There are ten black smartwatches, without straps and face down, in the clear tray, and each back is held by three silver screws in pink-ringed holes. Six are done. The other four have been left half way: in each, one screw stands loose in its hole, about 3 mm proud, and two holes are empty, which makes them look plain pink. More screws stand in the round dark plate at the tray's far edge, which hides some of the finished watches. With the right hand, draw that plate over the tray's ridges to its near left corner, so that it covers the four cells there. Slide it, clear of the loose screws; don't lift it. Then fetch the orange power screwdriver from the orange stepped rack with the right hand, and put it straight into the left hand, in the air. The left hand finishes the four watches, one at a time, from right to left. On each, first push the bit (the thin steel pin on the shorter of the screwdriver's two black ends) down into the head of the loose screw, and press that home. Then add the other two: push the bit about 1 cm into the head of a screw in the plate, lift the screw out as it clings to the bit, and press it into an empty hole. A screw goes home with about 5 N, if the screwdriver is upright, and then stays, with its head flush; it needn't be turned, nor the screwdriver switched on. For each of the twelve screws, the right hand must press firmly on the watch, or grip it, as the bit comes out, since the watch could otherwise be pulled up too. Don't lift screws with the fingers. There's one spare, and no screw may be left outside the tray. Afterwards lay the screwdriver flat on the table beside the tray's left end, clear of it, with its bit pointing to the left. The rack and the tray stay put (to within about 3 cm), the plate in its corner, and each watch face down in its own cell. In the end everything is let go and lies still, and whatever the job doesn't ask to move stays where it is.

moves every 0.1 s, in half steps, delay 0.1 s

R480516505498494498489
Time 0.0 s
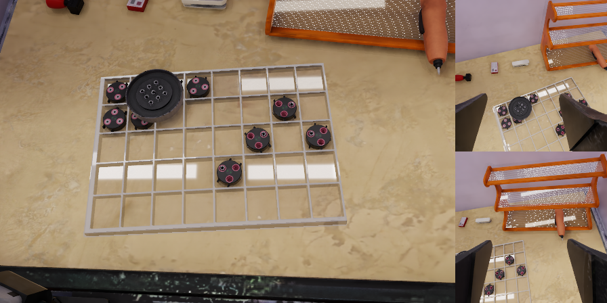C566 R559546315506519598598515491089 L448552333536526590593497463089

R462534510496486496489
R443550515494480492482
R433548517498476494488
R431536519502474496492
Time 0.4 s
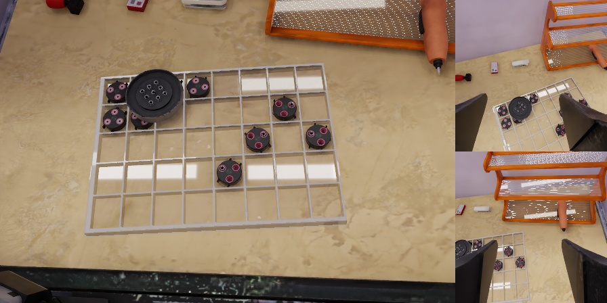C566 R554554316501525597599511497072 L448552333536526590593497463089

R431530519504474496488
R429526520506474498489
R425528520506470496492
R445514515506478500500
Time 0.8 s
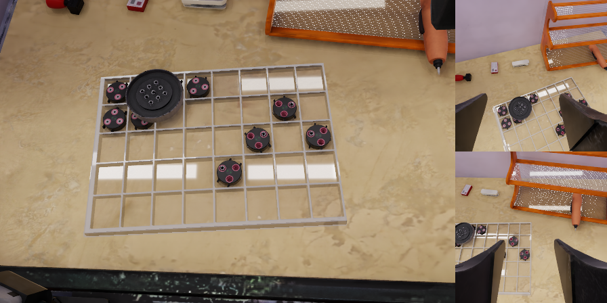C566 R543564319489531595599507509058 L448552333536526590593497463089

R445512515506478500489
R439514517506476500489
R423532522504472496492
R439524519504478498500
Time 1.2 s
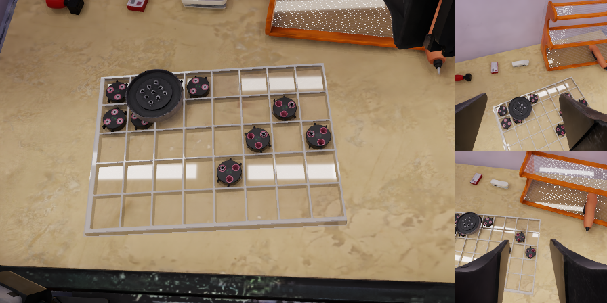C566 R536570320480533592598505519048 L448552333536526590593497463089

R435526521504478498489
R433526521504476498489
R423534522502472496492
R437524519502476498500
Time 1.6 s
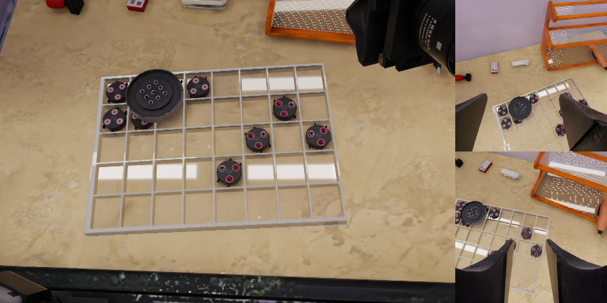C566 R528578322472537589595503530037 L448552333536526590593497463089

R435526519502476498489
R431528519504474498489
R421536522502470498492
R435528519502476498500
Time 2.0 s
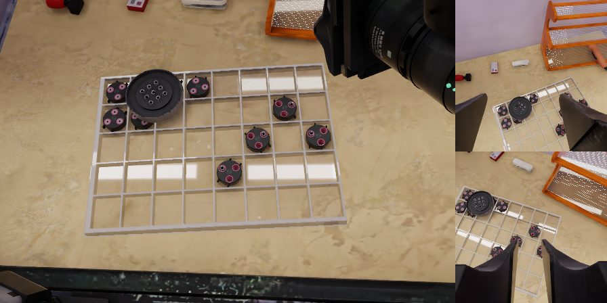C566 R519585325463541583592501540027 L448552333536526590593497463089

R433530519502476498489
R429528518504474498489
R419536520502470498492
R435530517502476498500
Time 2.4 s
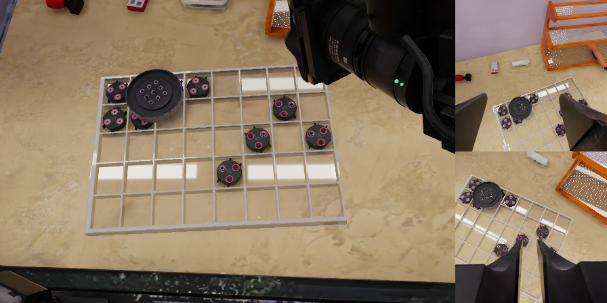C566 R511592327456545578587500549017 L448552333536526590593497463089

R433532517502476498500
R431530515504474498500
R419536518502470498500
R433530515502476500500
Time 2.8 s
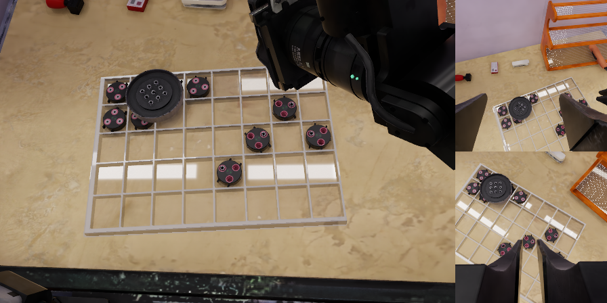C566 R503600329450550571581499558016 L448552333536526590593497463089

R433532515502474498500
R429526516504474500500
R417532520502470500500
R431520517504474500500
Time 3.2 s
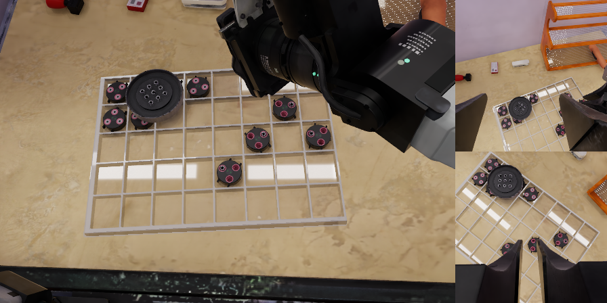C566 R495610331445555563575499567016 L448552333536526590593497463089

R429514518504474502500
R425502520506472504500
R411504524508468506500
R425500520508474506500
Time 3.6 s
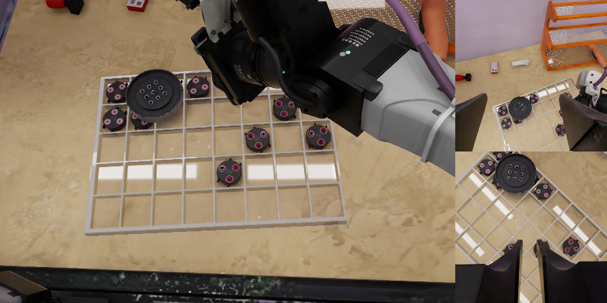C566 R487619333441561554567499574016 L448552333536526590593497463089

R427512516504474504500
R425512516504472504500
R411514522504468504500
R429510516504474504500
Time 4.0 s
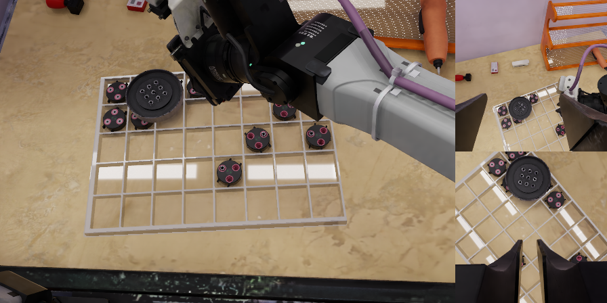C566 R478625336437563545559500581016 L448552333536526590593497463089

R429518514502472502500
R426518512502472502500
R413522518502468500500
R432522507500474500500
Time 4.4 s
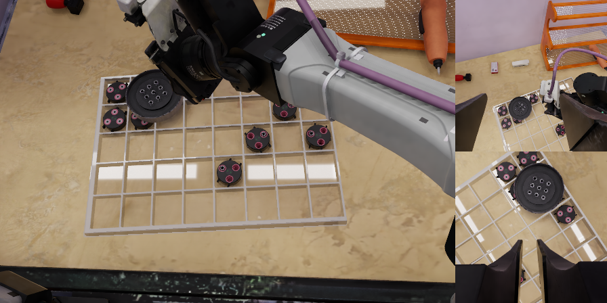C566 R469631339433565537550501587016 L448552333536526590593497463089

R438534501496472496500
R440536499496472496500
R424534508496468496500
R440528501498474496500
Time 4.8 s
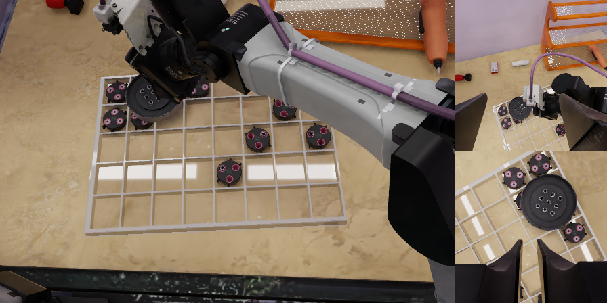C566 R460638342432567528540502591016 L448552333536526590593497463089

R448544493496474496500
R459546488496478496500
R454542496498480498500
R456540498498482500500
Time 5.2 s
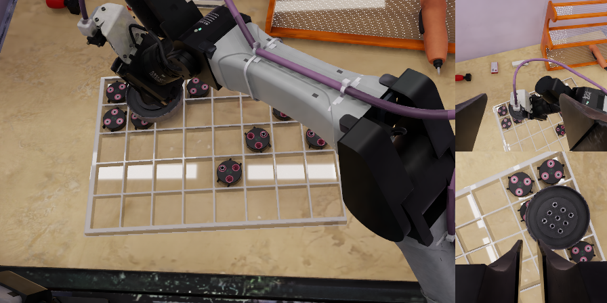C566 R454647343431570520532504595016 L448552333536526590593497463089

R466526494498484500500
R476518491498488502500
R480508491500490504500
R478508493502492504500
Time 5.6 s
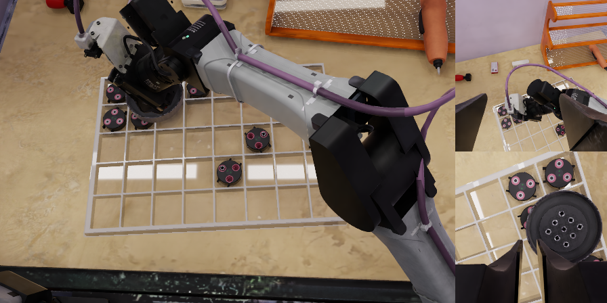C566 R451654344432572516528505596016 L448552333536526590593497463089

R478512495502492504500
R478516495502492504500
R476518497502492504500
R476514497504492506500
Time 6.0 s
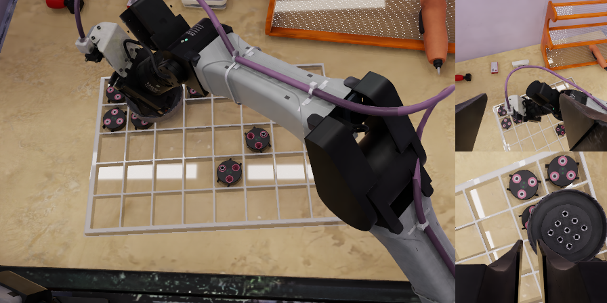C566 R450656343433573515527506596016 L448552333536526590593497463089

R474512499504492506500
R476504497504492508500
R478502497504492506500
R480500495502494506500
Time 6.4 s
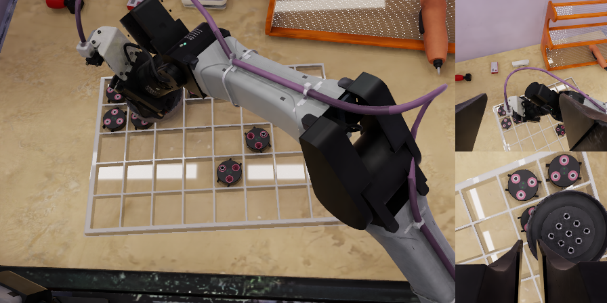C566 R450658343433572515527505596016 L448552333536526590593497463089

R482500495502494506500
R482500495502494506500
R482500495502494506500
R484502495502494504500
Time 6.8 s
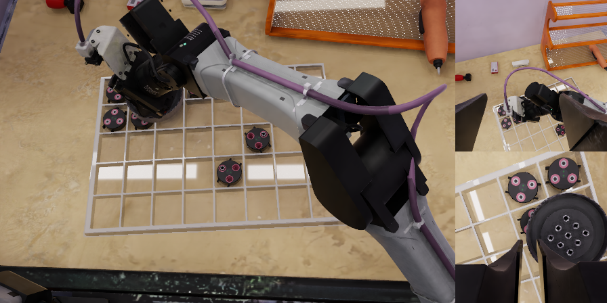C566 R449658344432572515526505596016 L448552333536526590593497463089

R490504495
R494502498
hold
R500494504
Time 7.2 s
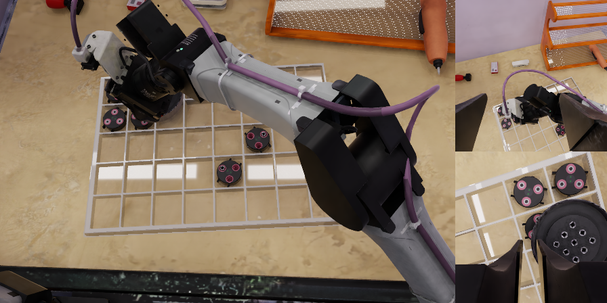C566 R447659342431571513524505597016 L448552333536526590593497463089

R500494504
R500492504
R500492504
R500494504
R500494504
R500494504
R500494504
R500500506
R498508506498500500500
R498512506
R500520504496500496500
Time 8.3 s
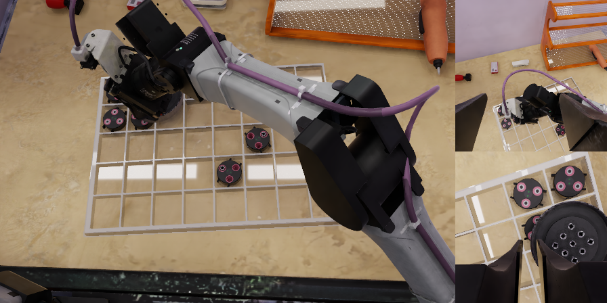C566 R447658343430570514523505597016 L448552333536526590593497463089

R506528500496500494500
R508528498496500494500
R512528493494500494500
R512522493494502494500
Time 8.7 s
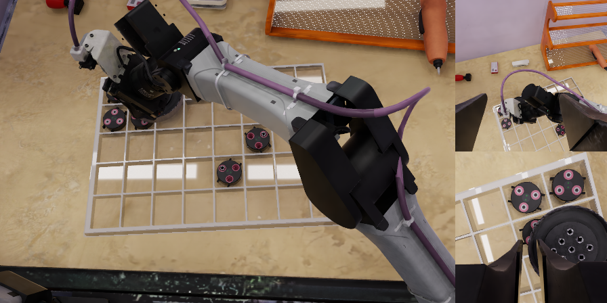C566 R446660344430570514523504597016 L448552333536526590593497463089

R512522493494502494500
R512522493494500494500
R512522495494502494500
R512522493494502494500
R510520492496500494500
R510516494496500494500
R510514494
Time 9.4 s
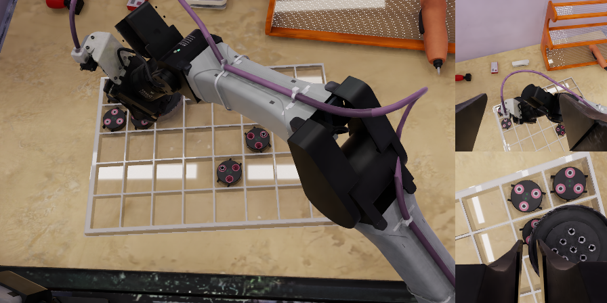C566 R446661344430571513523505597016 L448552333536526590593497463089

R508512496
R504508496
R502504498
hold
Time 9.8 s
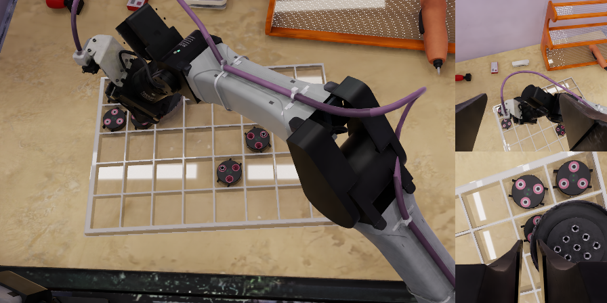C566 R447662343432572512523506597016 L448552333536526590593497463089

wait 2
R500504502
R502508502
R502508502
R500508500
R498502502
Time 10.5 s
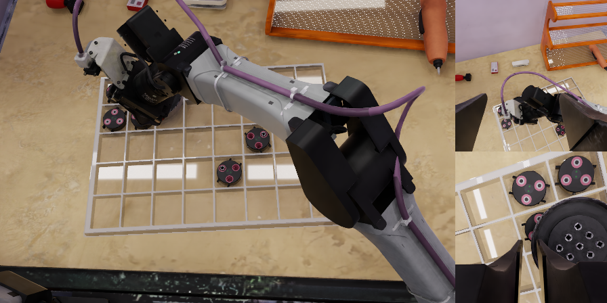C566 R447663342433573511523507597016 L448552333536526590593497463089

R496498504
R496498504
R496498504
R496498504
R498498504
R498498504
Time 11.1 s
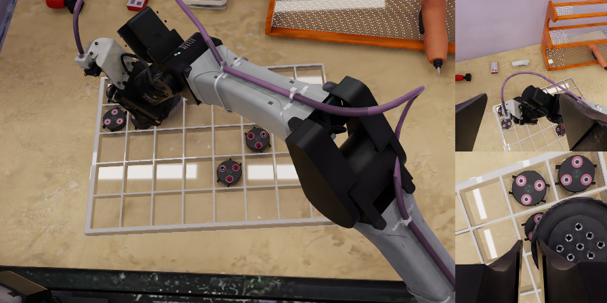C566 R447663342432573511523507597016 L448552333536526590593497463089

hold
hold
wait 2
R500498500500500500495
R500498502500500500495
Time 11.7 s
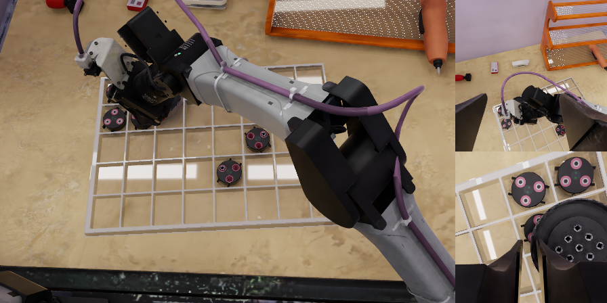C566 R447663343432572512523506597016 L448552333536526590593497463089

R500498502500500500495
R500498500500500500495
R500498500500500500495
R500498500498500500495
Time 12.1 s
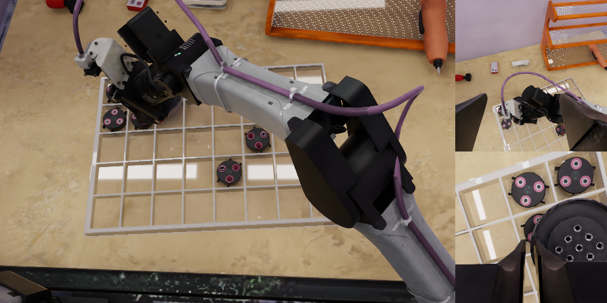C566 R447663343432572512523506597007 L448552333536526590593497463089

R500498500498500500495
hold
hold
hold
R498494498500500500508
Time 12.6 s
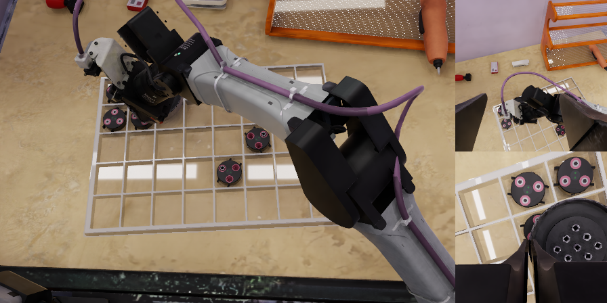C566 R447663343432573512523506597003 L448552333536526590593497463089

R498490498
R498490498
R500490502
R498492502
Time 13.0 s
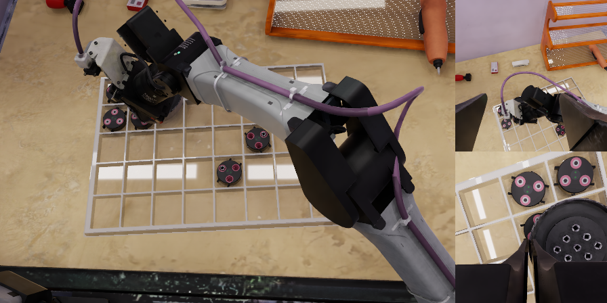C566 R447663343432573512523506597003 L448552333536526590593497463089

R498492502
R498492502
R498492502
R498492502
R498492502
R498492502
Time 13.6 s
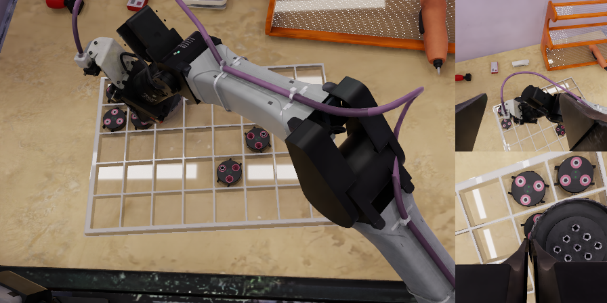C566 R447663343433573511523506597003 L448552333536526590593497463089

R498494502
R498494502
R498494502
R498494502
R498492502
R498492502
R498492502
R498492502
R498492502
R498492502
R498492502
R498492504
R498492504
R498494502
hold
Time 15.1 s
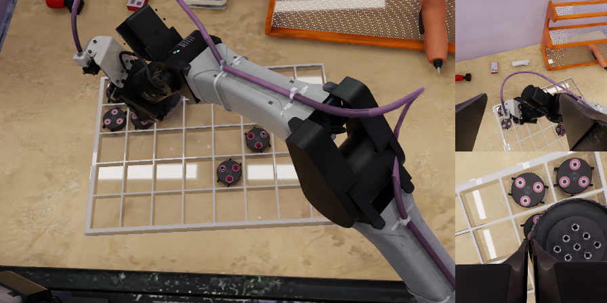C566 R447662343432573512523506597003 L448552333536526590593497463089

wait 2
R495500482
R490498464
R487498445
R482496421
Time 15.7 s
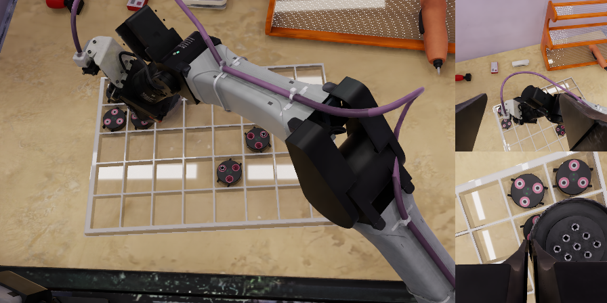C566 R447663342432573513524505597003 L448552333536526590593497463089

R477490403
R473490397
R473492399
R475490405
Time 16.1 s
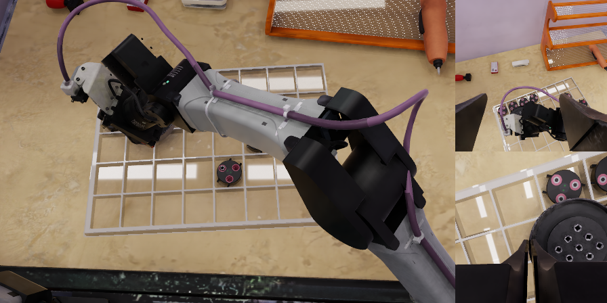C566 R444663330433574512523505597003 L448552333536526590593497463089

R478490411500504506500
R478490411500504506500
R478490413500504504500
R480490417
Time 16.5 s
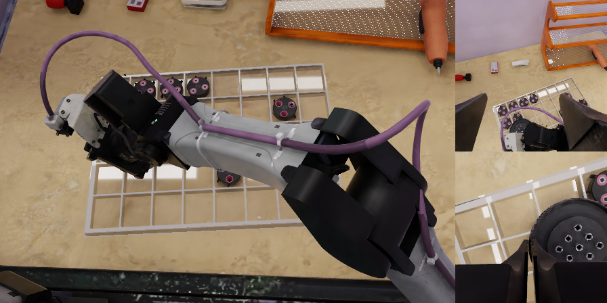C566 R440663316433573512522505597003 L448552333536526590593497463089

R485488441
R491490448
R494490458500504504500
R496492462
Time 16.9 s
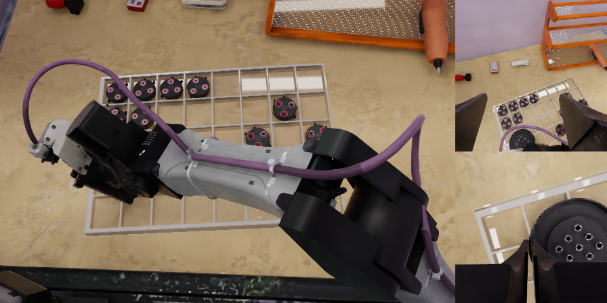C566 R437663307433573512522505597003 L448552333536526590593497463089

R496492458
R494492460
R496492464
R496492468
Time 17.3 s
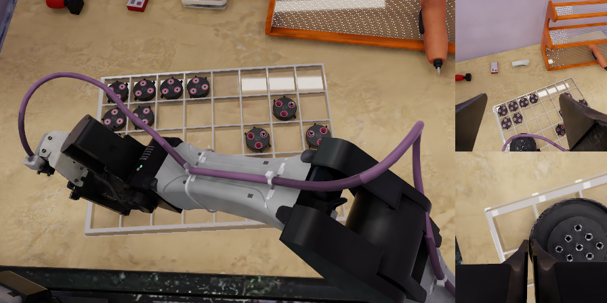C566 R436663303433573512523505597003 L448552333536526590593497463089

R499492476
R501494476
R501496474
R501498472
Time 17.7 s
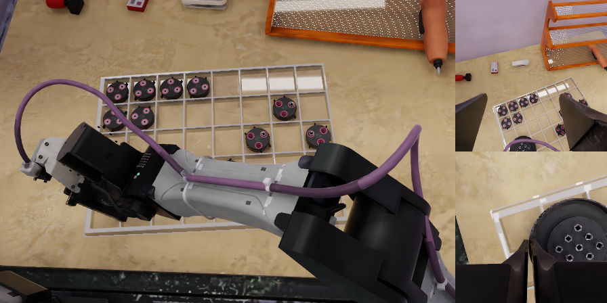C566 R436663301433573513523504597003 L448552333536526590593497463089

R501498474
R501498478
R503498480
R503498482
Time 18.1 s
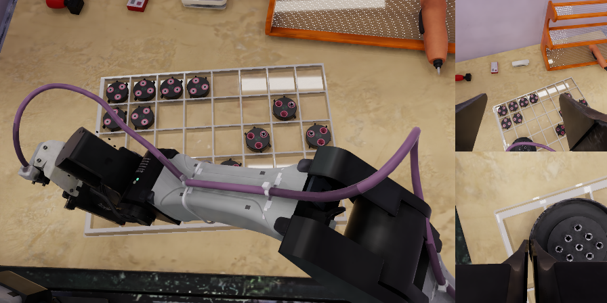C566 R435663300432572513524504597003 L448552333536526590593497463089

R503498482
R505498482
R503498484
R503498488
R500498496
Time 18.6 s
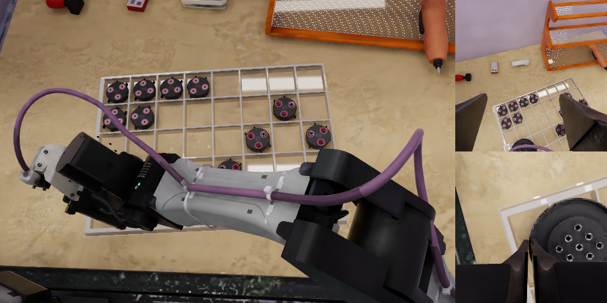C566 R436663298432572513523505597003 L448552333536526590593497463089

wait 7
R498498496
R496496492
R496496492
R498496492
R498496492
R498496492
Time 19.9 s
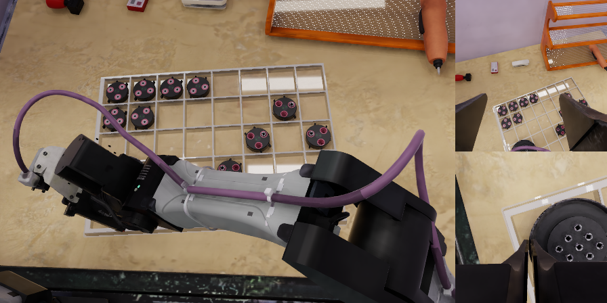C566 R435663297432572513524505597003 L448552333536526590593497463089

R498498494
R498498494
R498498494
R498498496
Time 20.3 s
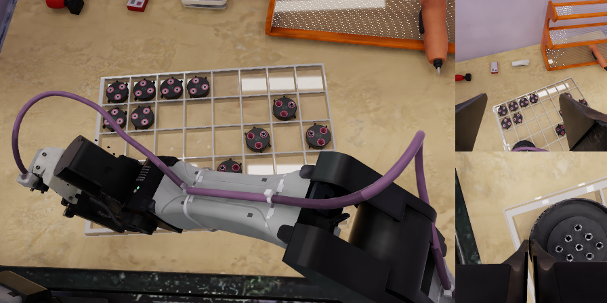C566 R435663296432572513524505597003 L448552333536526590593497463089

hold
hold
hold
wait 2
R500500502500500500514
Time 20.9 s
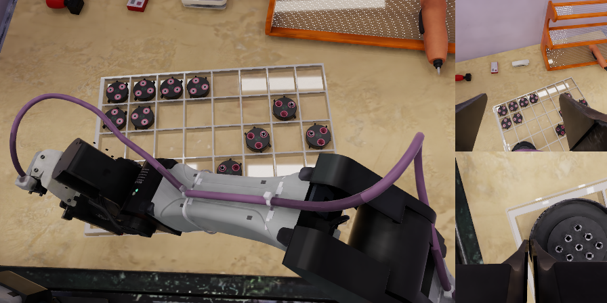C566 R435663296432572512523505597003 L448552333536526590593497463089

R500500502500500500511
R500500502500500500509
hold
hold
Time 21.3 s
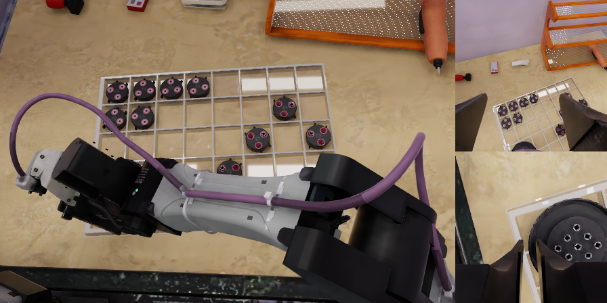C566 R435663296432572513523505597014 L448552333536526590593497463089

hold
R500494502
R498486502500502502500
R498468504502502506500
R496454504502502508500
R494434504505500512500
R494426504505500514500
R498422502505500514500
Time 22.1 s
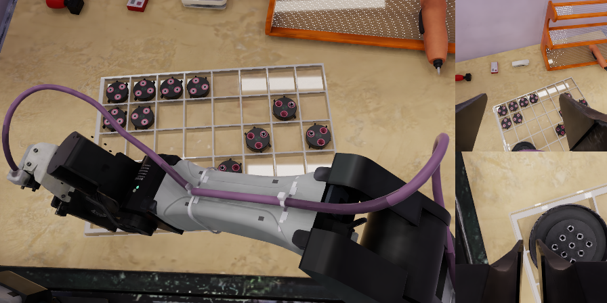C566 R434656296428568514523504597014 L448552333536526590593497463089

R502420502505502516500
R522406509509506518500
R541396516509510520500
R565420525509514518508
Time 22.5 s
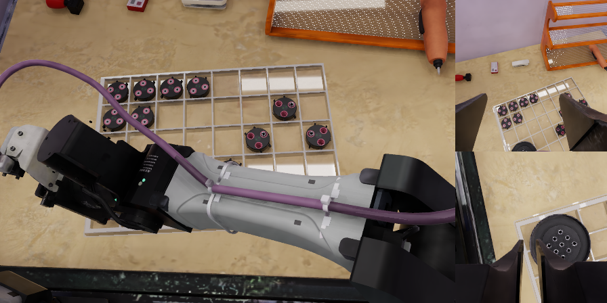C566 R435641296422561517523503597014 L448552333536526590593497463089

R574444534509518516508
R580472546507522512506
R556498543504520506500
R556512543502520502508
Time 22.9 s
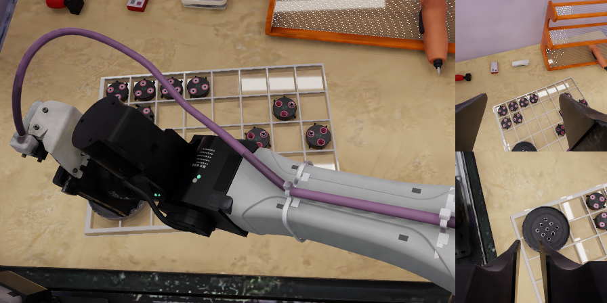C566 R446628298419553524529501596021 L448552333536526590593497463089

R560518543504522502508
R578526546502524502506
R564518543502522502500
R560510545504522506509
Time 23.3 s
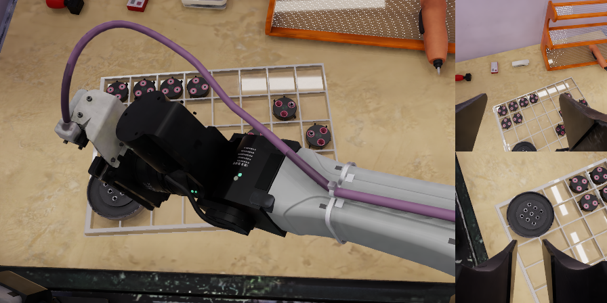C566 R457630302422553532537499593029 L448552333536526590593497463089

R560510545504522506509
R578522546504524504507
R562520543502520502500
R562516543504520502509
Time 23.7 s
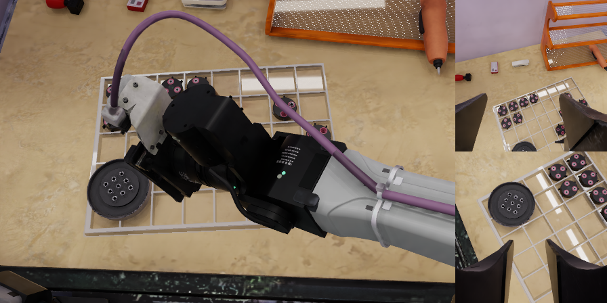C566 R467630307424551540546498589038 L448552333536526590593497463089

R562516543504520504508
R580526544502524502506
R566524539502520500500
R564518541504520502509
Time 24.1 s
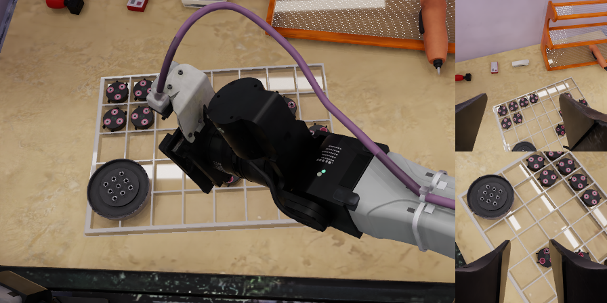C566 R478630312428550548554497584045 L448552333536526590593497463089

R564520541504520502509
R582528544502522500506
R564524537502518500500
R564520537504518500509
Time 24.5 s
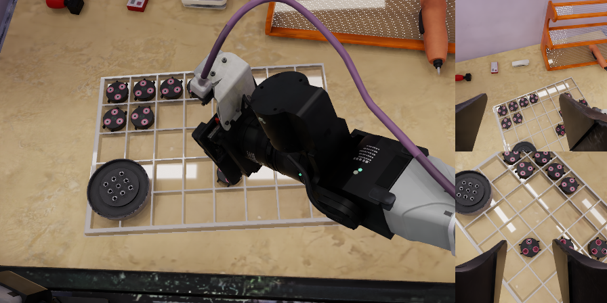C566 R489631317432548555562497578054 L448552333536526590593497463089

R564522537504516500509
R582528542502520500507
R566526537502516498500
R564524533504514498508
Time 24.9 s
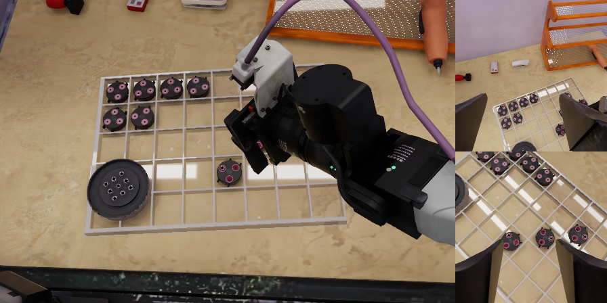C566 R500631322438547563570497571062 L448552333536526590593497463089

R562524531504512498508
R580530536502516498506
R566526533502514498500
R562524531502512500500
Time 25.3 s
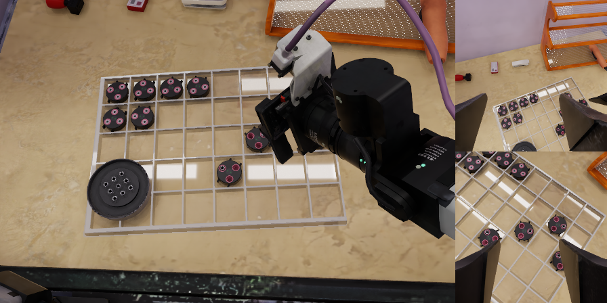C566 R511632326445546570577496564070 L448552333536526590593497463089

R562526531504510500500
R576528536502514500500
R562526529502512498500
R557522527502510498500
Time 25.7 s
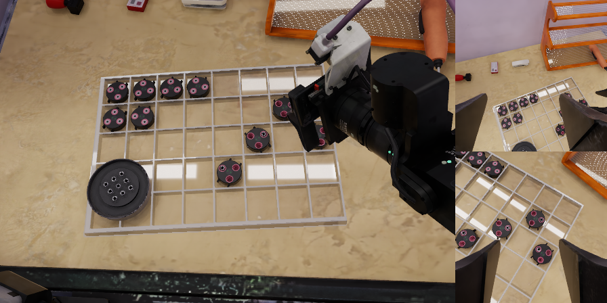C566 R522633331451544575583496556070 L448552333536526590593497463089

R560524529504510498500
R578528534502514500500
R564526529502512498500
R559524527502510500500
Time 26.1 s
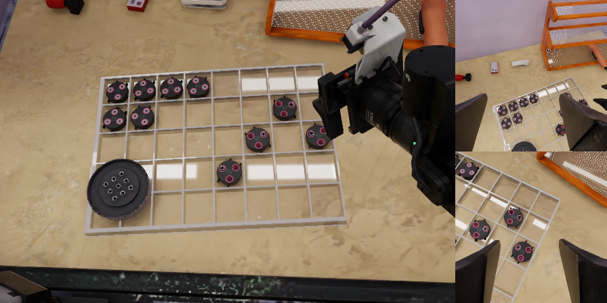C566 R533634336459543580588496548070 L448552333536526590593497463089

R560524529504508500500
R576528534502512500500
R564530529500510498500
R558534529500510498500
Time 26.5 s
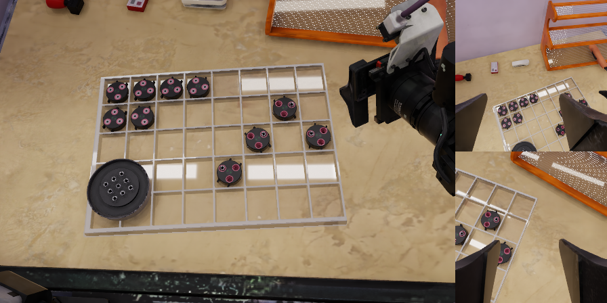C566 R544634340465540585592495540070 L448552333536526590593497463089

R560540531498510498500
R578542538498514500500
R566540531498512498500
R560540531500512500500
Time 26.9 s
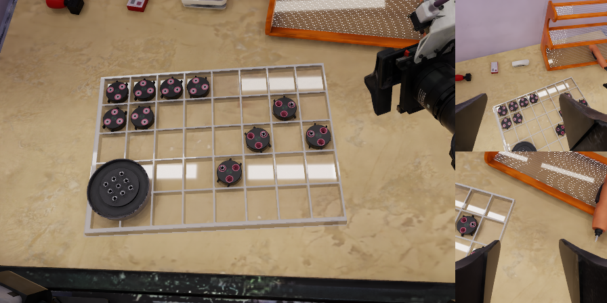C566 R555635344473539588595495531070 L448552333536526590593497463089

R558538535502512500500
R574544542504518502500
R564544535502516500500
R558544537504516502500
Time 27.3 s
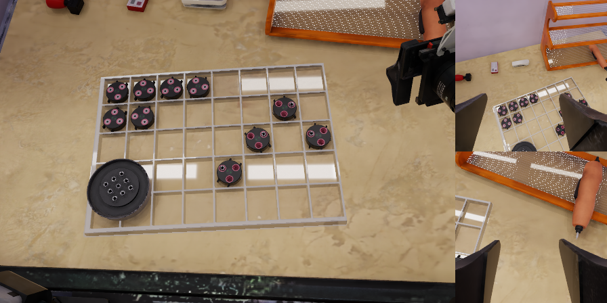C566 R565638349481538591597495522070 L448552333536526590593497463089

R558544541506520504500
R575552550506526504500
R562548537504522504500
R556542539506524506500
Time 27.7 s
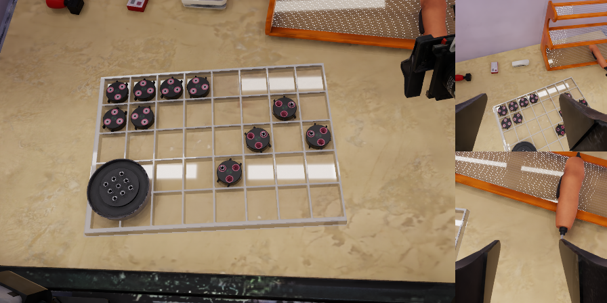C566 R573644354489536593599496514070 L448552333536526590593497463089

R550530540510524505500
R552534541510524505500
R552536537508524504500
R546524536510522503500
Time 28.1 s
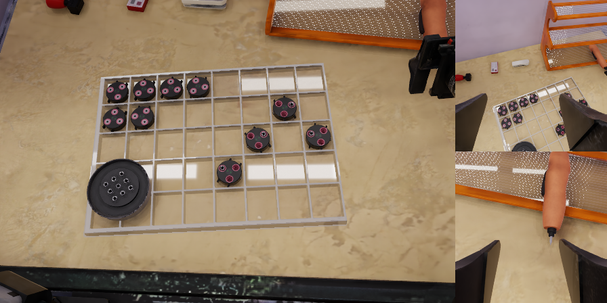C566 R578649358497535594600498505070 L448552333536526590593497463089

R540514536512520503500
R534512532510516503500
R531514528508516502500
R531518522506514502500
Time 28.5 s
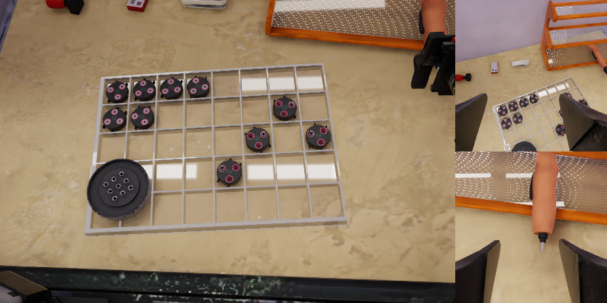C566 R582651361503531595600499497070 L448552333536526590593497463089

R529520523506514502500
R529524521504514504500
R527520519504512502500
R523516515504510502500
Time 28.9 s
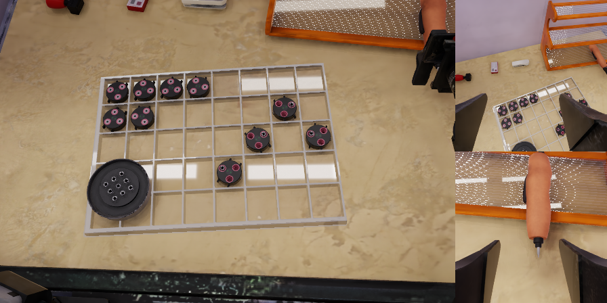C566 R584652363507530595600499493070 L448552333536526590593497463089

R519514511504508502500
R516514509502506502500
R516518509
R514520507
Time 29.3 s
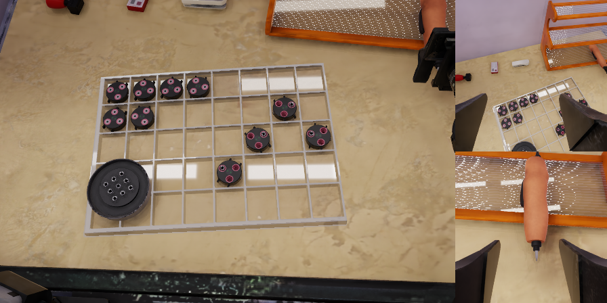C566 R584652364508528596600500492070 L448552333536526590593497463089

R514518505
R508508504
R504498504
R500494504
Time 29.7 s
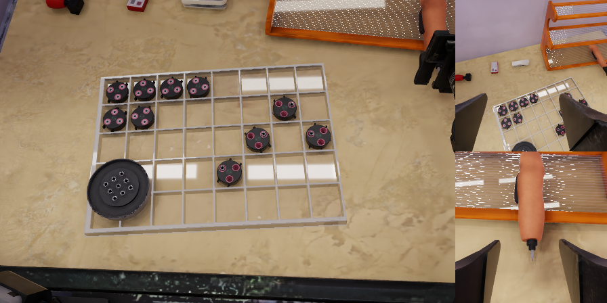C566 R586655364510529595599500490070 L448552333536526590593497463089

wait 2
R498504498
R498504498
R498504498
R500504498
R500504498
R498504498
R501510518
R504514536
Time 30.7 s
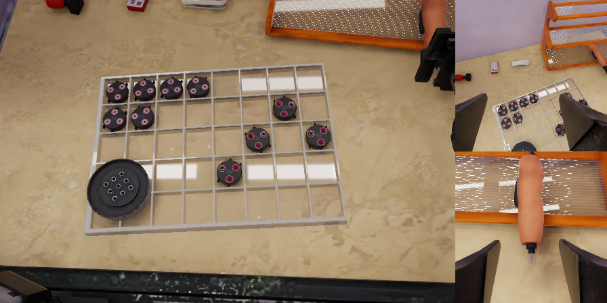C566 R586654365510528595599500489070 L448552333536526590593497463089

R505520556500500500495
R505518558500500500495
R502514548
R502512538
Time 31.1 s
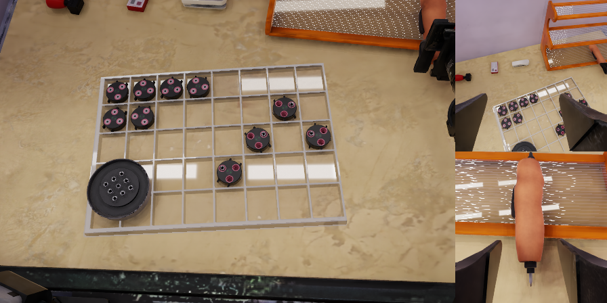C566 R588657372511528595599500489066 L448552333536526590593497463089

R499514528
R499518522
R497518518
R497512518
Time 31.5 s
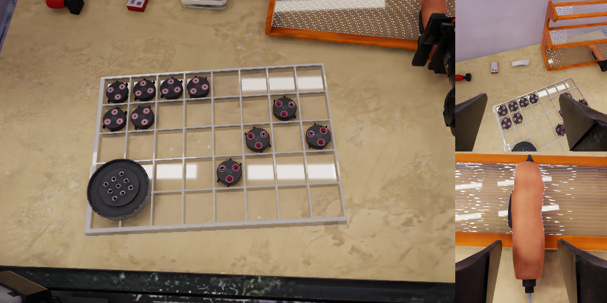C566 R589660377511529595599500489066 L448552333536526590593497463089

R497506516502500500495
R497506516502500500494
R499508514
R497506512
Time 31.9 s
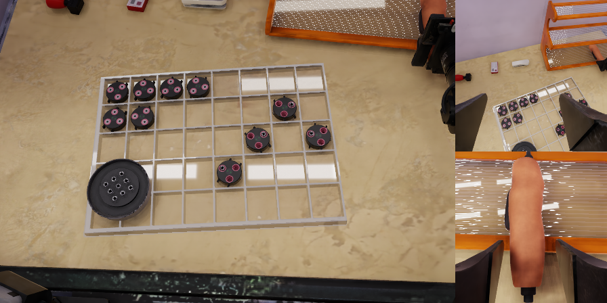C566 R589663379511530595599500488061 L448552333536526590593497463089

R496500508
R496494506
R496490506
R494490506
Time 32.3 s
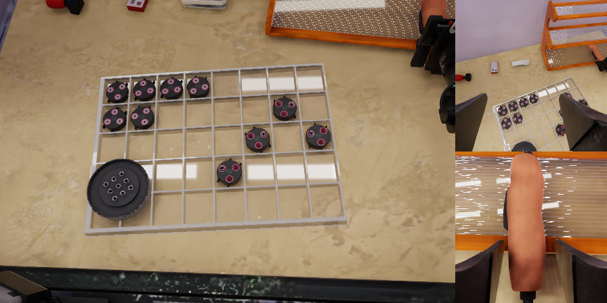C566 R589664379511530595599500488060 L448552333536526590593497463089

R496492504
R496492504
R494494502
R496496502
R496498502
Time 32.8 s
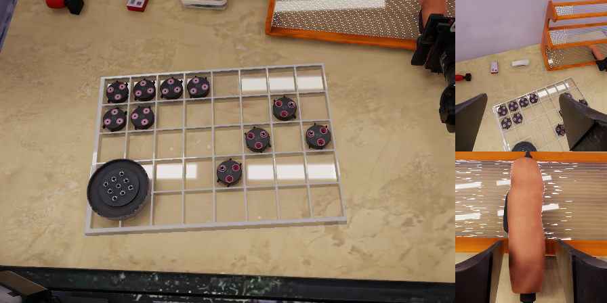C566 R589663380512529595599500488060 L448552333536526590593497463089

R496498502
R496498500
hold
hold
hold
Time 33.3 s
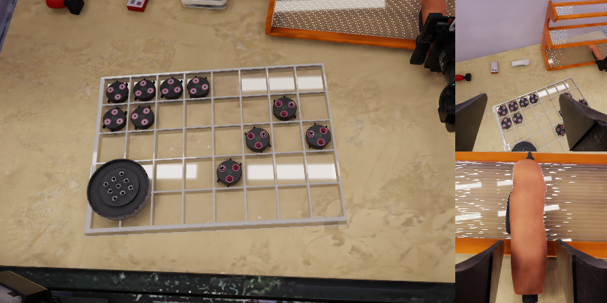C566 R589663380511529595599500488060 L448552333536526590593497463089

hold
R500500498500500500460
R500500498500500500460
R500500498500500500460
R502500498500500498460
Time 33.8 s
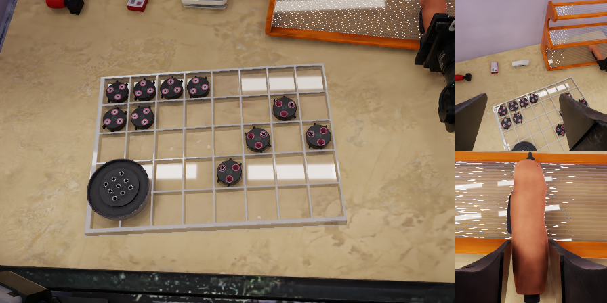C566 R589663380511529595599500488043 L448552333536526590593497463089

R502500498500500498460
R502500498500500498460
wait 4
R500494500502500500490 L508508502496502496500
R500486500 L516518503490506491500
R502474502506500498490 L530532506483510483493
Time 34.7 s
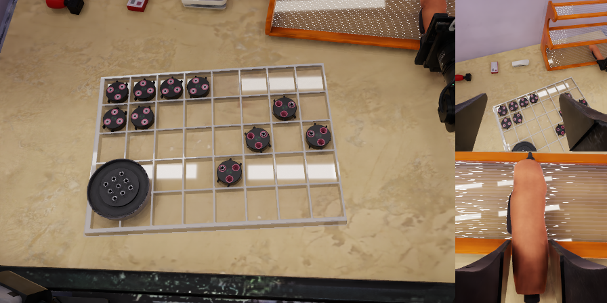C566 R589663380511529595599500488043 L448552333536526589593497463089

R502460504508500498490 L543546510475514477493
R502448506512500497490 L551558515469516472491
R502434506514500497490 L555558517468518468495
R499428488512500497490 L559556515468520466493
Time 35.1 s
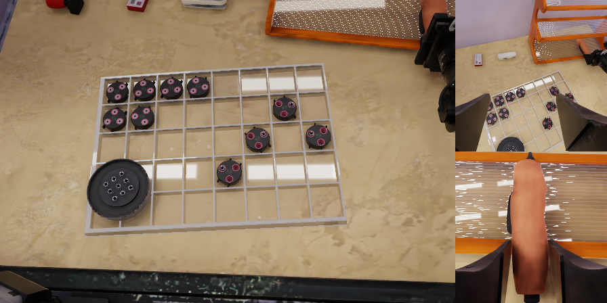C566 R589663380511529595599500488043 L453558334543532584590485459080

R496424468508500498490 L561552513468520464500
R496420452506500500490 L563544513470520461494
R495418446506500500490 L563544515470520461500
R493422438510500498490 L563544515470520461500
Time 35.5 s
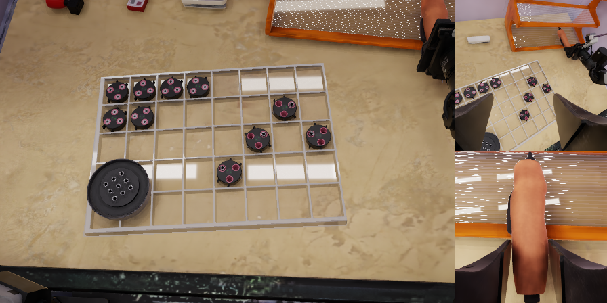C566 R588661373511533594599501488043 L460568335555538574583465457073

R493430430512500497490 L561542515470520461500
R496440450514500497490 L547526512478516469500
R497444448516500497490 L545522510481516471500
R497442448518500497490 L545522510481516471500
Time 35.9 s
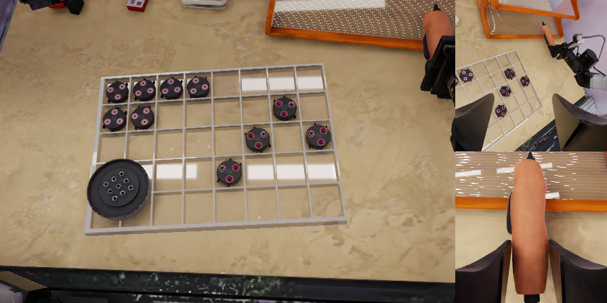C566 R586658361511536593599501488043 L468576337566540564573447458072

R498442452518500497490 L538520508483514475500
R492430452522498497490 L539530512479514473500
R488424455524496497490 L541532512479514473500
R488432455522496497490 L537528510481514475500
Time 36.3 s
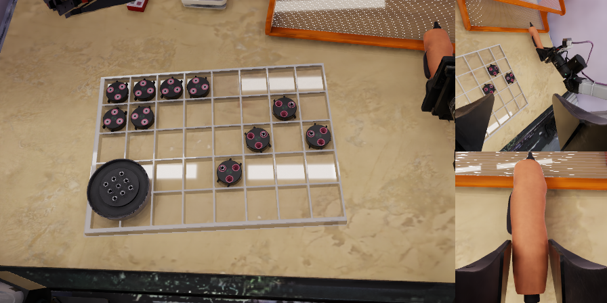C566 R584657350511537592599501488043 L474580337573538556565435459072

R468426466520492497490 L537526510481514475500
R449420481518486495490 L536524508483514475500
R437418481514484495490 L536524508481514473500
R421418486512480495490 L538526508481514475500
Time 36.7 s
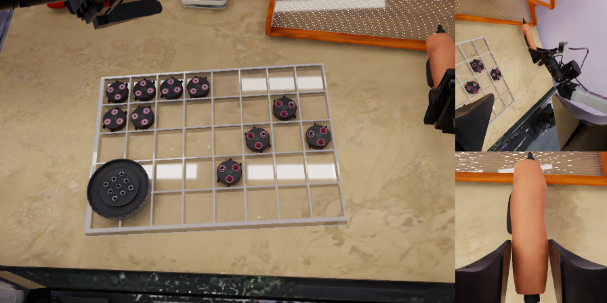C566 R580651343509533594600500491043 L479586338580536549556425464072

R421424490510480498490 L538526508481514475500
R424432494506482498490 L538526506481516475500
R448444501504488498490 L530518502485514479500
R446430507508490498490 L532516500485514479500
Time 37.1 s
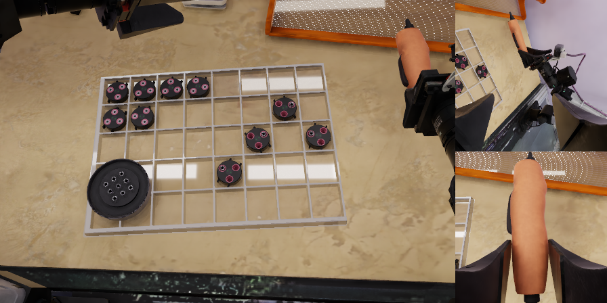C566 R567644339498533594600499503043 L483591340585532542546417470072

R443410513514490497490 L532518500485514479500
R429396516518486499490 L536524500483516477500
R443398517518488501490 L530522500485514481500
R445398517518488501490 L532524498485514481500
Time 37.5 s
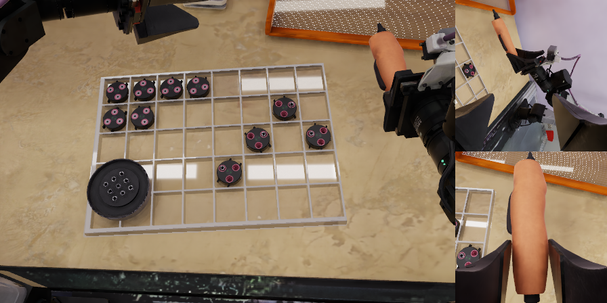C566 R557640337491536593599497511043 L487594342589527537537411475072

R443402513516490501490 L536520496485516479500
R428400508514486501490 L540522494483518477500
R438404509516488503490 L534520494485516483500
R440400511518488505490 L534524494483516483500
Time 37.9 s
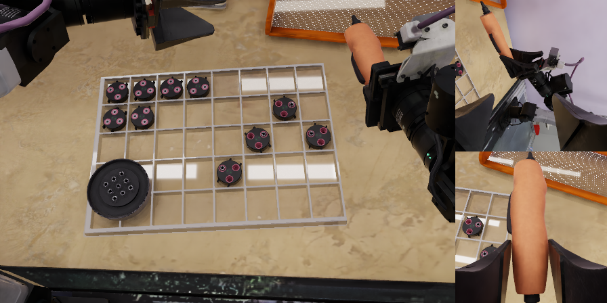C566 R547634337484537592598495520043 L491598343593522531529406480072

R440398511516490505490 L534520492485516481500
R428392508516488503490 L538524492483516477500
R440400509516490505490 L532524492485514483500
R442404511516490505490 L534524492483516481500
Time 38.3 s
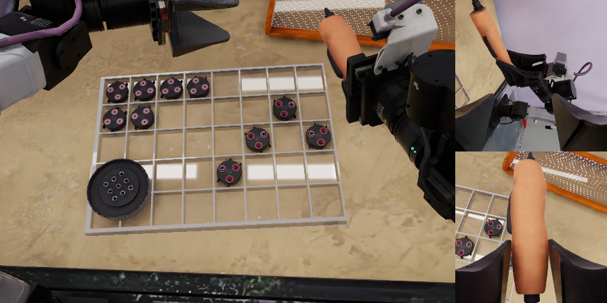C566 R537626336477536590596494527043 L495603344595517525520403487072

R450418510512492505490 L532516492485516481500
R448422509510492503490 L532518492487516481500
R448422509512492505490 L530522491485514483500
R456426510512494507490 L523518489487512485500
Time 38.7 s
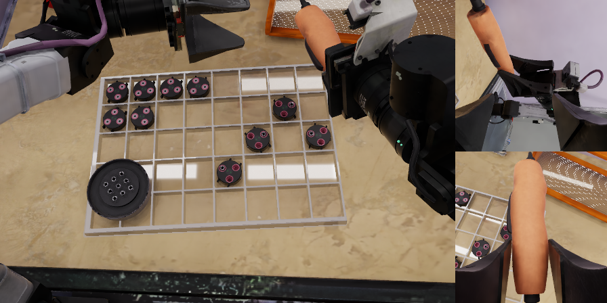C566 R530620335471536589594493533043 L499606345597510520512401494072

R467432512512496507490 L519510489491512486500
R471436513512498507490 L517508489493510488500
R473436513512498507490 L515508489494510492500
R473434513512498507490 L513510487494510494500
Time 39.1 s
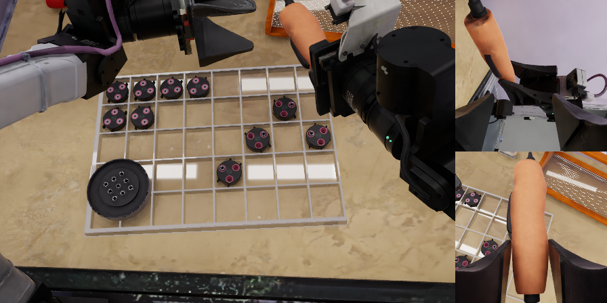C566 R525618335468537588593492537043 L501608345598505517506400498072

R475432515514498509490 L513514487494510494500
R475432515514498509490 L513514489494508494500
R477434515514498509490 L514516491494508494500
R481438515514498509490 L511514489494506496500
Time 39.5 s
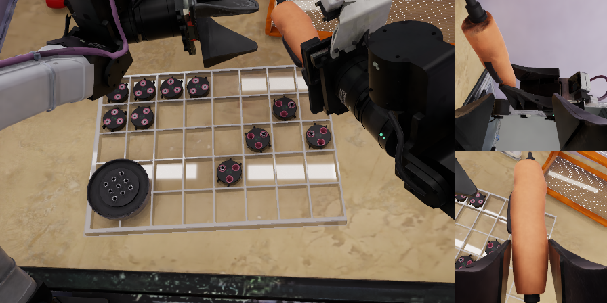C566 R523616334467537587592492538043 L502608345599503515503400499072

R485440515514500509490 L507512488494506498500
R487444515514500509490 L505512488496506500500
R487444515514500509490 L505512488496506500500
R487442515514500509490 L505512488
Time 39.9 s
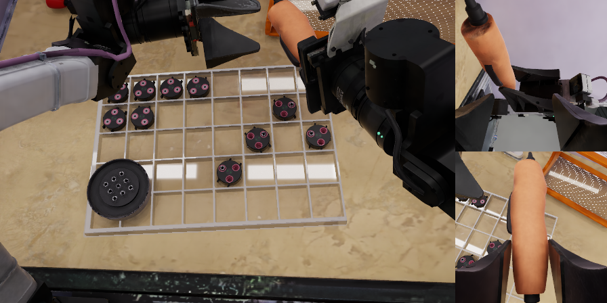C566 R522616334466537587592492539043 L503608345599501515501400500072

R489442515514500509490 L505512490
R489446515512500509490 L504512494
R493460510510502507490 L502506498
R496478506506502506490
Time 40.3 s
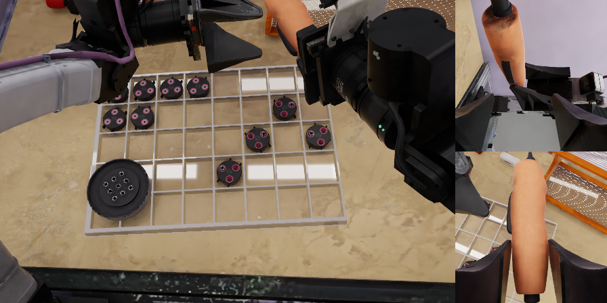C566 R521611336466533588592492539043 L504610343599502512502400502072

R498492504
R498496502
R500498502
hold
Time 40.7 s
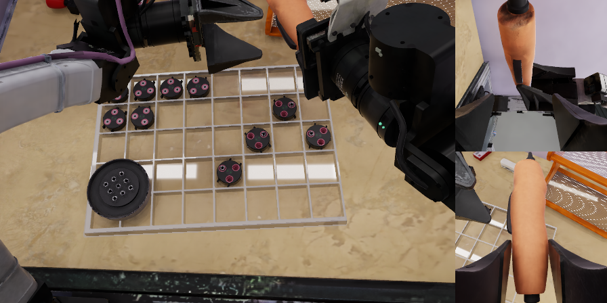C566 R521609336466531589592493538043 L504610343599502512502400502072

hold
hold
R500504500
R500506500
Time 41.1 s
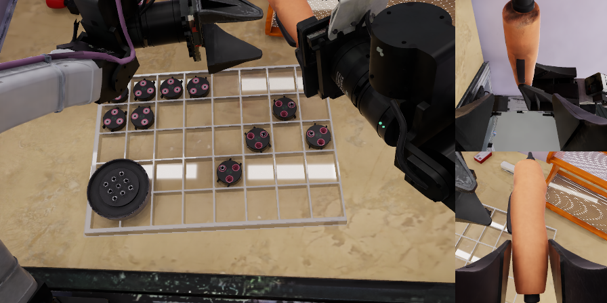C566 R520608336466530589592493538043 L504610343599502512502400502072

R500506500
R500506500
R500506500
R500504500 L524502507
R500504498 L549504512498498500500
L547504512
L555500515498498500493
L547494520498496500493
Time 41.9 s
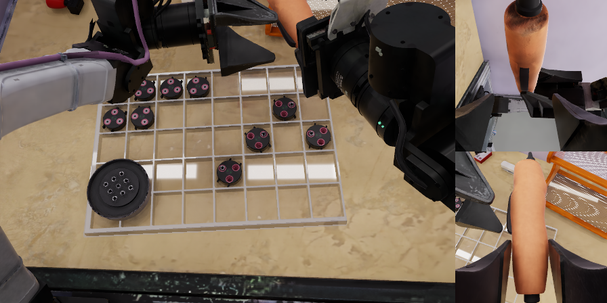C566 R520608337466530589592493538043 L509612343600502510502400503071

L547490526498494500495
L543494520496494502500
L537500516496494502500
L529500517496494502500
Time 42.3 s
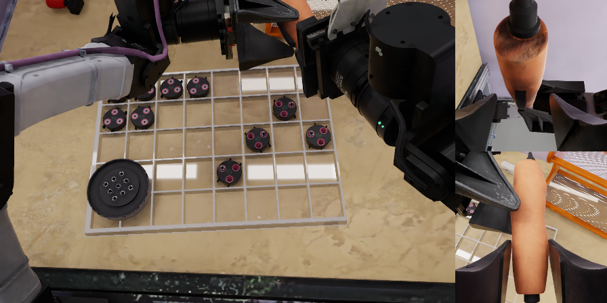C566 R520608337466530589592493538043 L516611344600502509502400502065

L525498517498494502500
L525498517
L525496515
L525496513
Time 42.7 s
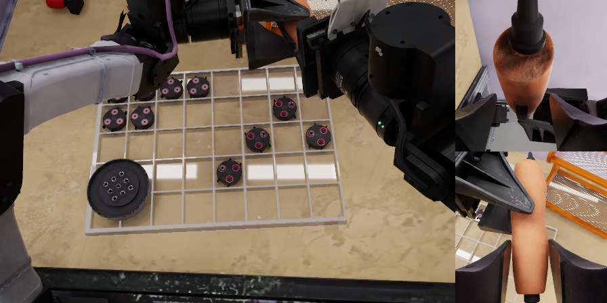C566 R520608337466530589592493538043 L519611345599503510502400503065

L523498513
L515498513
L511498511
L507498512
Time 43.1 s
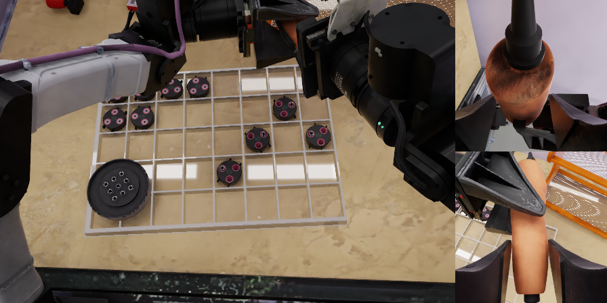C566 R520609336466530589592493538043 L521612345599503510503400503065

L507496512
L506496510
L506496510
L504496508
L502500504
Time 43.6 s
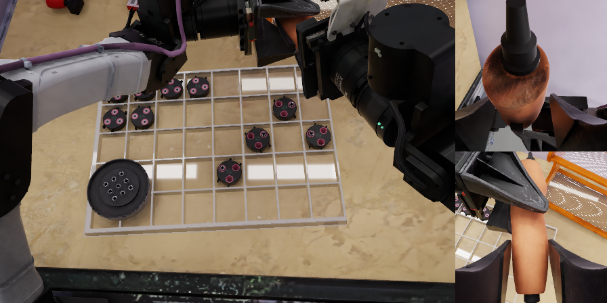C566 R520609336466530589592493538043 L522611346599503511503400504065

L502500502
hold
hold
L500500500500502500460
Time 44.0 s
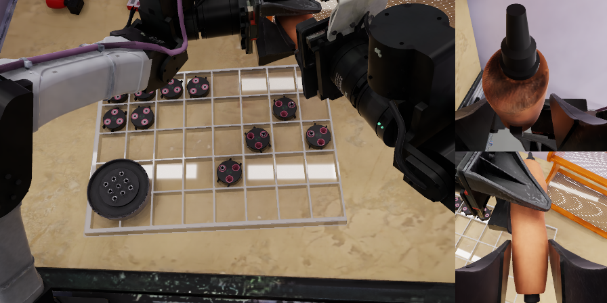C566 R520609336466530589592493538043 L522611346599504512503400504065

L500500500500502498460
L500500500500502498460
L498498498502500498463
L498498498502500498463
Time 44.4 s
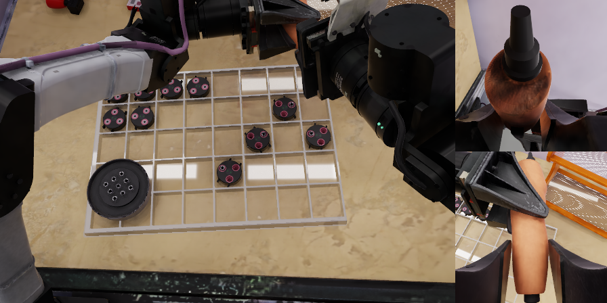C566 R520609336466530589592493538043 L522612347599504512503400505038

L498498498502500498463
hold
hold
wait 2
R500498500500498500514
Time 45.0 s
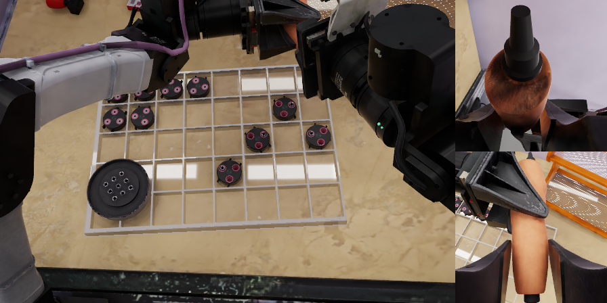C566 R520609336466530589592493538043 L522612347599504512503400505038

R500498500500498500511
R500498500500498500511
R502510498 L498492500
R502524498492500494500 L498484500
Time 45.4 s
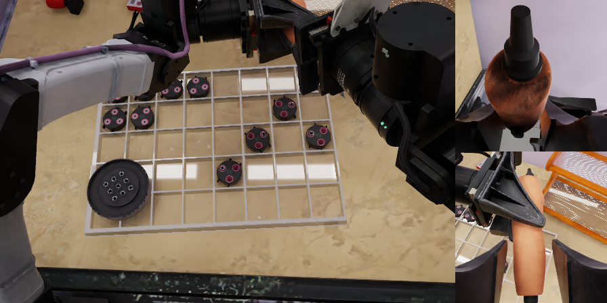C566 R520605337465526590592494538053 L522614346599504512504400506038

R504528498490500495500 L498482500
R504528498490500495513 L498482500
R504526498492500494513 L498482500
R502524498492500494510 L498482500
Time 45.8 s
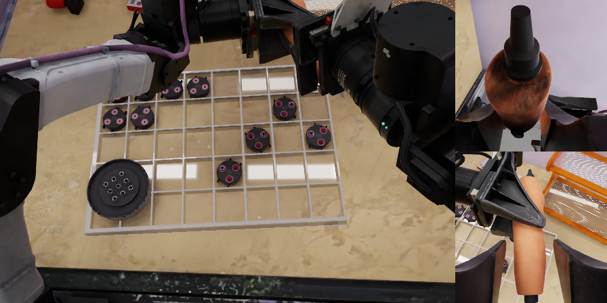C566 R520606337465526590592494538061 L522614346599504512504400506038

R500520498494500494500 L498482500
R500516500496500496500 L498484500
R500508500 L500484500
R509490478 L500484500
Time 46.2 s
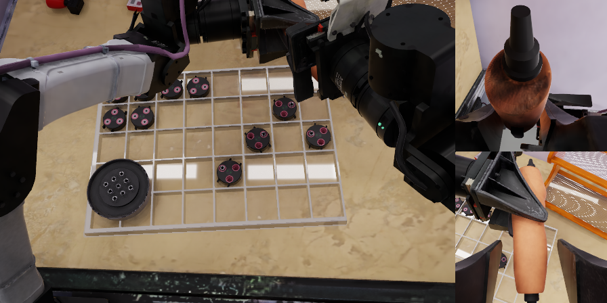C566 R520609336465530589592493538066 L522614346599504512503400506038

R518478455 L500484500
R529468430 L500486500
R534458414 L500486500
R538468412 L500486500
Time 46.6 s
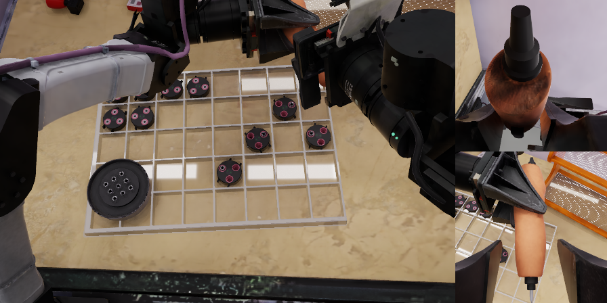C566 R522604331464529589592493540066 L522614346599504512503400506038

R546500420486506507500 L500486500
R552530427473508513500 L500486500
R552560455461510522500 L498490498
R545580476455508528500 L498494498
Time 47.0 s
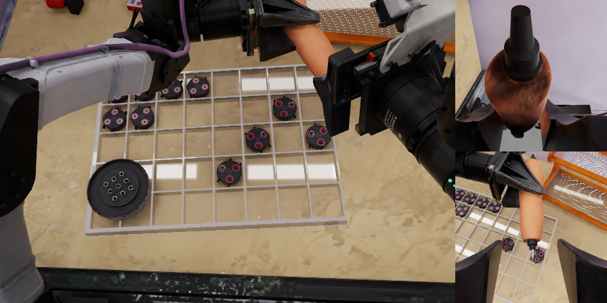C566 R527599319462528588592500539066 L522613347599503512503400505038

R538592492452506532500 L500498496508502502490
R524596495450502537500 L504502494516502505490
R514584493452498542489 L506508492530504508490
R510578494454498544489 L507514488541504512490
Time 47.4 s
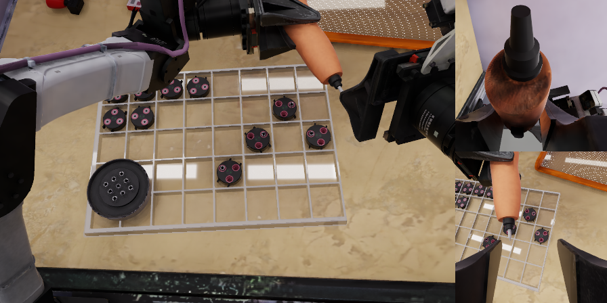C566 R536609319465540584593520530065 L522612347599503512503400499038

R510576494456498544481 L509520484547506514490
R508574494456498544488 L513526479549506516490
R508572494456496546481 L517528477551508517490
R508570496458496546488 L517532477551508519490
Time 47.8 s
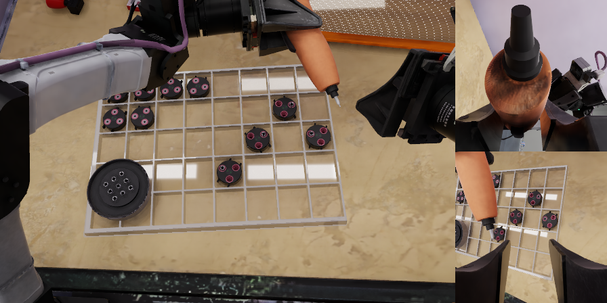C566 R541620320459550576588544519044 L523612346599504511507403476038

R508568494460498546480 L515532479553508519490
R508562496462498546487 L513532481553506519490
R506560502466498548480 L513532481553506517490
R506560508468498548488 L513532483553506517490
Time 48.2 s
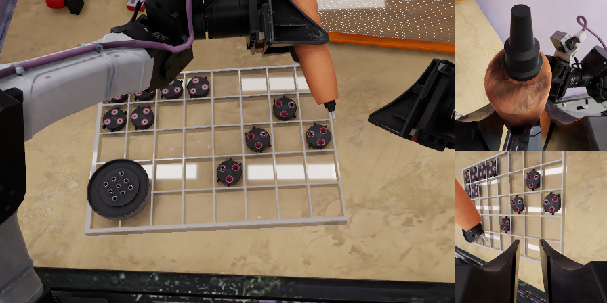C566 R546631321451557566578563503021 L525614343599508509512414451038

R497568516472498545481 L513532481549506518490
R489572523476500543488 L511534483547506518490
R485556525484500535494 L509530486537504516490
R476550533495500528500 L507530486535504516490
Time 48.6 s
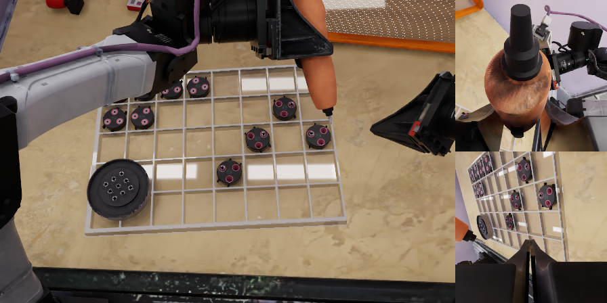C566 R547644323441559556563576486000 L526615341599512509515430431038

R468542546505500520500 L507530486531504514490
R459550552511500517500 L507532486533504514490
R466534540511500511500 L505530486523504513490
R460536534510500507500 L505534484527504515490
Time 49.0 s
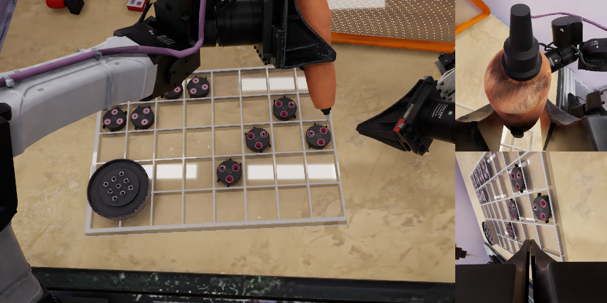C566 R544654329437556554556581481000 L528616341598514511517444419038

R458538534510500503500 L505538482531506516490
R463536530508500502500 L505538482527504515490
R469546514498498502500 L507542478533506516490
R478538503496500500500 L507546478537506518490
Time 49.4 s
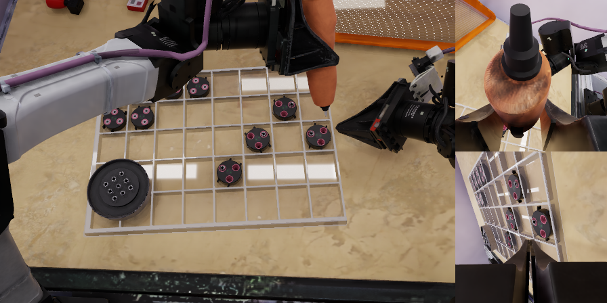C566 R538661333435554554554582482000 L529616340598515511517459410038

R484524503 L505558476543506522490
R488514501 L505568474545506522490
R494504500 L503584476541506522490
L503590480535504520490
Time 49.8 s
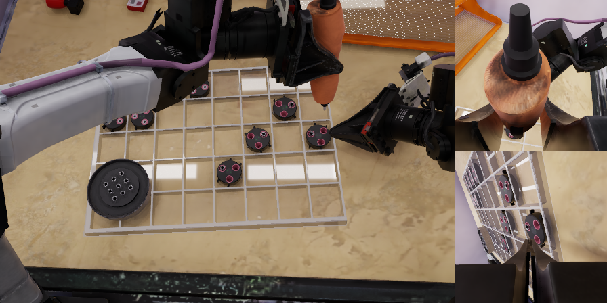C566 R536665333435555552554582480000 L530617337598518513516481403038

L501586486531504516490
R496502498 L502568492523502513490
R496502496 L502558494514502507490
R498502496 L502554494508502506490
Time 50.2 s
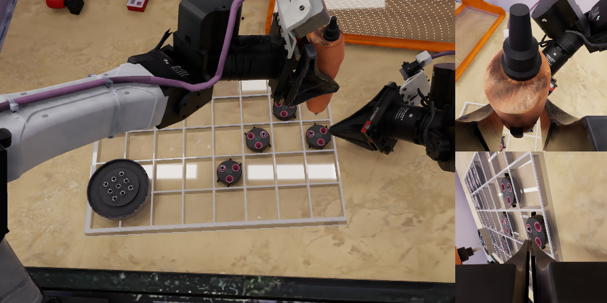C566 R536665334435554553554582481000 L530624336596522514516496401038

R498502496 L502558492504502506490
L501564490500502506490
L503566490498502506490
L503570490496504506490
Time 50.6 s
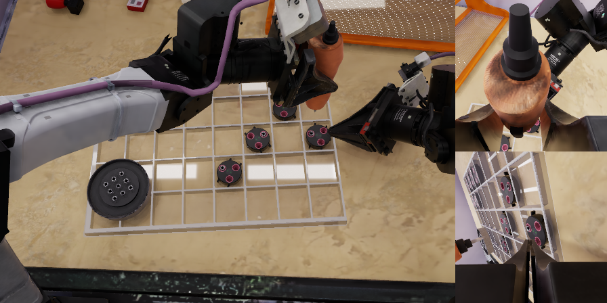C566 R536665333435555553554582481000 L530625336596521516516500401038

L503572488496504508490
L503572488494504508490
L503574488494504508490
L503574488493504510490
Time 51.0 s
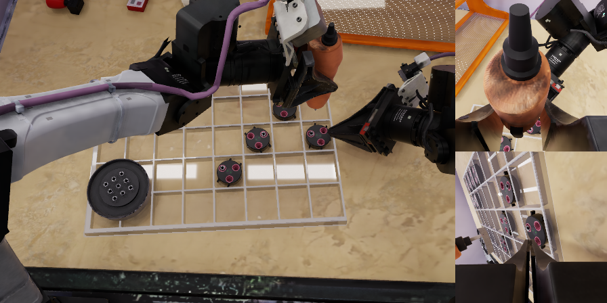C566 R536665333435555553554582481000 L530625336597520516516502401038

L503572488493504510490
L503572488491504510490
L503572488491504510490
L503570488491502510490
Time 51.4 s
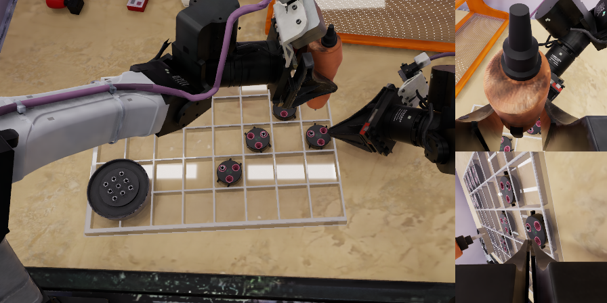C566 R536665333435555553554582481000 L530626336597520516516503401038

L503556490492502508490
L502528494
hold
L500484504
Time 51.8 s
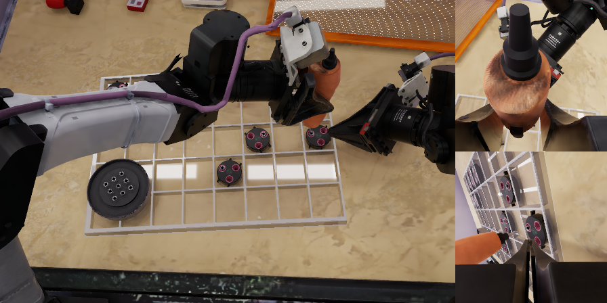C566 R536665333435555553554582481000 L530637334596526514514499401038

L500484504
L500484504
L500484504
L498486504
L498486504
L500486502
L500486502
L500486502
R500506500498500500500 L502494502
R500510500 L504500504500500500490
R500518498494500500500 L506508504
R502524496492500500500 L506514504496500502490
R502524496490500500500 L506516504
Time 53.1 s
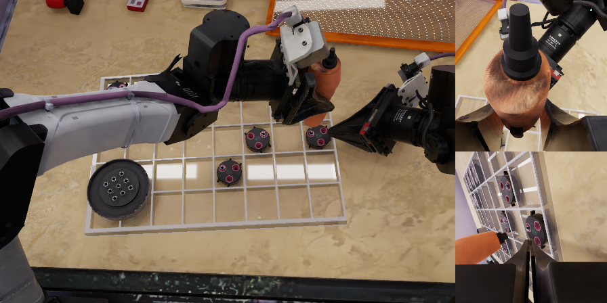C566 R536665333435555553554582481000 L531636334596525514514499401038

R502524496492500500500 L506516504
R502524496492500500500 L506516504
R502522496492500500500 L506516504
R502524496494500500500 L506516504
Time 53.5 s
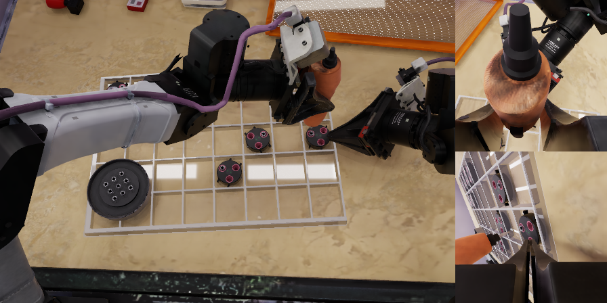C566 R536668332435556551554581478000 L531636334596525514514499401038

R502522498 L506518502
R502520500 L504522500
R502516500 L502520498
R502516498 L500512498
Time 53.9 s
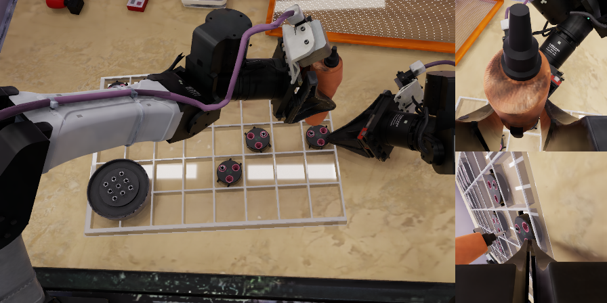C566 R535669332435557550553581477000 L531637335596525514514499401038

R504516498
R504516498
R504516498
R504514496
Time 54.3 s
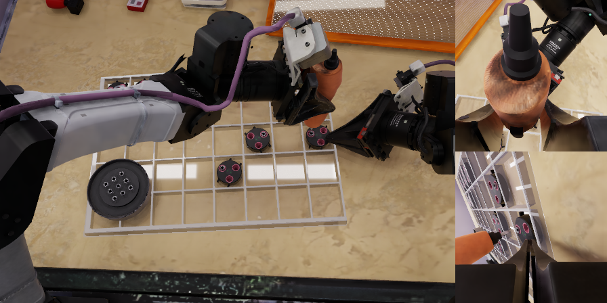C566 R535669333434556551553582478000 L531638335596526514514498401038

R504514496494502496500
R506514496494502496500
R506514494494502496500
R506512494494502496500
R504512494494502496500
R504512494494502496500
R504512494494502496500
R506512494494502496500 L502500496
R506512496494502496500 L502502496
R504510498 L502502496
R504510496 L502502496
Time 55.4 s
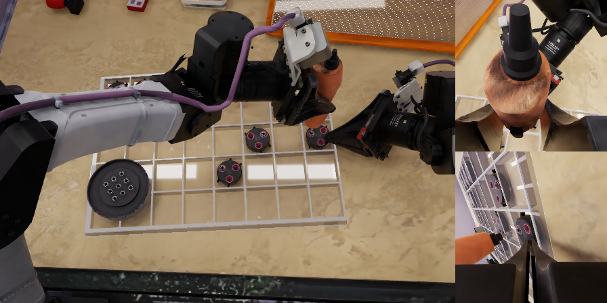C566 R535669333434555550552582479000 L531638335596526513514498401038

R504510496
R504510498
R504510496
R504510496
R506510498
R504510496
R504510498
R504510496
R504510496
R504510496
R504510496
R504510496 L498506500500502502490
R506510498 L498510500
R506510498 L498514500498502502490
R504510498 L498516500
R504510496 L498520500496502504490
R504510496 L500524502
R504510496 L500528502496502504490
R504510496 L502534504494502506490
R506510498 L502538506494502506490
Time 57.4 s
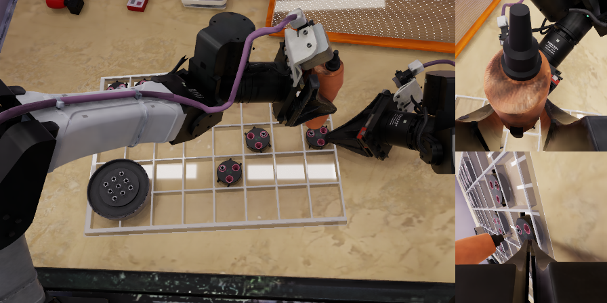C566 R535669333434555550552582479000 L532639335595527513515498401038

R506510496 L502538506494502506490
R504510498 L502530506496502506490
R504510496 L502518506
R504510496 L502514506
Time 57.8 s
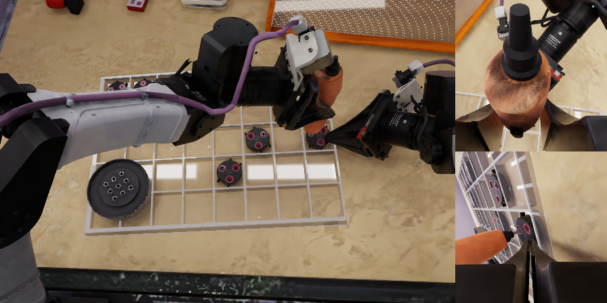C566 R535669333434555550552582479000 L532642335595528513515496401038

R504510496 L502514506
R504510496 L502514506
R504510496 L502514506
R506510496 L502514504
R504510496 L500510502
R504510498 L498506500
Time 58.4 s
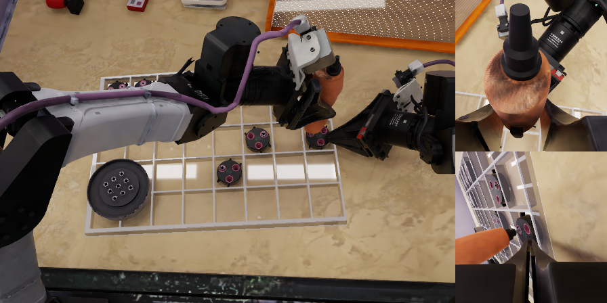C566 R535669333434555550552582479000 L532643335595529513515496401038

R504510496
R506510498 L498504500
R506510496
R504510496
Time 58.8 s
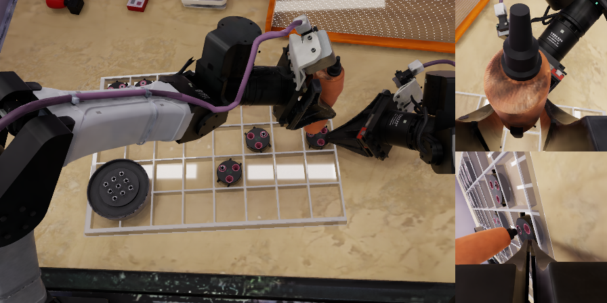C566 R535669333434555550552582479000 L532644335595530512514496401038

R504510496
R504510496
R506510498
R504510496
R504510496
R504510496
R506510498 L500500498
R504510498 L500496498
R504510496 L500490498500500498490
R504510496 L500484498
R506510496 L498476498502500496490
R506510498 L498466498504500494490
R504510496 L498454498506500492490
R504510496 L498442496507500490490
R504510496 L498426496509500488490
R504510496 L498412494511500485490
R504510496 L492386492513498485490
R504510498 L486360493513496485490
R504510496 L451340484513488485490
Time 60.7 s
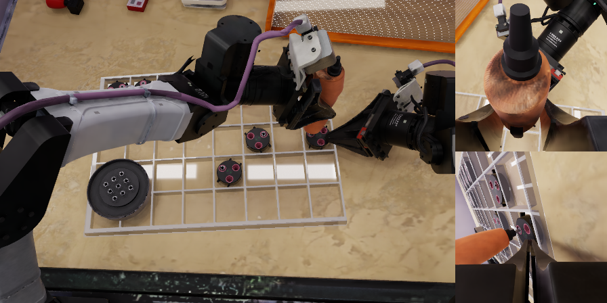C566 R535669333434555550552582479000 L532642335595530512514496401038

R506510496 L455356488513488485490
R506510498 L429360484513480487490
R504510498 L411406486510472492490
R504510496 L391450485502466496490
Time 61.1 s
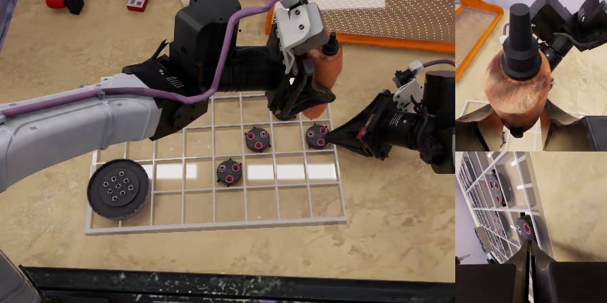C566 R535669333434555550552582479000 L527624331596524515515502401038

R504510496 L385466488502462496490
R506510496 L412468498504468494490
R504510496 L416464498506468494490
R504510496 L412462498508468492490
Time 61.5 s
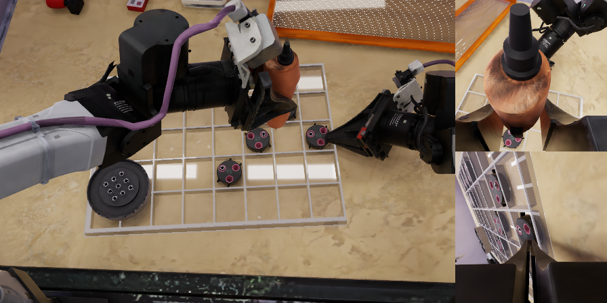C566 R535669333434555550552582479000 L513622328593526526526501404038

R504510496 L397468491508464492490
R506510498 L414468496508468492490
R506510498 L416464496510468492490
R504510496 L414470496510468492490
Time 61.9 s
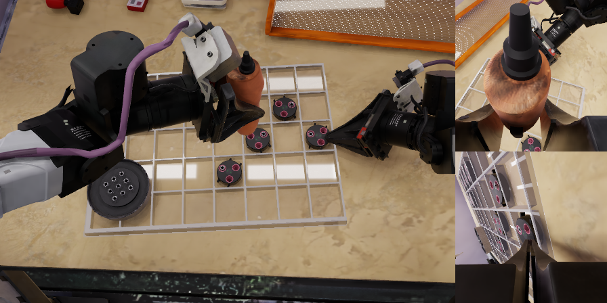C566 R535669333434555550552582479000 L502621325590525536537502407038

R504510496 L397484491508464494490
R504510496 L412482496506468494490
R506510498 L414478496506468492490
R504510496 L414482494506468492490
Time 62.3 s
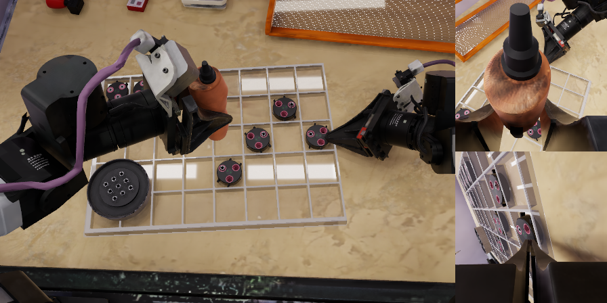C566 R535669333434555550552582479000 L490619322586523546547504412038

R504510496 L397494489504466494490
R504510496 L414496492504470496490
R506510498 L414492494504470496490
R506510496 L414498492504468496490
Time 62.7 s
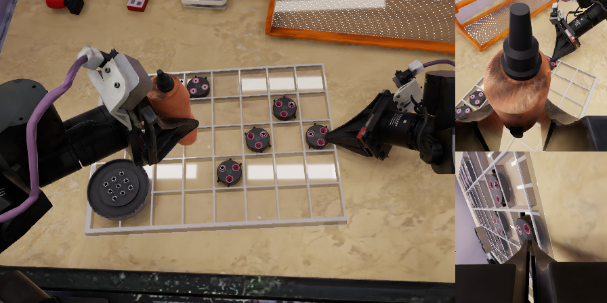C566 R535669333434555550552582479000 L478618320581520556556505417038

R504510496 L399508487502466496490
R504510496 L417506488502470496490
R504510496 L417504490502470496490
R506510498 L417508490500470498490
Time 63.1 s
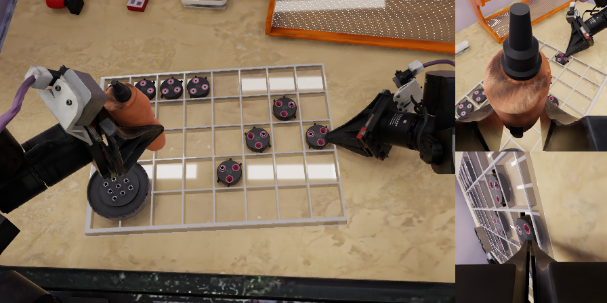C566 R535669333434555550552582479000 L466616317574518565565507424038

R504510496 L403516487498468498490
R504510496 L397518483498468498490
R504510496 L401520479500470496490
R506510498 L423526480498478498490
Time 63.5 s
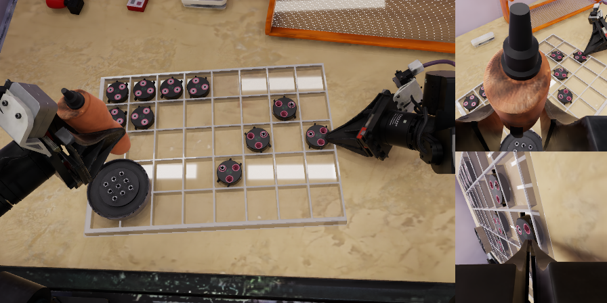C566 R535669333434555550552582479000 L451615315563515576576507436038

R506510496 L437544481496482498490
R504510496 L449552483494488498490
R504510496 L459554488494490500490
R504510496 L472556491496494500490
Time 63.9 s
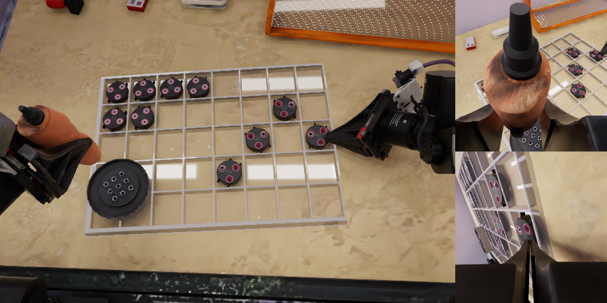C566 R535669333434555550552582479000 L440618313553514583584506445038

R504510498 L488548495
R504510496 L494546498502500500490
R506510496 L492536502
R506510496 L490524506502496502490
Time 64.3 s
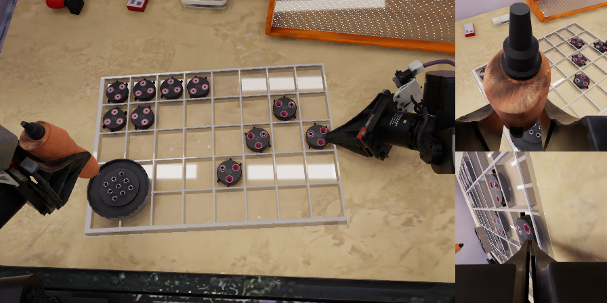C566 R535669333434555550552582479000 L438626311553516583584503446038

R506510498 L492518508500496502490
R504510496 L491518512498496502490
R504510496 L491518512
R504510496 L491522512496496500490
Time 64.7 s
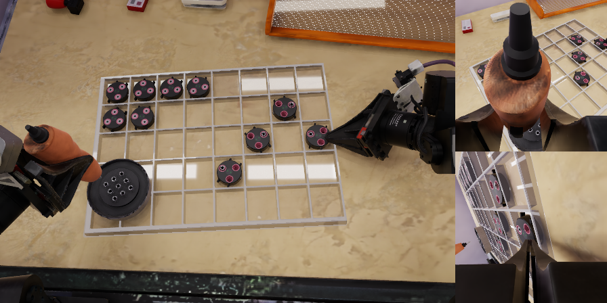C566 R535669333434555550552582479000 L438628311553518583584502445038

R504510496 L491522512496494500490
R504510496 L491522512496494500490
R504510496 L491518512498494500490
R506510496 L491514510
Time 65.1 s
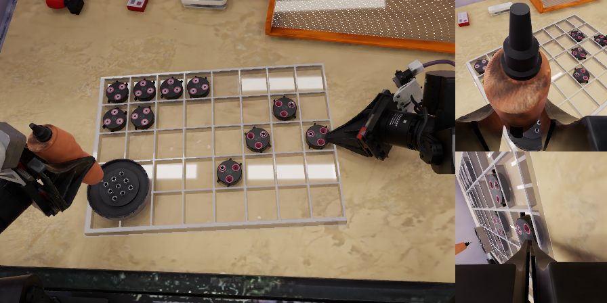C566 R535669333434555550552582479000 L438630311554521582584500445038

R506510498 L491510510
R506510496 L490506508502494502490
R504510496 L490506508502494502490
R504510496 L491506510502494502490
R504510496 L492506508502494502490
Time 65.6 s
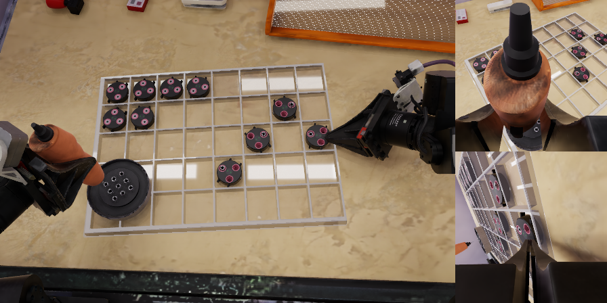C566 R535669333434555550552582479000 L438631312554522582584499445038

R504510496 L492504508
R504510496 L494498506
R504510498 L496492504
R504510498 L500494502
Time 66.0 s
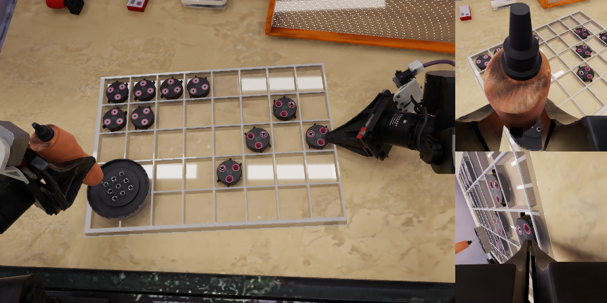C566 R535669333434555550552582479000 L437632312551522583585499448038

R506510498 L502496500
R506510496
R506510496
R504510496
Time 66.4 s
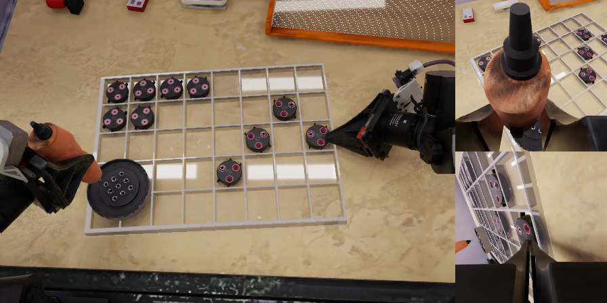C566 R535669333434555550552582479000 L436632313551522584586500448038

R504510496
R504510496 L506502498500504498490
R504510496 L510504498498506498490
R504510496 L510504498498506498490
R504510496 L510504498498506498490
R506510498 L510504496498506498490
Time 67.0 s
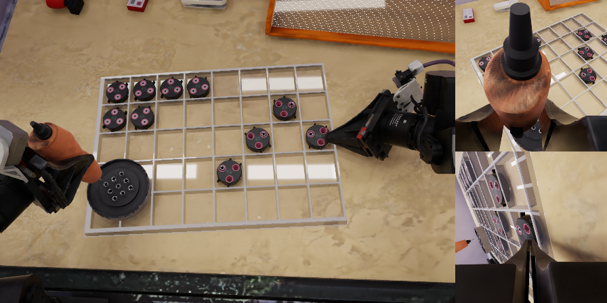C566 R535669333434555550552582479000 L436632313551521584586500448038

R506510498 L510504496498506498490
R506510496 L510504496498506498490
R504510496 L510506496498506498490
R504510496 L510504496498506498490
R504510496 L508504498
R504510496 L504502498
R504510496 L502500500
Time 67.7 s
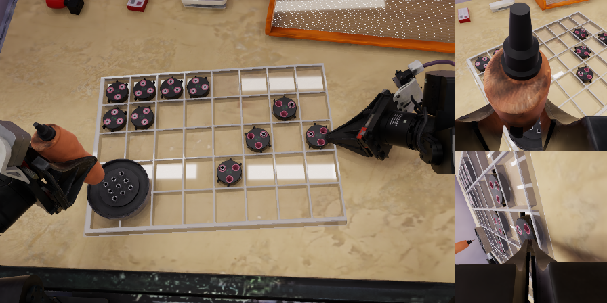C566 R535669333434555550552582479000 L437632312553522582584499446038

R506510498
R504510496
R504510496
R504510496 L498500502
R506510498 L498502504
R506510498 L498502504
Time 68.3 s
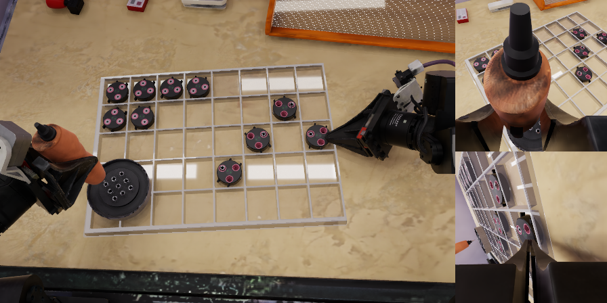C566 R535669333434555550552582479000 L438632313553522582584499446038

R504510496
R504510496
R504510496
R506510498
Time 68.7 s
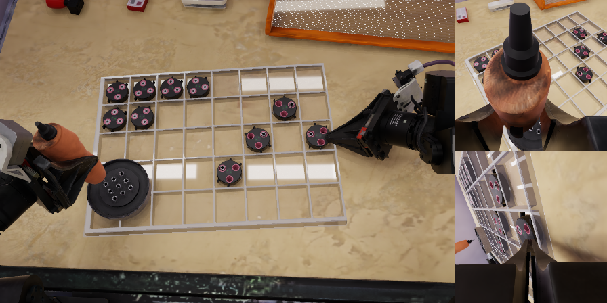C566 R535669333434555550552582479000 L438633313553522582584499446038

R504510496
R504510496
R504510496
R506510498
R506510498
R506510496
R504510496
R504510496
R504510496 L498502500496498500490
R504510496 L498506502
R504510496 L498508502494498500490
R506510496 L496510502492498500490
R506510498 L496512504492498500490
R506510496 L496514504490498500490
R504510496 L498514506490498499490
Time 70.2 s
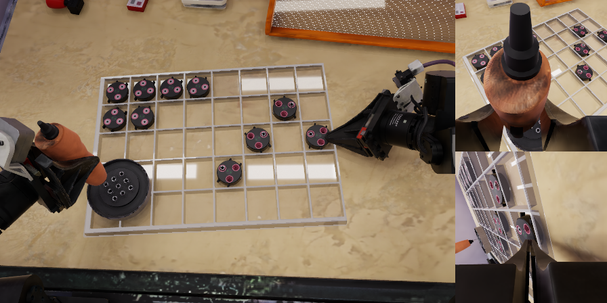C566 R535669333434555550552582479000 L438634313553524581584497446038

R504510496 L497514510490498499490
R504510496 L496510508494498500490
R504510496 L497508510494498500490
R504510496 L498510508492498500490
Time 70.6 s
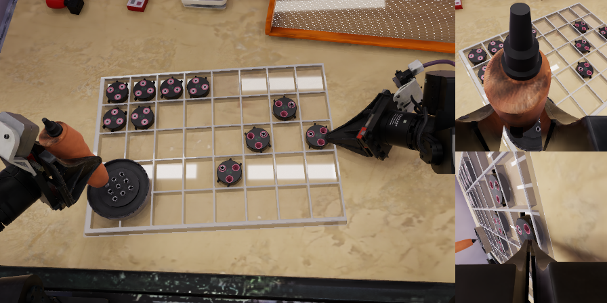C566 R535669333434555550552582479000 L437637314553527580584494446038

R506510498 L496510506494498500490
R506510496 L496508504
R504510496 L496506500
R504510496 L498506500
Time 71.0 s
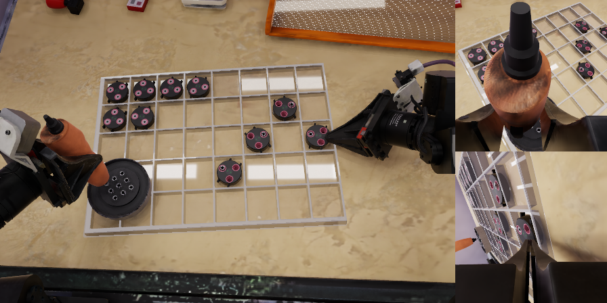C566 R535669333434555550552582479000 L437637315554528580584494446038

R504510496 L498506500
R506510498 L498506500
R506510496 L496506500
R504510496 L496506500
R504510496 L496506500
R504510496 L498506498
R506510498 L498504498
R506510496 L498504498
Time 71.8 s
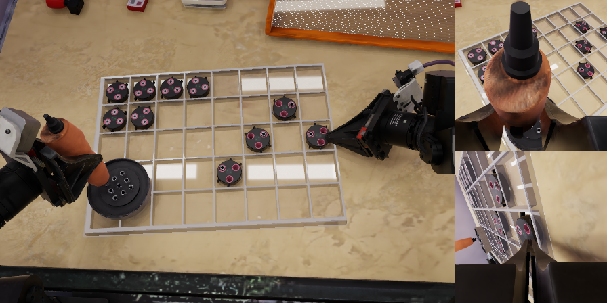C566 R535669333434555550552582479000 L437637315554528580584493446038

R504510496 L498504498
R504510496 L498500498
R504510496 L498498496500500500490
R506510498 L500492496504500500490
R504510496 L502486496508500502490
R504510496 L502478494512500501490
R504510496 L500474494514500501490
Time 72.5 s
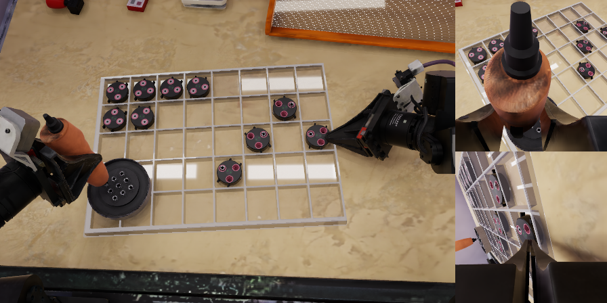C566 R535669333434555550552582479000 L437637315553529580584493447038

R506510496 L502462494520500503490
R506510496 L504452494526502503490
R506510498 L504442496524504503490
R504510496 L506434498520504501490
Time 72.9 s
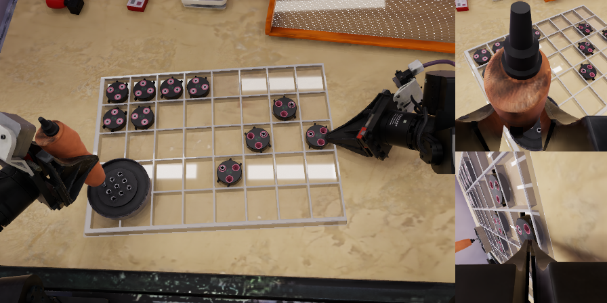C566 R535669333434555550552582479000 L436635314551526582585497448038

R504510496 L506426500516504501490
R504510496 L508414502514506501490
R504510496 L510410503514506501490
R506510498 L516412503512506499490
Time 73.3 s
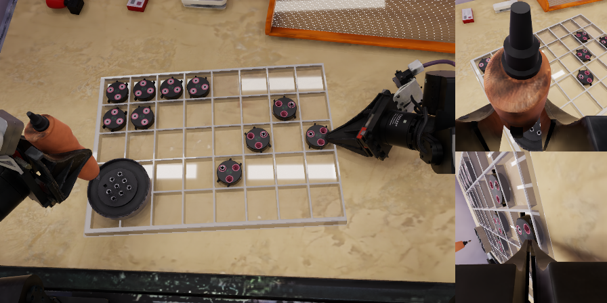C566 R535669333434555550552582479000 L436627314551523583585499448038

R506510496 L538420506514512499490
R504510496 L558424507514518497490
R504510496 L579436512514522497490
R504510496 L585442518516520493490
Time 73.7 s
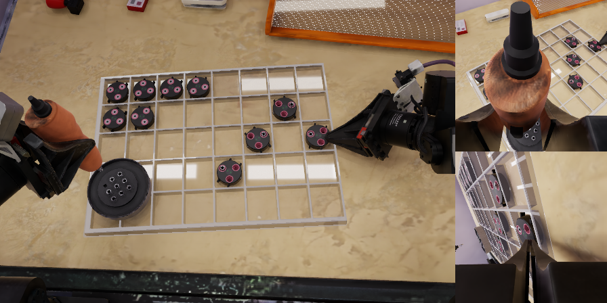C566 R535669333434555550552582479000 L443621314557525578581500441038

R506510496 L569442523520512493490
R504510498 L569436527525512489490
R504510498 L572426532529512485490
R504510496 L582420532531514482490
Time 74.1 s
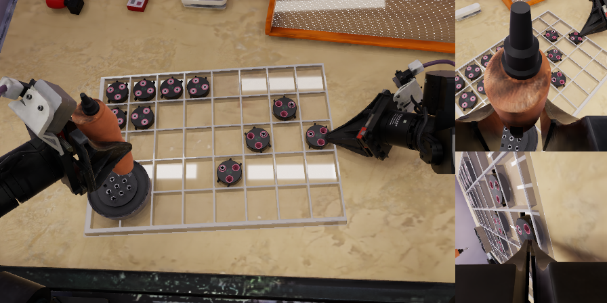C566 R535669333434555550552582479000 L455624315565531570573499432038

R506510496 L594416529531520480490
R506510496 L598412529531520478490
R504510496 L600406533533520476490
R504510496 L573404526531514476490
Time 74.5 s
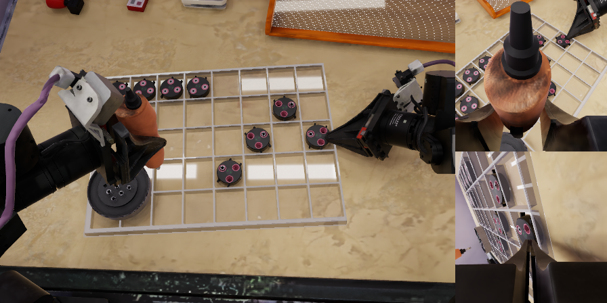C566 R535669333434555550552582479000 L468626317572531562565500424038

R504510496 L575404524531516474490
R506510496 L579402524531518472490
R506510496 L601406525529524473490
R504510496 L581412518527520475490
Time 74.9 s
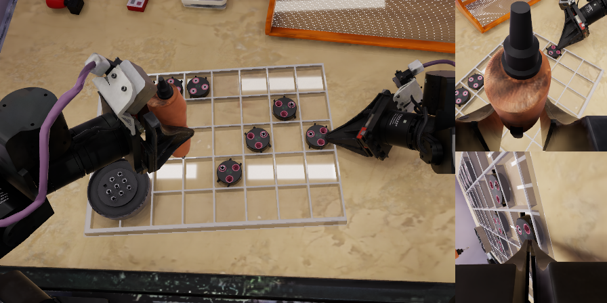C566 R535669333434555550552582479000 L478625320577529557559501420038

R504510496 L583410514527520475490
R504510496 L587404512527524473490
R506510498 L607402515527528473490
R506510496 L585410510525524473490
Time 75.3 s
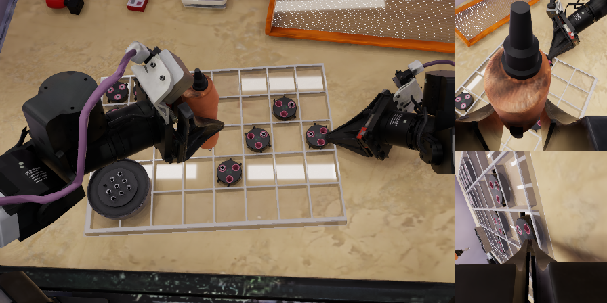C566 R535669333434555550552582479000 L489625323582527551553501415038

R504510496 L582414508525524473490
R504510496 L586412506525526473490
R504510496 L605410509525530473490
R506510496 L615412508525534473490
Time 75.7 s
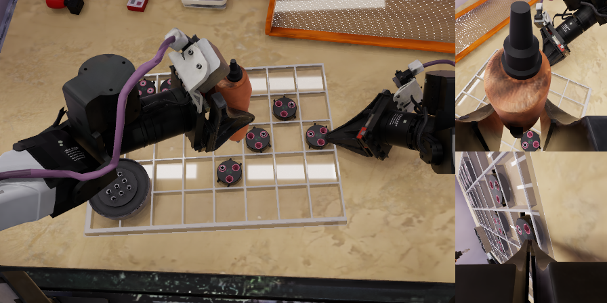C566 R535669333434555550552582479000 L500624325586525544545501411038

R504510496 L610416504525534475490
R504510496 L594416503525530475490
R504510496 L590430501521528477490
R506510498 L590444501519528479490
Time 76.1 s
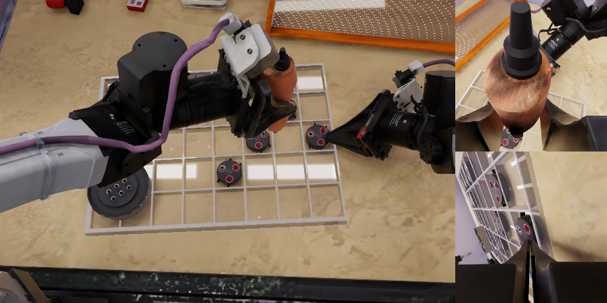C566 R535669333434555550552582479000 L515624328592523533534500406038

R506510496 L570444498517522481490
R504510496 L558460497515518483490
R504510496 L548470494513514485490
R504510496 L548476498511514487490
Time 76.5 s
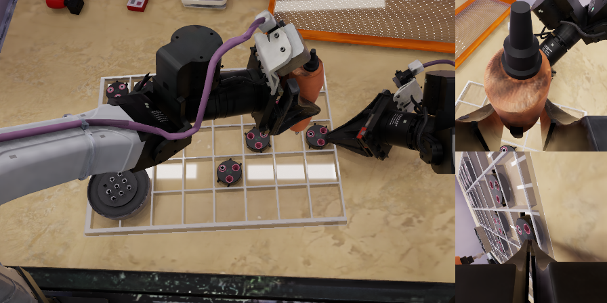C566 R535669333434555550552582479000 L523629329593524527528499404038

R506510498 L550482499509512488490
R506510498 L546484500509510490490
R504510496 L544478500509510488490
R504510496 L538464500511508485490
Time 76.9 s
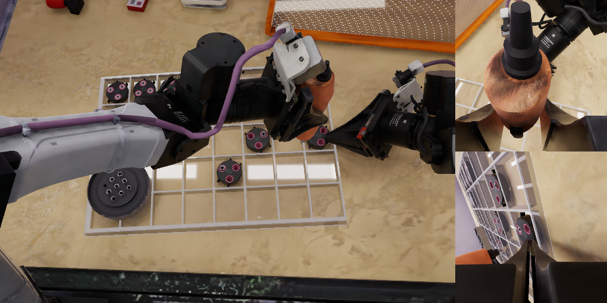C566 R535669333434555550552582479000 L528638329593529524526496403038

R504510496 L536458502511508485490
R506510496 L532454502513506485490
R506510496 L532456502511506485490
R504510496 L528458501511506485490
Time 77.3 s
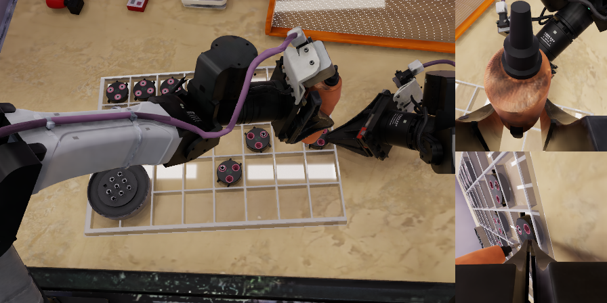C566 R535669333434555550552582479000 L530641330592531522525496403038

R504510496 L528456501511506485490
R504510496 L528452503511506485490
R506510498 L530450504511506485490
R506510496 L532456504511506485490
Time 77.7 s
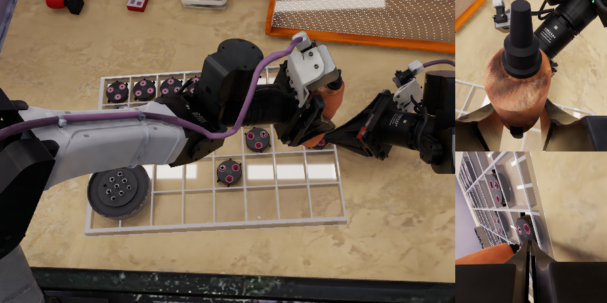C566 R535669333434555550552582479000 L531644330592532521524495403038

R504510496 L528456505511504485490
R504510496 L524456503511504485490
R504510496 L520454503511504485490
R506510496 L518454503511504485490
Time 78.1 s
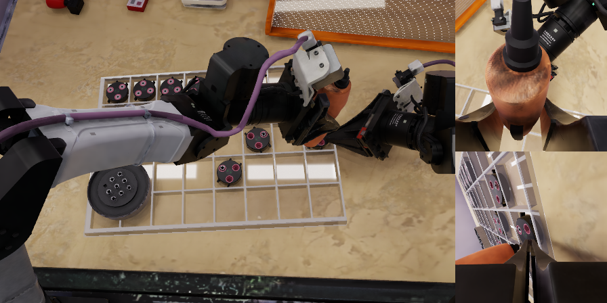C566 R535669333434555550552582479000 L533644330592532521524495403038

R506510498 L518456503511504485490
R504510496 L518454503511504485490
R504510496 L518456503511504485490
R504510496 L518456501511504485490
R506510496 L516458501511502485490
R506510496 L512462499509502488490
R504510496 L510470498506502492490
R504510496 L506478498504502494490
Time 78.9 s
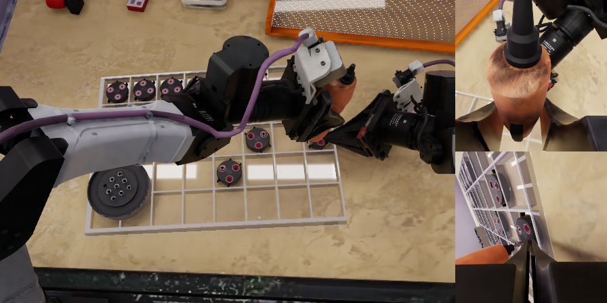C566 R535669333434555550552582479000 L535641331594527521523498403038

R504510496 L500486500
R506510496 L492502500
R506510496 L488512499494500506490
R504510496 L488514499494498506490
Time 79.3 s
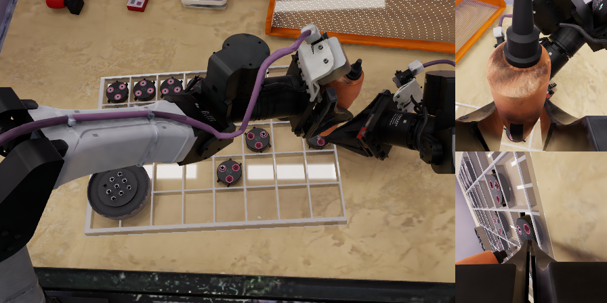C566 R535669333434555550552582479000 L537637331595522521521500402038

R504510496 L490514499494498506490
R504510496 L490512499494498506490
R506510498 L492510498496498506490
R506510496 L492508498
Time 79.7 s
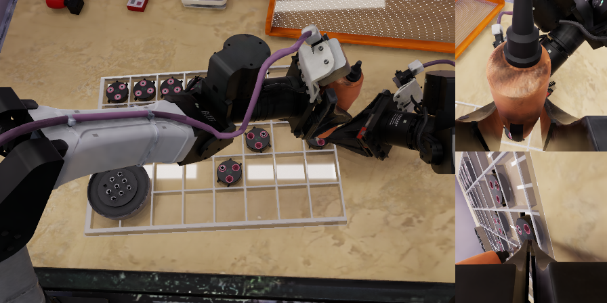C566 R535669333434555550552582479000 L536638330595524520521499402038

R504510496 L496502498
R504510496 L496496500
R504510496 L496494502
R506510496 L496494502
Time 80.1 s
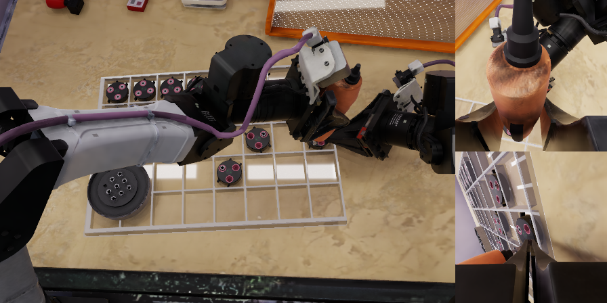C566 R535669333434555550552582479000 L536640330594526520521498402038

R506510496 L498494502
R504510496 L498494500
R504510496
R504510496
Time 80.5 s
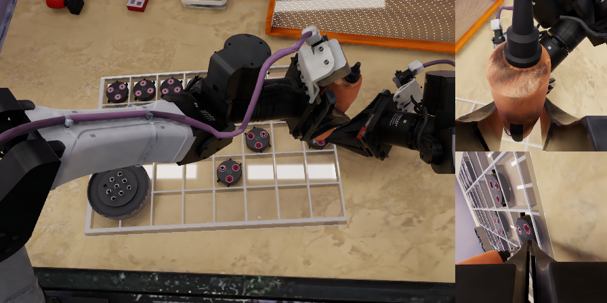C566 R535669333434555550552582479000 L536638330594526521522498402038

R504510496
R506510496
R506510496
R504510496
R504510496 L502494502500500494490
R504510496 L502486502502500492490
R506510496 L502484504501500488490
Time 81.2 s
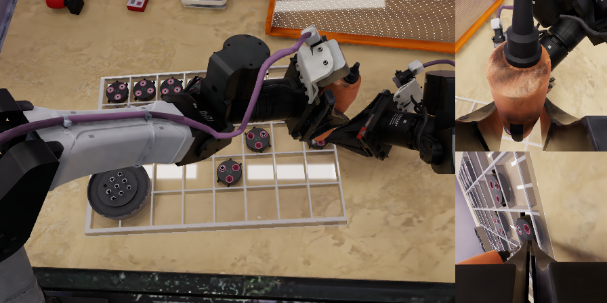C566 R535669333434555550552582479000 L535639330594526521522498402038

R506510496 L504480506503500484490
R506510496 L506486506503500482490
R504510496 L506494508503502480490
R504510496 L504498508503502484490
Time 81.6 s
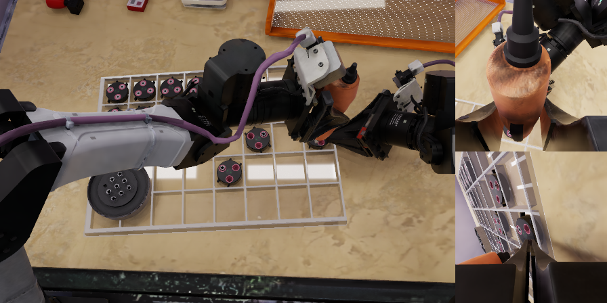C566 R535669333434555550552582479000 L535638330595521522522499403038

R504510496 L504502508501502488490
R504510496 L504510508500502494490
R504510496 L502518506
R506510496 L502522506
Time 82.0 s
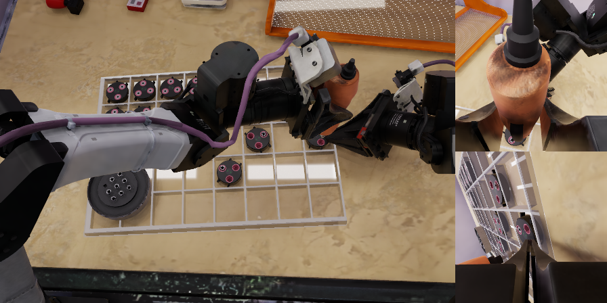C566 R535669333434555550552582479000 L536635330596515522522500403038

R506510496 L502524506
R506510496 L502524506
R504510496 L502526504
R504510496 L502520502
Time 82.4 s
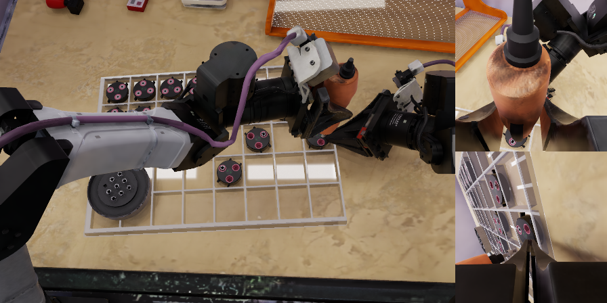C566 R535669333434555550552582479000 L536636331597514521522499402038

R504510496 L502506500
R506510496 L500496500
R504510496 L500492500
R504510496 L500494500
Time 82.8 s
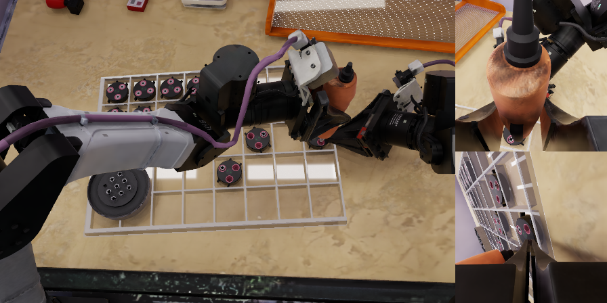C566 R535669333434555550552582479000 L536638331597516521521498402038

R504510496 L500494500
R506510496 L500494500
R506510496 L500494500
R506510496 L500494500
R504510496 L500494500
R504510496 L500494500
R504510496 L500498502
R506510496 L500502502
R504510496 L500506502498498500490
R504510496 L500510502
R504510496 L500514502
R506510496 L500520502498498504490
R506510496 L500526504
R504510496 L500534504496500506490
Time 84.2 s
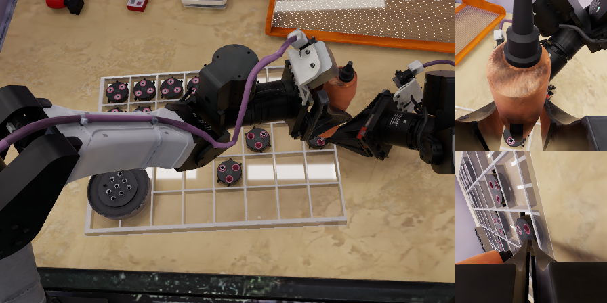C566 R535669333434555550552582479000 L536638331597515521521498402038

R504510496 L500534504496500506490
R504510496 L502538504494500506490
R506510496 L502538506494498506490
R506510496 L502532506496498504490
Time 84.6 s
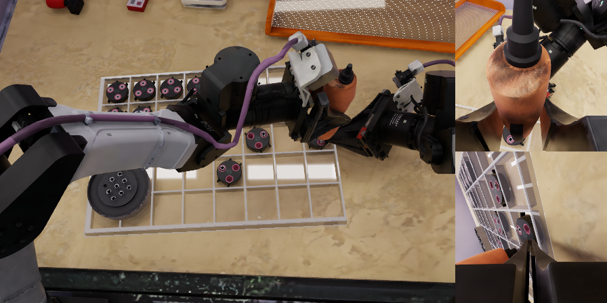C566 R535669333434555550552582479000 L536640331596516521521497402038

R506510496 L502526504
R504510496 L502520504
R504510496 L502516504
R504510496 L502516504
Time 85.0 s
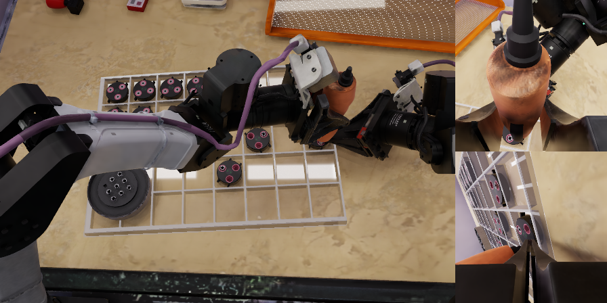C566 R535669333434555550552582479000 L536641331596517521521497402038

R504510496 L502518504
R504510496 L502516504
R506510496 L500512504
R506510496 L500508502
R504510496 L500504502
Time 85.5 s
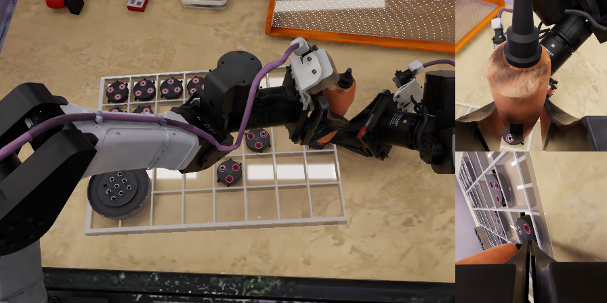C566 R535669333434555550552582479000 L536643331596517521522497402038

R504510496 L500504502
R504510496 L500504500
R506510496
R506510496
R504510496 L500504500
R504510496
R504510496 L500504500
R506510496
R506510496
R506510496
R504510496 L500500500
R504510496 L500498500
R504510496 L500490500502500500490
R504510496 L500484498
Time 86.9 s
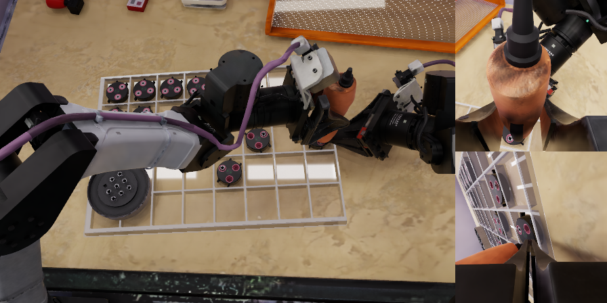C566 R535669333434555550552582479000 L537643331596518521522496402038

R504510496 L498476498504500498490
R506510496 L498466498506502496490
R506510496 L498454498508502494490
R506510496 L498442498508500492490
R504510496 L496426498511500489490
R504510496 L494412496513500485490
R504510496 L490388495513500485490
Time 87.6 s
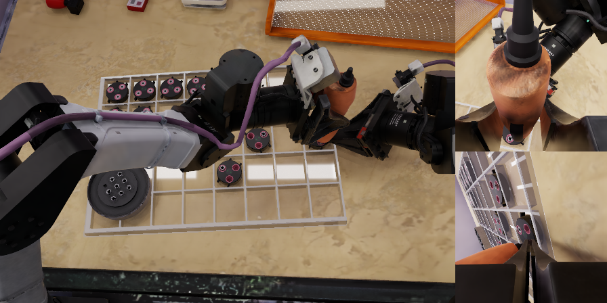C566 R535669333434555550552582479000 L537643331596518521522496403038

R506510496 L486364495513498485490
R506510496 L455344486515492487490
R504510496 L457358488515494485490
R504510496 L433360483515488487490
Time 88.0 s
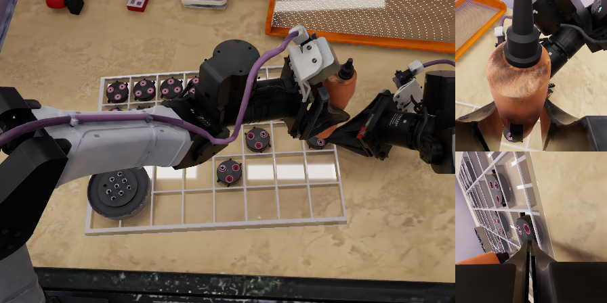C566 R535669333434555550552582479000 L535634330596517522523497403038

R504510496 L415404480512486491490
R506510496 L397450473506482500490
R504510496 L392466471506482500490
R504510496 L421470480508486498490
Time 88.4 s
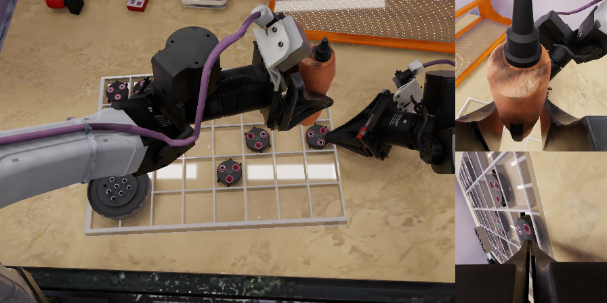C566 R535669333434555550552582479000 L524621328595513528529500404038

R504510496 L423470480510486498490
R506510496 L421470480512484495490
R506510496 L403478473512482497490
R506510496 L423472480512486495490
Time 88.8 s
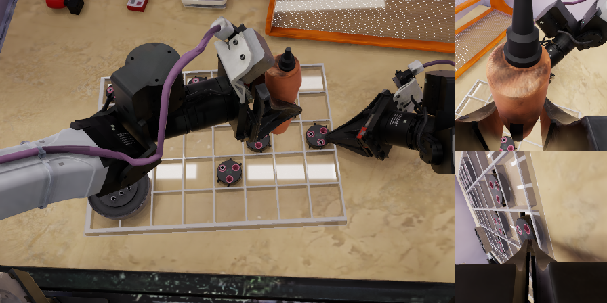C566 R535669333434555550552582479000 L513621325592515535536500407038

R504510496 L423468482514486495490
R504510496 L421472482514486495490
R504510496 L403488475512484499490
R504510496 L423486480512486499490
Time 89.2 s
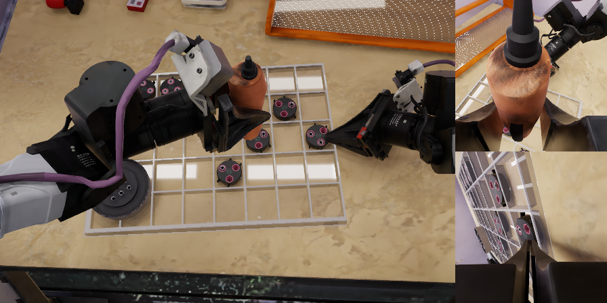C566 R535669333434555550552582479000 L502620322590514542542501409038

R506510496 L425482480514486499490
R506510496 L425488478512486499490
R504510496 L407502473510484501490
R504510496 L425502480508486502490
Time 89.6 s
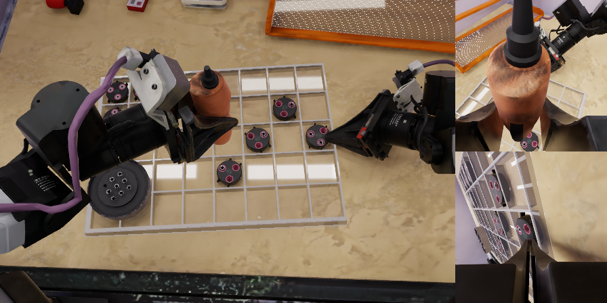C566 R535669333434555550552582479000 L491618319587512549549503413038

R504510496 L427498480510486501490
R506510498 L425504480508488502490
R506510496 L409514475506484504490
R504510496 L429512478506488504490
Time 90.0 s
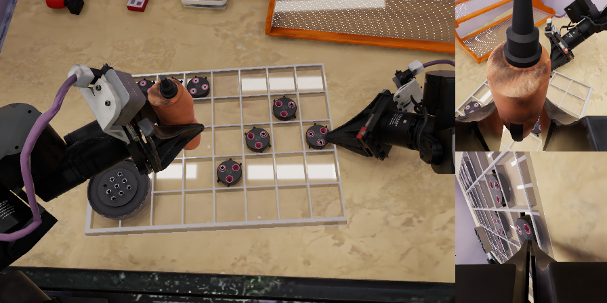C566 R535669333434555550552582479000 L479616317582510556556505417038

R504510496 L435510473506492504490
R504510496 L434516471504494506490
R506510496 L416528470502490508490
R506510496 L410526466504488506490
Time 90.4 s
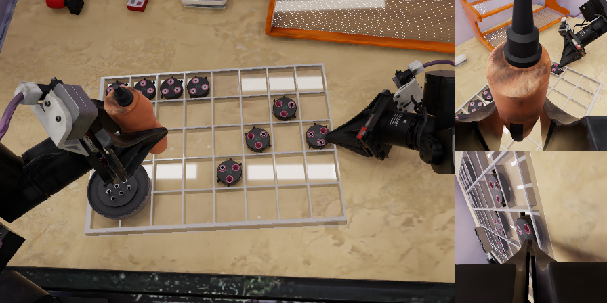C566 R535669333434555550552582479000 L466615315576508564564507423038

R504510496 L416524460504492506490
R504510496 L434532463500496508490
R504510496 L438548465496498508490
R506510496 L446558467494502506490
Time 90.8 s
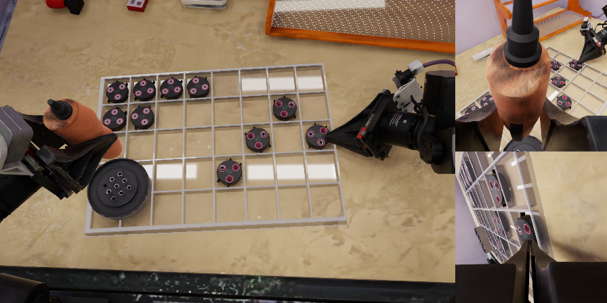C566 R535669333434555550552582479000 L451612312568503573573511432038

R506510496 L461560472492504506490
R504510496 L477566475492508504490
R504510496 L497564474496514504490
R504510496 L501564478498514502490
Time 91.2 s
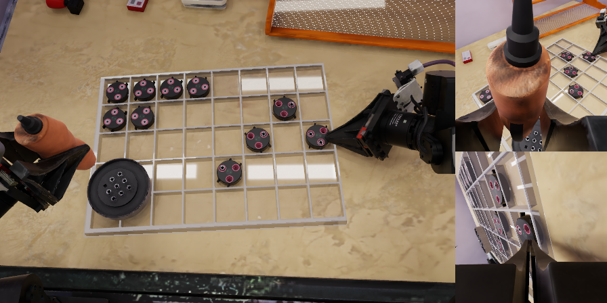C566 R535669333434555550552582479000 L441618310563505577577511437038

R506510496 L499560486496508502490
R506510496 L504552492494508502490
R504510496 L508546494494508502490
R504510496 L506542496494508502490
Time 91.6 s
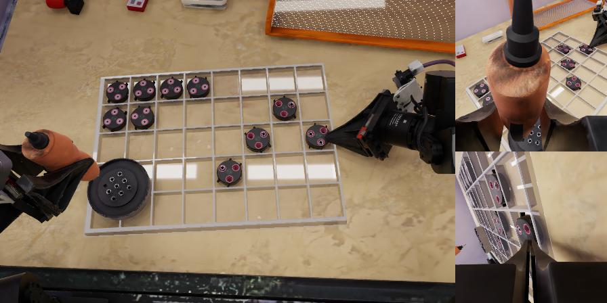C566 R535669333434555550552582479000 L440623308564506576576510435038

R504510496 L504540498492506500490
R506510496 L504538500490506499490
R504510496 L502542502486504499490
R504510496 L502546504482504497490
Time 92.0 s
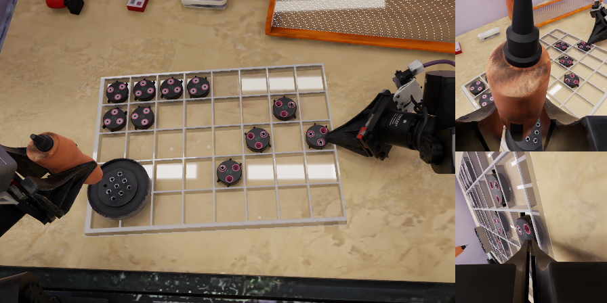C566 R535669333434555550552582479000 L441626308565507575575508434038

R504510496 L500538502486504499490
R506510496 L502532500492504498490
R506510496 L502526498
R504510496 L504522496
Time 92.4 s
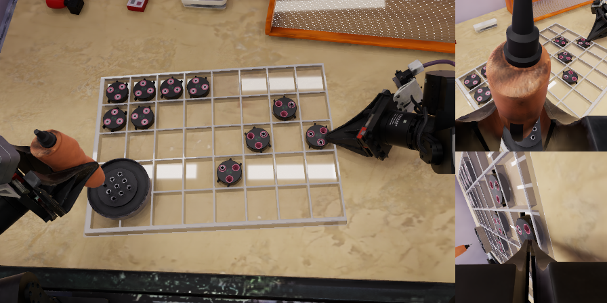C566 R535669333434555550552582479000 L440629309565511575575503434038

R504510496 L504520496
R504510496 L504518496
R506510496 L504514496
R506510496 L504506498
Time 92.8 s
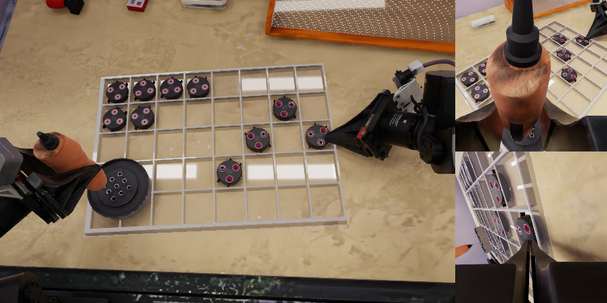C566 R535669333434555550552582479000 L440631309566512574575501434038

R504510496
R504510496
R504510496
R506510496
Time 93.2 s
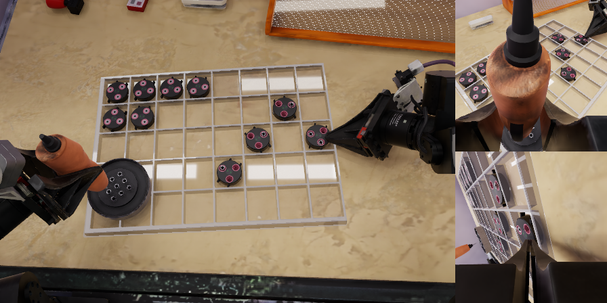C566 R535669333434555550552582479000 L441631309567511574574502433038

R506510496
R504510496
R504510496 L500504502496500500490
R504510496 L498506504
R506510496 L498506504
R506510496 L496506504
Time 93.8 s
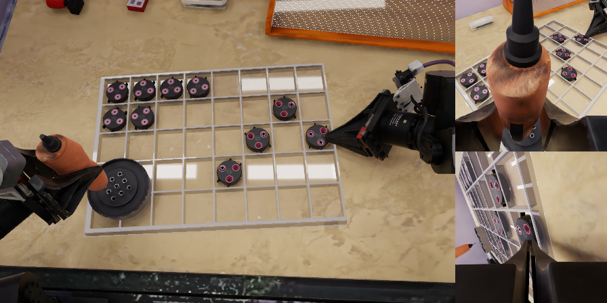C566 R535669333434555550552582479000 L441631309567511574574503433038

R506510496
R504510496
R504510496
R504510496
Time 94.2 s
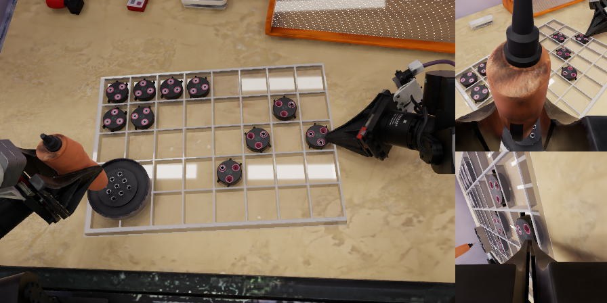C566 R535669333434555550552582479000 L441631309567512573574503432038

R506510496
R506510496
R504510496
R504510496
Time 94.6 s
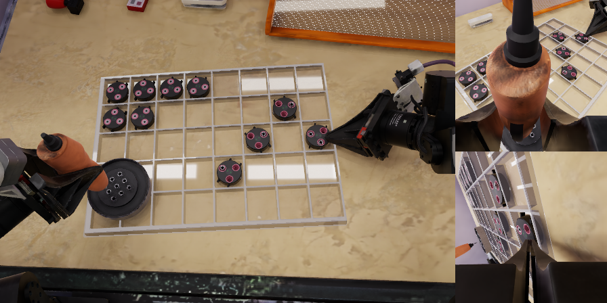C566 R535669333434555550552582479000 L441632309567512573574502432038

R504510496
R506510496
R506510496
R504510496 L502502500496500498490
R504510496 L502506502494500498490
R504510496 L500508502492500496490
R506510496 L500508502492500496490
R506510496 L500508504492500496490
R504510496 L500510504492500496490
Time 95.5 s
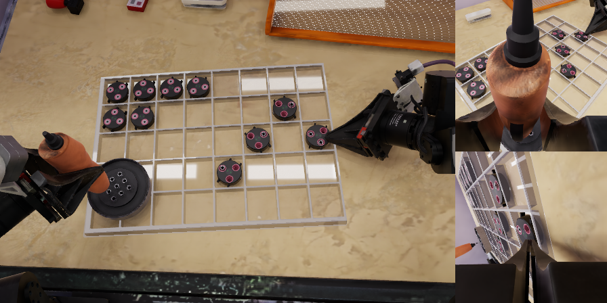C566 R535669333434555550552582479000 L440634310567514573574498432038

R504510496 L498512508492500496490
R504510496 L497512510490500497490
R506510496 L498508508494500496490
R506510496 L498508508492500496490
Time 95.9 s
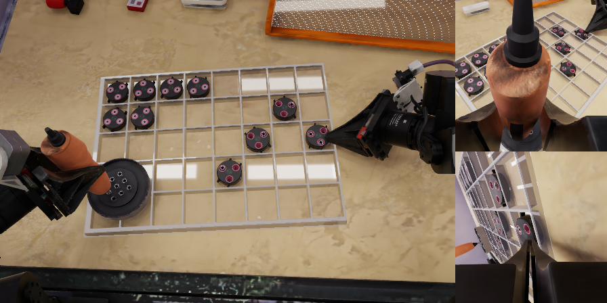C566 R535669333434555550552582479000 L440636311567517572574494433038

R506510496 L500506508494500496490
R504510496 L500506506494500496490
R504510496 L500506504494500498490
R504510496 L500506500
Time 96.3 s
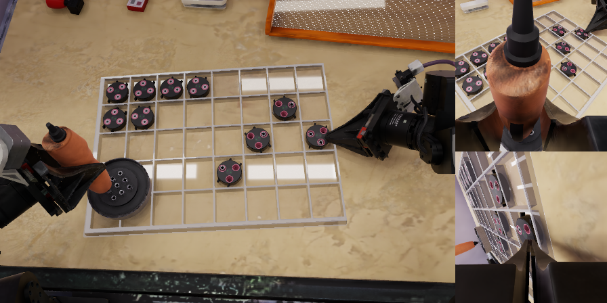C566 R535669333434555550552582479000 L440637312568518571573492432038

R506510496 L498506500
R506510496 L498506498
R506510496 L498506498
R504510496 L498506498
R504510496 L498506498
R504510496 L498506498
R504510496 L498506498
R504510496 L500506498
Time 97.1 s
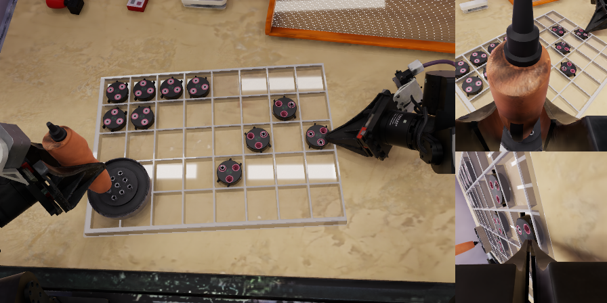C566 R535669333434555550552582479000 L440637312568518571573492432038

R506510496 L500506500
R506510496 L500506500
R506510496 L500504500
R504510496 L500502498500498500490
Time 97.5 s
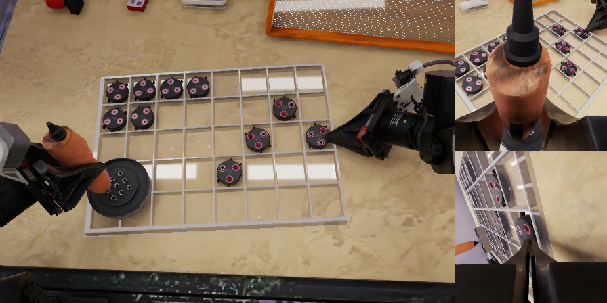C566 R535669333434555550552582479000 L440637312568518571573492432038

R504510496 L502498498
R504510496 L502492496506500500490
R506510496 L502486496508500502490
R506510496 L502478496514500503490
R506510496 L504470496520502505490
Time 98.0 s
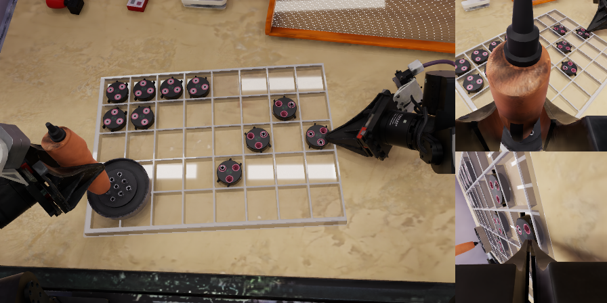C566 R535669333434555550552582479000 L439637312567519572574492434038

R504510496 L506458494528502507490
R504510496 L506448494534504508490
R504510496 L506440498530504506490
R504510496 L504436500524504505490
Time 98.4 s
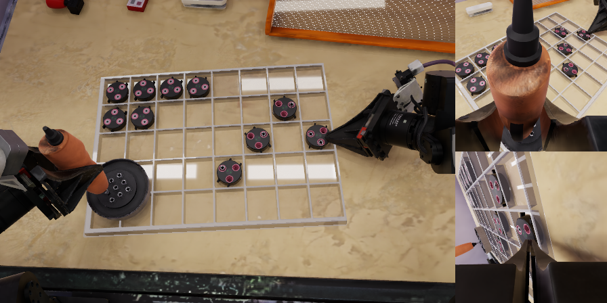C566 R535669333434555550552582479000 L440634311566515574575497434038

R506510496 L504428502518504503490
R506510496 L504416502516504503490
R506510496 L504424504518504503490
R504510496 L504444502516504503490
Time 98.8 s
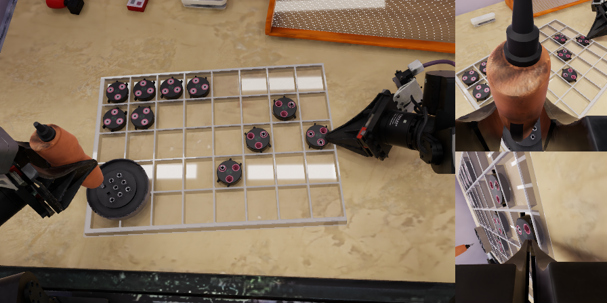C566 R535669333434555550552582479000 L440628310566514574575500434038

R504510496 L504464502514504503490
R504510496 L504470502514504503490
R506510498 L504466502516504503490
R504510496 L504464504518504503490
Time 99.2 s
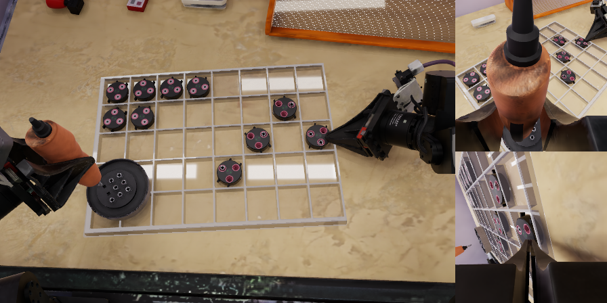C566 R535669333434555550552582479000 L440626310566515574575499434038

R506510496 L504464504518504503490
R504510496 L504466504516504503490
R506510496 L504472502514504503490
R504510496 L504482500510502501490
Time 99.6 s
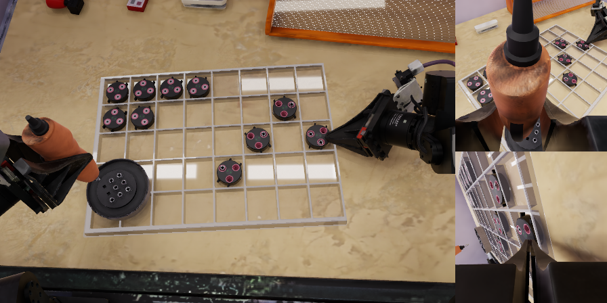C566 R535669333434555550552582479000 L440624311566512575575502434038

R506510496 L502492498
R504510496
R504510496 L502504498
R504510496 L500508500
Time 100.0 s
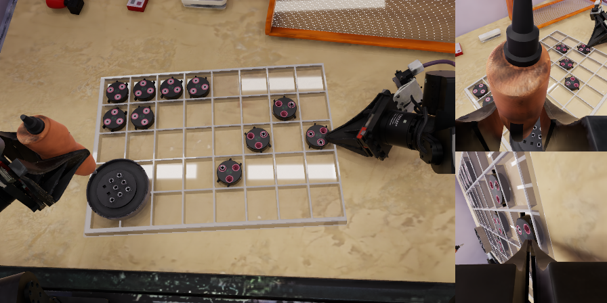C566 R535669333434555550552582479000 L440621311566509574574507433038

R506510496 L500508500
R506510496 L500508500
R504510496 L500508500
R504510496 L500508500
R504510496 L500508500
R506510496 L500508500
R506510496 L504490502
R506510496 L508472504498502500490
R504510496 L529458511498506500490
R504510496 L545444518500508498490
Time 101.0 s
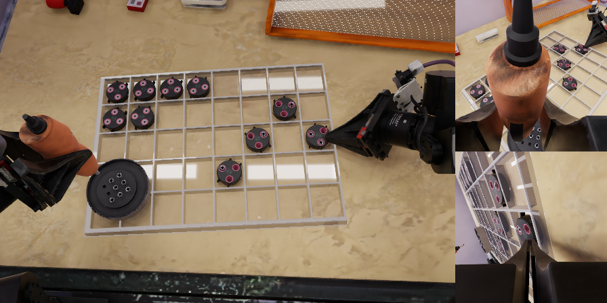C566 R535669333434555550552582479000 L441620311567509573573506432038

R504510496 L565454525502512498490
R506510498 L572464532504510498490
R506510496 L552468537508502498490
R504510496 L550462544514500497490
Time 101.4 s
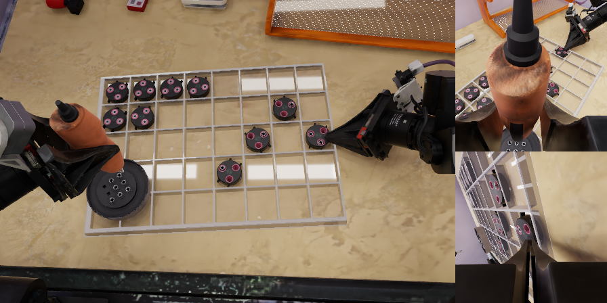C566 R535669333434555550552582479000 L454618311577513563563501422038

R504510496 L554452547520500495490
R504510496 L565446549522504493490
R506510496 L578438546524510491490
R506510496 L579434548525508489490
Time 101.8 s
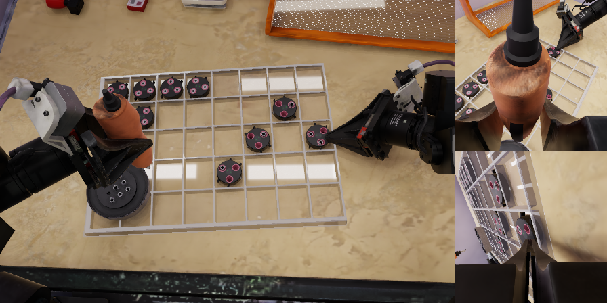C566 R535669333434555550552582479000 L464622315580517557558499419038

R506510496 L581430550527510487490
R504510496 L556428539527504487490
R504510496 L558428539525506487490
R504510496 L564428539525508487490
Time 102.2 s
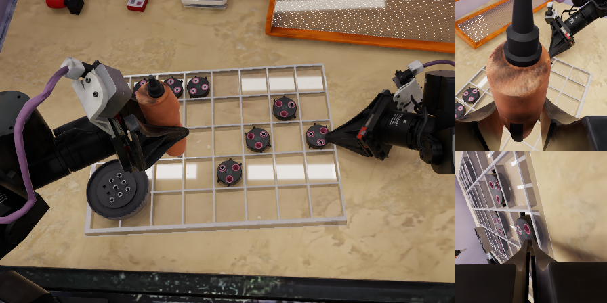C566 R535669333434555550552582479000 L476622319585516551552499414038

R504510496 L584432544523514485490
R506510496 L564442535521510487490
R506510496 L562444533521510487490
R506510496 L568436533521510485490
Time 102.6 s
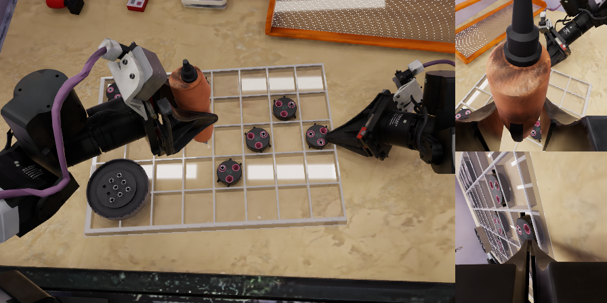C566 R535669333434555550552582479000 L486621324588514545546500411038

R504510496 L588432538523514485490
R504510496 L568438531521512485490
R504510496 L564444529519512485490
R506510496 L568444529519514485490
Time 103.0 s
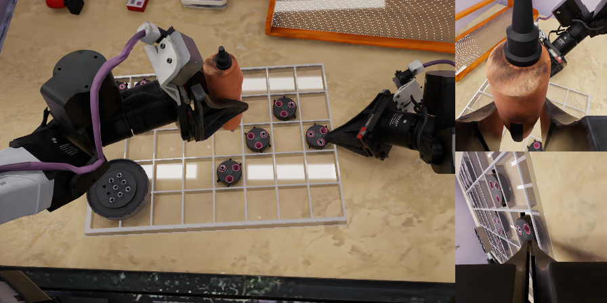C566 R535669333434555550552582479000 L497620327591512540540502408038

R506510496 L588440534519518485490
R504510496 L569444523517516485490
R504510496 L569448519515516487490
R504510496 L569446521515518485490
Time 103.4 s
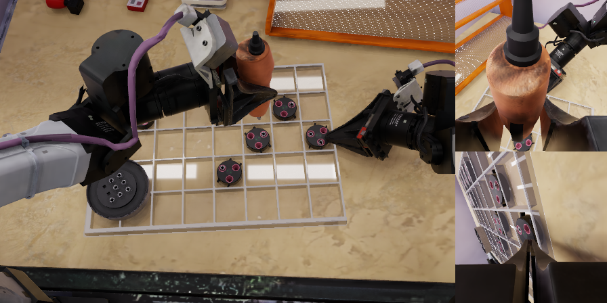C566 R535669333434555550552582479000 L507620332594510534534503406038

R506510496 L581442526517518485490
R506510496 L589454526515520487490
R504510496 L589464522513522489490
R504510496 L571462516513518489490
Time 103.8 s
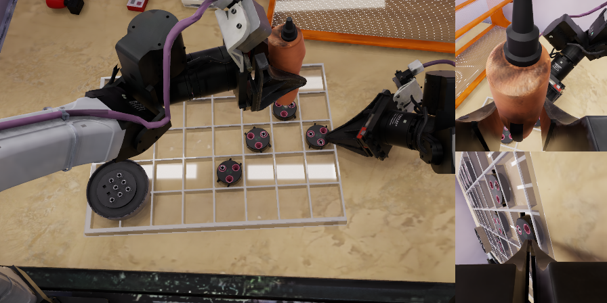C566 R535669333434555550552582479000 L519619336596507526526504404038

R504510496 L563480513510514492490
R506510496 L554496505506512496490
R506510496 L550510503504510498490
R506510496 L546520500502508500490
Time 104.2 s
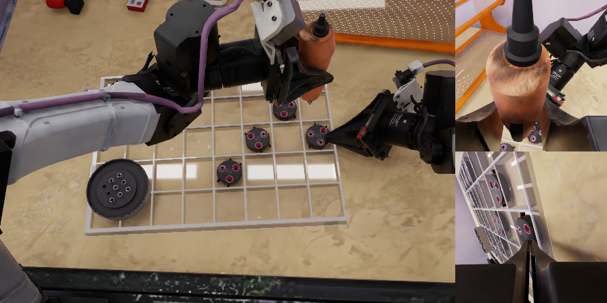C566 R535669333434555550552582479000 L529622338598507520520503402038

R504510496 L536524498500506500490
R504510496 L530516500502504500490
R504510496 L524500505
R504510496 L522492505506500496490
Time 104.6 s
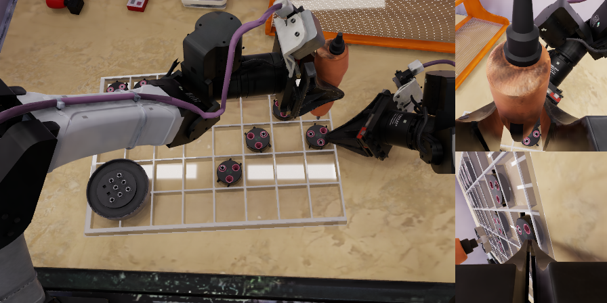C566 R535669333434555550552582479000 L533631336598512516516499401038

R506510496 L520486505506500496490
R506510496 L520486507506498496490
R506510496 L518484509506498496490
R504510496 L514484509506498496490
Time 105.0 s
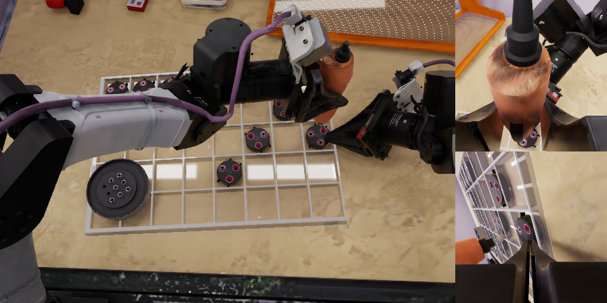C566 R535669333434555550552582479000 L535635335598514515516498401038

R504510496 L514484509506498496490
R504510496 L514486507506498496490
R504510496 L516486507506498496490
R506510496 L514482507506498496490
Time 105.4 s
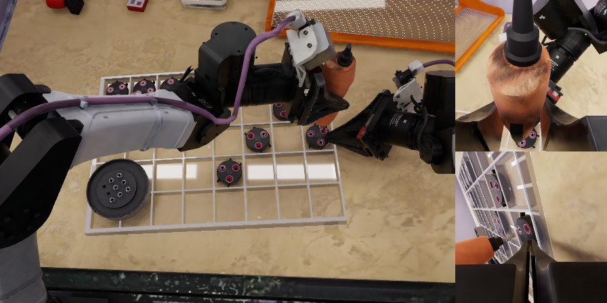C566 R535669333434555550552582479000 L536637335598516515516497401038

R506510496 L512476509506498494490
R506510496 L509470512508498494490
R504510496 L509468512508498494490
R504510496 L509468512508498494490
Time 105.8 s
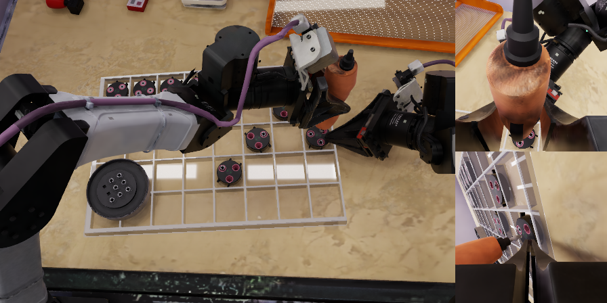C566 R535669333434555550552582479000 L537638335597517515516497401038

R504510496 L509468512508498494490
R506510496 L506472510508500494490
R506510496 L504480506506500496490
R506510496 L502490502
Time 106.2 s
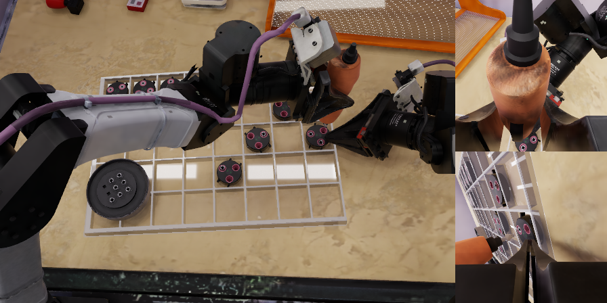C566 R535669333434555550552582479000 L538636336598514516516498401038

R504510496 L500492500
R504510496 L500492500
R504510496 L500492500
R506510496 L500492500
R506510496 L500494500
R504510496 L500496500
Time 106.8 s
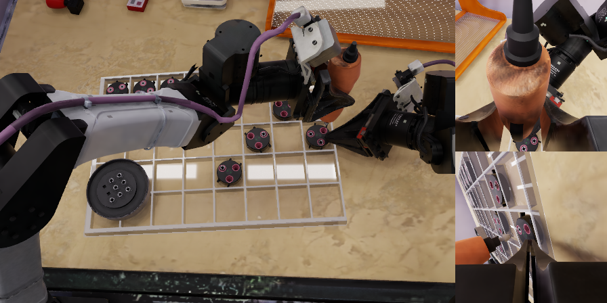C566 R535669333434555550552582479000 L538635336598514516516499401038

R504510496
R504510496
R506510496
R506510496
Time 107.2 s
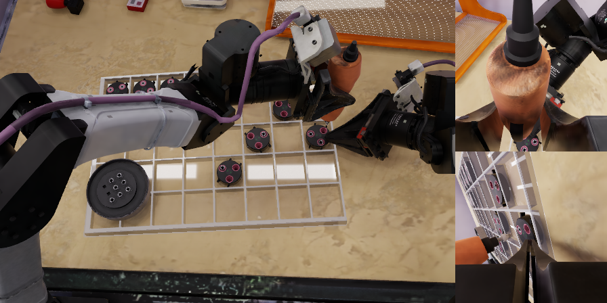C566 R535669333434555550552582479000 L538635336598513516516499401038

R506510496 L500508500498500502490
R504510496 L500518500
R504510496 L500524500496500504490
R504510496 L502532500494500504490
R506510496 L502536500494500506490
R504510496 L502540500492500506490
R504510496 L502540500492500506490
R504510496 L500536500494500506490
R506510496 L502536500494500506490
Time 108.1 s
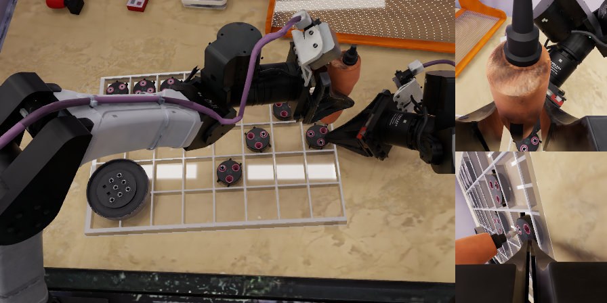C566 R535669333434555550552582479000 L538637336598515516516498401038

R506510496 L502536502494500506490
R506510496 L504538504494500506490
R504510496 L506538504494500506490
R504510496 L504532504494500504490
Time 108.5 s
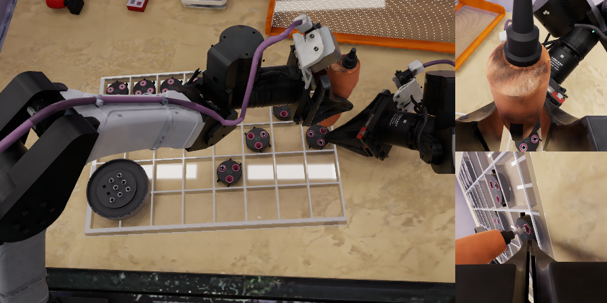C566 R535669333434555550552582479000 L538640337597516516516497401038

R504510496 L504524502496500504490
R506510496 L502518502
R506510496 L502518502
R506510496 L502518500
R504510496 L502518502
R504510496 L502518500
R504510496 L502516500
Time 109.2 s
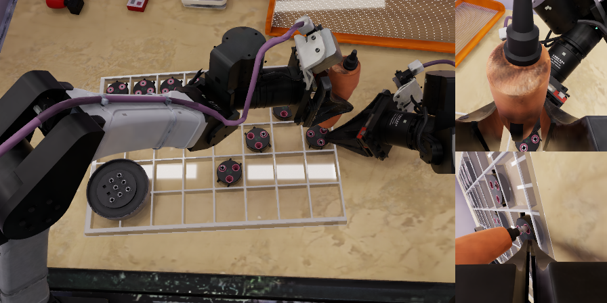C566 R535669333434555550552582479000 L539641337597517515516497401038

R506510496 L500516500
R504510496 L498510500
R504510496 L498508500
R504510496 L498506500
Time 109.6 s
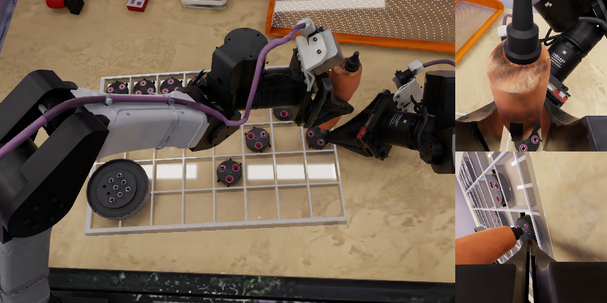C566 R535669333434555550552582479000 L539642337597517515516497401038

R506510498 L498506500
R506510498 L498506498
R504510496 L498506500
R504510496 L498506498
R504510496 L498506498
R506510496 L498506498
R504510496 L498506500
R504510496 L498506498
R504510496
R506510496
R506510496
R504510496 L498498500
R504510496 L498496500
R504510496 L498490498500500498490
R506510496 L498484500
R506510496 L498474500502500496490
R506510496 L498464498504500496490
R504510496 L498452498506500494490
R504510496 L496442498508500492490
R504510496 L496426498509500490490
R504510496 L496410496511500487490
R504510496 L481400511511494485490
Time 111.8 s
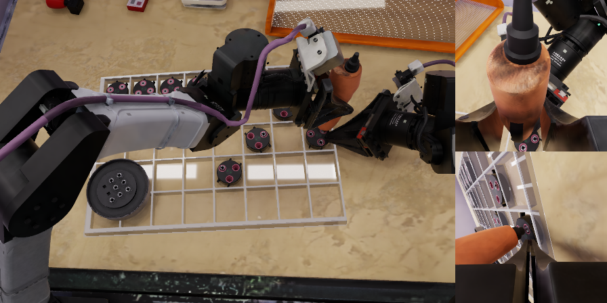C566 R535669333434555550552582479000 L539643337597518515516496401038

R506510496 L467390524513490485490
R506510496 L446396545513484483490
R506510496 L433408557513480481490
R504510496 L435428555511480483490
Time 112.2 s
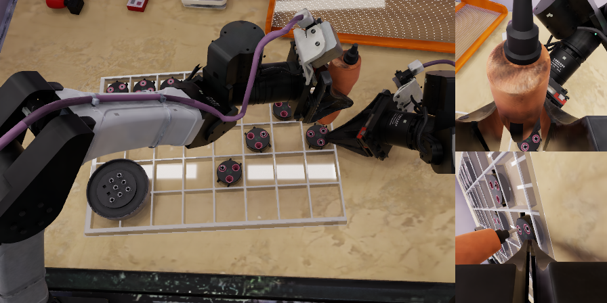C566 R535669333434555550552582479000 L537638338597516518519497402038

R502498500500500498500 L439444555511480483490
R500490502502500500500 L450442543511484483490
R500484504 L460434534513486481490
R498478506504498502500 L465436530513488483490
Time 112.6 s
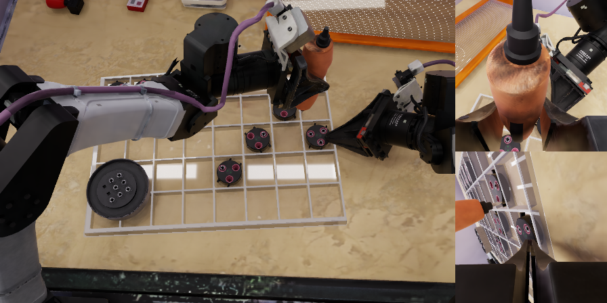C566 R535669333434555550552582478000 L529639346595517527528498404038

R498472508506498502500 L467440530513490483490
R497468510508498504500 L471444525511492485490
R495466510508498504500 L477444521511494485490
R495468510508498504500 L483450515509494486490
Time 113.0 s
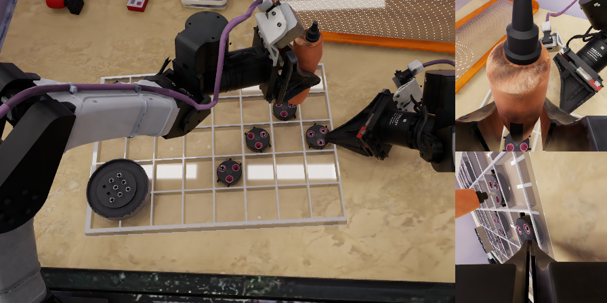C566 R535669333434556550552582478000 L526640350594516531531498405038

R496468508508498504500 L487458511507496488490
R496468508510498503500 L488464509507498488490
R496468508510498503500 L488470509505498490490
R494468508510498503500 L488470509505498490490
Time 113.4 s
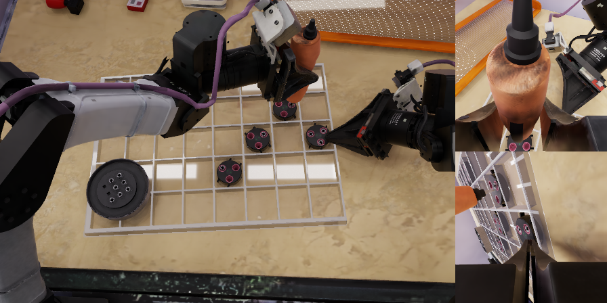C566 R535669333434556549552582477000 L525639350594516532532498405038

R494470508510498503500 L488470509505498490490
R495470510510496503500 L488470509505498490490
R495472510510496505500 L488470509505498490490
R495476510510496505500 L490472506505498490490
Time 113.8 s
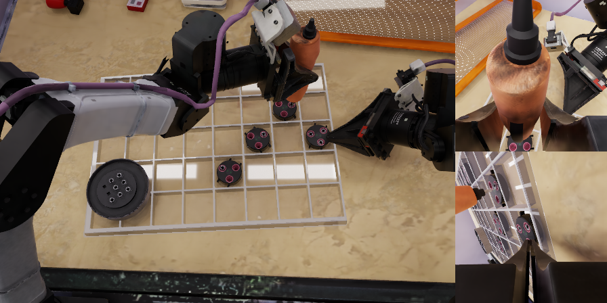C566 R535668333435557550553581476000 L525639351593515532533498406038

R492480508508496506500 L494474502506500492490
R492484508508496506500 L500474498506500494490
R494486508508496504500 L504478496504502496490
R496488508506498504500 L504482496
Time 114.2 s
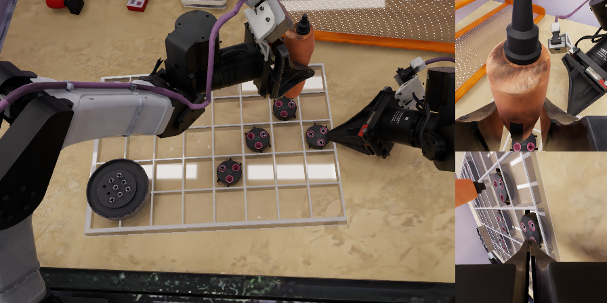C566 R535667333434556550552582478000 L523638352593512534534498406038

R498492506 L504484494
R498494506 L502486496
R500498506 L502486496
R500498504 L502488496
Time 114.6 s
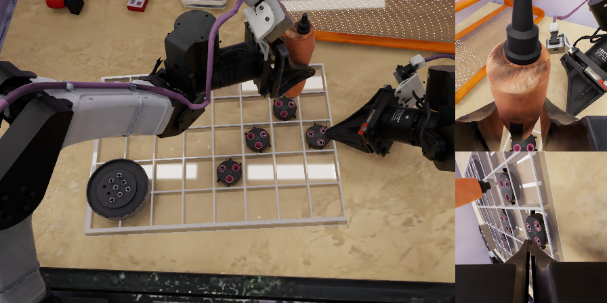C566 R534666333432554550552583481000 L524637352594511533534498406038

R502500504 L502492498
hold
L500506500
L500508500
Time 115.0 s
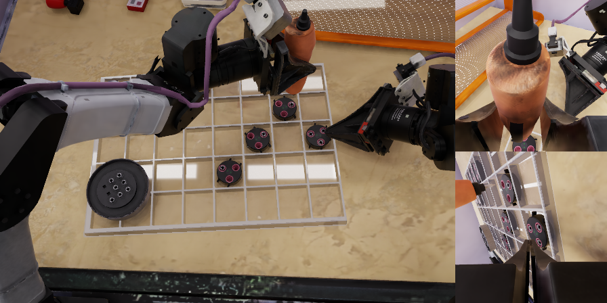C566 R534666334432553551552584481000 L524635352594510533534499406038

L500508500
L500506500
L500508500
L500508500
L500506500
L500506500
L500506502
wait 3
R498476506508502500500
R497450514516504499500
R482444531518518499500
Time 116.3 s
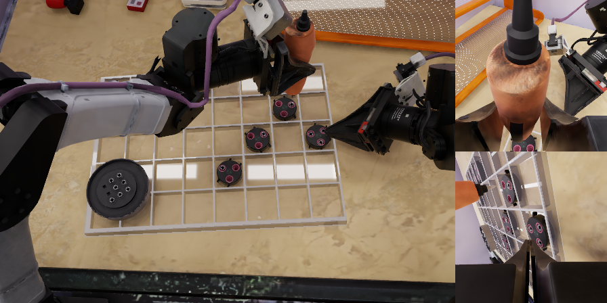C566 R534665334432553551551584481000 L523636352594511533534499406038

R470448548516534499500
R457474554508548502500
R457498554500558504500
R480508543498550504500
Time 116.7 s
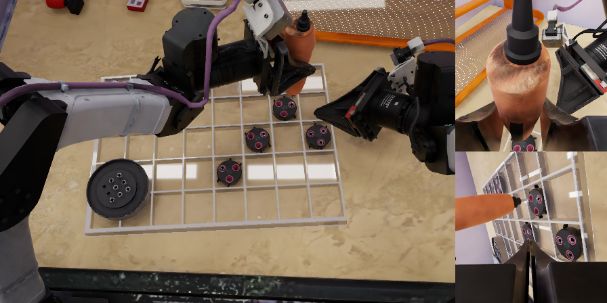C566 R528657340438548562549585482000 L523636352594511533534499406038

R490520539494548502500
R498532534492542500500
R491538528490538499500
R489532521492530498500
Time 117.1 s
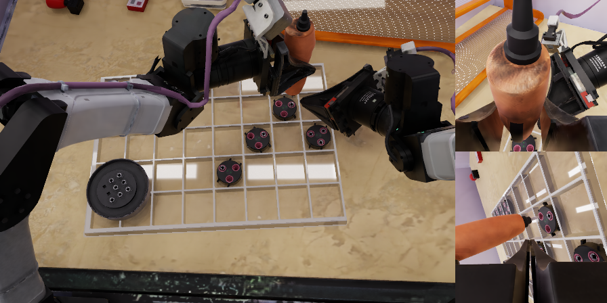C566 R523658344449549571543586472000 L523636352594511533534499406038

R495524520496524498500
R501518520500518498500
R503516518500512496500
R499520512500508496500
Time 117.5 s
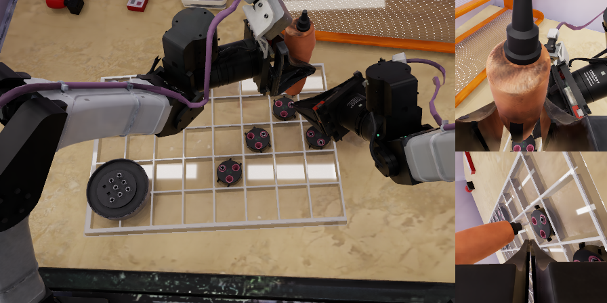C566 R521662345455553572541584464000 L523636352594511533534499406038

R497520510500506496500
R494522508498506496500
R496518506500504496500
R498510508
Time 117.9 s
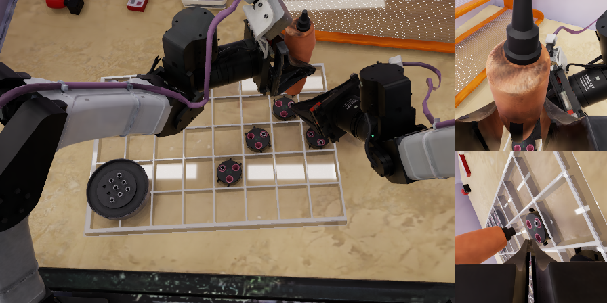C566 R521665346456554572541583462000 L523636352594511533534499406038

R502506508
R502506508502504496500
R502506508502504496500
R502506506502504496500
R502506504
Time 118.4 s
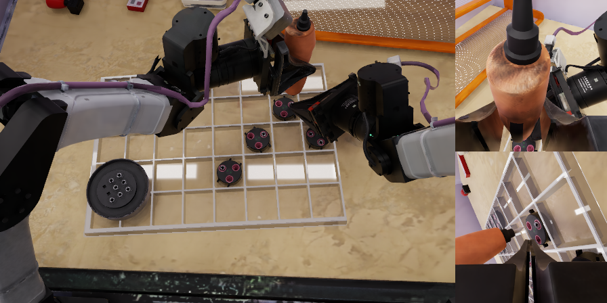C566 R520665346457554572541583462000 L524635352594511533534499406038

R500504502
hold
hold
hold
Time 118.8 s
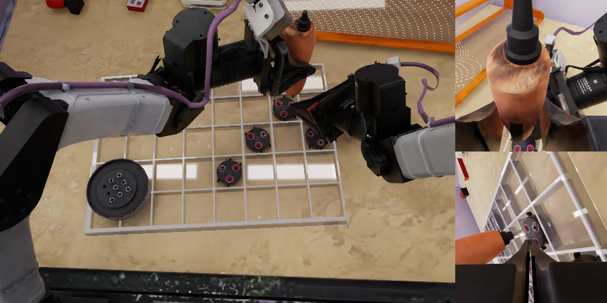C566 R521666346459555573542582462000 L524636352594511533534499406038

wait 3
R502502498 L500502498
R502502498 L502506498
R504502498 L502508498
R504504496 L502512498498500502490
R504504496 L502508498
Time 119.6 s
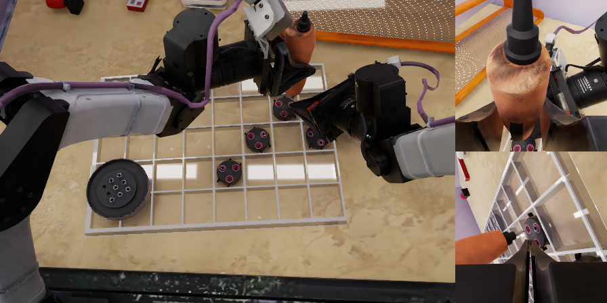C566 R521666347459554573542583462000 L524637352594511533534498406038

R504506496
R504506496
R504506496
R504506494
R504506494
R504506494
R502506494
R500506494
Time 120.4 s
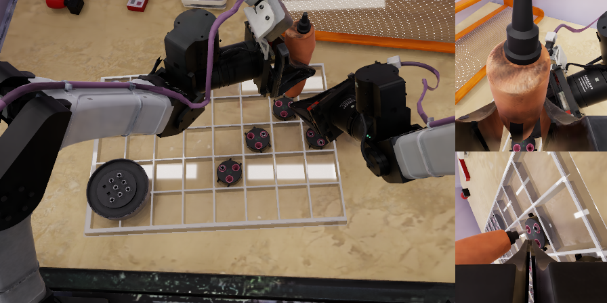C566 R521666347459554573542583462000 L524637352594512533534498406038

R500504496
hold
hold
hold
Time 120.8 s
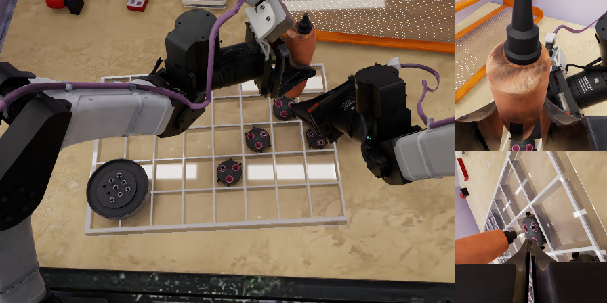C566 R521667346459555573542582462000 L524637351594512533533498406038

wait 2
R502502500
R504504502498500500500 L500500502
R504508500
R504512500496502500500 L500502502
R506514500496502498500
R506516500494502498500
R506510500
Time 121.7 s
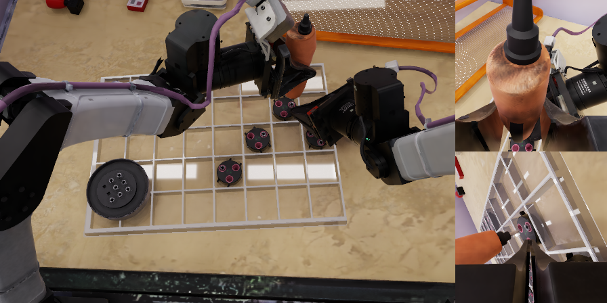C566 R521669345458556571543581461000 L524637351594512533533498406038

R506512500
R506514502
R506514502
R506514500
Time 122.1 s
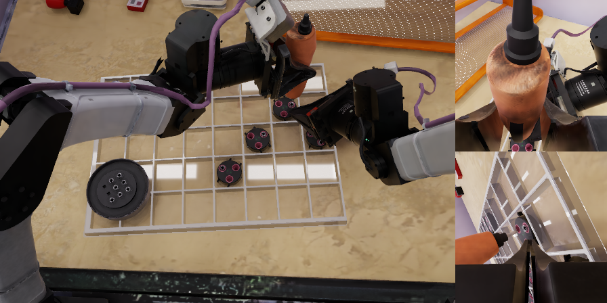C566 R520669346458556571542582461000 L524637351594512533533498406038

R508514498496502498500
R510514496494504496500
R510514496494504496500
R510514496494504496500 L500496502
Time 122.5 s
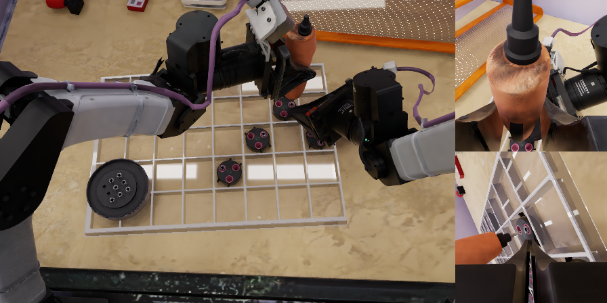C566 R520669346457555572542582462000 L524638351594513533533498406038

R508514496494502498500 L500496502
R508514496494502498500 L500496502
R508514496494502498500
R508514496494502498500
R508514496494502496500
R508512496494502496500
R506512496494502496500
R506512496494502496500
R506512496494502496500
R506510496
R506510498
R506510498
R504508498
R506508498
R506508498
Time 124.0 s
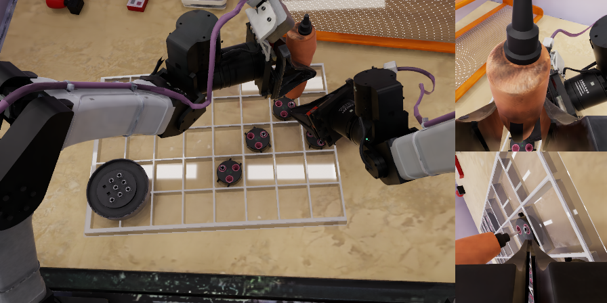C566 R520669346457555571542582461000 L524638351594512533533498406038

R504508498
R504508498
R506508498
R506508498
R506508498
R506508498 L500500500
R506508498 L500504500
R506508498 L500506500
R506508498 L500510500498500500490
R506508498 L500514500
R504508498 L498518500
R506508498 L500520500496500502490
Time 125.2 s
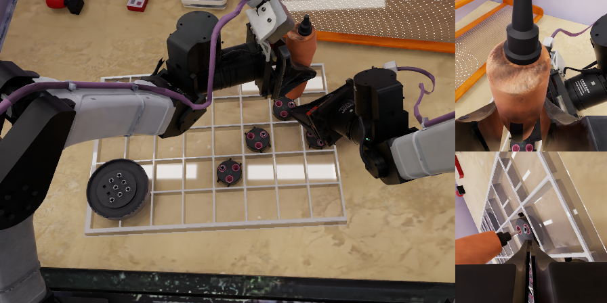C566 R520669346457555571542582461000 L524638352594512533533498406038

R506508498 L500522500
R506508496 L500518500
R506508498 L500520500496500502490
R506508498 L500520502
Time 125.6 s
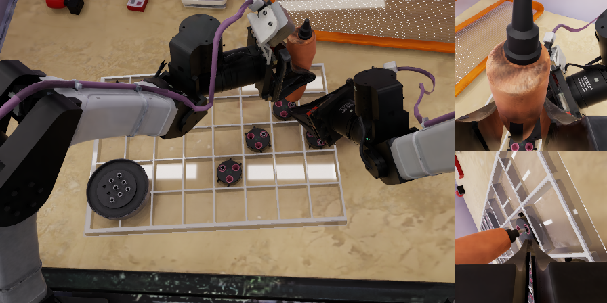C566 R520669346457555571542582461000 L524641352594514533533497406038

R506508498 L500514500
R504508498 L500512500
R504508496 L500510500
R504508496 L500510500
R504508496 L500510500
R504508496 L500510500
R504508496 L500510500
R504508496 L500510500
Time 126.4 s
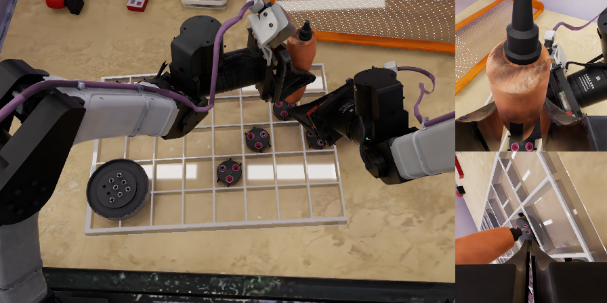C566 R520669346457556571542582461000 L524642352594514533533497406038

R504508496 L500510498
R504508496 L500508498
R504508498 L498508498
R504508496 L498508498
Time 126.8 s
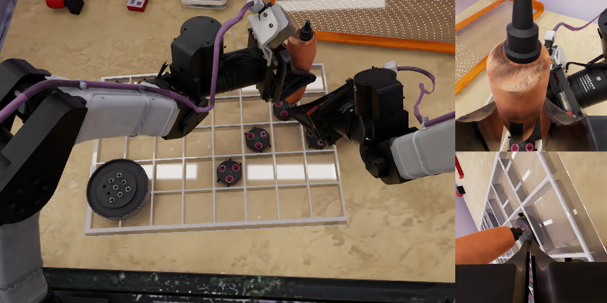C566 R520669346457556571542582461000 L524642352594513533533497406038

R504508496 L498508498
R504508496 L498510498
R504508498 L496510498496500504490
R504508496 L494512498
R504508496 L494514498
R504508496 L496512496
R504508496 L496512496
R504508498 L496512496
R504508498 L496514496
R504508496 L496512496
R504508496 L496512496
R504508496 L496512496
R506508496 L496510496
R504508498 L496506496
R504508498 L496506498
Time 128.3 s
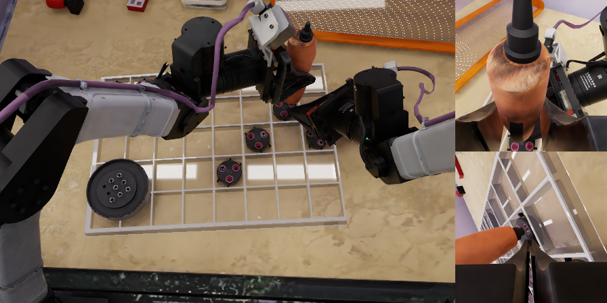C566 R520669346457556571542582461000 L524643352594514532533497406038

R504508496 L496506498
R504508496 L496506498
R504508496 L498506496
R504508496 L498506496
R504508496 L498506496
R504508496 L496506498
R504508496 L498506496
R504508498 L498506498
R504508496 L498502498
R504508496 L498498498
R506508496 L498492496500500500490
R504508496 L498486498
R504508496 L496478496502500498490
R504508496 L496468496504500496490
R504508496 L496456496506500496490
R504508496 L498444496506500494490
R504508498 L498428498509500490490
R504508496 L498414498511500487490
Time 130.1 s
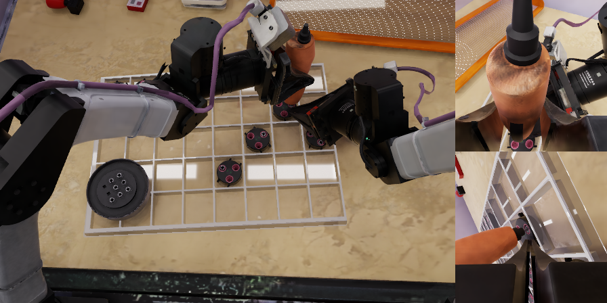C566 R520669346457556571542582461000 L524643351593515532533498406038

R504508496 L496390496511500487490
R504508496 L492366494513500485490
R504508496 L467340482513494485490
R504508496 L471348485517494483490
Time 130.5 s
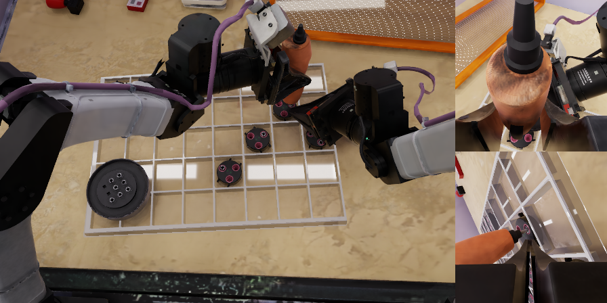C566 R520669346457556571542582461000 L522641350593519533534497406038

R504508496 L451342478519488481490
R504508496 L439366483519482481490
R504508496 L421396476517478485490
R504508496 L415406476517476485490
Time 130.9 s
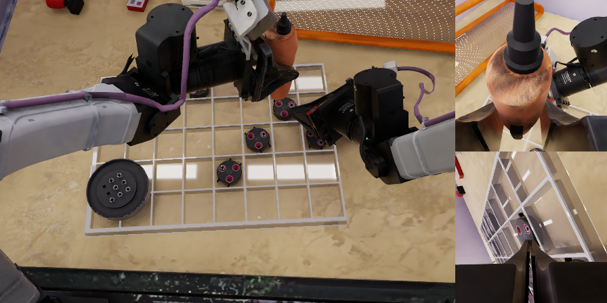C566 R520669346457556571542582461000 L514629345591518537538498408038

R504508496 L445408491519482483490
R504508496 L448408493521482481490
R504508496 L443414491521482481490
R504508496 L425422480521478483490
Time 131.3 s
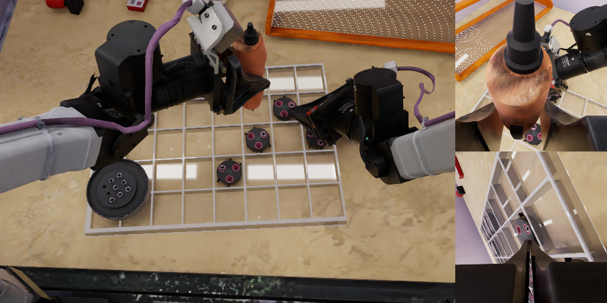C566 R520669346457556571542582461000 L503628340587519544546498411038

R504508496 L443412491523482481490
R504508496 L446404493525482479490
R504508496 L444410493525480481490
R504508496 L427426482523478483490
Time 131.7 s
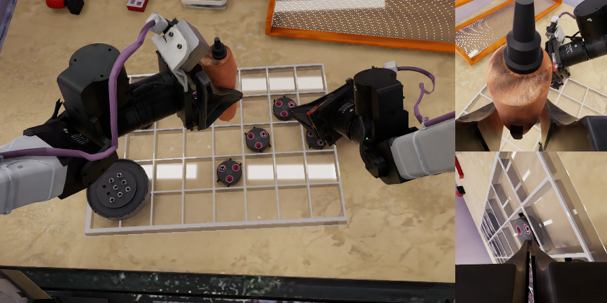C566 R520669346457556571542582461000 L492627335584519551552499415038

R504508496 L445424491523482483490
R504508496 L446420493523482483490
R504508496 L441424491523482483490
R504508496 L425436480519478485490
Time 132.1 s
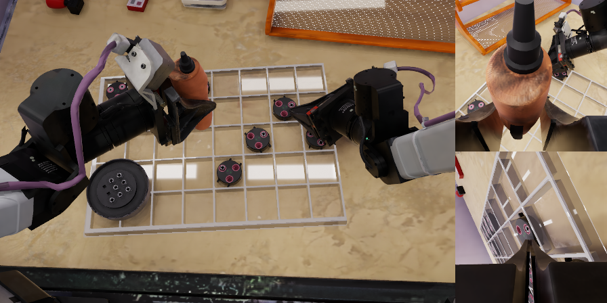C566 R520669346457556571542582461000 L482626330579517558559501419038

R504508496 L443436489519482487490
R504508496 L445432489519482487490
R504508496 L441438487519482487490
R504508496 L423450480515478489490
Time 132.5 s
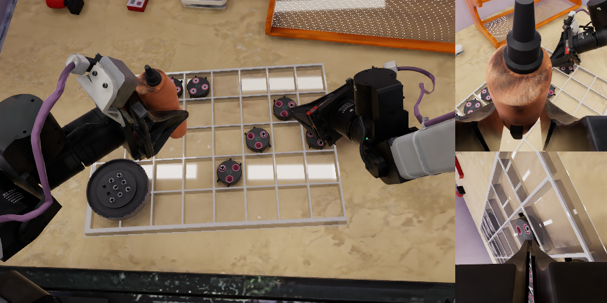C566 R520669346457556571542582461000 L472624326575515565565503424038

R504508496 L441448487515482489490
R504508496 L443444487517484489490
R504508496 L441452483516484491490
R504508496 L431460477514482491490
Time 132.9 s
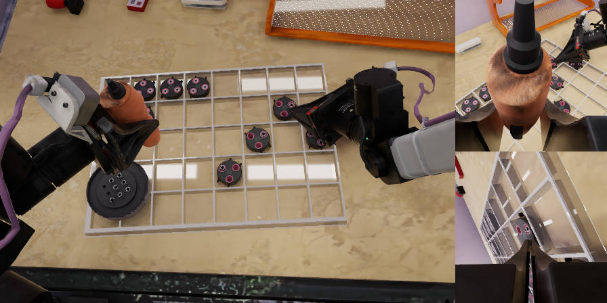C566 R520669346457556571542582461000 L461623322568513572573504431038

R504508496 L426460472516482491490
R504508496 L430460467516486493490
R506508496 L449470475512490493490
R504508496 L457488476508492496490
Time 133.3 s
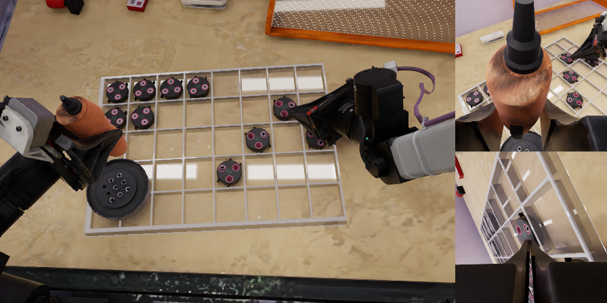C566 R520669346457556571542582461000 L448622318558509581581505442038

R504508496 L469500480508498496490
R504508496 L477502485508500496490
R506508496 L484500491510500496490
R504508496 L500490494514504497490
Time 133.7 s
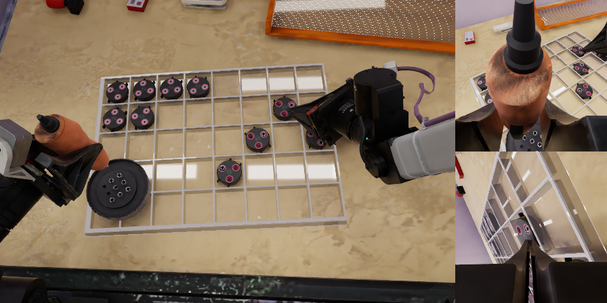C566 R520669346457556571542582461000 L440627315552510585585503447038

R504508496 L504486496516506497490
R504508496 L504474500518504497490
R504508496 L502468504516502497490
R504508496 L504464508514502497490
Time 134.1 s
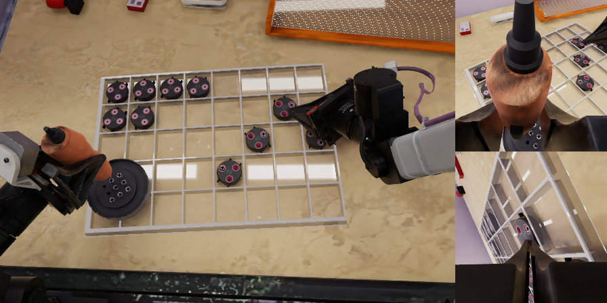C566 R520669346457556571542582461000 L440633314553512584584502446038

R504508496 L504466510512502497490
R504508496 L504464510512502497490
R504508496 L504468510510502498490
R504508496 L504474510508502498490
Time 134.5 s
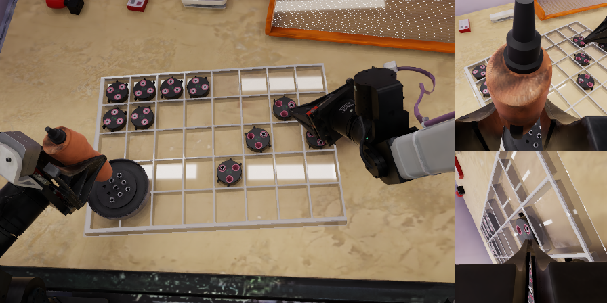C566 R520669346457556571542582461000 L440634314553513584584501447038

R504508496 L504476510506502498490
R504508496 L504476510506502498490
R504508496 L504472510508502498490
R504508496 L504466508510502498490
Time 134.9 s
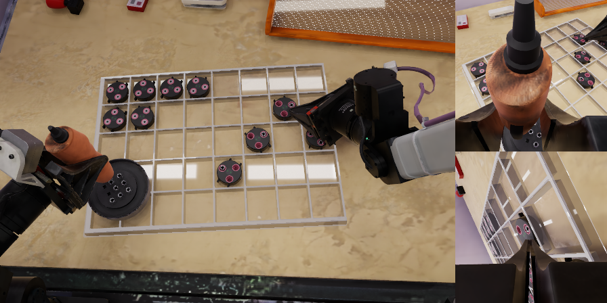C566 R520669346457556571542582461000 L440636314553515584584500446038

R504508496 L504466508510502498490
R504508496 L504466508510502498490
R504508496 L504466508510502498490
R504508496 L504466506510502498490
R504508496 L502466506512502497490
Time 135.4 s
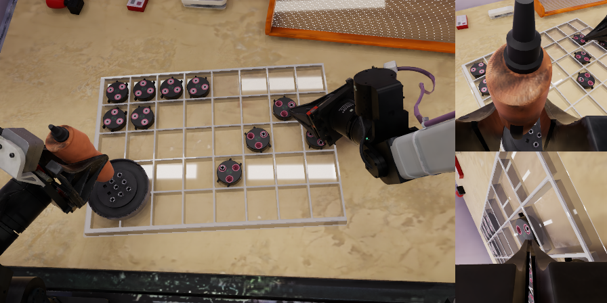C566 R520669346457556571542582461000 L440636315553515583584500446038

R504508496 L502468504512502497490
R504508496 L502468504512502497490
R504508496 L500470502510500498490
R506508496 L498472504510500500490
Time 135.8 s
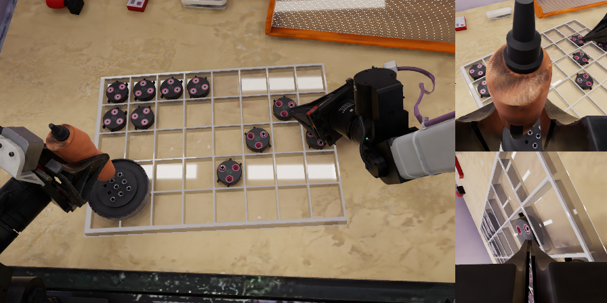C566 R520669346457556571542582461000 L441635315554514583584500445038

R504508496 L498478502508498500490
R504508496 L498486502
R504508496 L500496500
R504508496
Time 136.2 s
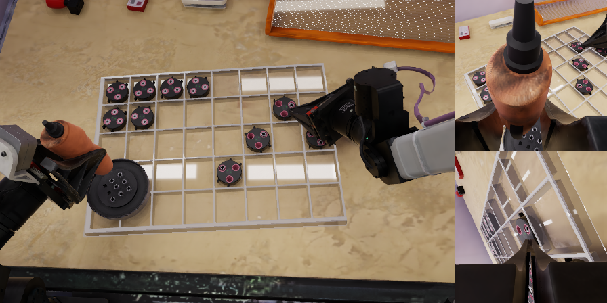C566 R520669346457556571542582461000 L441631315554510583584501445038

R504508496
R504508496 L498504500
R504508496 L498504500
R504508496 L498504500
R504508496 L498506500
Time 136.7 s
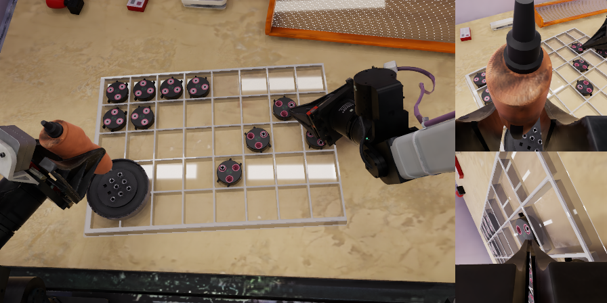C566 R520669346457556571542582461000 L440631315554509584584502446038

R504508496 L500506500
R504508496 L500504500
R504508496 L500504500
R504508496 L500506500
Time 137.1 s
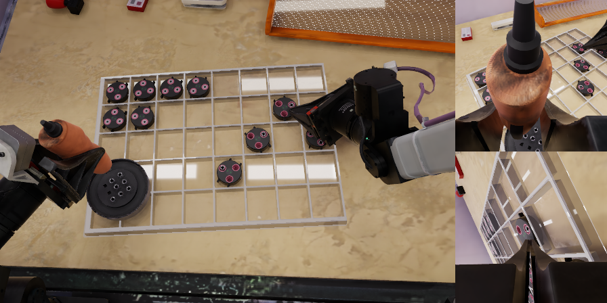C566 R520669346457556571542582461000 L440631315554509584584502446038

R504508496 L502506498
R506508496 L502500498496500500490
R504508496 L502494498492498502490
R504508496 L502494498490496502490
R504508496 L502494498490494504490
R504508496 L498510498488494505490
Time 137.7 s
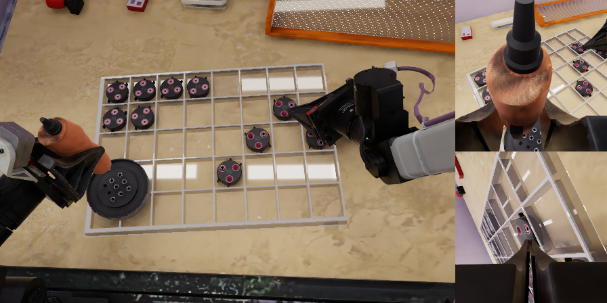C566 R520669346457556571542582461000 L441629315553511584585501447038

R504508496 L496522496486492505490
R504508496 L494522498488492505490
R504508496 L496516498492496504490
R504508496 L498506500
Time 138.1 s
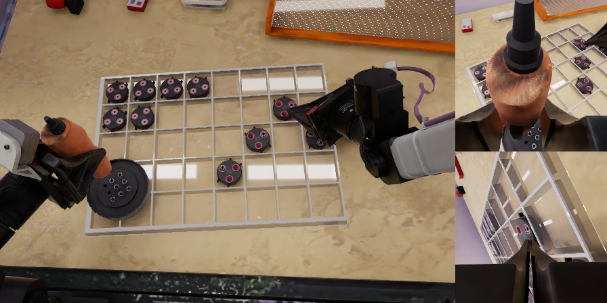C566 R520669346457556571542582461000 L441631315551516585586500449038

R504508496
R504508496
R504508496
R504508496
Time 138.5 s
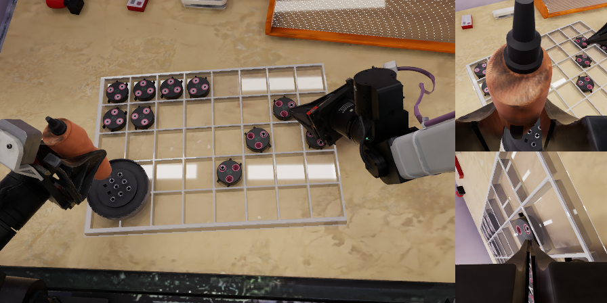C566 R520669346457556571542582461000 L440632315550517585586500450038

R504508496
R504508496
R504508496
R504508496
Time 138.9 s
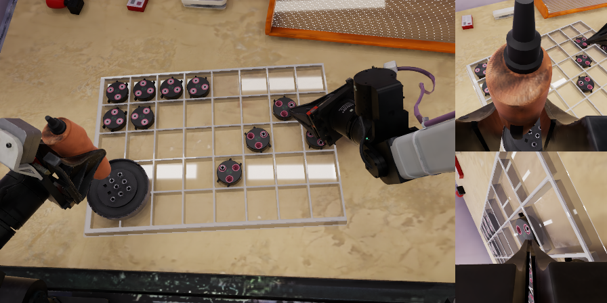C566 R520669346457556571542582461000 L440631315550517585586500450038

R504508496
R504508496
R504508496 L500506500498500500490
R504508496 L502510500494500500490
R504508496 L502514502492500500490
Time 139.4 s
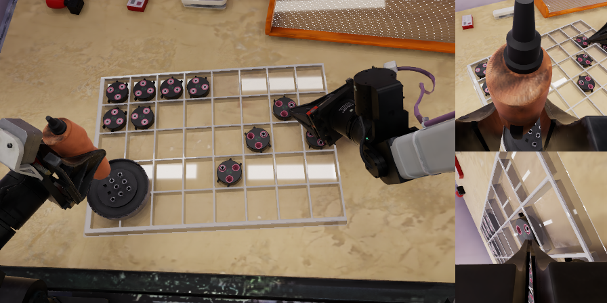C566 R520669346457556571542582461000 L440632315550518585586500449038

R504508496 L502518502492500500490
R504508496 L500518504492500500490
R504508496 L500514506494500498490
R504508496 L500516510492500498490
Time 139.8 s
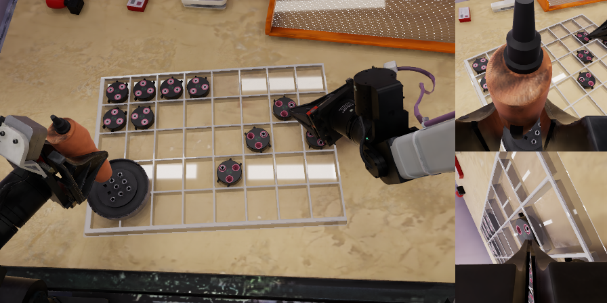C566 R520669346457556571542582461000 L440634315549522584586499450038

R504508496 L501514512494500500490
R504508496 L502508510
R504508496 L502512508496500498490
R504508496 L498516508496500498490
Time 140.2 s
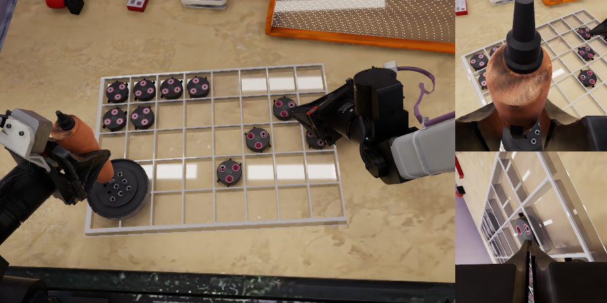C566 R520669346457556571542582461000 L441636316549525583586497450038

R504508496 L498514506
R504508496 L500512504
R504508496 L500510500
R504508496 L500506500
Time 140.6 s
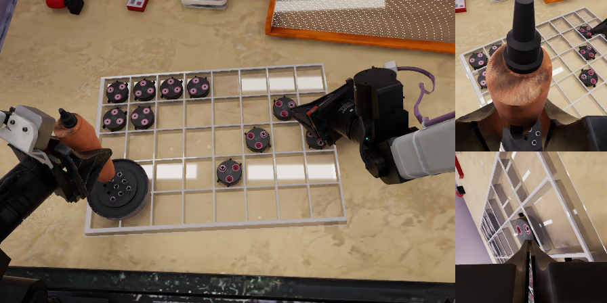C566 R520669346457556571542582461000 L441637317549527583586496450038

R504508496 L500506500
R504508496 L500506500
R504508496 L502506498
R504508496 L502506498
R504508496 L502506498
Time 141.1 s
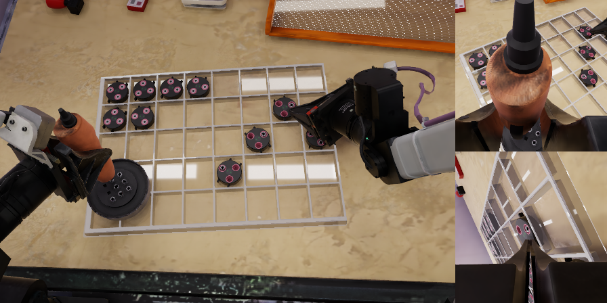C566 R520669346457556571542582461000 L441637317550527583586496449038

R504508498 L502506500
R504508496 L500506498
R504508496 L500506498
R504508496 L500506498
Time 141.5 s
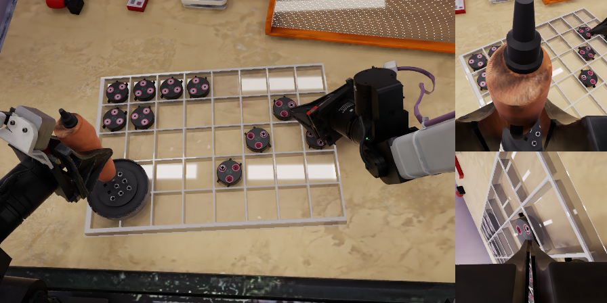C566 R520669346457556571542582461000 L441637317550526583586496449038

R504508496 L500508498
R504508496 L500506498
R504508496 L500502498498498500490
R504508496 L500496498502498500490
R504508496 L500490500504498500490
R504508496 L500484500508498500490
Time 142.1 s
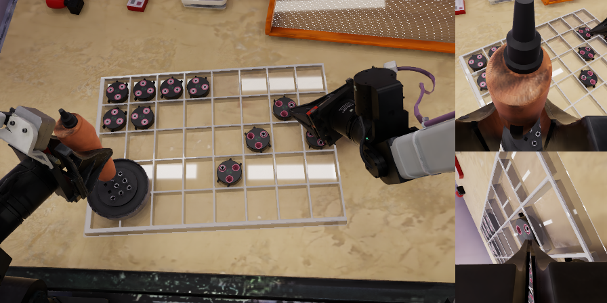C566 R520669346457556571542582461000 L441637317550525583586496449038

R504508496 L500476500510498500490
R504508496 L498464498516498499490
R504508496 L498454496520498499490
R504508496 L498448496516498499490
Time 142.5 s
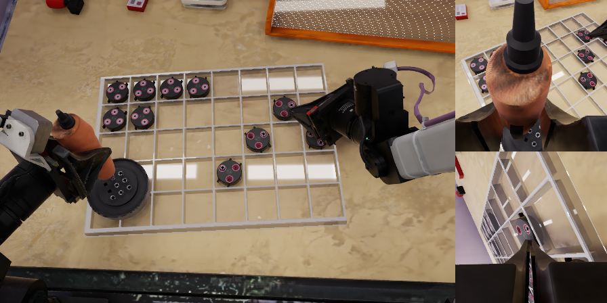C566 R520669346457556571542582461000 L441635317550522584586498449038

R504508496 L496446496510498500490
R504508496 L496442498
R504508496 L498430498
R504508496 L504418502
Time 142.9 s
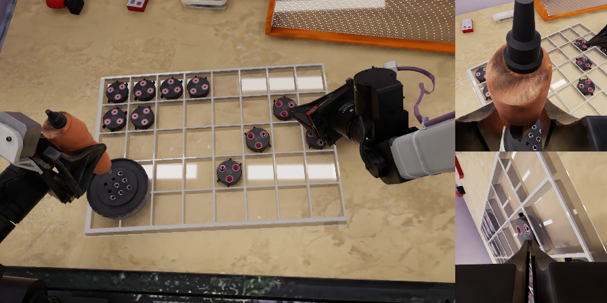C566 R520669346457556571542582461000 L441629316550517585586501449038

R504508496 L508416504504500500490
R504508496 L529424515504506500490
R504508496 L547432524502512500490
R504508496 L566446535504516498490
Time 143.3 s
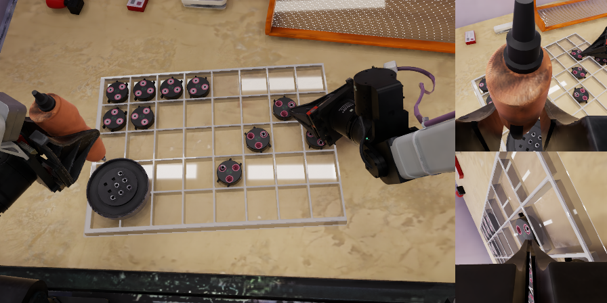C566 R520669346457556571542582461000 L443620317553516583584501447038

R504508496 L574448544510516498490
R504508496 L562442543518512495490
R504508496 L564432547522512493490
R504508496 L569422553528512491490
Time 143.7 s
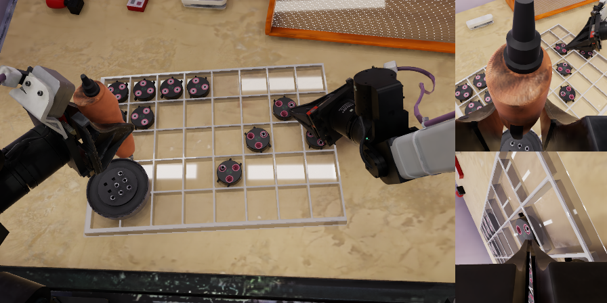C566 R520669346457556571542582461000 L454624322562524575578498437038

R504508496 L581416558529516489490
R504508496 L562422545527512489490
R504508496 L562424543525512489490
R504508496 L568420545527514487490
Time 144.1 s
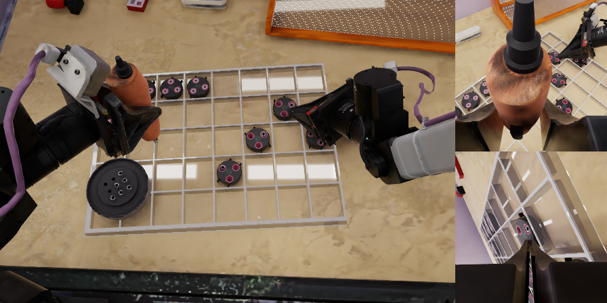C566 R520669346457556571542582461000 L464623328567522571573499431038

R504508496 L587420552527520487490
R504508496 L572428540523518489490
R504508496 L574430538523518489490
R504508496 L578426538525520487490
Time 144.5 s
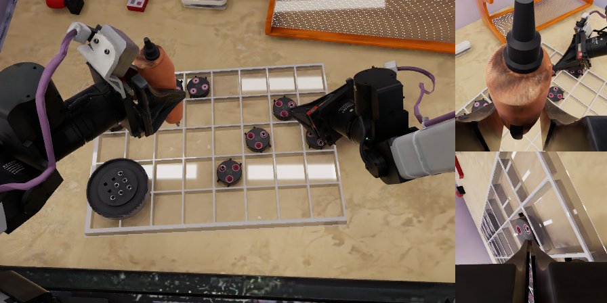C566 R520669346457556571542582461000 L473623334572519566568500426038

R504508496 L594426547525524487490
R504508496 L578434536523522489490
R504508496 L578436534521522489490
R504508496 L582432534523522489490
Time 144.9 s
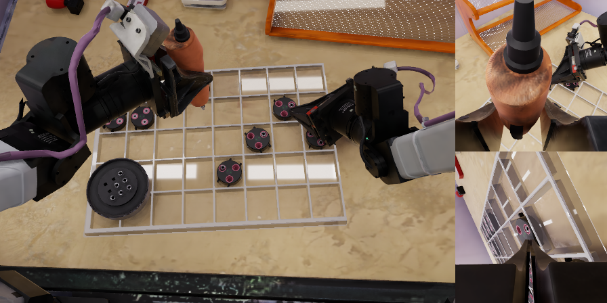C566 R520669346457556571542582461000 L483622340578516560561500421038

R504508496 L594432541523526489490
R504508496 L602440543524528491490
R504508496 L600448541522528491490
R504508496 L586448532522524491490
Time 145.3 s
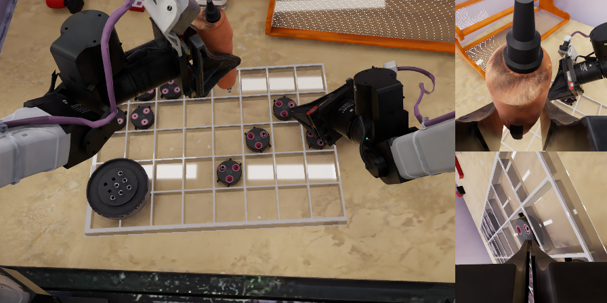C566 R520669346457556571542582461000 L495620347585512552552501415038

R504508496 L581464524518520493490
R504508496 L579480520514518495490
R504508496 L573496514510514500490
R504508496 L565510509506512502490
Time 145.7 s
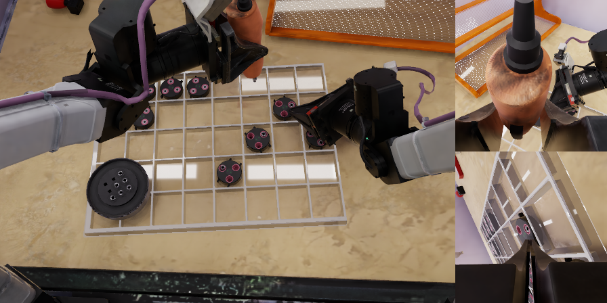C566 R520669346457556571542582461000 L505623352589511544544501410038

R504508496 L550516503504508504490
R504508496 L544510504504506502490
R504508496 L538496504506504500490
R504508496 L534490504508502500490
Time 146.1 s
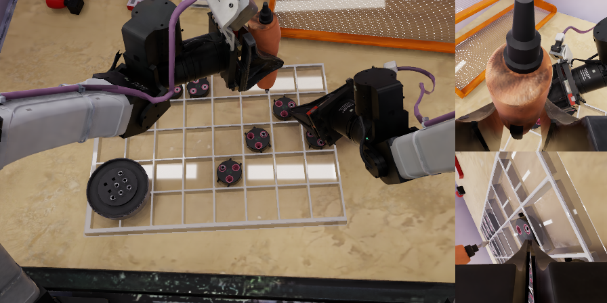C566 R520669346457556571542582461000 L511632352590516540541498409038

R504508496 L532484504508502500490
R504508496 L530480506508502500490
R504508496 L528478509510500498490
R504508496 L526480509508500500490
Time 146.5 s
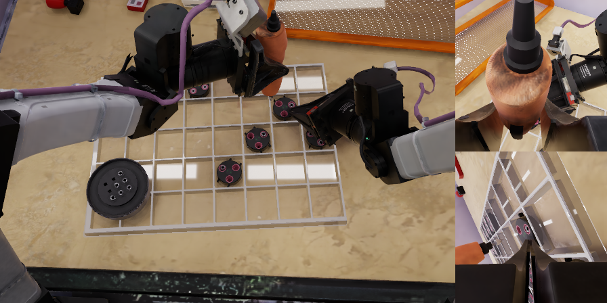C566 R520669346457556571542582461000 L513635351590518539540497408038

R504508496 L526484507508500500490
R504508496 L528484505508500500490
R504508496 L526484505508500500490
R504508496 L526480505508500500490
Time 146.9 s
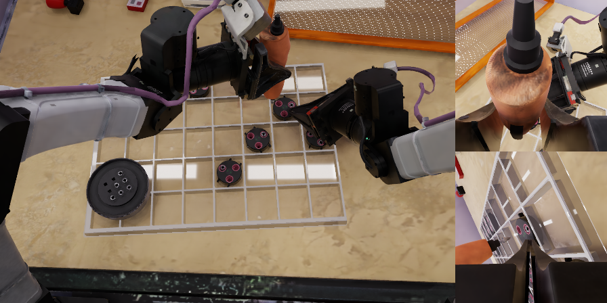C566 R520669346457556571542582461000 L514638351590520538540496408038

R504508496 L522474507510500498490
R504508496 L520468509510498498490
R504508496 L518466509510498498490
R504508496 L518464509510500498490
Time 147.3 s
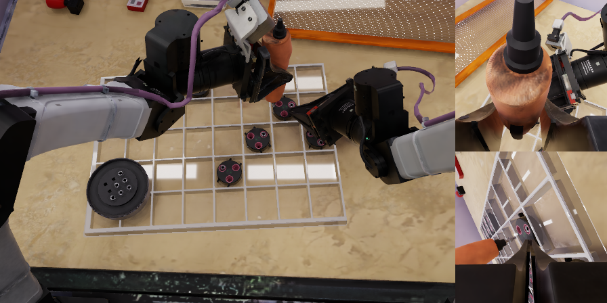C566 R520669346457556571542582461000 L514639351590521538540496408038

R504508496 L520464507510500498490
R504508496 L518468505510500498490
R504508496 L510484501
R504508496
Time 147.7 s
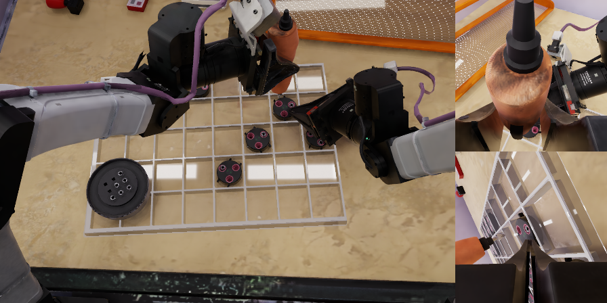C566 R520669346457556571542582461000 L517635352590518539539499408038

R504508496 L496500502
R504508496 L496502502
R504508496 L496500500
R504508496
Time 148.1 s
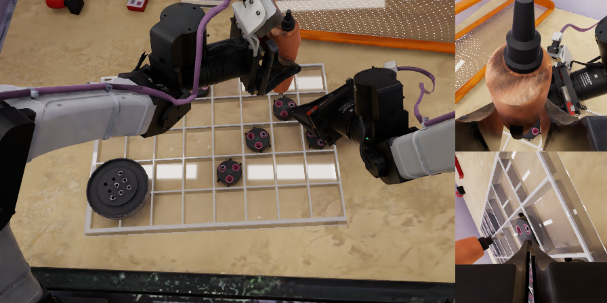C566 R520669346457556571542582461000 L517635352590518539540500408038

R504508496
R504508496
R504508496
R504508496
R504508496 L498506500
R504508496 L498514500496500500490
R504508496 L500522500
R504508496 L500528500494500502490
R504508496 L502532498494502504490
R504508496 L502536498492502504490
R504508496 L502538500492502504490
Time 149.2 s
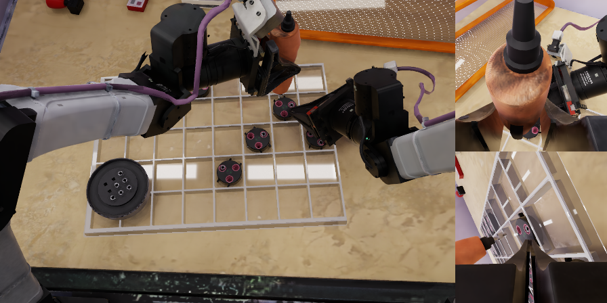C566 R520669346457556571542582461000 L517636352590519539540500408038

R504508496 L502538498492502504490
R504508496 L502538500494502504490
R504508496 L502536500494502504490
R504508496 L504536500494502504490
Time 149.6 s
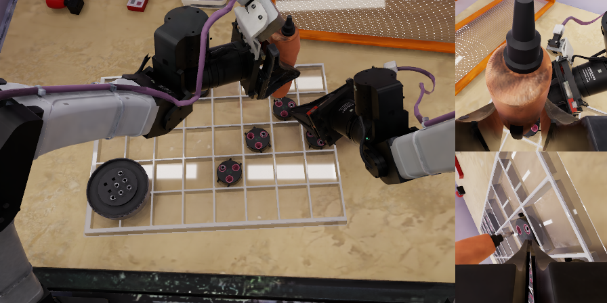C566 R520669346457556571542582461000 L517639352590521539540499408038

R504508496 L504536502494502502490
R504508496 L504530500
R504508496 L504522500
R504508496 L504514500
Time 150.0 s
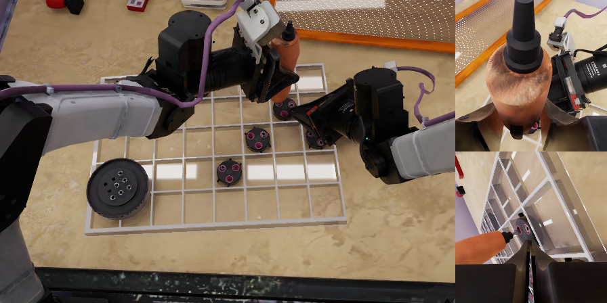C566 R520669346457556571542582461000 L517642352590523538540498408038

R504508496 L504514500
R504508496 L504512500
R504508496 L504512500
R504508496 L502510500
R504508496 L502506498
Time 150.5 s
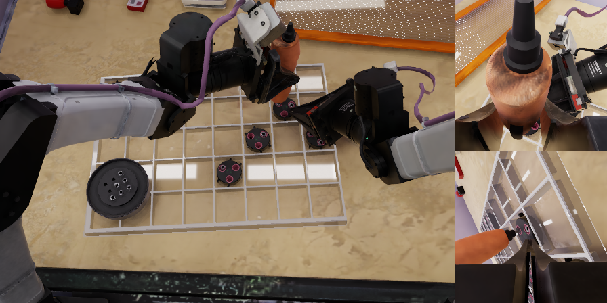C566 R520669346457556571542582461000 L518643352590523538540498408038

R504508496
R504508496
R504508496
R504508496
R504508496
R504508496 L500498498
R504508496 L500494498
R504508496 L500488498
R504508496 L500482498502500498490
R504508496 L500474498
R504508496 L500464498504500496490
R504508496 L500454498506500494490
R504508496 L498442496510500494490
R504508498 L498424496512500491490
R504508496 L498410494513500489490
R504508496 L492386492513500489490
R504508496 L488362491513498489490
R504508496 L459346474515492489490
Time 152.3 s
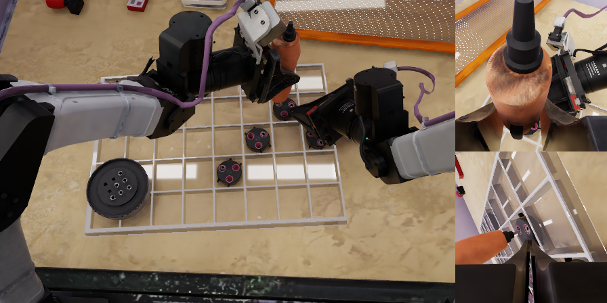C566 R520669346457556571542582461000 L518641352590522537539498408038

R504508496 L461366480513490489490
R504508496 L434376467514484491490
R504508496 L418424462508478496490
R504508496 L398468455500474502490
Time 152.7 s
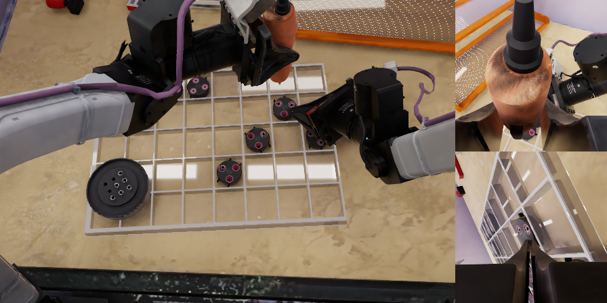C566 R520669346457556571542582461000 L514621348591514539539502408038

R504508496 L394484457500472502490
R504508496 L417484476502476502490
R504508496 L419484476504474500490
R504508496 L417486474504474498490
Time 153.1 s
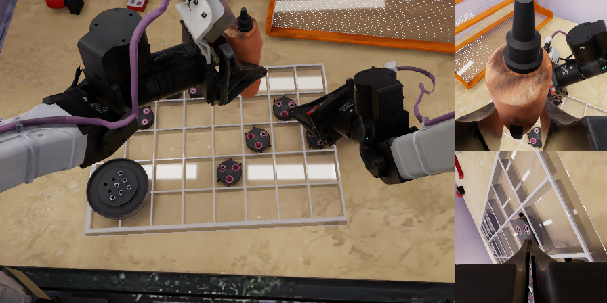C566 R520669346457556571542582461000 L502619340588515545546502411038

R504508496 L402494463504472500490
R504508496 L419488474506476498490
R504508496 L419482476508474498490
R504508496 L417488472506474498490
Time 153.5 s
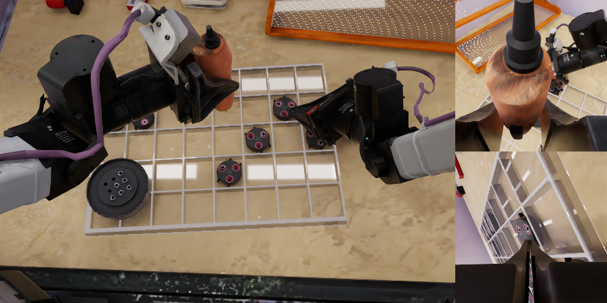C566 R520669346457556571542582461000 L492619335584514552552503415038

R504508496 L404502463504472500490
R504508496 L421500474504476500490
R504508496 L421500474504474500490
R504508496 L419506474502474500490
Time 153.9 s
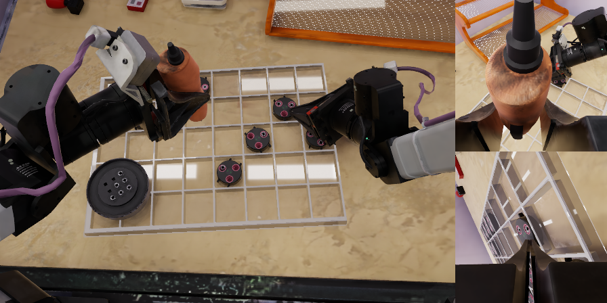C566 R520669346457556571542582461000 L482616329580511559558505419038

R504508496 L404520463498472502490
R504508496 L419516472498476502490
R504508496 L420514472500476502490
R504508498 L420522472498476502490
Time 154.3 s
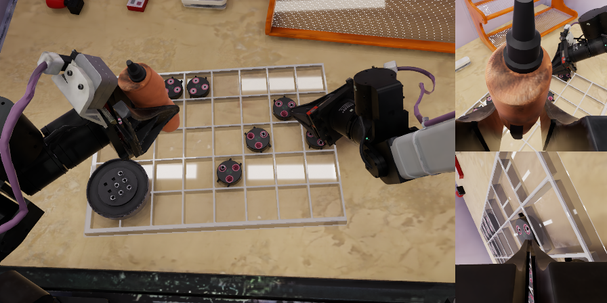C566 R520669346457556571542582461000 L471614323576508565565506424038

R504508496 L410536464494472504490
R504508496 L404534461494472502490
R504508496 L406530459494474502490
R504508496 L420538468492478504490
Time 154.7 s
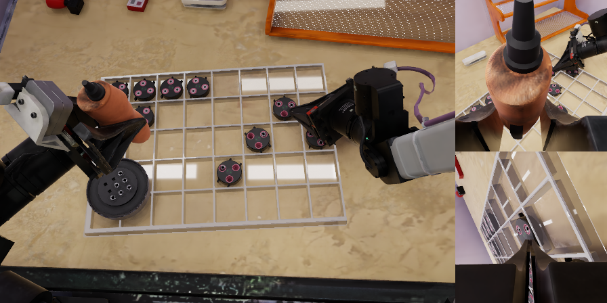C566 R520669346457556571542582461000 L459613318569504573572508431038

R504508496 L428556468488480505490
R504508496 L440568469486484505490
R504508496 L453572476484488505490
R504508496 L465576486484490505490
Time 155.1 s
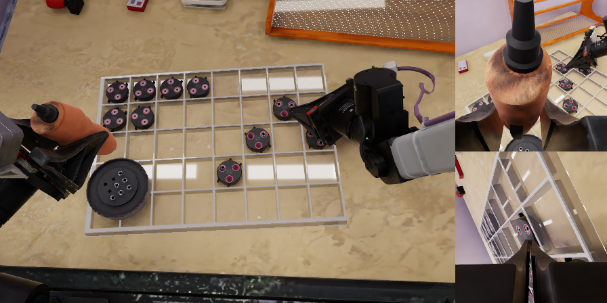C566 R520669346457556571542582461000 L447613312561501580579509440038

R504508496 L480574493486494503490
R504508496 L484574495488496503490
R504508496 L486560499490494502490
R504508496 L488548505490494502490
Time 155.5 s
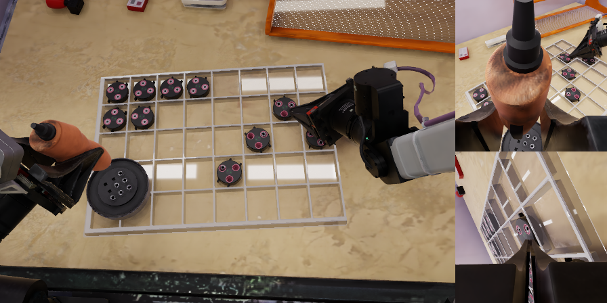C566 R520669346457556571542582461000 L444620310559504581580507441038

R504508496 L492542506490496502490
R504508496 L492544508488496503490
R504508496 L493542510488494503490
R504508496 L491544512486494503490
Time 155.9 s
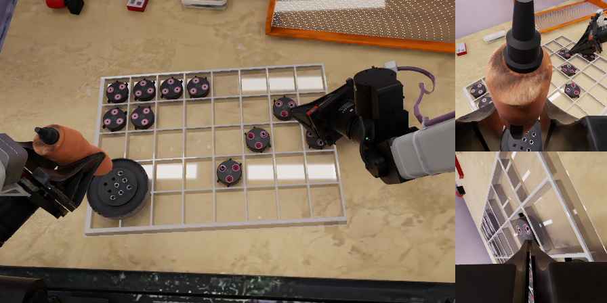C566 R520669346457556571542582461000 L444623310559506580580506440038

R504508496 L491544512484494503490
R504508496 L491546512484494503490
R504508496 L491540510488494503490
R504508496 L490532508492492502490
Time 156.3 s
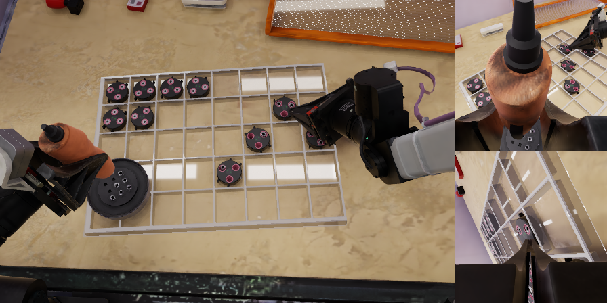C566 R520669346457556571542582461000 L444625311560510580580503440038

R504508496 L490526506494494502490
R504508496 L490524506494494502490
R504508496 L490524506494492502490
R504508496 L490524506494494502490
R504508496 L490524506496494502490
R504508496 L492518504496494502490
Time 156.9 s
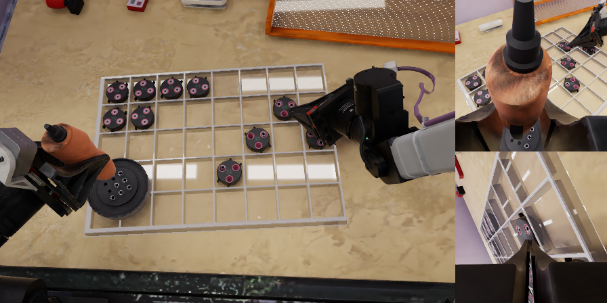C566 R520669346457556571542582461000 L444627311559512580580502440038

R504508496 L494510504
R504508496 L496500502
R504508496
R504508496
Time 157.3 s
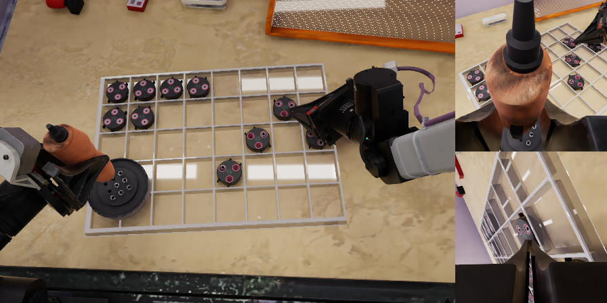C566 R520669346457556571542582461000 L443630312556514581582502443038

R504508496 L502496498
R504508496 L504496498
R504508496 L504496498
R504508496 L502496498
R504508496 L502496498
R504508496 L502496498
R504508496
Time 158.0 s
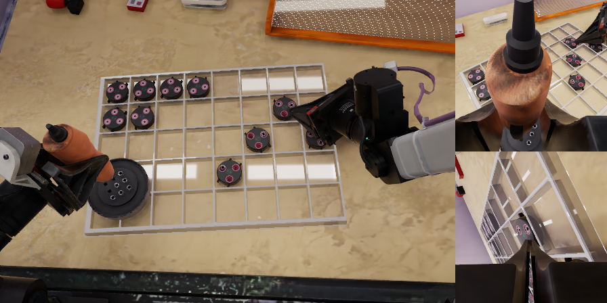C566 R520669346457556571542582461000 L443630312556514582582502443038

R504508496 L502504502498502500490
R504508496 L502510502494502500490
R504508496 L502510502
R504508496 L504514504492502500490
R504508496 L504514504492502500490
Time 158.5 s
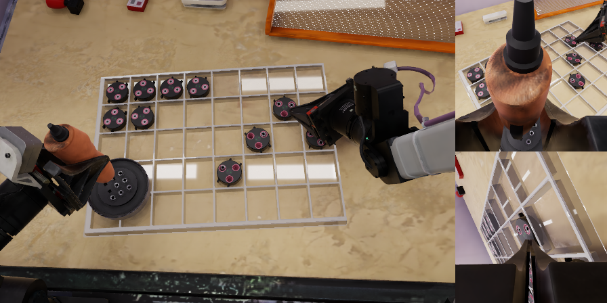C566 R520669346457556571542582461000 L443631312556516581582501443038

R504508496 L504512504494502500490
R504508496 L504506502
R504508496
R504508496
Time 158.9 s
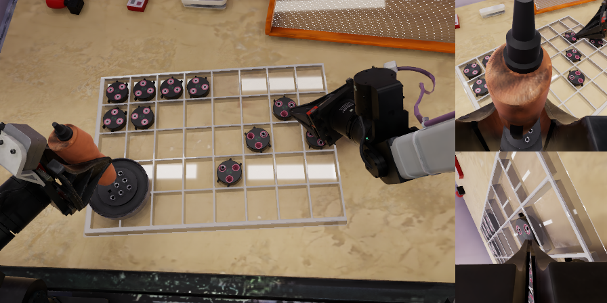C566 R520669346457556571542582461000 L443632312556518581582499443038

R504508496
R504508496
R504508496
R504508496
R504508496
R504508496
R504508496
R504508496
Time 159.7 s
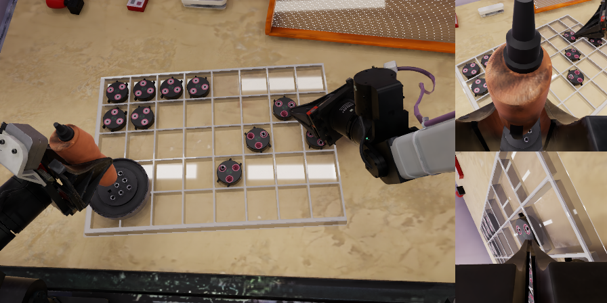C566 R520669346457556571542582461000 L443633312557519580582499442038

R504508496
R504508496
R504508496
R504508496
R504508496
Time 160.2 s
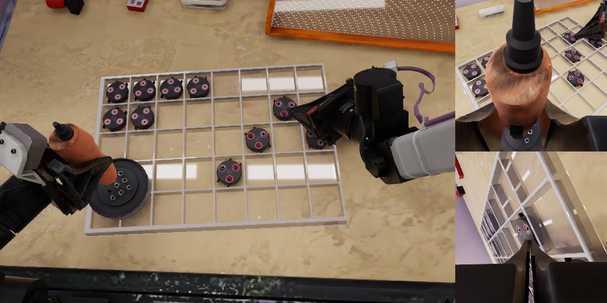C566 R520669346457556571542582461000 L443632312557518580582499442038

R504508496
R504508496 L498504500498500500490
R504508496 L498508502496500500490
R504508496 L498512502494500500490
R504508496 L500512502494500500490
R504508496 L500512502494500500490
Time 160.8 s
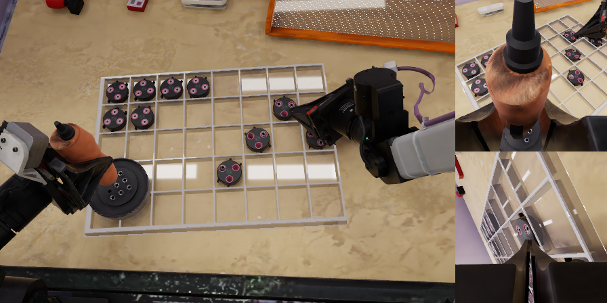C566 R520669346457556571542582461000 L443633313557520580582498442038

R504508496 L500512504494500500490
R504508496 L500514506492500500490
R504508496 L500516508490500500490
R504508496 L500516510492500500490
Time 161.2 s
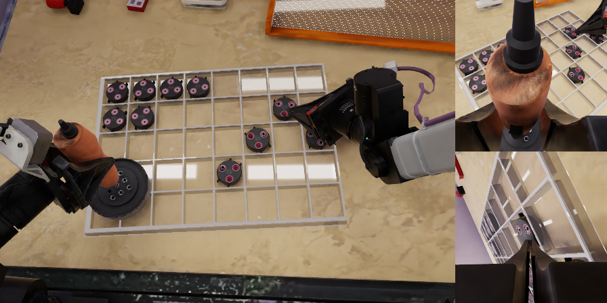C566 R520669346457556571542582461000 L443635313557523579582496443038

R504508496 L499512510492500500490
R504508496 L498506506
R504508496
R504508496
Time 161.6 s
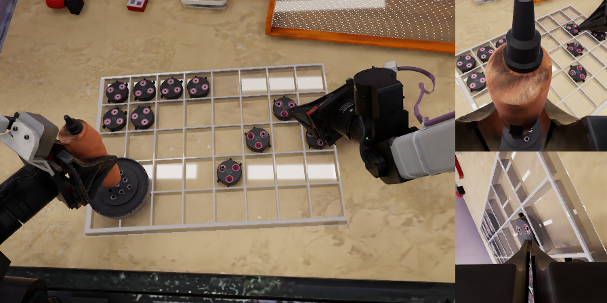C566 R520669346457556571542582461000 L444637315557525578582495442038

R504508496 L498504498
R504508496 L498504498
R504508496 L500502496
R504508496 L500502496
R504508496 L500502496
R504508496 L500502496
R504508496 L500502496
R504508496 L500502498
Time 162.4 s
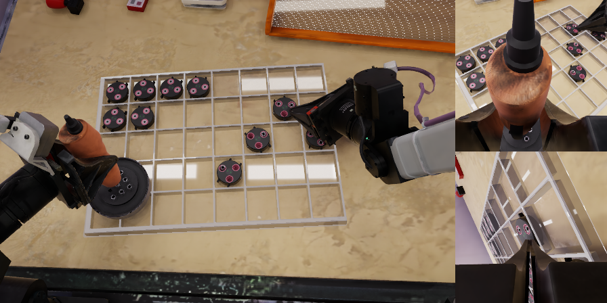C566 R520669346457556571542582461000 L444637315557526578582495442038

R504508496
R504508496
R504508496
R504508496
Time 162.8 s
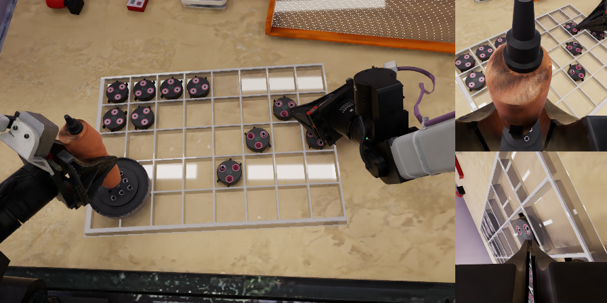C566 R520669346457556571542582461000 L444637314557526578581494442038

R504508496 L500498500502500500490
R504508496 L500496500
R504508496 L502490500506500500490
R504508496 L502484500510500500490
R504508496 L502476500514500499490
R504508496 L502472500516500499490
R504508496 L502460498522500499490
R504508496 L502454496526500499490
R504508496 L500448496522500499490
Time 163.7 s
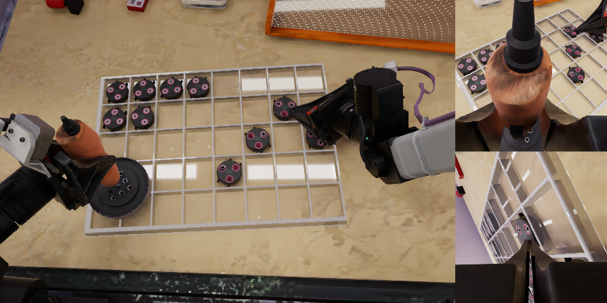C566 R520669346457556571542582461000 L444635314557523579581496442038

R504508496 L498446498516500499490
R504508496 L498440500510498500490
R504508496 L500432502508500500490
R504508496 L504428506506500500490
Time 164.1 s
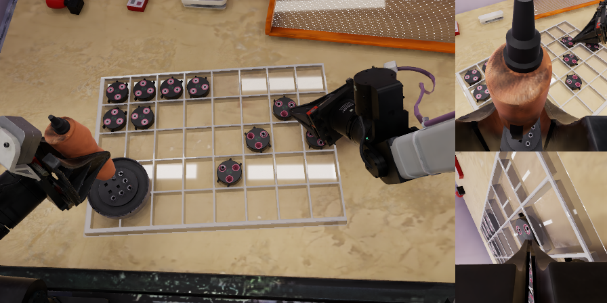C566 R520669346457556571542582461000 L444627313558517580581500441038

R504508496 L508432510
R504508496 L531440518506506500490
R504508496 L547446526508510498490
R504508496 L568458535510514498490
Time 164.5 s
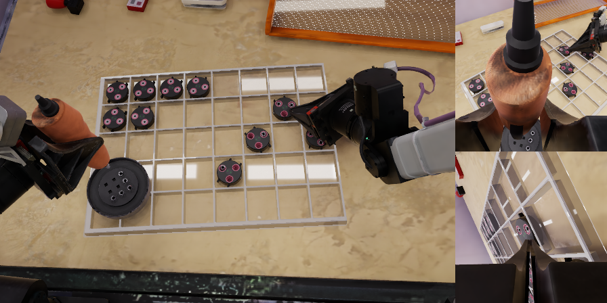C566 R520669346457556571542582461000 L446619314560518578579500439038

R504508496 L574458546516514495490
R504508496 L562450547522508493490
R504508496 L565440551527508489490
R504508496 L569434553529508487490
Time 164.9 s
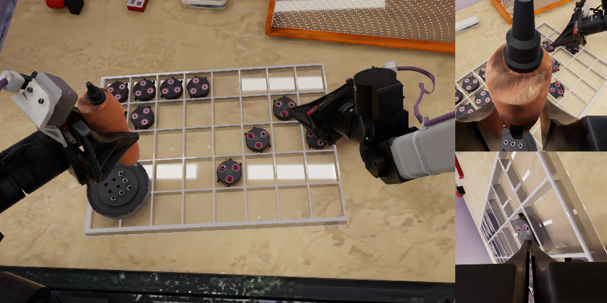C566 R520669346457556571542582461000 L457623318568525569572498430038

R504508496 L579424554533512482490
R504508496 L587426556531516482490
R504508496 L589426554531516480490
R504508496 L591424554531516480490
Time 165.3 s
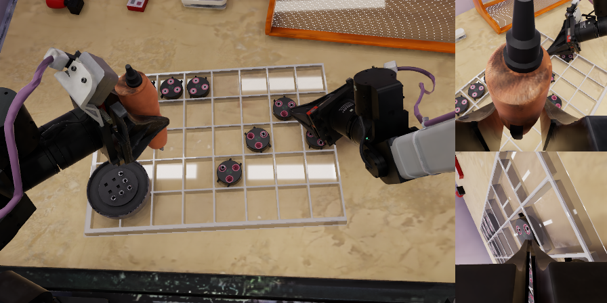C566 R520669346457556571542582461000 L468623324574523563565499424038

R504508496 L570424537529512481490
R504508496 L572424534529514481490
R504508496 L576426532527518481490
R504508496 L592430539527522481490
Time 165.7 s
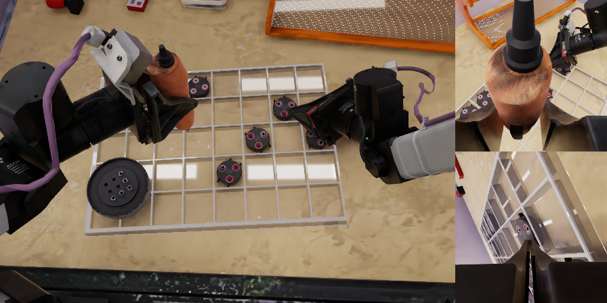C566 R520669346457556571542582461000 L478622331579519559560501420038

R504508496 L573438526523518483490
R504508496 L573440524523518483490
R504508496 L577436522523520483490
R504508496 L588434530525522481490
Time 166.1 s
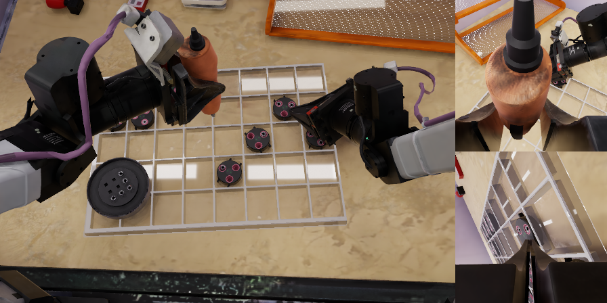C566 R520669346457556571542582461000 L489621336584517552553501415038

R504508496 L596446531523524483490
R504508496 L593454527521524485490
R504508496 L577454518519518485490
R504508496 L571466512517516487490
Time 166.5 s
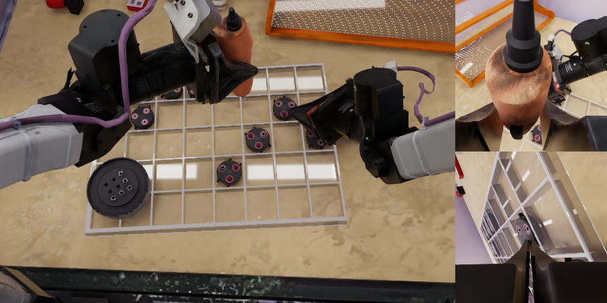C566 R520669346457556571542582461000 L501621343589513543544501410038

R504508496 L565482509514512491490
R504508496 L562498507510510494490
R504508496 L556512505506506496490
R504508496 L546516500506504498490
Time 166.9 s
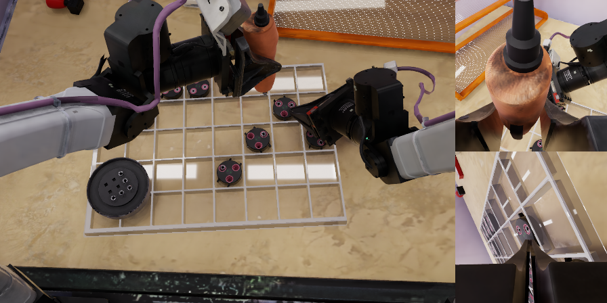C566 R520669346457556571542582461000 L510625345591514538538500408038

R504508496 L540508500506502498490
R504508496 L534490504510500494490
R504508496 L530484506512500493490
R504508496 L526482507512498493490
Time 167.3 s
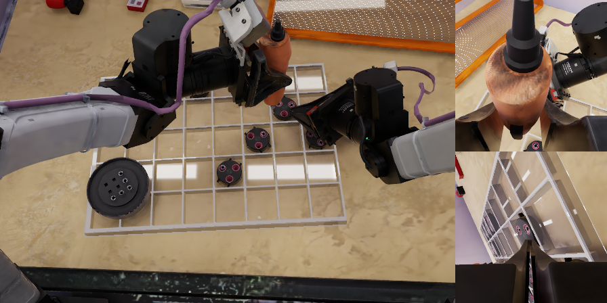C566 R520669346457556571542582461000 L514633345592520535536497407038

R504508496 L526482507512498493490
R504508496 L524478503512498493490
R504508496 L524474503512498493490
R504508496 L524474503512498491490
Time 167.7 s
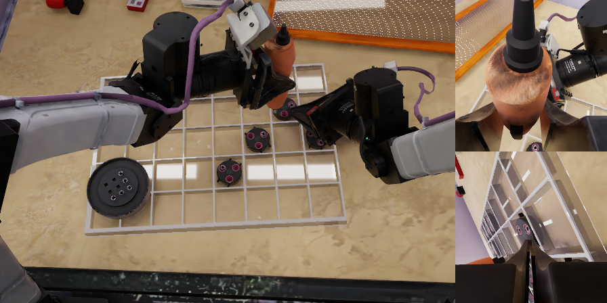C566 R520669346457556571542582461000 L515637346591522534536496407038

R504508496 L524474505512498493490
R504508496 L524480503510498494490
R504508496 L522476503512498493490
R504508496 L520472501512498491490
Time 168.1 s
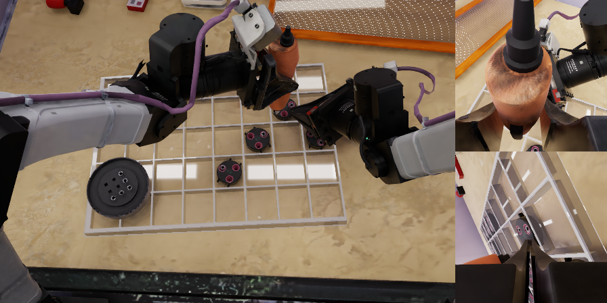C566 R520669346457556571542582461000 L517639346591522534536496407038

R504508496 L518468501512498491490
R504508496 L516464501512498491490
R504508496 L516462501514498491490
R504508496 L516462501514498491490
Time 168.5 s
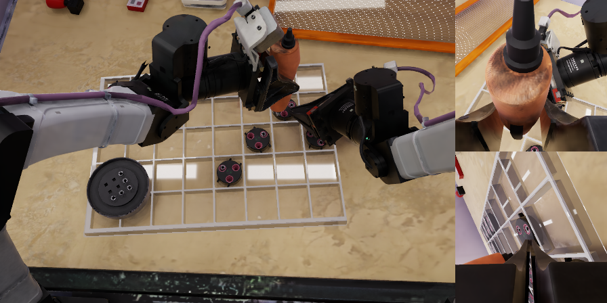C566 R520669346457556571542582461000 L517639346591523534536495407038

R504508496 L514464501512498491490
R504508496 L510468501512498491490
R504508496 L504474506508498494490
R504508496 L500480506506498496490
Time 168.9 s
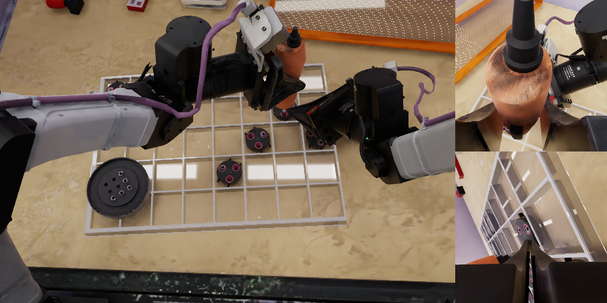C566 R520669346457556571542582461000 L519637346592519535536498407038

R504508496 L498488502
R504508496 L498492500
R504508496 L498494498
R504508496 L498496498
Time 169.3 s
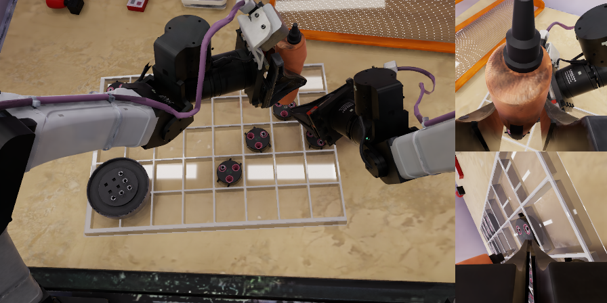C566 R520669346457556571542582461000 L519636346592518536537499407038

R504508496 L498496498
R504508496 L498496498
R504508496 L498496498
R504508496 L498496498
R504508496 L498496498
R504508496 L498496498
R504508496 L498496498
R504508496 L498496498
R504508496
R504508496
R504508496 L498506498
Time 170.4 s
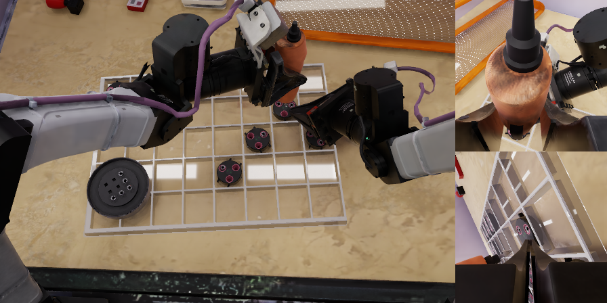C566 R520669346457556571542582461000 L519634346592517536537500407038

R504508496 L498508500
R504508496 L498508500
R504508496 L498518500496500502490
R504508496 L500528500494500504490
R504508496 L500536500492500506490
R504508496 L500544500492500506490
R504508496 L500544500492500506490
R504508496 L500550502490500506490
R504508496 L500556502490500508490
R504508496 L500558502488500509490
R504508496 L502562502488500509490
R504508496 L502564504489500511490
R504508496 L504566504487500511490
R504508496 L504568506487500511490
R504508496 L504564508487500511490
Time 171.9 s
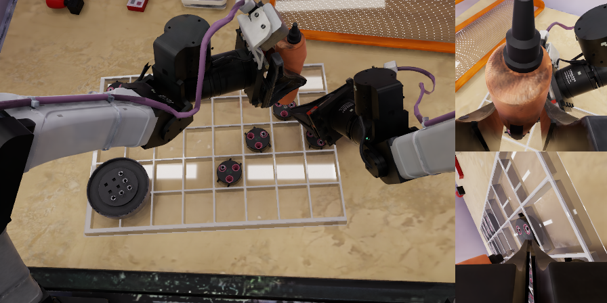C566 R520669346457556571542582461000 L519636346592518536537499407038

R504508496 L506558508488500509490
R504508496 L506550508490500508490
R504508496 L506544508492500506490
R504508496 L504542508492500506490
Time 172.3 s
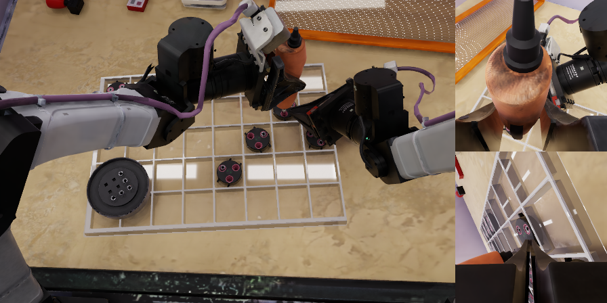C566 R520669346457556571542582461000 L519638346591520536537498407038

R504508496 L504542508492500506490
R504508496 L504542508492500506490
R504508496 L504540506492500506490
R504508496 L500530500494500504490
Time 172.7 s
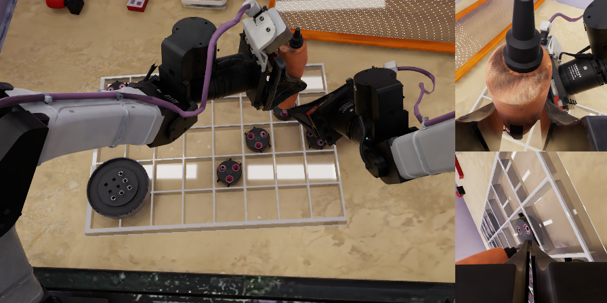C566 R520669346457556571542582461000 L520641347591522535537497407038

R504508496 L500512500
R504508496
R504508496
R504508496
R504508496
R504508496 L500498498
R504508496 L500494498
R504508496 L500488498502500498490
R504508496 L498482500
R504508496 L498472500504500496490
R504508496 L498464498506500496490
R504508496 L500452496508500494490
R504508496 L498440496510500492490
R504508496 L496424496511500489490
R504508496 L496408496515500487490
R504508496 L483398485515498487490
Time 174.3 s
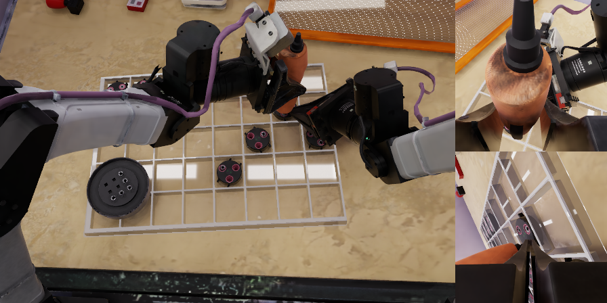C566 R520669346457556571542582461000 L520643347591524535537496407038

R504508496 L473394475515496487490
R504508496 L454412460513490487490
R504508496 L441440451511486489490
R504508496 L450468460508488492490
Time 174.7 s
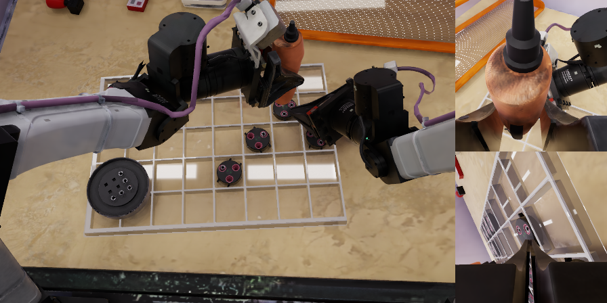C566 R520669346457556571542582461000 L517633344591518537538499408038

R502496500502502498500 L458478466508488492490
R500486504504502500500 L467474472507490490490
R500482504 L471470471509490490490
R498476508506502502500 L483468475507494490490
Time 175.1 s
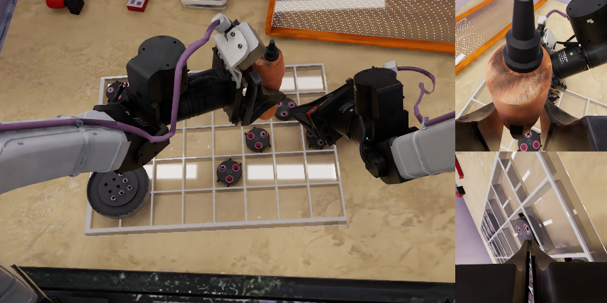C566 R520669346457556571542582461000 L510636339589521541542499409038

R497472510506500502500 L495466482509496488490
R495468512508500504500 L501474486505498490490
R493466512510500503500 L501480486506498492490
R493466512510500505500 L501484488504498492490
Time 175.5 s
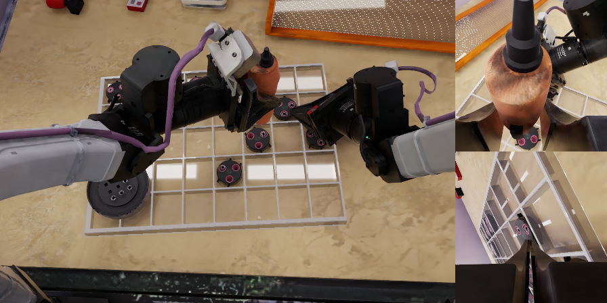C566 R521669346458557571542581459000 L509636337588520543544500410038

R493466512512500505500 L500490490502498494490
R493466512512498505500 L500496492
R493466512512498505500 L500500492500498496490
R493466512512498505500 L500500492
R493468512510498505500 L500500492
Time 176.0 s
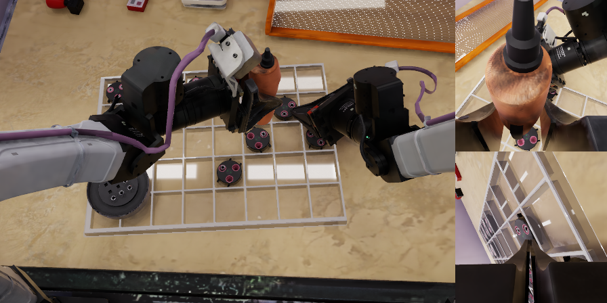C566 R521669346459557571542581459000 L509636337588520543544500410038

R493470510510498505500 L500500492
R491470510510498505500 L500500490
R491470510510498505500 L500500492
R489470511510498505500 L500496494
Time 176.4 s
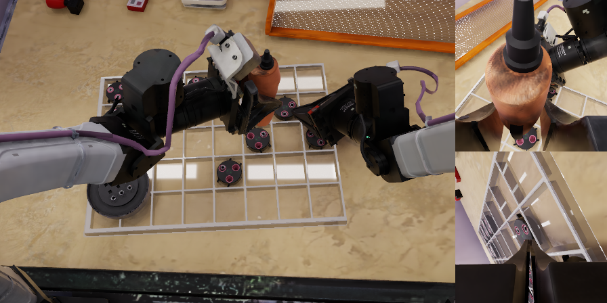C566 R521669346460558571543580458000 L509637337588520543544499410038

R489472511510496505500 L500492500
R489474511510496505500 L500490500
R490480508508496506500 L500492500
R490482508506498506500
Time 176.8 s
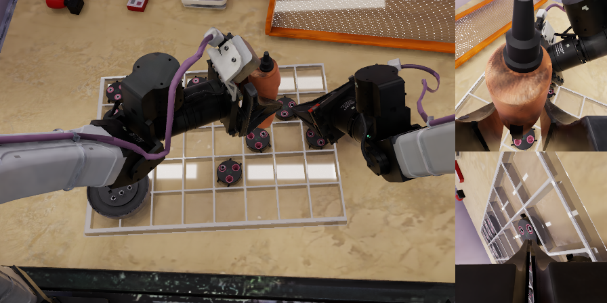C566 R521668346460557572542581460000 L509636336588519543544499410038

R492486506506498504500
R494490504
R494492502
R496496500
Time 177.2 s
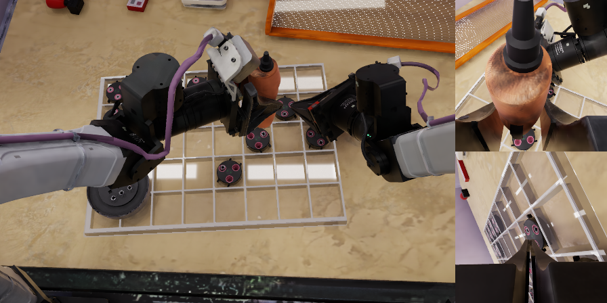C566 R521666347459554573541583462000 L509636336588518543544499410038

hold
hold
hold
R513482487504500502500
R529464477508500504500
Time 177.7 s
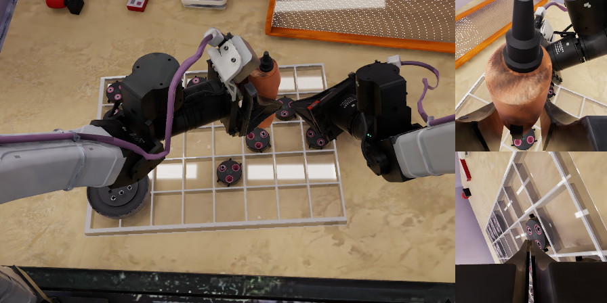C566 R521666347458554573541583463000 L509636336588518543544499410038

R519454449510488503500
R507458432512478501500
R495480442508478498500
R469510439500470494500
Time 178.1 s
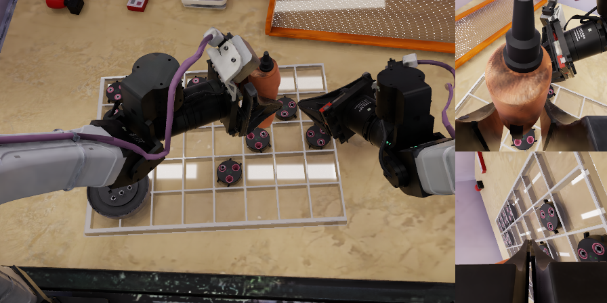C566 R523656342453547575540587471000 L509636336588518543544499410038

R453528444496466492500
R447538441494466490500
R447548449490470491500
R456556460486476491500 L500504500
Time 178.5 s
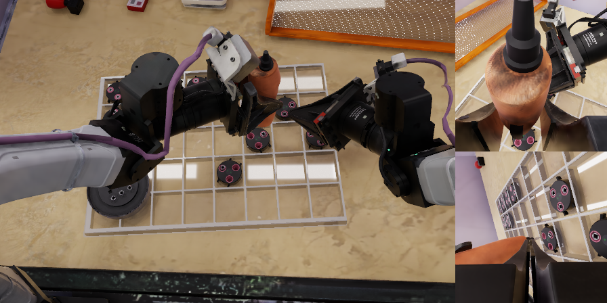C566 R517655336444544570543588479000 L509636336588518543544499410038

R467562472483482489500 L500504500
R473560481483486489500
R479546489488490491500 L500504500
R482538495490492493500
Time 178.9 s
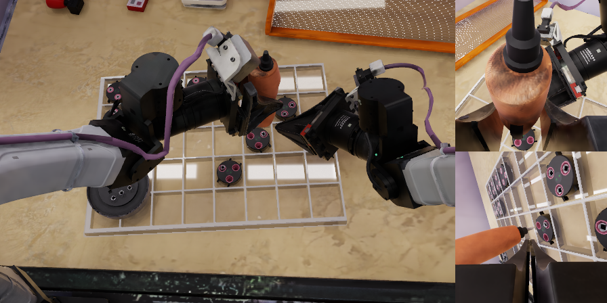C566 R512659333440548564547586479000 L509636336588518543544499410038

R484540495490494493500
R484544495488494493500
R484546495488496493500
R484544497488496493500
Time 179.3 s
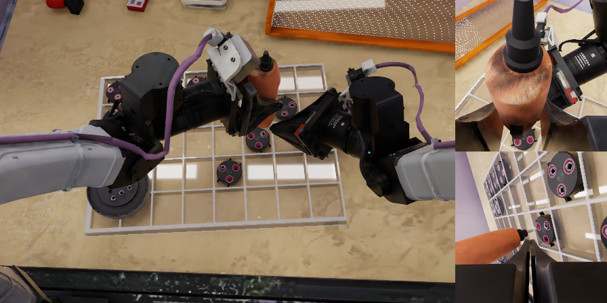C566 R510661333439549562548585479000 L509636336588518543544499410038

R488540497490496493500
R492534496490498493500
R498532496492500492500
R498532494492500492500
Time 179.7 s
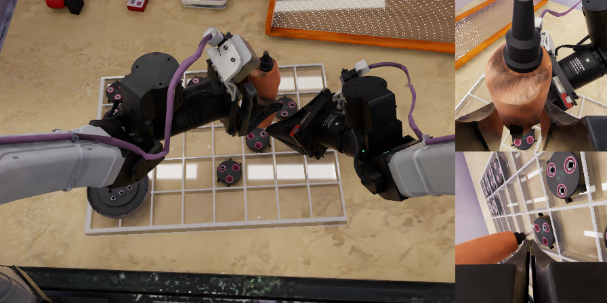C566 R508662333438550561548585479000 L509636336588518543544499410038

R500532494492500492500
R500532494490500493500
R500528496492500494500
R502520498494500494500
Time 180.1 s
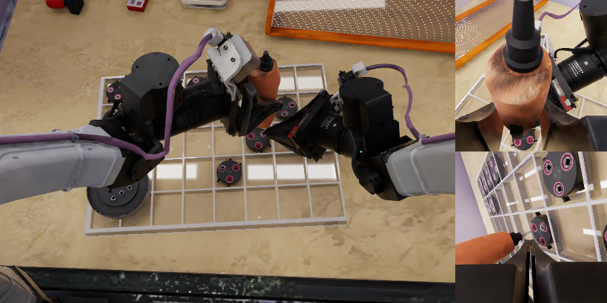C566 R508664333438552559549584477000 L509636336588518543544499410038

R502510498
hold
hold
hold
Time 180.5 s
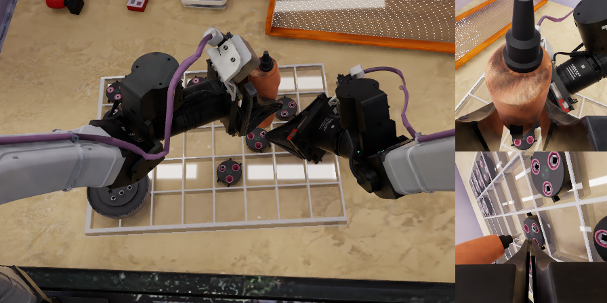C566 R508666332440555558551582475000 L509636336588518543544499410038

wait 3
R498500500 L500502500
R498504498 L500504502
R498508496498500500500 L500504502
R500514496 L500506502
R502518496496500498500 L502506502
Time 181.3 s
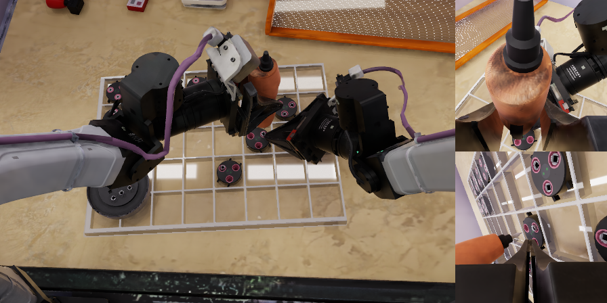C566 R508666332440555558552582475000 L509636336588518543544499410038

R504522496494500498500 L502508504
R502516496 L502508504
R502518498 L502508504
R502518498 L502508504
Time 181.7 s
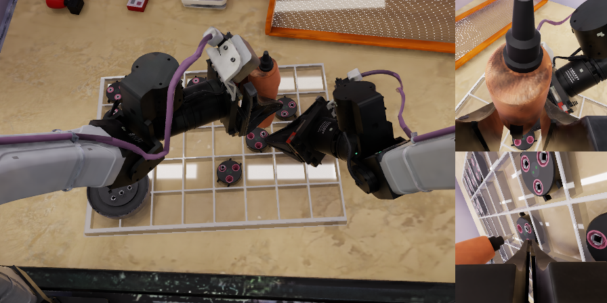C566 R508669332440557556552581474000 L509636336588518543544499410038

R502516500 L502508504
R502512500 L502508504
R504512498 L502506504
R504512496
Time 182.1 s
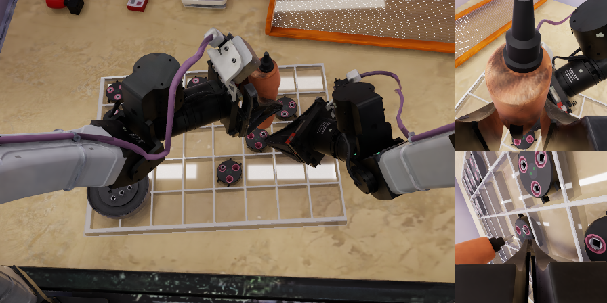C566 R508669332440557556552581474000 L509637336588519543544499410038

R504512496 L500494502
R504512496 L500492502
R506510494 L500492502
R506510494 L500496502
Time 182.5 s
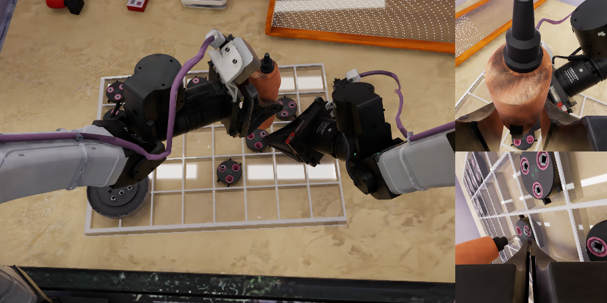C566 R507669332439556557552582475000 L509637336588519543544499410038

R506510494
R506510494
R506510494
R506510492
R504510492
R504510492 L498506500498500502490
R504510492 L498512502
R506510494 L498516502496500504490
R504510494 L500520502494500504490
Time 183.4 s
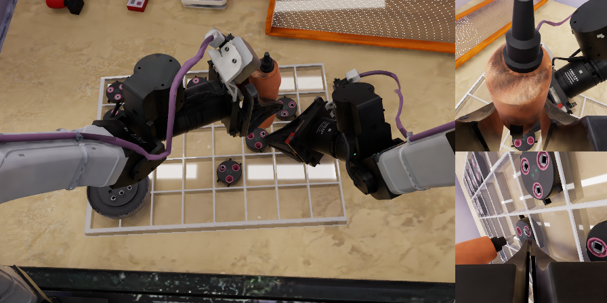C566 R507669332439555557552582475000 L509637336588518543544499410038

R504510494 L500522502494500504490
R504510492 L500522502494500504490
R504510494 L500524504494500504490
R504508494 L500524504494500504490
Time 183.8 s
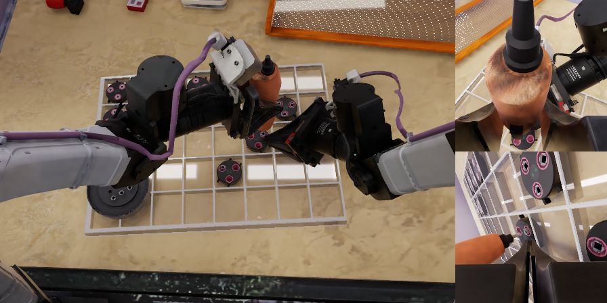C566 R507669332439555557551582475000 L510640336588520543544498410038

R504508494 L500518504
R504508494 L502516504
R504508494 L502516506496500504490
R502506496 L502512506
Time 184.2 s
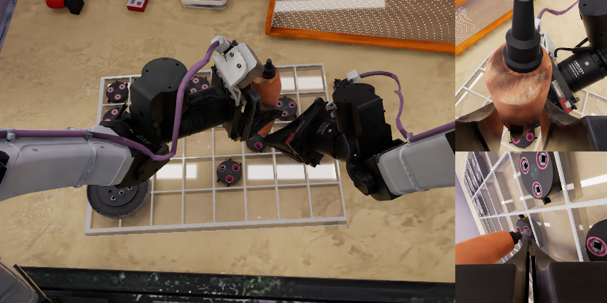C566 R508669332439555557551582475000 L510642336588522543544497410038

R502506496 L502510506
R502506496 L502508504
R502506496 L502508504
R502506496 L500508504
R502506496 L500508506
R502506496 L500508504
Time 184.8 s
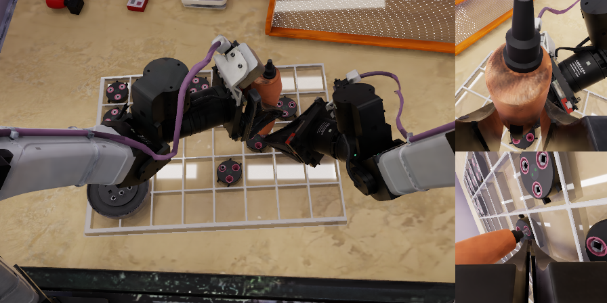C566 R508669332439555557551582475000 L510643337588522543544497410038

R502506498 L500506502
R502506498 L500506500
R502506498 L500506500
R502506496 L500506498
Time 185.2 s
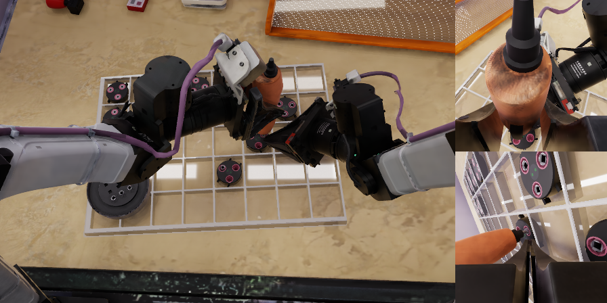C566 R508669332439555557551582475000 L510643337587523542544497410038

R502506498 L500506498
R502504498 L500504498
R502504496
R502504496
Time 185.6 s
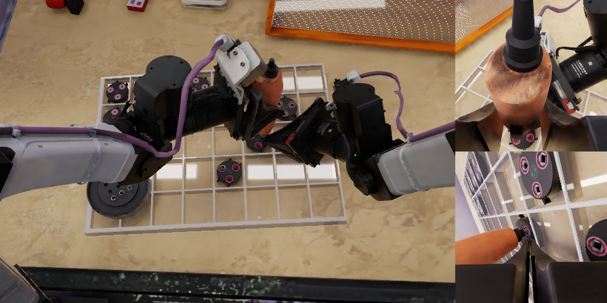C566 R508669332439555557551582475000 L510644337587524542544496410038

R502508496
R504512496
R504512496
R504512496
R502510496
R502512496
R502512496
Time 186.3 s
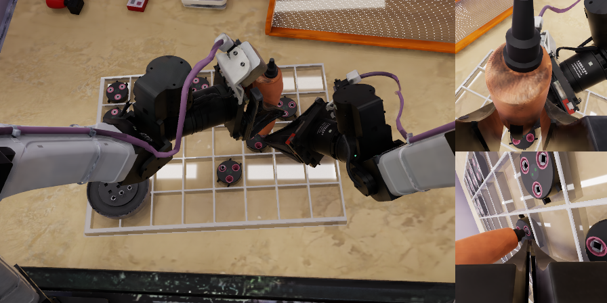C566 R508669332439555557551582475000 L510644337587524542544496410038

R502510496
R502510496
R502510496
R502512496
R502512496
R502510496
R502512496
R502510496
R502510496 L498498500
R502510496 L498496500502500498490
R502510496 L498488500
R502510496 L500482498
R502510496 L500474498506500496490
R502512496 L500464498506500494490
R502512496 L498452498510500492490
R502510496 L498442498511500489490
R502510496 L496426496513500487490
R502510496 L496410494517500485490
R502512494 L492392494515500485490
R500512494 L490384493515498487490
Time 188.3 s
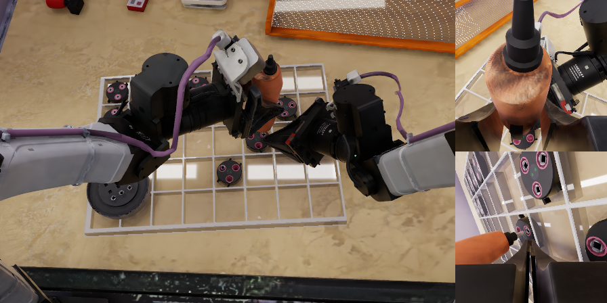C566 R508669332439555557551582475000 L510640337588522543544497410038

R500510494 L461378486511492489490
R502512496 L439374481512486491490
R504512496 L419392476512480491490
R504510496 L403422475512476491490
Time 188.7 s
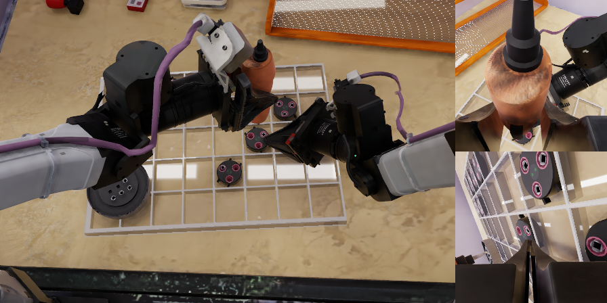C566 R508669332439555557551582475000 L505626334587518546546500411038

R502510496 L401462477506474496490
R502510496 L401490479502474498490
R502512496 L403494481502474498490
R502512496 L403488479504474496490
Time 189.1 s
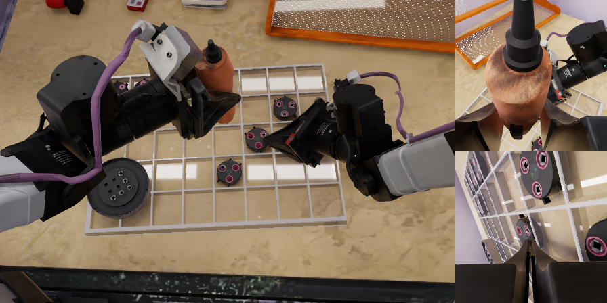C566 R508669332439555557551582475000 L491620329582515555556502417038

R502510496 L403480479508474494490
R502510496 L405480479508474494490
R502510496 L407484479508474494490
R502512496 L407490479506474496490
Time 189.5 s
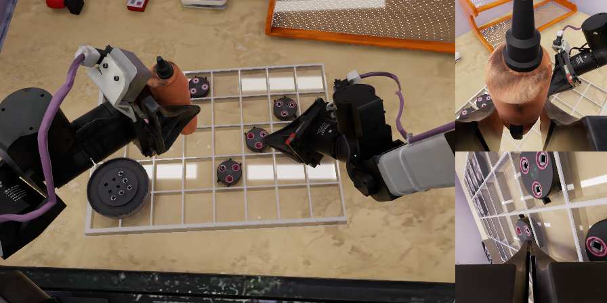C566 R508669332439555557551582475000 L477619325575513565566503425038

R502510496 L407496477504476496490
R502512496 L415498478502478496490
R502512496 L415502478502478496490
R502510496 L417506476500480498490
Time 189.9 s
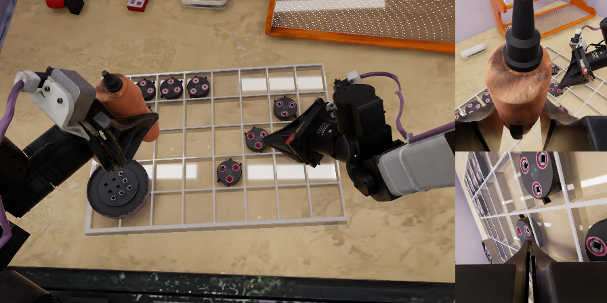C566 R508669332439555557551582475000 L462617322566509575575504434038

R502510496 L435510479498484498490
R504512496 L441518479498488498490
R504512496 L451528478498492498490
R502512496 L463532484496494498490
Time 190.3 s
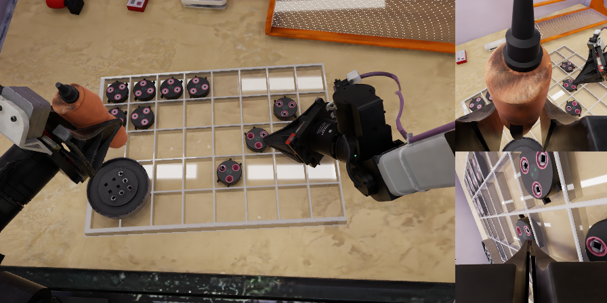C566 R508669332439555557551582475000 L450617319556507582582505443038

R502510496 L473534487
R502510496 L490530491500502498490
R502510496 L494532494
R502510496 L494530498498500498490
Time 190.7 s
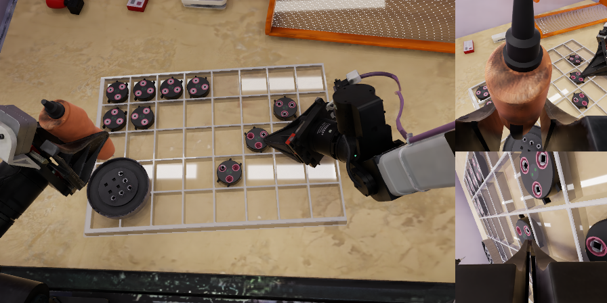C566 R508669332439555557551582475000 L444622317553509584585504447038

R502512496 L500518502
R502512496 L504510502500502498490
R502510496 L504506504
R502510496 L504502504502502498490
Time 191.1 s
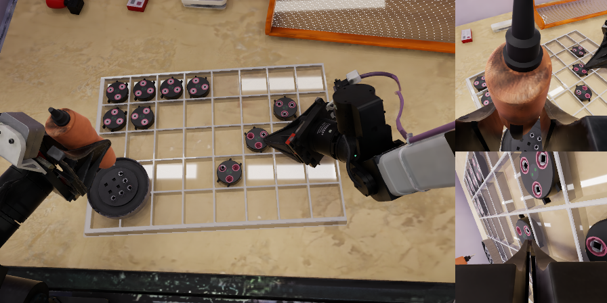C566 R508669332439555557551582475000 L443628317552512585585502447038

R502512496 L506504506500502498490
R502512496 L506506508498502498490
R502510496 L506504508
R502510496 L502498508
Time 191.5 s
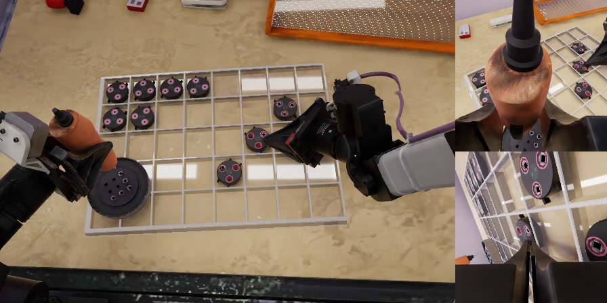C566 R508669332439555557551582475000 L443630317552515584585501447038

R502510496 L502490506506502496490
R502510496 L502486504506502496490
R504510496 L504486504506502496490
R504510496 L504486504506502498490
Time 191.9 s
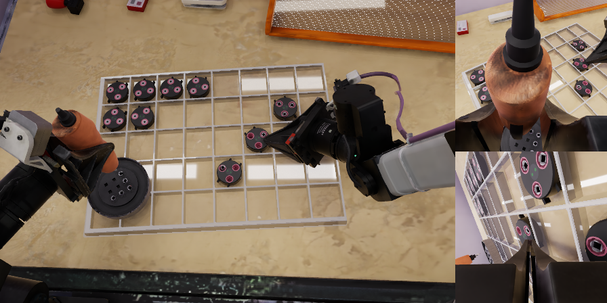C566 R508669332439555557551582475000 L444631317552516584585501447038

R502512496 L504486504508502498490
R502510496 L504486504506502498490
R502510496 L502490502
R502510496 L502494502
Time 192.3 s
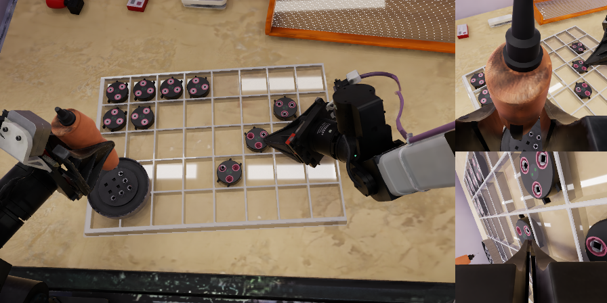C566 R508669332439555557551582475000 L444630317553514584584501446038

R502510496
R502512496
R504512496
R504510496
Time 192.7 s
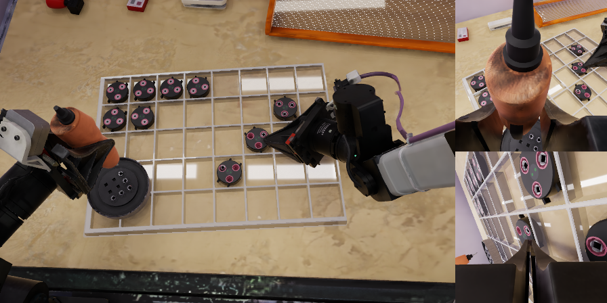C566 R508669332439555557551582475000 L444629318553513584584502446038

R502510496 L498510502496498500490
R502510496 L500518502492498500490
R502510496 L500524504488498501490
R502512496 L498528504488500503490
R502512496 L498526504488500503490
R502510496 L498522502490500502490
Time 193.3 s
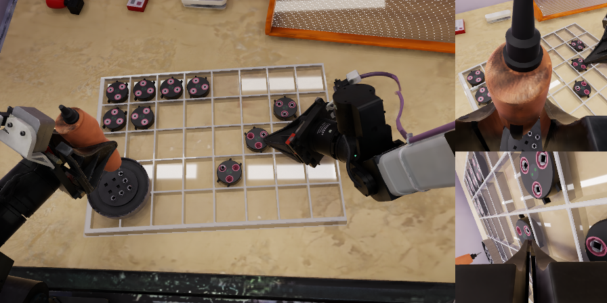C566 R508669332439555557551582475000 L444632318553518583584499446038

R504510496 L500516502492500502490
R502512496 L500514502494500502490
R502510496 L502514504494500502490
R502510496 L502514506494500502490
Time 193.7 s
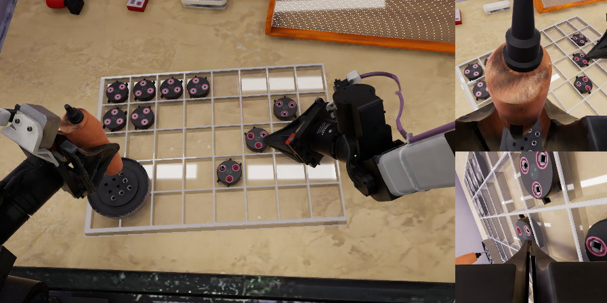C566 R508669332439555557551582475000 L444635319553522582584497446038

R502510496 L502512508494500502490
R502512496 L500512508
R502510496 L500508504
R504510496 L500504502
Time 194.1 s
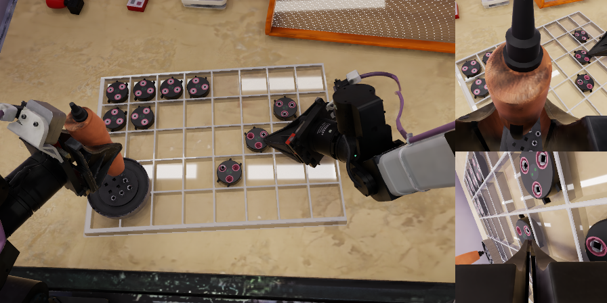C566 R508669332439555557551582475000 L444637320553524581584496447038

R502510496 L500506498
R502510496 L500510498
R502512496 L500510498
R504510496 L500510498
R502510496 L500508498
R502512496 L500506498
R502510496 L498508498
R504510496 L498508498
R502510496 L498508498
R502510496 L500508498
R502510496 L498508498
R502512496 L500504498
R502512496 L500500498
R502510496 L502494498502500500490
R502510496 L500490500
R502512496 L500482500506500500490
R502510496 L502474498510500500490
R502510496 L500462496516500497490
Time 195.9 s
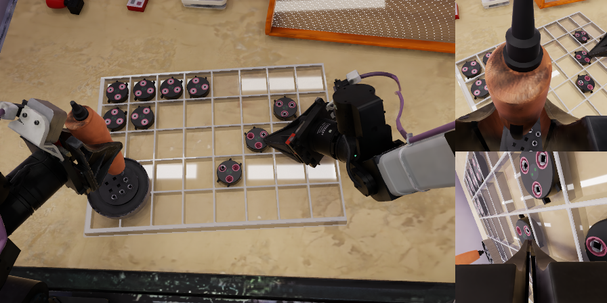C566 R508669332439555557551582475000 L444637320553524581584496447038

R504510496 L500450494522500497490
R504512496 L502440494520502497490
R504512496 L500440494514502497490
R502510496 L502436496506502500490
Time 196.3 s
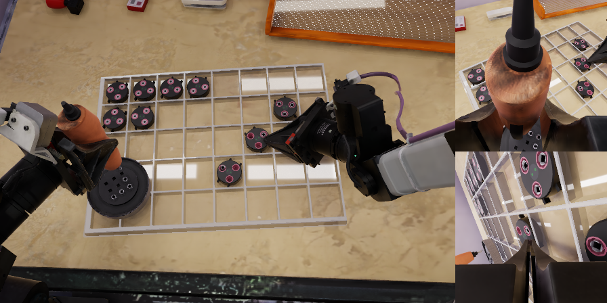C566 R508669332439555557551582475000 L444633319552518583585499447038

R502510496 L502420500506500500490
R502512496 L508402504510504498490
R502512496 L512398505512504497490
R502510496 L535410510514510497490
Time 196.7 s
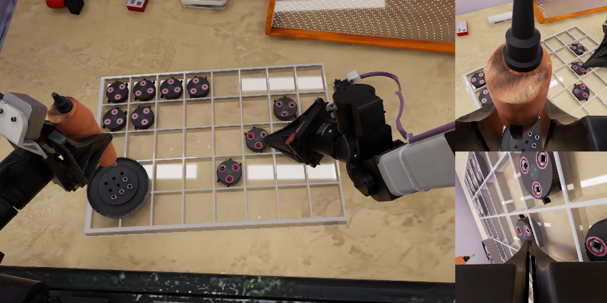C566 R508669332439555557551582475000 L444625319552518583585499447038

R502510496 L557422515512516495490
R502510496 L577436522514522493490
R502512496 L586436532520522491490
R502512496 L570426535527518489490
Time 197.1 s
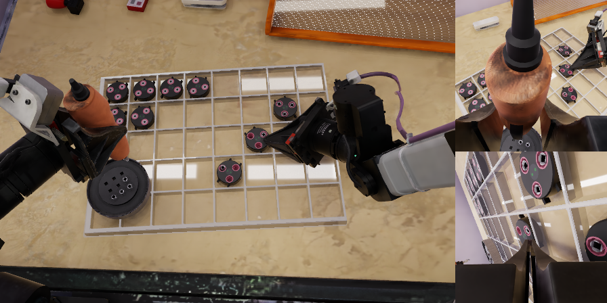C566 R508669332439555557551582475000 L453624320560522577579498439038

R502510496 L574416536533518484490
R502512496 L578402538537518480490
R502510496 L592400541539524478490
R502510496 L600404541537526478490
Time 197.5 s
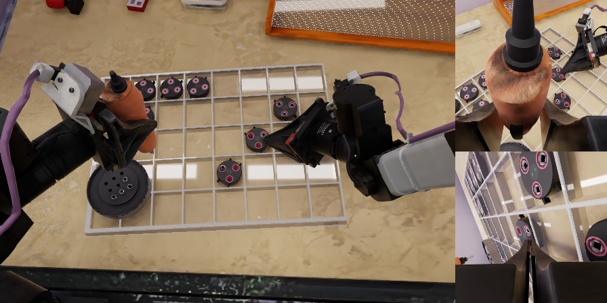C566 R508669332439555557551582475000 L463626324567522571573498432038

R502510496 L600402541537526476490
R504512496 L600398537539528476490
R504512496 L604398533537530474490
R504510496 L604402533537530474490
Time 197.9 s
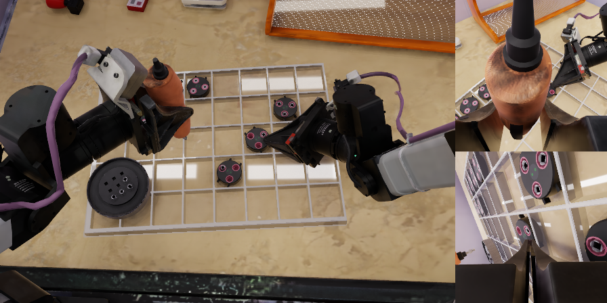C566 R508669332439555557551582475000 L476627330575517564565499424038

R502510496 L587406526533526476490
R502510496 L581428520527522481490
R502512496 L577444516523520485490
R502510496 L571464512517516489490
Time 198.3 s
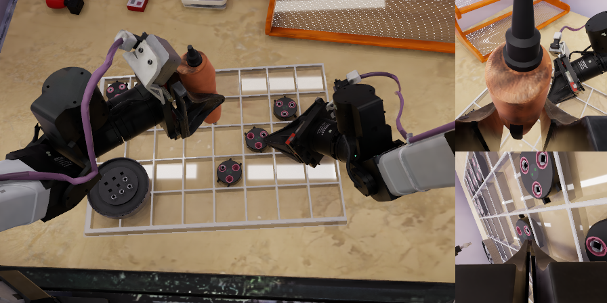C566 R508669332439555557551582475000 L488626334582512557557501418038

R502512496 L563482511512512491490
R502510496 L550486507508508494490
R504510496 L545480510510506494490
R504510496 L539466514512504491490
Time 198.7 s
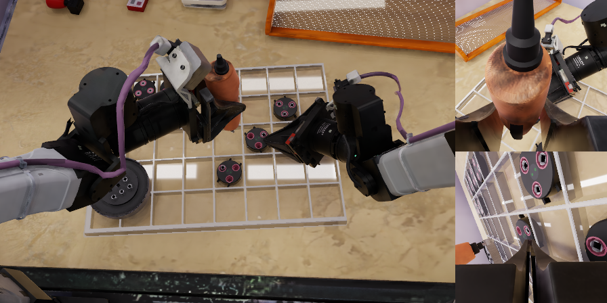C566 R508669332439555557551582475000 L495634334584517551552498415038

R502512496 L535460516514502491490
R502512496 L531458516513502489490
R502510496 L531458514513502489490
R502510496 L529456515513502489490
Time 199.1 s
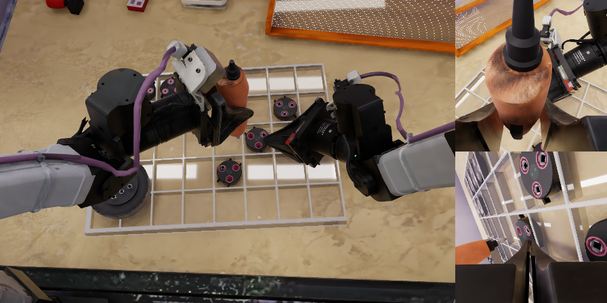C566 R508669332439555557551582475000 L498638334584520550551497414038

R502510496 L529454513513502489490
R502510496 L529452513513502489490
R504512496 L529452513513502489490
R502510496 L529456513513502489490
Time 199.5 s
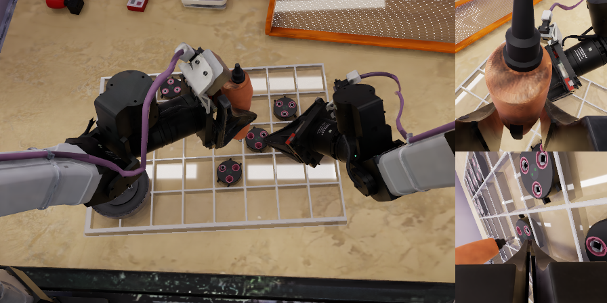C566 R508669332439555557551582475000 L499641334584522550551497414038

R502510496 L527454513513502489490
R502510496 L525454513513502489490
R502512496 L523454511511502489490
R502512496 L521454511511502489490
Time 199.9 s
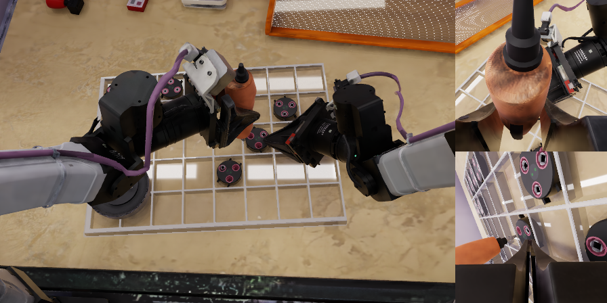C566 R508669332439555557551582475000 L500641334584522550551497414038

R502510496 L518454509511502489490
R504510496 L518454509511502489490
R504510496 L516456509512502491490
R502512496 L512462507510500492490
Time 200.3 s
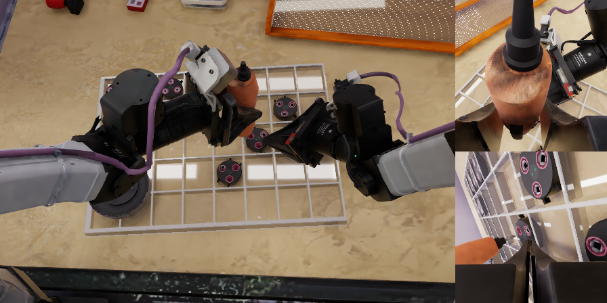C566 R508669332439555557551582475000 L501639335585520549551498414038

R502512496 L506474506506500494490
R502510496 L502488502
R504512496 L500496500
R502510496
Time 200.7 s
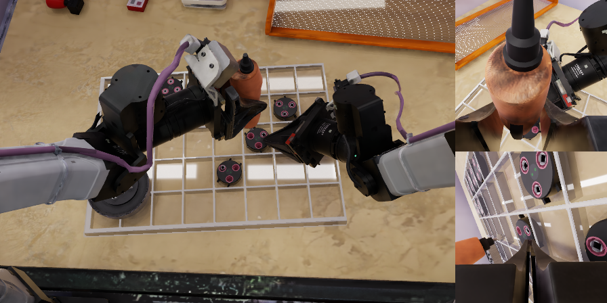C566 R508669332439555557551582475000 L503635336585516550551500414038

R502512496
R502510496
R502512496 L500506500498500502490
R502512496 L500514500
R502510496 L500522500496500504490
R504510496 L500530500494500506490
R502512496 L500534500492500506490
R502510496 L500534500492500506490
R502510496 L500532500494500506490
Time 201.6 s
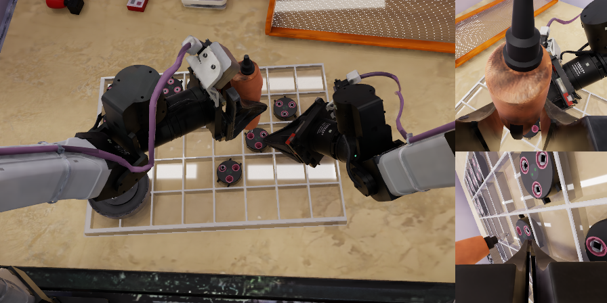C566 R508669332439555557551582475000 L503637336585517550551499414038

R504512496 L500530500494500506490
R504512496 L500530502494500506490
R502510496 L502532502494500506490
R502510496 L502532504494500506490
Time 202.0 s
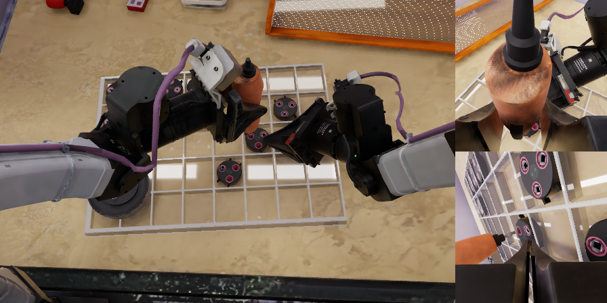C566 R508669332439555557551582475000 L503639336585519549551498414038

R502510496 L504532504494500506490
R502512496 L502526502494500504490
R502512496 L502520502
R502510496 L500516500
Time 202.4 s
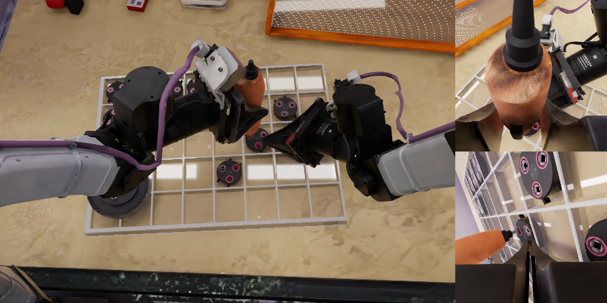C566 R508669332439555557551582475000 L503642337585521549551498414038

R502510496 L500514500
R502512496 L500514500
R502512496 L500514500
R504510496 L500512500
R502510496 L500510498
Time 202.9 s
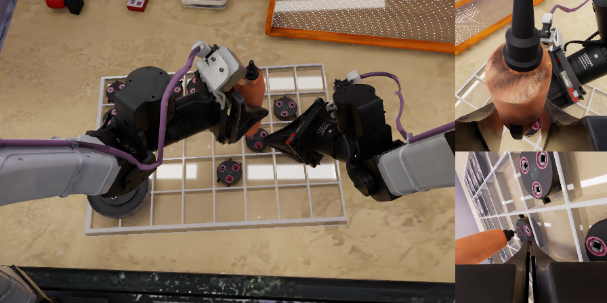C566 R508669332439555557551582475000 L503643337584522549551497414038

R502510496 L500506498
R502510496 L500506498
R502510496 L500506498
R504510496 L500506498
R502512496 L500506498
R504512496 L498506498
R502510496 L500506498
R502510496
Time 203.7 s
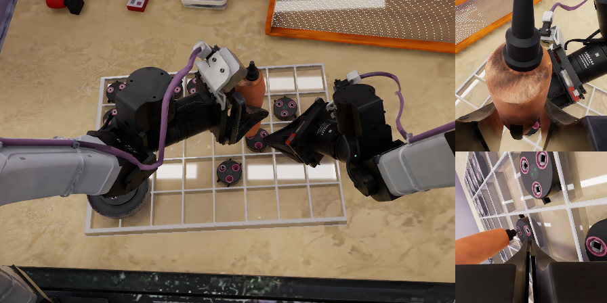C566 R508669332439555557551582475000 L503643337584522549551497414038

R502512496
R504510496
R504512496 L498498498
R502510496 L498494498
R502510496 L498488498502500498490
R502510496 L498482498
R502512496 L498474498506500496490
R502512496 L498464498506500496490
R502512496 L498452498510500494490
R504510496 L498440496512500491490
R502510496 L496426496513500487490
R502510496 L494410496517500485490
R502512496 L490394495515498487490
R502510496 L484386493513498489490
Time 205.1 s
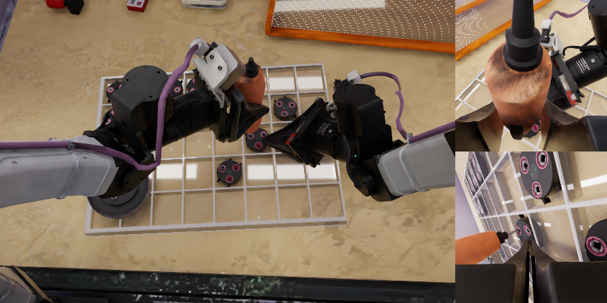C566 R508669332439555557551582475000 L504639337585519550551498414038

R502510496 L455382482510492494490
R502510496 L428380472510486494490
R504510496 L406408465508480496490
R504510496 L396446461504478498490
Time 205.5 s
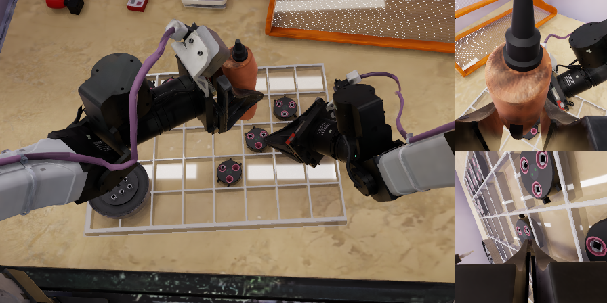C566 R508669332439555557551582475000 L500622333585511552552501415038

R502512496 L388496466496476504490
R502510496 L415528482490480508490
R502510496 L417534482490478508490
R502510496 L415528476494478504490
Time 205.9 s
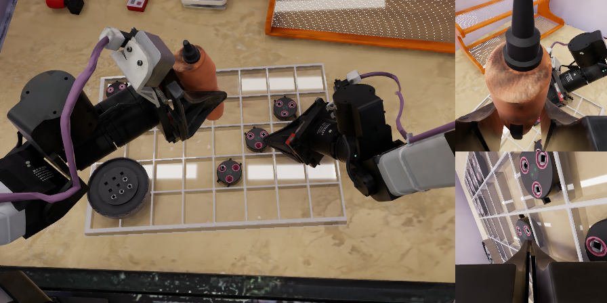C566 R508669332439555557551582475000 L487615328580508559559503419038

R502510496 L398524469496476502490
R502512496 L417512478500480502490
R504510496 L419506480500480500490
R504510496 L419516476498480502490
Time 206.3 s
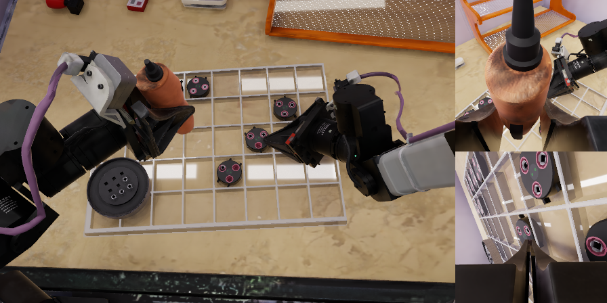C566 R508669332439555557551582475000 L476615323575507566566503425038

R504512496 L406532471494478504490
R502512496 L398530467496478504490
R502510496 L402528467496478504490
R502510496 L420536472492482504490
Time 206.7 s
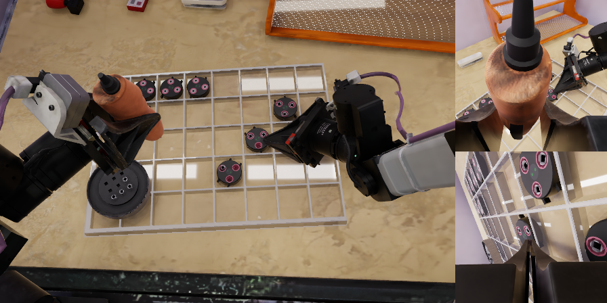C566 R508669332439555557551582475000 L463613319568503573573505432038

R502512496 L428552470490486506490
R502510496 L438564471488488507490
R502510496 L451566476486492507490
R502512496 L463570482488494505490
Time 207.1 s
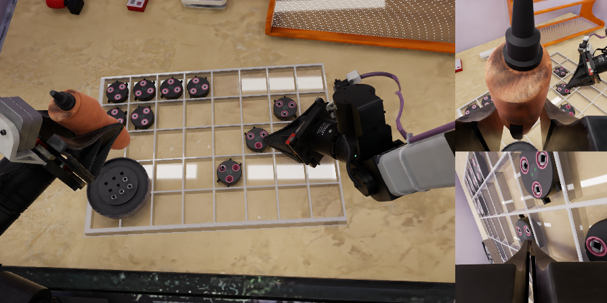C566 R508669332439555557551582475000 L451614316560502580580505440038

R502512496 L477568487488498505490
R502510496 L482574493488498505490
R502510496 L488560495488500505490
R502510496 L492548498490500502490
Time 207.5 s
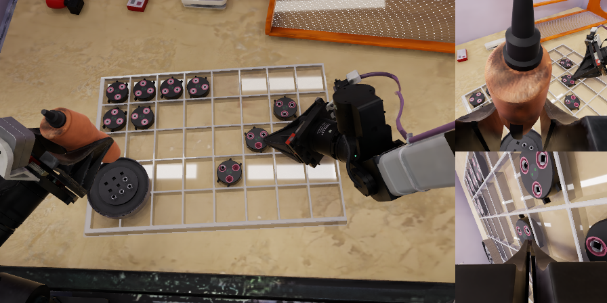C566 R507669332439555557551582475000 L447620314558503582582505442038

R504512496 L496540500490502502490
R504512496 L498544502490500502490
R504512496 L496540504490500502490
R502510496 L496542504488500503490
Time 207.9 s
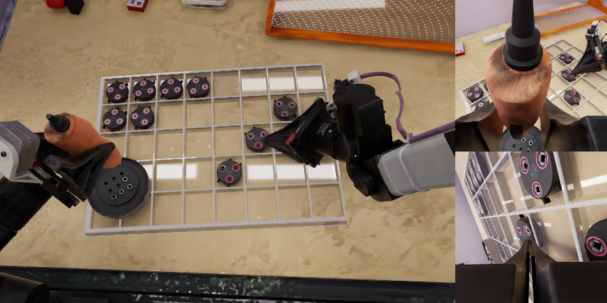C566 R507669332439555557551582475000 L447623313558506581581504442038

R502510496 L496540506488500503490
R502512496 L496540506488500503490
R502512496 L496534504490498502490
R502510496 L496528502494498502490
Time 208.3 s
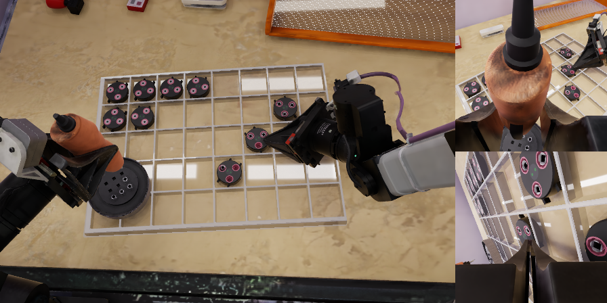C566 R507669332439555557551582475000 L447626314558510581581502441038

R502510496 L496520502
R502510496 L496520502
R502512496 L494520502
R504512496 L494520502
R504510496 L496516502
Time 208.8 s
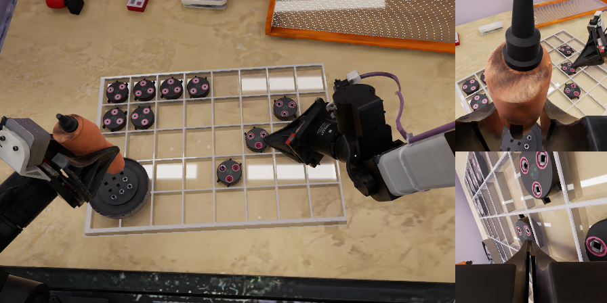C566 R507669332439555557551582475000 L447628314558511581581501441038

R504510496 L498506500
R502510496
R502510496 L498496502
R502510496 L498496502
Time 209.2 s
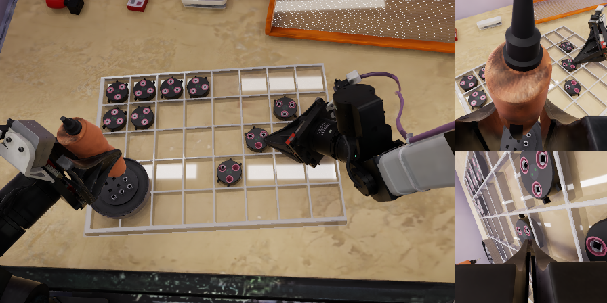C566 R507669332439555557551582475000 L447630314558513580581501441038

R502512496
R502512496 L498496502
R502510496 L498496502
R502512496
R502510496
R504510496
R504510496
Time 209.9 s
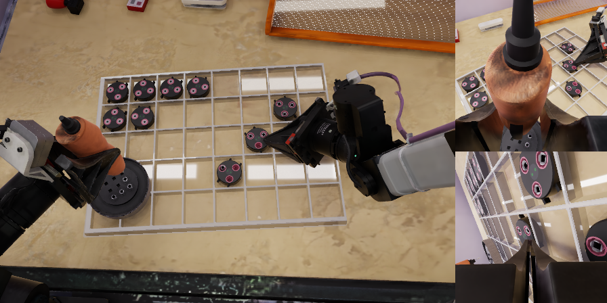C566 R507669332439555557551582475000 L447629314558512581581501442038

R504512496 L500506500496500500490
R502510496 L498512502494500500490
R502510496 L498514504494500500490
R502510496 L498518504490500502490
R502510496 L500522504488500503490
R502512496 L502518502490502502490
R502512496 L502512500494502500490
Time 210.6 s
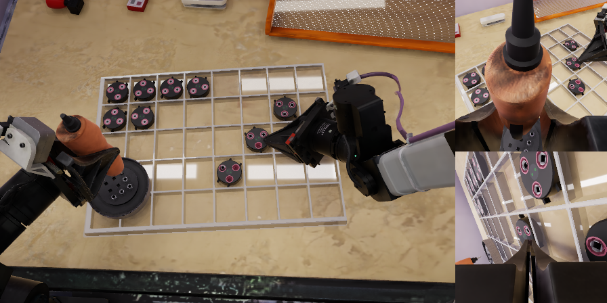C566 R507669332439555557551582475000 L446631315556515581582500443038

R502510496 L502504500
R502510496 L504502498
R504510496 L506502498
R504510496 L506502498
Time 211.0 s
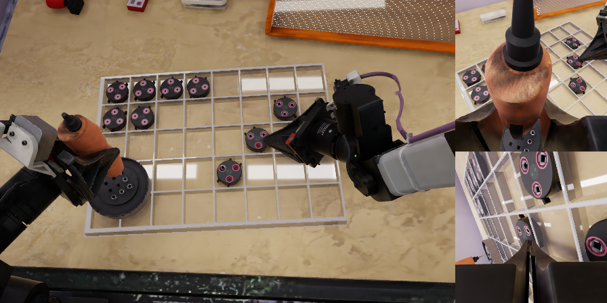C566 R507669332439555557551582475000 L446632316556516581583500444038

R504512496 L506502498
R502512496 L506502498
R502510496 L504502498
R502510496 L504500498
R502512496
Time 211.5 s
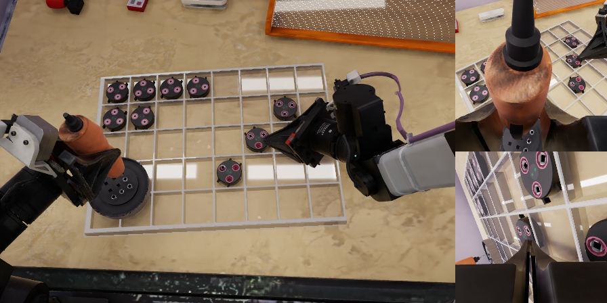C566 R507669332439555557551582475000 L446632315556517581582499443038

R502510496
R502510496
R502510496
R504510496 L502500500
R504510496 L504500498
R504512496
R502512496
R502510496
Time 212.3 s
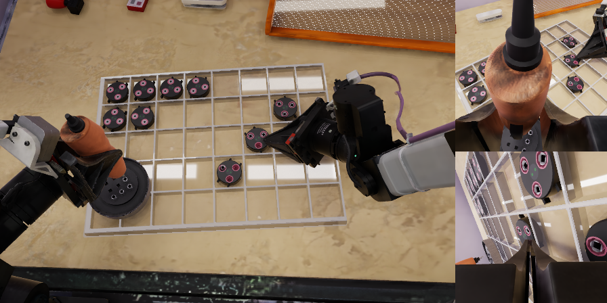C566 R507669332439555557551582475000 L447632315557517580581499442038

R502510496
R502512496
R502512496
R502510496
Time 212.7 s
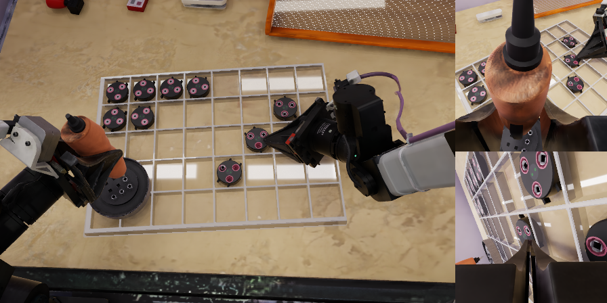C566 R507669332439555557551582475000 L447632315557517580582499442038

R504510496
R504510496
R504512496
R502512496
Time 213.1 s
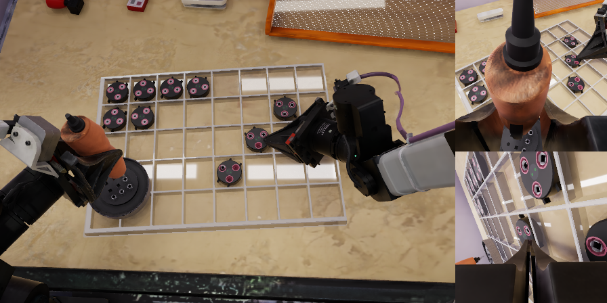C566 R507669332439555557551582475000 L447633315557517581582499443038

R502510496
R502510496
R502510496 L500504500496502500490
R502512496 L500508500
R502510496 L500508502494502502490
R502510496 L500510500
R502510496 L502512502494502502490
R504510496 L502510502494502502490
R504510496 L502512506494502502490
R504510496 L500512508492500502490
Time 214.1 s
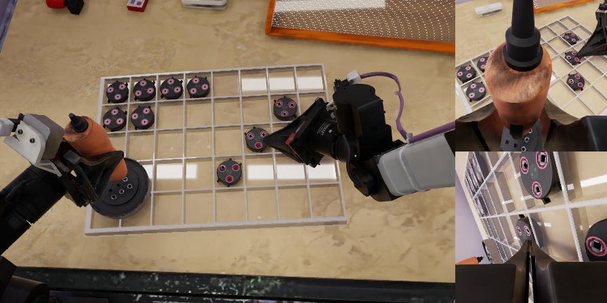C566 R507669332439555557551582475000 L447635315556520580582498443038

R502510496 L500510510494500502490
R502510496 L500506510496500500490
R502512496 L500504508
R502510496 L498500506
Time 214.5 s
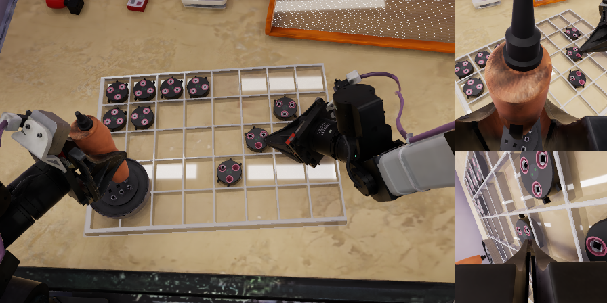C566 R507669332439555557551582475000 L447637317556524579582496443038

R502510496
R502510496
R504510496
R504510496
R504510496
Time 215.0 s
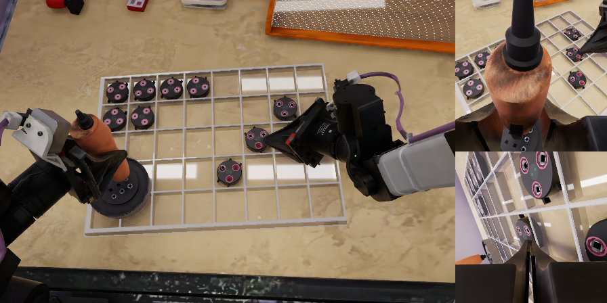C566 R507669332439555557551582475000 L447637317556523579582496443038

R502512496
R502510496
R502510496
R502510496
R502510496
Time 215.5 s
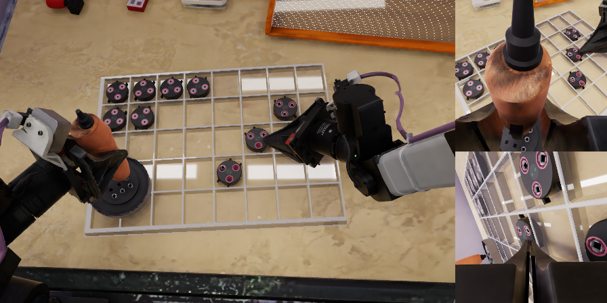C566 R507669332439555557551582475000 L447637317557523579582496443038

R502512496
R504510496 L500496498
R504510498 L500494498502502500490
R504512496 L502488498504500500490
R502510496 L502482500506500500490
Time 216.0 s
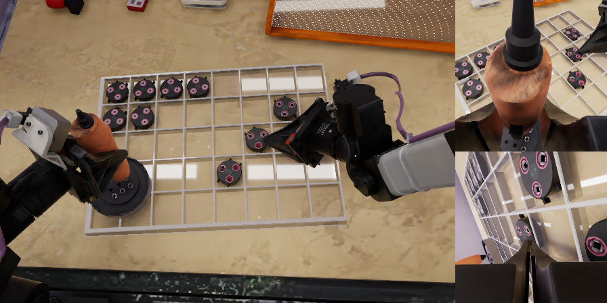C566 R507669332439555557551582475000 L447637317557524579582496442038

R502512496 L502476500510500500490
R502510496 L500470500512500499490
R502510496 L500458498518500497490
R502510496 L500446494524500497490
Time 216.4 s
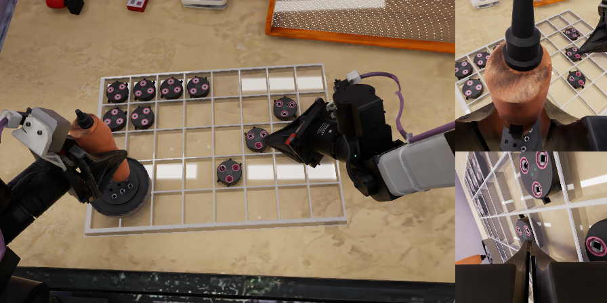C566 R507669332439555557551582475000 L447637317557524579582496442038

R502510496 L500436494524500497490
R502510496 L500432494518500497490
R502512496 L500428498512500499490
R504510496 L500422500510500500490
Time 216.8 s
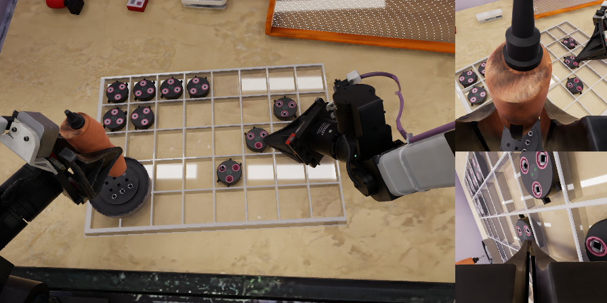C566 R507669332439555557551582475000 L447630316557517580582499442038

R504510496 L506422502508502500490
R504510496 L512428503506504500490
R502512496 L536440508508510498490
R502510496 L557446511510516498490
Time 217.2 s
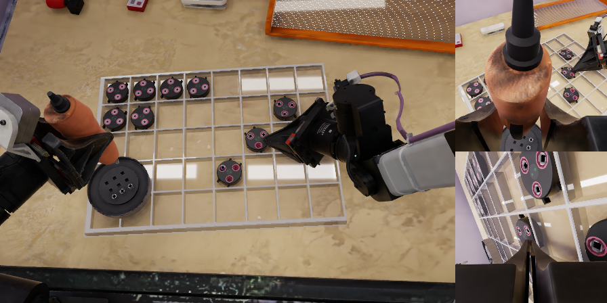C566 R507669332439555557551582475000 L447620317558515580581499442038

R502512496 L581458516514522495490
R502510496 L587454524520520491490
R502510496 L570444529525514489490
R502510496 L572434530529512485490
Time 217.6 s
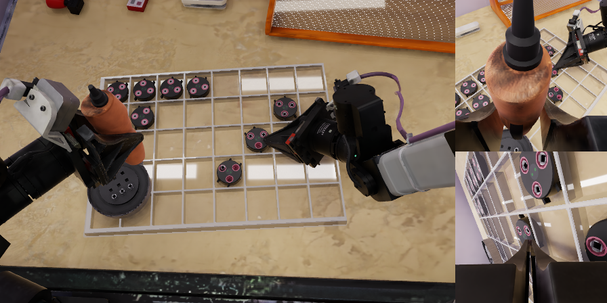C566 R507669332439555557551582475000 L460623317569521570572497430038

R502510496 L576426532533514482490
R504512496 L588422532535518480490
R504510498 L596424531533522478490
R504510496 L596420531535520476490
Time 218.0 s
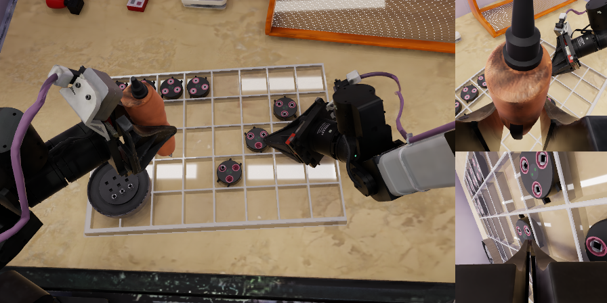C566 R507669332439555557551582475000 L471624321575519563565498424038

R502512496 L593414527535522474490
R502512496 L597416523535524474490
R502510496 L599420521533524476490
R502510496 L581426514529520477490
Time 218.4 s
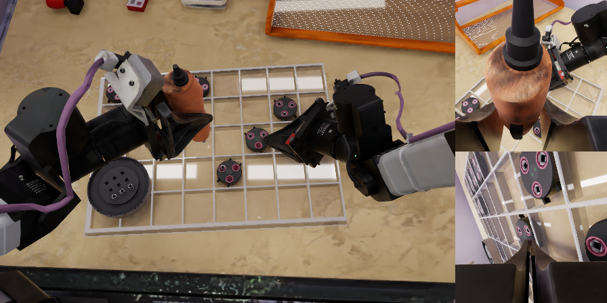C566 R507669332439555557551582475000 L484624326582514556556500417038

R502510496 L573446510523518483490
R502510496 L565464509517514485490
R504510496 L561482509514510491490
R504510496 L556496507508508494490
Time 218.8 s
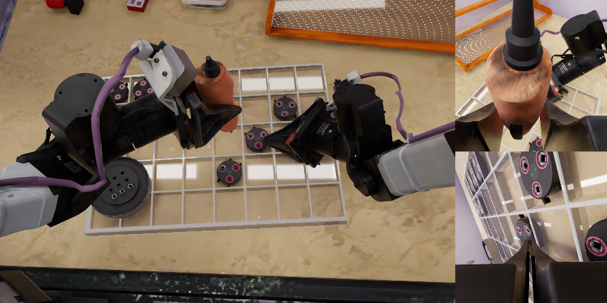C566 R507669332439555557551582475000 L494625329587511549549501413038

R504512496 L546502504506504496490
R502510496 L538494508508502496490
R502510496 L532482508510500494490
R502512496 L528476509512498491490
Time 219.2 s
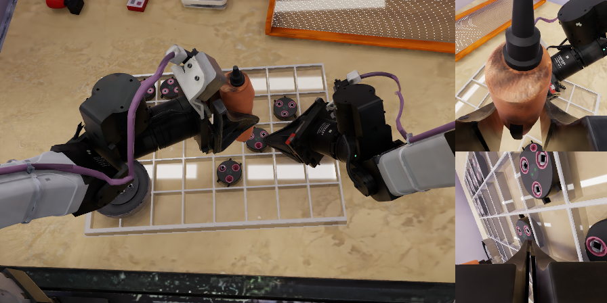C566 R507669332439555557551582475000 L500634329588517545546498411038

R504512496 L526472509512498491490
R502510496 L526472509512498491490
R502510496 L524468509512498491490
R502512496 L522466509512498491490
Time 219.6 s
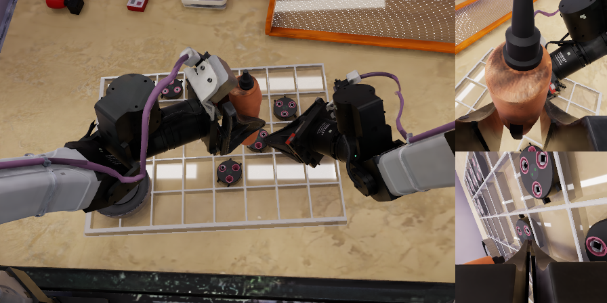C566 R507669332439555557551582475000 L502637329588520544545497411038

R504510496 L522466507512498491490
R504510498 L522468509512498491490
R502510496 L522472507512498491490
R502512496 L520472505512498491490
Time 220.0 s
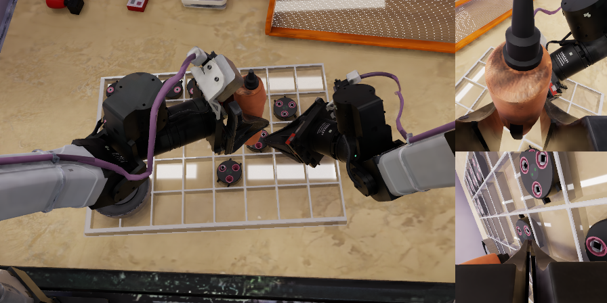C566 R507669332439555557551582475000 L504639330587521544545496411038

R502510496 L516464505512498491490
R504510496 L516456505513498489490
R504512496 L514452505515498489490
R502510496 L514454505513498489490
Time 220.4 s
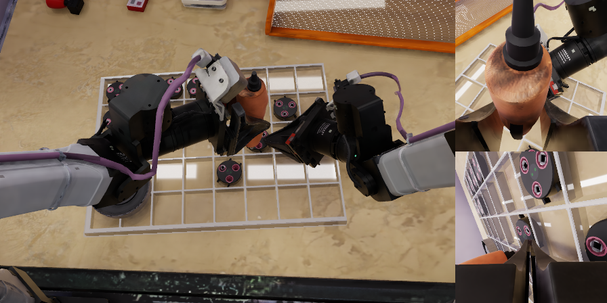C566 R507669332439555557551582475000 L504641330587522544546496411038

R502510496 L514456503513498489490
R502510496 L512458503513498489490
R504510496 L508464504512498491490
R502512496 L502472504508498494490
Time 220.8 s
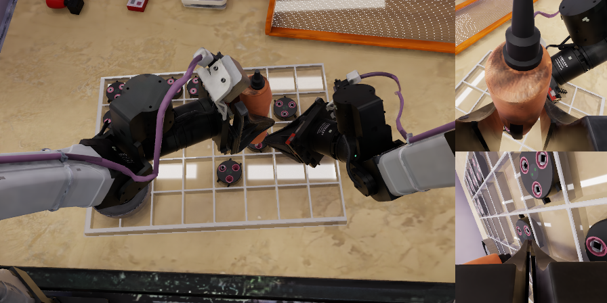C566 R507669332439555557551582475000 L506638330588519544546498411038

R502512496 L498482504504498496490
R502510496 L498488502
R504510496 L498490500
R504510496 L498492500
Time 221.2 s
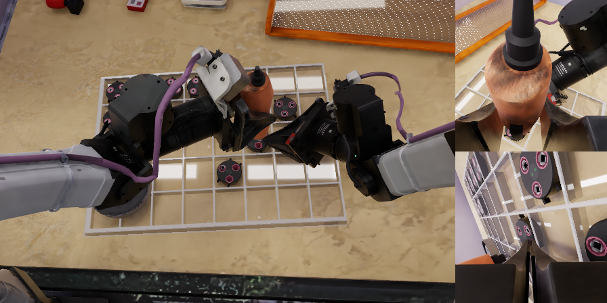C566 R507669332439555557551582475000 L506636331588516545546499411038

R502510496 L498492498
R502510496 L498494498
R502510496
R504510496 L500504500
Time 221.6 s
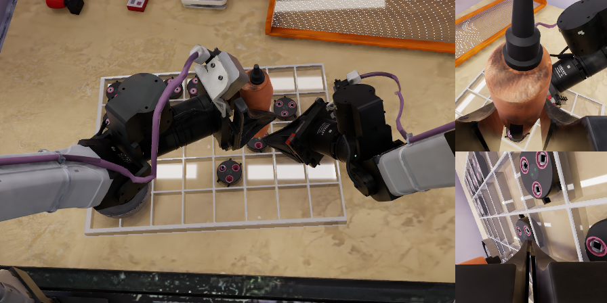C566 R507669332439555557551582475000 L506634331588515546546500411038

R504510496 L500508500
R504512496 L500508500
R502510496 L500508500
R502510496 L500508500
R502512496 L500508500
R502512496 L500518500496500504490
R502510496 L500528502494500506490
R504510496 L500536502492500506490
R504510496 L500546502490500508490
R504510496 L500544502492500508490
R502510496 L500548502490500508490
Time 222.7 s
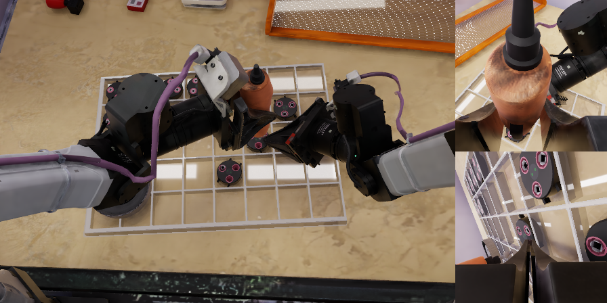C566 R507669332439555557551582475000 L506635331588515546546499411038

R502510496 L500544502492500508490
R502512496 L500544502492500508490
R502510496 L500542502492500508490
R502510496 L500540504492500508490
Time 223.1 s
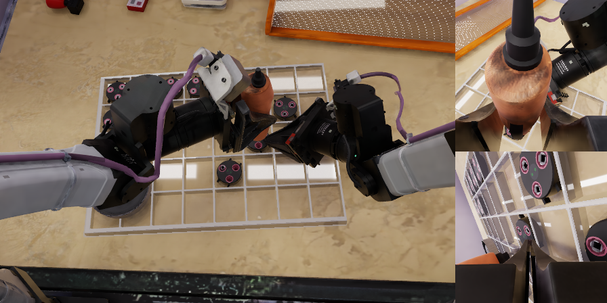C566 R507669332439555557551582475000 L506638331587517545546499411038

R502510496 L502538506492500508490
R504512496 L504540508490500508490
R504512496 L504542508490500508490
R504510496 L502542504490500508490
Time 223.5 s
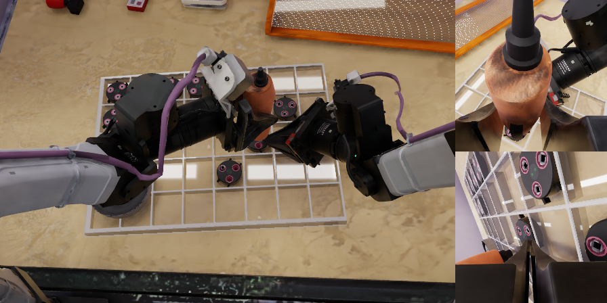C566 R507669332439555557551582475000 L507639332587518545546498411038

R502510496 L500540500490500508490
R502510496 L498536498492500508490
R502510496 L498534500492500508490
R502510496 L496534500492500508490
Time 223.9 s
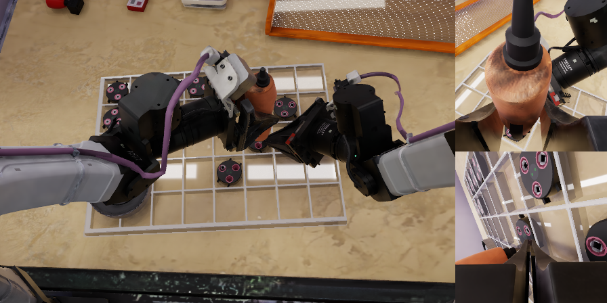C566 R507669332439555557551582475000 L508640332587519545546498411038

R502512496 L496532500492498506490
R502510496 L498530498494500506490
R504512496 L498524498494500504490
R504510498 L496524498494500504490
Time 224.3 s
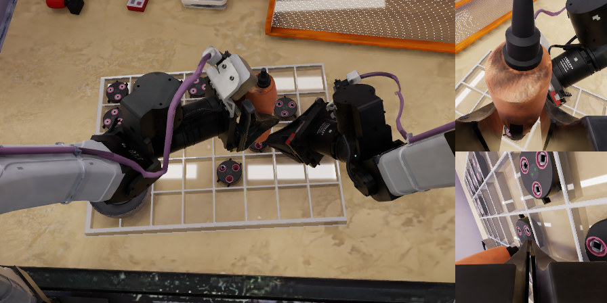C566 R507669332439555557551582475000 L508641332587520545546497411038

R504510496 L496524496494500504490
R502510496 L496524494494500506490
R502510496 L496524494494500506490
R502510496 L496524494494500506490
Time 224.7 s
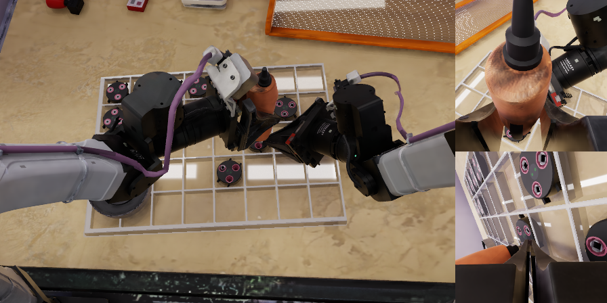C566 R507669332439555557551582475000 L508641332587520545546498411038

R504512496 L494522494494500506490
R502510496 L496522494494500506490
R502512496 L494522494494500506490
R502510496 L494522494494500506490
R504510496 L494522494494500504490
R504510496 L500508500494500504490
R502510496 L506494506494500504490
R502510496 L510488509494500504490
R502512496 L513482511496500504490
R504510496 L513474513
R504510496 L515466517
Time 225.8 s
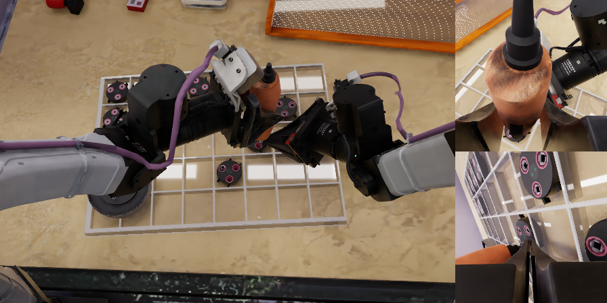C566 R507669332439555557551582475000 L509641333586524544546496411038

R502510496 L517456519
R502512496 L519446523506500496490
R502510496 L517446519508500494490
R502510496 L515446517510500492490
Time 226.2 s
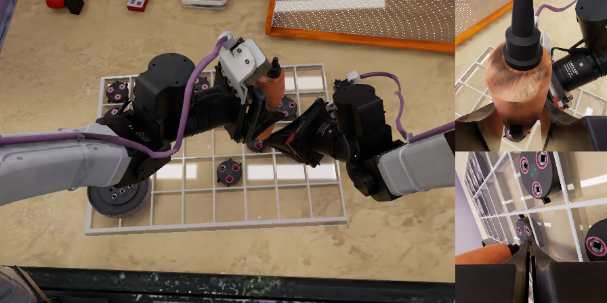C566 R507669332439555557551582475000 L510641335585529543546494412038

R502510496 L513444513511500489490
R504512496 L511444513513500487490
R504510498 L511444513513500487490
R504510496 L511444513513500487490
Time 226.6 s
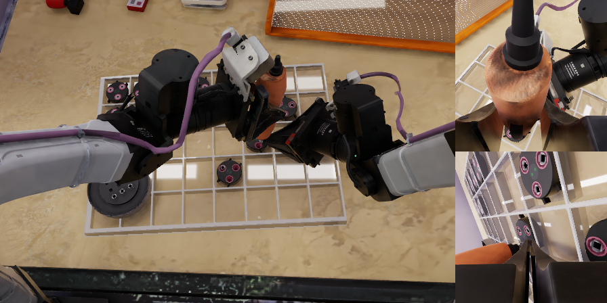C566 R507669332439555557551582475000 L510642335585531543547494412038

R502510496 L511446513513500487490
R502510496 L511446511513500487490
R502512496 L511448511513500487490
R502510496 L510450509513500489490
R502510496 L508456510511500489490
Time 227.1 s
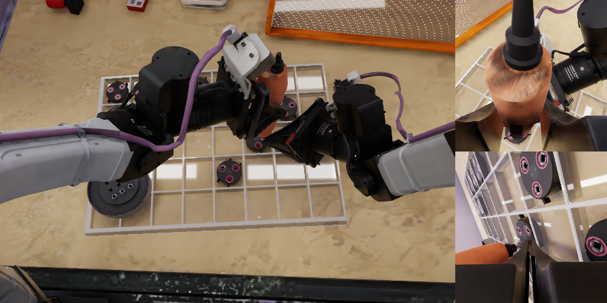C566 R507669332439555557551582475000 L511640336585530543547494412038

R502510496 L506462506510500492490
R504510496 L502470504508500492490
R504510496 L500478500506500496490
R504510496 L500482500
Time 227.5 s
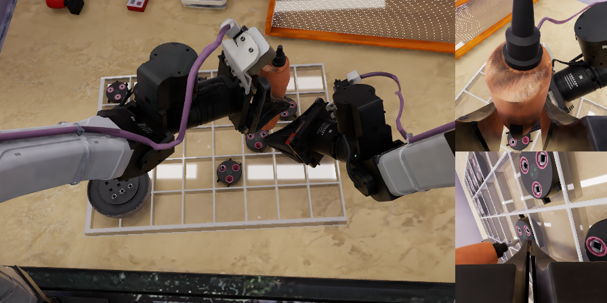C566 R507669332439555557551582475000 L512637337586526544547496412038

R502510496 L500488498
R502512496 L498494498
R502510496
R502512496 L498504500
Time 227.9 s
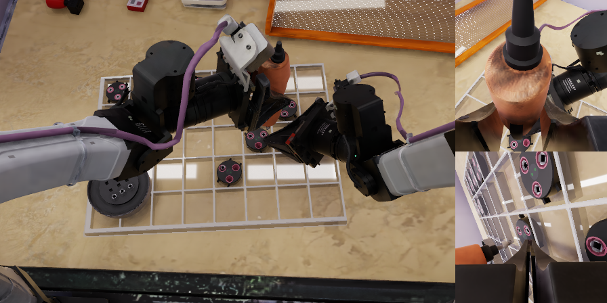C566 R507669332439555557551582475000 L512635337586523544546496412038

R502510496 L498506500
R502510496 L498506500
R504510496 L500506498
R504510496 L500506498
R504510496 L500506498
R502512496 L498506500
R502510496 L498506500
R502510496 L492506492500500498490
R504510496 L487504485504500496490
R504510496 L479506477506500494490
R504512496 L475504471508500492490
R502510496 L475502473508500492490
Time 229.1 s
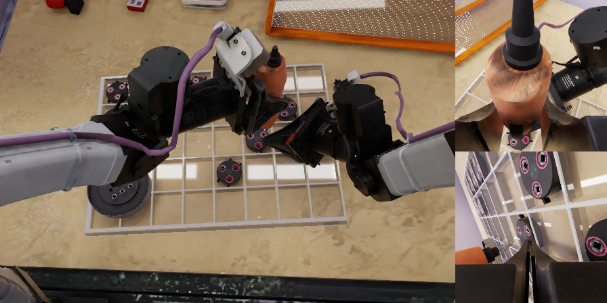C566 R507669332439555557551582475000 L510635335587522545546497411038

R502510496 L479498477508500492490
R502510496 L485498483508500492490
R502510496 L489504487506500494490
R502510496 L491512488
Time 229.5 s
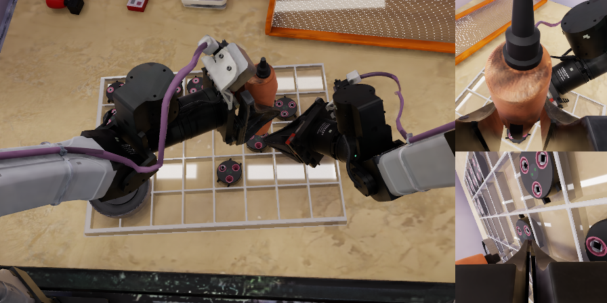C566 R507669332439555557551583475000 L508635332587518545546499411038

R502512496 L491518488
R504512496 L492524490498500500490
R504510496 L494528494
R504510496 L496526494
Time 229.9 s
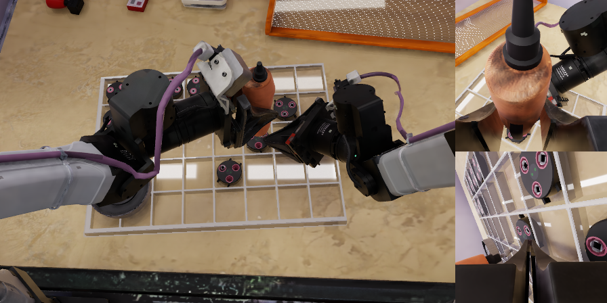C566 R507669332439555557551583475000 L507635331587516546546499411038

R502510496 L496524494
R502510496 L496528494494500504490
R502512496 L496530494494500504490
R502512496 L496530492494500504490
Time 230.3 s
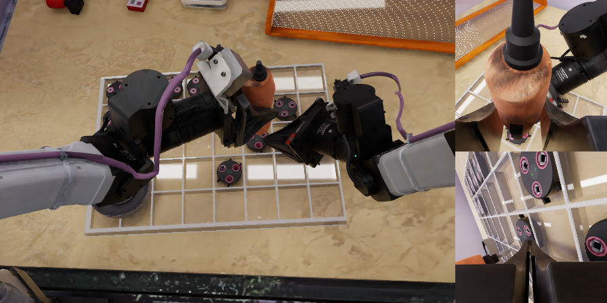C566 R507669332439555557551583475000 L507634332588515546546500411038

R502510496 L496530492494500504490
R504510496 L496530494494500504490
R504512498 L496524496494500502490
R504510498 L500516500
R502510496 L500512500
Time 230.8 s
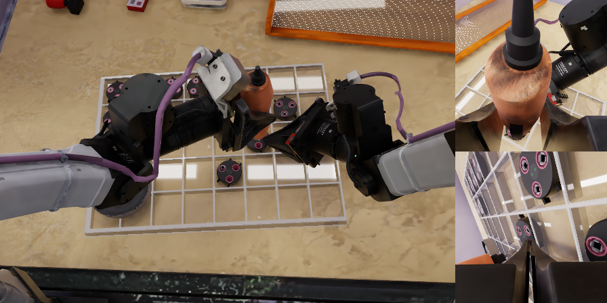C566 R507669332439555557551583475000 L506636331587517546546499411038

R502510496 L502510500
R502510496 L500504500
R504512496
R502510496
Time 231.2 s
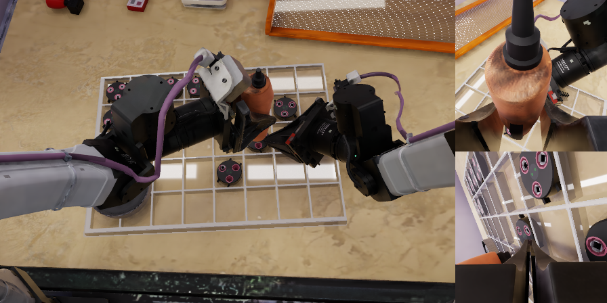C566 R507669332439555557551583475000 L506638331587518545546499411038

R502510496
R502510496 L502504500
R504510496 L502510500498500502490
R504512496 L502516500
R502512496 L500520500496500504490
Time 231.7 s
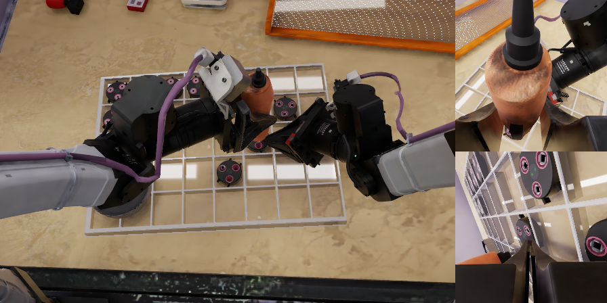C566 R507669332439555557551583475000 L507638331587518545546498411038

R502510496 L500518500
R502510496 L498516502496500504490
R504512496 L500518502
R504510496 L500520504496500504490
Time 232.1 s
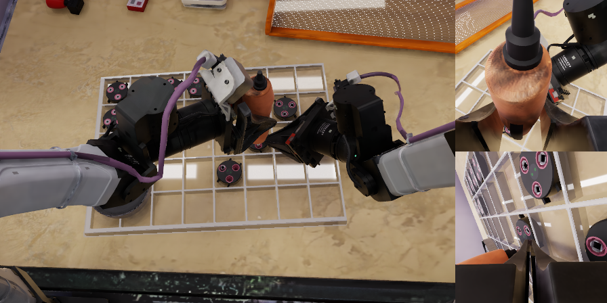C566 R507669332439555557551583475000 L507640331587519545547498412038

R504510496 L502522504496500504490
R502510496 L504518506496500504490
R502510496 L504514504
R502512496 L504510504
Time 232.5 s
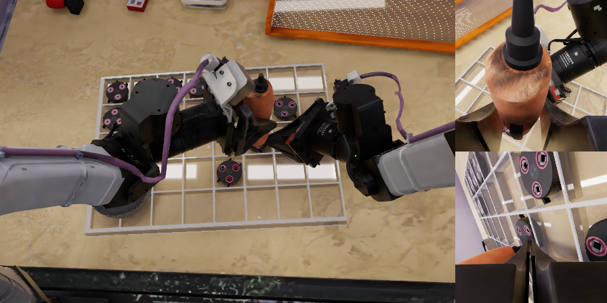C566 R507669332439555557551583475000 L507643331587520545547497412038

R504512496 L502508502
R504512496 L502506504
R502510496 L502506504
R502510496 L502506504
R502510496 L502506502
R504512496 L502504502
R504510496
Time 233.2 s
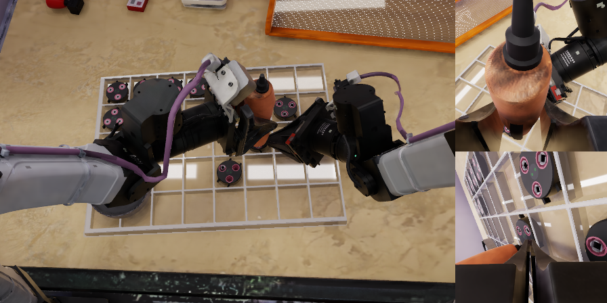C566 R507669332439555557551583475000 L507644331587521545547497412038

R502510496
R502510496
R502510496
R504510496
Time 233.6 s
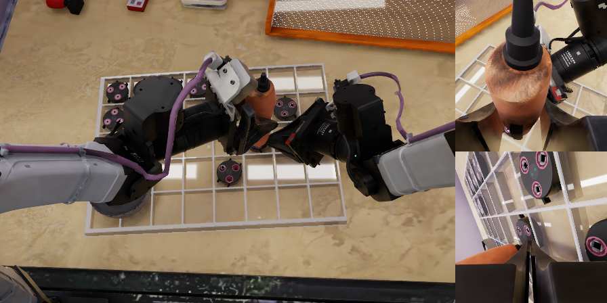C566 R507669332439555557551583475000 L507644332587522545547497412038

R504510496 L500500498
R504510496 L500496498
R502510496 L498490500502500500490
R502510496 L498484500504500498490
R502512496 L498476500506500496490
R502510496 L498466498508500494490
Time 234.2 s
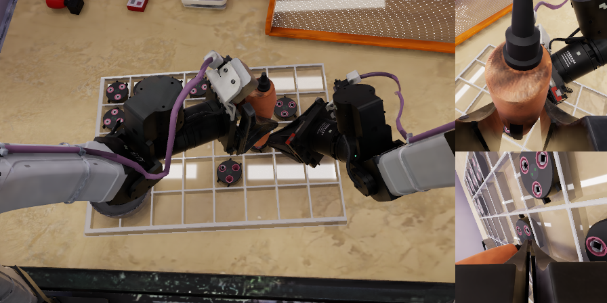C566 R507669332439555557551583475000 L507644332587522545547496412038

R502510496 L498454498510500492490
R504512496 L496442496511500489490
R504510496 L496426496513500487490
R504510496 L496412496517500485490
R502510496 L485404489517500485490
R502510496 L477404483517498485490
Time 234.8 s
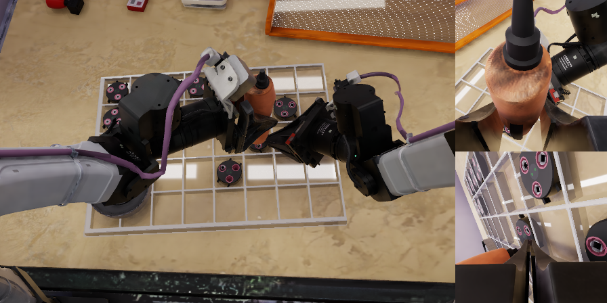C566 R507669332439555557551583475000 L507640331587521545547497412038

R502510496 L454422466515496485490
R504510496 L435446451515492485490
R500494500500500498500 L425474444511490489490
R496480504502500500500 L429480451511490489490
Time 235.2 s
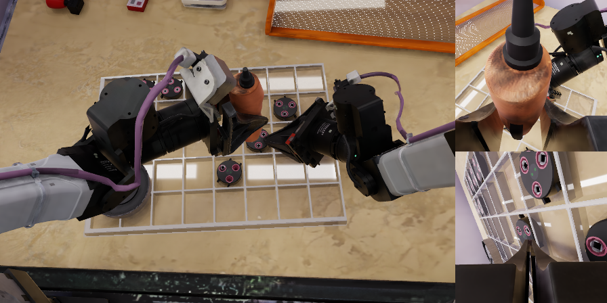C566 R507669332439555557551583475000 L501632326587515546547499412038

R496478504 L451468474513492487490
R496470508504500502500 L457468484513490487490
R493464514506500504500 L459476490511490487490
R491462516508500506500 L461482490509490490490
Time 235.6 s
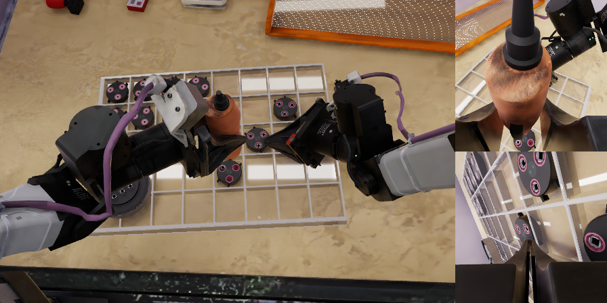C566 R508669331439556556551582474000 L494632320586514549549500413038

R491462518510500505500 L470486498508492492490
R491462518510500505500 L482486505508492492490
R491462518510500505500 L486492509506494494490
R491462518510500505500 L486494507506494494490
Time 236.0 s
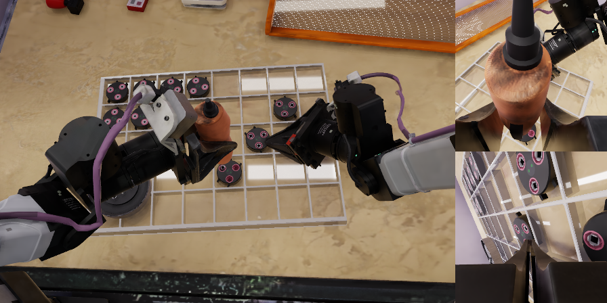C566 R508669331440557556551581473000 L491634319585515550551500414038

R489462519510500505500 L488498507504496494490
R489462521512500507500 L490504506502496496490
R489462523512500507500 L492508506
R489466521512500507500 L494508506502496496490
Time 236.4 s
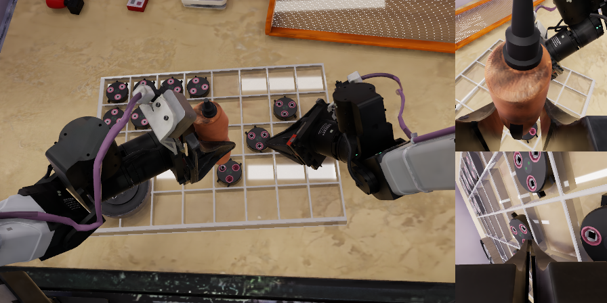C566 R508669331440558555552580472000 L490635319584516551552500415038

R489466521512500507500 L494502504504496496490
R489466521512498507500 L494494504504496494490
R489466521512498507500 L494488504506498494490
R489466521514498507500 L494488502506498494490
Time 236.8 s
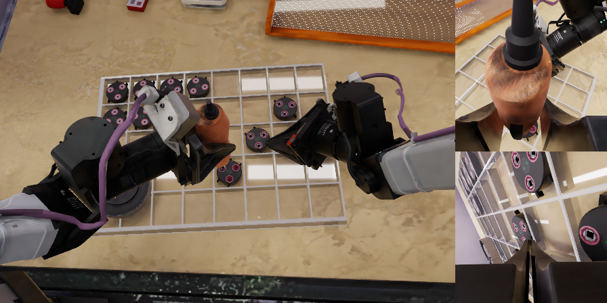C566 R508669331440559555552580471000 L490637319584518551552499415038

R489468519514498507500 L494488502506498494490
R491472514512498507500 L494488504506498494490
R493478512510500505500 L494488504506498494490
R494484508508500504500 L496488504506498494490
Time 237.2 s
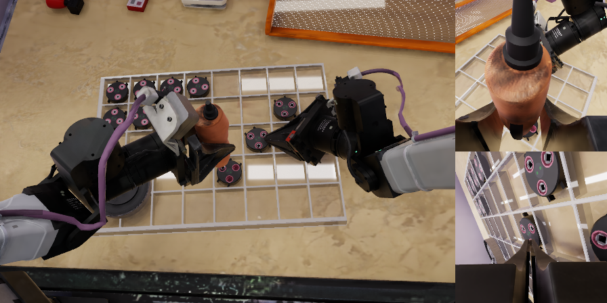C566 R508667332440556557551582474000 L490637319584517552553499415038

R494490504 L498488502504498494490
R498494502 L500490500
L502494500
hold
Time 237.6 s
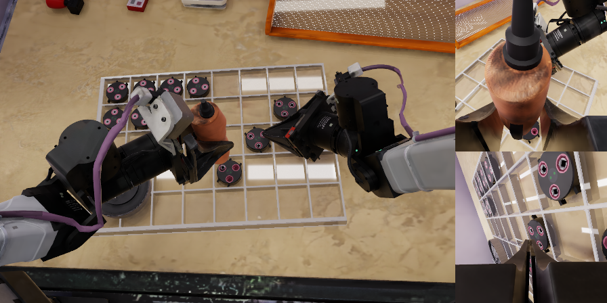C566 R507665333439553559550583477000 L490636320584514553553499415038

R500504498
R500504498
R500504498
R500504498
R500504498
R500504498
R500504498
R496476500504500504500
R492450502510500507500
R479450475510504507500
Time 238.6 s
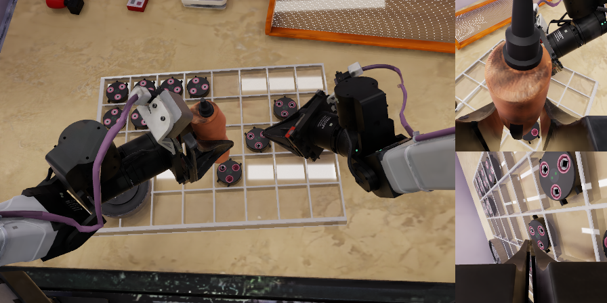C566 R507664334439552559550584478000 L490636320584514553554499416038

R465464448506508506500
R460492424500512504500
R468524423492514500500
R481534445490518499500
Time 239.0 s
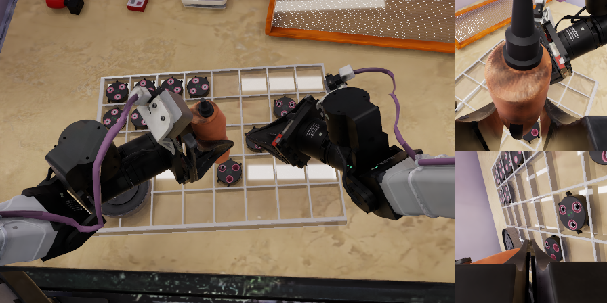C566 R499656326436546561546587483000 L490636320584514553554499416038

R490530464492518496500
R495526472494518496500
R501524476494514496500
R505528484494512496500
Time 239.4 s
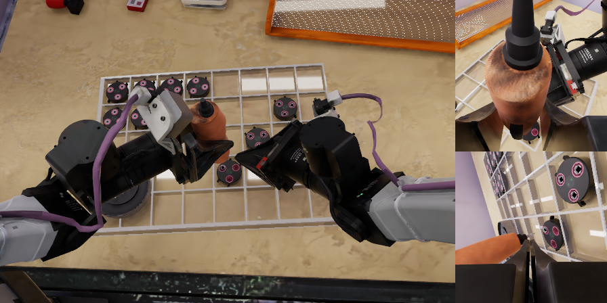C566 R495659319439549562546586478000 L490636320584514553554499416038

R508530492494510496500
R508532494494506494500
R508540492492504492500
R505546490492502490500
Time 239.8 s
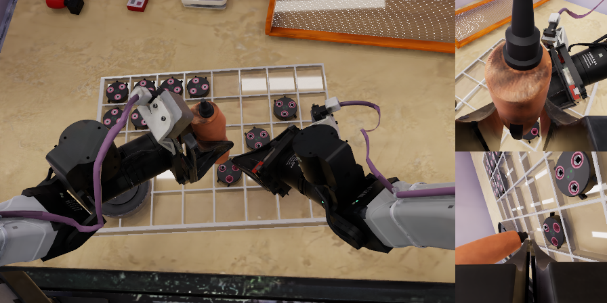C566 R494660318441549564545586476000 L489636320584514553554499416038

R505550490490502491500
R506544492492502492500
R506534496494502494500
R506526498496502494500
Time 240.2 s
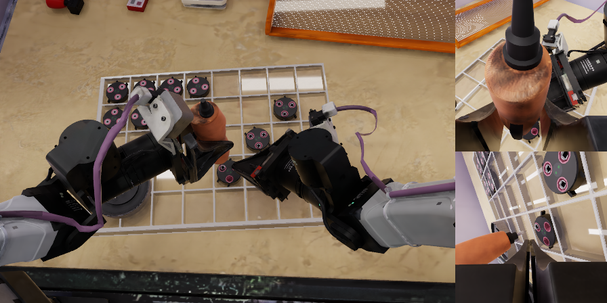C566 R494663317442552562547584474000 L489636320584514553554499416038

R506522498496502496500
R506522498496502496500
R506522498496502496500
R506520498498502496500
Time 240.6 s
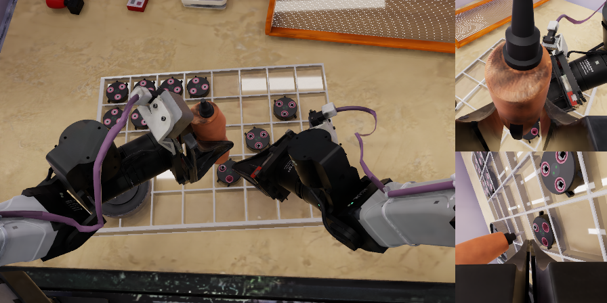C566 R494664317442553562547584473000 L489636320584514553554499416038

R504514498
R504506498
R502504498
R504504496
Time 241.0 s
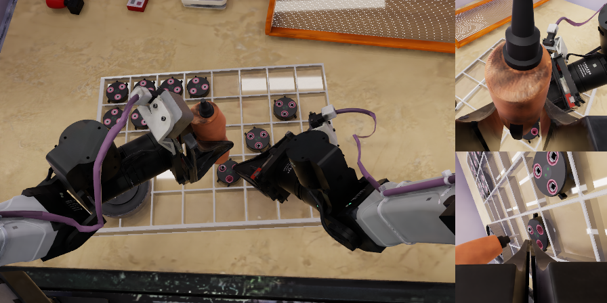C566 R494665317443553562548583473000 L489636320584514553554499416038

R504504496
R504506496
R504506496
R502504496
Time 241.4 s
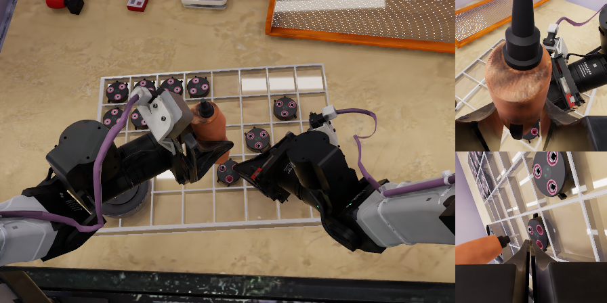C566 R494665317443553563548583473000 L489636320584514553554499416038

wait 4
R500504498498500498500 L500502502
R502508498
R504514496496500496500 L502504502
R504520496494500494500 L502508502500500502490
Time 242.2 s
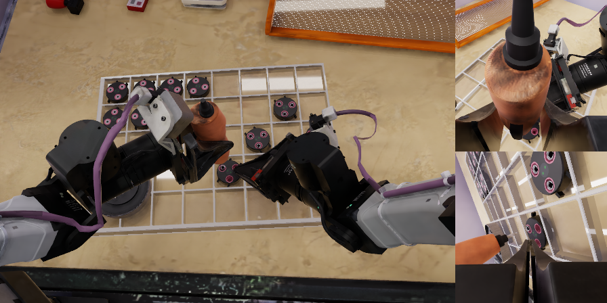C566 R494666316443554562549583473000 L489636320584514553554499416038

R506524494494500494500 L502510504
R506526494494500494500 L502510506
R506520496494500494500 L502512506
R504520496496500496500 L504510504
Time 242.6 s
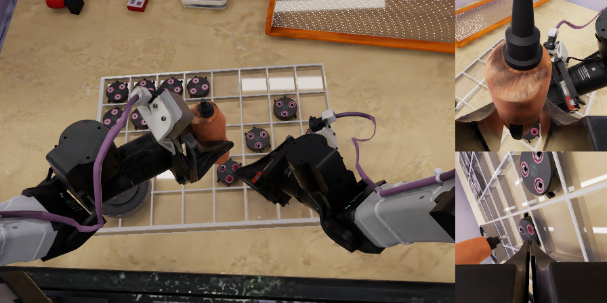C566 R495669316444556561550582471000 L489636320584514553554499416038

R504520496 L504510504
R504522496 L504510504
R504520496 L502510506
R508520494496500494500 L502508504
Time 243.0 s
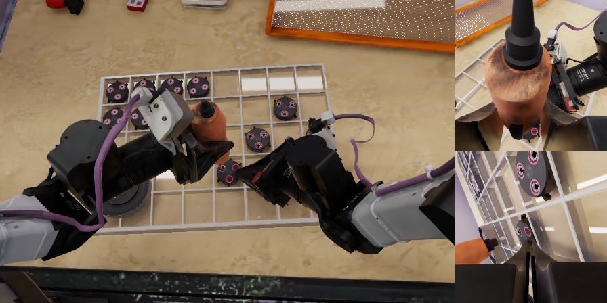C566 R494669316444555561549582471000 L490637320584515553554499416038

R508520492494500492500
R510520492494500492500 L502494502
R510520492494500492500 L502494502
R510520492494500492500
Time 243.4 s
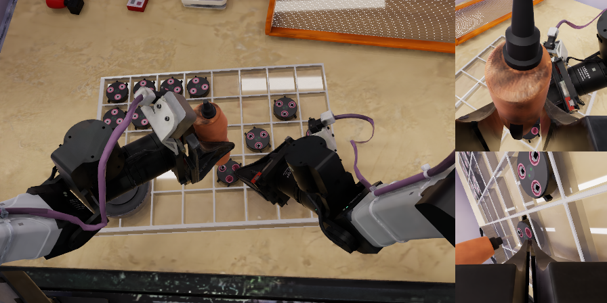C566 R494669316444555562549583471000 L490638320584515553554499416038

R508520492494500492500
R508518492494500492500
R508518492494500492500
R508518492494500494500
R508518494494500494500
R508514494496500494500
R508514494496500494500
R506514494496500494500
R506514494496500494500
R506514494496500494500
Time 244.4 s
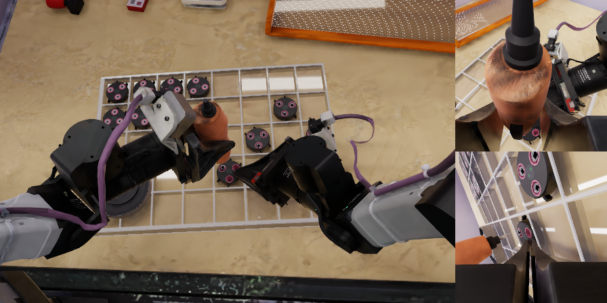C566 R494669316444555562549582471000 L490637321584515553554499416038

R506514494496500494500
R506514494496500494500
R506514494496500494500
R506514494496500494500
R506514494496500494500
R506514494496500494500 L500504500496500502490
R506514494496500494500 L500508500
R506514494498498494500 L500512500494500504490
R506514494498498494500 L498520498494500504490
R506514494498498494500 L498524498492500506490
R508514494498498494500 L498526498492500504490
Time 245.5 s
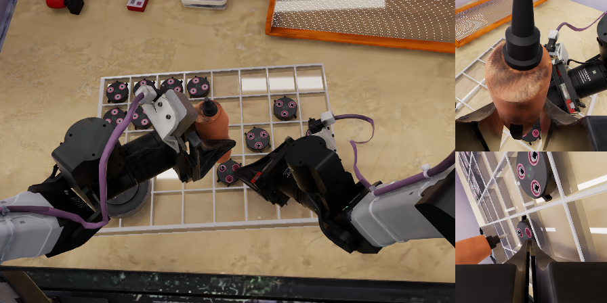C566 R494669316444555562548582471000 L490637321584515553554499416038

R506514494498498494500 L498524496492500504490
R506514494498498494500 L498522498494500504490
R506514494498498494500 L498522498494500504490
R506514494498498494500 L498524500494500504490
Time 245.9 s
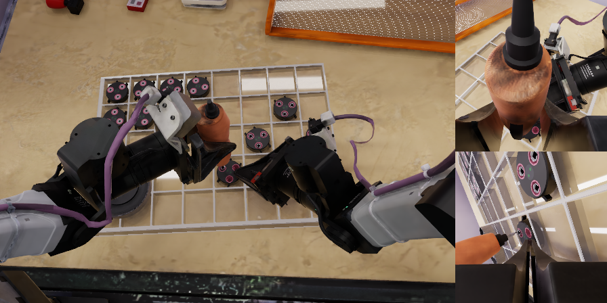C566 R494669316444555562548582471000 L490640321583518552554498416038

R506514494498498494500 L500524500492500504490
R506514494498498494500 L500524502494500504490
R506514494498498494500 L500514502
R506514494498498494500 L500510502
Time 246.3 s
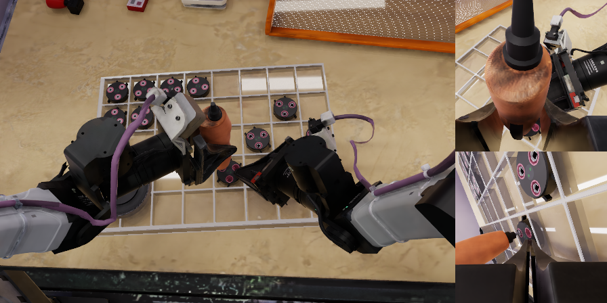C566 R494669316444555562548582471000 L491643321583521552554497416038

R506514494498498494500 L498508500
R506514494498498494500 L498504500
R506514494498498494500 L498504500
R506514494498498494500 L498504500
R506514494498498494500 L498504500
R506514494498498494500 L498504500
R506514494498498494500 L498504500
R506514494498498494500 L498504500
R506514494498498494500 L498504500
R506514494498498494500 L498504500
R506514494498498494500 L498504500
R506514494498498494500 L498504500
R506514494498498494500 L498500498
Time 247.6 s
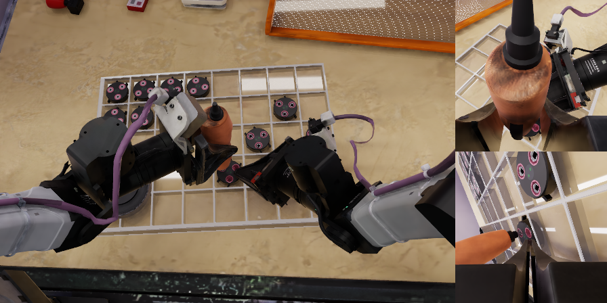C566 R494669316444555562548582471000 L491644321583522552554497416038

R506514494498498494500 L498498498
R506514494498498494500 L498492498500500498490
R506514494498498494500 L496484498502500498490
R508514494498498494500 L496476498504500496490
R506514494498498494500 L496466498506500494490
R506514494498498494500 L496454498510500492490
R506514494498498494500 L496442498511500489490
R506514494498498494500 L496430496515500487490
R508514494498498494500 L496422494517500485490
R506514494498498494500 L492416492513500487490
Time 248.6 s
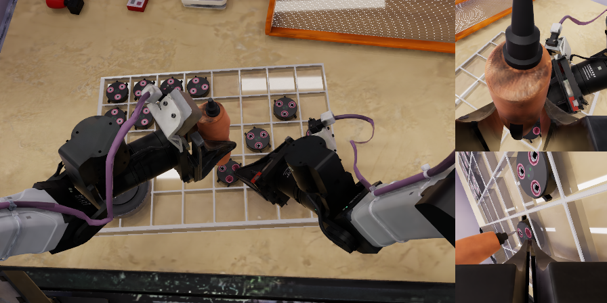C566 R494669316444555562548582471000 L490639322583517553554498416038

R506514494498498494500 L486412491510498492490
R506514494498498494500 L457408482508494496490
R506514494498498494500 L429406474508488500490
R506514494498498494500 L408432469508486502490
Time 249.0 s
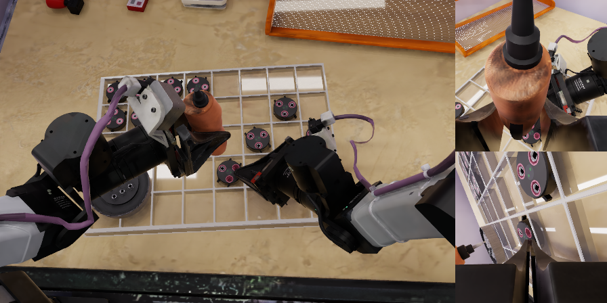C566 R494669316444555562548582471000 L487627320583510555555501417038

R506514494498498494500 L404466463504486506490
R506514494498498494500 L410508462499486510490
R506514494498498494500 L412546458493488514490
R506514494498498494500 L414560456491490516490
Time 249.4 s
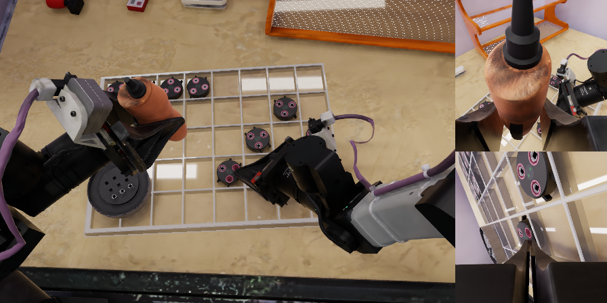C566 R494669316444555562548582471000 L472613317577500564564506423038

R506514494498498494500 L424552460491492514490
R506514494498498494500 L428542460493494512490
R506514494498498494500 L430542457493496510490
R506514494498498494500 L448548465491498510490
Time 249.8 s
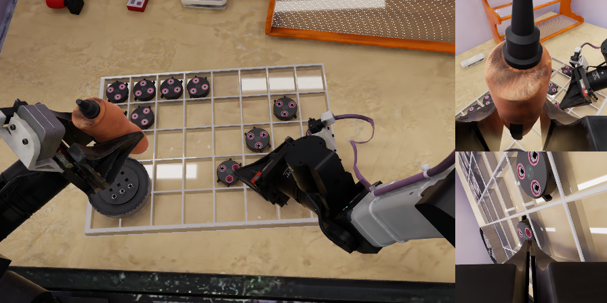C566 R494669316444555562548582471000 L459614313570501571571509430038

R506514494498498494500 L454558466489500511490
R506514494498498494500 L468562466488504509490
R506514494498498494500 L476566469486506509490
R508514494498498494500 L481568477486504507490
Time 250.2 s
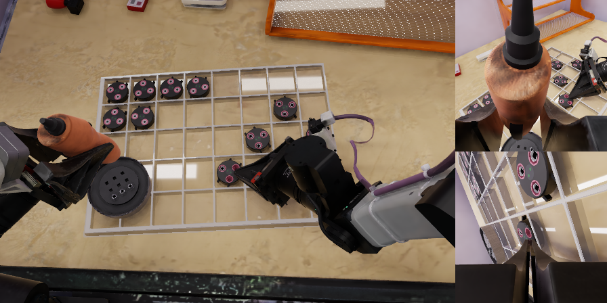C566 R494669316444555562548582471000 L449615310566500575575512435038

R506514494498498494500 L499564480488510505490
R506514494498498494500 L503566486486510503490
R506514494498498494500 L503558488488506503490
R506514494498498494500 L504546492488506503490
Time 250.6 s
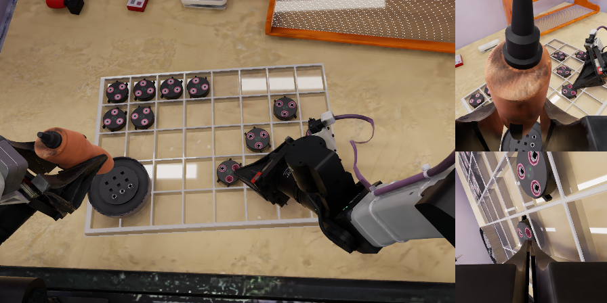C566 R494669316444555562548582471000 L446621309565502576575512435038

R506514494498498494500 L506540494486506503490
R506514494498498494500 L506540498484506501490
R506514494498498494500 L504546500480504501490
R506514494498498494500 L504548500480504501490
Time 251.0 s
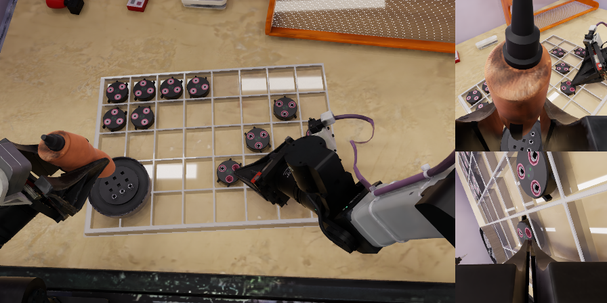C566 R494669316444555562548582471000 L446623308566504575574511434038

R506514494498498494500 L504544500482504501490
R506514494498498494500 L504538498484504501490
R508514494498498494500 L504534496488504501490
R506514494498498494500 L504528494490504500490
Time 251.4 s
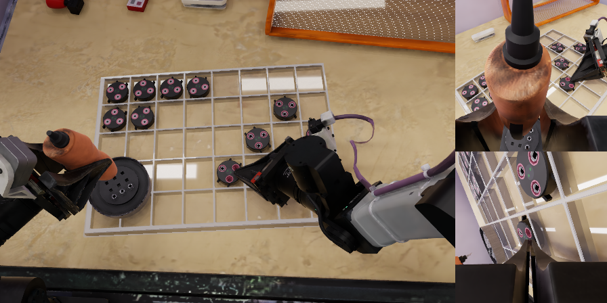C566 R494669316444555562548582471000 L446626309566508575574507434038

R506514494498498494500 L506526492492504500490
R506514494498498494500 L506526492492504500490
R508514494498498494500 L506526492492504500490
R506514494498498494500 L506522492492504500490
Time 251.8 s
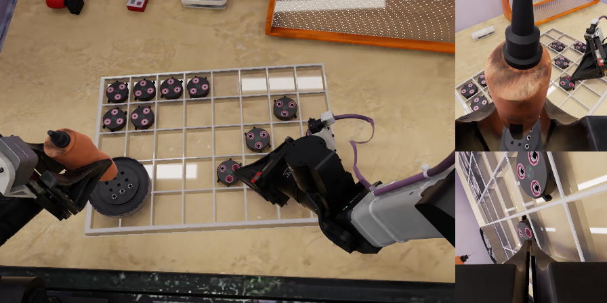C566 R494669316444555562548582471000 L446627309566509575574507434038

R506514494498498494500 L506516494494504500490
R508514494498498494500 L504508496
R506514494498498494500 L502504498
R506514494498498494500
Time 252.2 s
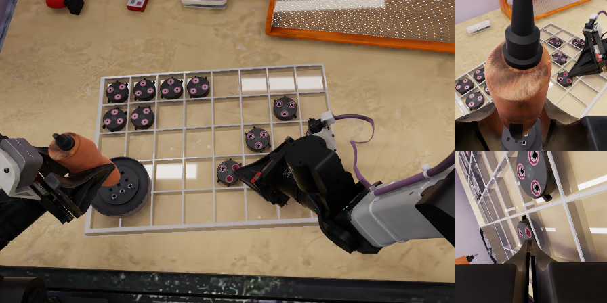C566 R494669316444555562548582471000 L446629309567511574574504433038

R506514494498498494500
R506514494498498494500
R506514494498498494500
R506514494498498494500 L500504502498500500490
R508514494498498494500 L498510504494498500490
R508514494498498494500 L498512504492498500490
R506514494498498494500 L498518506490498500490
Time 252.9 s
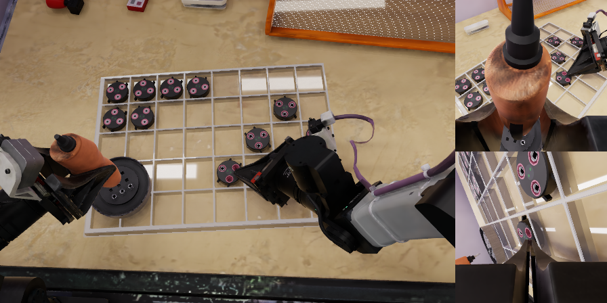C566 R494669316444555562548582471000 L447630308567512573573504432038

R506514494498498494500 L496520506488498501490
R506514494498498494500 L496516506490498500490
R506514494498498494500 L496510506494498500490
R506514494498498494500 L498504504
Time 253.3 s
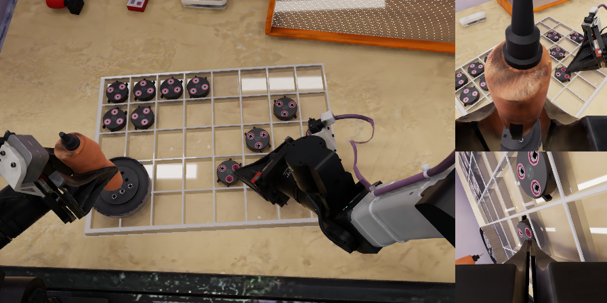C566 R494669316444555562548582471000 L447632309567516572573501432038

R506514494498498494500 L498500504
R508514494498498494500 L498500502
R508514494498498494500 L498500502
R508514494498498494500 L498500502
R506514494498498494500
R506514494498498494500
R506514494498498494500
R506514494498498494500
R506514494498498494500
R506514494498498494500
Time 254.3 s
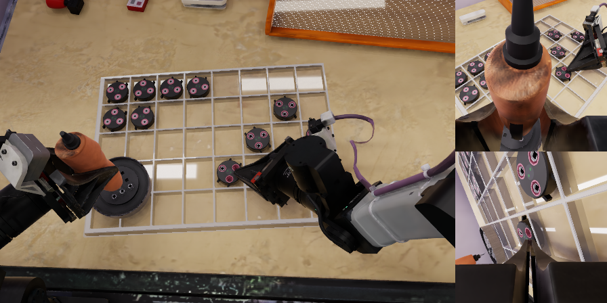C566 R494669316444555562548582471000 L446633309567516573573500432038

R508514494498498494500
R508514494498498494500 L500504502498500500490
R506514494498498494500 L500506502496500500490
R508514494498498494500 L500510502494500500490
R506514494498498494500 L500510502494500500490
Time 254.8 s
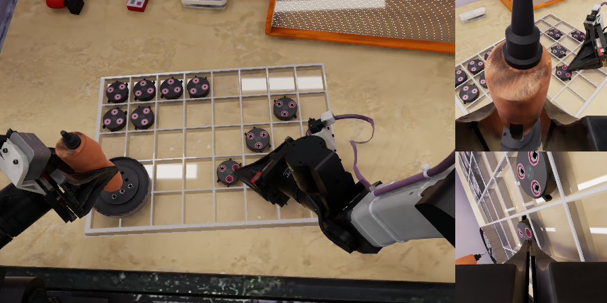C566 R494669316444555562548582471000 L446633309567517573574500432038

R506514494498498494500 L500510504494500500490
R508514494498498494500 L500510506492500498490
R508514494498498494500 L500512508492500498490
R506514494498498494500 L500510510494502498490
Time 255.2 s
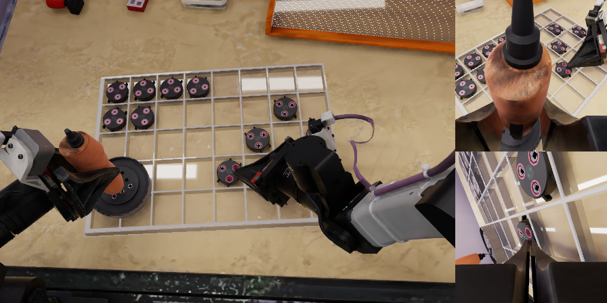C566 R494669316444555562548582471000 L446636310566521572574496433038

R506514494498498494500 L500506510494502498490
R506514494498498494500 L500510510494502498490
R506514494498498494500 L500506506
R506514494498498494500 L500504502
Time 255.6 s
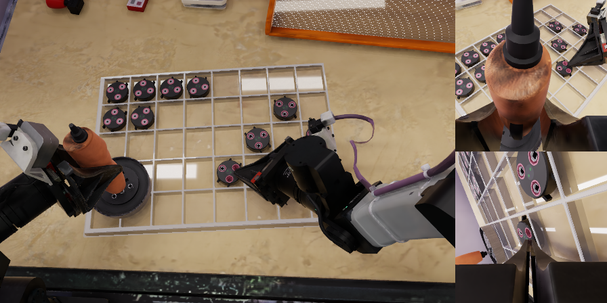C566 R494669316444555562548582471000 L446637311567523571573494432038

R506512494498498494500 L498504500
R506512494 L498504498
R506512494 L498504498
R506512494 L498504498
R506512494 L498504498
R506512494 L498504498
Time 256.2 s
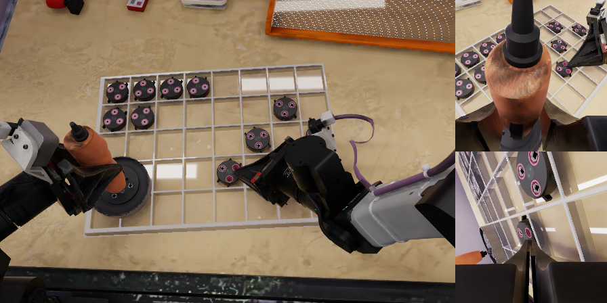C566 R494669316444555562549582471000 L446637312567523570573494432038

R506512494 L498504498
R506512494 L500504498
R506512494 L500504498
R506512494 L500504498
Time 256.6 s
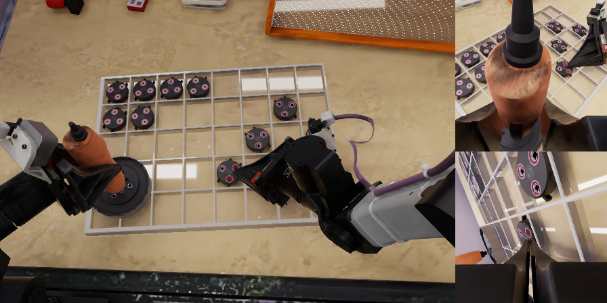C566 R494669316444555562549582471000 L446637312567522571573494432038

R506512494 L500504498
R506512494 L500500498
R506512494 L500498498500500502490
R506512494 L502492498504500502490
R506512494 L502486498508500502490
R506512494 L502478496512500501490
R506512494 L502470496516500501490
R506512494 L502462496522500501490
R506512494 L502450494528500501490
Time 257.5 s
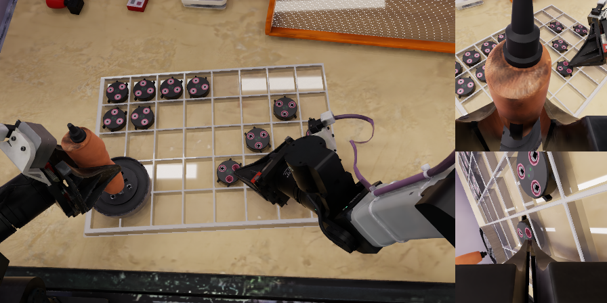C566 R494669316444555562549582471000 L446637311566522572574495433038

R506512494 L502442496524500501490
R506512494 L502440498518502501490
R506512494 L502434502512502501490
R506514494 L502420502510502500490
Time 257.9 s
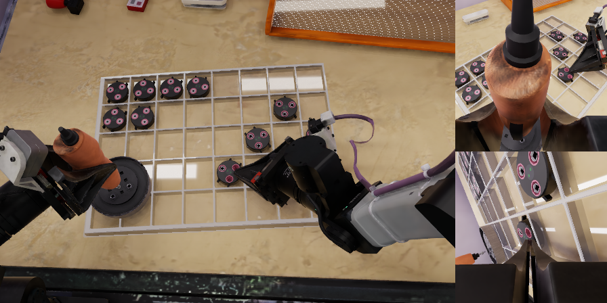C566 R494669316444555562549582471000 L446632310566517573574500433038

R506512494 L512408501514504499490
R506512494 L520406501516506499490
R506512494 L544420502518512495490
R506512494 L564432503520518491490
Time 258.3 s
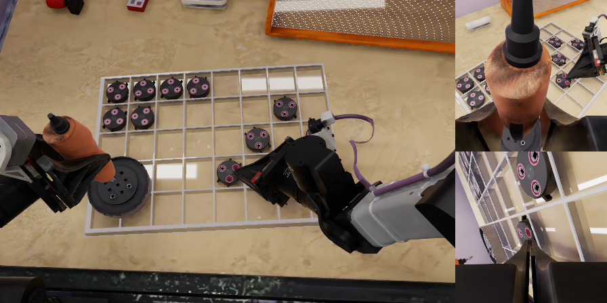C566 R494669316444555562549582471000 L447624310567516573574500432038

R506512494 L582444506521520487490
R506512494 L587440514527518483490
R506512494 L567440517529510483490
R506512494 L567444519531510478490
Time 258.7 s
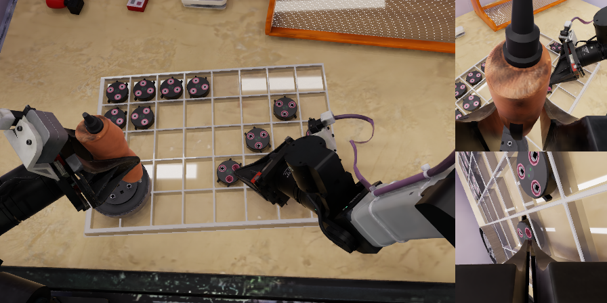C566 R494669316444555562549582471000 L460623309577516562563499422038

R506512494 L571440520533510476490
R506512494 L571436516533512474490
R506512494 L585428512535516472490
R506512494 L585430512535516470490
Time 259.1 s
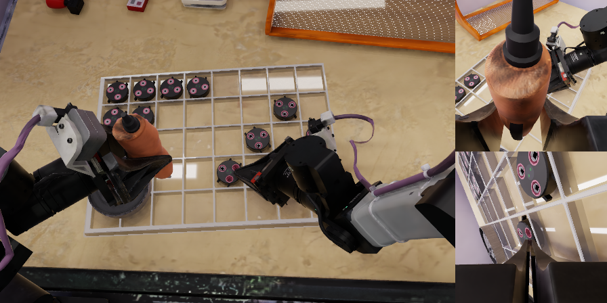C566 R494669316444555562549582471000 L470626310582513556556499417038

R506512494 L567426511535512472490
R506512494 L561436509529510475490
R506512494 L555446509525506479490
R506512494 L555464509519504483490
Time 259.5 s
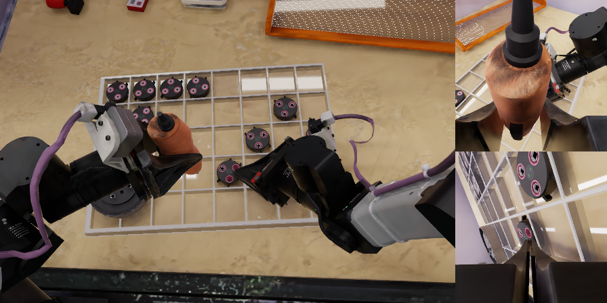C566 R494669316444555562549582471000 L480628312586509550550501414038

R506512494 L552480507511504489490
R506512494 L543476514511500489490
R506512494 L537468516513498489490
R506512494 L535454516515500487490
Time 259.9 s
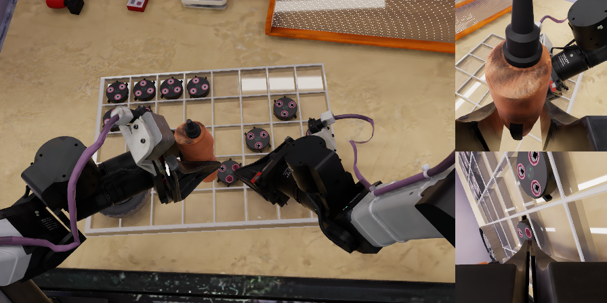C566 R494669316444555562549582471000 L486636312587516547548498412038

R506512494 L535446516517500485490
R506512494 L535436516519500483490
R506512494 L535434516519500483490
R506512494 L533436512519500483490
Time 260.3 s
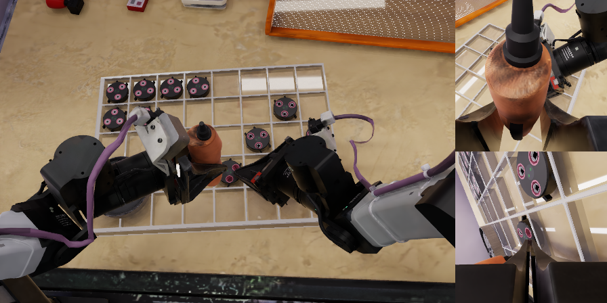C566 R494669316444555562549582471000 L488641313586520547549497413038

R506512494 L531440512517500483490
R506512494 L531440512517502483490
R506512494 L533440514517502483490
R506512494 L533440514517502483490
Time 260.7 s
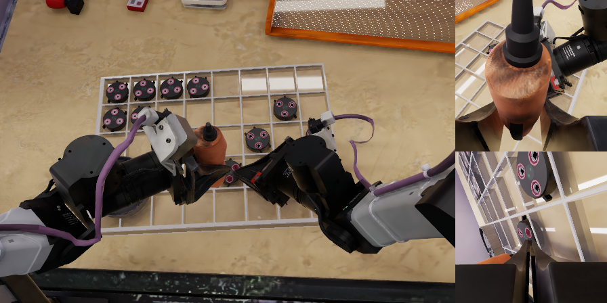C566 R494669316444555562549582471000 L489643313585522547549497413038

R506512494 L531436512517502483490
R506512494 L529430511519502481490
R506512494 L527426511519502481490
R506512494 L527426511519502481490
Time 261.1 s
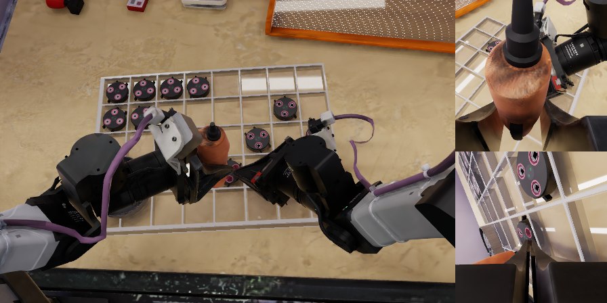C566 R494669316444555562549582471000 L489644313585524547549497413038

R506512494 L526426509519502481490
R506512494 L526428509519502481490
R506512494 L522434509519502481490
R506512494 L514446507515500483490
R506512494 L508456508513500487490
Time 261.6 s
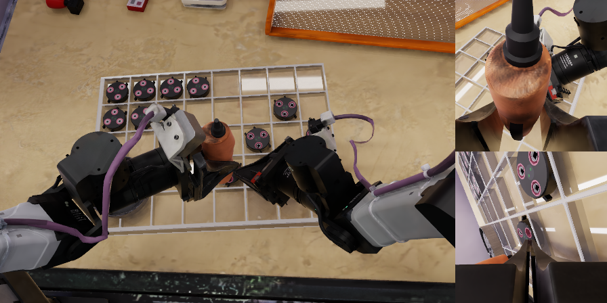C566 R494669316444555562549582471000 L492640314586519547548498412038

R506512494 L504470506508500492490
R506512494 L500486502
R506512494
R506512494 L496502498
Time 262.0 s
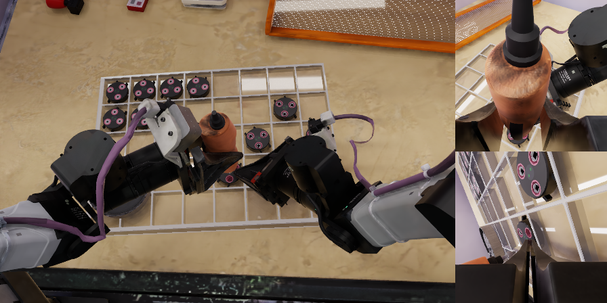C566 R494669316444555562549582471000 L493635315587512548548500412038

R506512494 L498504498
R506512494 L498506498
R506512494 L498510498
R506512494 L498510498
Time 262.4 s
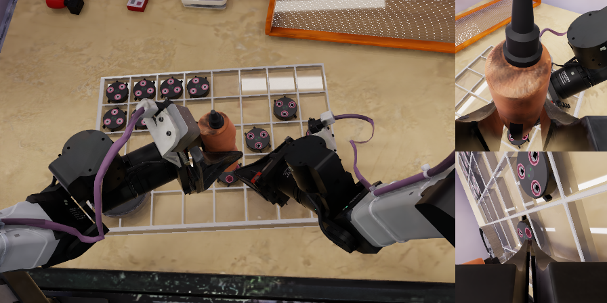C566 R494669316444555562549582471000 L493634315587511548548501412038

R506512494 L498510498
R506512494 L498510498
R506512494 L498510498
R506512494 L498508498
R506512494 L498506498
R506512494 L498504500
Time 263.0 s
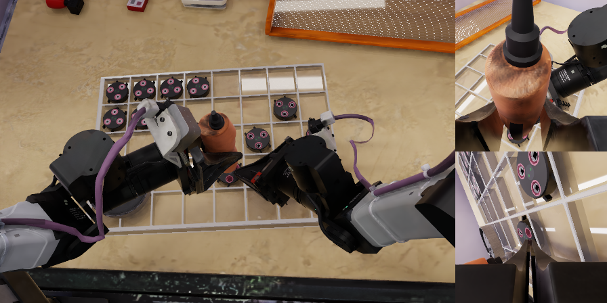C566 R494669316444555562549582471000 L493635315587512548548500412038

R506512494
R506512494
R506512494
R506512494 L500506500
R506512494 L502512500498500502490
R506512494 L502514500
R506512494 L502520502496500504490
R506512494 L504526502494500504490
R506512494 L504528502494500506490
R506512494 L504526502494500504490
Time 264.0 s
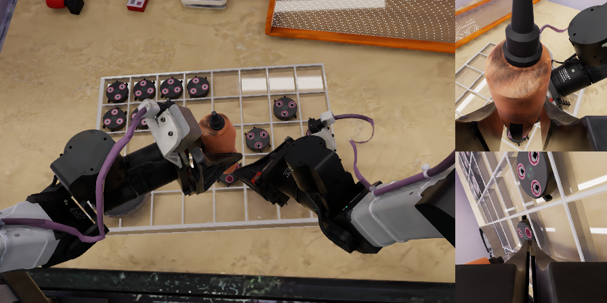C566 R494669316444555562549582471000 L493636315587513548548500412038

R506512494 L504520500
R506512494 L504516500
R506512494 L504516500
R506512494 L504516500
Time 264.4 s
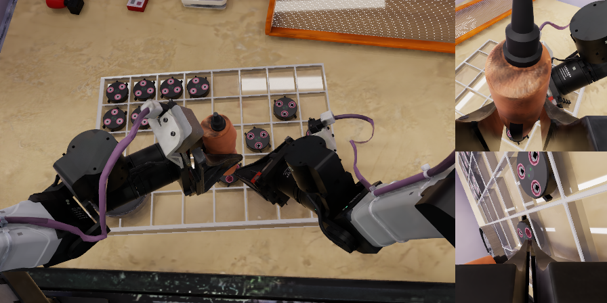C566 R494669316444555562549582471000 L493637315587514547548500412038

R506512494 L502512500
R506512494 L502504500
R506512494 L502496500
R506512494 L502496500
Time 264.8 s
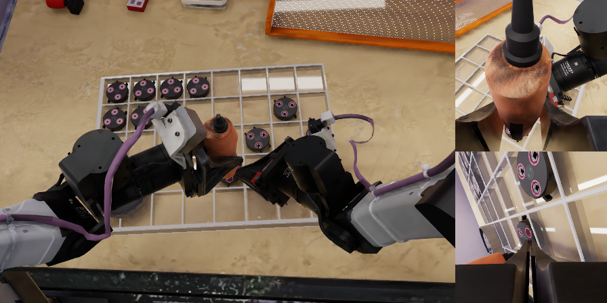C566 R494669316444555562549582471000 L493639315587517547548499412038

R506512494 L502496500
R506512494
R506512494
R506512494
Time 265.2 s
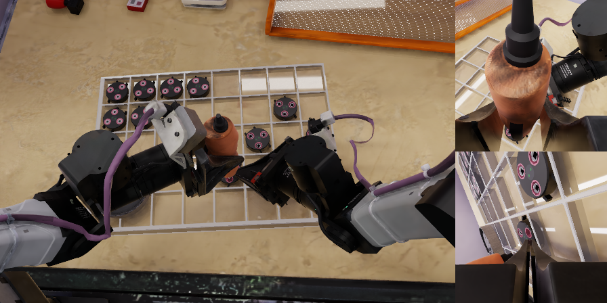C566 R494669316444555562549582471000 L494638315587516547548499412038

R506512494
R506512494
R506512494 L498506500
R506512494 L498510500498500504490
R506512494 L498516500
R506512494 L498520500496500506490
R506512494 L498522500496500506490
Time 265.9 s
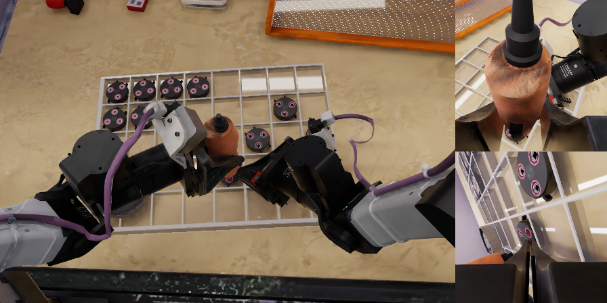C566 R494669316444555562549582471000 L494639315587516547548499412038

R506512494 L498520500496500506490
R506512494 L500520502496500506490
R506512494 L502520504496500506490
R506512494 L504522506496500506490
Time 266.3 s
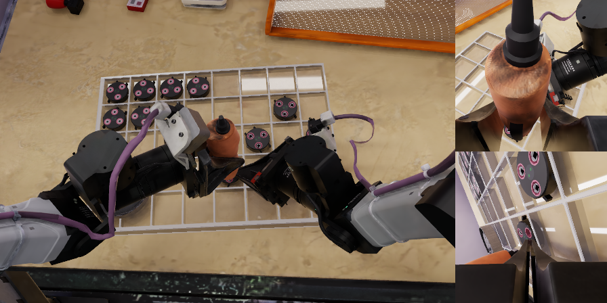C566 R494669316444555562549582471000 L494642315586518547548498412038

R506512494 L506518508496500506490
R506512494 L506510506
R506512494 L504506504
R506512494 L502506502
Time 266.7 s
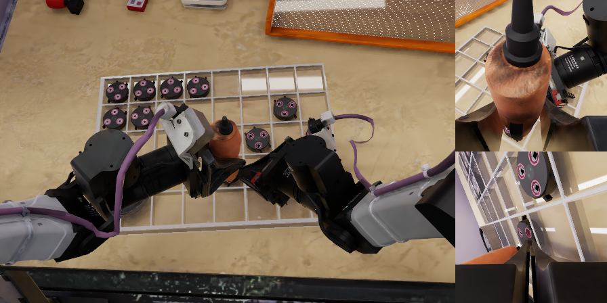C566 R494669316444555562549582471000 L494644316586520547548498413038

R506512494 L502506502
R506512494 L502506502
R506512494 L502506502
R506512494 L502506502
R506512494 L502504502
R506512494 L500504500
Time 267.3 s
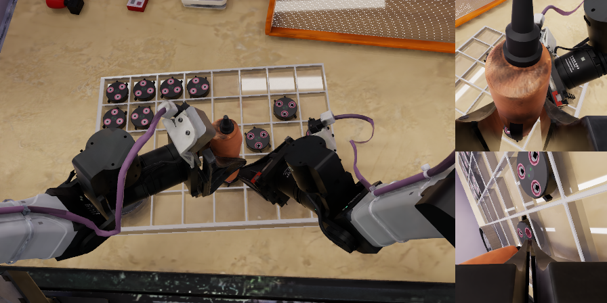C566 R494669316444555562549582471000 L494644316586521547548497413038

R506512494 L500504500
R506512494 L498504498
R506512494 L498504498
R506512494 L498504498
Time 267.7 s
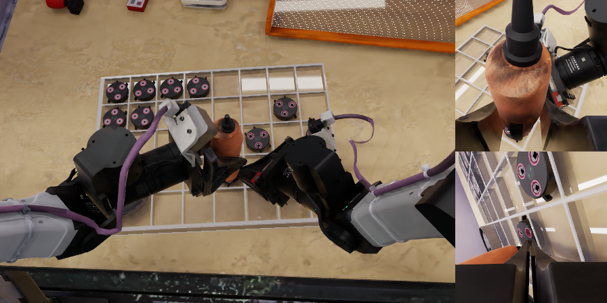C566 R494669316444555562549582471000 L495644316586521547548497413038

R506512494 L498500498
R506512494 L498498500502500500490
R506512494 L498492498502500498490
R506512494 L498484498504500496490
R506512494 L498476498506500494490
R506512494 L498466498508500494490
R506512494 L496454498511500489490
R506512494 L496442498513500487490
R506512494 L496428498517500483490
R506512494 L496422496519500481490
R506512494 L490412497515498485490
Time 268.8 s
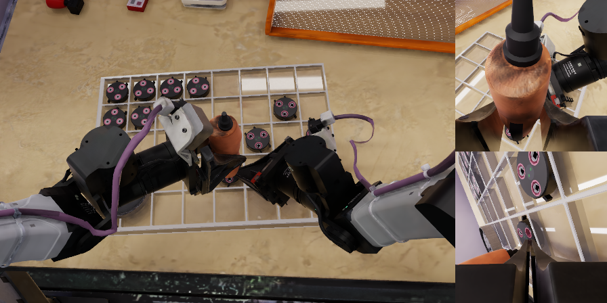C566 R494669316444555562549582471000 L494640316586518547548498412038

R506512494 L486406497513496487490
R506512494 L456402494512490491490
R506512494 L430400494512482491490
R506512494 L406428493510476494490
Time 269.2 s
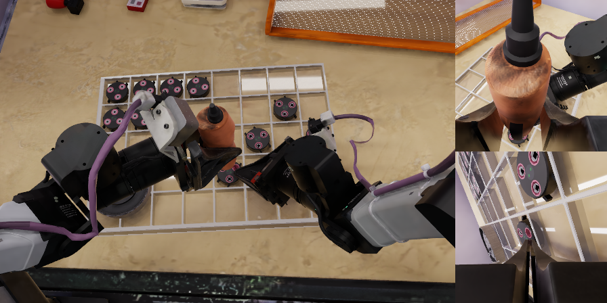C566 R494669316444555562549582471000 L492628314587511548549501413038

R506512494 L394460497506472498490
R506512494 L396498499500470502490
R506512494 L398534497494470506490
R506512494 L398546493492472508490
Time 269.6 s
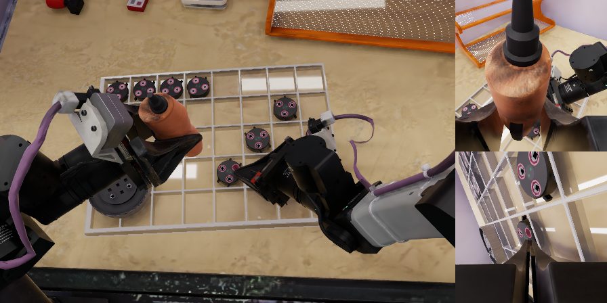C566 R494669316444555562549582471000 L478615313581502559558504419038

R506512494 L410540495496476506490
R506512494 L410530495498476504490
R506512494 L412526492498478502490
R506512494 L436530493496484502490
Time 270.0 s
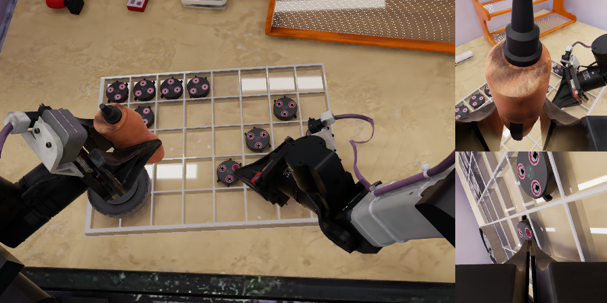C566 R494669316444555562549582471000 L464617312572502569569505428038

R506512494 L439534491496486502490
R506512494 L451540488494490504490
R506512494 L460544492492494504490
R506512494 L466550498492492504490
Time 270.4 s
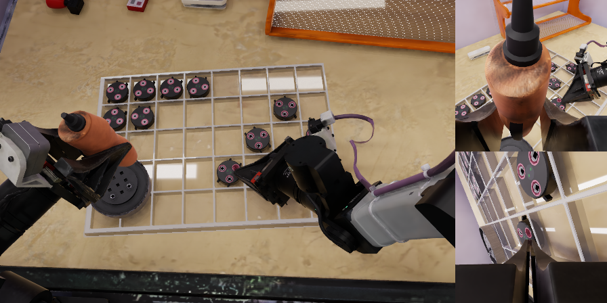C566 R494669316444555562549582471000 L454618311565501576576506435038

R506512494 L480548497496498502490
R506512494 L488552497496500502490
R506512494 L488544499
R506512494 L494532502496500500490
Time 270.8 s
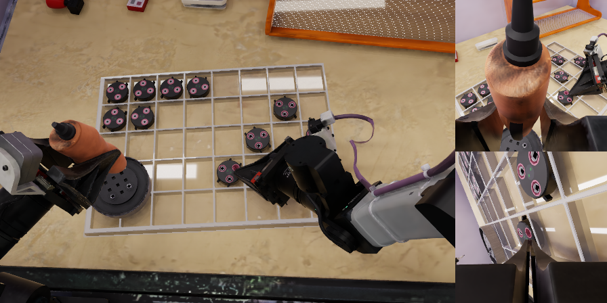C566 R494669316444555562549582471000 L450622310562502578578505438038

R506512494 L498526504496500500490
R506512494 L500530506494500500490
R506512494 L500528506494500500490
R506512494 L500530508492500500490
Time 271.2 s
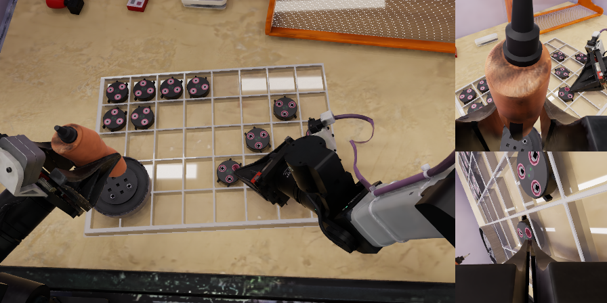C566 R494669316444555562549582471000 L449625310562504578578505438038

R506514494 L500528508492500500490
R506512494 L500528508492500500490
R506512494 L498522506
R506512494 L498516504
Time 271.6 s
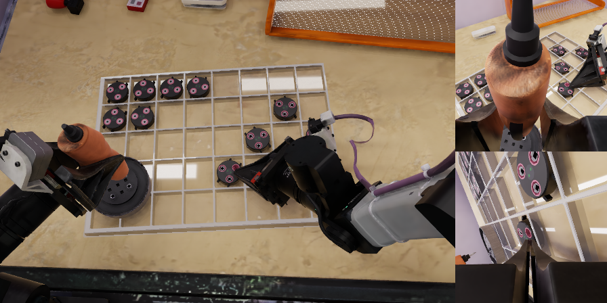C566 R494669316444555562549582471000 L449628311562508578578503437038

R506512494 L498512504
R506512494 L498510504
R506512494 L498510504
R506514494 L498510504
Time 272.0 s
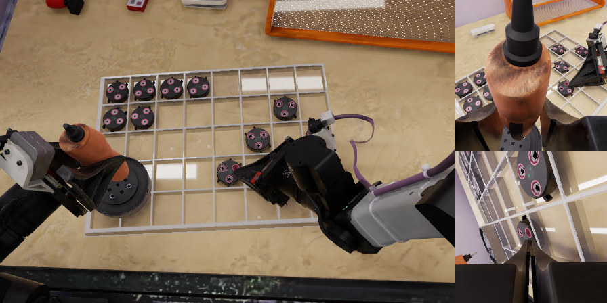C566 R494669316444555562549582471000 L449628311562509578578502437038

R506512494 L498508504
R506512494
R506512494 L500492502
R506512494 L502490502
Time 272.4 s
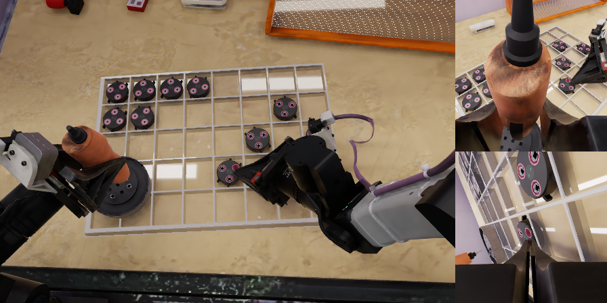C566 R494669316444555562549582471000 L449630311562510578578502438038

R506512494 L502492500
R506512494
R506512494
R506512494
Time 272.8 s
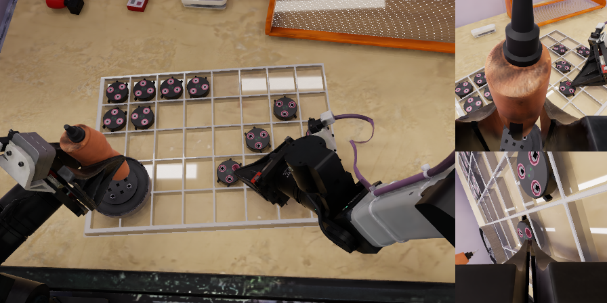C566 R494669316444555562549582471000 L449629312562508578578503437038

R506512494
R506512494 L500508500496498500490
R506512494 L498514502492498502490
R506512494 L498514502492498502490
R506512494 L498518502490498502490
R506512494 L496520502490498502490
R506512494 L496516500490498502490
R506512494 L496514500492498502490
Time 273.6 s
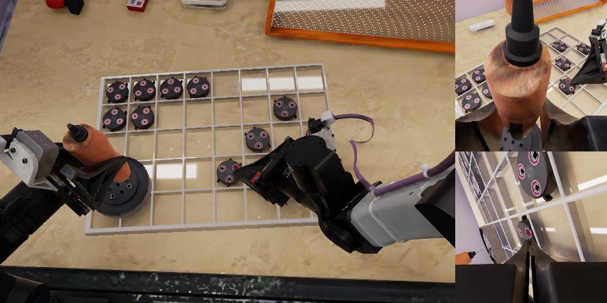C566 R494669316444555562549582471000 L449631312562511578578501437038

R506512494 L498510498494498502490
R506512494 L498508498
R506512494 L498508498
R506512494 L496508498
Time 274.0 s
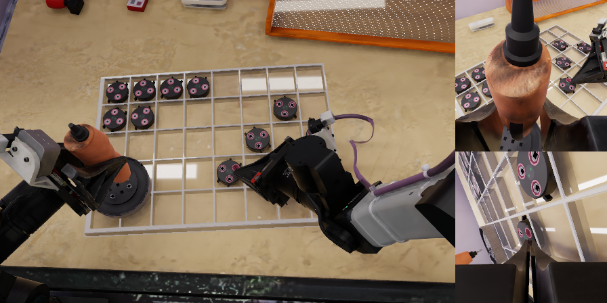C566 R494669316444555562549582471000 L449631312562511578578501438038

R506514494 L498508498
R506512494 L498504498
R506512494
R506512494 L502496500
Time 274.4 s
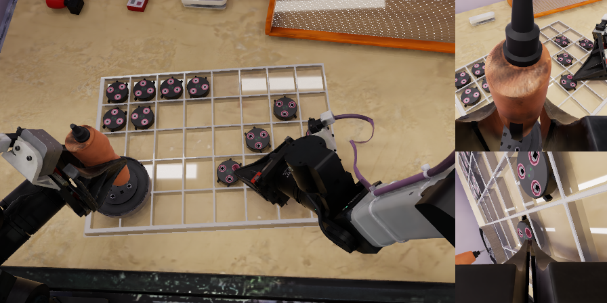C566 R494669316444555562549582471000 L448633312561514578579500439038

R506512494 L502492500
R506512494 L502492500
R506512494 L502492500
R506512494 L502492500
R506512494 L502494500
R506512494 L504496500500502500490
R506512494 L502496500
R506512494 L502498502
R506512494 L500504502498502500490
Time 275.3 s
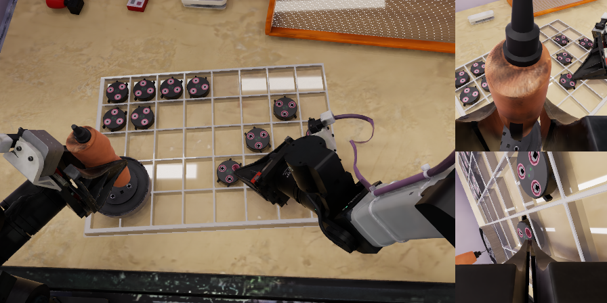C566 R494669316444555562549582471000 L449634312561515578579500438038

R508512494 L500510502496500500490
R506512494 L500510502
R506512494 L502514504494502500490
R506512494 L500518508494500500490
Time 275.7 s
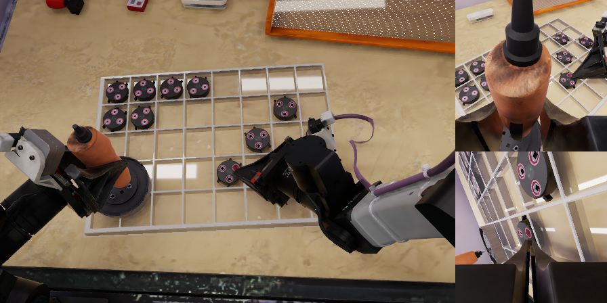C566 R494669316444555562549582471000 L449634312561516578579499438038

R506512494 L500522510492500502490
R506512494 L502518508494502500490
R506512494 L500510506
R506512494 L500508504
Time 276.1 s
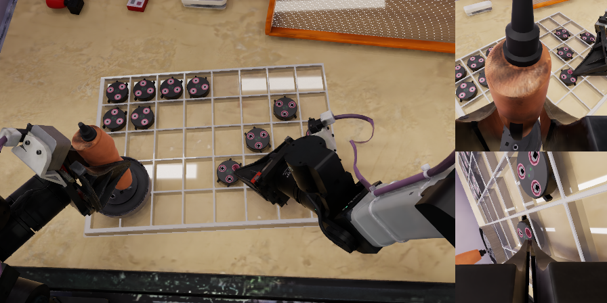C566 R494669316444555562549582471000 L449637313561519577579497438038

R508514494 L500506502
R506512494 L500506502
R506512494 L500506502
R506512494 L500506502
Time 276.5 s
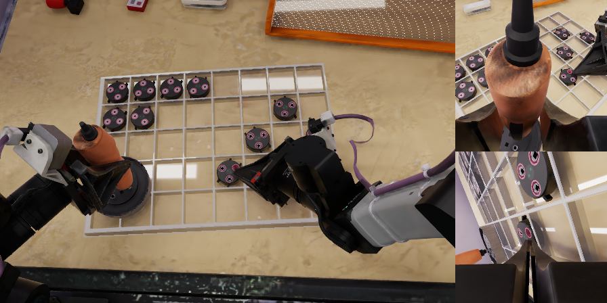C566 R494669316444555562549582471000 L449637313561520577578497438038

R506512494 L500504500
R506512494 L500504500
R506512494 L500506500
R506514494 L500506500
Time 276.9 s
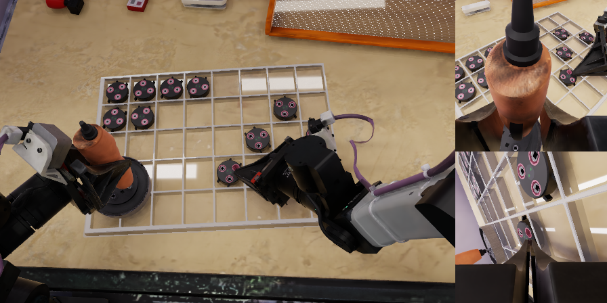C566 R494669316444555562549582471000 L449637313562519576578497438038

R506512494 L498508500
R506512494 L498506500
R506512494 L498504500
R506512494 L500504500
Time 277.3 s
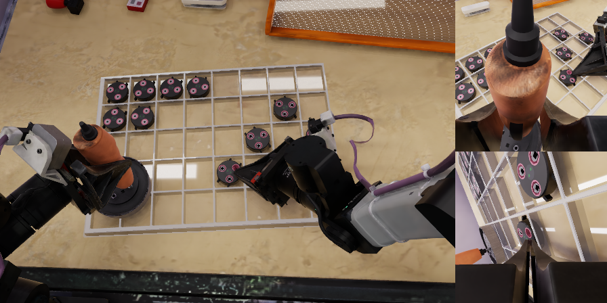C566 R494669316444555562549582471000 L449637313562519576578497437038

R506512494 L500504500
R506512494 L500504500
R506512494 L500502498
R506512494 L500498498502498500490
R506512494 L500492498
R506512494 L498488500506498500490
R506512494 L498484498508498500490
R506512494 L498474498512498497490
R506512494 L498464494518500497490
R506512494 L498460492520500497490
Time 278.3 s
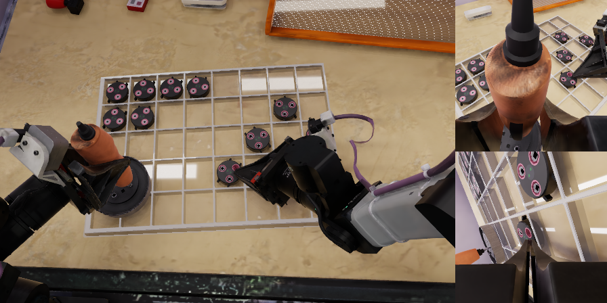C566 R494669316444555562549582471000 L449635313562516577578498438038

R506512494 L500456494514500497490
R506512494 L500456494508500500490
R506512494 L500448498
R506512494 L500434498
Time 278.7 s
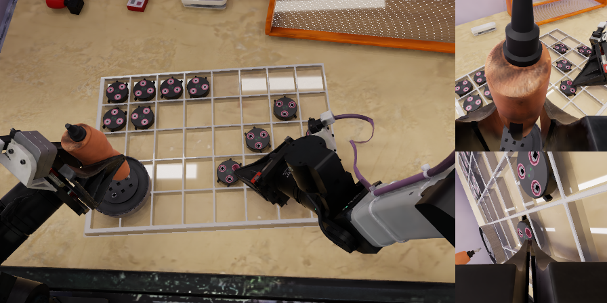C566 R494669316444555562549582471000 L449630312562509578578502438038

R506512494 L506420500
R506512494 L512422501504504498490
R506512494 L536438506506510498490
R506512494 L555452511506514496490
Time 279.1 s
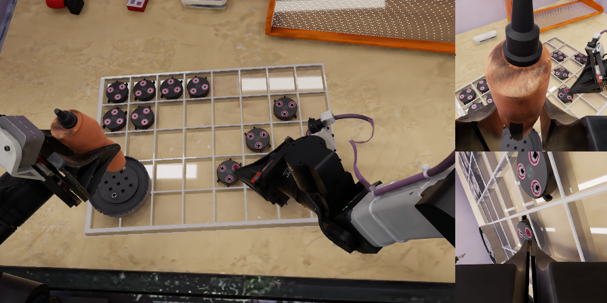C566 R494669316444555562549582471000 L450621313563508577578502437038

R506512494 L577460516510520494490
R506514494 L585452524517520489490
R506512494 L563438525523512487490
R506512494 L566430529527512483490
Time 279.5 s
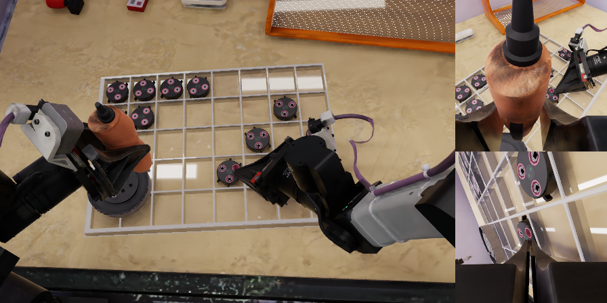C566 R494669316444555562549582471000 L462625314572513568569500428038

R508512494 L570430529529514481490
R506512494 L573426526529516479490
R506512494 L583430526527520479490
R506512494 L587430526527522479490
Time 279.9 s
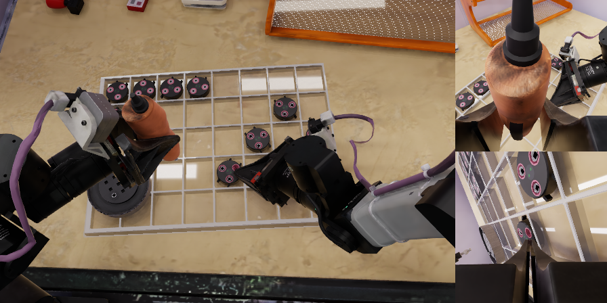C566 R494669316444555562549582471000 L472626318577510563563500422038

R506512494 L575414522531518476490
R506512494 L575422520527518479490
R506512494 L575436514523518481490
R506512494 L571460508515516487490
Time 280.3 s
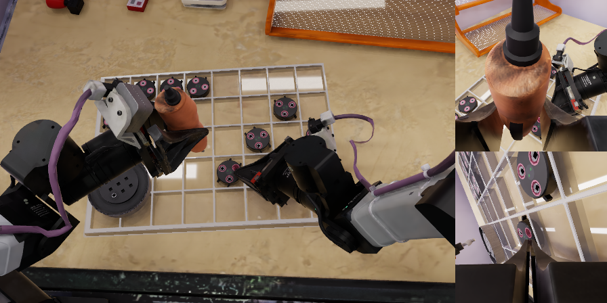C566 R494669316444555562549582471000 L482627321582506557557501418038

R506512494 L562484503508512494490
R506512494 L548494498504508498490
R506514494 L540490502504504498490
R506512494 L532482506506502498490
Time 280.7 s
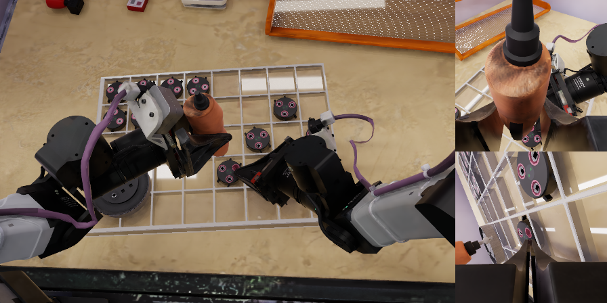C566 R494669316444555562549582471000 L490632321586509551551500414038

R506512494 L526480509506500496490
R506512494 L522476509506498496490
R508512494 L522476509506498496490
R506512494 L522474509508500496490
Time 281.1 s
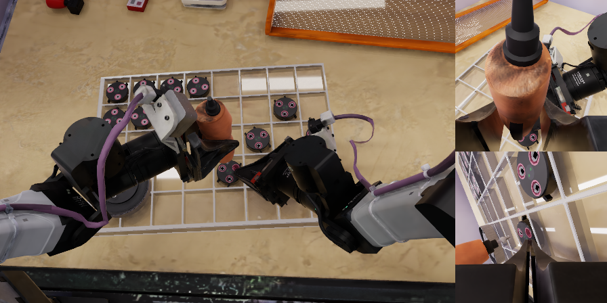C566 R494669316444555562549582471000 L492636320586512550550499414038

R506512494 L522474509508500496490
R506512494 L520474507508500496490
R506512494 L522474505508500496490
R506512494 L522472505508500496490
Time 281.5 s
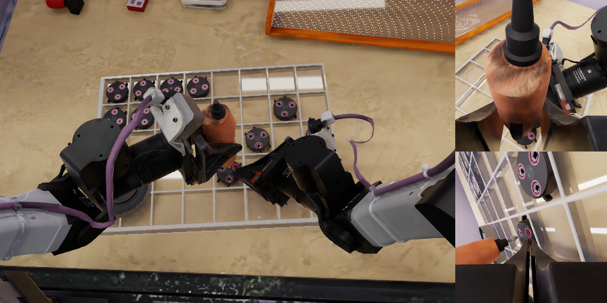C566 R494669316444555562549582471000 L493639320586515550550498414038

R506512494 L520470507508500494490
R506512494 L516466509508500494490
R506512494 L515462511510498494490
R506512494 L514458509510500492490
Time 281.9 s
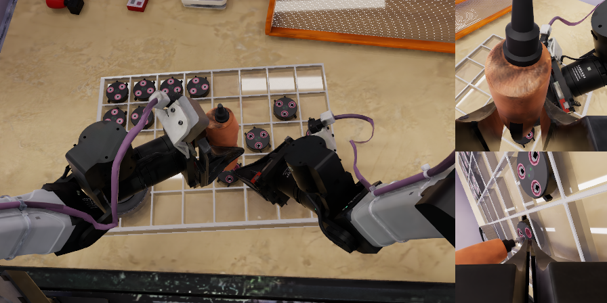C566 R494669316444555562549582471000 L494640319585517549550498414038

R508514494 L514458509510500492490
R506512494 L516458509510500492490
R506512494 L514462507510500494490
R506512494 L510472503508500494490
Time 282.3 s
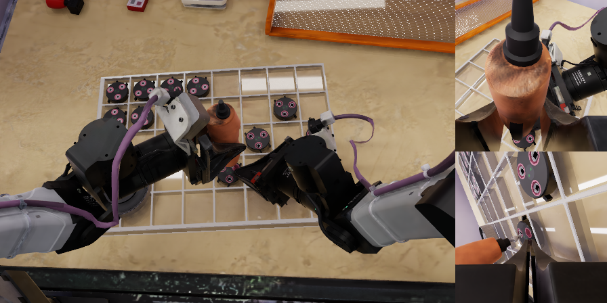C566 R494669316444555562549582471000 L495638320586514550550499414038

R506512494 L502486502
R506512494 L498494500
R506512494
R506512494
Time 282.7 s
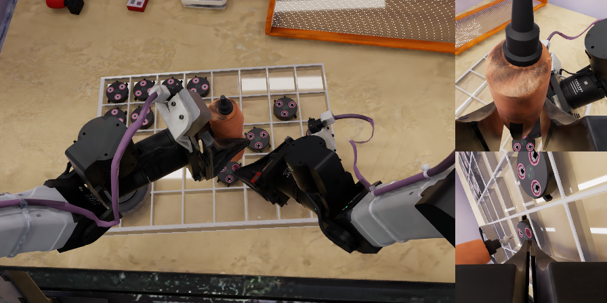C566 R494669316444555562549582471000 L496635321586511550550500414038

R506512494
R506514494
R506512494 L498506500498500502490
R506512494 L498512498
R506512494 L498514498
R508512494 L500520498496500504490
R506512494 L500526498494500506490
R506512494 L500528498494500506490
R506512494 L500528498494500506490
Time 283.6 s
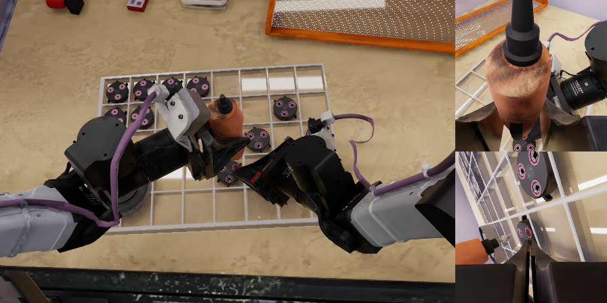C566 R494669316444555562549582471000 L496635321586511550551500414038

R506512494 L500528496494500506490
R506512494 L500528496492502506490
R506512494 L500528496492502506490
R506512494 L500528496492502506490
R506512494 L500526496494502506490
R506512494 L500522496494500506490
R506512494 L498514496
R508512494 L498510496
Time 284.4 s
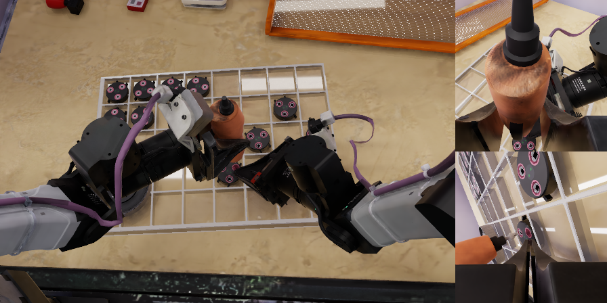C566 R494669316444555562549582471000 L496637321585513550551499414038

R506512494 L498508496
R506512494 L500504498
R508514494
R506512494
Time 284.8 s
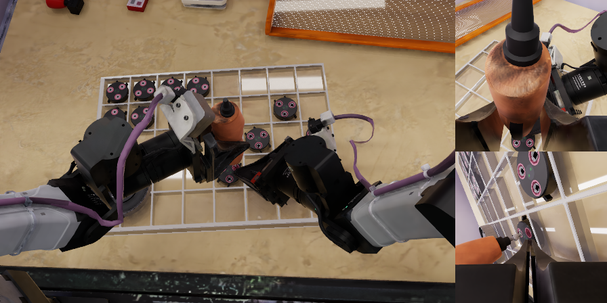C566 R494669316444555562549582471000 L496639321585515550551499414038

R506512494
R506512494
R508512494
R506512494 L498500500
R506514494 L500504502
R506512494 L500508502500500500490
R506512494 L500510502498500502490
R506512494 L500514502
R506512494 L500516502
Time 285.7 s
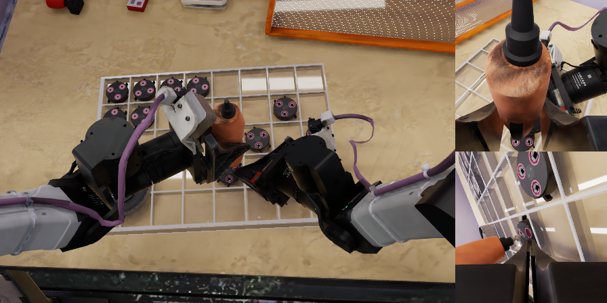C566 R494669316444555562549582471000 L496639320585516550551498414038

R506512494 L500522504496500504490
R506512494 L502524504
R508512494 L504520506498500502490
R508512494 L504520508496500504490
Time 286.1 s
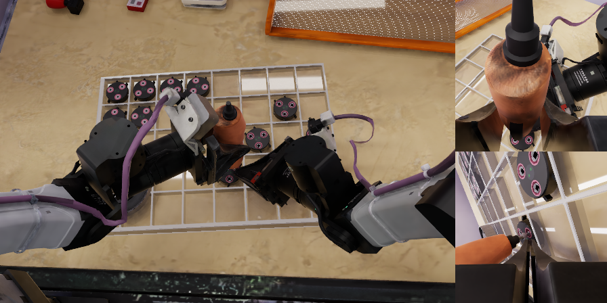C566 R494669316444555562549582471000 L496642320585518549551498414038

R506512494 L504518506
R506512494 L502514506
R508514494 L502512504
R506512494 L500510504
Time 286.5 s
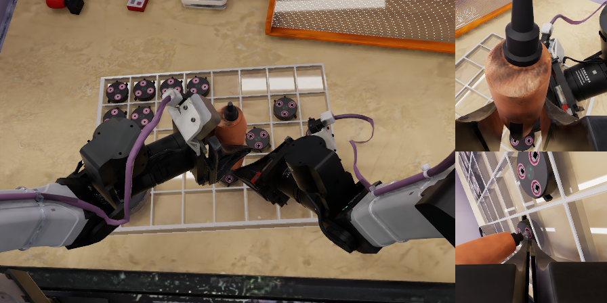C566 R494669316444555562549582471000 L496643321585518549551498414038

R506512494 L500512504
R506512494 L500512504
R508512494 L500510504
R506512494 L500510504
R506512494 L498506502
R506512494 L498504502
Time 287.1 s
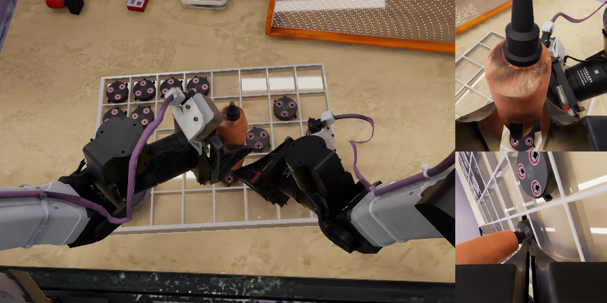C566 R494669316444555562549582471000 L497644321585519549551497414038

R506512494 L498504502
R506512494
R506512494
R506512494
R506512494
R506512494
R508512494
R506512494
R506512494
R506512494 L500500498502500500490
R508512494 L500496498
R506512494 L500490500504500498490
R506512494 L498484500
R506512494 L498474500506500494490
R506512494 L498466500508500492490
R508512494 L498454498509500490490
R506512494 L498442498513500487490
R506512494 L498426496515500485490
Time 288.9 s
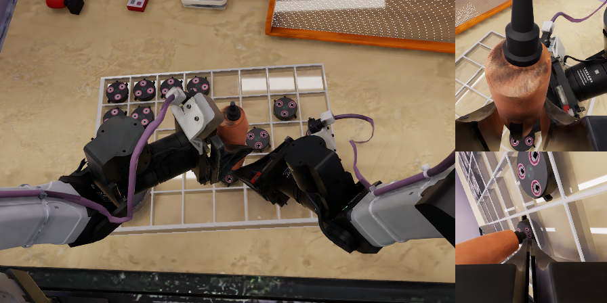C566 R494669316444555562549582471000 L497644321585520549550498414038

R506512494 L496412496519500481490
R508514494 L498390498519500481490
R508512494 L498374500517500481490
R508512494 L484368503512502491490
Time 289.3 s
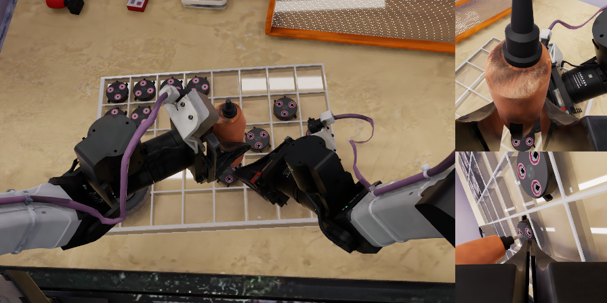C566 R494669316444555562549582471000 L496638320585517549550499414038

R508512496 L472364505508502500490
R508512494 L464382504506504504490
R508512494 L440430503499506516490
R508512496 L424480500491510528490
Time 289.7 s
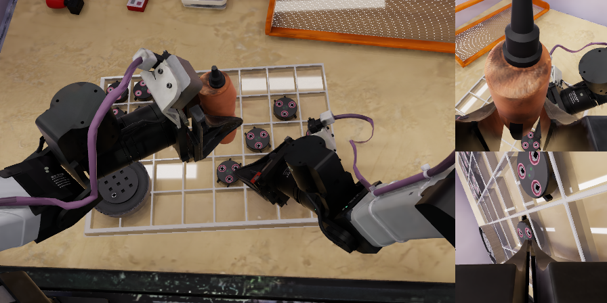C566 R494669316444555562549582471000 L493620322585515550550503414038

R508512494 L430508496490512531490
R504500498498500498500 L425516492490514533490
R500488500500500500500 L429510486492520532490
R498484502 L437498485495520526490
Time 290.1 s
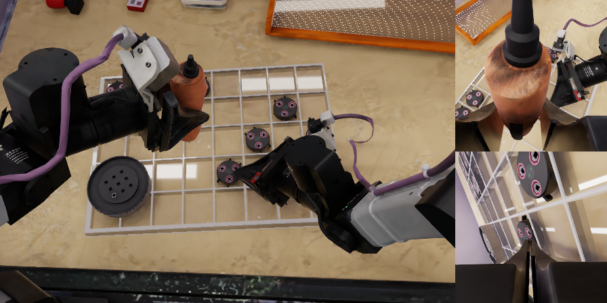C566 R494669316444555562549582471000 L481624325581534547549504413038

R496476504502500502500 L429496490497518526490
R494470506504500506500 L429502486497520528490
R492466508506500508500 L437504485495520524490
R492466508506500508500 L433508487493520528490
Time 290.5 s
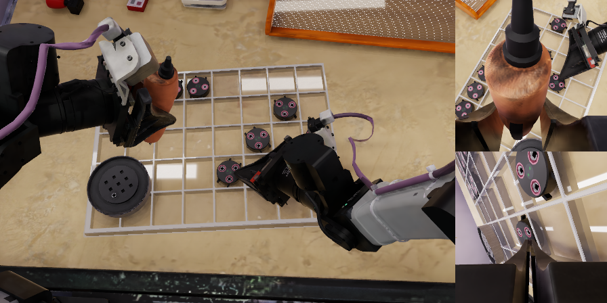C566 R494669316445557561550581470000 L469626326576549543544508411038

R490466508508500510500 L431518487490522531490
R491466510508500510500 L437520485489520527490
R491466510508500510500 L431524485487520529490
R491466510508500510500 L429524482487520529490
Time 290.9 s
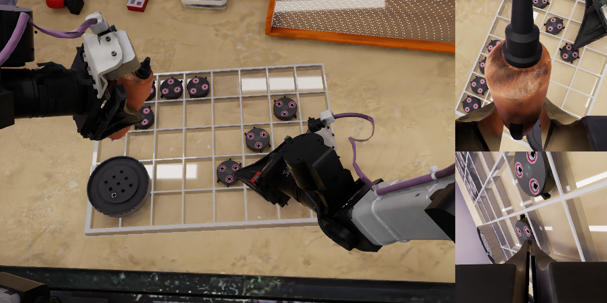C566 R494669316445558560550581469000 L457629328569563537538512408038

R491466510508500510500 L439518483489520527490
R491468510508500510500 L431520485487518529490
R491470510508500510500 L425524486488516533490
R489470511508500510500 L429522488487514529490
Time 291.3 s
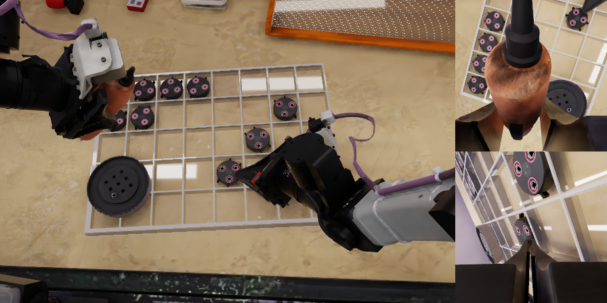C566 R495669315445558560551580469000 L447633328561574529530513405038

R489472511508500510500 L421526488486512533490
R489472511508500510500 L417528484486512535490
R489472513508500510500 L427522486486512531490
R489472513508500510500 L421524486486510533490
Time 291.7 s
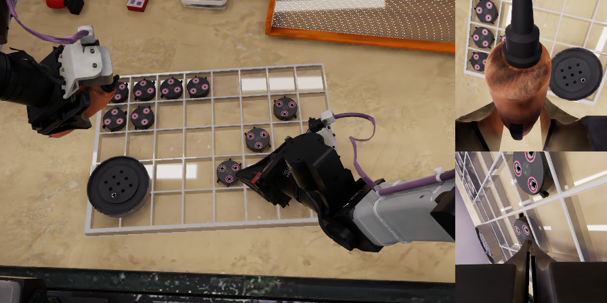C566 R495669315445558560551580469000 L435637330549584523523513403038

R489474511508500510500 L417526484484510535490
R491478510506500508500 L425522484486510531490
R492484508504500506500 L417524484484508533490
R494490504 L413524484482510535490
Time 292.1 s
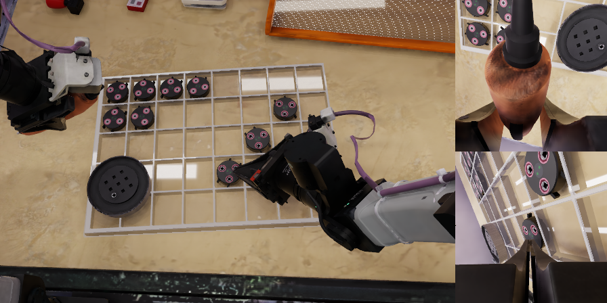C566 R494667316444555562549582471000 L424641331535592517516512402038

R496494502 L421522484484508533490
R496496502 L417524482482508535490
L413524482482508537490
L419520484484506535490
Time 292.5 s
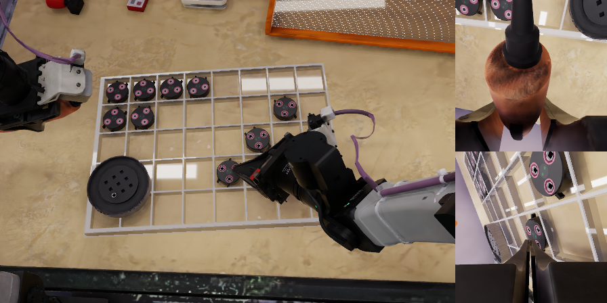C566 R494666317443554562549583472000 L412645333520597512509510401038

L413522484482506537490
L409524485482506539490
L417522486484506535490
L421536486486506533490
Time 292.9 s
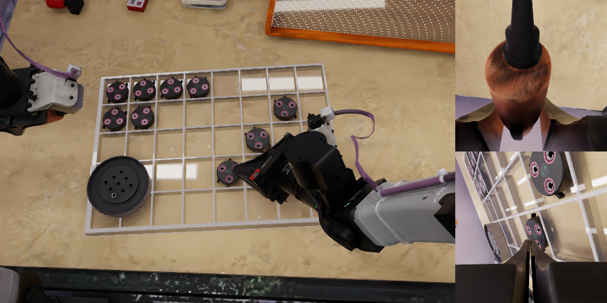C566 R494666317443554562549583472000 L401650333504600505504505400038

L425546488490506531490
L437550485489504527490
L453560478487502519490
L465558478489500515490
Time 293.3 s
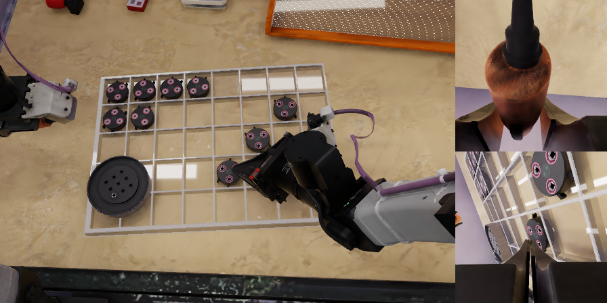C566 R493666317443554562548583472000 L392656335492600504500504400038

L475554477491498510490
L481542475492498508490
R502504498 L483536475492496506490
R502504498 L485532473492496504490
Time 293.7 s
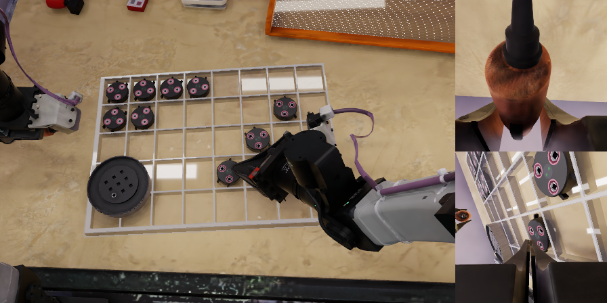C566 R493666317443554562548583472000 L390663335489599503498503400038

L487530471490496504490
L488530467488496505490
L488530465488496503490
L490528464488496503490
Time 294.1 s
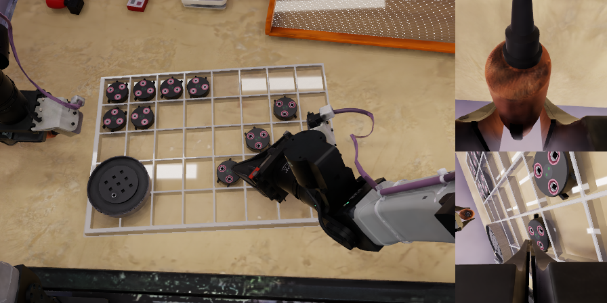C566 R493666317443554562548583472000 L389666336488599504498504400038

L490528464488496503490
L490524464488496503490
L492518464490496502490
L492512464488496503490
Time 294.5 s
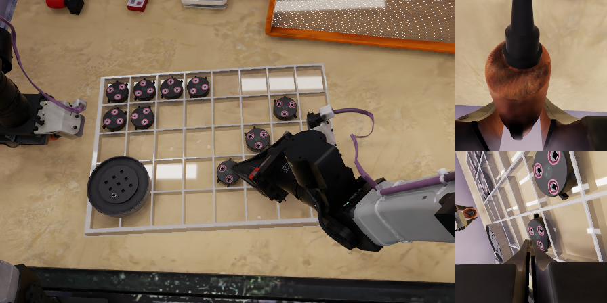C566 R493666317443554562548583472000 L389669336488599504498504400038

L492510464488494503490
L492508464488494503490
L492508464488494503490
L492508466490494502490
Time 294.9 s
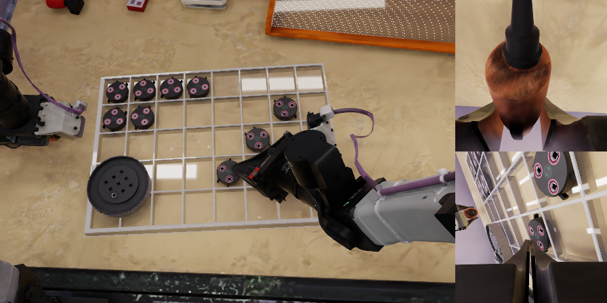C566 R493666317443554562548583472000 L388669336488599504498503400038

L495506472492496502490
L497500480494498502490
L499496488
L502494494
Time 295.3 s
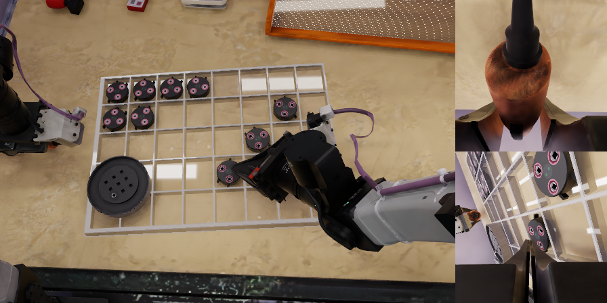C566 R493666317443554562548583472000 L387671332487599500499500400038

L502494498
L502496500
L502496502
L502496502
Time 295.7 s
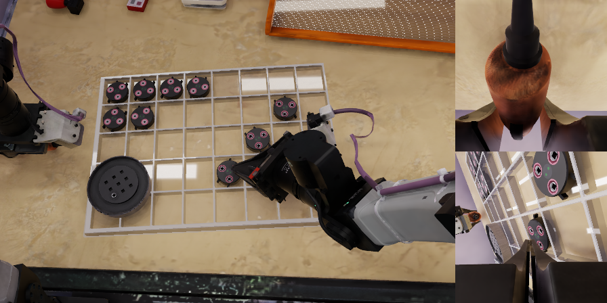C566 R493666317443554562548583472000 L387671331487599499500499400038

L502496502
L502496502
L502496502
L502494504
L502494504
R504476500 L500502504
R504450500 L500512502
R520426503500506500527 L500518502
R532408508502508502527 L500520504
R543416514502512502523 L499518510
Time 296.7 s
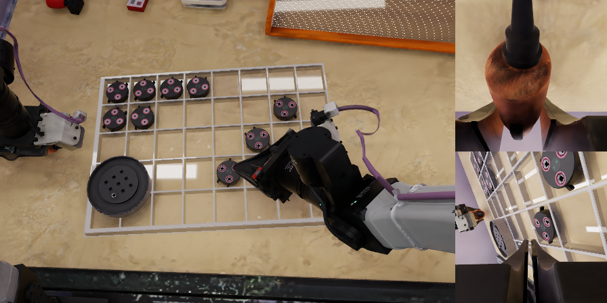C566 R495660315443554562548583472014 L388671330487599498500498400038

R561434521498516498527 L499518512
R571452518496518496526 L499518512
R579456518496520496518 L499520510
R557468513498514498500 L498520508
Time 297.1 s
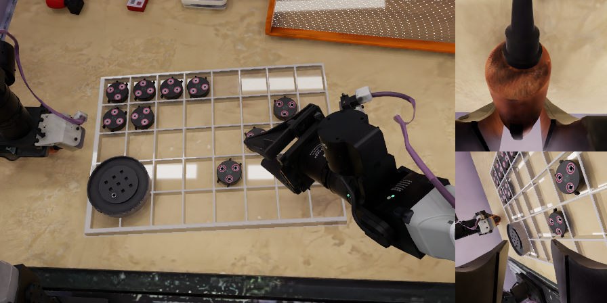C566 R504649318448553567545584469050 L387672331487599499500499400038

R559468511498514498520 L500518508
R559474509496512496520 L500518506
R567470509496514496514 L500516508
R559466509500512498500 L498516506
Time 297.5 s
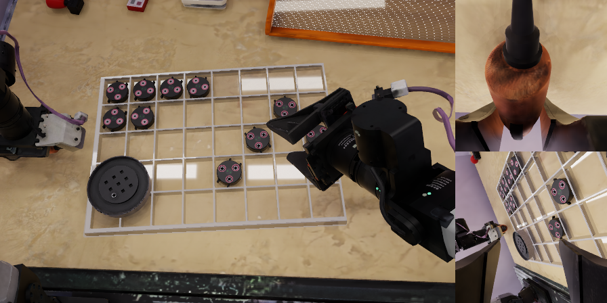C566 R514644320454553571541584464070 L387672331486599500500500400038

R546470508500508496500 L500516504498500498514
R534476508500506496500 L500516502498500498512
R528476509 L500512502498500498511
R523472511502504498500 L502508500
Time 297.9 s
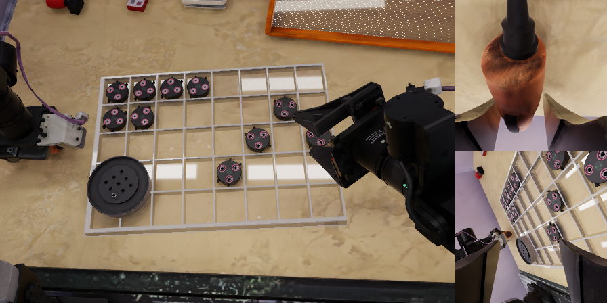C566 R522641320459555573539583460070 L387673332486599500500500400049

R519470511 L504506498
R517470511506502498500 L504504498
R515472511506502498500 L504502498
R515470513506502498500 L504502498
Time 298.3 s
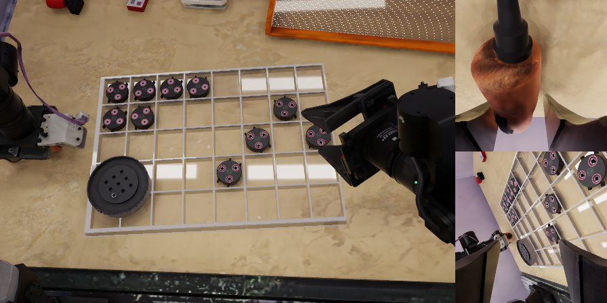C566 R525640320461556574538582458070 L387674332486599500500500400049

R513470513506502498500
R509472514506500500500 L502500498498500498515
R505474512508498500500 L502500498498500500515
R500478510508498500500 L502498498498500500511
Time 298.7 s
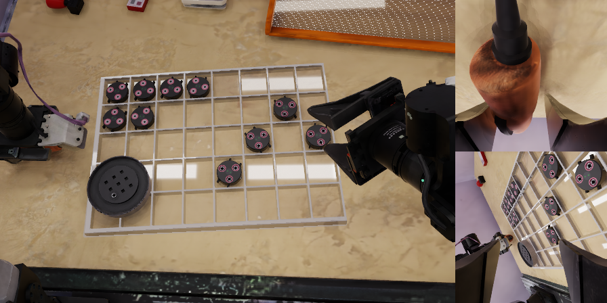C566 R527639321462556574538582457070 L387674332486599500500500400058

R500478510508498498500
R500478510508498498500
R500478510506498498500
R499480510506498500500
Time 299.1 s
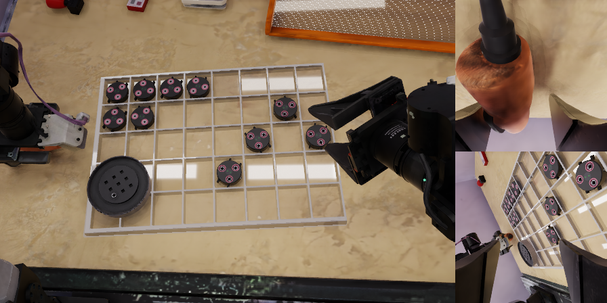C566 R527638321462555574538582458070 L387674332486599499500499400064

R500484508
R500494504
hold
hold
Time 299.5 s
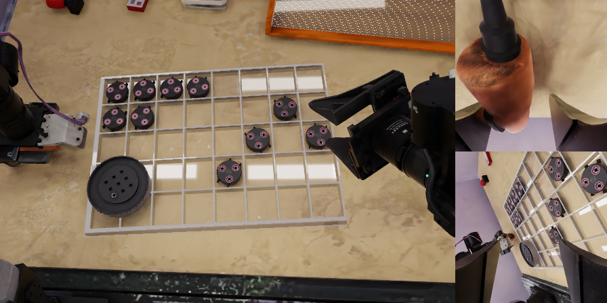C566 R527636322462554575539583460070 L387674332486599499500499400064

hold
L500498500500500500514
L500496502500500500514
L500490504502500500521
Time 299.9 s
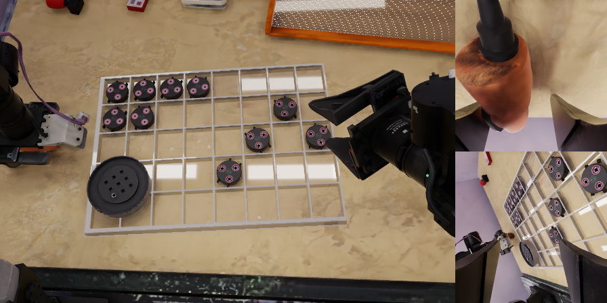C566 R527636322462554575539583460070 L387674331486599499500499400072

L500484508502500500512
L499472512502500500508
L499460514
L499438510
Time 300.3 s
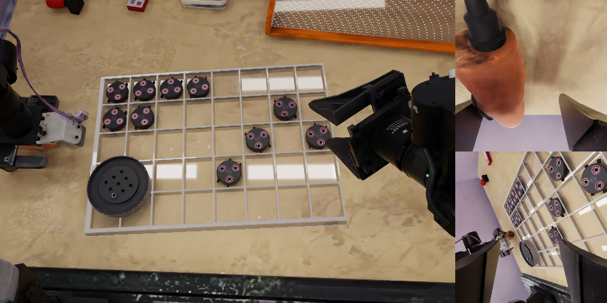C566 R527636322462554575539583460070 L387672332486599498500498400088

L500422504
L500398502
L500380502
L502380498
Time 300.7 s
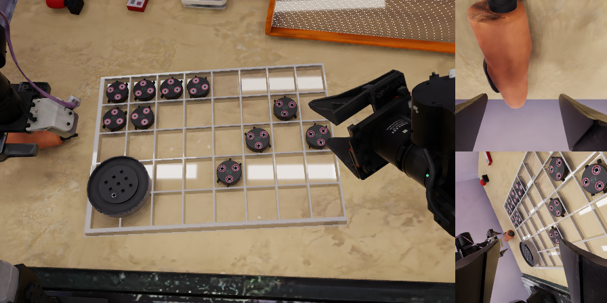C566 R527636322462554575539583460070 L387663334486599497501497400088

L501390490
L503428486
L503458486
L503482488
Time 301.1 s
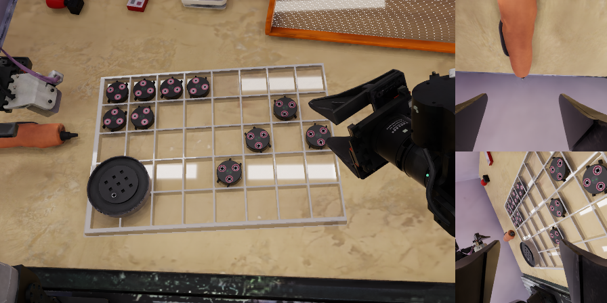C566 R527636322462553575538583460070 L386648335486599498501499400088

L502488494
L500486502506500500500
L500486504508500502500
L500486504508500502500
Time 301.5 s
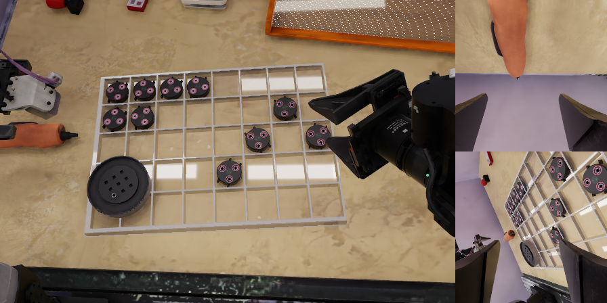C566 R527636322462553575538583460070 L387648333487599496501496400088

L500488504506502502500
L500496504
L500504504
L500506504
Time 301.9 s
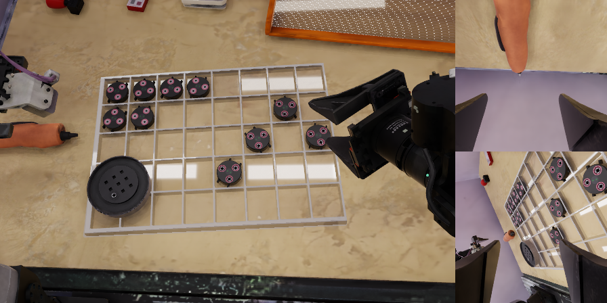C566 R527636322462553575538583460070 L387646333486599499501499400088

L500506504
L500506504
L500506504
L500506502
L502506502
L502506500
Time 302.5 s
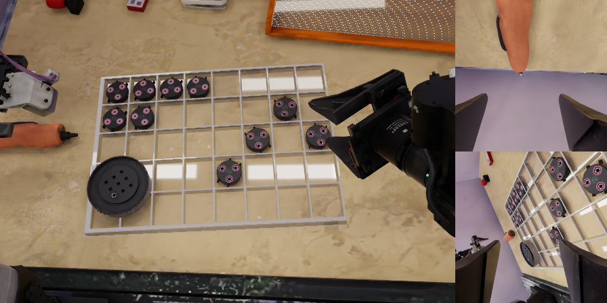C566 R527636322462553575538583460070 L387645334486599500501500400088

L502506500
L502506498
L502506498
L500506498
L500506498
L500506498
L500506498
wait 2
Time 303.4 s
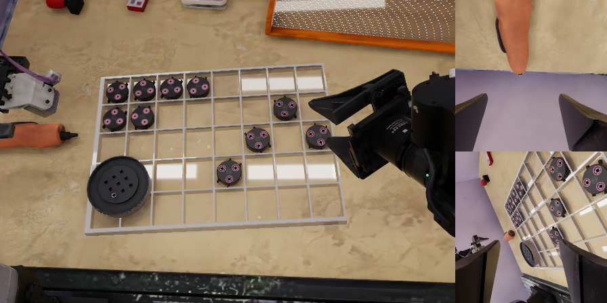C566 R527636322462554575538583460070 L387646333486599499501499400088

hold
hold
hold
hold
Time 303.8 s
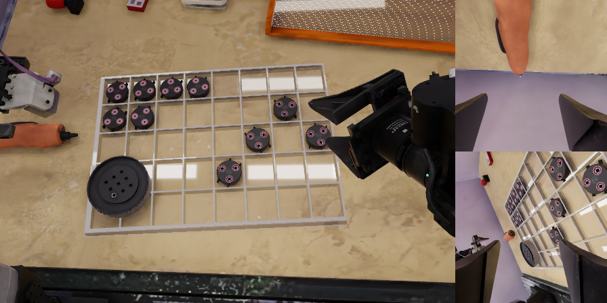C566 R527636322462554575538583460070 L387646333486599499501499400088

done
